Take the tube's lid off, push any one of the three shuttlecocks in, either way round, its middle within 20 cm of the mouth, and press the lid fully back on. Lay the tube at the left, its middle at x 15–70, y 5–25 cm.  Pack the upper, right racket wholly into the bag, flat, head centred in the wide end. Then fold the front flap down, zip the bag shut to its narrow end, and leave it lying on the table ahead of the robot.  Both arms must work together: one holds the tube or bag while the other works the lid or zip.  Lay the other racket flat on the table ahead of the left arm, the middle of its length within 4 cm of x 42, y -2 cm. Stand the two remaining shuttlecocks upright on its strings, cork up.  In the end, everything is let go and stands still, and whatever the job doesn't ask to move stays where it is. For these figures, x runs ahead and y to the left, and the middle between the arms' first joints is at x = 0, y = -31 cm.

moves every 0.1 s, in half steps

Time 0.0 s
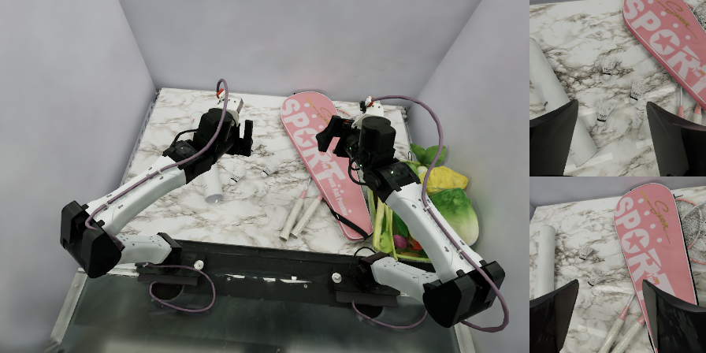C560 R551656376478535591595528513082 L481665381529544585595493471082

L483522506490492501500
L467542513482484501500
L434584527465470504500
L410614537451458507500
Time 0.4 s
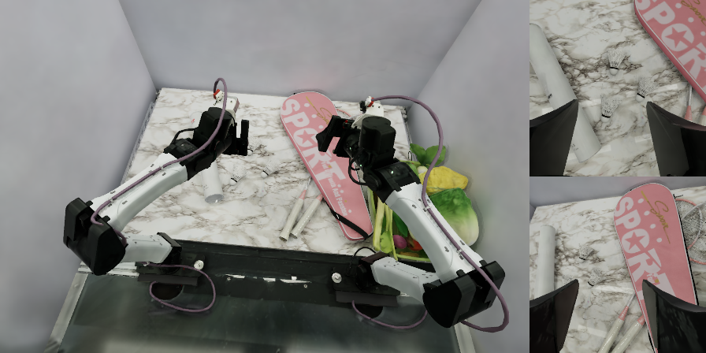C560 R551656376478535591595528513082 L475672384520552583598493480082

L394636538439450507500
L393638534436448507500
L398630531439448504500
L402622527442450504500
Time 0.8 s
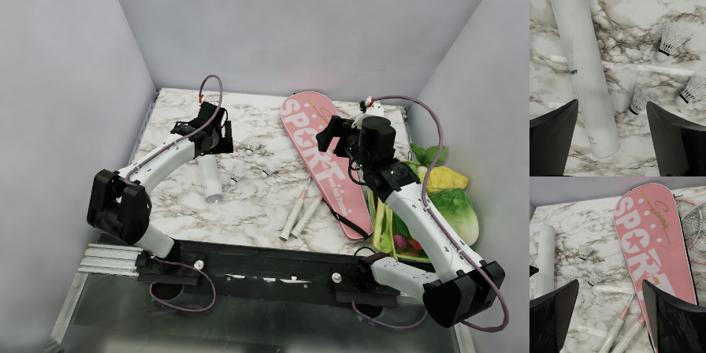C560 R551656376478535591595528513082 L458694391496577564600498509082

L424596520453458502500
L441572511463466500500
L469536500479480499500
L486508497490490499500
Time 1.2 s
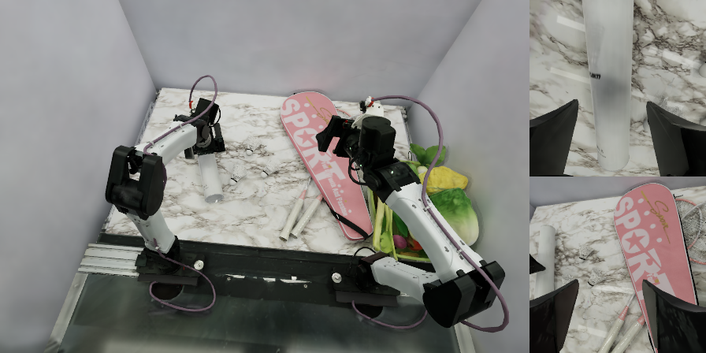C560 R551656376478535591595528513082 L449706393485587548597503525082

L496496496496494499500
L497494497
L499494499
L497496497
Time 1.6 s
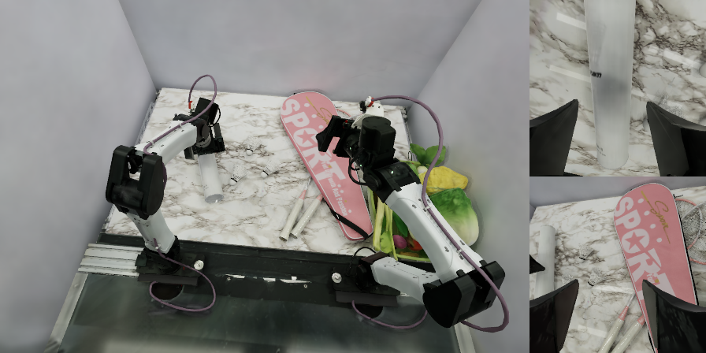C560 R551656376478535591595528513082 L449706393485587547597502526082

L499498499
L497500500
hold
hold
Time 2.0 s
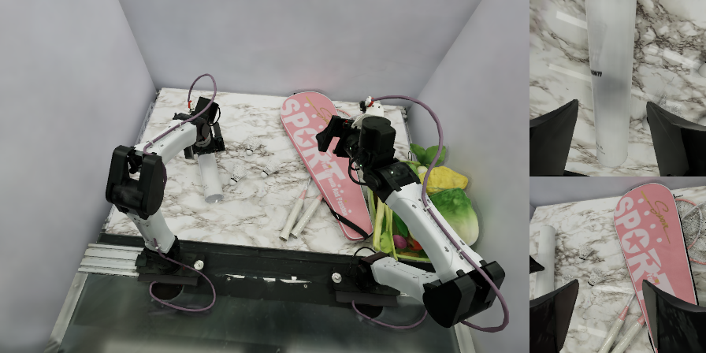C560 R551656376478535591595528513082 L449705393485587546596502527082

hold
L493530513
L490558527
L487586541
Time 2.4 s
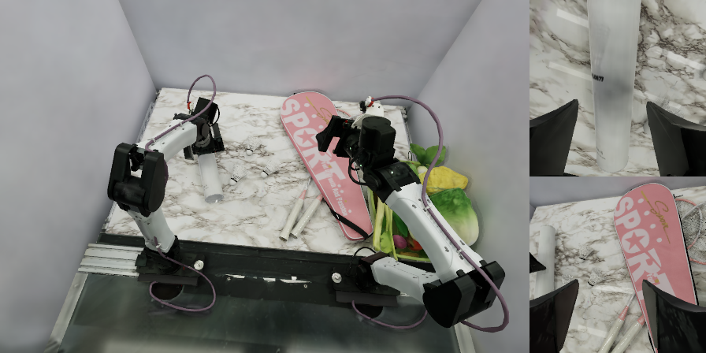C560 R551656376478535591595528513082 L447709394484588544596503528082

L487600550
L490592550506504500500
L493578552508506500500
L499544541510506499500
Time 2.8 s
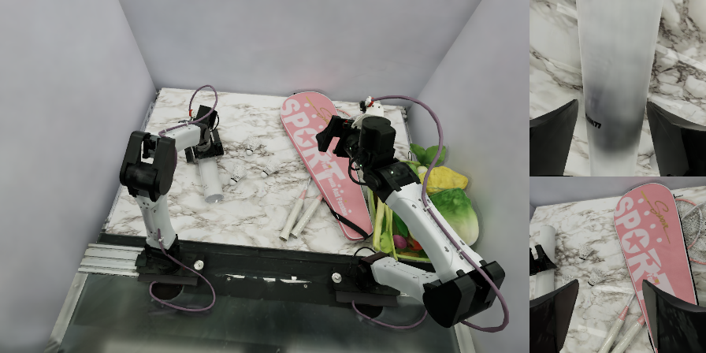C560 R551656376478535591595528513082 L445724400483589542595504530082

L501522530510506499500
L504504518510506499500
L504498513508506500500
L503500508506506500500
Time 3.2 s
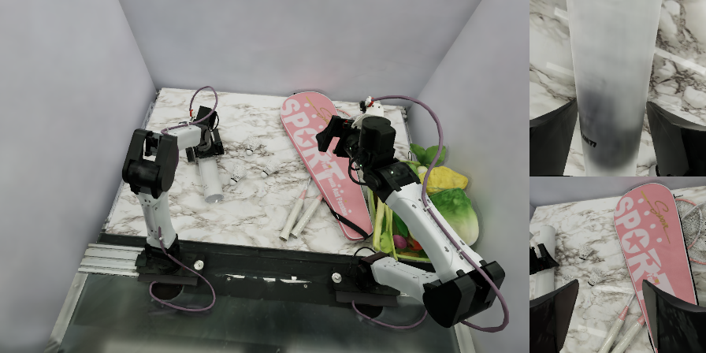C560 R551656376478535591595528513082 L445725402484588544596502529082

L501500504506506500500
hold
hold
L500496503
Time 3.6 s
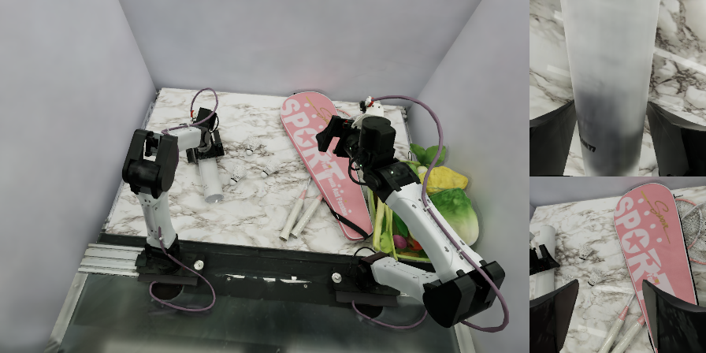C560 R551656376478536591595528513082 L445727402485588545596502527082

L501492504
L500492503
L500494500
L500494500
L500494500
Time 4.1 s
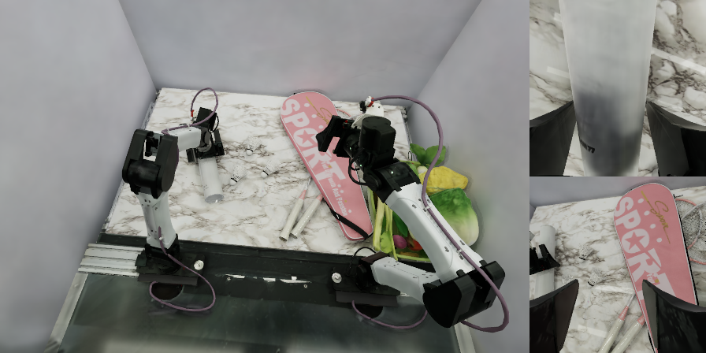C560 R551656376478536591595528513082 L445726402485588546596502526082

L500494500500498500460
L500494500500498500460
L500494500500498500460
L500494500500498500460
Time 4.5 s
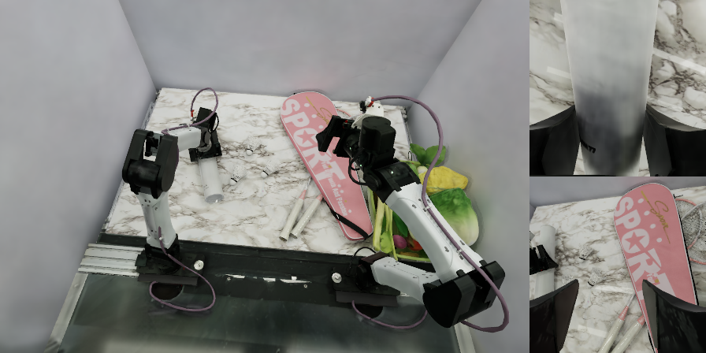C560 R551656376478536591595528513082 L445726402485588546596502526064

L500494500500500500460
L500494500500500500460
L500494500
L500496500
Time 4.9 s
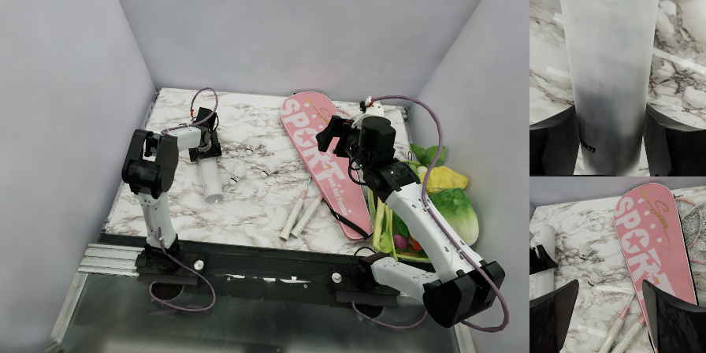C560 R551656376478536591595528513082 L445726402485588546596502526064

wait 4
L500498503
L500498503
L500498503
L500498503
L500498503
hold
hold
hold
L496470499
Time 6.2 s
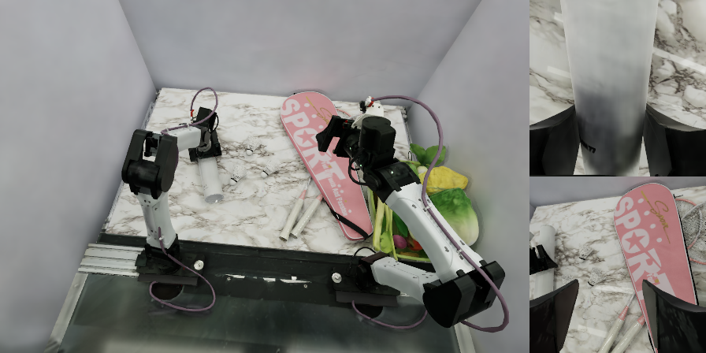C560 R551656376478536591595528513082 L445726402485588546596502526064

L493442496
L487398487503508500490
L484370479503516497490
L486390460506544494490
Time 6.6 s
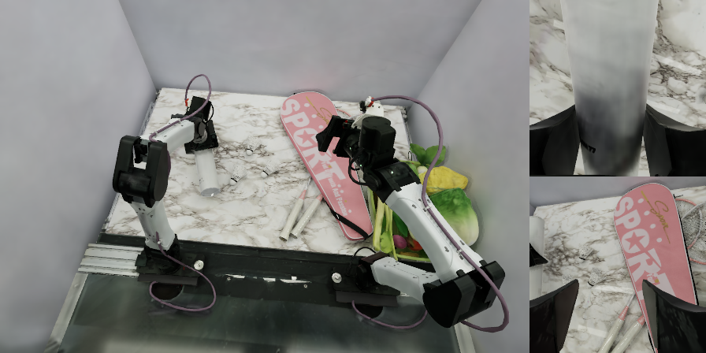C560 R551656376478536591595528513082 L444709403488585551597499524064

L490422448507570493490
R482504504503484497500 L497472438507590493490
R462506507504470496500 L504508436507602493490
R441510511507452493500 L515520448511610491490
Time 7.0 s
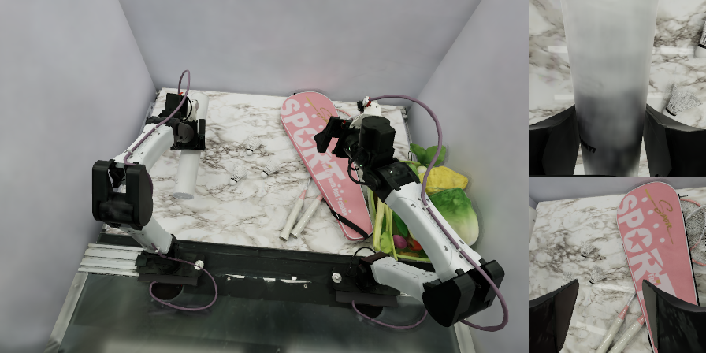C560 R549657376473536589595527518082 L440699394510582556599494490064

R425512516508442491500 L523514458518614487490
R417508519513434490500 L527500465524616484490
R412502517517430491500 L531494463528618480490
R411490516520428494500 L532494456527618479490
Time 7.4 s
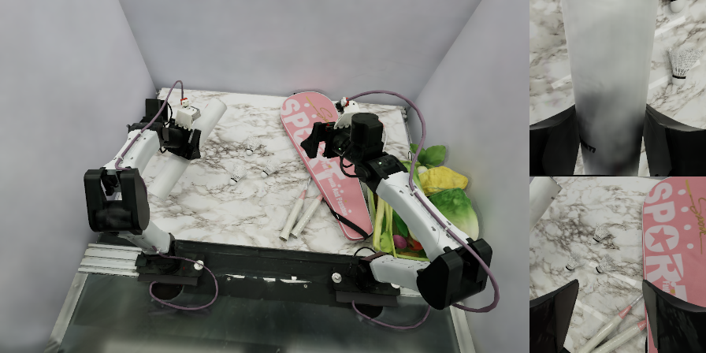C560 R538664378451540577587523544082 L439698390541575552583493445064

R410476517524426496500 L534498443524618479490
R408464519525426497500 L534496441523618477490
R410458520527424499500 L534498441518618476490
R411462516527424499500 L534506441511606475490
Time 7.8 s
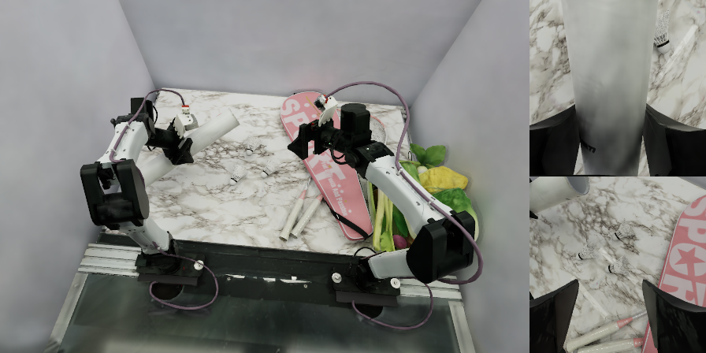C560 R527666381429540559569518570082 L438694386565568534546500411064

R411470510524424499500 L535508436507594473490
R411478504523424497500 L537508441500564475490
R412484500518424496500 L535506450496540476490
R411490493517422494500 L531506463491520477490
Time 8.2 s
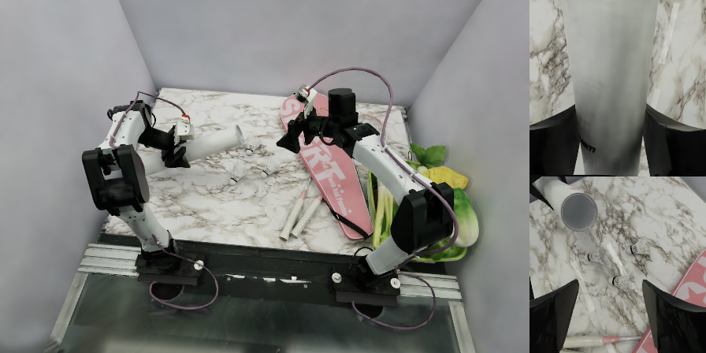C560 R516665386415538537543510590082 L440695382574565515516505401064

R411496487513422493500 L527506473489512480490
R417500485510422493500 L524508482489506480490
R421504480507424493500 L521508484487504482490
R433506473506432494500 L518510487486500483490
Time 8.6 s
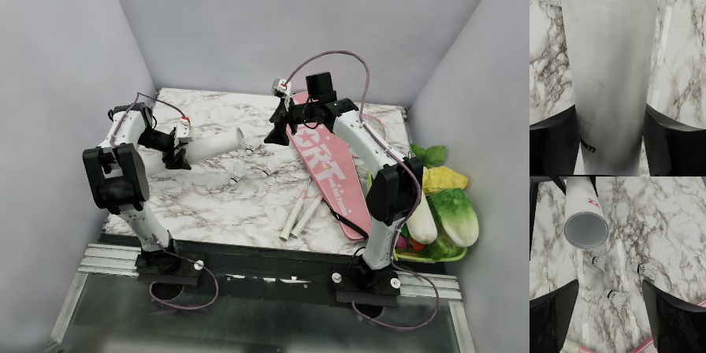C560 R503666390409541510512501599082 L441695380578562511512503401064

R446508466501438496500 L514506489490500487490
R469504460497456497500 L508500494494498492490
R484498462494470500500 L504498496
R499496459492482500500
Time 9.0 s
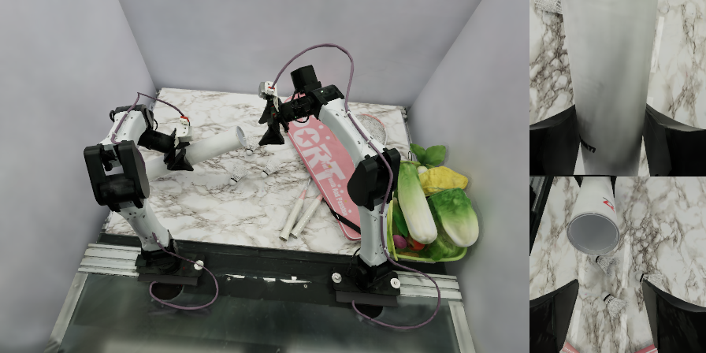C560 R498669389411545494493500600082 L443695379581558510512500401064

R496486467493488504500
R493482476496490507500 L500504497
R491482480496492507500 L500504497
R491482483497492506500 L500504497
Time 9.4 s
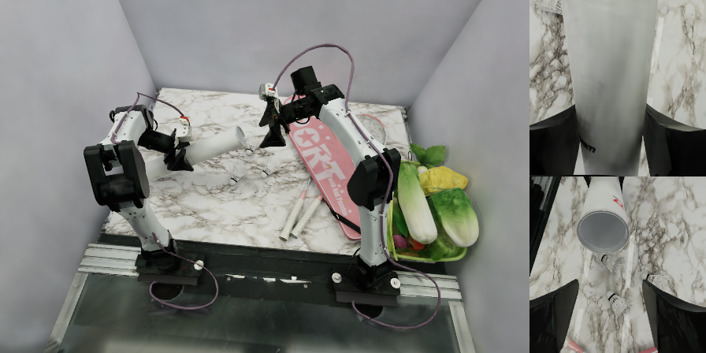C560 R499668387411544491490501600082 L443695379581558510512499401064

R493484487499494504500
R496492493
R497504497
R501510501
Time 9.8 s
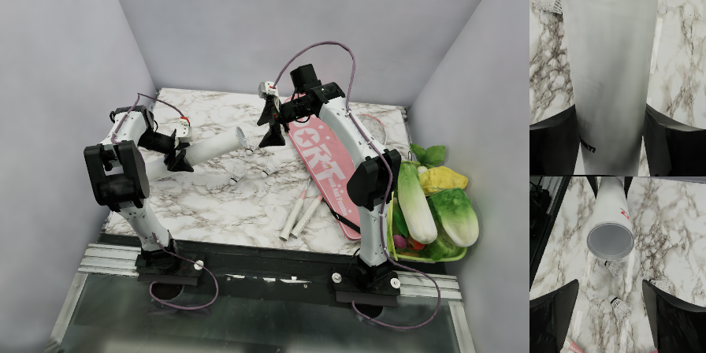C560 R498666385410542488488501599082 L443695379581558509513498401064

R500510503
R500508503
R500506503
R500504503
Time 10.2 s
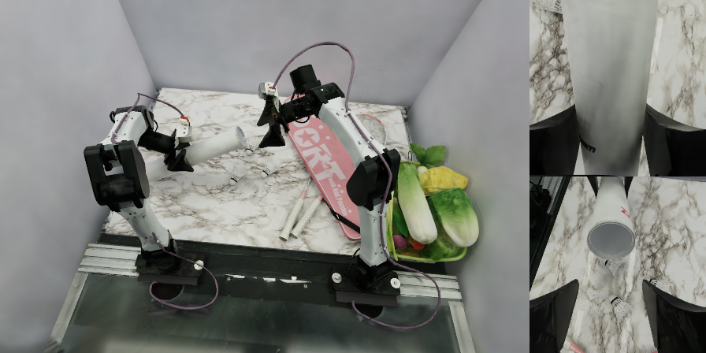C560 R498666385410542488488502599082 L443696379581558510513498401064

R500504503
R500504503
R501504501
R501502501
hold
R483502500500502500500
R463502497500502503500
R443504494
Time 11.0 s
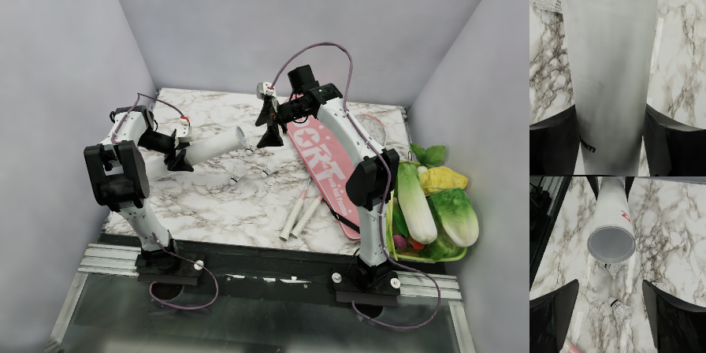C560 R495667385410541487487502599082 L443696379581558510513499401064

R434506496499502504500
R441508500
R451514507
R462520513499506499500
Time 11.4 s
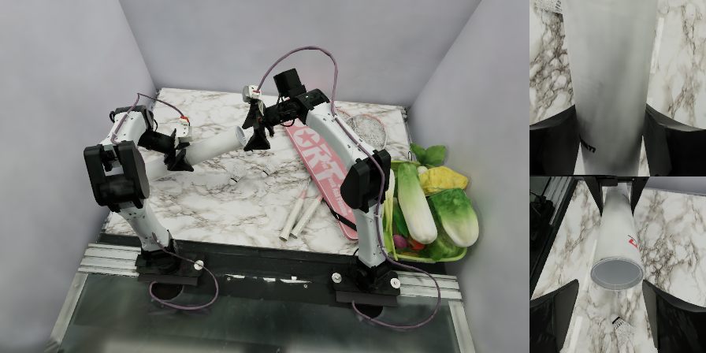C560 R486667382409539486485501599082 L443695379581558510513499401064

R466520511499508499500
R477516511500506497500
R487506510501506499500
R496500510503506500500
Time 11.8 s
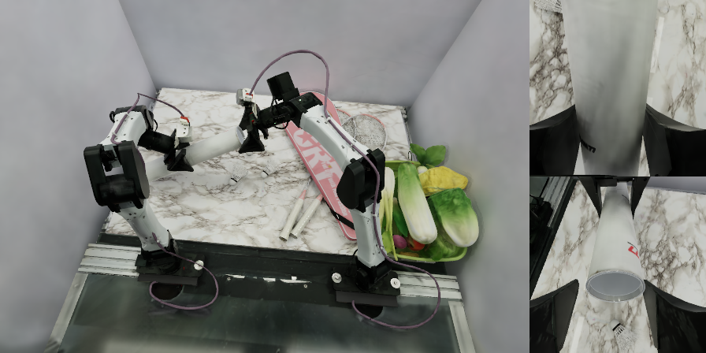C560 R482670382409540486485502599082 L443695379580559510513499401064

R499498513503506500500
R500500511
R501500510
R501500507
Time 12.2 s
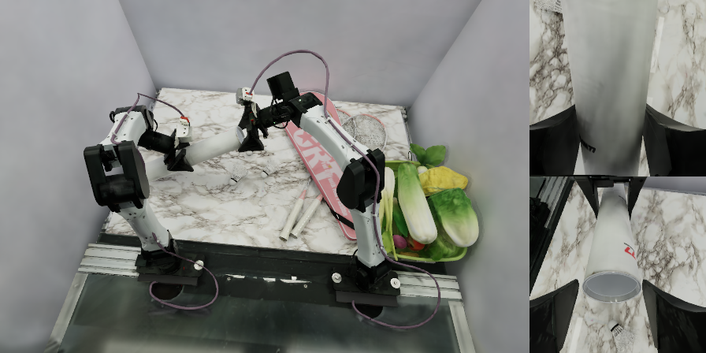C560 R482669383409540487487501599082 L443695379580559510513499401064

R501500504
R503500503499502499460
R501498501500502500460
R501496501500500500460
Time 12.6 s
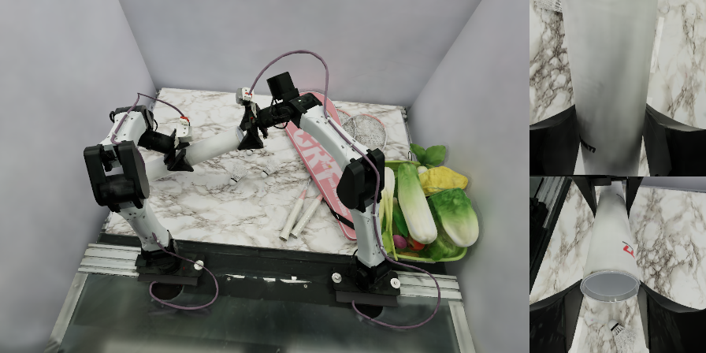C560 R482670384409540488488502599066 L443695379580559510513499401064

R501496501500500500460
R501496501501500501460
R501496501501500501460
R501496501
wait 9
R499496499
R499496499
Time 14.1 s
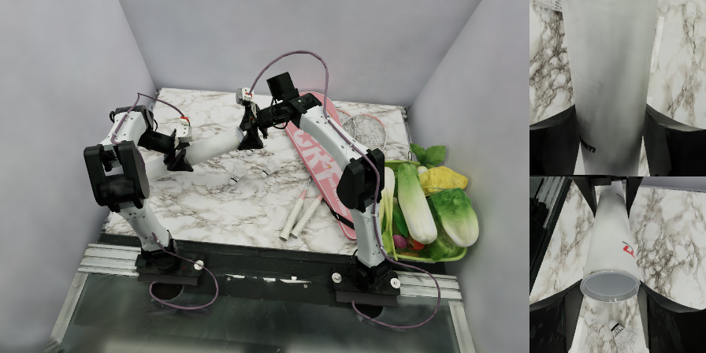C560 R482670384409540488488502599066 L443696379580559510513499401064

R500496500
R500496500
R501496499
R508494497
R518492499499498499490
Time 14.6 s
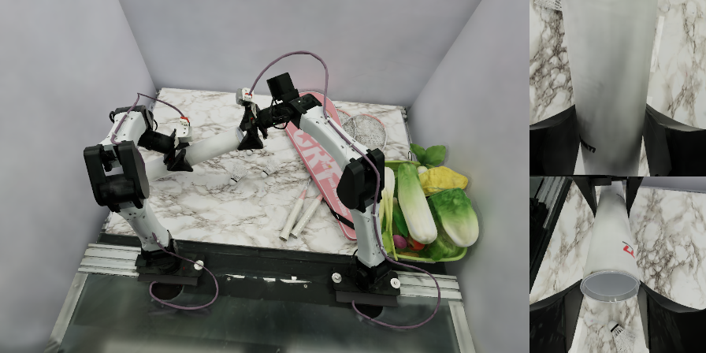C560 R482670384409540488488502599066 L443696379580559510513499401064

R527486499
R534482497
R542480497
R549478496
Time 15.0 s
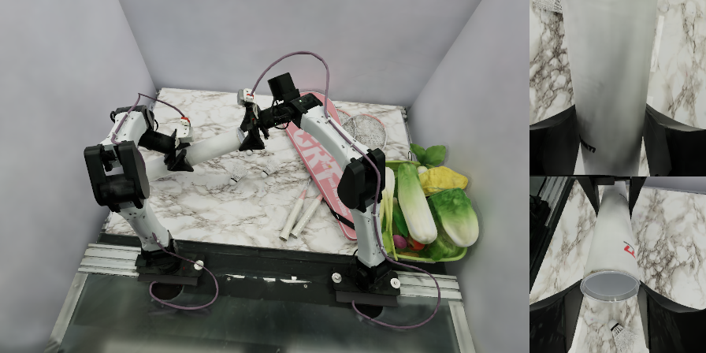C560 R483671383409539486486502599066 L443696379580559509512499401064

R566472498496500496490
R583466501496502493490
R602470511497510486490 L492502503
R615472521500518477490 L483508503500498508490
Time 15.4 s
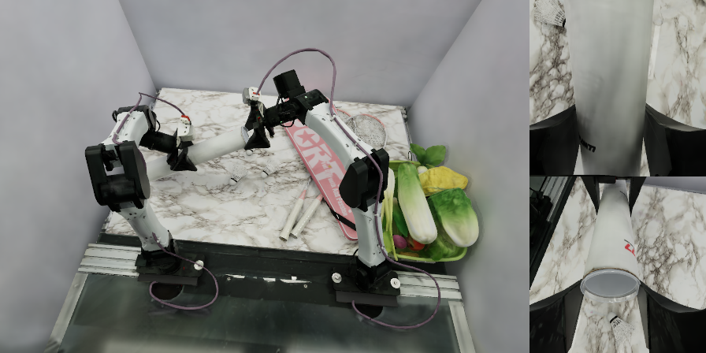C560 R489669384410541486486501599066 L446694379583555509512498401064

R606508496497524455490 L476514504501498513490
R573536460498524436490 L484508504501500507490
R532566405497520418490 L499504504
R514592373491518407490 L504500504
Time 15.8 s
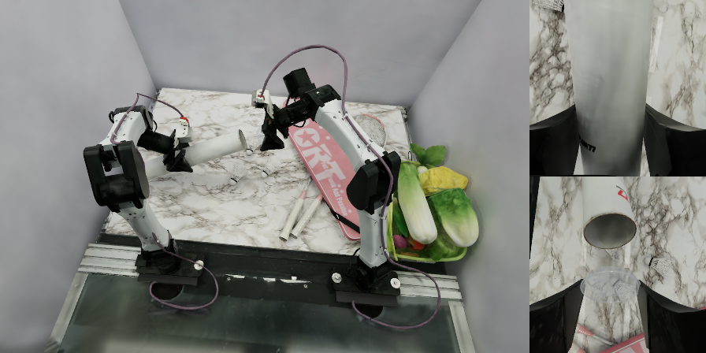C560 R498673381423563497497502600066 L442696379580559510513498401064

R520612367488522398490 L504498504
R532618380490528394490 L504498504
R538620391493532394490 L504498504
R537616395496530394490 L504498504
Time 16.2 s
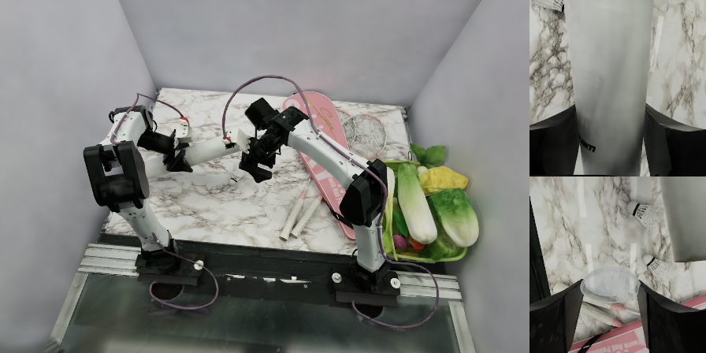C560 R495687361456590499504503600066 L442696379580559510513499401064

R520628409497526407490 L504498504
R508644424497522415490 L503498503
R513636453498518436490 L503498503
R521620476501514456490
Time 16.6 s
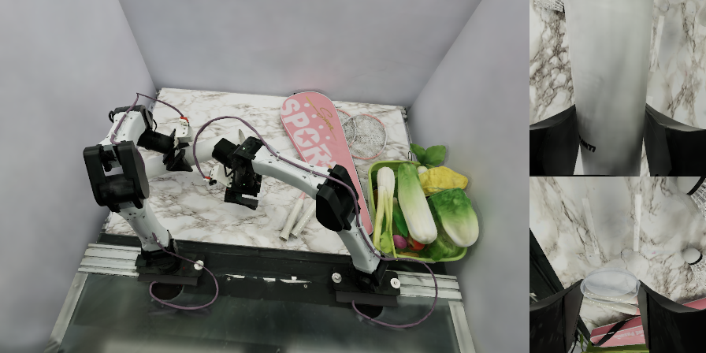C560 R492707348489599499509502600066 L442695379580559510513499401064

R528598491501512470490
R530594499501510479490
R523588500500506483490
R521584499499504484490
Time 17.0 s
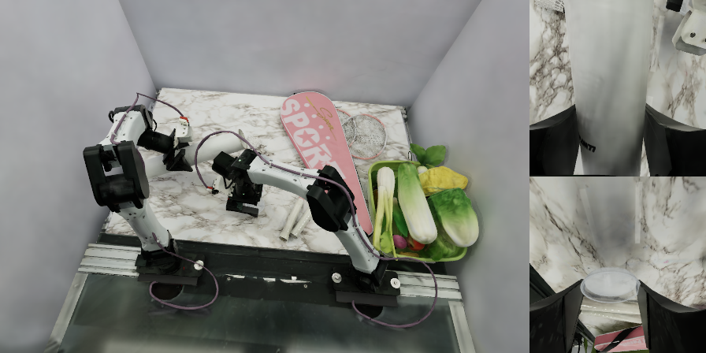C560 R494718347495600500513501599066 L442695379580559510513499401064

R520572497497502486490
R521560496497502486490
R521544496497502486490
R521534496497502486490
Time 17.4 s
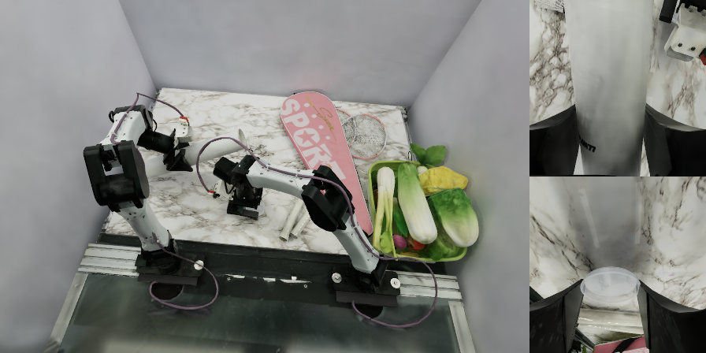C560 R494724347495600500513501599066 L442695379580559510513499401064

R521528496496502484490
R524526493496502484490
R527526493494502483490
R527524493494502483490
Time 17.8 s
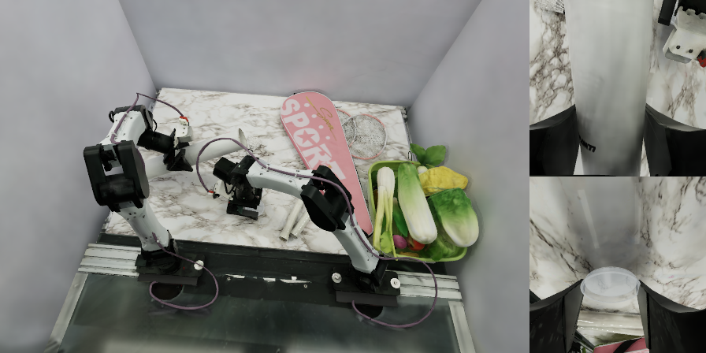C560 R494725347496600500513500599066 L443695379581558510513499401064

R524522493496502484490
R520512494497502489490
R513498496499502493490
R507492499
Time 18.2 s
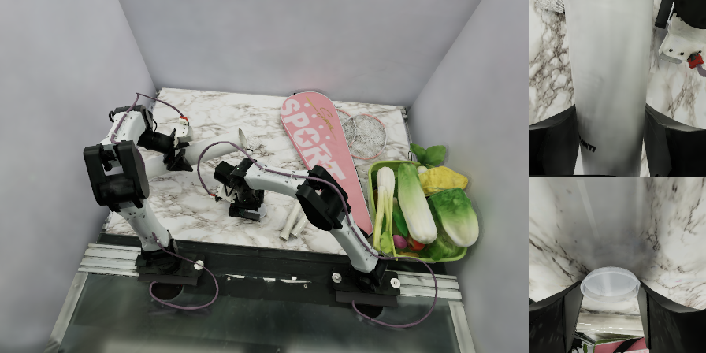C560 R496728346501600499514501599066 L443695379581558510513499401064

R503494500
R499494501
R496494501
R494496503
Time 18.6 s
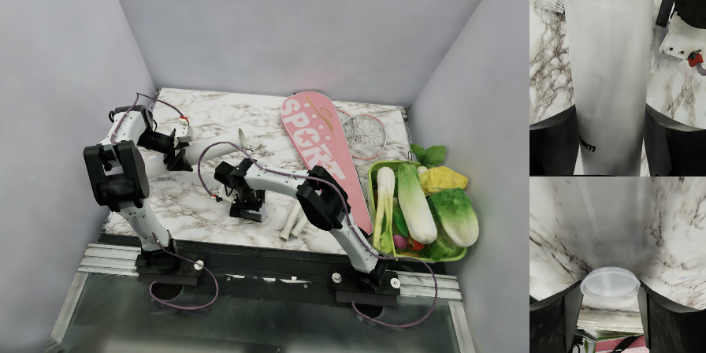C560 R497728346503600498514502599066 L443695379581558510513499401064

R494496503
R494496503
R494496503
R494496503
R494496503
R494496503
R494496503500500503517 L487498510501490493490
R494496503500500503517 L477496520504482484490
R497498503500500503516 L466498523504476482490
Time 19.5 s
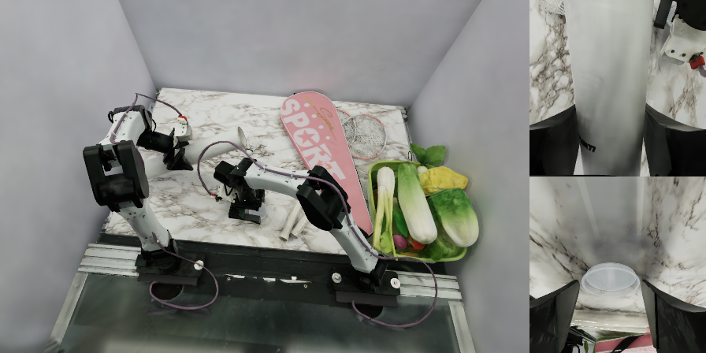C560 R497727346502600499514501599080 L442695380582556513516500401064

L458502520503472480490
R507480496499500499500 L467506510500480486490
R514460491497500494500 L484506501499488490490
R516436490496500493500 L496506499497494494490
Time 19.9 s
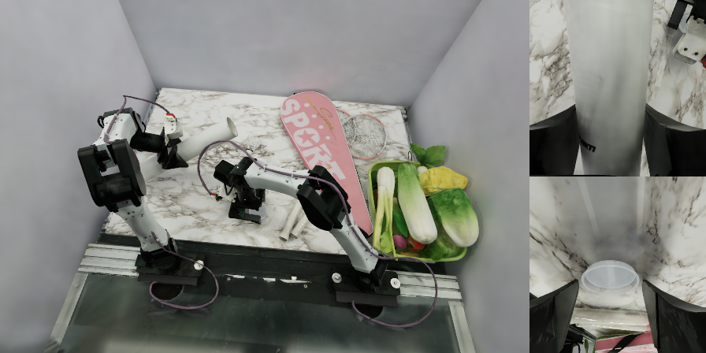C560 R497726346503600498514502599081 L437694383583551521524501403064

R516414490496500493500 L499506496496496496490
R507398496500508500500 L499508496496496496490
R501390499503514503500 L497506494496496496490
R513398516510542507500 L497506494
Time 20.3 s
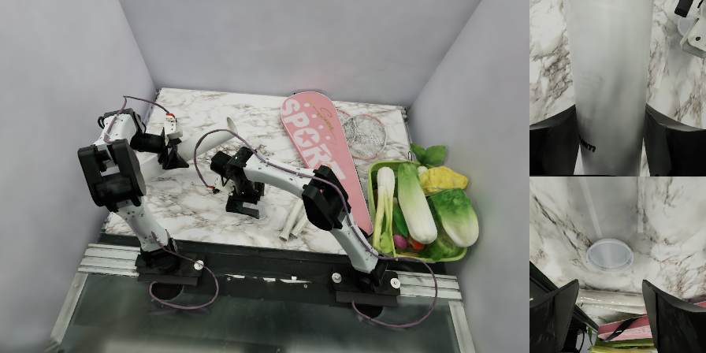C560 R495715347502600499518501598081 L437695382584550521525499403064

R527408530513564510500 L497504497
R555434544514590511500 L497502500
R571454554516608510500 L500502500
R576472556516618510500
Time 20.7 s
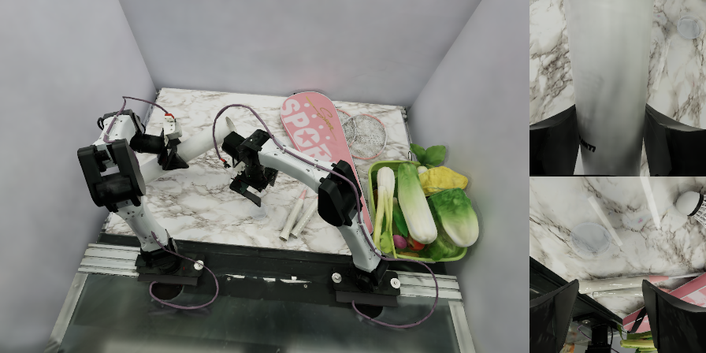C560 R503705355498600504555497583081 L437695382584549522526498404064

R572486555517620508500
R552496561517622508495
R540500565518622510495
R521504575520624508500
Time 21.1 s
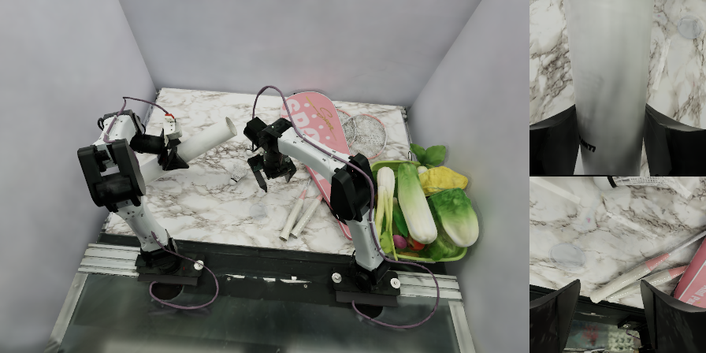C560 R512705364500599511592495538077 L437695382584549522526498404064

R511508582520624508500
R500512591521624507500
R495520596520624506500
R499532592516618504500
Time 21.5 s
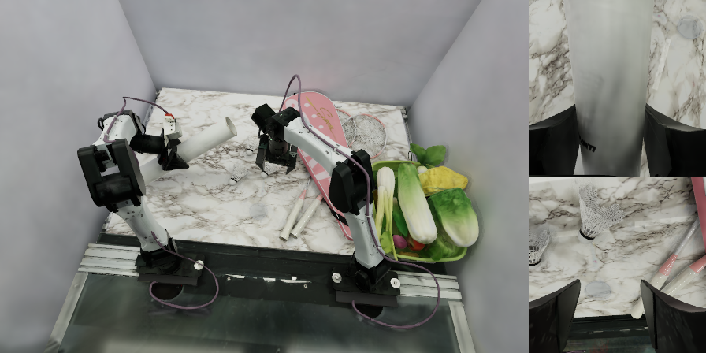C560 R512704379503598521598501481077 L437695382584549522526498404064

R503534588511612503500
R503528574510592501500
R503522562508572500500
R509520531504546496500
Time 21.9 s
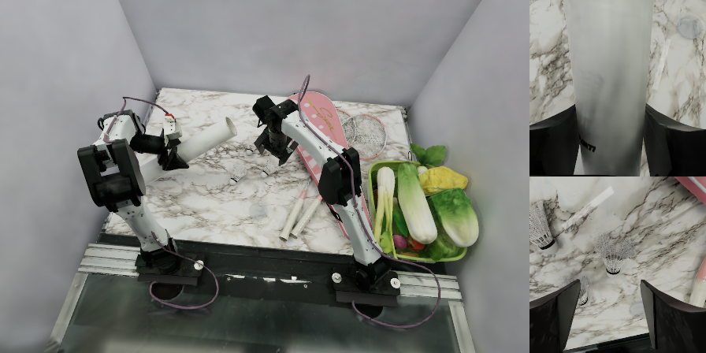C560 R510706392508596525581509442077 L437695382584549522526498404064

R511518508500526494500
R514516497497514492500
R513516496497508492500
R513514496497504492500
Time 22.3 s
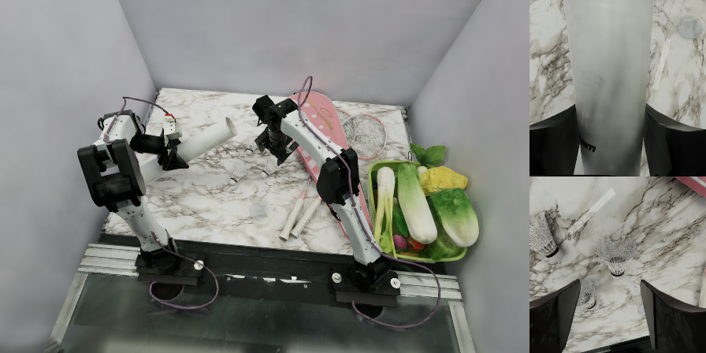C560 R510707393509597524576509436077 L437695382584549522526498404064

R511516500500502492500
R510516499499502493500
R507514499499500493500
R506514497
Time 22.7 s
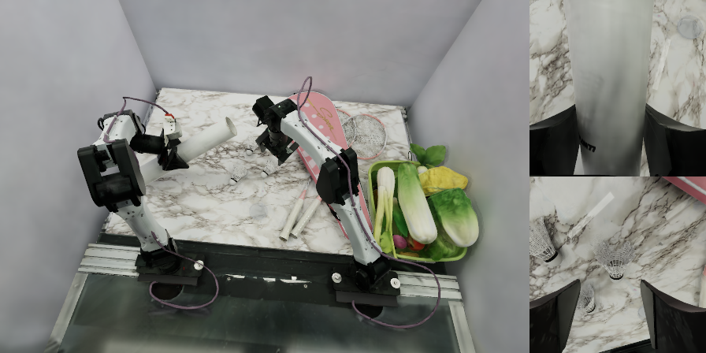C560 R512708393512596525575507435077 L437695382584549522526498404064

R503510497
hold
R499494499
R497492500
R497492500
R497494500
R499494501
R499494501
R499494501
R497494500
R497494500
R496514501504500493500
R496534501506502483500
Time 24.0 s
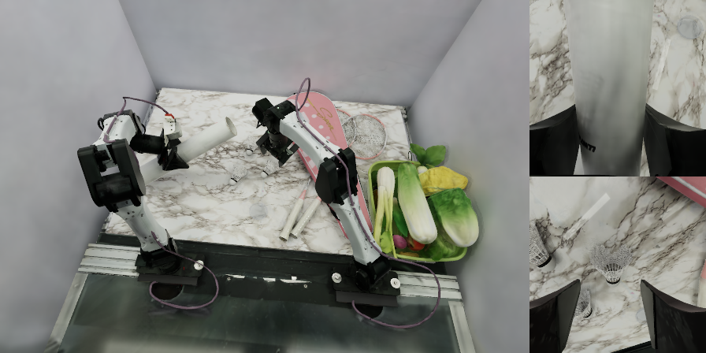C560 R512709393515596524575505435077 L437695382584549522526498404064

R497554506507502479500
R497572506506502477500
R503580508503502483500
R510578516503504492500
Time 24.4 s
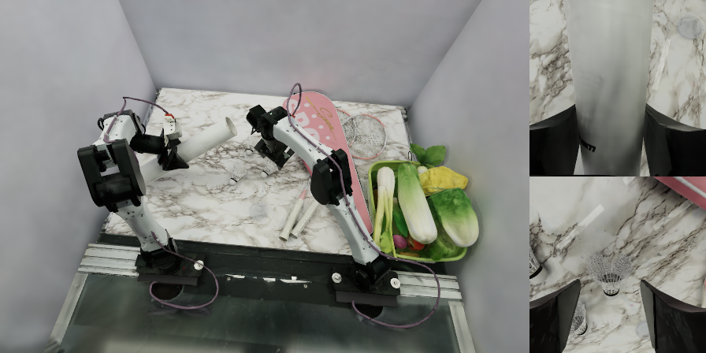C560 R512716393523594526576499435077 L437695382584549522526498404064

R514572517503504494500
R513568518
R509548517
R509536514
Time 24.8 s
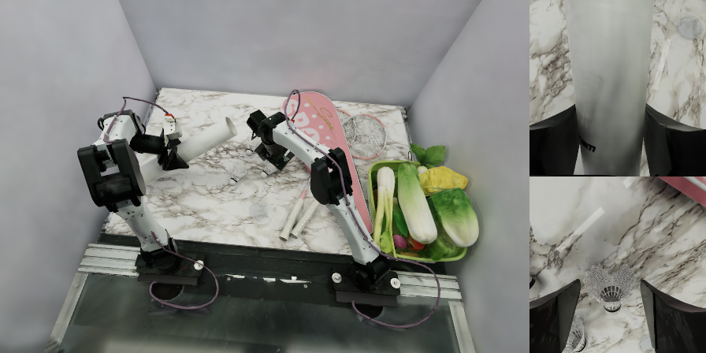C560 R513721395523593527576500435077 L437695382584549522526498404064

R510532507
R508530503
R508530500
R510530499
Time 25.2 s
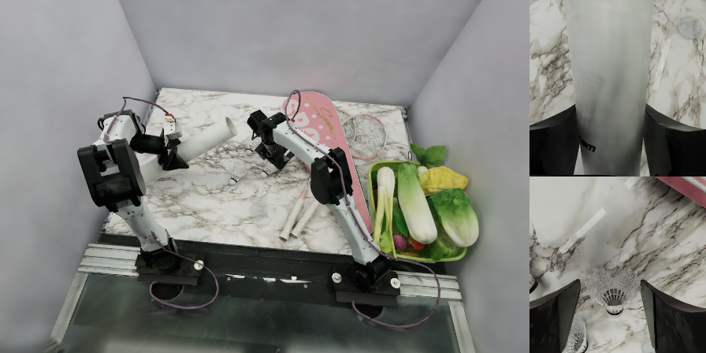C560 R513722395523593528576501435077 L437695382584549522526498404064

R510528499
R507524499
R504514501
hold
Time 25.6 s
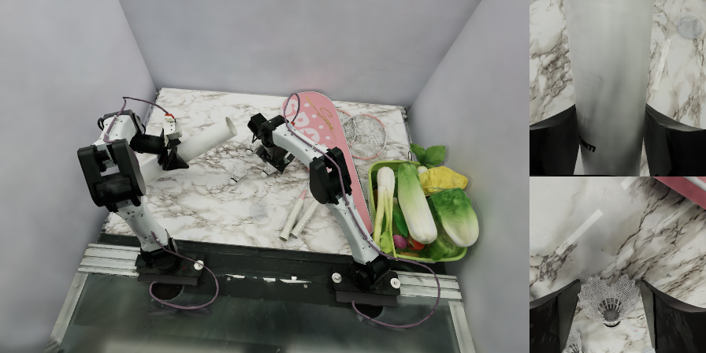C560 R514726395525593527575498434077 L437695382584549522526498404064

hold
R500494500
R500494500
R500494500
R499494499
R499494499
R500496500
R500496500
R500496500
R499496499500500500495
R499496499500500500495
R500496500499500501490
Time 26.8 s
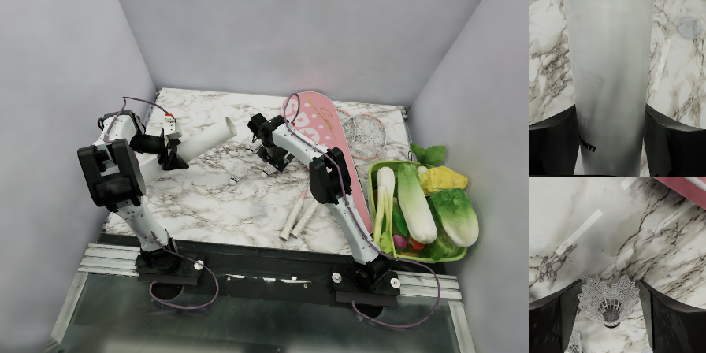C560 R514726395525593527575498434072 L437695382584549522526498404064

R500496500500500500490
R499496501500500500490
R499496501501500501490
R497496503501500501490
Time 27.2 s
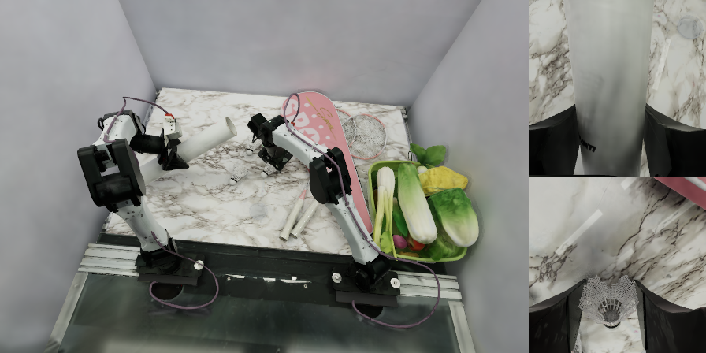C560 R514726395525593527575498434058 L437695382584549522526498404064

R497496503501500501490
R499496501501500501490
R499496501501500501490
R499496501501500501495
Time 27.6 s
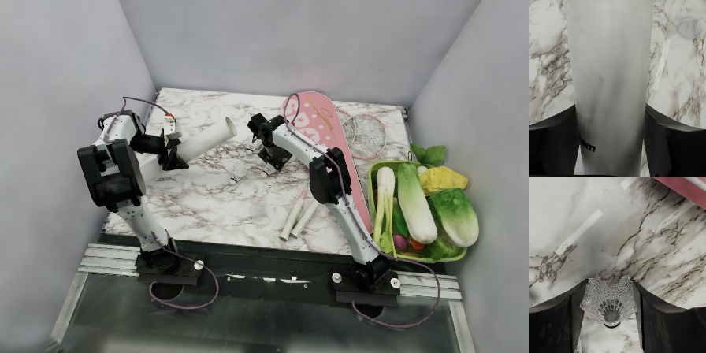C560 R514726395525593527575498434055 L437695382584549522526498404064

R500496500500500500495
R499496499500500500495
R499496499500500500505
hold
R499496501
R499496501
R499496501
R499496501
R499496501
R499496501
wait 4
R497472500
R496448499
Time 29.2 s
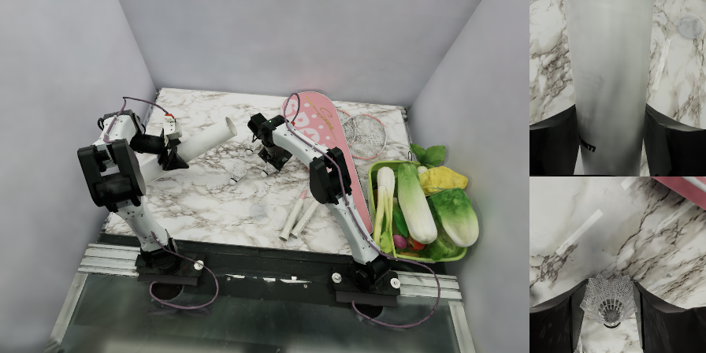C560 R513724396525593527575499434055 L437695382584549522526498404064

R494416494
R499404487500502500500
R506402477507504501500 L517510494501508501490
R511412469513508501500 L534520489501518501490
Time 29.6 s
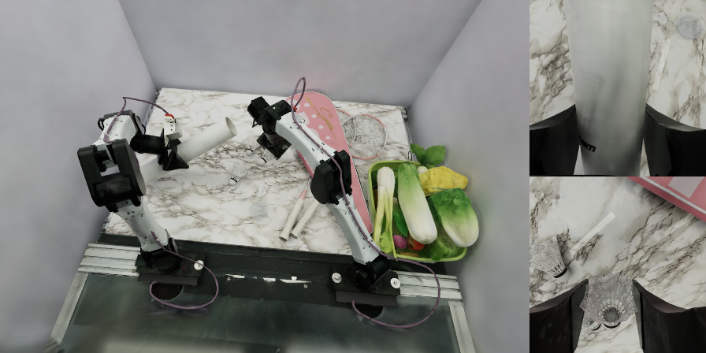C560 R512708398521592533575507434055 L438696382584549521526498403064

R515410465533512507500 L549528484500524500490
R507386476554516517500 L555532484501528501490
R503368492578520527500 L538528487500520500490
R489354517593524537500 L518524493499510501490
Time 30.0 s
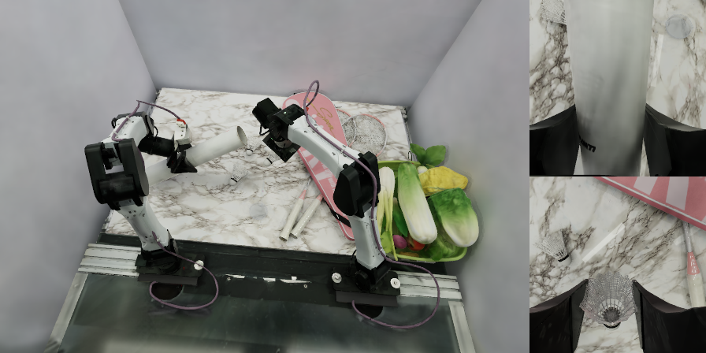C560 R517691389519585549572522434055 L445698380586549512514499401064

R487364527599526539500 L503518500
R489372528599528539500 L499514501
R482384527599528539500 L499512501
R475384526599528539500 L499512499
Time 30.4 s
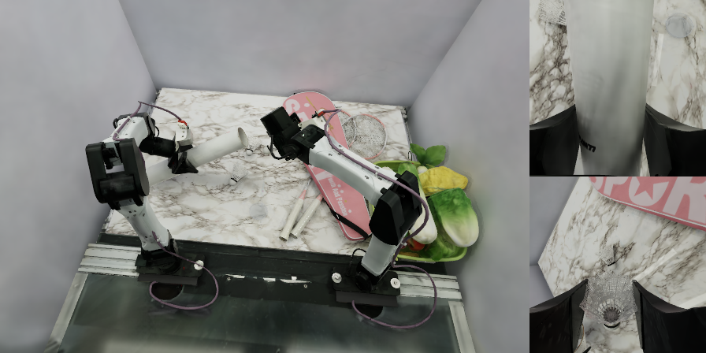C560 R517673388514558580560559446055 L446699380586549512514500401064

R456404524588526537500 L499512499
R443424523576524534500 L499510499
R455454520554518525500 L499508499
R475478517534514517500 L499504499
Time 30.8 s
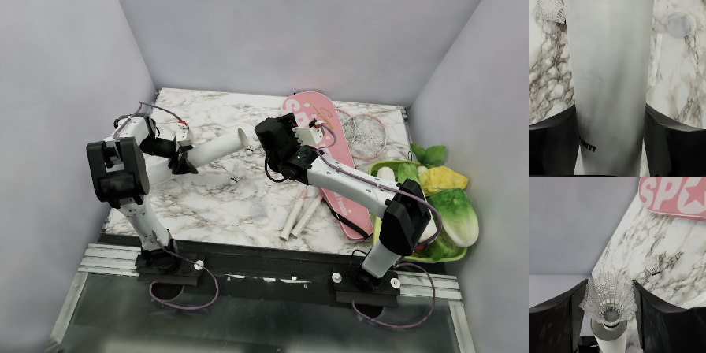C560 R510661388514530594546582467055 L446700380586549511514499401064

R492500514517510508500
R496514510507506501500
R496526507
R494532506
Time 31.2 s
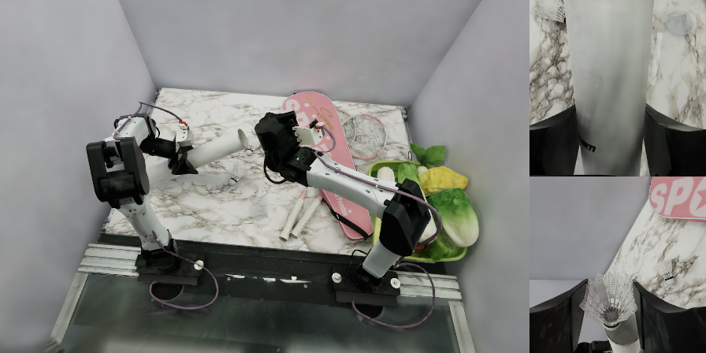C560 R510658390517525595542586470055 L445700380586550511513499401064

R494532506
R493530504
R496520501
R497506500
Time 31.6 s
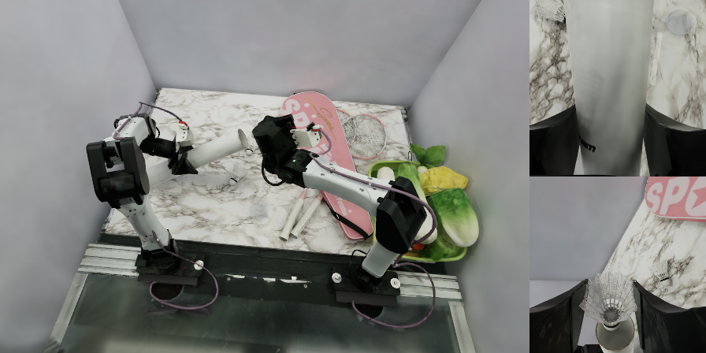C560 R509663390517525595544585469055 L445700380586550511513499401064

hold
hold
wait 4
R482506501501498499490
R463516503501498496490
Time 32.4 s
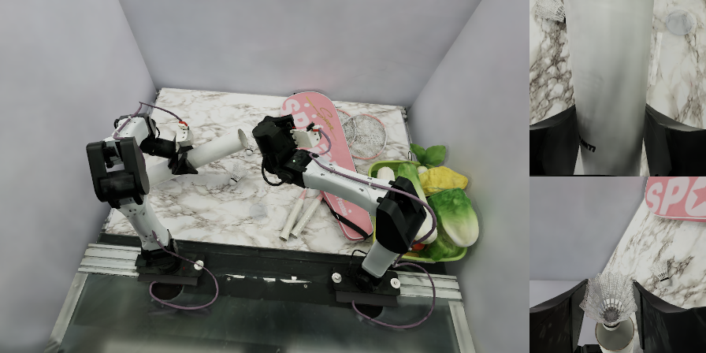C560 R509663390517525595544584469055 L445700380586550511513499401064

R439528502
R422532502501498496490
R417520499
R421506497506502506490
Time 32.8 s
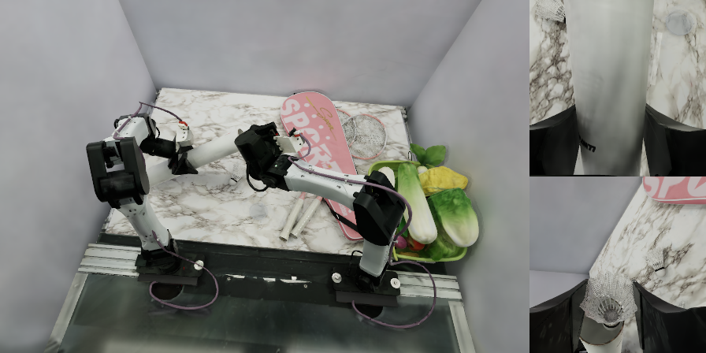C560 R497672389516526595550581469054 L445700380586550511513499401064

R438498497507504507490
R450498499506506508490
R475496500503506506490
R487492501503506506490
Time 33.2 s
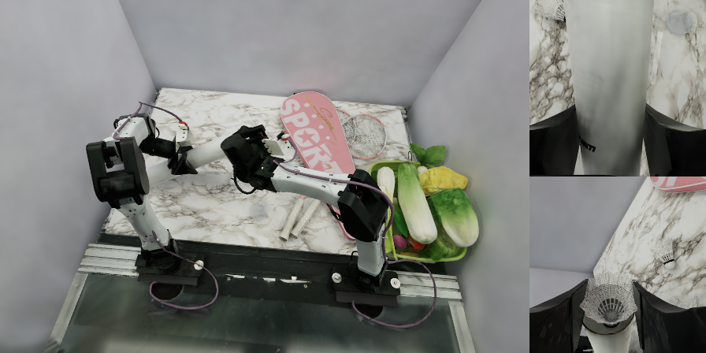C560 R491673389517524596548582471054 L445700380586550511514499401064

R490494499
R490494499
R490496499500500503519
R490496499500500503519
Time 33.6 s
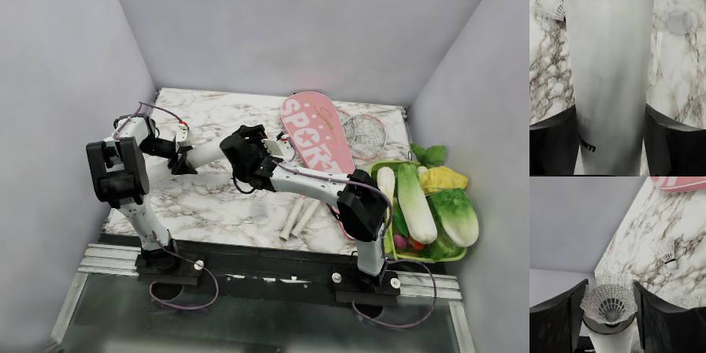C560 R490673389517524596547583471063 L445700380586550511514499401064

R493496499500500503516
R497496500
R501496501
R503496503
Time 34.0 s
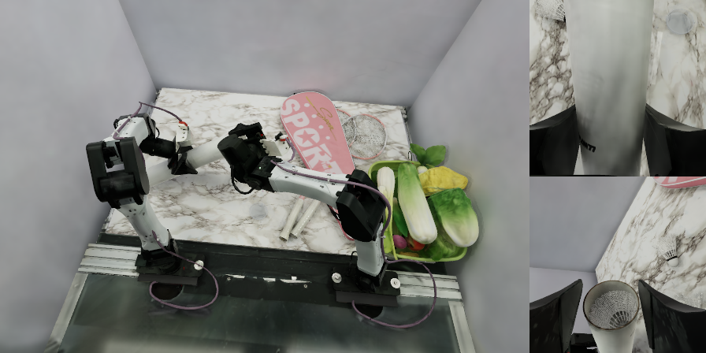C560 R489672389517524596547583471072 L445700380586550511514499401064

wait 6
R525486503
R550474507
R582458508
R609442510
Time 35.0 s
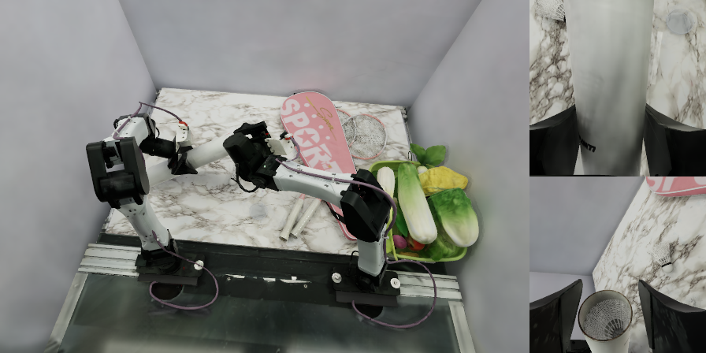C560 R496672390519525595548582469072 L445700380586550511514499401064

R596442500497484494500
R571454486494468486500
R525496463484444468492
R494534449477424452492
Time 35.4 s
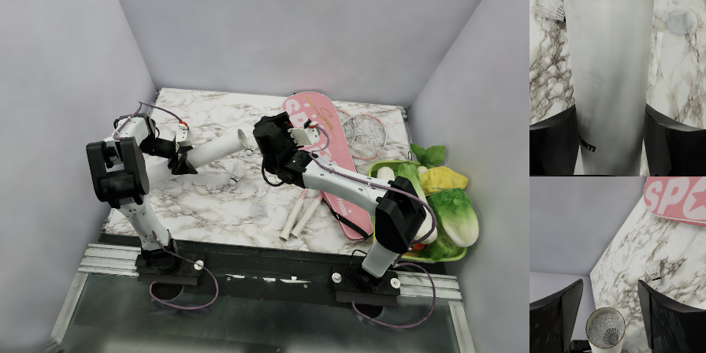C560 R508665389511528595556578471068 L445700380586550511514499401064

R474554441473412442488
R469560435472406438494
R470558431472402435490
R474560424470400434494
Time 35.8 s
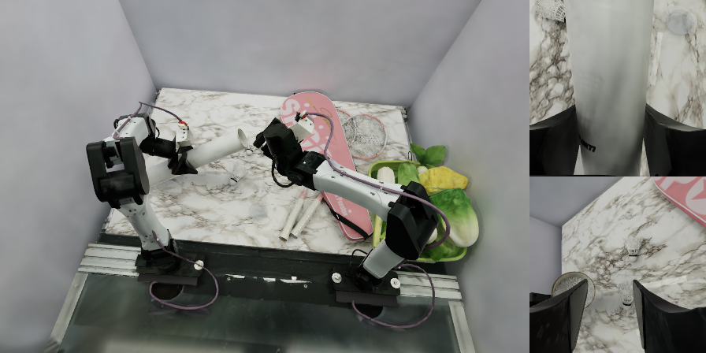C560 R505673383484542589583555489056 L445700380586550511514499401064

R479564419469400432490
R480560418470400434494
R479548419472398438490
R477550424470398439493
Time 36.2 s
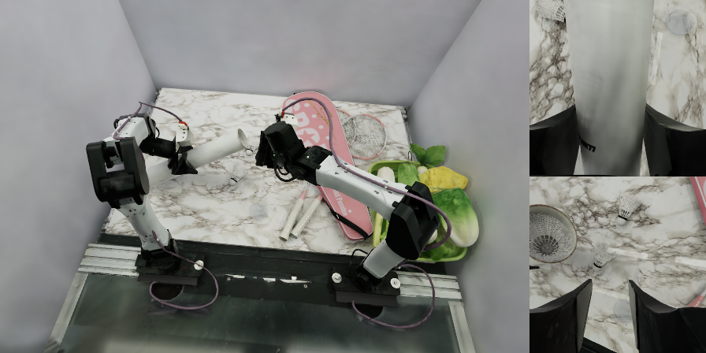C560 R502680373465562570594528521045 L445700380586550511514499401064

R480564424469400435490
R486576421466400432494
R491576415466400432490
R493568411465400434493
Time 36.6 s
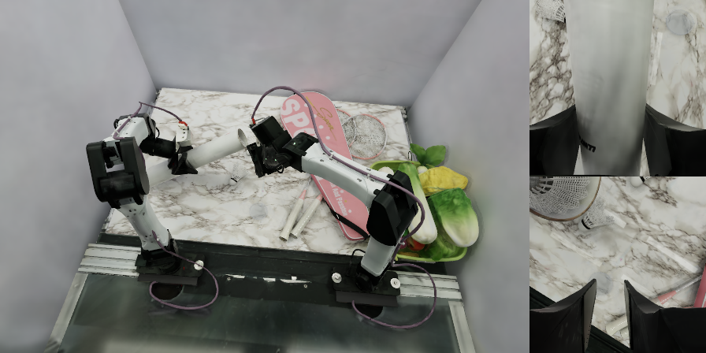C560 R499689366465583544582505556033 L445700380586550511514499401064

R491564407463400435490
R494562407463402435494
R501562408463402435490
R510562408462404434494
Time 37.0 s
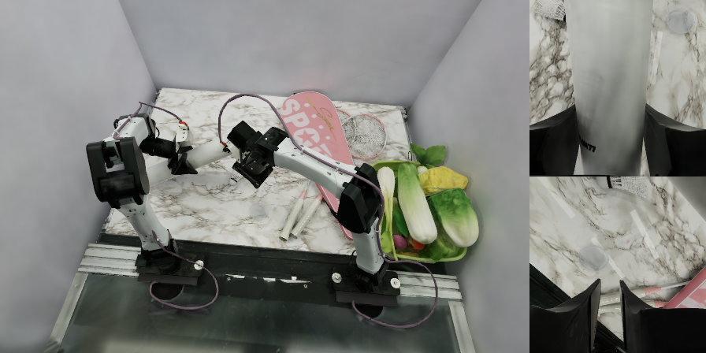C560 R495697358479596519551494586022 L445700380586550511514499401064

R515584414462414439492
R518598425466428446500
R524594445474452466500
R518582467482470482500
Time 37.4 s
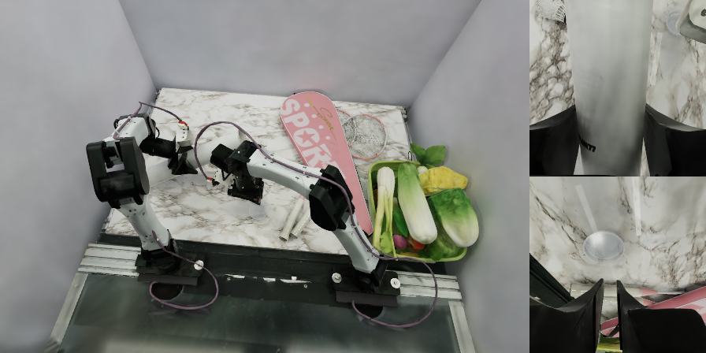C560 R496711349501600502520497598017 L445700380586550511514499401064

R511550480489484494500
R504532487492490500500
R503522489493494501500
R504520487493496501500
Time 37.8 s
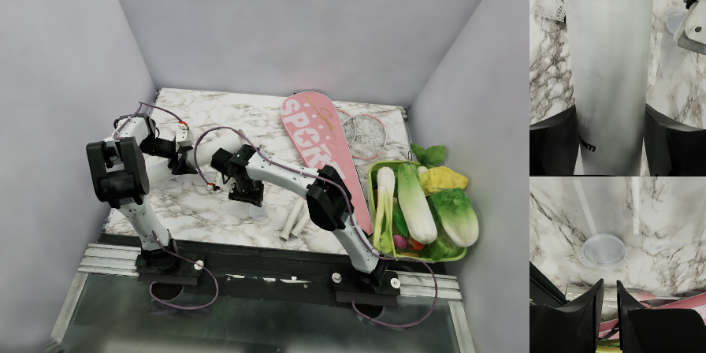C560 R496714348502600502516498599017 L445700380586550511514499401064

R506520486493496499500
R507516484493496499500
R504510487493498499500
R501506490494498500500
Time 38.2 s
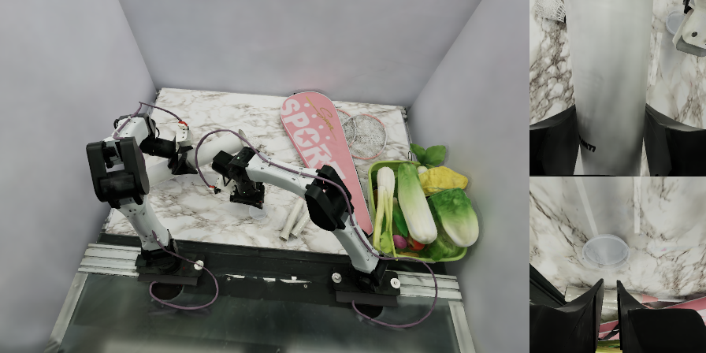C560 R497716347503600500515499599017 L445700380586550511514499401064

R499502493
R500502494
R501502496
hold
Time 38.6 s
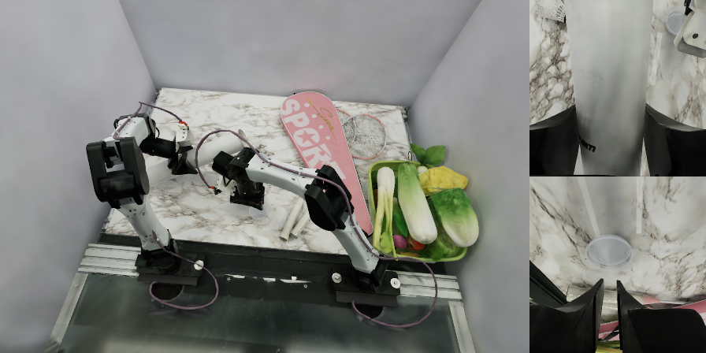C560 R497716347503600498514501599017 L445700380586550511514499401064

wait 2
R497512500
R496528499
R493544499
R490556499
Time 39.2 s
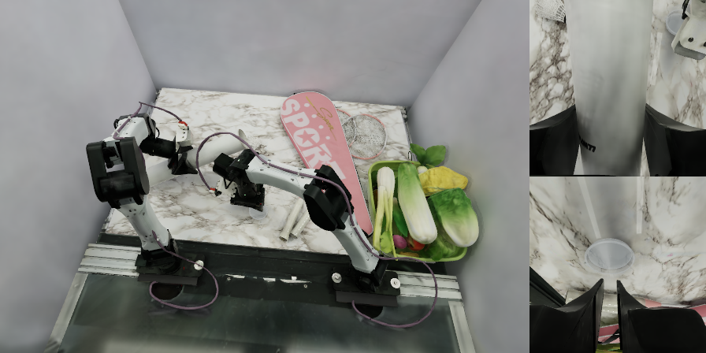C560 R497719346503600498514501599017 L445700380586550511514499401064

R489552500
R490546499
R490536499
R492530500
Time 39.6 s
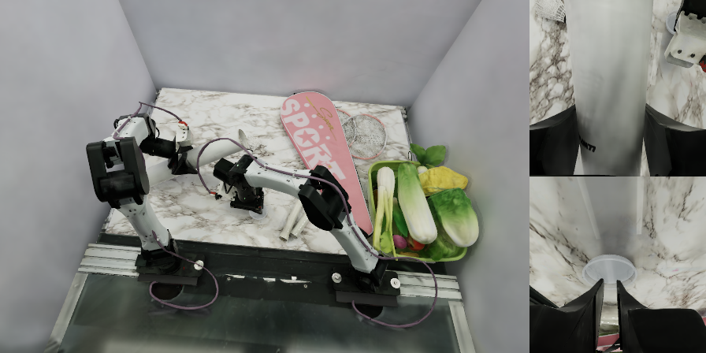C560 R497725346502600499514501599017 L445700380586550511514499401064

R493530499
R497532497
R497526497
R497518497
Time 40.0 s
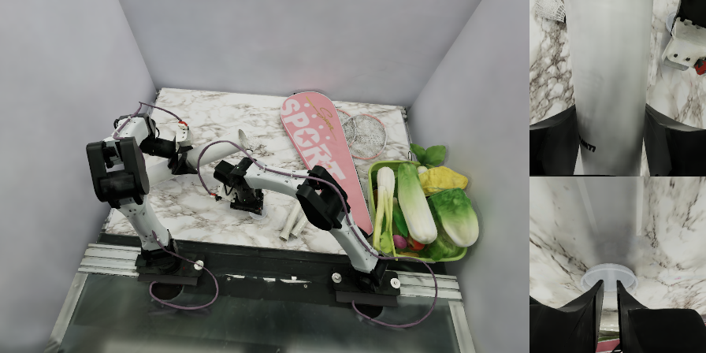C560 R497727346502600499514501599017 L445700380586550511514499401064

R496512499
R497510497
R497510497
R497510497
R497510497
R499510499
R499510499
R499510499
R499508499
R499508499
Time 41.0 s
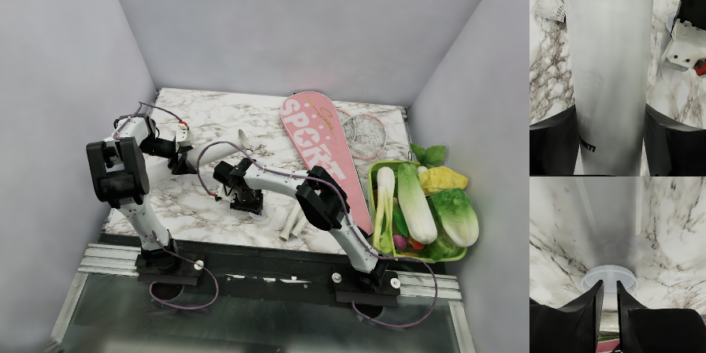C560 R496728346502600499514500599017 L445700380586550511514499401064

R499508499
R499508499
R499508499
R499508499
R499508499
R499508499
R499508499499502501540
R499508499499502501540
R499508499499500501532
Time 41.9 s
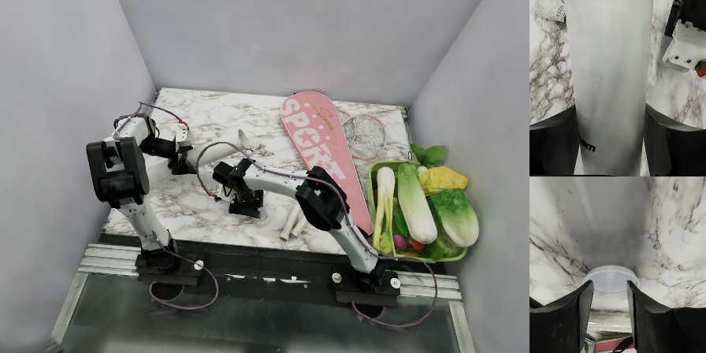C560 R496728346503600499514500599043 L445700380586550511514499401064

R500508503499502501515
R500508503499502501515
R500508503499502501515
R500508503499502501515
R500508503499500501515
R500508503499502501515
R500508503499502501515
R500508503499502501515
R500508503499500501515
R500508503499500501515
R500508503499502501515
R500508503499502501515
R500508503499502501515
R500508503499500501515
R500508503499502501515
R500508503499502501515
R508486497497500497515
R517464494494500494515
R523440491494500494515
R524416490494502494515
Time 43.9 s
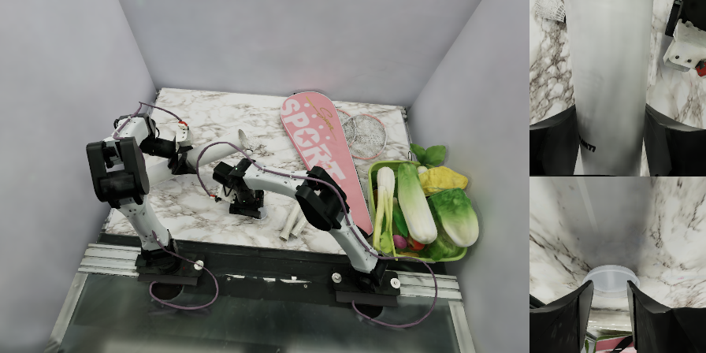C560 R497727345504600498514502599043 L445700380586550511514499401064

R499388507501500507515
R468364524509498523514
R477350542517498548514
R503344551521500564513
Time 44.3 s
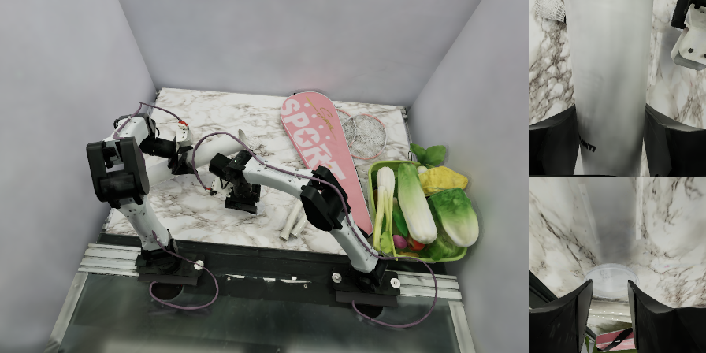C560 R494718347496600499514501599045 L445700380586550511514499401064

R547350555526502579513 L497502492497502511490
R565352576533506592512 L496504482493502521490
R561364589540506602512 L497500472493504533490
R547372592543506605512 L496494465493504538490
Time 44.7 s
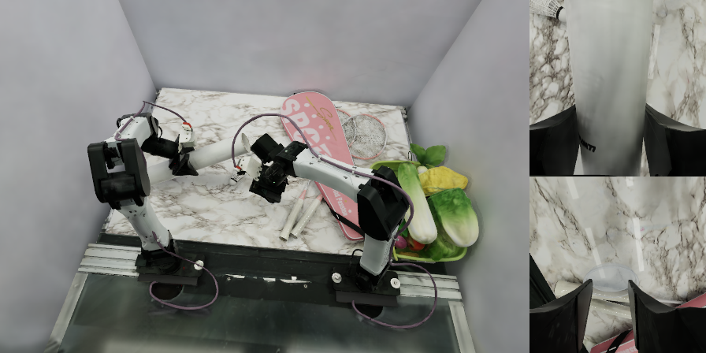C560 R509704353463592509523500597046 L446700378583556508511498401064

R521374592547504606512 L496490462496502541490
R509366590550502606512 L494492463496502541490
R493352592555502606512 L496496467496500535490
R485338592560502607512 L496496473497500531490
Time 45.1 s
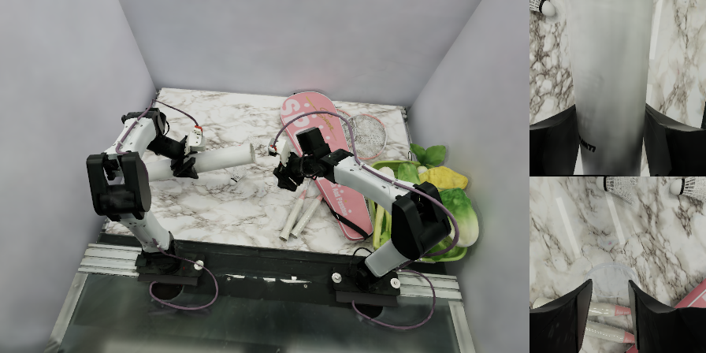C560 R516697365430566526533498595046 L448697373573568505507500400064

R485346583555506600511 L491502483497498523490
R493356575553508595511 L487504490497496517490
R480380557543506576511 L486506494497496511490
R468400544537504559511 L487506496497496508490
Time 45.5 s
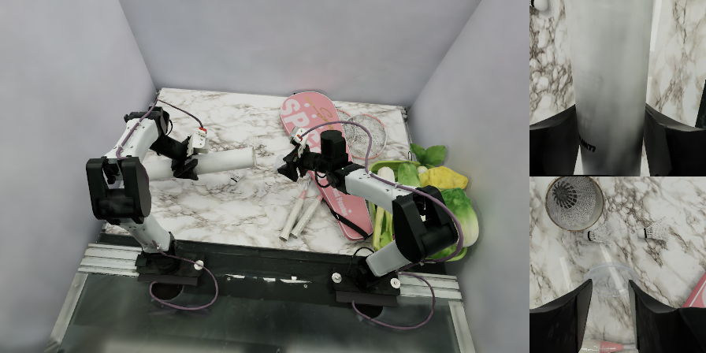C560 R515689374414532539541498591046 L448697371570572504506500400064

R448416527530500541511 L489506497499496507490
R439438513521500527511 L489504497499496507490
R441446500517498517511 L492504497500498506490
R448450502516500513511 L494500500
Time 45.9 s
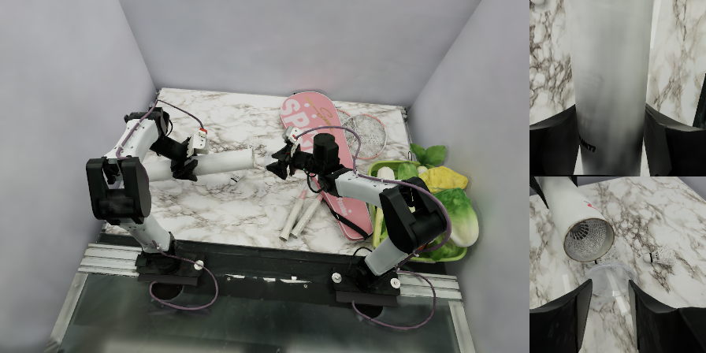C560 R506688374410521537538499593046 L447698371568573504507498400064

R472450511516504510511 L496498501
R489446520516506510511
R501438524518508510511
R503436525518508510511
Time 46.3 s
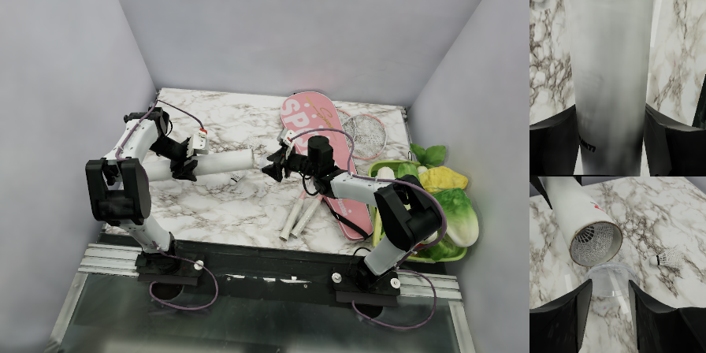C560 R503689373409521537538500593046 L447698371567574504507499400064

R503438523517508508511
R503440523517506508511
R503442520516506507511
R501444516514504508511
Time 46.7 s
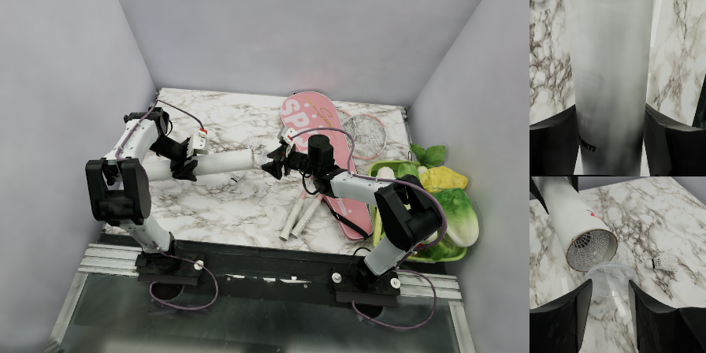C560 R503687375410519539539497592046 L447698371567574504507499400064

R501454507511502506511
R501468501507500504511
R501486501504500501511
R501502501500500500511
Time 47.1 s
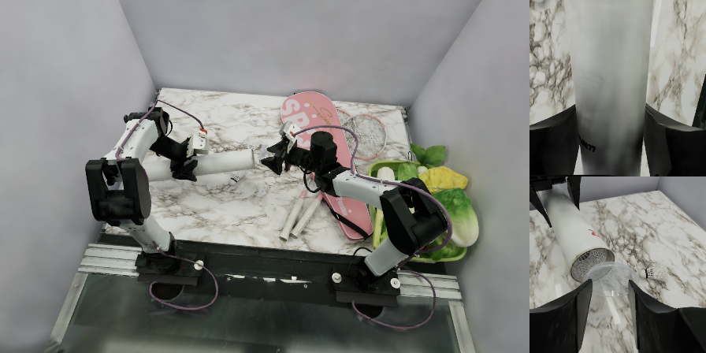C560 R503681376410514541540494591046 L447698371567574504507499400064

R501510499499500499511
R501510499499500499511
R501510499499500499511
R501510499499500499511
R501510499499500499511
R501510499499500499511
R501510499499500499511
R501510499499500499511
R501510499497500497511
R493512496497500500511
R482514493497500503511
R475514492497500503511
R472518492494500503511
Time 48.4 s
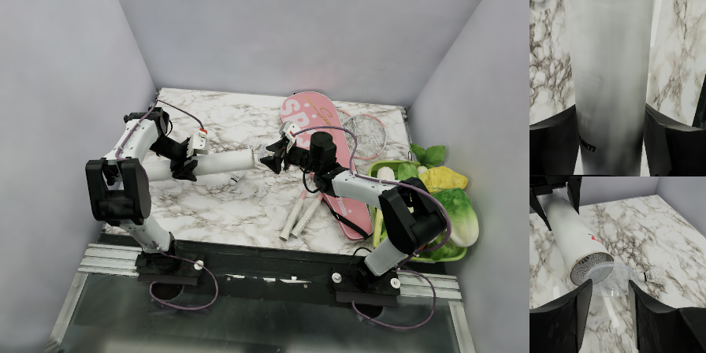C560 R501680376410512541540493591046 L447698371567574504507499400064

R470522490493498501511
R472520492494500500511
R479514496494500500511
R484510496497500500511
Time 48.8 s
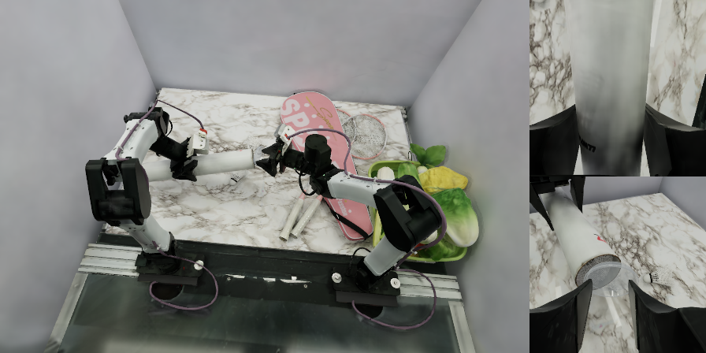C560 R499682375409512541540494591046 L447698371567574504507499400064

R490506499497500500511
R490506499497500500511
R490506499497500500511
R490506499496498501511
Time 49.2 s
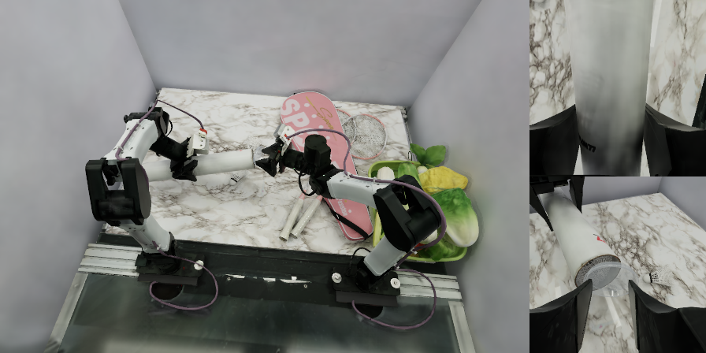C560 R498682375410512541540494591046 L447698371567574504507499400064

R492504497497498500511
R494502500499498501511
R496498499499500501511
R496498499500500500511
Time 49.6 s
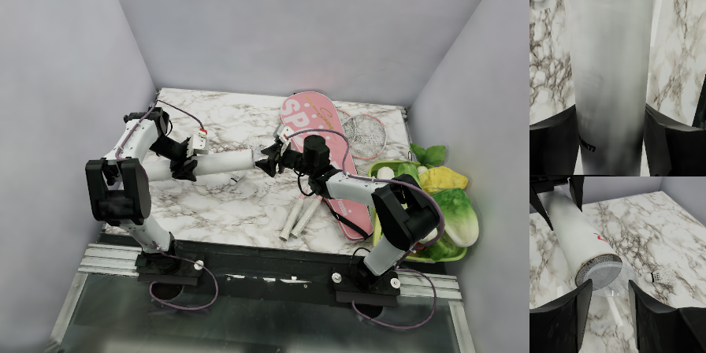C560 R498683375410513541541495591046 L447698371567574504507499400064

R496498499500500500511
R496498499500498500511
R496498499500498500511
R497498500500498500511
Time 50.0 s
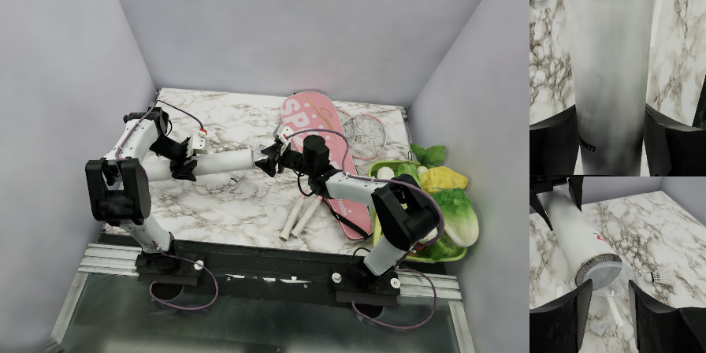C560 R498683375410513541541495591046 L447698371567574504508499400064

R497498500500498500511
R496500499500498500511
R493500496500498500511
R493500496500500500511
R493500496500500500511
R496500496500498500511
R494500494500498500511
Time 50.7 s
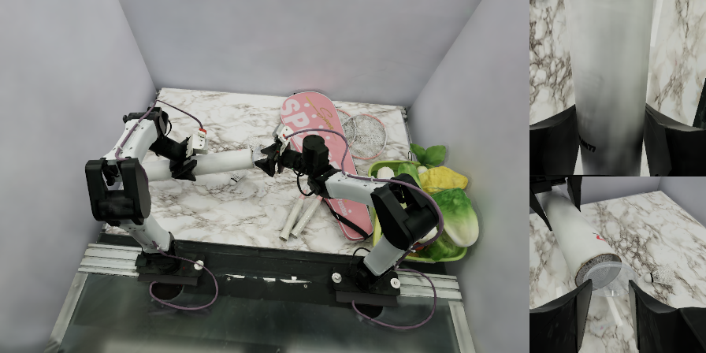C560 R498683375410513542542495591047 L446698371567574505508499400064

R494500494500498500511
R494500494500498500511
R496500496500498500511
R496500496500498500511
R496500496500498500511
R496500496500498500511
R496500496500498500511
R496500496500498500511
R496500496500498500511
R497500497500498500511
R497500497500498500511
R497500497500498500511
R497498497501498501511 L504500499
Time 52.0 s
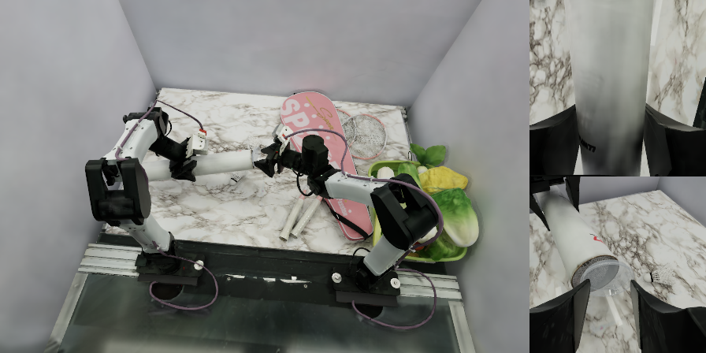C560 R497683375410513542542495591055 L447698370567574504506499400064

R497500494500496500507
R501500496
R501500496
R501500496
R503500489
R503502480
R503502472
R504502465
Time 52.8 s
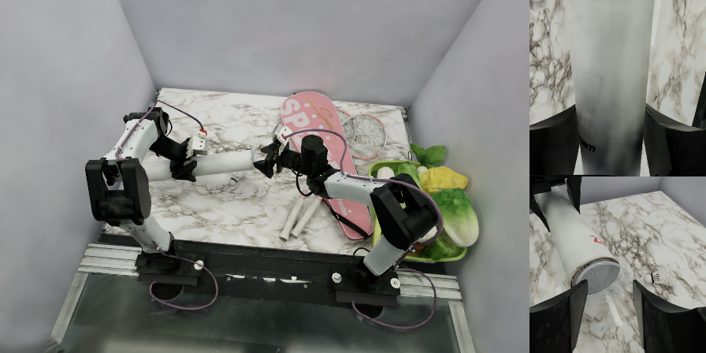C560 R497683375410513542542495591058 L447698370567574503506499400064

R503502460499492501500
R500502458499486501500
R497502463497476500500 L500498503
R494504463496468501500 L499498504
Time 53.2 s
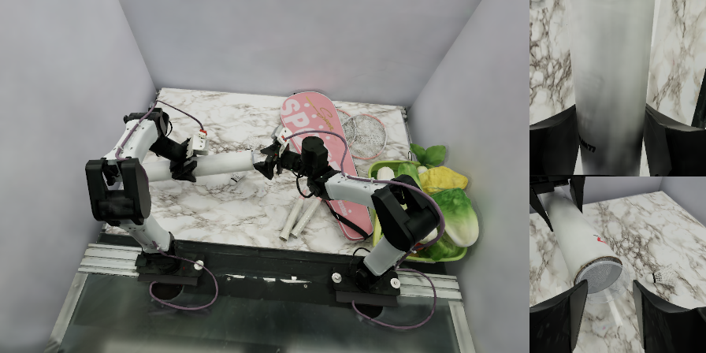C560 R497683374409513540540495591058 L447698370567574503506498400064

R491504463494460500500 L500498506
R489504466493454499500 L499498504
R487508467492452497500 L497498506
R487512467490452499500 L497498506
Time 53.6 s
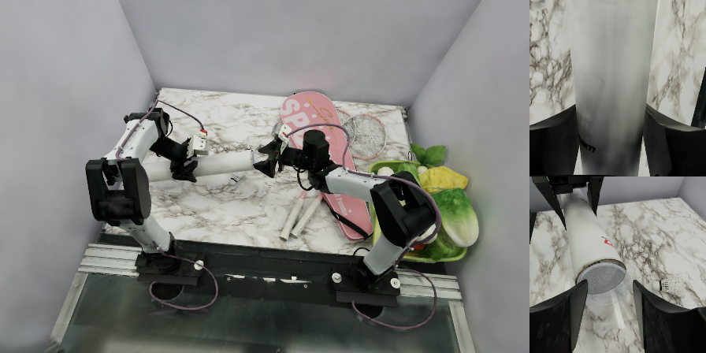C560 R496681373404512527526495596058 L447698370567574503507498400064

R487514465490452499500 L499498504
R489516463489452497500 L499498504
R489516460489452497500 L499498504
R487518459487452496500
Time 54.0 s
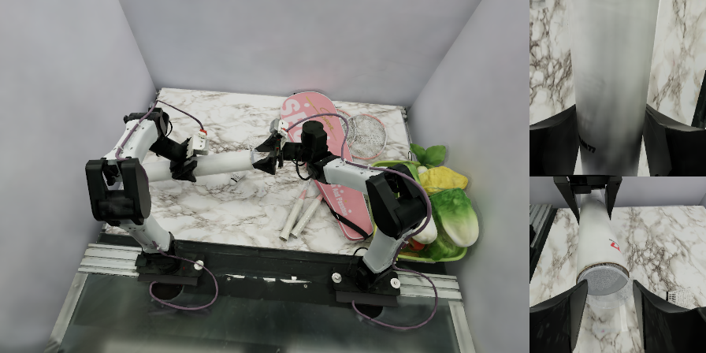C560 R494681374401511510510496599058 L447698370567574504507498400064

R486520458487456496500
R484522456487460496500
R484524456487468496500
R483524458487472496500 L503498503
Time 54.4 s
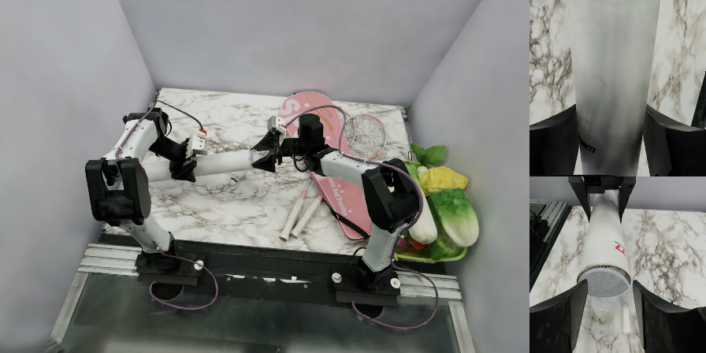C560 R493681373401512499498496600058 L446698370566575504507498400064

R486522463487478496500 L504498501
R486522469487480496500 L506496503
R487520473487484496500 L507496501
R489520477487486496500 L508496503
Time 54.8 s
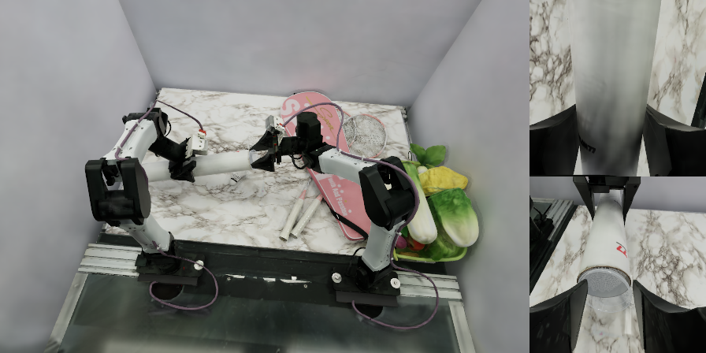C560 R492681374401512494494497600058 L445698370566575504508498400064

R491518477490488496500 L510496501
R493518476490488496500 L511496503
R493518476492490497500 L511496503
R493518476492492497500 L511496503
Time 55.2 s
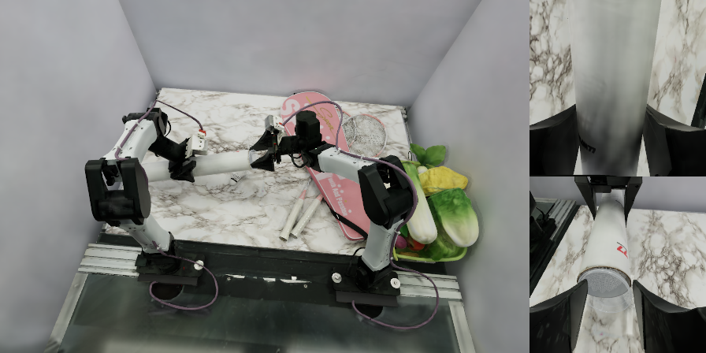C560 R491681374401512493492498600058 L445698370566575504508498400064

R493518476492492497500 L511496503
R493518476492492497500 L511496503
R493518476492492497500 L511496503
R493518476492492497500 L511496503
R493518476492492497500 L511494503
R493518476492492497500 L511496503
R493518476492492497500 L511496503
R493518476492492497500 L511496503
R493518476492492497500 L511496503
R496518479491498492500 L511496503
R497520480491506486500 L511496503
R500520480491512483500 L511494503
R503518480493516479500 L511496503
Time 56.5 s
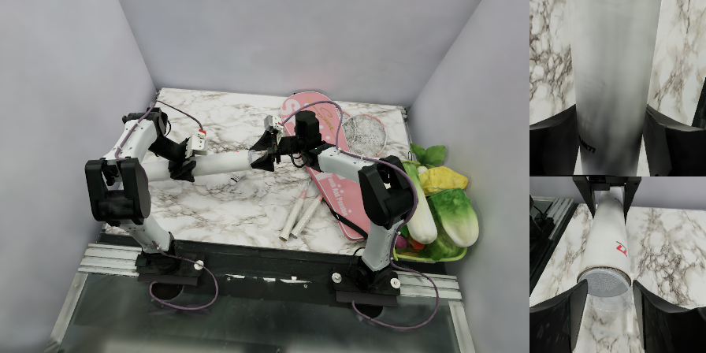C560 R491682374401514495494499600058 L445698371565576504508499400064

R506516480494520477500 L511494500
R506514480494522477500 L513494499
R508514480496522479500 L513494499
R508512480497522477500 L513494499
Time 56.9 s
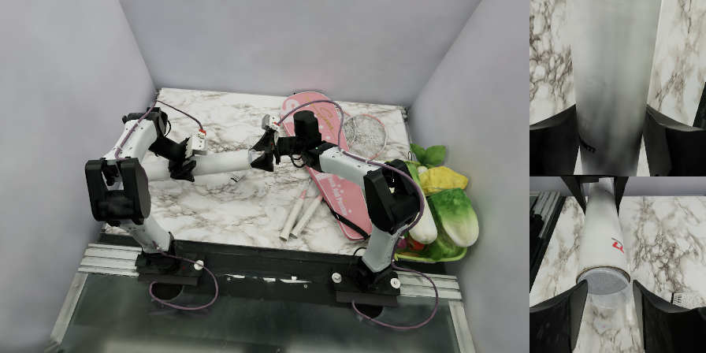C560 R492682374402521504504500600058 L445698371565576505508500400064

R510512479499522479500 L513494499
R511512477499522479500 L513494496
R513512479499522479500 L513494496
R514512477499522479500 L513494496
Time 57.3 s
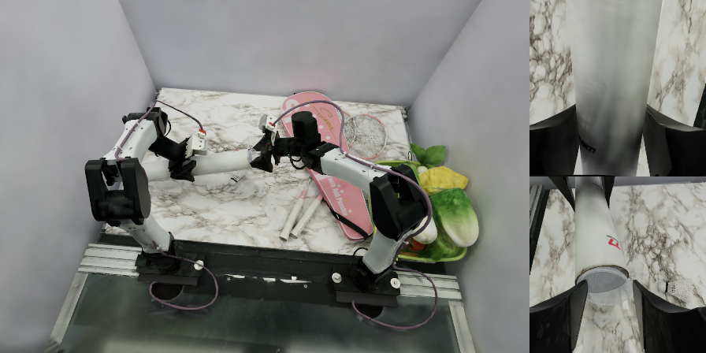C560 R492681374405529514514497599058 L445698371565576505508500400064

R514512477497522480500 L513494496
R516514479497522480500 L513494496
R516514479497522480500 L513494496
R517516477496522479500 L511496497
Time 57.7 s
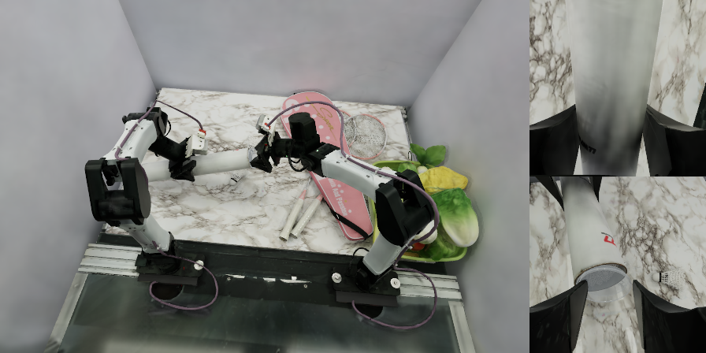C560 R493680374410535525524494597058 L445698371566575505508500400064

R517514477496520479500 L510496496
R517512477497520480500 L510496496
R514510477496518482500 L508496497
R511508477496516484500 L508496497
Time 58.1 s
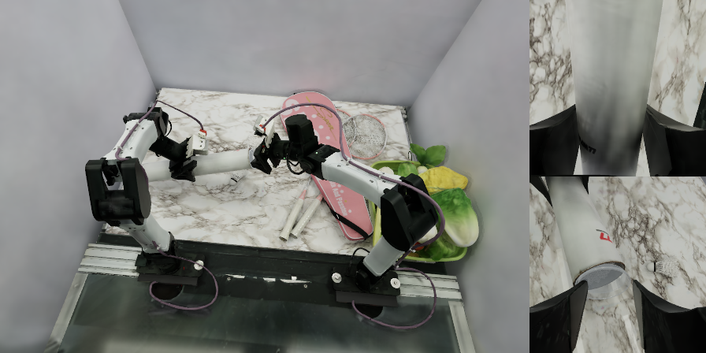C560 R494680374415541533532491594058 L446698371566575505508500400064

R508508477494512489500 L506496497
R507508479494506492500 L506496497
R504506479493504496500 L504496499
R504506479493502496500 L504496499
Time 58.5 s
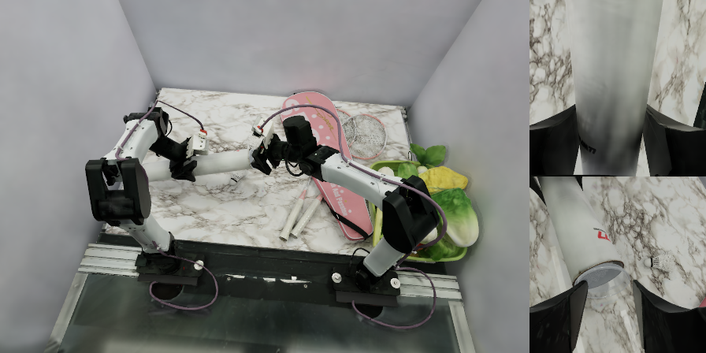C560 R494681374418544537536489593058 L446698371566575504507499400064

R504506479492500497500 L504496499
R504506479492500497500 L504496499
R501508482493498499500
R500512483493498499500
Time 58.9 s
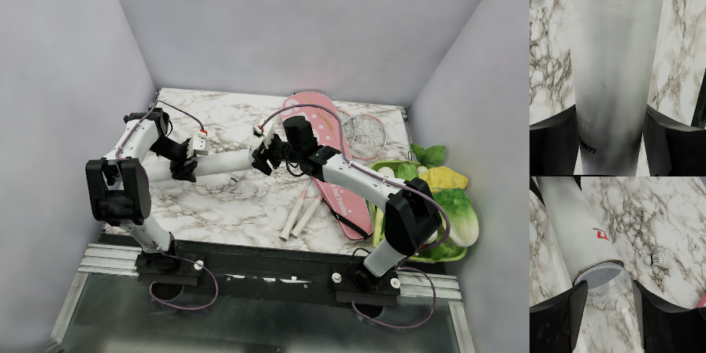C560 R495680373419545538537489592058 L447698370567574503507498400064

R499512487496496499500 L499498504
R499514487496496499500 L497498506
R499512487496496499500 L497498506
R499512487496496499500 L497498506
R499514487496496499500 L497498506
R499514487496496499500 L497498506
R499514487496496499500 L499498504
R499514487496496499500 L499500504
R499514487496496499500 L499500504
R499514487496496499493 L499500504
R499514487496496499493 L499500504
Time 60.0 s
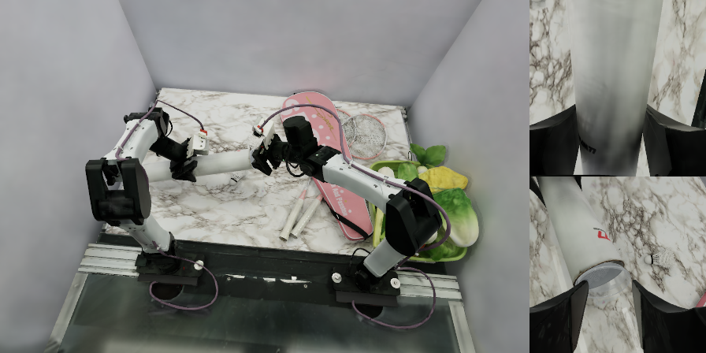C560 R495679373419545538537489592053 L447698370567574504507499400064

R499514490496496499495
R501514493
R501514493
R501514493
R501514493496496499493
R501514493496496499493
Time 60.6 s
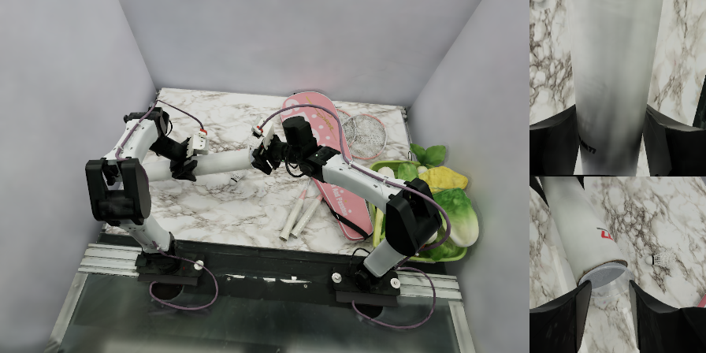C560 R494679372419545538537489592046 L447698371567574504507499400064

R501514493496496499495
R503514494 L499502496
R503512494 L499502496
R503512494 L499502496
R503512494496498499494 L499502496
R501510496497498500494 L499502496
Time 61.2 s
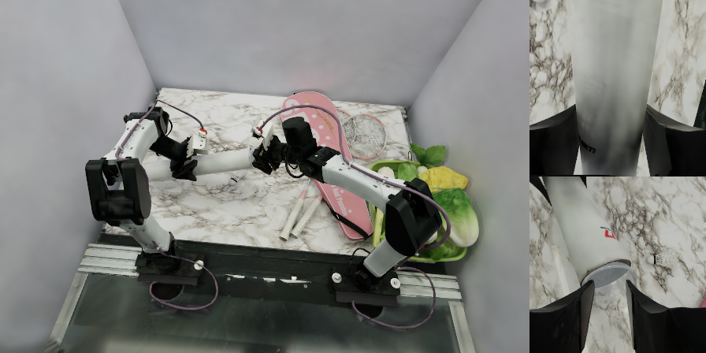C560 R494680371419545536536490593038 L447698371567574504507500400064

R503508497 L499502496
R503502503 L499502496
R501500504
R501498504
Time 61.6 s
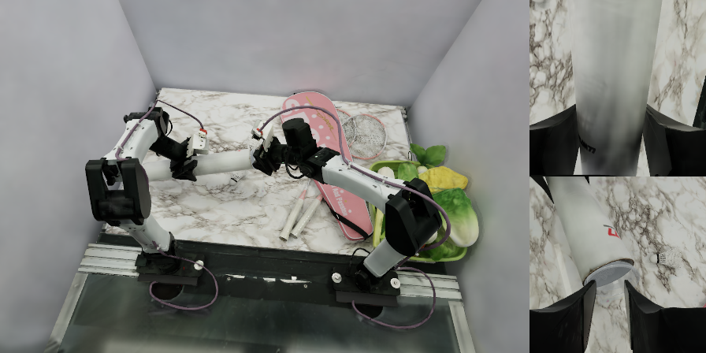C560 R495681371418546535535491593036 L447698371567574504507499400064

R501498504
R501498504
R499500504497494500500
R496500501494488503500
R493500504492484503500
R489502506490482501500
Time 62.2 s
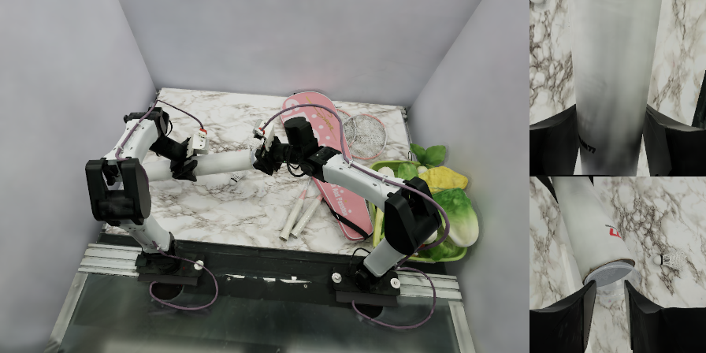C560 R495682370416545530531495595036 L447697370568574504507499400064

R487500507490480501500
R486496509493480501500
R486492511496480504500
R483488514499482504500
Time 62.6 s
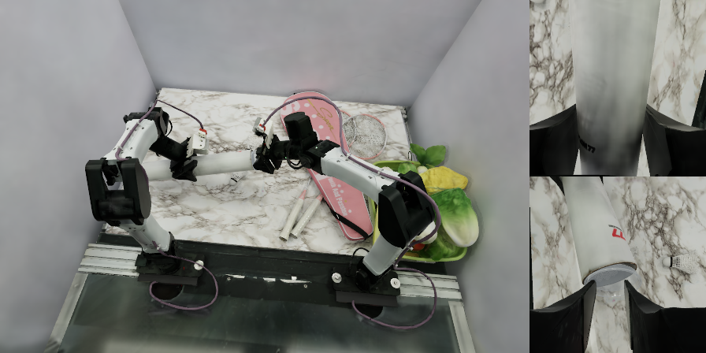C560 R494683371413546520523502597036 L447697370568574504507499400064

R484486513501486504500
R486484514504492501500
R487484513506496503500
R487482513507496501500
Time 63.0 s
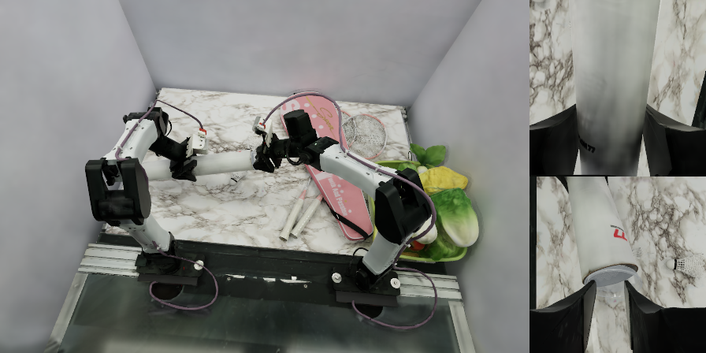C560 R494683371413546516520504598036 L447697370568574504507499400064

R487482513507498501500
R487482513508498503500
R489482511508498503500
R490484510507498504500
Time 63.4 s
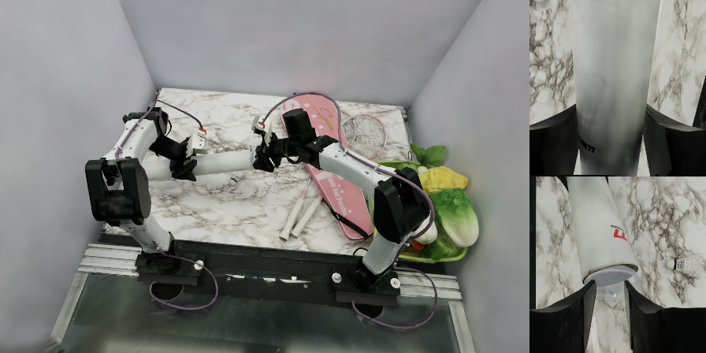C560 R494683371413547515520504598036 L447697371568574505508499400064

R490484510507498504500
R492484509507498504500
R492482509507498504500
R492484509507500504500 L501502496
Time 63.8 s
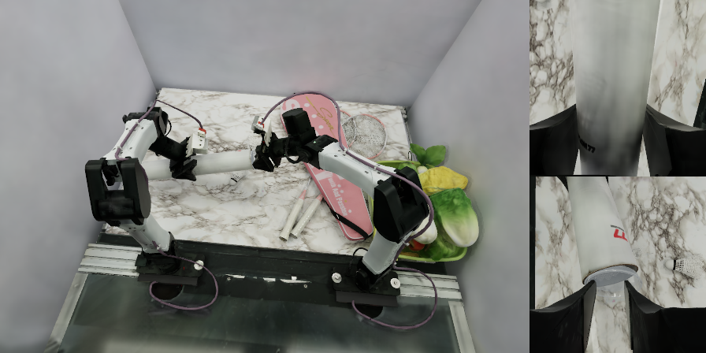C560 R494683372413547515519504598036 L447697371568574505508499400064

R490484507507500504500 L501502496
R490484507507500504500 L501502496
R492484509507500504500 L501502496
R492484509507500504500 L501502496
R493484507507500504500 L501502496
R493484507506500506500 L501502496
R490484507507500507500 L501502496
R490484507509500511500 L501502496
R490484507509500514500
R490486507509500517500 L501502496
R492488503507500516523 L500502494
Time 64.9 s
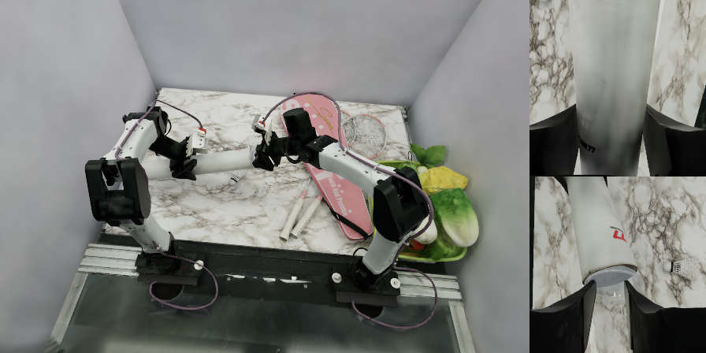C560 R494683373412545516520503598038 L446698372567574506509500400064

R492488500506498511523 L501502493
R492488497504498510517 L503502492
R492488494503498508515 L503502492
R492488494503498508515 L503502492
R492488494503498508515 L503502492
R492488494503498508515 L503502492
R492488494503498508515 L503502492
R492488494503498508515 L503502492
R492488494503498508515 L503502492
R492490494503498508515 L503502492
R492490494503498508515 L503502492
R492490494503498508515 L503502492
R492490494503498508515 L503502492
R492490494503498508515 L503502492
R492490494503498508515 L503502492
R492490494503498508515 L503502492
R492490494503498508515 L503502492
R492490494504498507515 L503502492
R494490492507502513515 L503500492
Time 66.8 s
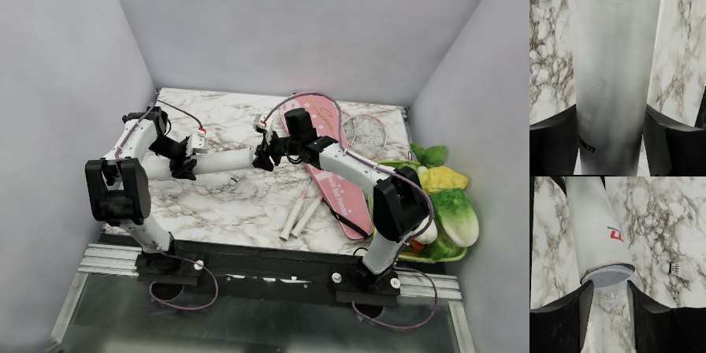C560 R493683373412543517520502598043 L446698372567574506509500400064

R497490492510506518515 L503502492
R500488489513510521515 L504500493
R504482487514514523515 L507498493
R506478489514518523515 L508496494
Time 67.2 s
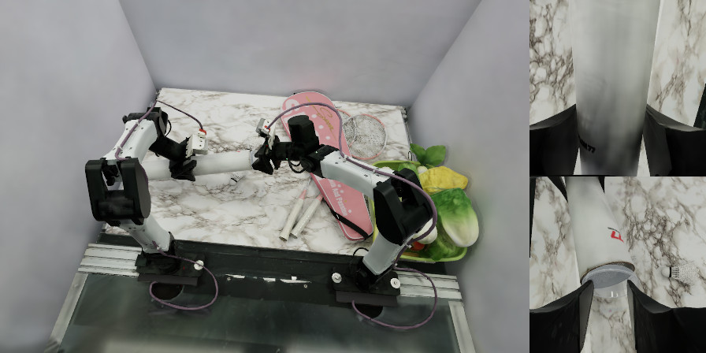C560 R493684372409536520522500598043 L446698371566575505508500400064

R507476490514520523515 L507496496
R507478490514520523515 L506496497
R506478492514520525515 L504496499
R506480492513516524515 L503496500
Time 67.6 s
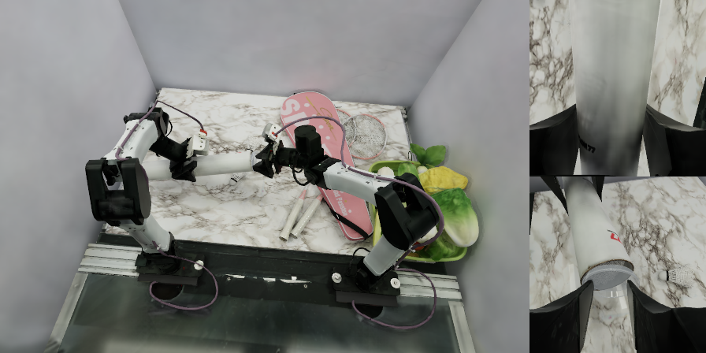C560 R494684371407525527527496596043 L446698370566575504507499400064

R506480492511512523515
R501482490506500517515
R499484490500488511515
R496486487496478507515
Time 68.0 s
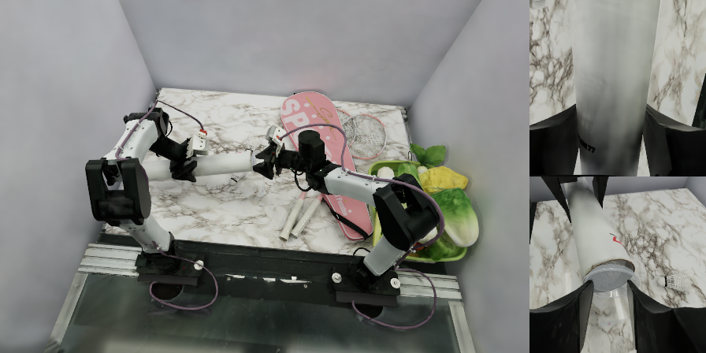C560 R494683370405518526526494596043 L447698370567574503507499400064

R493490487493470507515
R489494486493466504515 L499498504
R486494483492462503514 L499498504
R484496479493460501515 L500498506
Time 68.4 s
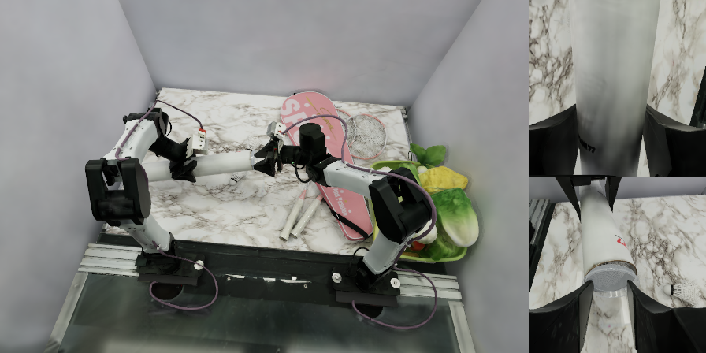C560 R494682371402517513513498599043 L446698370567574504509497400064

R483496475494460500515 L501498504
R480498472494462500514 L501498504
R477500469497466500514 L504498504
R477502472496472499514 L503498503
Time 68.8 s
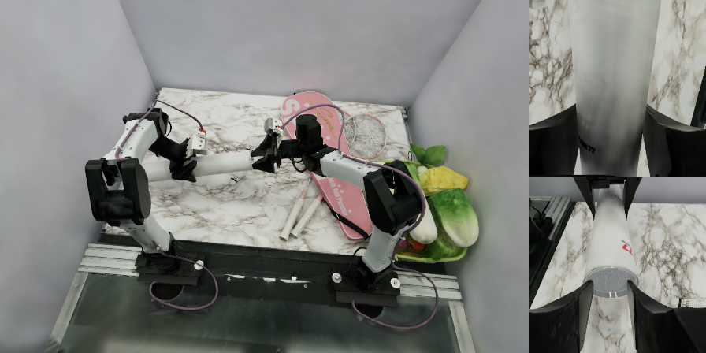C560 R492682371401516497497500600043 L447698370567574504508498400064

R480506475496480499514 L501500504
R479506476496484499514 L501500504
R480508477496486499514 L503500506
R482506482496486499514 L504500504
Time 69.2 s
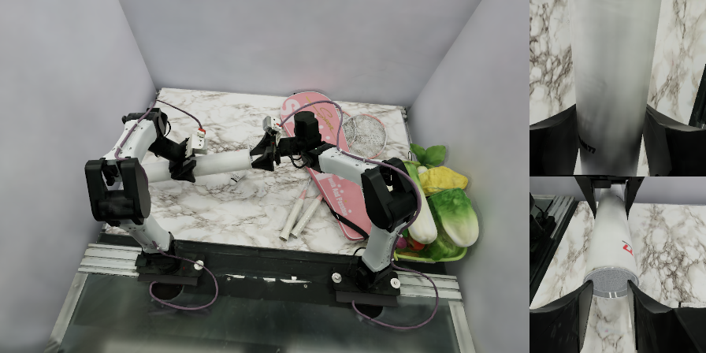C560 R491682372401516494494500600044 L446698370567574504510497401064

R483506486496488499514 L506498506504504501490
R483506483496490499514 L507498504506506500490
R486506480497490500514 L508498506506508500490
R484506479499492499514 L508498506507508499490
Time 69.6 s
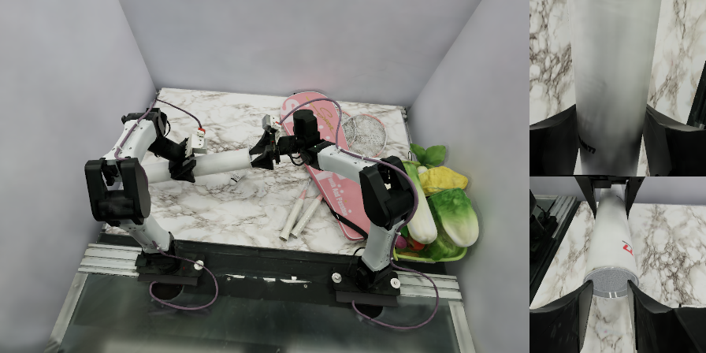C560 R491682373402516492492501600044 L446698370567574504511496401064

R484506479499492499514 L508498506507508499490
R484506479499492499514 L508498506508508500490
R486506477499492499514 L508498506507508499490
R486506477499492499514 L508498506507508499490
R486506477499492499514 L508498506507508499490
R486506477499492499514 L508498506507508499490
R486506477499492499514 L508498506507508499490
R486506477499492499514 L508498506507508499490
R486506477499492499514 L508498506507508499490
R486506477499492499514 L508498506507508499490
R487506484497492497496 L508498506507508499490
R489506489497494497500 L508498506507508499490
R490506493496494499486 L508498506507508499490
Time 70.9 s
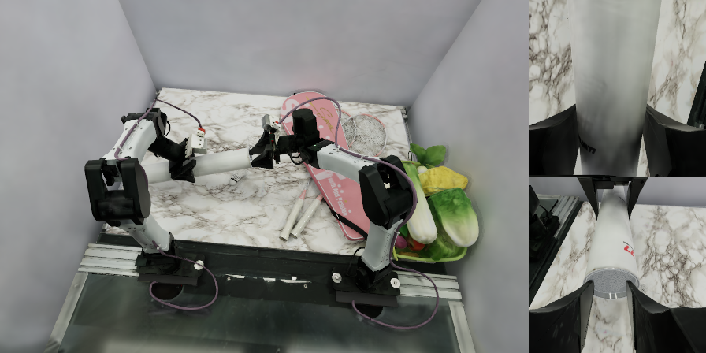C560 R491681373402515490490501600040 L446698370567574504511496401064

R493506499497496497488 L508498506507508501490
R493506499497496497491 L508498506507508501490
R492508494 L508498506507508501490
R516504496 L507498507508508500490
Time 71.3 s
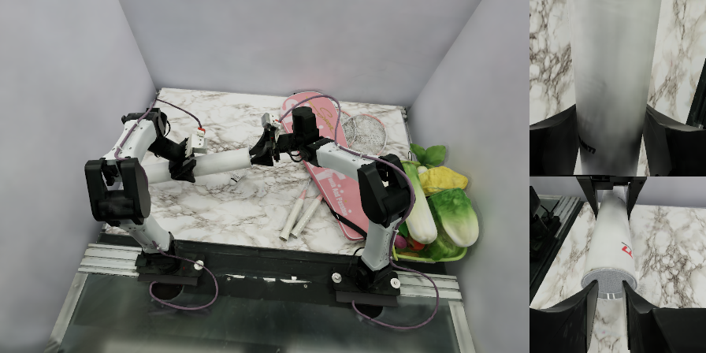C560 R491681374402515489489501599031 L446698370567574504512495401064

R540500497 L507498507508510500490
R568498503494502497500 L486502523506490503490
R592494513490510496500 L458506540504470504490
R629494541475530489500 L422514558501444510490
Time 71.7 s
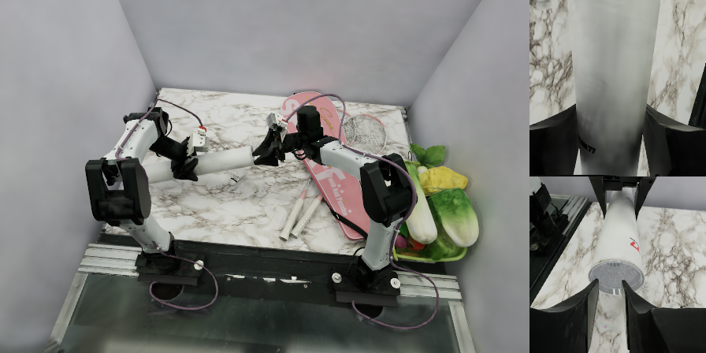C560 R496680373402513483484503599030 L447697372569572508515496401064

R661496556456544485500 L390522574496422516490
R688502575439558479506 L366532575492412523490
R701506584431566476506 L363540570486410525490
R700504583425568476507 L357548567483408528490
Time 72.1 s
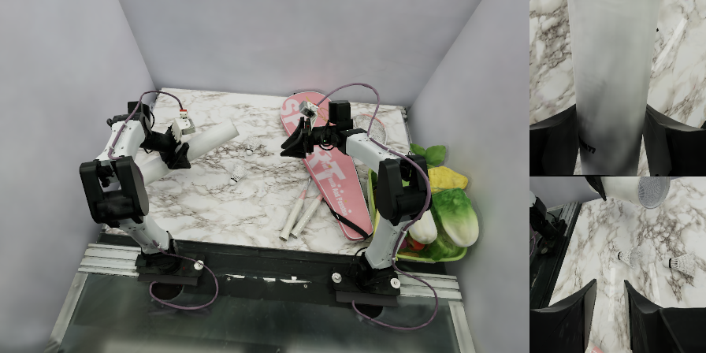C560 R521679384401515500504528596035 L435697383563570532551493414064

R695498582424568475500 L349554567480404531490
R695512576418566475505 L342554568479400533490
R697532572409566475500 L335550570479398535490
R701548565402568473505 L332550572480398537490
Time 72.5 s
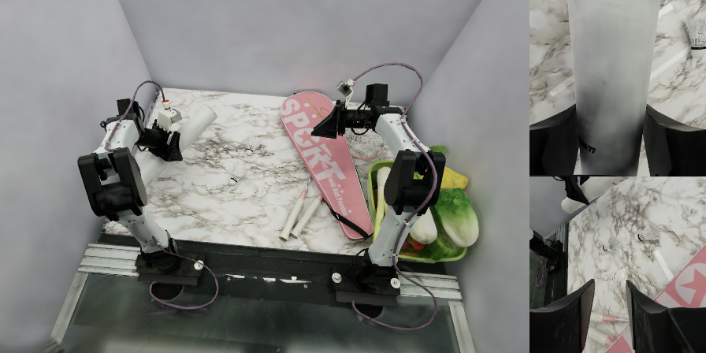C560 R547673399404521520529553580040 L422702392546576546581486442064

R702550558401568472500 L328550574483398537490
R695558548402566470505 L336560563486410537490
R687566539404562472500 L345570551487420535490
R658594519411556473500 L359580537490436535490
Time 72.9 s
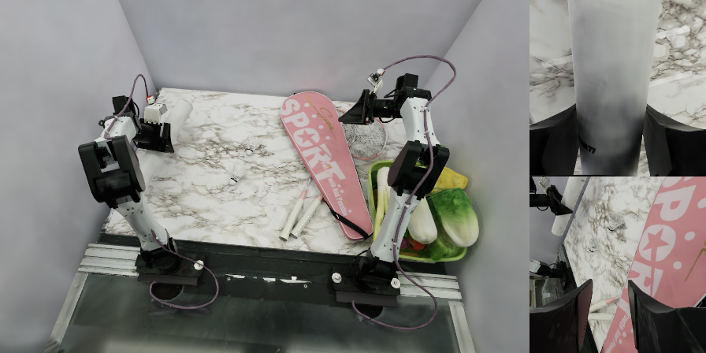C560 R572676413413535535549573548045 L409710402526581552596485474064

R633616505417550476500 L370586531492448534490
R603636490424542478500 L384574523494460534490
R590638494436538476500 L394564516496468535490
R579624497450532476500 L407550506497476534490
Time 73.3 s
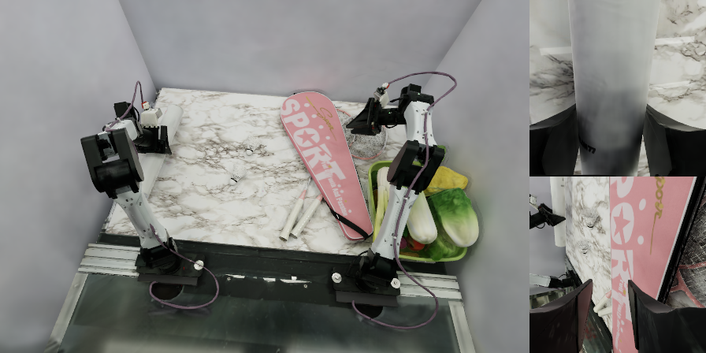C560 R581693415419548535555582517045 L403721406519583552598485487064

R575610498459530476500 L415542500497480534490
R569582496472524477500 L422536493496482533490
R565564491477520477500 L425534485493482533490
R561550487482516479500 L426532480492484531490
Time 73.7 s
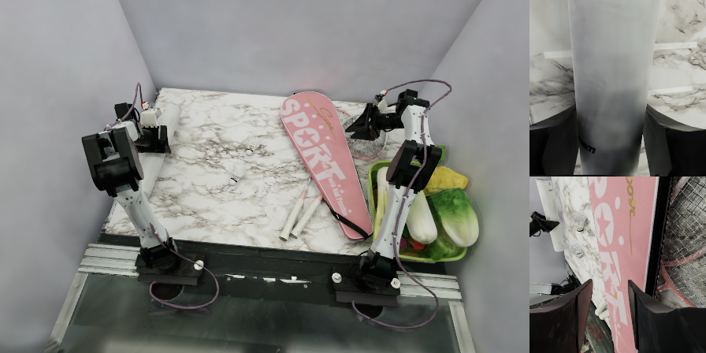C560 R583699417422552535557582507045 L402722408517582555598487488064

R557542486483514480500 L426528480492484531490
R555542484484514482500 L429526480490484530490
R555542484484514482500 L429526480490484530490
R549538484484512482500 L433526479489484528490
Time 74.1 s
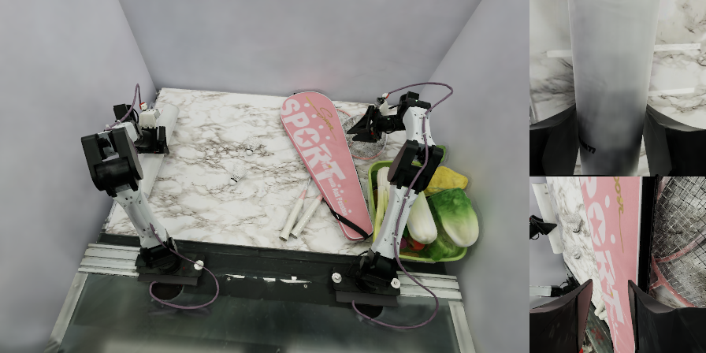C560 R587702416424555535559581502045 L399723407514583555599489490064

R538524490490508482500 L443520483490488527490
R520512494494504486500 L456512487492490523490
R504506496496500490500 L469504494494494520490
R499502496497500494500 L477502494496494516490
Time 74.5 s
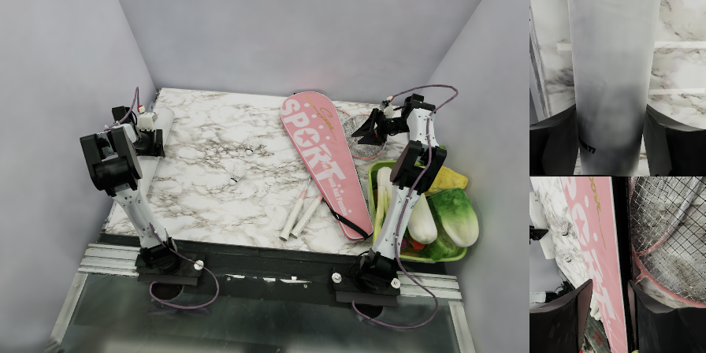C560 R591705415429560536564577498045 L394725405507585553600496493064

R496498496 L484500496497496511490
R496494496 L492500497497496506490
R494492497
R493490499
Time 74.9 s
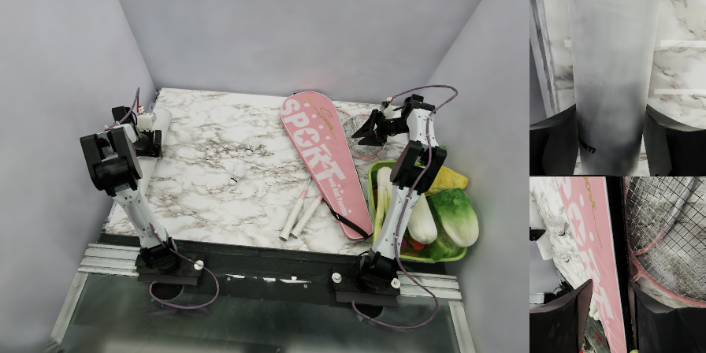C560 R592706415430562536565576497045 L392726405502586552600501495064

R494490500 L504498501
R496490499 L504496501
R496490499 L504498501
R496490499
R497488500
R497486503
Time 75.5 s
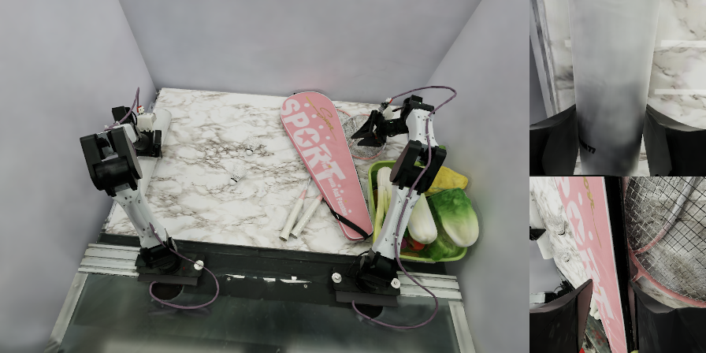C560 R591707414429562535565576496045 L392726405502586552600501495064

R500486503
R500486503
R500488503
R500492503
R500494503
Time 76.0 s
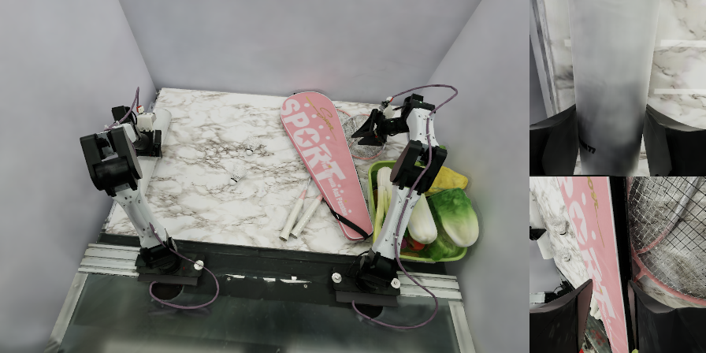C560 R591705414430562535565576497045 L392726405502586551600500495064

hold
hold
hold
L500500500501500499519
L500500500501500499519
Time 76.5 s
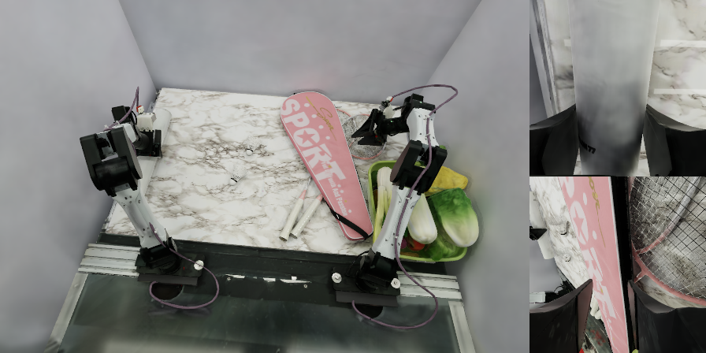C560 R591705414429561535564576497045 L392726405502586551600500496072

L500500500501502499518
hold
hold
hold
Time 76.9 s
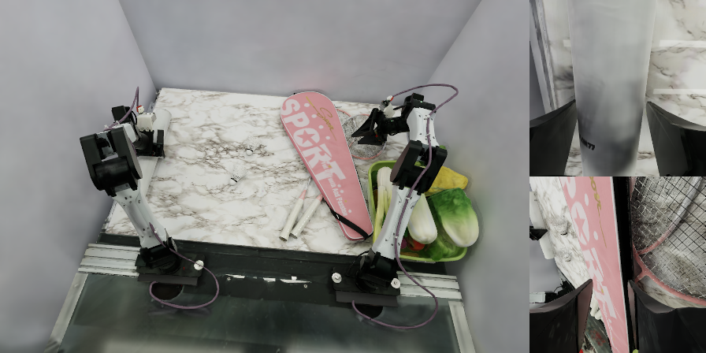C560 R591704415429561536565576498045 L393725405503586551600500495081

R500504500
R500504500 L500478486
R500504500 L497456472
R500504500 L511426452
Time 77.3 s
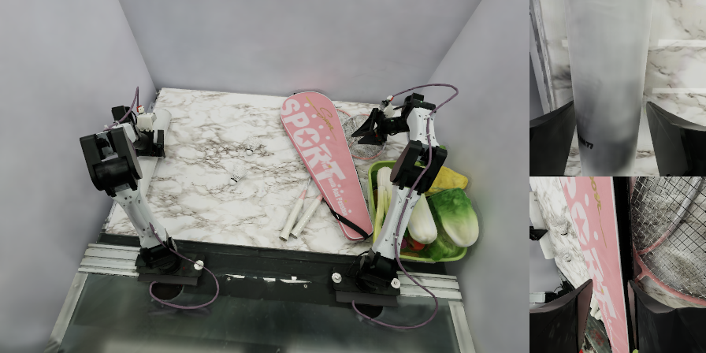C560 R591704415429561536565576498045 L393724404504586551600499495081

R500504500 L521396433503502503500
R500504500 L569390428507508501495
R500504500 L614400428508512500495
R489516506 L653424429507516496491
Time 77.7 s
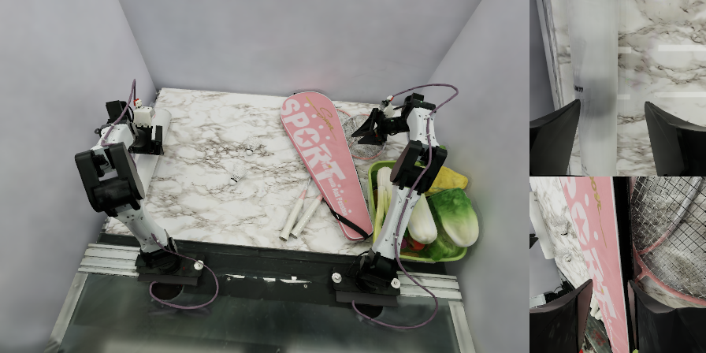C560 R591704415429561536564576497045 L402707397504582557600501491076

R480526511500498497500 L675440432504518493494
R468538518500498494500 L668444433504514496491
R460552523501498493500 L655444432504508496495
R458562523500500492500 L651450430504506499492
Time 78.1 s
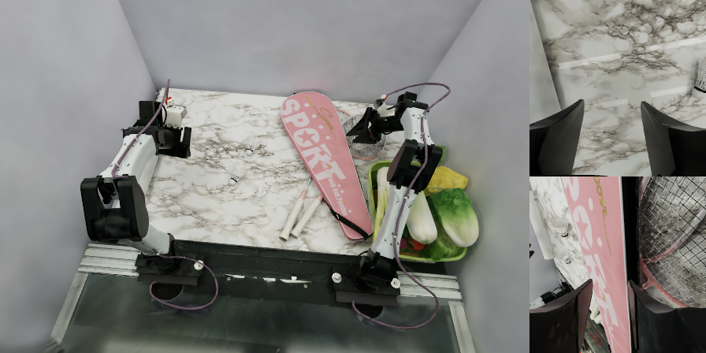C560 R585707417428561535564577499045 L432696389516578561597499475067

R463562523499502490500 L648460428504502499495
R469550520500504489500 L646482422503500500492
R472540517501504490500 L641500421503496500495
R475536509501504490500 L634520419504494501493
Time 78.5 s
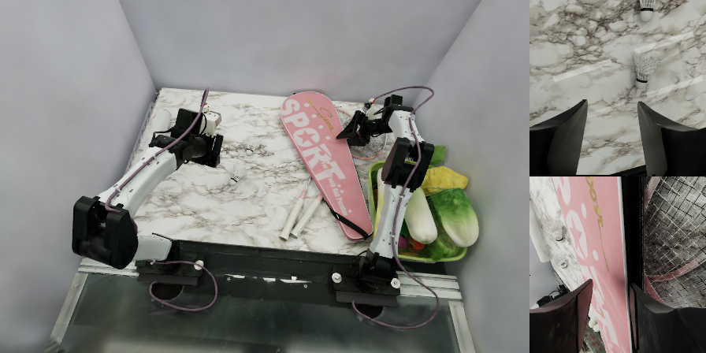C560 R578713419429562533565576498045 L460691378525575561593498463059

R476526507503504492500 L629530422506490503500
R489512509506504492500 L626540428510486501494
R499500510507504490500 L626540436514484500500
R507498510507504490500 L627546443516484499494
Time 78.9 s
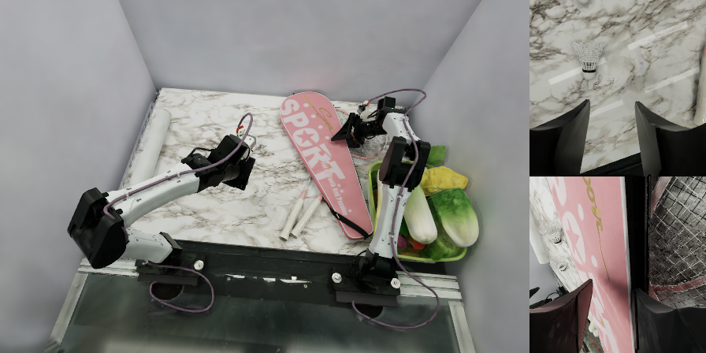C560 R575716419429562533565576498045 L484697362529576559590499456052

R508500506504504490500 L629554447516482499500
R508502503503504492500 L629554450516482496494
R507502501503504492500 L634546450518484493500
R508494503503502494484 L640530459523484489495
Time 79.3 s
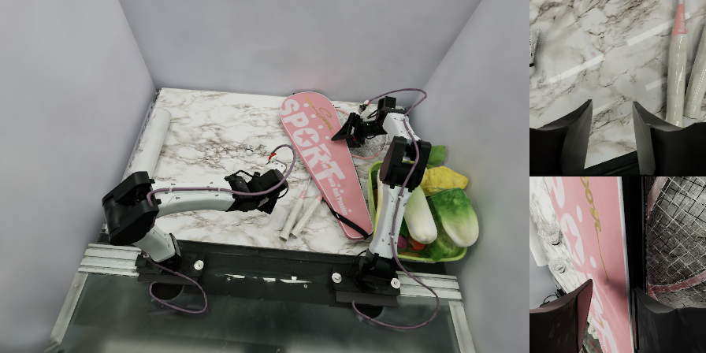C560 R575716419431563535567574498043 L506709349528576558588504453046

R510486507503502494484 L644520460523486486500
R509482508503500497473 L616510474521486487500
R509476508501500499484 L585506486518486487500
R507476507501500499489 L540496506517484491500
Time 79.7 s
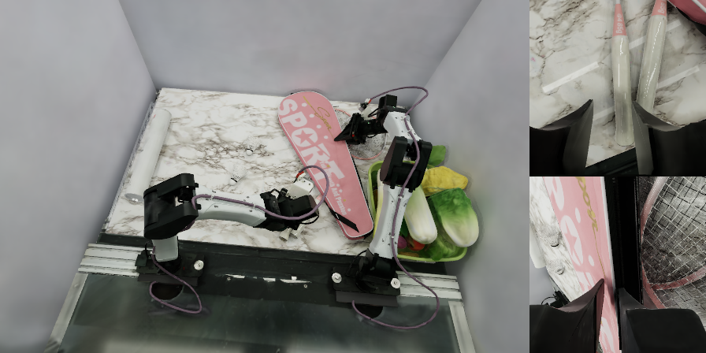C560 R576714420432564536568573498015 L524714340531573561588502452044

R506484506 L516488518516484493500
R506494500499500501486 L503486523513486496500
R506494500499500501486 L499488521513488496500
R504494501499500501492 L497490520511490497500
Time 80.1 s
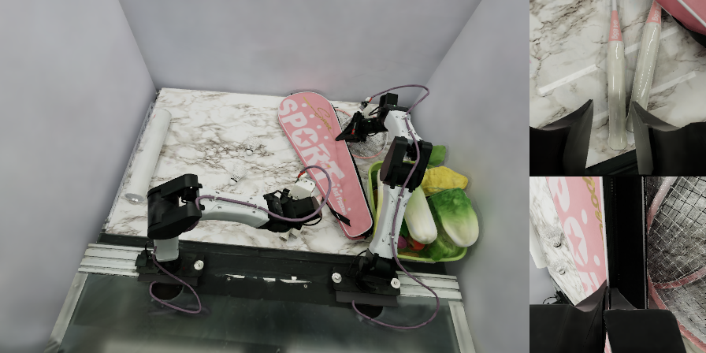C560 R576713420432564536568573498002 L526713341531571563589501455044

R504496501 L496492518511490500500
R504498501 L494494517510492499500
R501504499 L496496513508494500500
R500508497 L497498508
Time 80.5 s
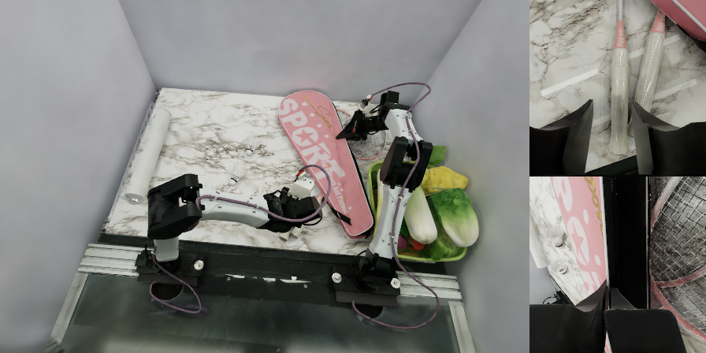C560 R576711421432564536568573499002 L526712343529568567591502458044

R500510497
R500510497 L497504500
R500510497 L499504499
R500510497 L497504497
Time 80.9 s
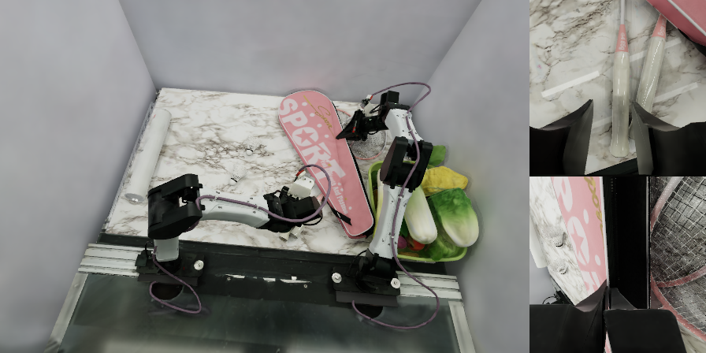C560 R576711421432564536568573499002 L526712343529567568591503459044

R500510497 L497504497
R500510497 L497504497
R500510497 L497504497
R499510499 L497504497
R499508499 L497504497
R499506499 L497504497
L497504497
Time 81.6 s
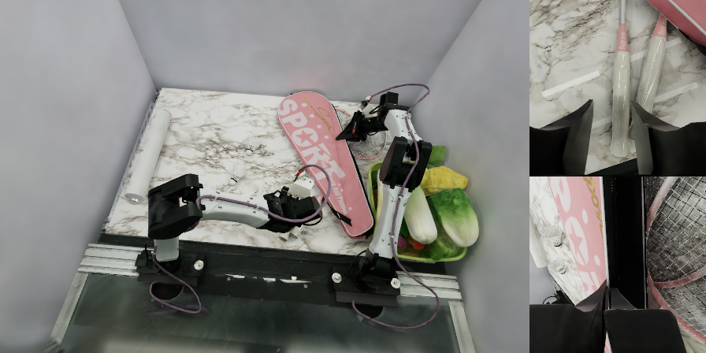C560 R576712420432564536568573499002 L526712343529567568591503459044

hold
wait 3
R493480499503498508499
R486460494509498517499
R475434492511496525499
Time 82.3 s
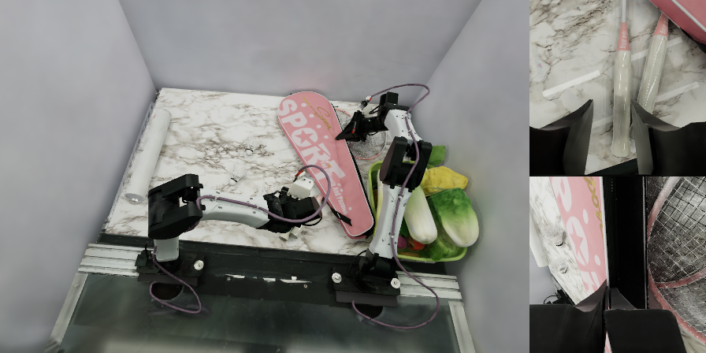C560 R575712420430562535566575499002 L525712343528567568591503459044

R466410489516494532499
R466374489518496530499
R467342490523500528499
R483320486523506523499
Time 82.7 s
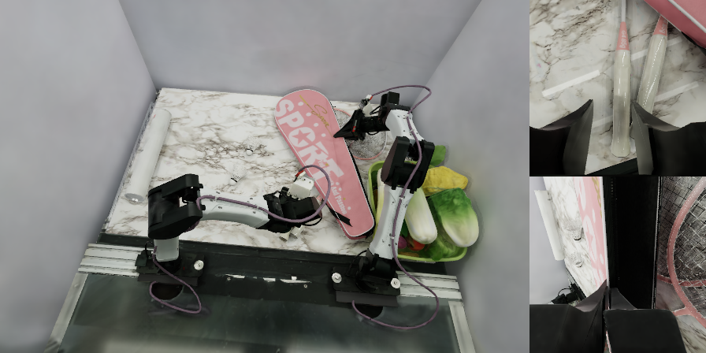C560 R572703418424554536558582501002 L525712343529568568591503459044

R496314482520512517499
R510318479517516511499
R520328477513520510499
R524336473509522508499
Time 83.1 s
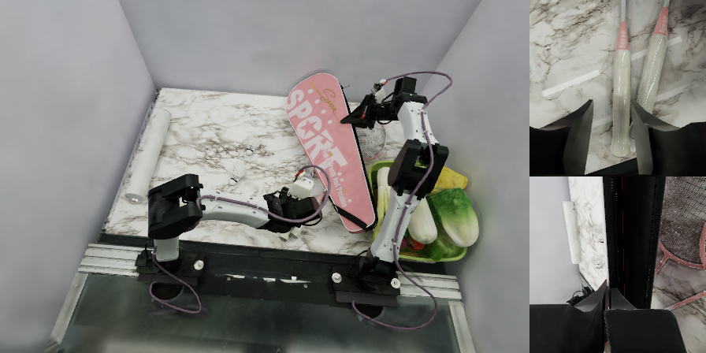C560 R574682417425548545555583502002 L525712343529568568591503459044

R524338470507522507499
R521334470507522504499
R523326472511522503499
R521336473511520500499
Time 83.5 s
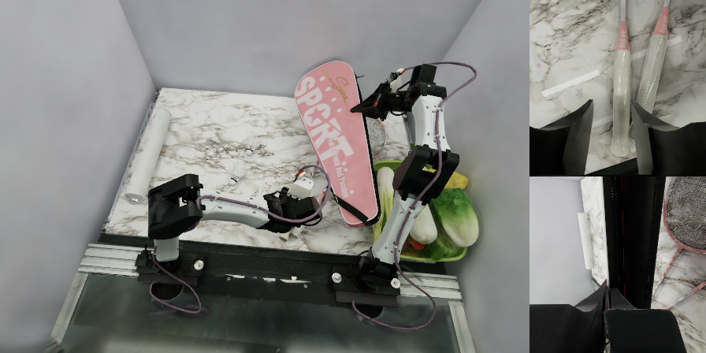C560 R578665414429547552553585496002 L525712343529568568591503459044

R518352470510520501499
R511394475508514500499
R503430477506510500499
R500448483506506500499
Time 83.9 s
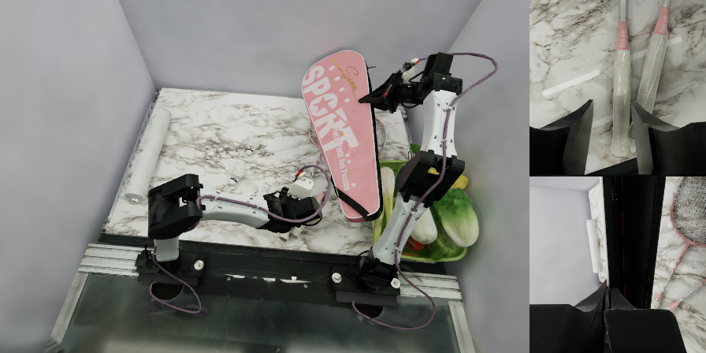C560 R580655413432547556552585493002 L525712343529568568591503459044

R499452487510504499499
R499450490513502499499
R500450492514502497499
R499452493514502497499
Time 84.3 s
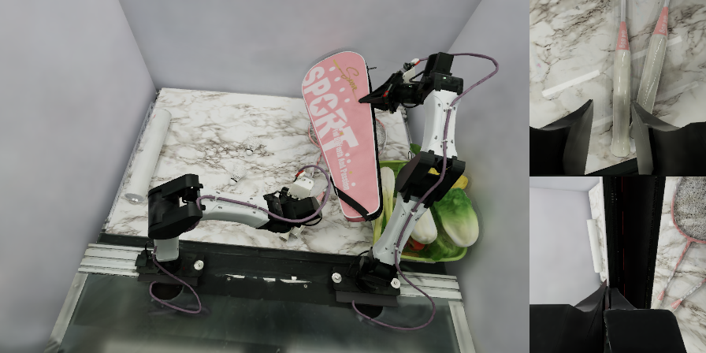C560 R580654412432547556552585492002 L525712343529568568591503459044

R500458494513502499499
R501470499510502499499
R503488506507500499499
R504504510
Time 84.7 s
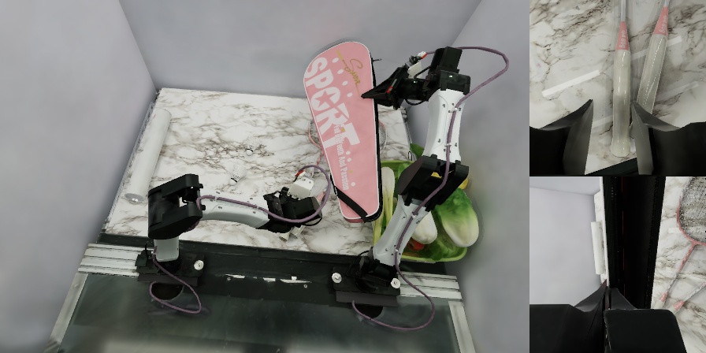C560 R579647410433544559553585496002 L525712343529568568591503459044

R503512508
R503516508
R501518507
R501518507
R501516507
R500516506
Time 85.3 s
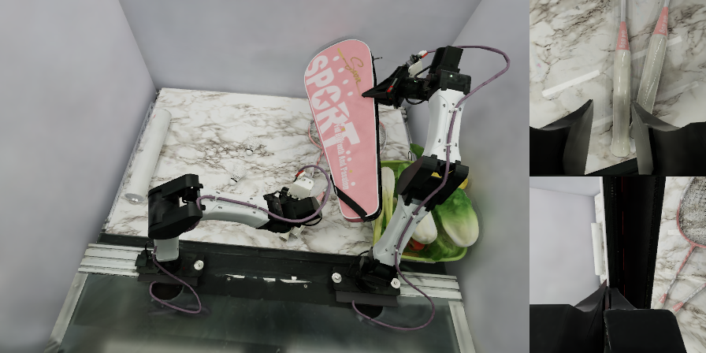C560 R580647411433544560553585497002 L525712343529568568591503459044

R500514506
R500508503
hold
R497496497
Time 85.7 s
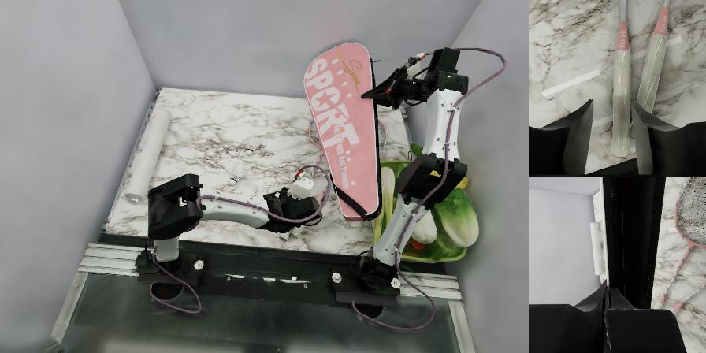C560 R580649412433545559552585495002 L525712343529568568591503459044

R499496496
R497496497
R499496496
R497496497
R497496497
R497496497
R497496497
R497496497
R497496497 L514514514
R500498497 L527528527500502500500
R500498497 L540546542
R499498499 L551556551
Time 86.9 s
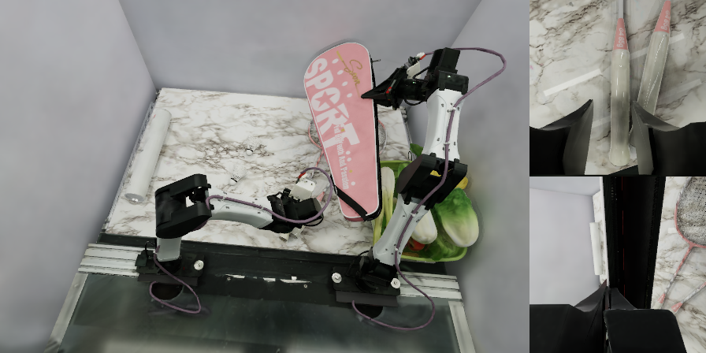C560 R580649412433545559553585496002 L527718344527569567590505458044

R499498499 L551548556
L548540554501502493500
L543530545501504490500
L538528541501502490500
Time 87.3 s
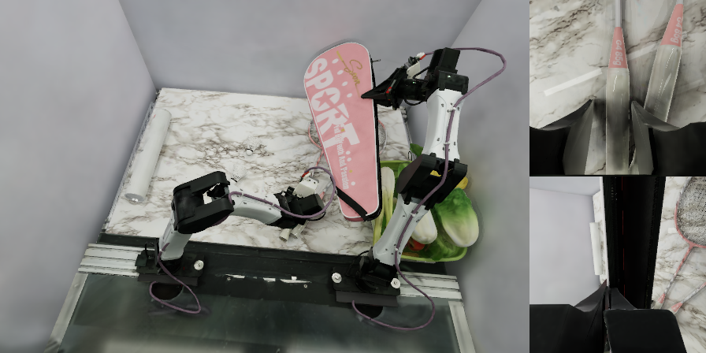C560 R580649412433545559553585496002 L531726350527569567590505457044

L531516534503502492500
L523510525503502494500
L513510516
L507510513
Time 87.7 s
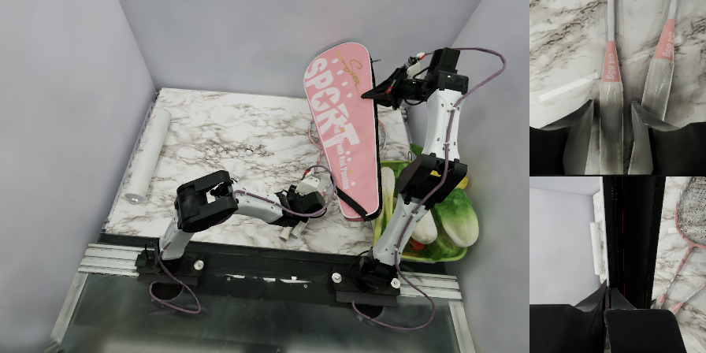C560 R580649412433545559552585496002 L534726352530567567590503457044

L506510511
L506510511
L504510510
L501510507
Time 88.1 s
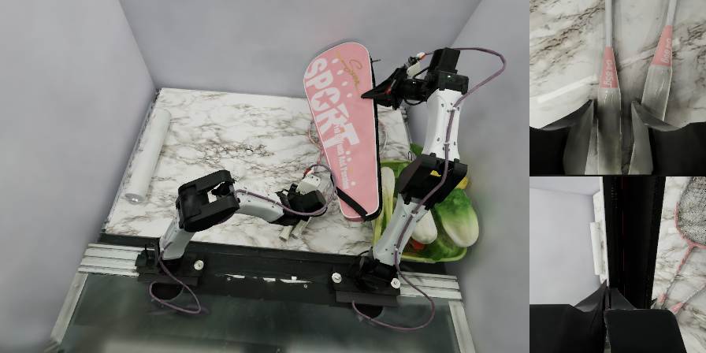C560 R580649412433545559552585496002 L535726354531567568590502457044

L497510503
L493510499
L492510497
L492510497
L492510497
L492508497
L492508497
L492510497
L492508497
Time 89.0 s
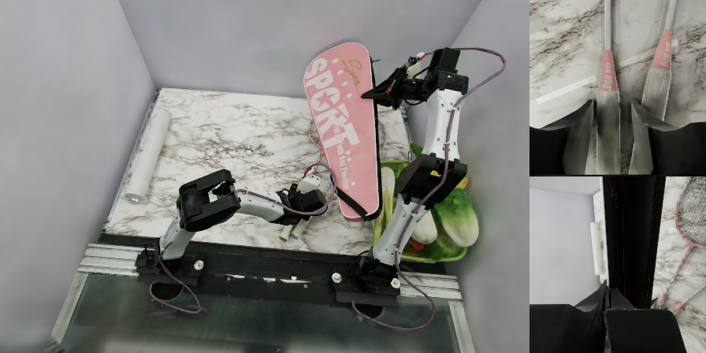C560 R580649412433544559552585496002 L535726354532566568590501457044

L492508497497500503460
L493508499497500503460
L490508499497500506469
L490508499499500504475
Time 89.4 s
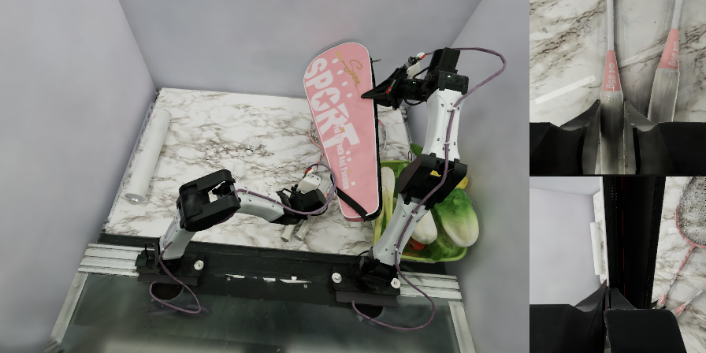C560 R580649412433544559552585496002 L536727354532566567590501457026

L492508497499500504475
L492508497499500504475
L490508499
L490508499
L492508497
L490508499
L490508499
L492508497
L492508497
L490508499
L490508499
L492508497
L490508499
L490508499
L490508499
L479508501499490504490
L466508506499480504490
L455506509499474504490
L445506510500468506490
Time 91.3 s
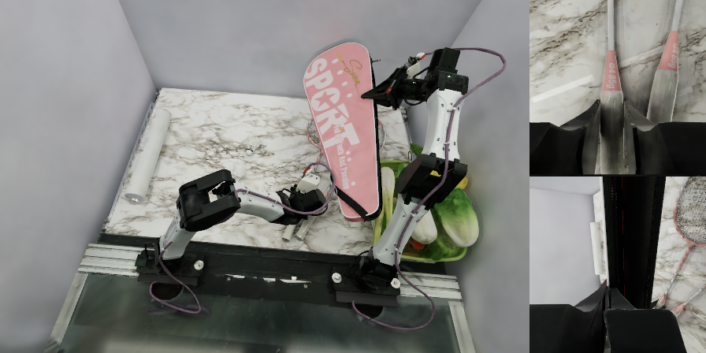C560 R580649412433545559552585496002 L535726354531566568592498460026

L438504514501464507490
L429504514501464510490
L425496516504466513490
L424490514504470516490
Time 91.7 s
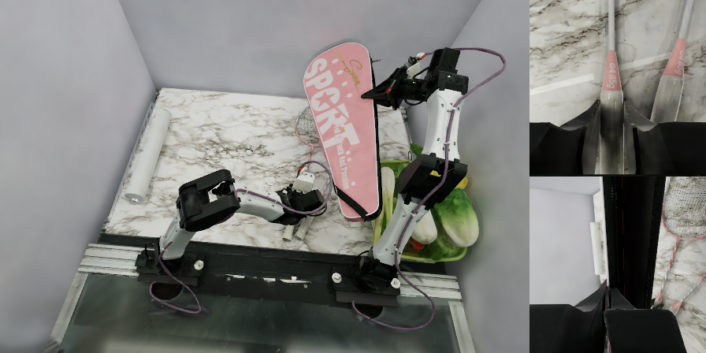C560 R580649412433545559552585496002 L532726356523565572596498471026

L428464510507476513490
L436438507510482510490
L446412506514486506490
L460386506517490500490
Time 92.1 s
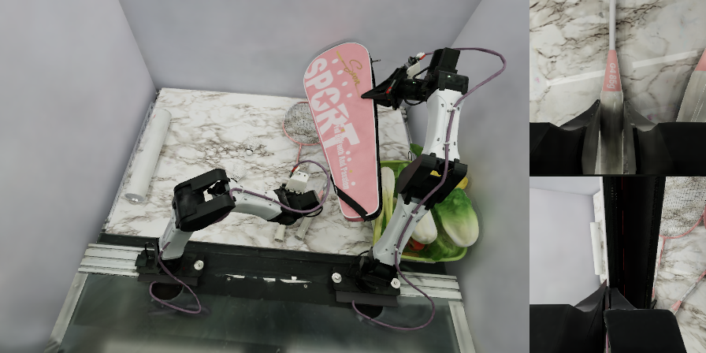C560 R580649411433545559552585496002 L523725355512567573597508476026

L476364510521492487490
L486350514524492479490
L459358518527492476490
L431376521525490477490
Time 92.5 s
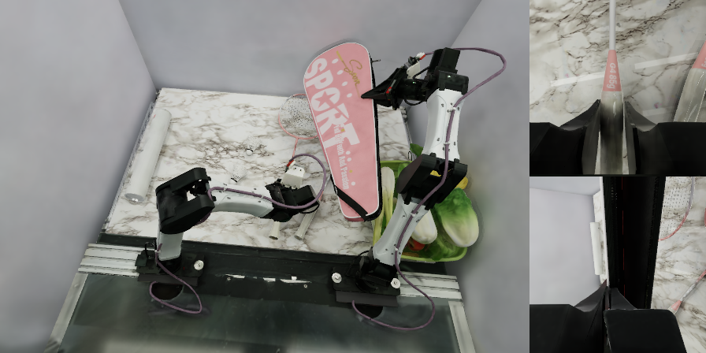C560 R580649411433545559552585496002 L517715354512566574597509477026

L394404521523488483490
L386418527521486482490
L386426530521488482490
L391432527520490480490
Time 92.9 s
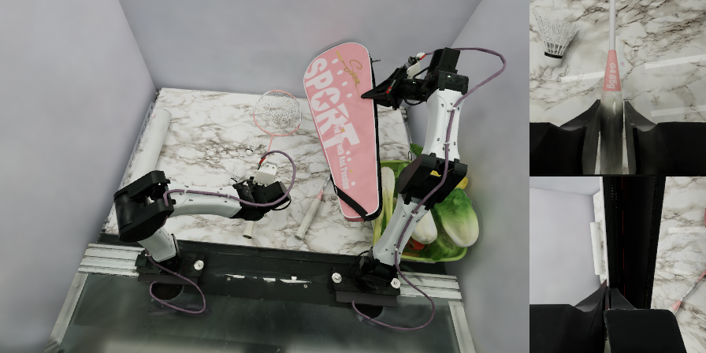C560 R580649411433545559552585496002 L494712355506566575597513482026

L400434527520492477490
L404436526518494476490
L407442523517498477490
L407446523516500479490
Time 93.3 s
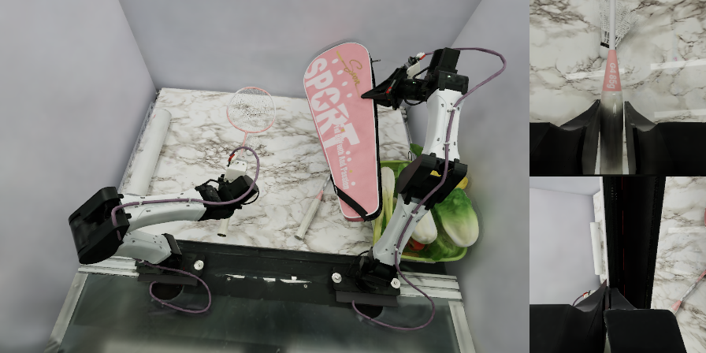C560 R580649411433545559552585496002 L472710355503566575598512486026

L411450521516502479490
L411454521516504482490
L410452523518504482490
L407450526520504483490
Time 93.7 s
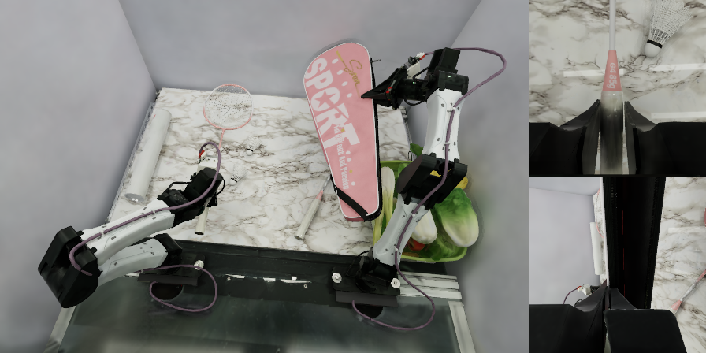C560 R580649411433545559552585496002 L453709357502565576599506491026

L411458530523500486490
L417466533524498487490
L448486530521502490490
L473494533523506491490
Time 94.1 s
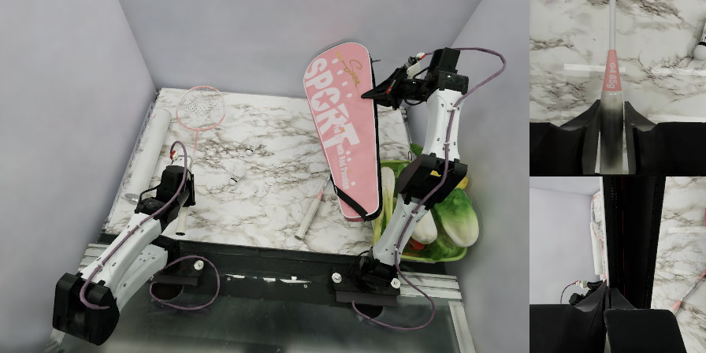C560 R580649411433545559552585496002 L436713356497567574600504501026

L500494540525510491490
L510492547530512493490
L506492551530506493490
L500498548527502493490
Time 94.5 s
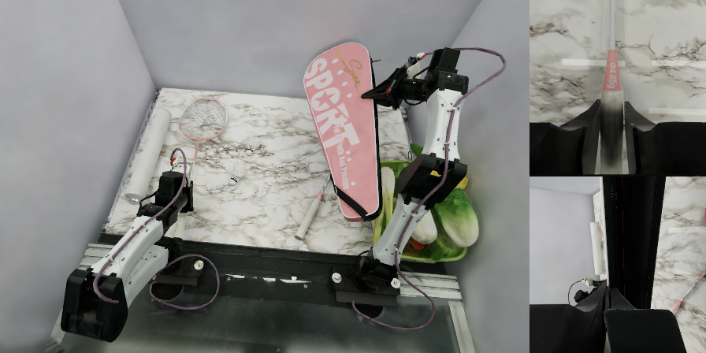C560 R580649411433545559552585496002 L434721355500570571600503497026

L504484549528502494490
L507474552530502493490
L510470547527502496490
L510474544524500496490
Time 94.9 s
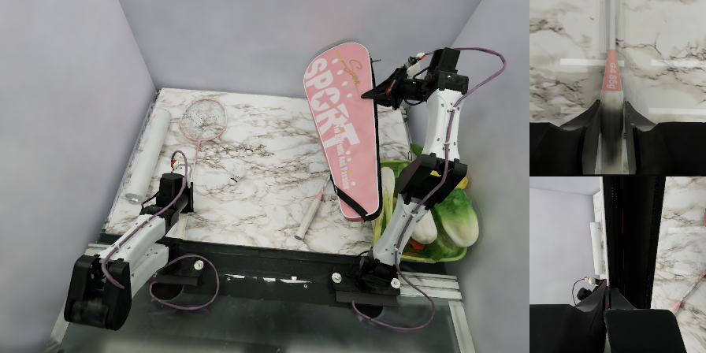C560 R580649411433545559552585496002 L434725356500570571600503497026

L510474541523500494490
L510478538521500496490
L509482534518500496490
L507488530516500496490
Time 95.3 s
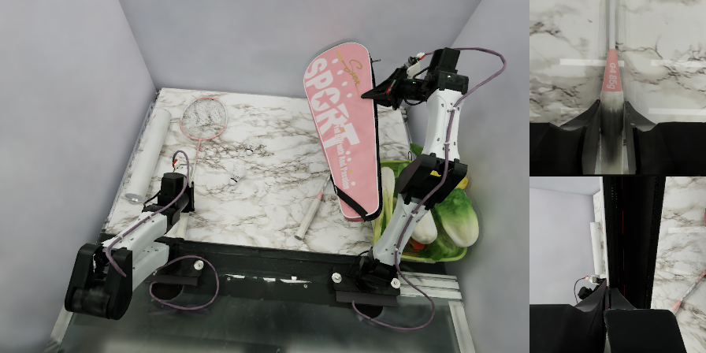C560 R580649411433545559552585496002 L434727357500570571600502497026

L506488525514500497490
L506484523514500497490
L503484517514500497490
L503484514511500497490
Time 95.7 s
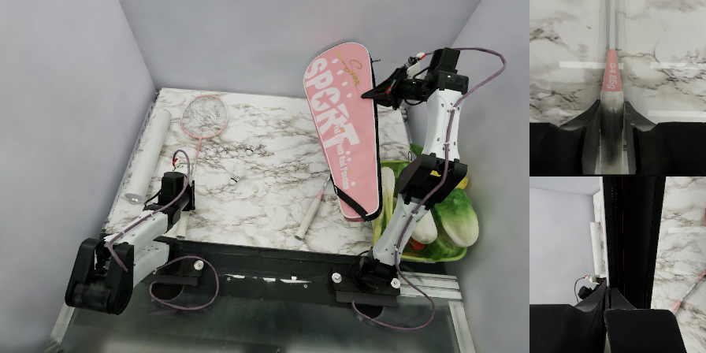C560 R580649411433545559552585496002 L434727359501569572600502497026

L504484513511500497490
L504486513511500497490
L503486511510500499490
L501488510508500500490
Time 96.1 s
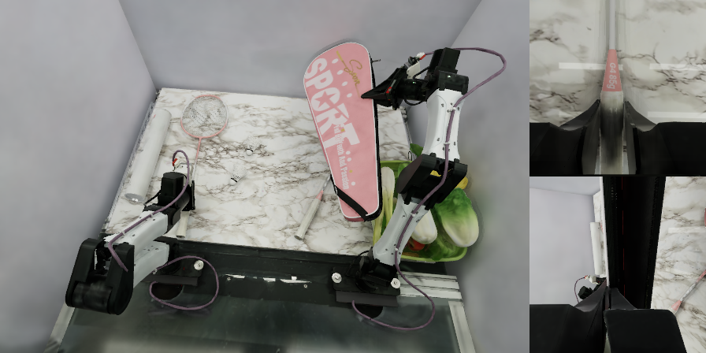C560 R580649411433545559552585496002 L434727359501568573600501497026

L503490508507500499490
L503490508507500499490
L503490508506500500490
L503490508
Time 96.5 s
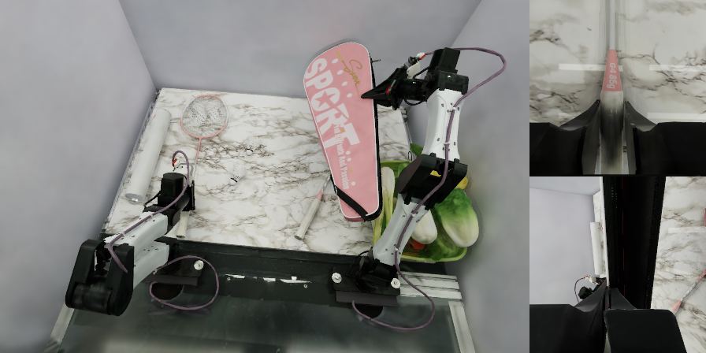C560 R580649411433545559552585496002 L434727359501568574600501497026

L500490508
L500490508
L501490507
L501490507
L501490507
L501490507
L501492507
L501494507
L500494506
L500494506
L500494506
L500494506
L500494506
L500494506
L501494504
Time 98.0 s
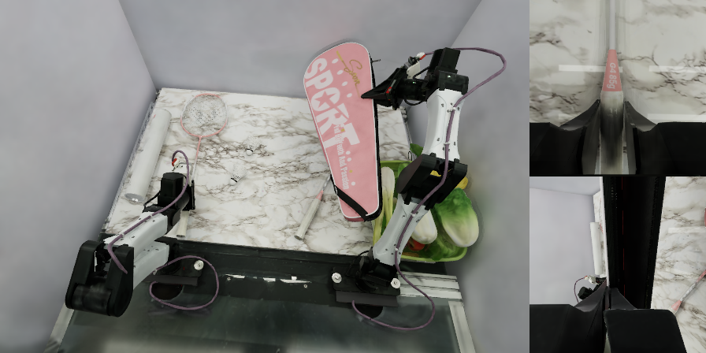C560 R580649411433545559552585496002 L434726360502567574600501497026

L501496504
hold
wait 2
L500500500500500500520
L500500500500500500520
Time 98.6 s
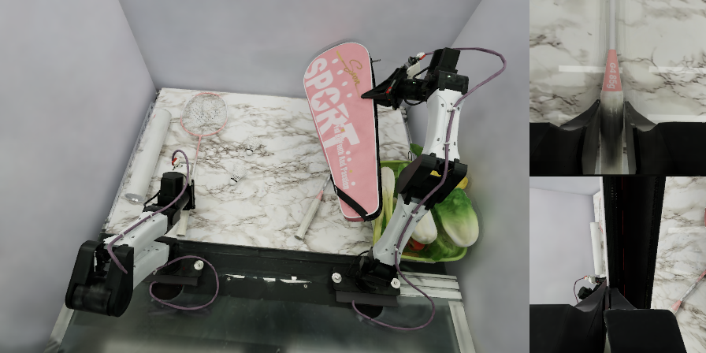C560 R580649411433545559552585496002 L435725360502566575600501497034

L500500500500500500519
L500504497
L499508493
L499508493
L499508493
L499482484
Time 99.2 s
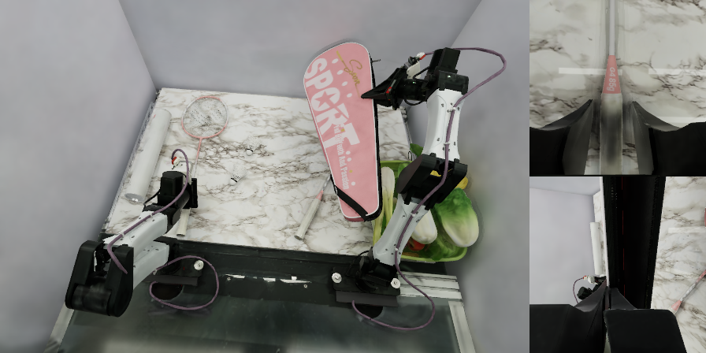C560 R580649411433545559552585496002 L435725361502566576600501497044

L499458476
L511426472500504500500
L523414469500510500500
L568446477503530497500
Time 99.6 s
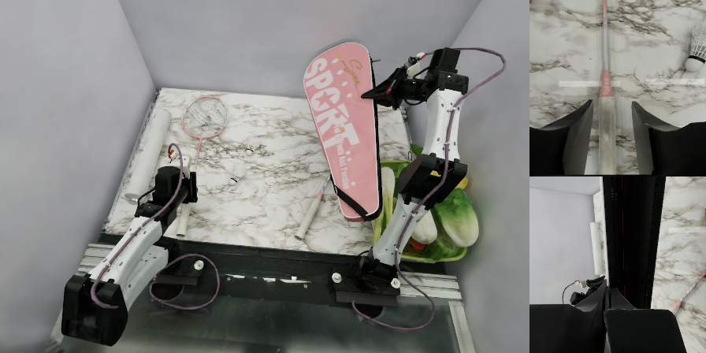C560 R580649411433545559552585496002 L438709362507556582600500492044

L606482490504546496500
L634524507510558496500
L646538527520560494500
L620536532525550491500
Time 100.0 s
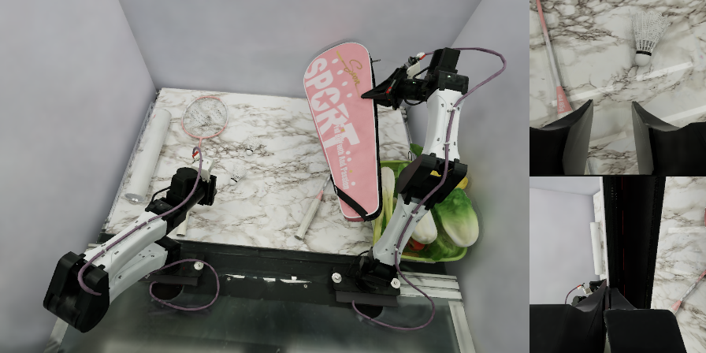C560 R580649411433545559552585496002 L457713362529556578594500465044

L600518535530542487500
L565484534531526486500
L544462530530516484500
L524468516520510489500
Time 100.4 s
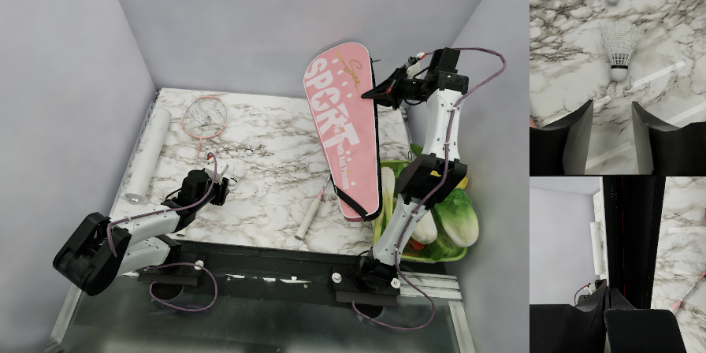C560 R580649411433545559552585496002 L466715366540547578589501454044

L514484503511508494500
L507500496504506499500
L504506493
L503508492
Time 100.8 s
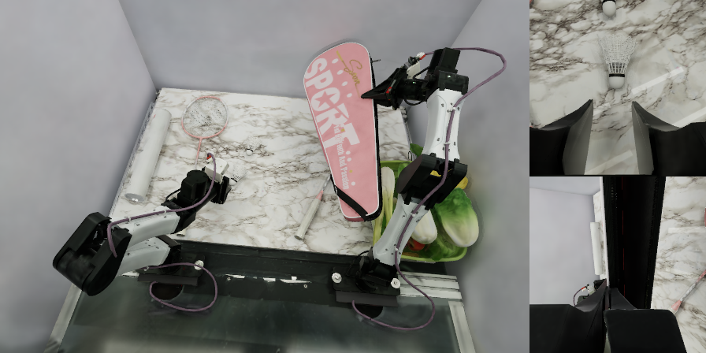C560 R580649411433544559552585496002 L467713366542544579588501453044

L503506494
L501504496
hold
hold
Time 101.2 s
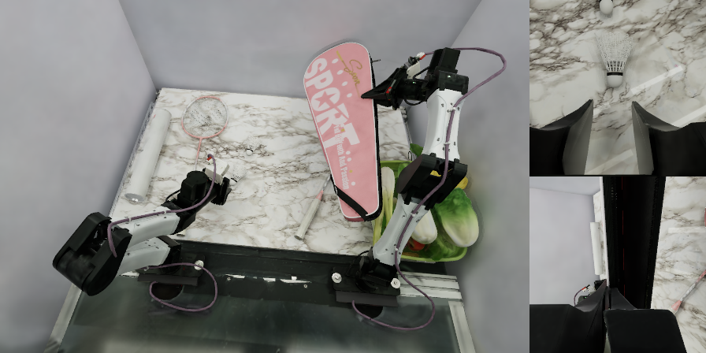C560 R580649411433544559552585496002 L467714366543544579587501451044

hold
L507516510
L516532521
L526546534
L530546544
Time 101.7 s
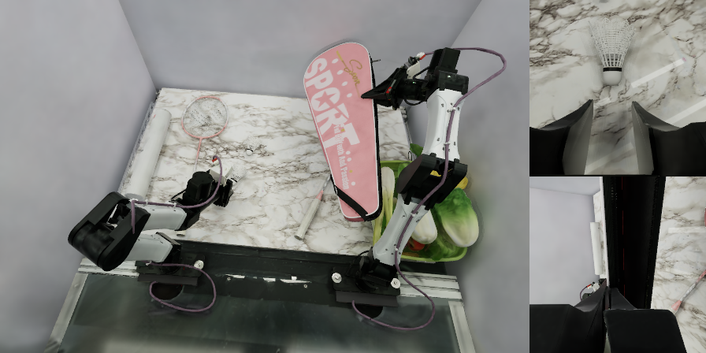C560 R580649411433544559552585496002 L469723367542550575587501450044

L533524552508498494500
L537496565517496489500
L531496562516496490500
L526504554510496493500
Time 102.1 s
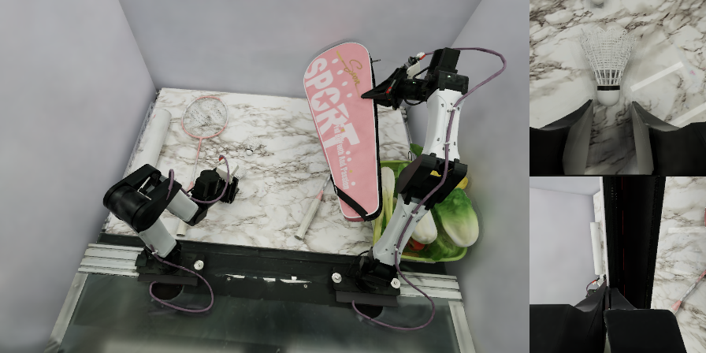C560 R580649411433544559552585496002 L474726374544545577587501450044

L513504535506496497500
L504504521
L496506510
L496506507
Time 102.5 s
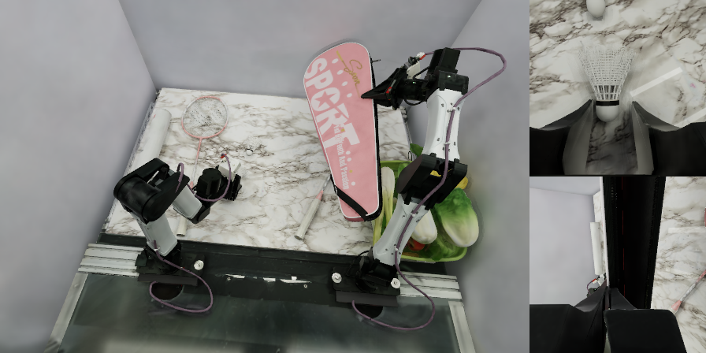C560 R580649411433544559552585496002 L475726376545543578587500450044

L496506507
L496506507
L496506507
L496506504
L493506501
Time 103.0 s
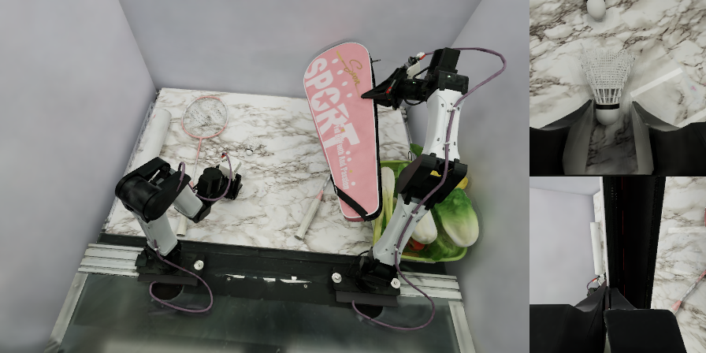C560 R580649411433544559552585496002 L476726377545543579587501450044

L494506500
L496506499
L497506497
L497506497
L497506497
L496506496
L496506496
L497506497
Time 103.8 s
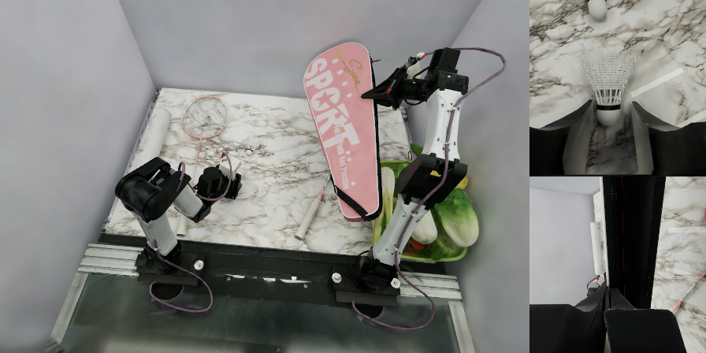C560 R580649411433544559552585496002 L476726377544543579587501451044

L497506497497500500465
L499506496497500500465
L497504497499500501474
L499504496499500501488
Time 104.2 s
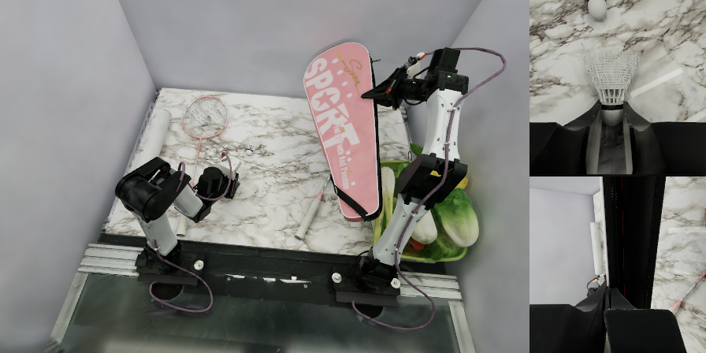C560 R580649411433544559552585496002 L476726377544543579587500451022

L499504496499500501488
L497504497499500501488
L497504497
L497504497
L497504497
L497504497
L497504497
L497504497
L497504497
L497504497
L499504496
L497504497
L497504497
L497504497
L499504496
L490498484489500509490
L482492473480500514490
L477452486486502523490
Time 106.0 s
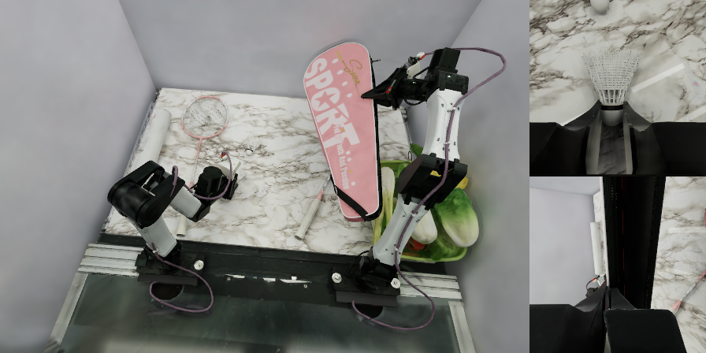C560 R580649411433544559552585496002 L473726375542548577587502452022

L483412506497506525490
L486392565510510544490
L486382613520514559490
L472402653517518582490
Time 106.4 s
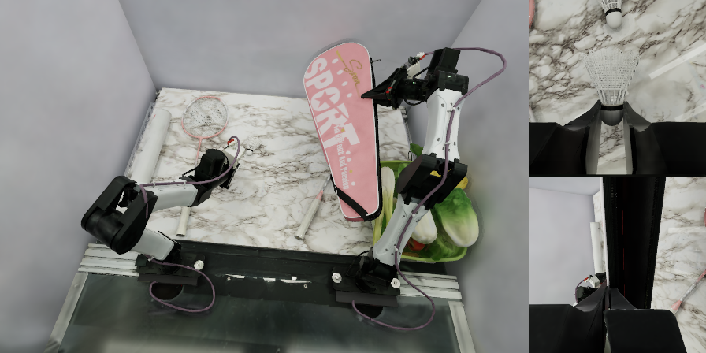C560 R580649411433544559552585496002 L471713383533556576583521448022

L456424666513522598490
L445440666504528609490
L438442664499532612490
L431442657492538613490
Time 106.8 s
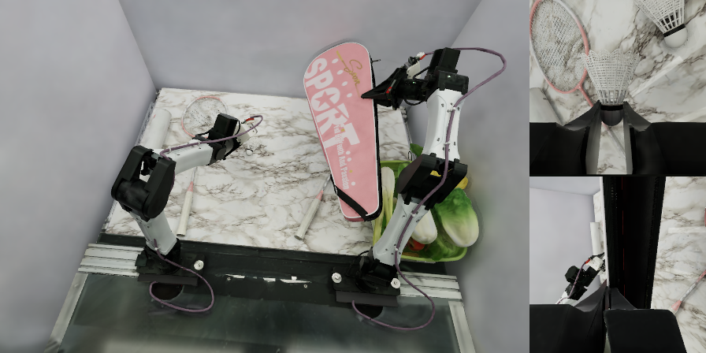C560 R580649411433544559552585496002 L464707408509569571555556438022

L427442650486542610490
L420452637476546609490
L415460625468550606490
L413470610461552602490
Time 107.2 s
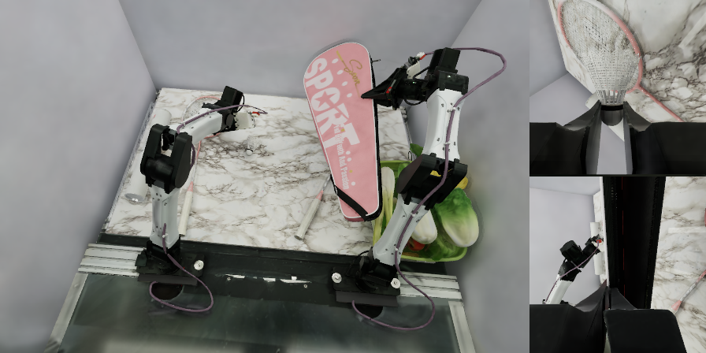C560 R580649411433544559552585496002 L453704429484578561507563422022

L411476601452554599490
L411484586448554592490
L410488579445554586490
L417494564449548574490
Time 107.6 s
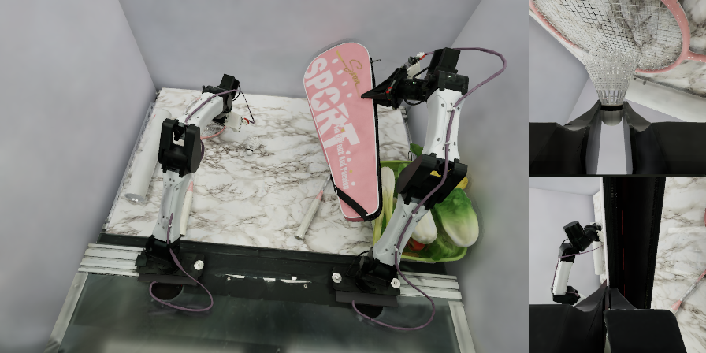C560 R580649411433544559552585496002 L441706443463581546464533413022

L424496557455542562490
L445496544470530544490
L463496537483522528490
L480496525494514514490
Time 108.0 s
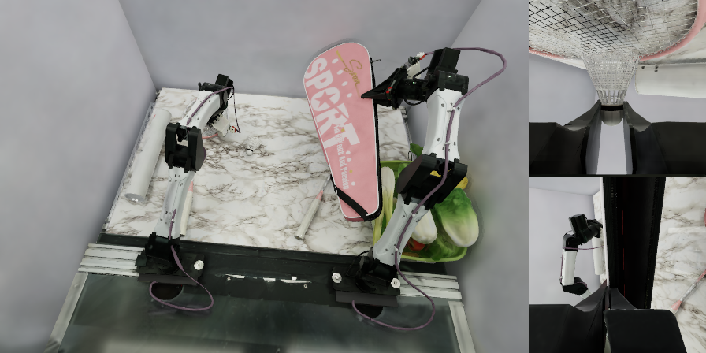C560 R580649411433544559552585496002 L432711448451580536447505415022

L493494527504508507490
L496492527510504501490
L496496527513502499490
L499498527514500497490
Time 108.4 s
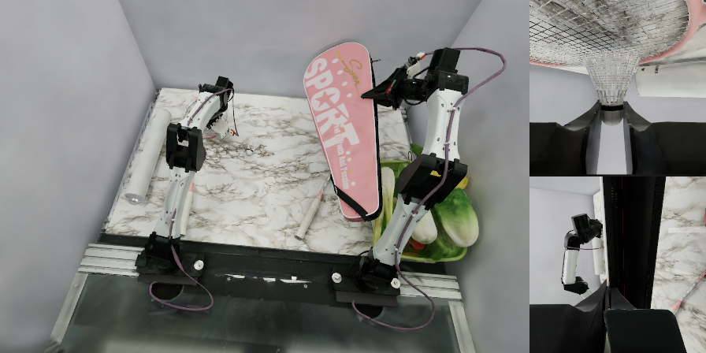C560 R580649411433544559552585496002 L432713447450580534444500417022

L499498527516500499490
L497494528517498497490
L499496527517498497490
L500490528517498494490
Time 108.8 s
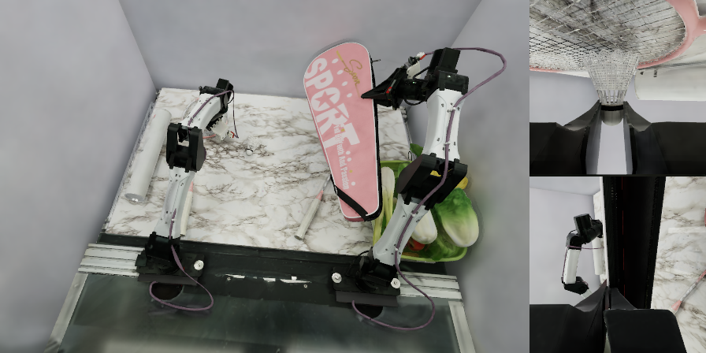C560 R580649411433544559552585496002 L431715447449579533444499417022

L499490527516498496490
L501490527516500493490
L501490527517500494490
L501490527517500494490
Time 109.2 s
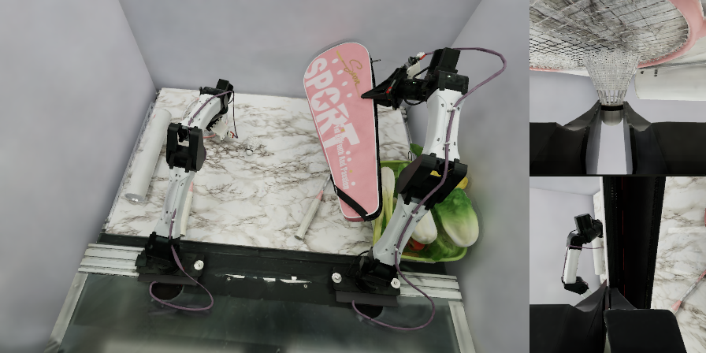C560 R580649411433544559552585496002 L431715448448578534444499417022

L503490525516500493490
L504488521513500490490
L504488518510500490490
L506490514507500493490
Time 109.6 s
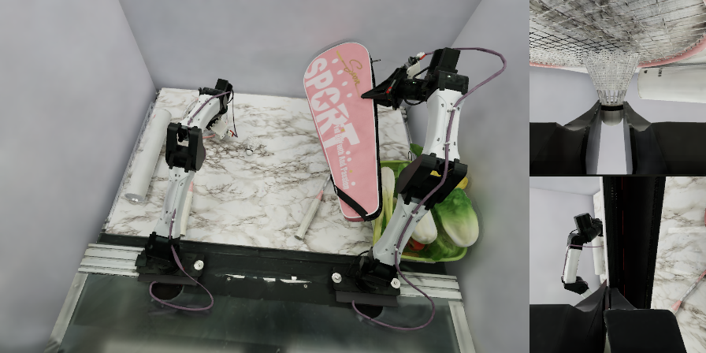C560 R580649411433544559552585496002 L430715450449578537445503417022

L507490510506500494490
L507492507
L503496503
L500494500
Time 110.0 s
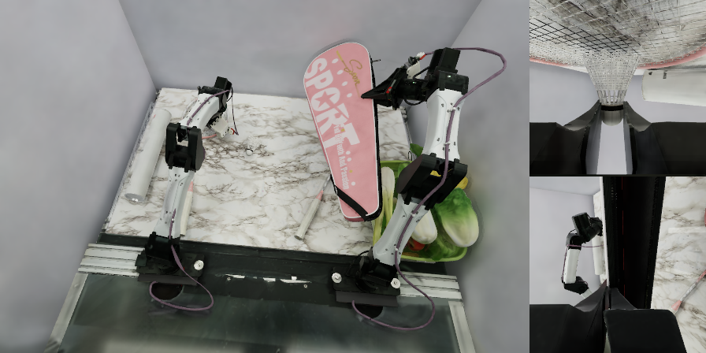C560 R580649411433544559552585496002 L431714451452579539444507417022

hold
L499502496
L499504496
L499504496
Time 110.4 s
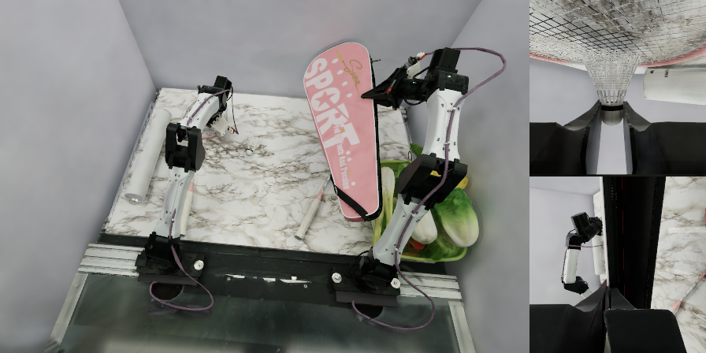C560 R580649411433544559552585496002 L431714451452578539444507417022

L496504496
L496500496
L496496496
L499498496
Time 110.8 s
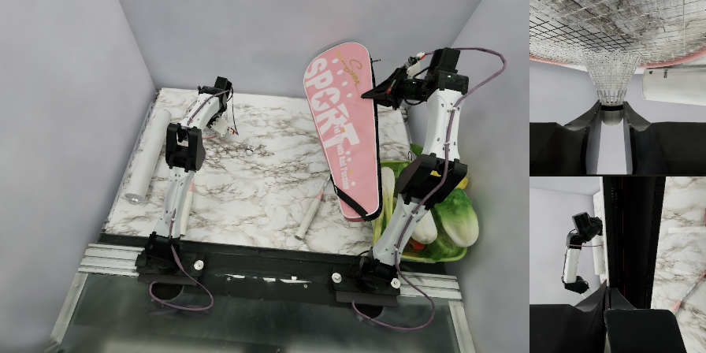C560 R580649411433544559552585496002 L431714451451578539445506417022

L499498496
hold
hold
L500498497500500500524
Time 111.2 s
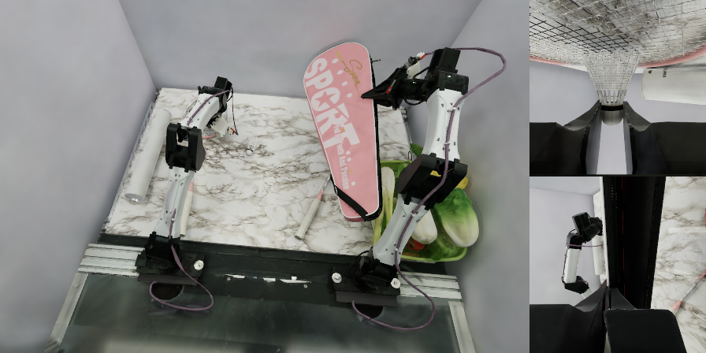C560 R580649411433544559552585496002 L431714451450578539445506417023

L500498497500500500524
L500498497500500500521
L500496500
L500492503
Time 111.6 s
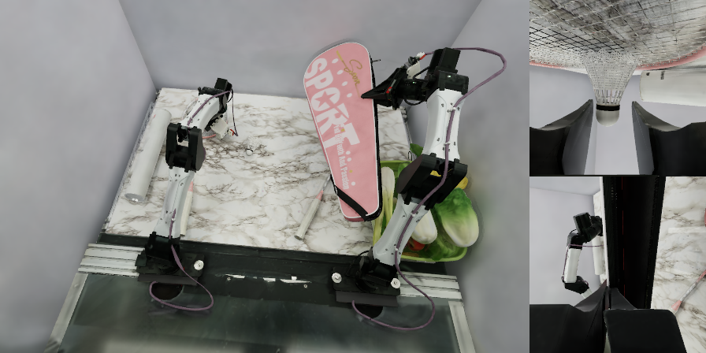C560 R580649411433544559552585496002 L431715450450578537445504417045

L501490504
L501490504
L511468489
L521448476
L540426460513494490500
L561400453524490482500
L576408460547476459500
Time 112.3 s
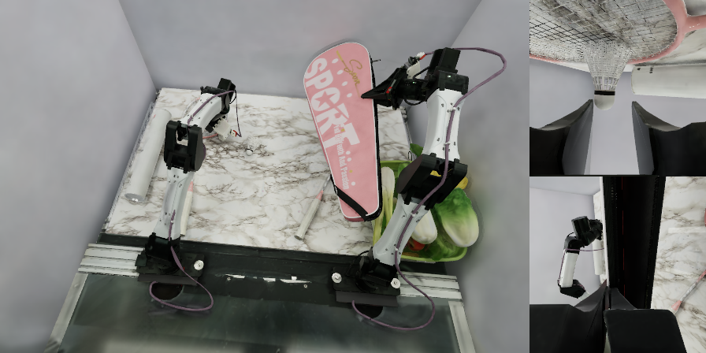C560 R580649411433544559552585496002 L435709444451579537448508415045

L583428473566462439500
L588462480576452421500
L590486486580448408500
L598496484579448398500
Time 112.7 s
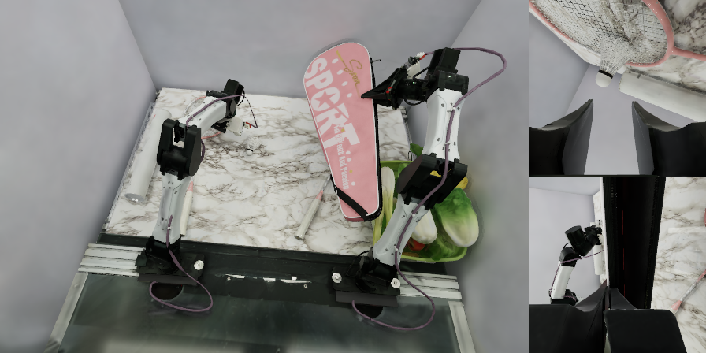C560 R580649411433544559552585496002 L445705436463578551473543414045

L605490483579450390500
L610480480578452382500
L616474477576452375500
L619476471568454370500
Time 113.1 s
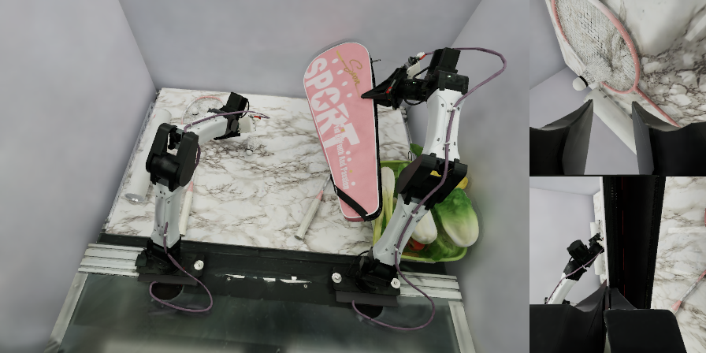C560 R580649411433544559552585496002 L456708426481573566519568430045

L623482464562458364500
L623490453551462361500
L623492442544466357500
L620492430534470356500
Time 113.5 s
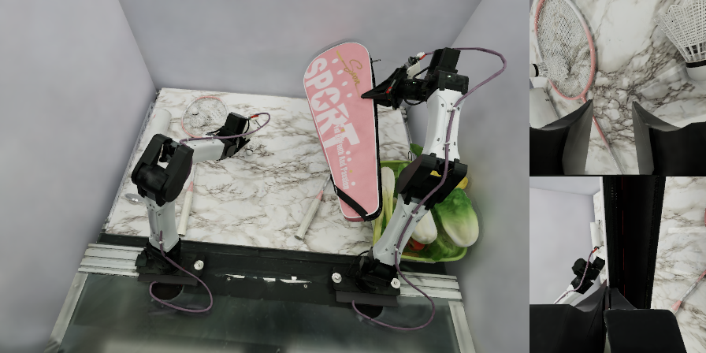C560 R580649411433544559552585496002 L467715411503564577568555451045

L617490422527474357500
L603480436521480374500
L593470455518486391500
L574456489520492421500
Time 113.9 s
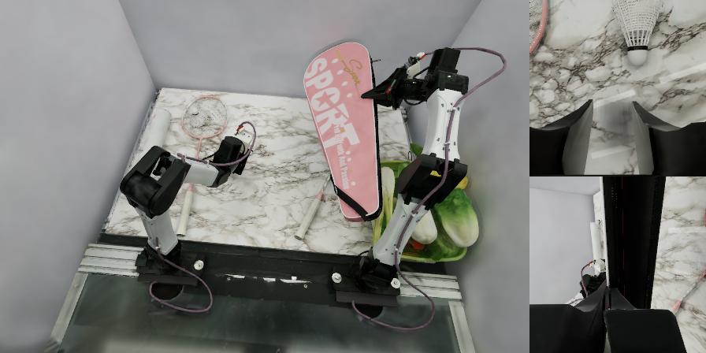C560 R580649411433544559552585496002 L476721397520556581592517465045

L558450510518498445500
L545448520517502463500
L537452520516506476500
L530460515513506482500
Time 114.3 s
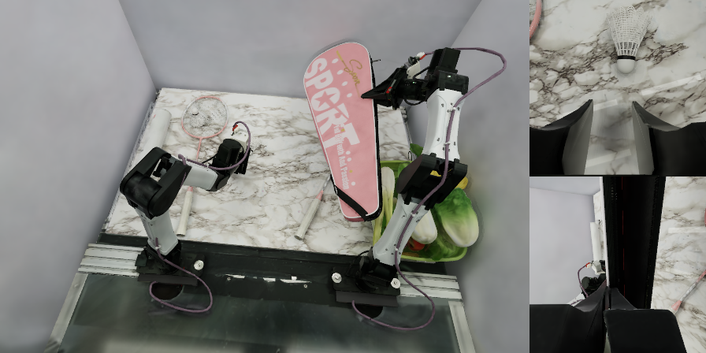C560 R580649411433544559552585496002 L479719397524550583595506469045

L527464513513506484500
L524466513513506487500
L518474510508504491500
L511484506507504496500
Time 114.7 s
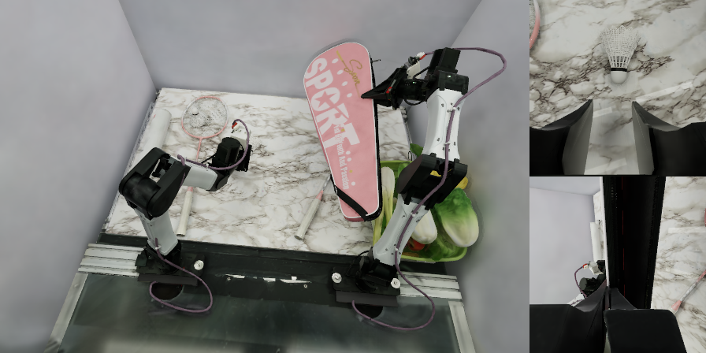C560 R580649411433544559552585496002 L482715399529545585594501467045

L506494503
hold
hold
L499506499
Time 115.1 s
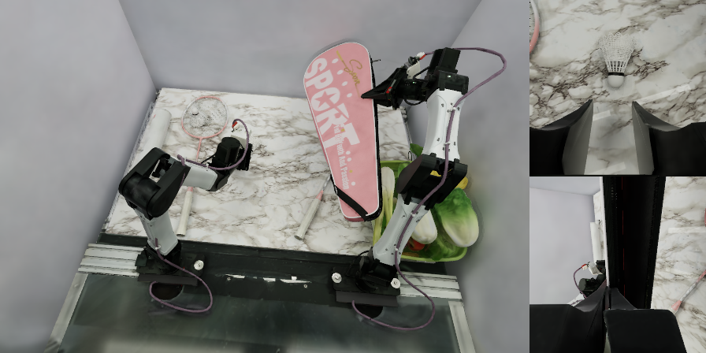C560 R580649411433544559552585496002 L483714399530543585594501466045

L497506497
L497506497
L496506499
L496506499
L496506499
L496506499
L496506499
L506520511
L513534524
L521550538
L528558551
L527546555
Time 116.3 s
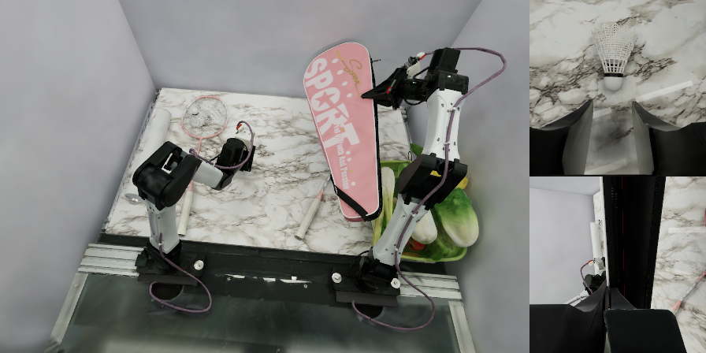C560 R580649411433544559552585496002 L485722403530546584594502466045

L526532557
L521522552
L518522549
L510516535
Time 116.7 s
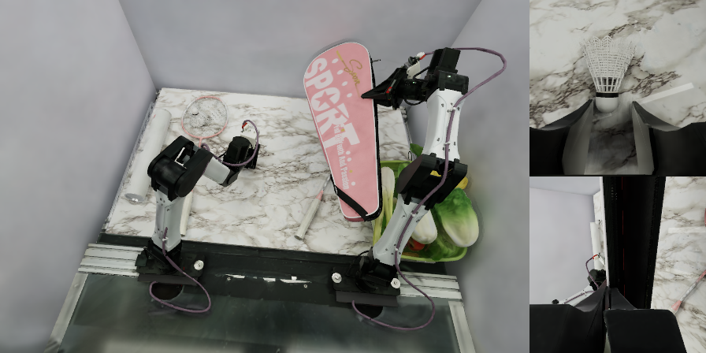C560 R580649411433544559552585496002 L489726409530544584594502465045

L503512525
L497510514
L496508513
L496508513
L496508513
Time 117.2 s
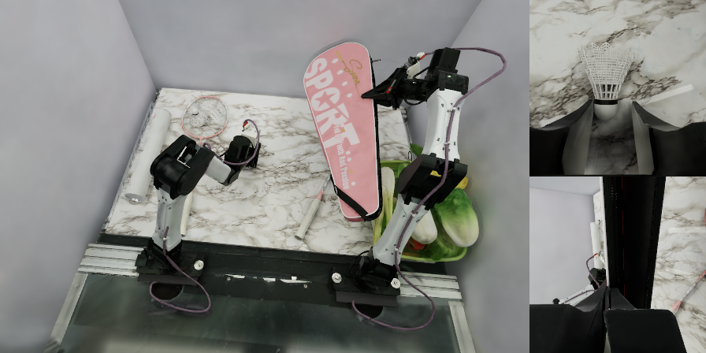C560 R580649411433544559552585496002 L490726410530544585594502465045

L496508510
L496508504
L497508500
L497508497
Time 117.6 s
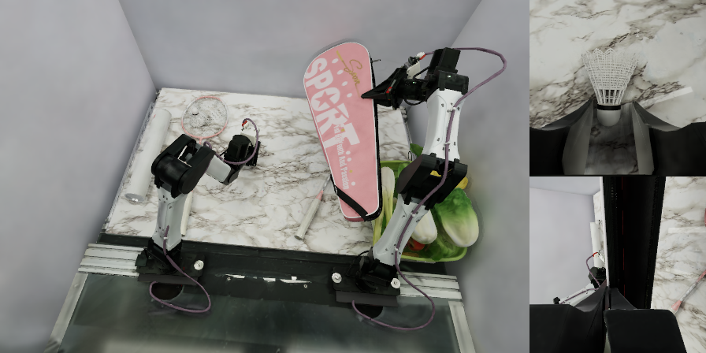C560 R580649411433544559552585496002 L489726412531542585594501466045

L497508497
L497508497
L499508496
L497508497
L497508497
L499508496
L499508496
L499508496496500501464
L499508496496500501464
L496508496496500501474
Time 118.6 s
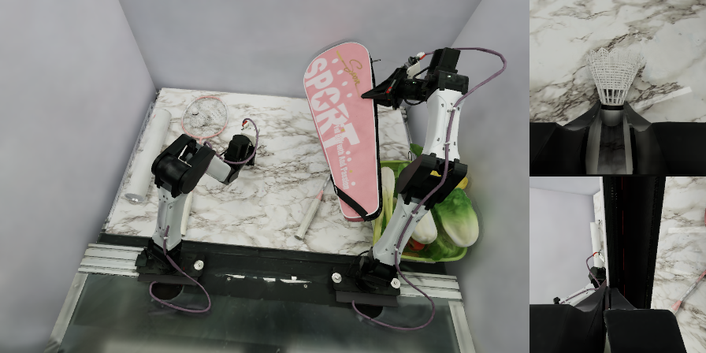C560 R580649411433544559552585496002 L490726412531542585594501465022

L496508496497498503488
L496506496497498503488
L496506496497498503488
L496506496
L496506496
L497506494
L496506496
L496506496
L496506496
L496506496
L496506496
L496506496
L496506496
L496506496
L499506496
L497506497
L491492489492500506490
L486478483486500511490
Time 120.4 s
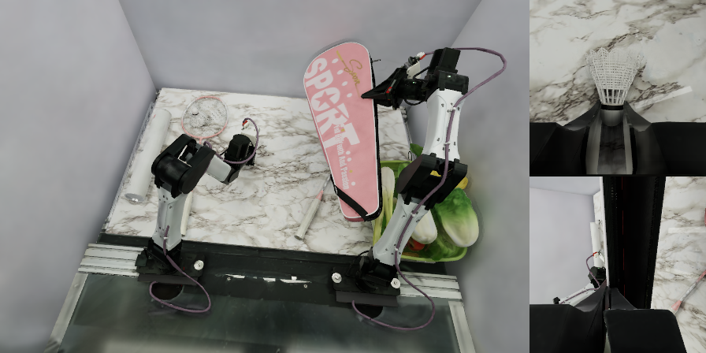C560 R580649411433544559552585496002 L489726411530544584594501466022

L479444487490504524490
L475412497496508533490
L472386542507518555490
L469364585517524571490
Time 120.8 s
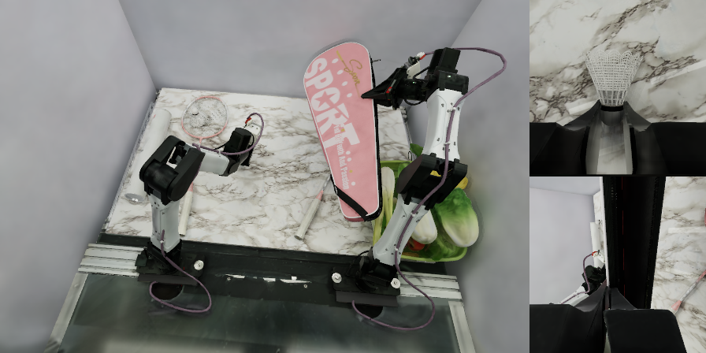C560 R580649411433544559552585496002 L483722409521560577590518461022

L462360620523532585490
L451374626520538596490
L439414612507542606490
L434448598495544613490
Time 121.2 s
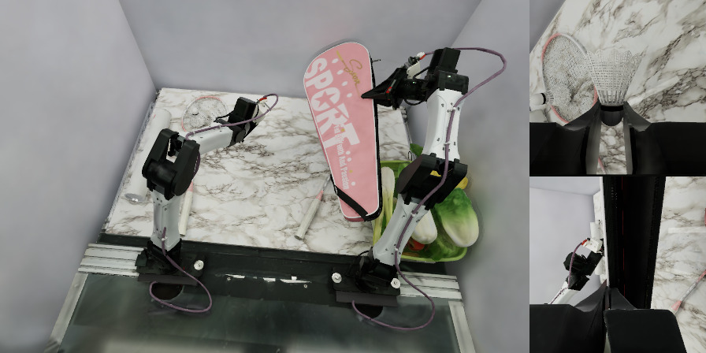C560 R580649411433544559552585496002 L477706426506563577565556449022

L431462584485548612490
L432458579480550610490
L435456574476554603490
L438458571470556600490
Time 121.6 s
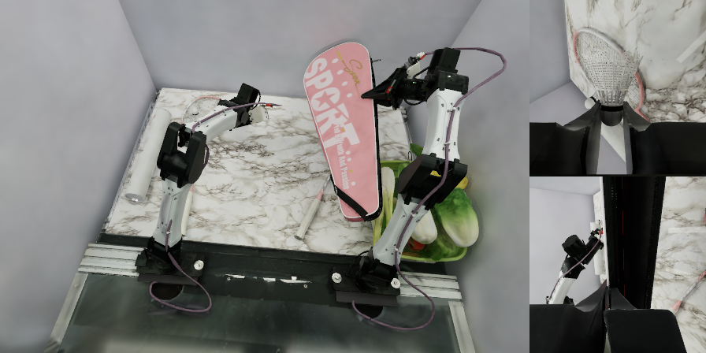C560 R580649411433544559552585496002 L466704435486574566515568428022

L439470561463558596490
L441478557458560593490
L442488547452560588490
L445494544449560582490
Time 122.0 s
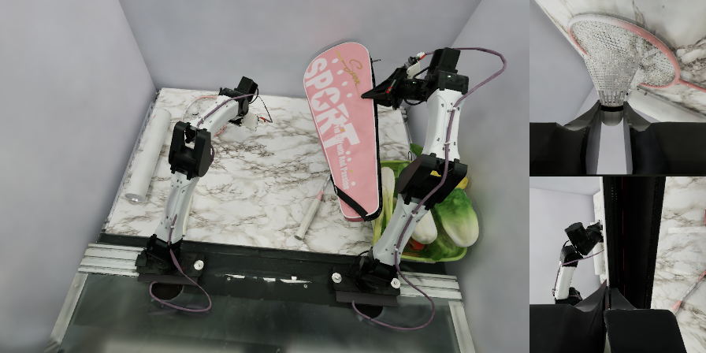C560 R580649411433544559552585496002 L457705442468579552467542416022

L451496541455554571490
L456500541461548559490
L470502538475536542490
L483500537487528527490
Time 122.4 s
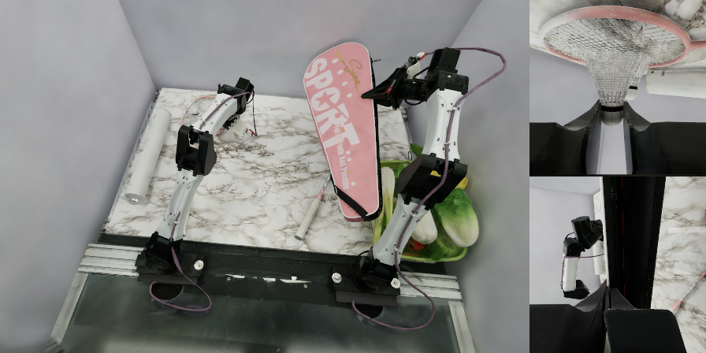C560 R580649411433544559552585496002 L450709444455580540441508419022

L494502534499518513490
L503502534507512504490
L506504537513506499490
L507508535516504496490
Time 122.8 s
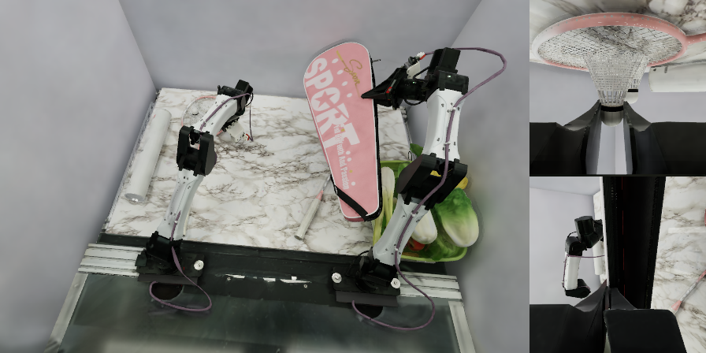C560 R580649411433544559552585496002 L449711444453580538436499423022

L507510535517502494490
L506506537518500493490
L509498540521500493490
L509496540523500491490
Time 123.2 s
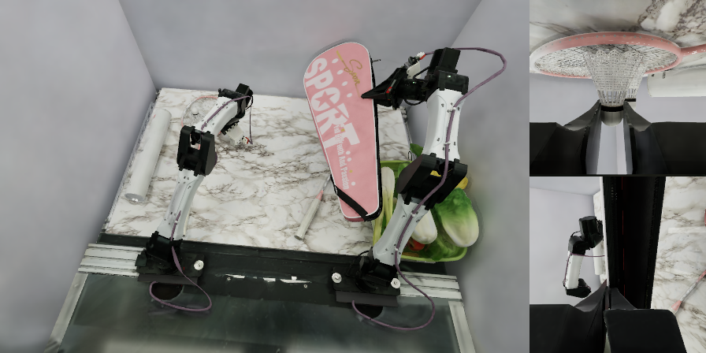C560 R580649411433544559552585496002 L449715444452580536436496423022

L509494540523500491490
L510494538523500491490
L511494534518502490490
L511494534517502489490
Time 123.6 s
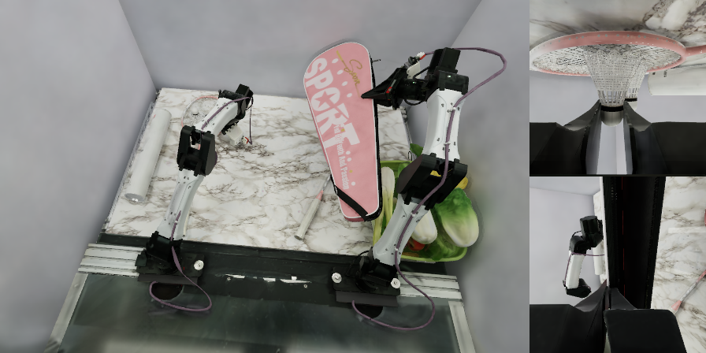C560 R580649411433544559552585496002 L448715445450578538436496423022

L513494533517502489490
L513494533516502487490
L514494531516502487490
L513494527514502489490
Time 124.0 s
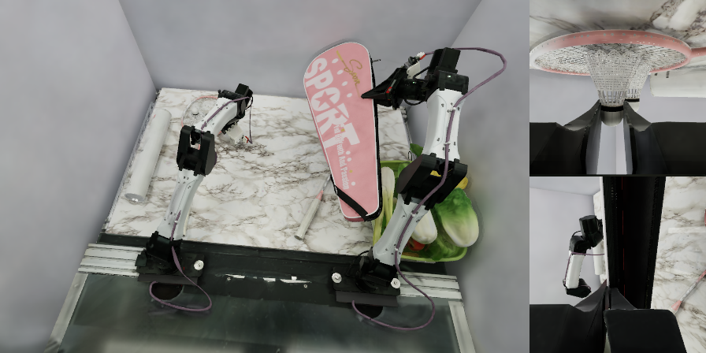C560 R580649411433544559552585496002 L448715446452578539436499423022

L513494524513502490490
L510494518510500493490
L506494511508500497490
L503494506
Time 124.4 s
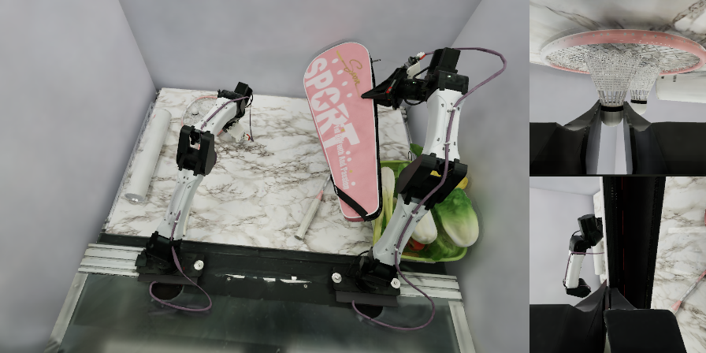C560 R580649411433544559552585496002 L450715448455578543436505424022

L500494503
L499494499
L497494497
L499494496
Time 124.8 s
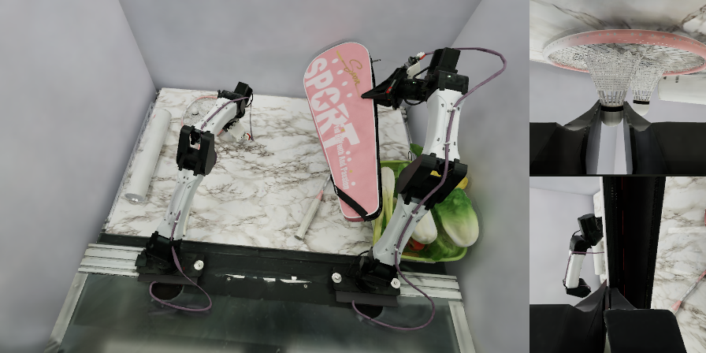C560 R580649411433544559552585496002 L450715449455578544436506424022

L499496496
L499496496
L499496496
L499496496
L500496497
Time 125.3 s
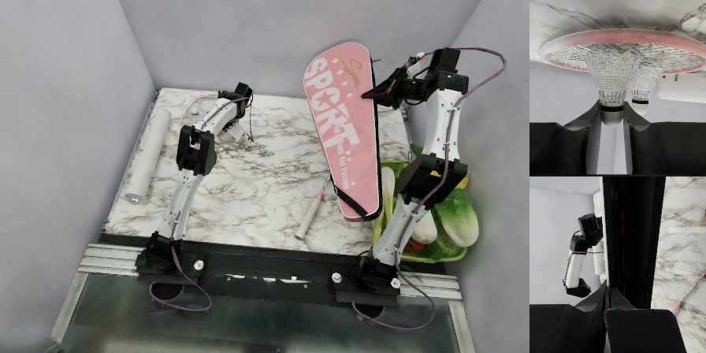C560 R580649411433544559552585496002 L449715449454577544436505423022

L503494497
L503496497
L503494497
L501496499499500499524
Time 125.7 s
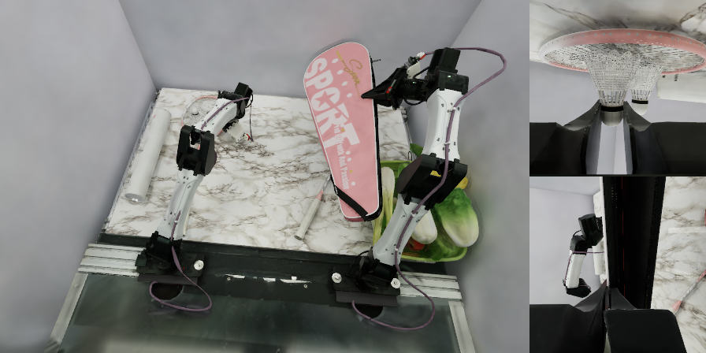C560 R580649411433544559552585496002 L449715449454577544436505423023

L503496497499500499524
L501494499499500499521
L501492501
L501490504
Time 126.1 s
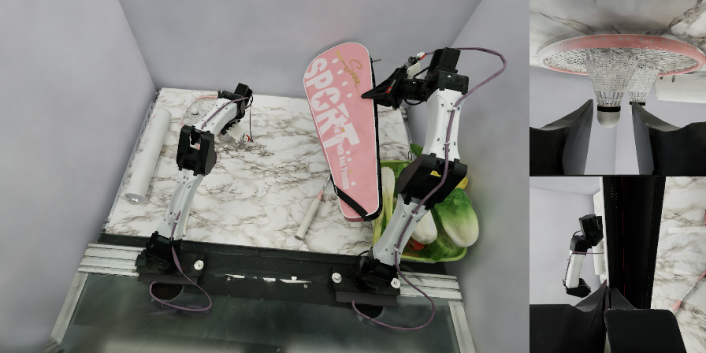C560 R580649411433544559552585496002 L449716448454578542436503423045

L501490507
L501490507
L511470494
L523452480
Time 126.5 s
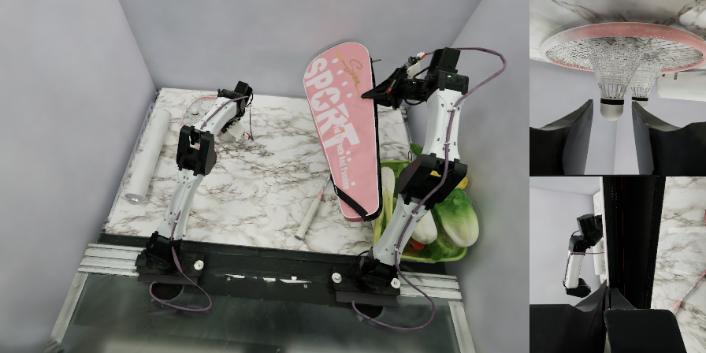C560 R580649411433544559552585496002 L450713448454578543436505423045

L530424459507490490500
L538396445514482480500
L535386428524468462496
L525386421532456448500
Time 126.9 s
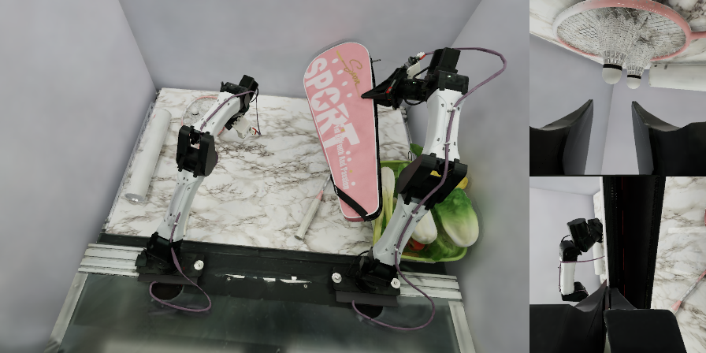C560 R580649411433544559552585496002 L455700442458579545444516419043

R475504500500506500499 L515408411534444438500
R451510502501512501499 L514426409534438432500
R415518503501522501499 L517446407531436429500
R387508512507530501499 L522460404528436426500
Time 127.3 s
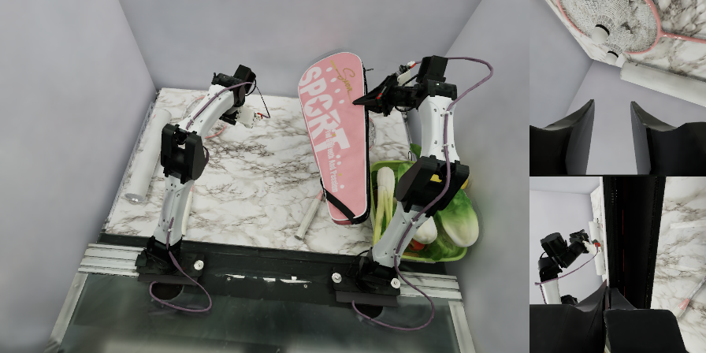C560 R571654408434547559551585489002 L455686427468583547476541412042

R377500524513536501499 L528464401528436424500
R381500537516542501499 L530464402530434422500
R394504547516548501499 L531468401528432421500
R398512551514554503499 L534472401525432418500
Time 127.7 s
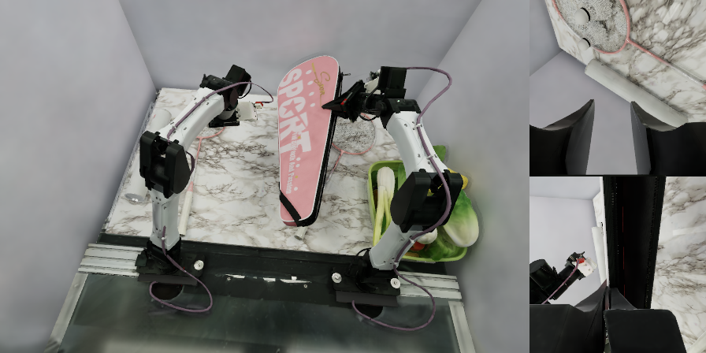C560 R548658407441547566551585486002 L456679410481585549519552416042

R400512550513556504499 L537482398521432417500
R400508547514556506499 L538490397518432417500
R407510545516554507499 L541498397513432417500
R417518544518554507499 L544502397510432417500
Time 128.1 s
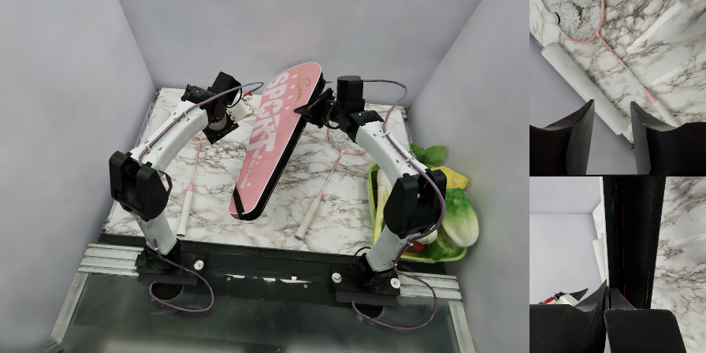C560 R528663408452547574549585478002 L458676391494586551560544433042

R446534545516548507499 L546508400505432415500
R469552545514542506499 L546514400501434417500
R494570545511534506499 L566518408501446425500
R507588547510530504499 L583522416503456435500
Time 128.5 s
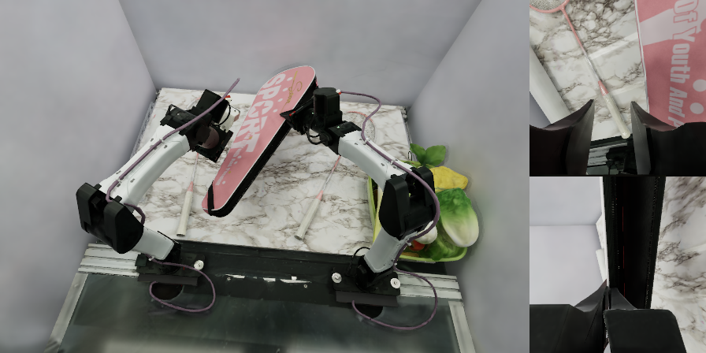C560 R520670408460544580545586476002 L461677372508585552588519456042

R511596540508524503499 L600524436506472449500
R510592535511518503499 L602526452508480460500
R506584531513514504499 L598524467511486472500
R504580530513512504499 L593524474516490479500
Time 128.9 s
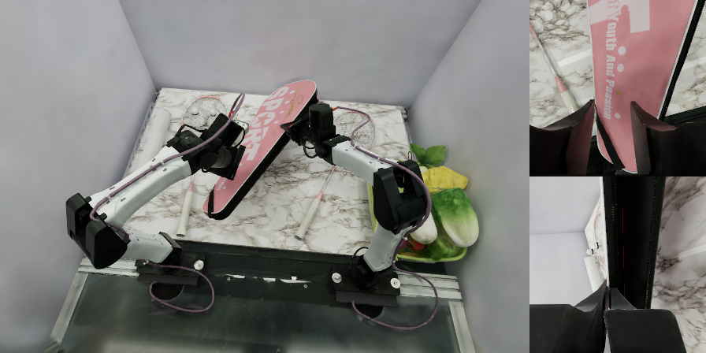C560 R521686409463545581545585473002 L475680360519582553592504460042

R504578530513512504499 L590520477517492483500
R506578528513512504499 L589518479520492486500
R510566524510514501499 L588516480520492486500
R514554520506514500499 L589520481520492489500
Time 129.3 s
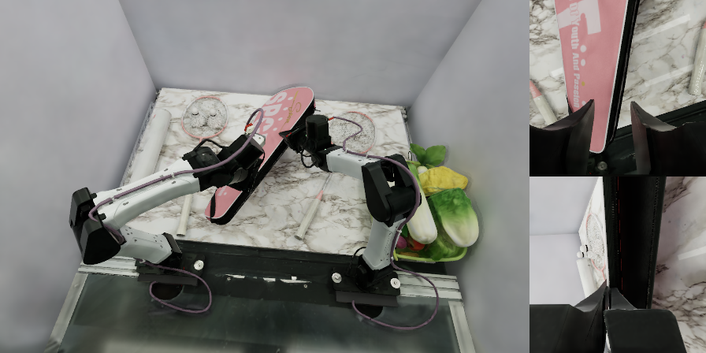C560 R520696410463544582544586473002 L488682352525578558591501458042

R520550514500514497499 L589528481518492490500
R524554510494516494499 L590534480518494493500
R531572506482518484499 L589534479518494493500
R538588501469518477499 L589530479520494491500
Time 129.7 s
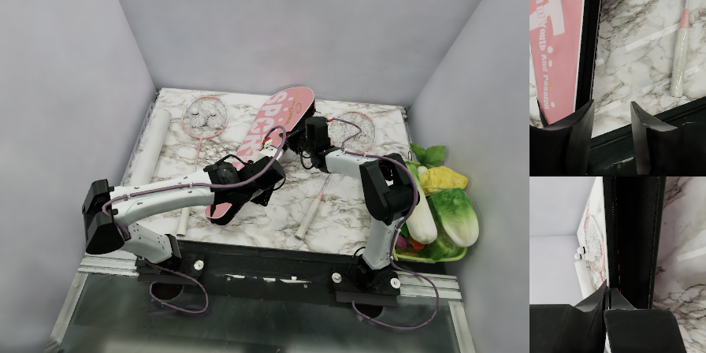C560 R521699410465546581545584471002 L501685345529574561590502456042

R541600499455518466499 L590528477518494490500
R538600501448518459499 L593526477518494490500
R533586504446514452499 L596522477520494489500
R533582499443514446499 L600514476520496486500
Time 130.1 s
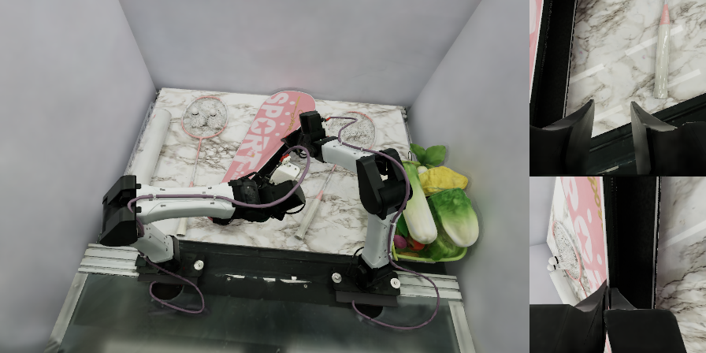C560 R523706412476566571554570453002 L512690338530570564588504453042

R533576493442512442499 L600512476521496484500
R528572483440510438499 L599512474521496484500
R527564479443508438499 L596520474520496486500
R530556479446506438499 L593530474518496487500
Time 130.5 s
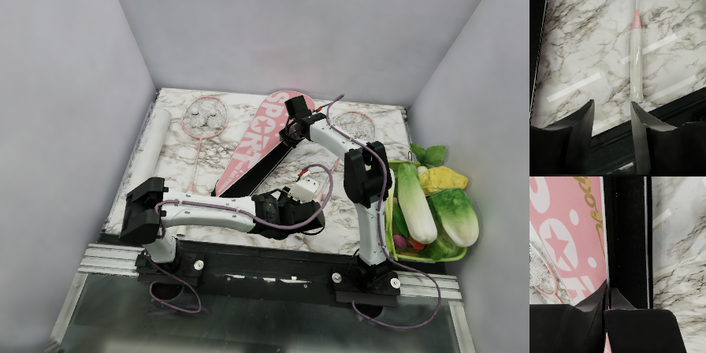C560 R521709414492584554565545439002 L525692331534565568587504451042

R532552479453504442499 L576544483516496487500
R535548479459504448499 L561556490514494489500
R538544479467504453499 L541566501511494489500
R538540479472504458499 L527578507510494490500
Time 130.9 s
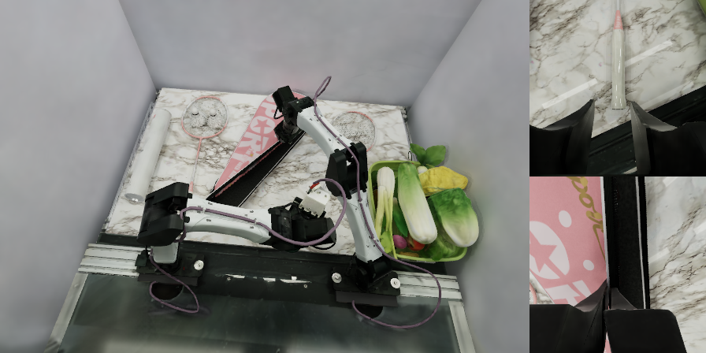C560 R520711415505591540571525434002 L533699328537562569587503451042

R540538477477504463499 L514586508508494494500
R540540477483504469499 L513584507508494494500
R541540479486504475499 L514558508508496494500
R538536479487504476499 L513536507507496493500
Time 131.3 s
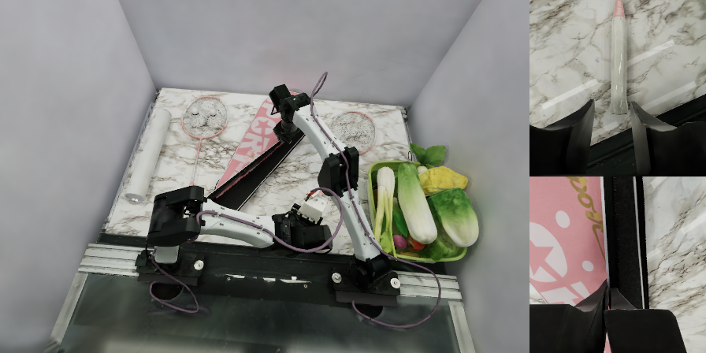C560 R521711414510593536572518433002 L533709329536561570587504452042

R534536483490504479499 L513518507507496493500
R531534486491502480499 L510514507507496496500
R527534490493502482499 L504516507507496499500
R521534490491502486499 L503518506507496499500
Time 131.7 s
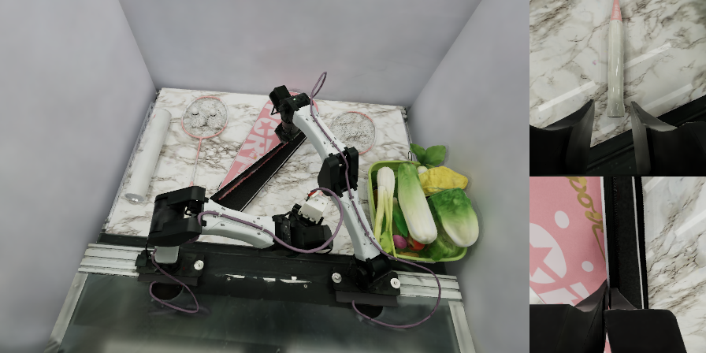C560 R524712413516592535572513432002 L534709329537560571588502452042

R516528490493502490499 L501518504506496500500
R506514494496500496499 L499516504
R500494500 L500508503
R497488503
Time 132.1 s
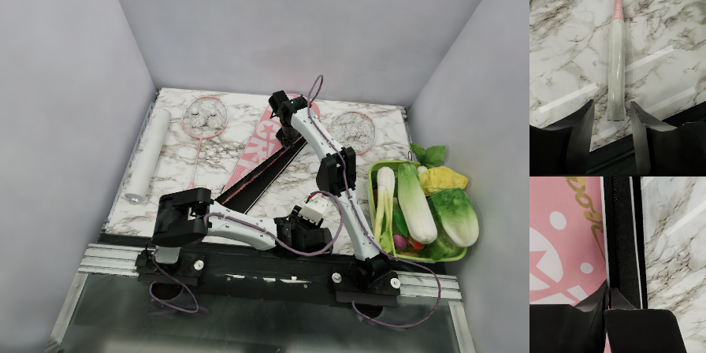C560 R525717412520593531572507431002 L534711329536558573588503453042

R497488503
R497488503
R497488503
R497488503
R497490503
R497490503
R497490503
R497490503
R496490501 L504518501500502500500
R496490501 L508536503
R496490501 L513552507500504500500
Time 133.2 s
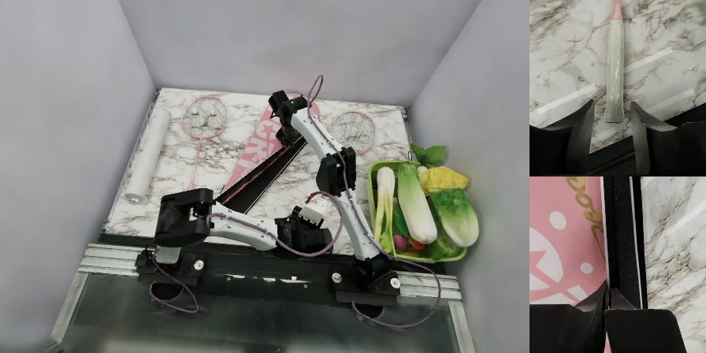C560 R525717412520593531572507431002 L535713329536558573588503453042

R499490501 L514560511
R499490501 L518554516
R499492501 L523546520
R496492501 L521538524
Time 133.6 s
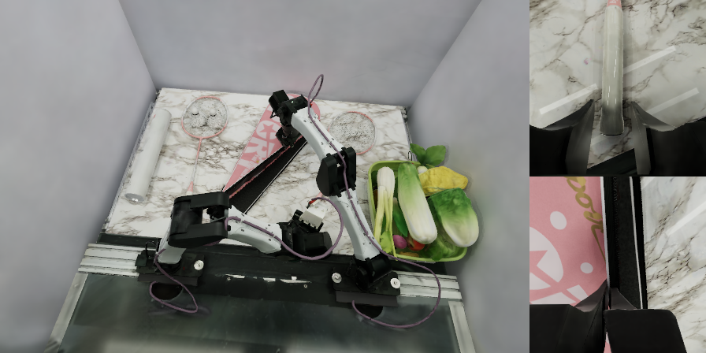C560 R525716412520593532572508431002 L536722331536558573588504453042

R497496500 L518536524
L514524514497506497500
L511514508497506497500
R499504501 L508506503499506499500
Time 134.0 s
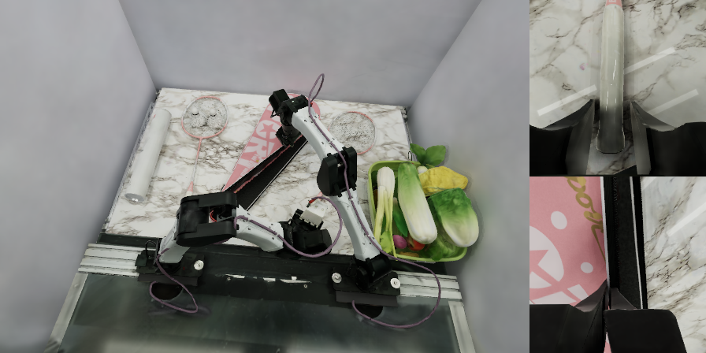C560 R525715412519593532572509431002 L538725333537557573588504453042

L507502501
L504504501
L501504501
L500504503
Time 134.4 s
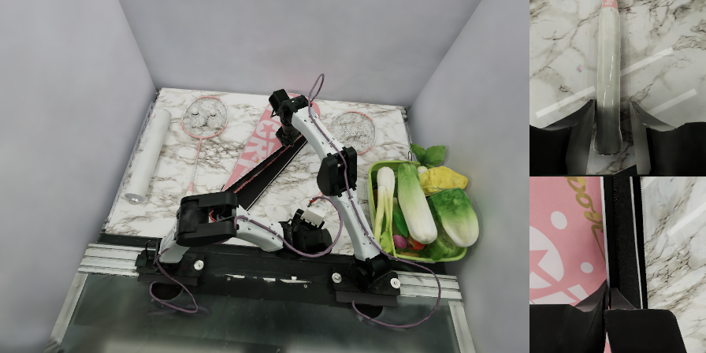C560 R525715412519593532572509431002 L539725333538557573588503452042

L499504501
hold
hold
hold
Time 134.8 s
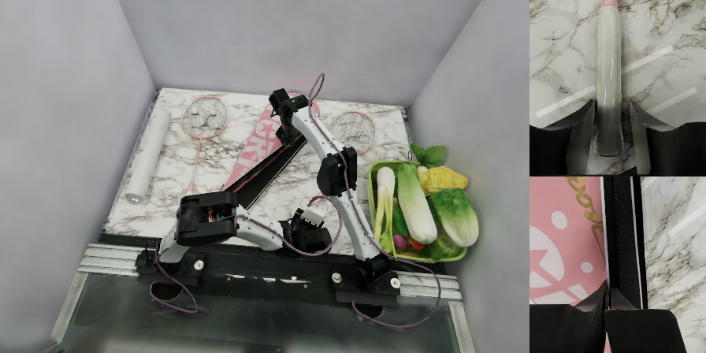C560 R525714413518593533572510431002 L538726333538558572587503451042

R501506499
R503510497
R503510497 L500500500500500500460
R503510497 L500500500500500500460
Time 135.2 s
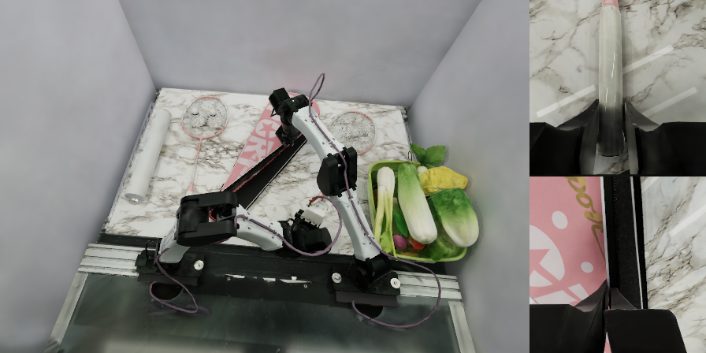C560 R525714413518593533572510431002 L538726333538558572587503451027

R503510497 L500500500500500500472
R503510497 L500500500500498500475
R503510497 L500500500500498500475
R501510496 L500500500500500500475
R503510497
R503508497
R503508497
R501508496
R503508497
R503508497
R503508497
R501506499
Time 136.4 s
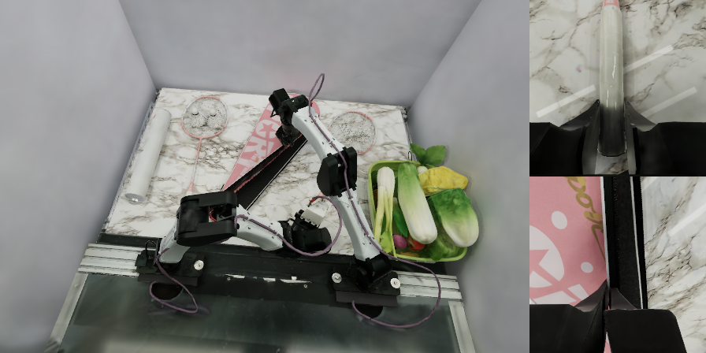C560 R525715412519593532572509431002 L538726333538558572587503451026

R501504499
R500496503
R499494504
R500494503
R499494504
R500494503
R499494504
R499494501
R499494501 L497488494
R500494503 L493474487
R500494503 L480464480
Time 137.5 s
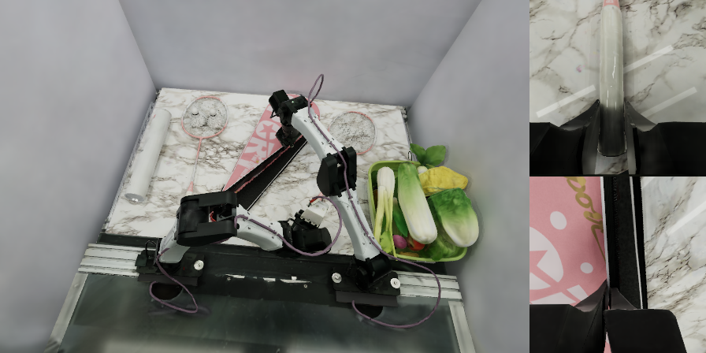C560 R525716412519593531572508431002 L538726333538558572587503451026

R500494503 L465456476
R499494501 L436456468500504500490
R500494503 L415456463500508497490
R500496503 L405460462501508496490
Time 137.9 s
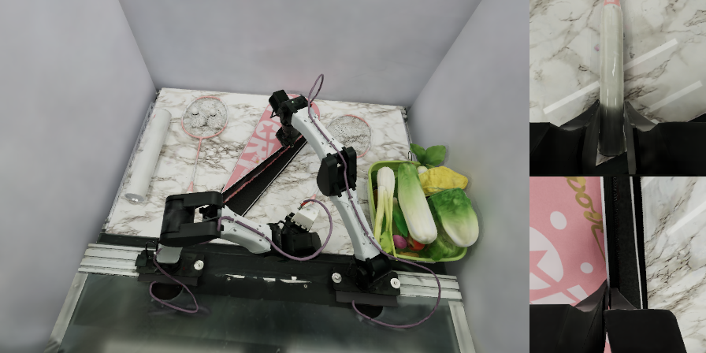C560 R525716412519593531572508431002 L527724329538560570585506448026

R500496503 L411460465501510493490
R499496501 L418462466501510490490
R499496501 L418466469501508490490
R500496500 L418466469500508489490
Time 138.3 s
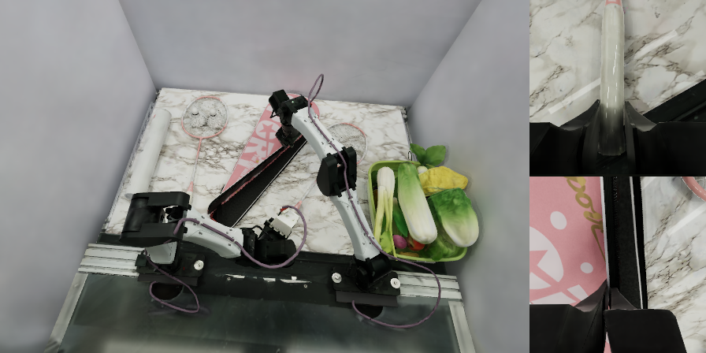C560 R525716412519593532572509432002 L512722323542561567582507443026

R500496500 L419468470500508489490
R500496500 L416470468501508490490
L415472469500508492490
R500496500 L412476469501508493490
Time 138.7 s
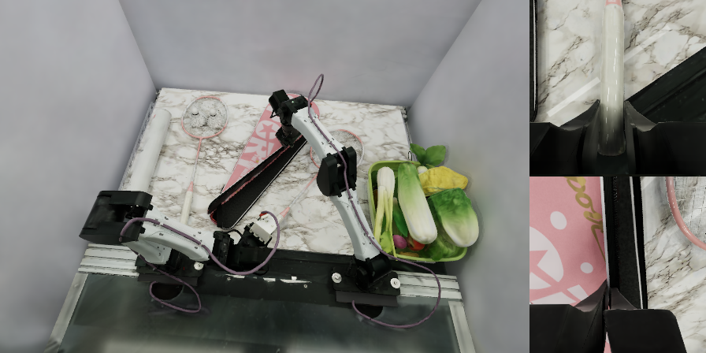C560 R525716412519593532572509432002 L498720317548561563578503437026

R500496500 L407478472501506496490
R500496500 L407482475503500497490
L405484479506494500490
L417490487507480501490
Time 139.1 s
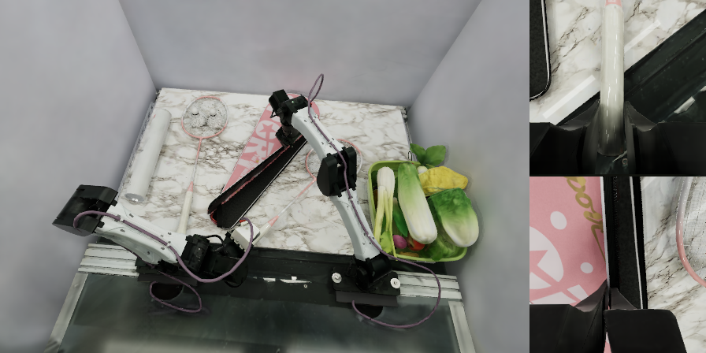C560 R525716412519593532572509432002 L487717310554562558574499432026

L428494496508470503490
L442494510511462503490
L460484517511460497490
L477480531510462493490
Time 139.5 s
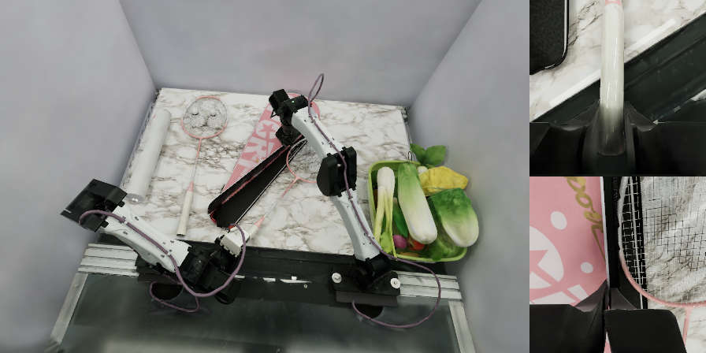C560 R525715412519593532572509432002 L479719308543563565581504442026

L487478544508464491490
L502478558510468493490
L513476566510470493490
L523478571510476496490
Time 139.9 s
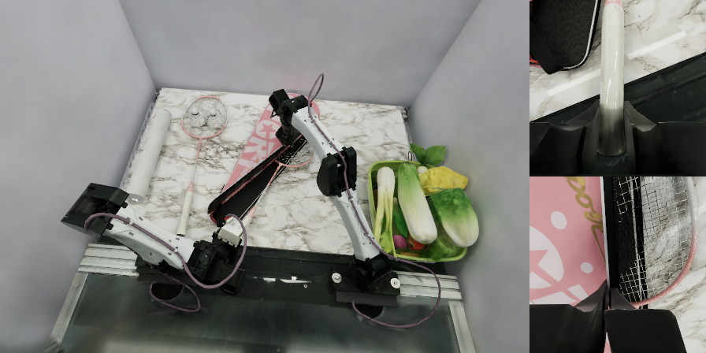C560 R525715412519593532572509432002 L477719315531563571590503457026

L534478571510484496490
L540480568510490496490
L541482566508496494490
L540488562508502494490
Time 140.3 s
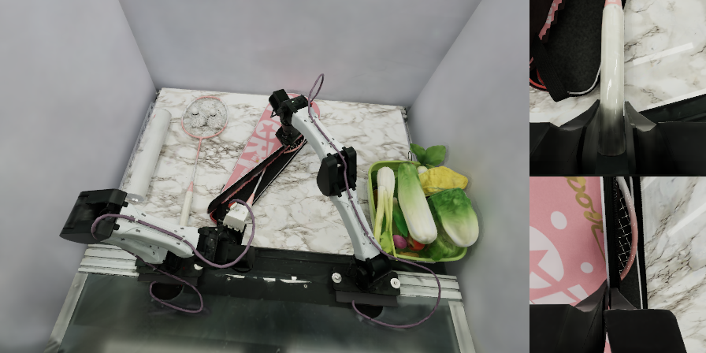C560 R525715412519593532572509431002 L480719325524562575594504466026

L535494561508506494490
L528500559508508497490
L528502559508510497490
L528502559508510494490
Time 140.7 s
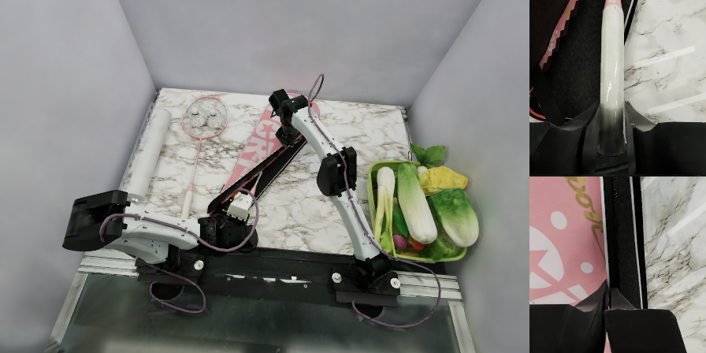C560 R525715412519593532572509431002 L481721334524561576594505467026

L528500559508512491490
L516498552506514492490
L506492545506516492490
L496490535506518492490
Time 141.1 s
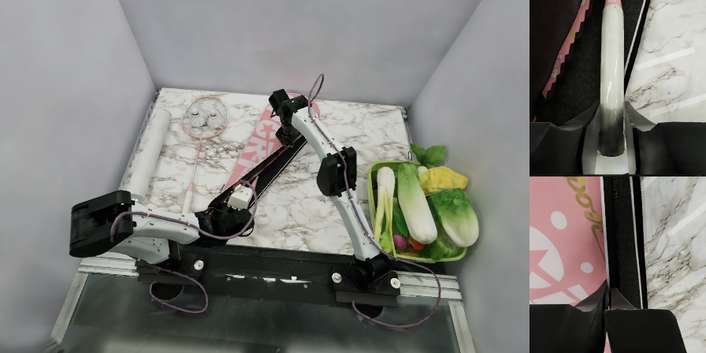C560 R525715412519593532572509431002 L481723342526560575593505464026

L487486530504518493490
L486486525504518493490
L487486524504518493490
L494494517504516493490
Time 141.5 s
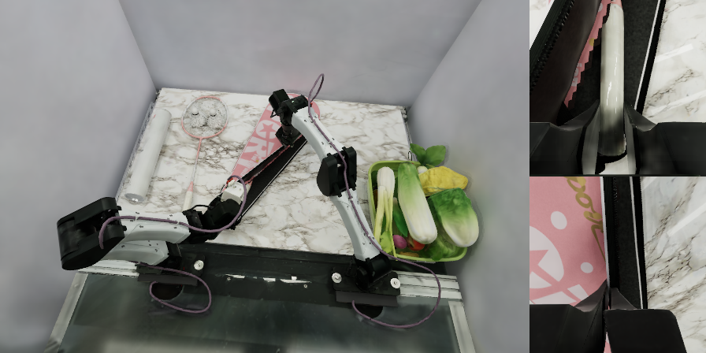C560 R525715412519593532572509431002 L476724346530560574591504459026

L503500511503514494490
L513498504503512494490
L516496501503510494490
L517494500501508493490
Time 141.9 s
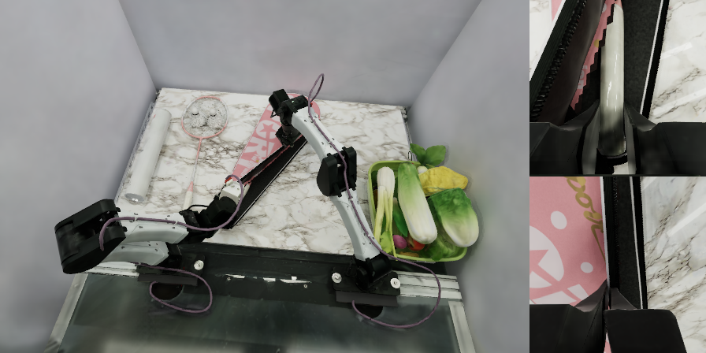C560 R525715412519593532572509431002 L475725347532560573590504457026

L514492500501506493490
L514492500501506493490
L513492501503506494490
L511492500501504496490
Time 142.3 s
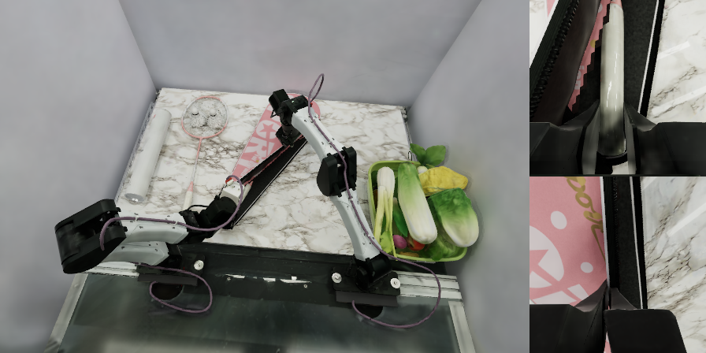C560 R525715412519593532572509431002 L475725347534560572589503455026

L508492503
L507492504
L506492503
L504492504
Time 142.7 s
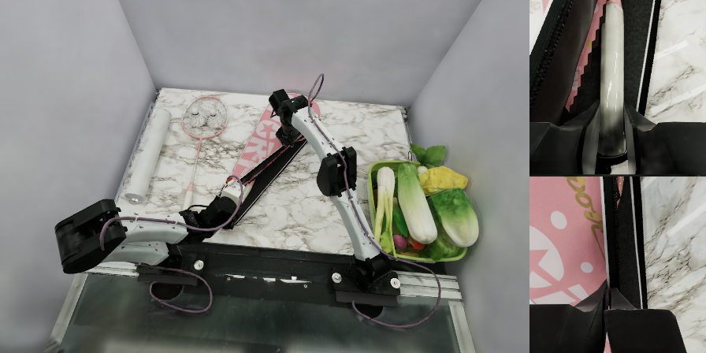C560 R525715412519593532572509431002 L476725346536560572589503454026

L504492504
L504492504
L504492504
L504492504
L504492504
L504492504
L504494504
L503494503
L501496501
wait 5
L492500506501500499490
L486502509501502499490
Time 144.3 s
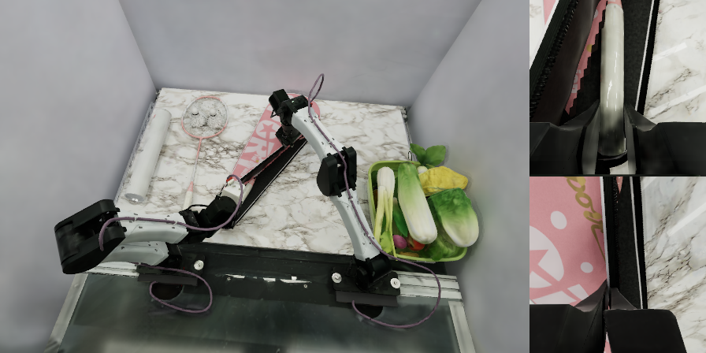C560 R525715412519593532572509431002 L476723347536559573589502454026

L487502507
L490508501
L493512496499506501514
L493512496499504501511
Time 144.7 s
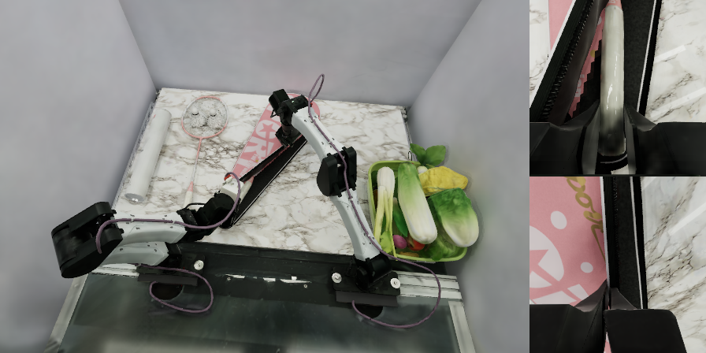C560 R525715412519593532572509431002 L476722349537557573589501454031

L492514494499504501510
L489520489496504504500
L486526486493504507500
L487522487493504507500
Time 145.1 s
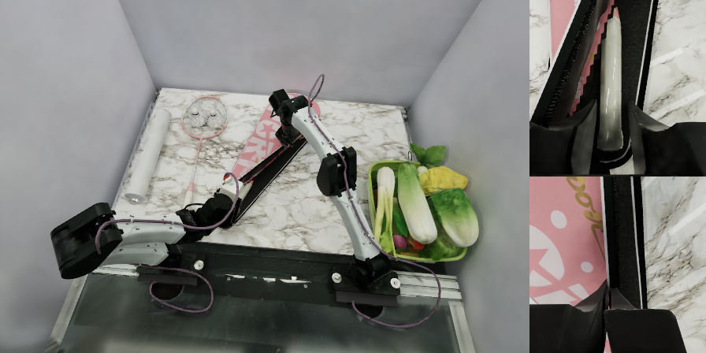C560 R525715412519593532572509431002 L476722349538556573589500453036

L496496487494502506500
L504472487496500507500
L513442490497500506500
L523416500
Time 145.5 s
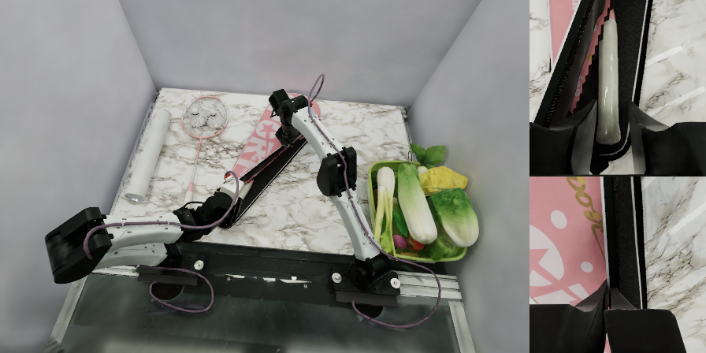C560 R525715412519593532572509431002 L478717348540556573588501452036

L523404511496498504500
L517404520494496508500
R503500500506500503500 L513422527492496511505
R506502500511500508499 L511440534487498513505
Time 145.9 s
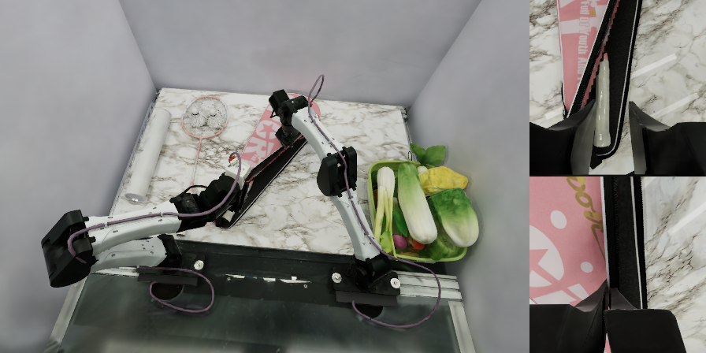C560 R525717412518593532572509431002 L483700353540554574588499453038

R506500500520500520499 L509476540483500517512
R504490513531500528499 L509498540479504518509
R497490523544500541499 L513510538479506516515
R496492533552502552499 L516514538480508514510
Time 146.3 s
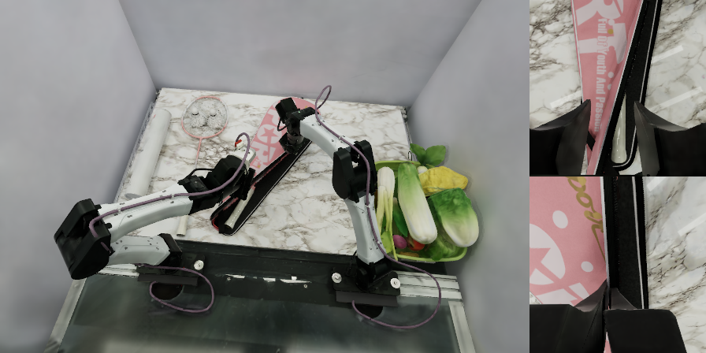C560 R527717407509591540571522433002 L484699361534562570589501455054

R494494534562502562499 L518512541480508511516
R494494534567502569499 L521512544482508510510
R493496535572502575499 L520510545482508510515
R493498535574502576499 L521510544482508510509
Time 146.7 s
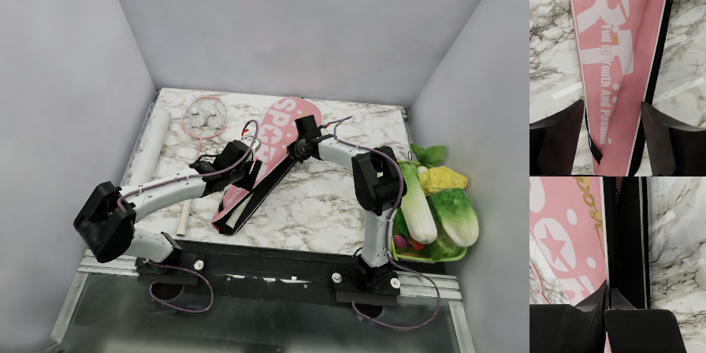C560 R529718406485576563560557444002 L486701370532569565589502454071

R492498534569502572499 L518510538483508509513
R493498530564504566499 L517508534483506509508
R493496521545504548499 L511506517487506507505
R493494521530504532499 L510504504490506504500
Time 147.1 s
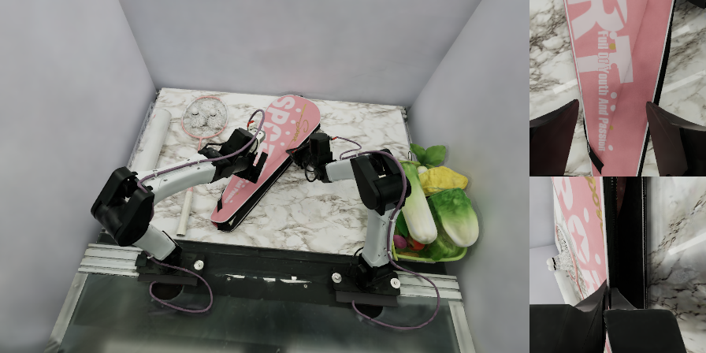C560 R529719407468552579541583462002 L488702376531573561588502453081

R496492516517502520514 L506502494493504504500
R500492511511502514513 L504500493494504503500
R503494508509502511512 L503500494
R503500506506502511500 L504498496
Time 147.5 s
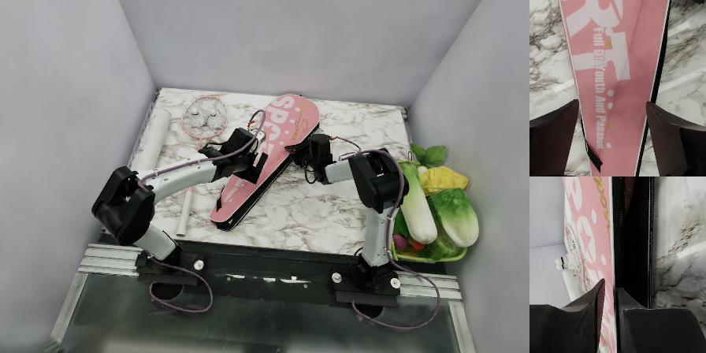C560 R528718409467548582538586465014 L488702375531575559588502452081

R504504504504504510500 L506498497
R501502501504502507500 L504500499
R499496501503500506500 L506526500
R497490503 L507550504
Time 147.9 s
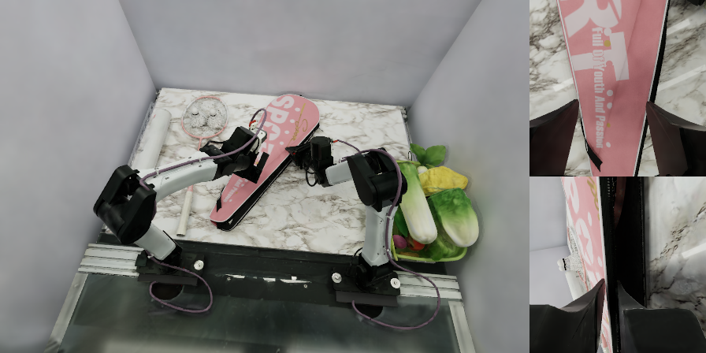C560 R529719409467546582535587465014 L488703376530576558587502452081

R506484483 L510570507
R515480462 L511582511
R528472458504494493500 L511572511
R534444469508488489500 L513558513507500493500
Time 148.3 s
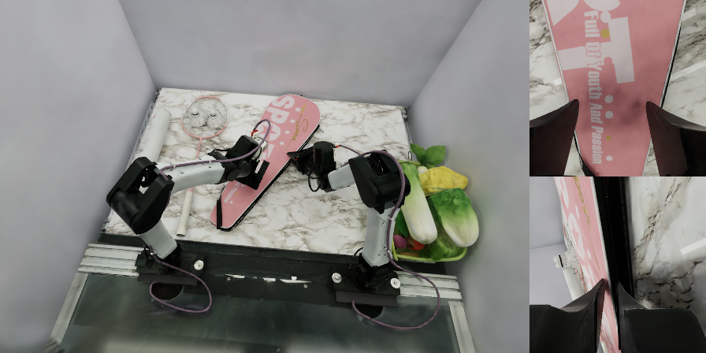C560 R531720404466548581535586464014 L488715375528579555587503451081

R540426511518476479500 L513542513508500491500
R542426537521464467500 L511536511508500491500
R543436554523456460507 L510524510508500491500
R537434562523450455507 L507514507507500493500
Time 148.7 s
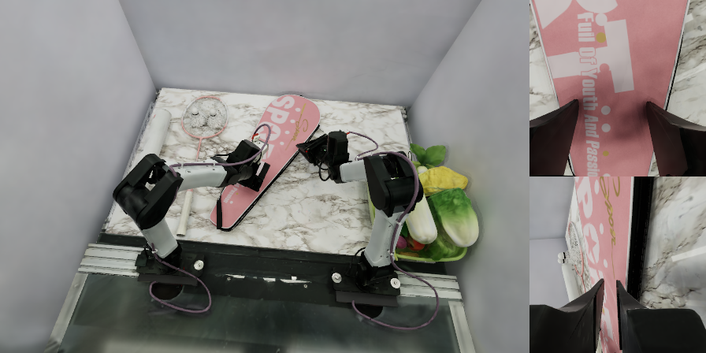C560 R540711410462543582547585477018 L490719377530577557587502451081

R531438559523444452507 L504492513
R531454551520442449500 L501472521
R535478544518436445500 L507456547
R540500537517434438500 L513446569
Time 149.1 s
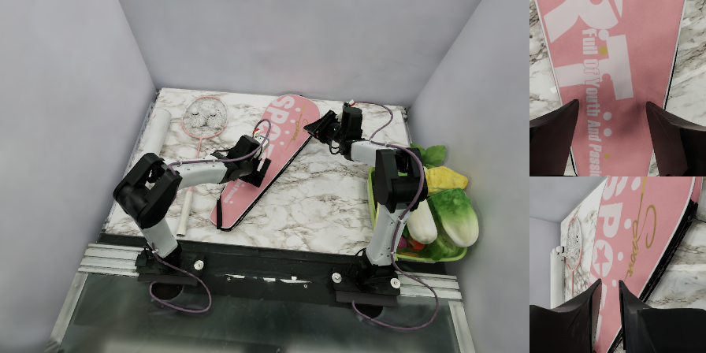C560 R546700422452540578567574502022 L492715382532575558587501451081

R541516530517430435500 L524464600
R538520524520426432500 L527492614
R540520520521424433500 L531512627494500506500
R540520517522422432500 L531518630494502506500
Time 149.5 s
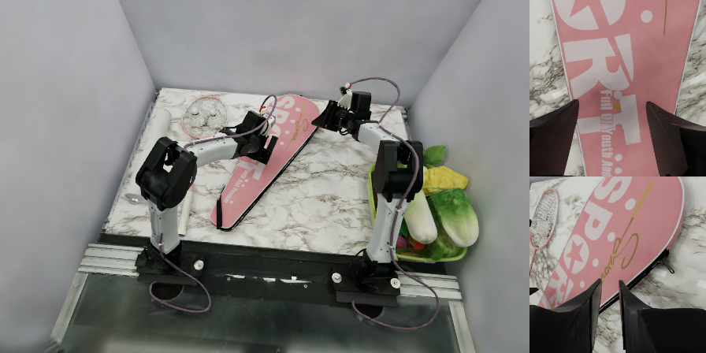C560 R554701431444547568581550532022 L498712402531574559588501453081

R542520514521422433500 L531510627
R544520513521422433500 L531504624
R542530503517428441500 L521514592
R541542490514434446500 L514528562
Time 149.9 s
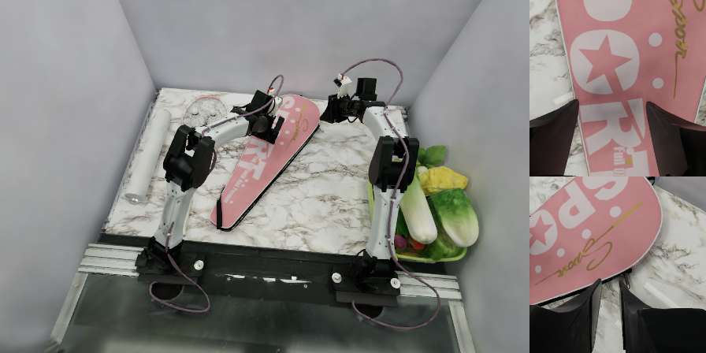C560 R562703439441556558577518562022 L503712423531574560588501452081

R535554473507446459500 L503546525493502504500
R531558469503456469500 L503550511494502503500
R524552470500466477500 L501548510
R520540480503472483500 L501540513
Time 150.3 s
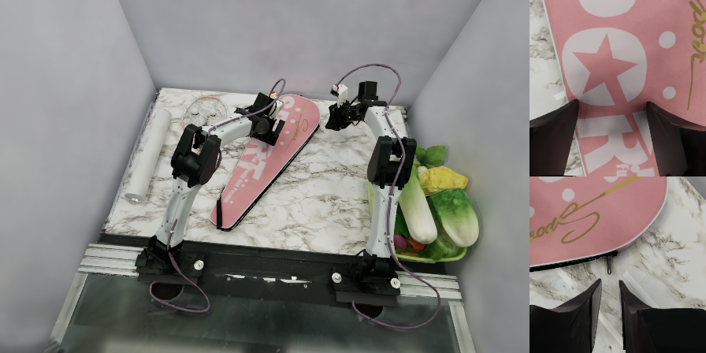C560 R568713437441565548566505575022 L504720424530577556587501451081

R510518484501478490500 L503524514
R501500487501484496500 L501516513
R496488490501488499500 L499516510
R491484489500490500500 L497516508
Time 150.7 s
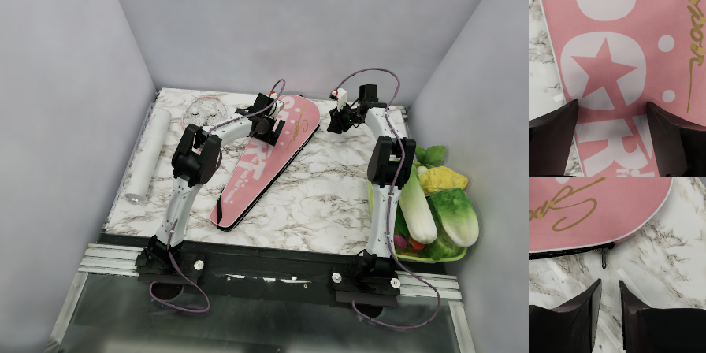C560 R570716436441566547563501578022 L504720425531576557587501451081

R491484489499492501500 L497516508
R491484489497492503500 L499516507
R491486489497494503500 L497516506
R491490492 L496516501
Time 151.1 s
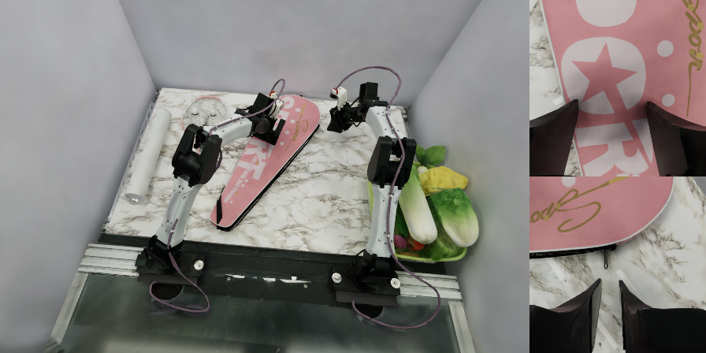C560 R569714436440566545561501579022 L505720427532575558587501451081

R494500492 L494516497
R496500493 L493516496
L493516493
L493516493494498503500
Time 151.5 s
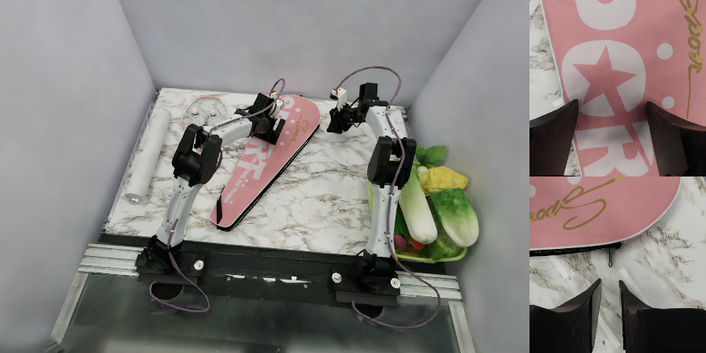C560 R569715435439566544560503580022 L505720427533574559587501451081

L491516492494498503500
R500498503 L493516493
L493514493
L493514493
L493514493
L493514493
L493514493
R500498503 L493514493
R490508507 L493514493
R482518513 L493514493
R473530518 L493514493
R465542521 L493514493
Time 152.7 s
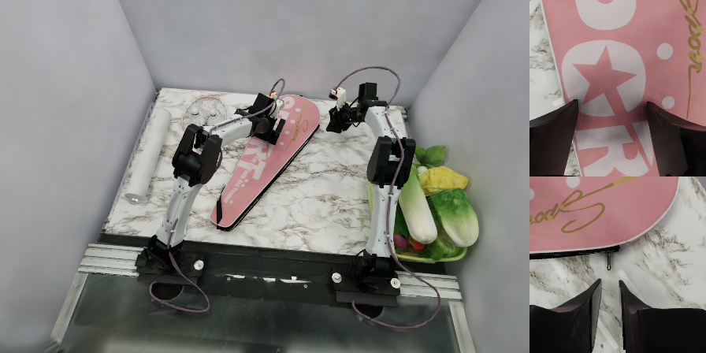C560 R567715436439565545560501580022 L505720427533574559587501451081

R462552521 L493514493
R469552520 L493514493
R477546520 L493514493
R487538521 L493514493
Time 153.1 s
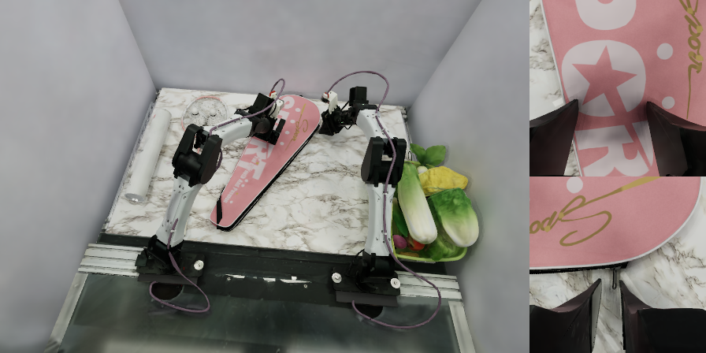C560 R562722438437565543558503581022 L505720427533574559587501451081

R494528517 L493514493
R497520514 L493514493
R500516508 L493514493
R499514507 L493514493
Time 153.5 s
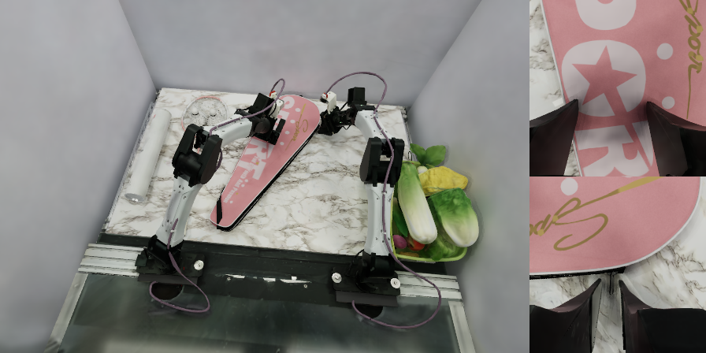C560 R561723439437565544559502581022 L505720427533574559587501451081

R500514506 L493514493
R499516504 L493514493
R500516503497502497478 L493514493
R499512501499502499478 L493514493
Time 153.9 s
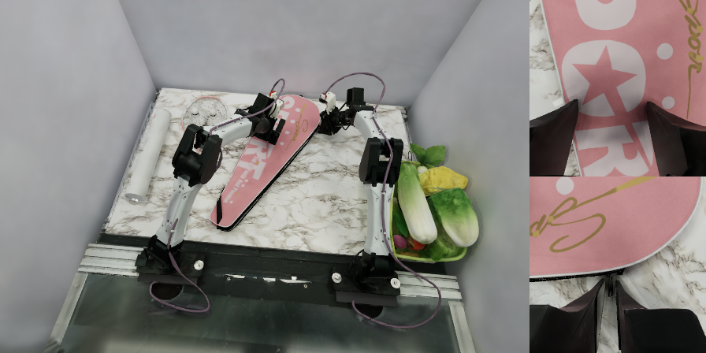C560 R561724440439566544560502580011 L505720427533574559587501451081

R501506501499500499486 L493514493
R501504499499500499494 L493514493
R501504499499500499494 L494514492
R503504497499500499494 L494514492
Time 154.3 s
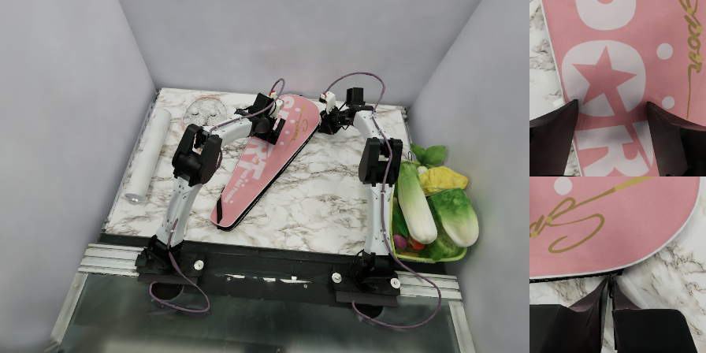C560 R561724440439566545560502580007 L505720427533574559587501451081

R501504496 L494514492
R501504496 L494514492
R501504496 L494514492
R501504496 L494514492
R501504496 L493514490
R501504496 L494514492
R500504497 L493514490
R500504497 L494514492
R501504496 L494514492
R501504496 L494514492
R500504497 L494514492
R500504497 L494514492
R500504497 L494512492
R491504483 L494514492
R480502469 L494514492
R460504441 L494514492
R442504417 L494514492
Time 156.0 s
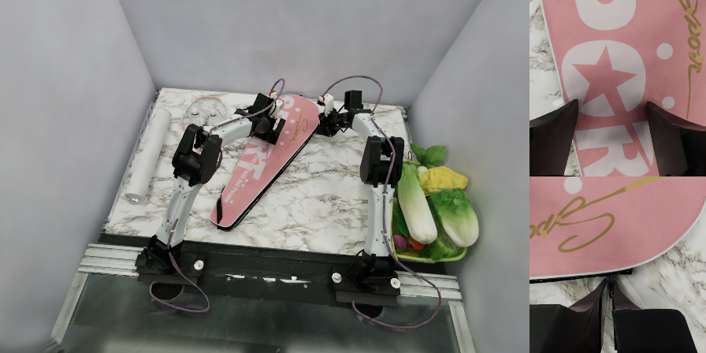C560 R558724436440565546560499580007 L505720427533574559587501451081

R426502395 L494514492
R416500386 L494514492
R412500379494500503494 L494512492
R409500376493500504494 L494514492
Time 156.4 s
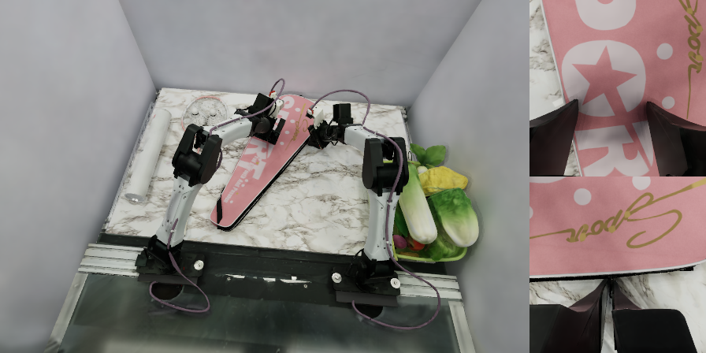C560 R547724421441566547560497580007 L505720427533574559587501451081

R408498374493500504494 L494514492
R408498374492500506494 L494514492
R406498373492500506494 L494514492
R405498371490500507494 L493514490
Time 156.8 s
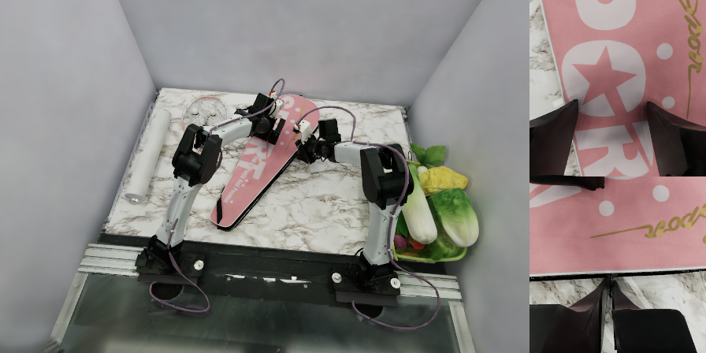C560 R535724403442566547560495580007 L505720427533574559587501451081

R404498370490500507494 L494514492
R402498369490500507494 L494514492
R402498369492500509495 L494514492
R401496367490500510495 L494512492
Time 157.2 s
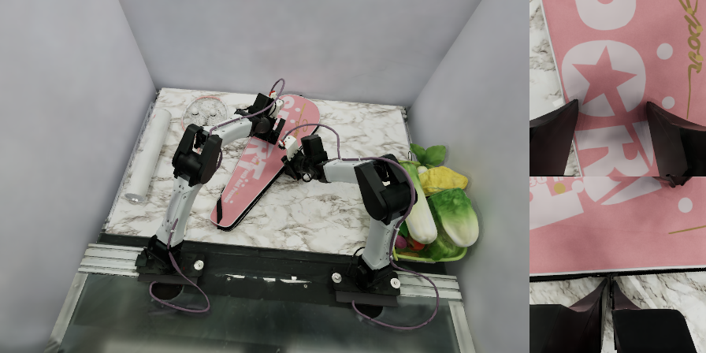C560 R522724386443567548560494580007 L505720427533574559587501451081

R401496367490500510495 L494512492
R401496370490500510495 L494514492
R401496370490500510495 L494514492
R401496370492500511495 L494514492
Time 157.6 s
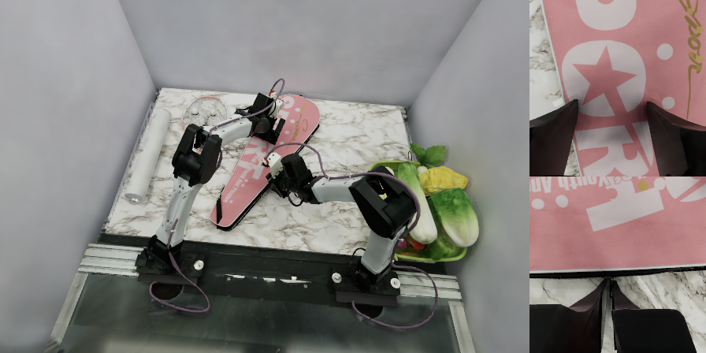C560 R509724368444567548560494580007 L505720427533574559587501451081

R402496369492500511495 L494514492
R404496370492498511495 L496514490
R405496371492498511495 L496514490
R404494373492498511495 L496514490
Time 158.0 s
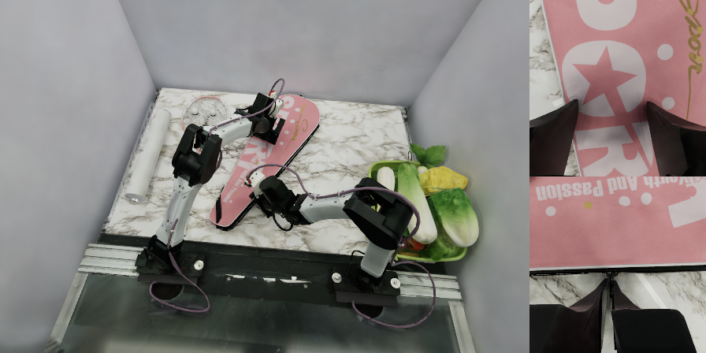C560 R496724350444567548560494579007 L505720428533574559587501451081

R408494377492498511495 L496514490
R411494383492498511495 L496514490
R425494408490500510495 L496514490
R436494428490500510495 L496514490
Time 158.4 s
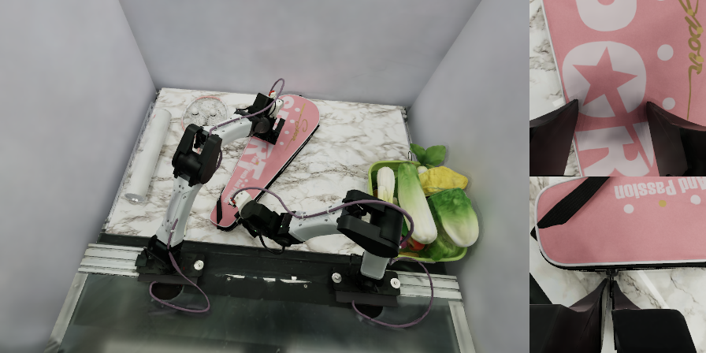C560 R485724334443566549560493580007 L505720428533574559587501451081

R448496445490500507495 L496514490496500504500
R452494452490500507495 L496514490
R453494456490500507495 L496512490
R457496460490500507495 L496514490
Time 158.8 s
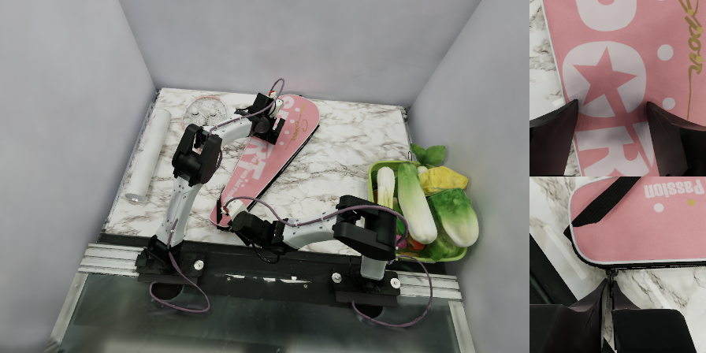C560 R481724328443566549560493580007 L505720428533574559587501451081

R466496472490500507495 L496514490494500503500
R472496480490498507495 L496514490
R476496487490498507495 L496514490
R477494489490498507495 L496514490
R479494490490498507495 L496514490
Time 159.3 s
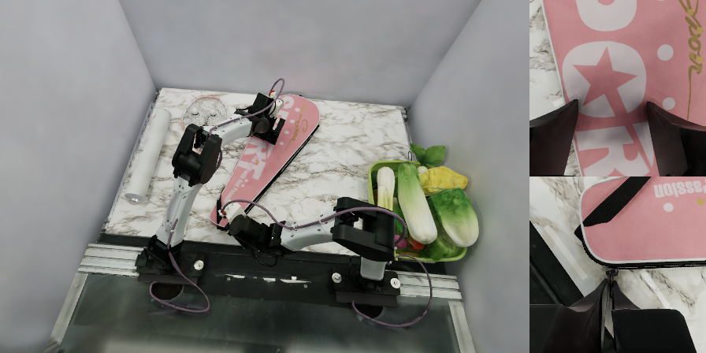C560 R480724326443566549560494580007 L505720428533574559587501451081

R479496490490498507495 L496514490
R479496490492498509495 L496514490
R482496490493498507495 L497514489496500504500
R484496490493496507495 L497514489496500504500
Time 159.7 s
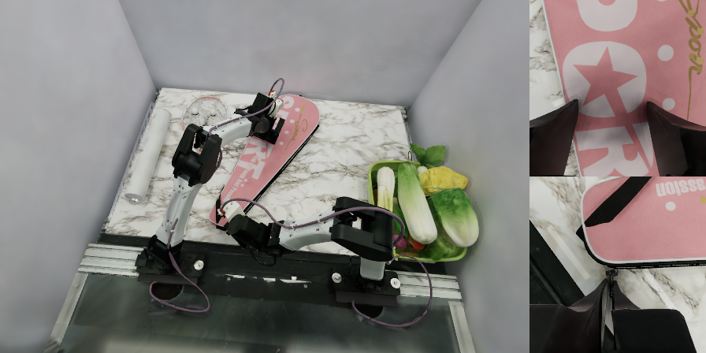C560 R479724326443566548561496579007 L505720428532574559587501451081

R486496492494496506495 L497514489494500503500
R489496492496496504495 L497514489494502503500
R490496493496496504495 L499514487494502503500
R490496493496496504495 L499514487494502503500
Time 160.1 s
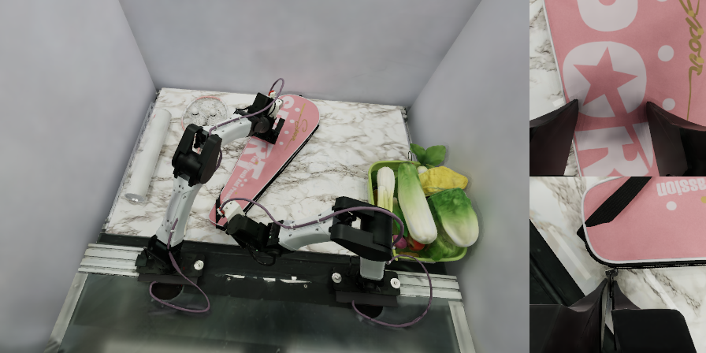C560 R478724326442566548561496579007 L505720428532574559587501452081

R491496492496496504495 L499514487494502503500
R493496493 L499514487494502503500
R493496493 L499514487494502503500
R493496493 L499514487494502503500
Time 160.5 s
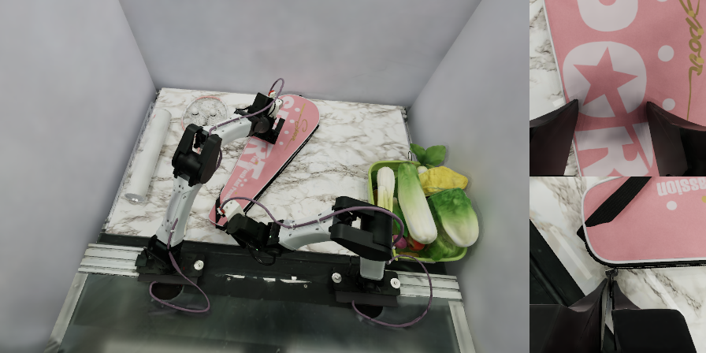C560 R478724326442566547561497579007 L505720428532574559587501452081

R493496493 L499514487494502503500
R493496493 L499514487494502503500
R494496494 L499514487494500503500
R494496494 L499514487494500503500
R494496494 L499514487494502503500
R494496494 L499514487494502503500
R494496494 L499514487494502503500
R494496494 L499514487494502503500
R494496494 L499514487494502503500
R494496494 L499514487494502503500
R494496494 L499514487494502503500
R496496496 L499514487494502503500
R496496496 L499514487494500503500
R496496496 L499514487494500503500
R496498496 L499514487494502503500
R496498496 L499514487494502503500
R496496496 L499514487494502503500
R496498496 L499514487494502503500
R497498497 L499514487494502503500
R497498497 L499514487494502503500
R497498497 L499514487494500503500
R497498497 L499514487494502503500
R497498497 L499514487494502503500
R497498497 L499514487494502503500
L499514487494502503500
R497498497501500501521 L499514487494502503500
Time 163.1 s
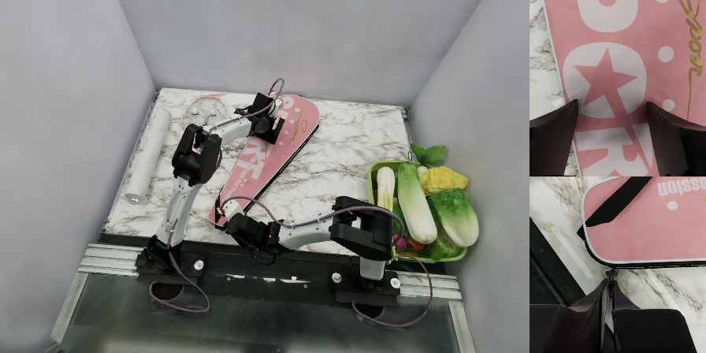C560 R478724326441567546561499579008 L505720428532574559588501452081

R499498499501500501521 L499514487494502503500
R500498500503500500518 L499514487494502503500
R511500517507508496500 L499514487494502503500
R517502525508512494500 L499512487496502504500
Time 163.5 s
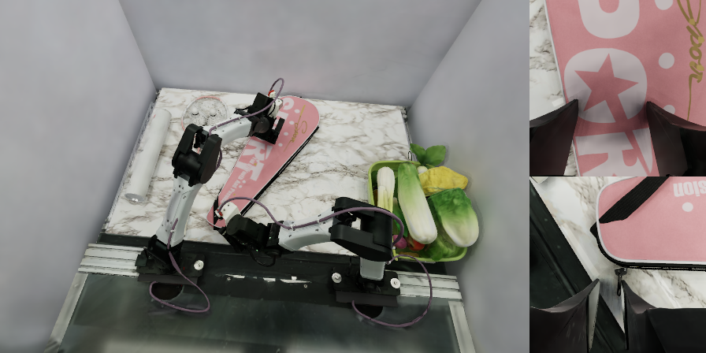C560 R475723323437566540556503583028 L505720428533574559588500452081

R517502525508512494500 L499514487496502504500
R517502525508512494500 L499514487496502504500
R528484514508512494500 L499512487496502504500
R540468506508512494500 L499512487496502504500
R550440507508510494513 L491486477496502504500
R558414510507510496513 L486458466496502504500
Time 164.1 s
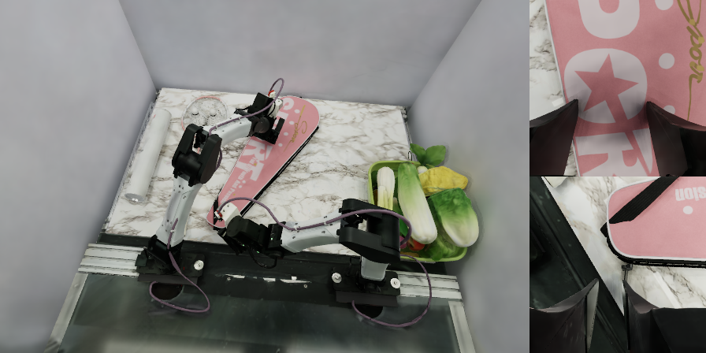C560 R475717319434564539554505584035 L505720428533574559588500452081

R565400531508512491536 L477422452496502504500
R575404555508518483527 L469384441
R571420562508518477535 L448356428
R567428566508518477517 L433330431507502496500
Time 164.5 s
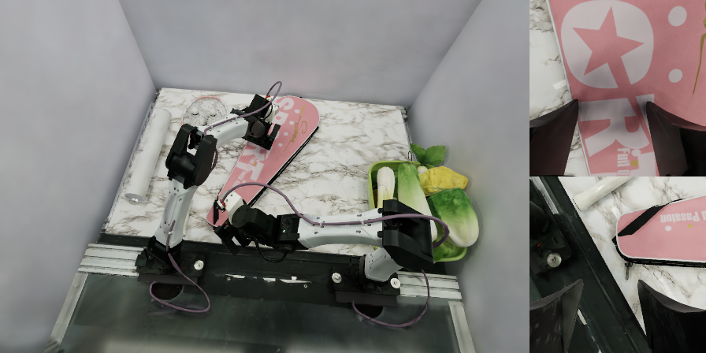C560 R477698319430561538553509584076 L497720416526583549588501452081

R564464558508516477512 L415308435518502490500
R561496549508516475500 L405294448528502483500
R555516544510514476500 L402300451531504480500
R550518544511514477500 L404316446530506482500
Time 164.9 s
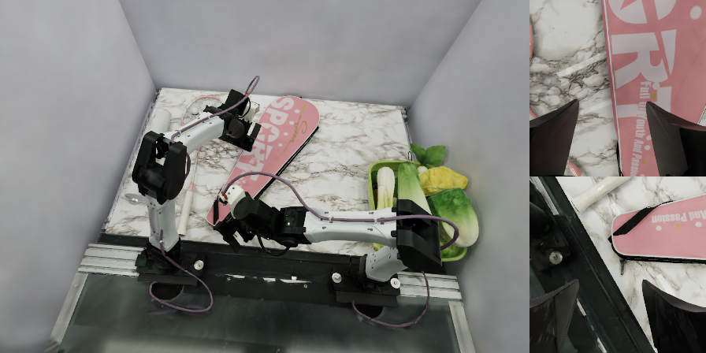C560 R479694320432564537553508584081 L478704404523584550589502455081

R541510547513516482500 L426342455525508483500
R540508548513516484500 L446362461524510484500
R534506545511516486500 L480388480524512484500
R527500535511514491500 L503410494523512486500
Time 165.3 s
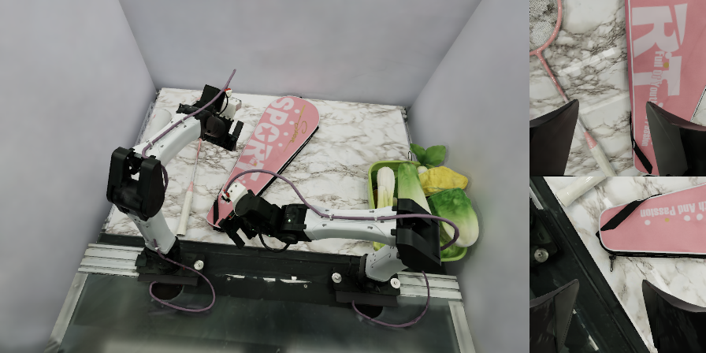C560 R483696324437567540556503582081 L466694397524583550590501455081

R517496523508510494500 L517418506524512487500
R507494513507506499500 L523420511525510486500
R503494506 L521418516525508486500
R497492503 L521418516527506484500
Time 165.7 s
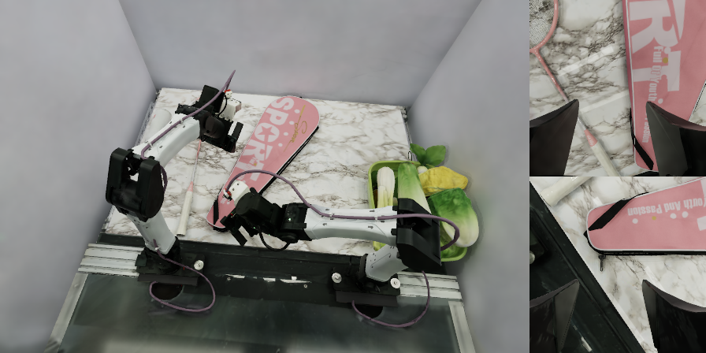C560 R485696326441567545559499581081 L467694396525583549589500454081

R497494500 L518418516527506487500
R496496499 L517424517525504489500
R494498497 L514442517521502490500
R494500497 L511466517514502494500
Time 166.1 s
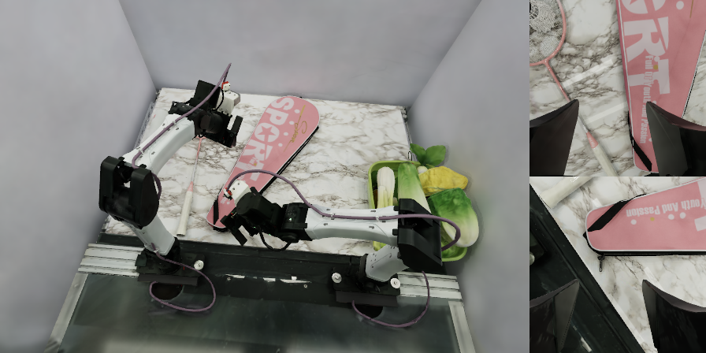C560 R485696327441567545560499580081 L468685397531577557588500452081

R494500497 L506490511506500497500
R496500499 L503502506
R496500499 L500506503
R496500499 L500506503
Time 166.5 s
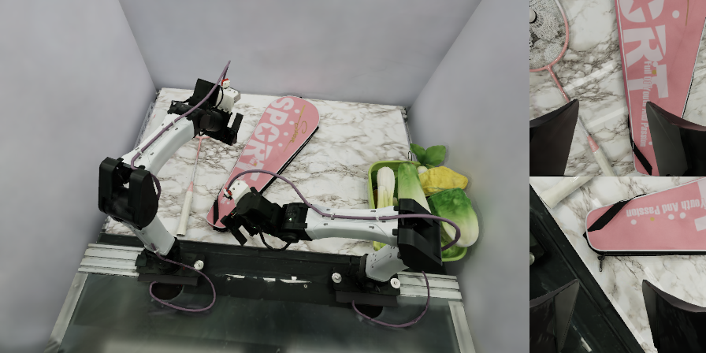C560 R485696327441566545560499580081 L469684398531575558588501452081

R496500499 L499508501
L500508500
L500508500
L500508500
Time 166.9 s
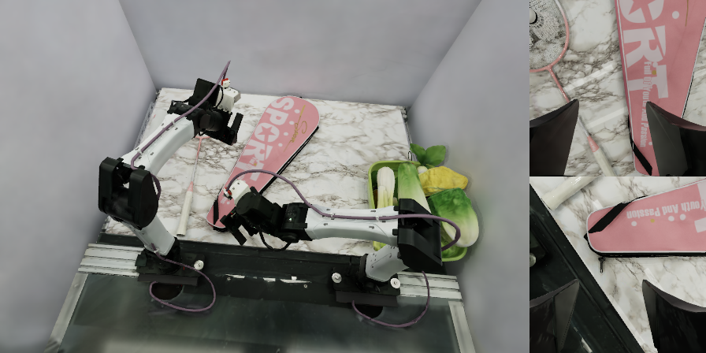C560 R484695327440566545560499580081 L469683398532575558588501452081

L497508500
L497508500
L499506499
L500504497
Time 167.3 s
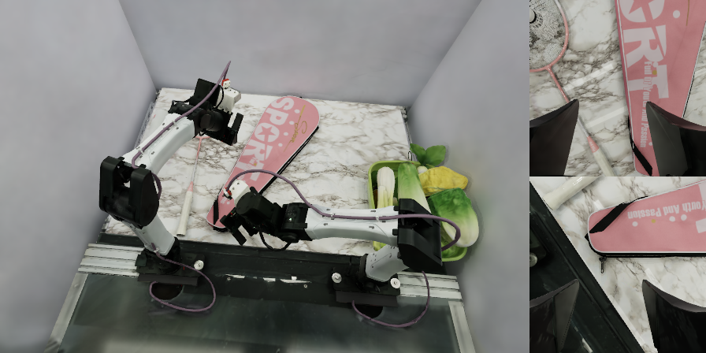C560 R484695326440566545559499581081 L469684398531575558588501452081

hold
hold
hold
hold
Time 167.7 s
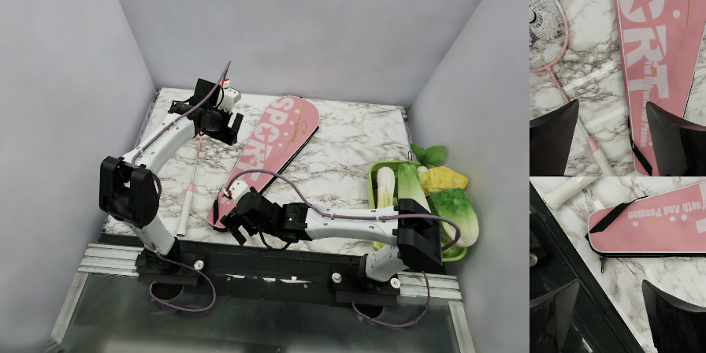C560 R484695326440566545559499581081 L469684398531575558588501452081

hold
hold
hold
hold
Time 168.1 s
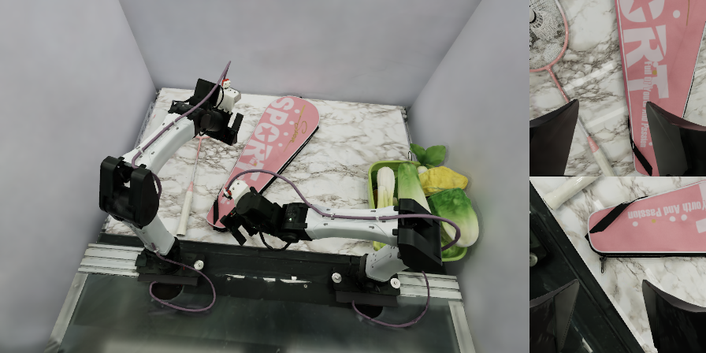C560 R484695326440566545559499581081 L469684398531575558588501452081

hold
hold
hold
hold
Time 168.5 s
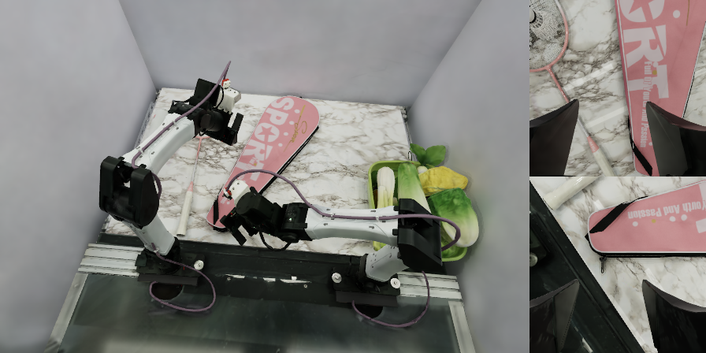C560 R484695326440566545559499581081 L469684398531575558588501452081

done
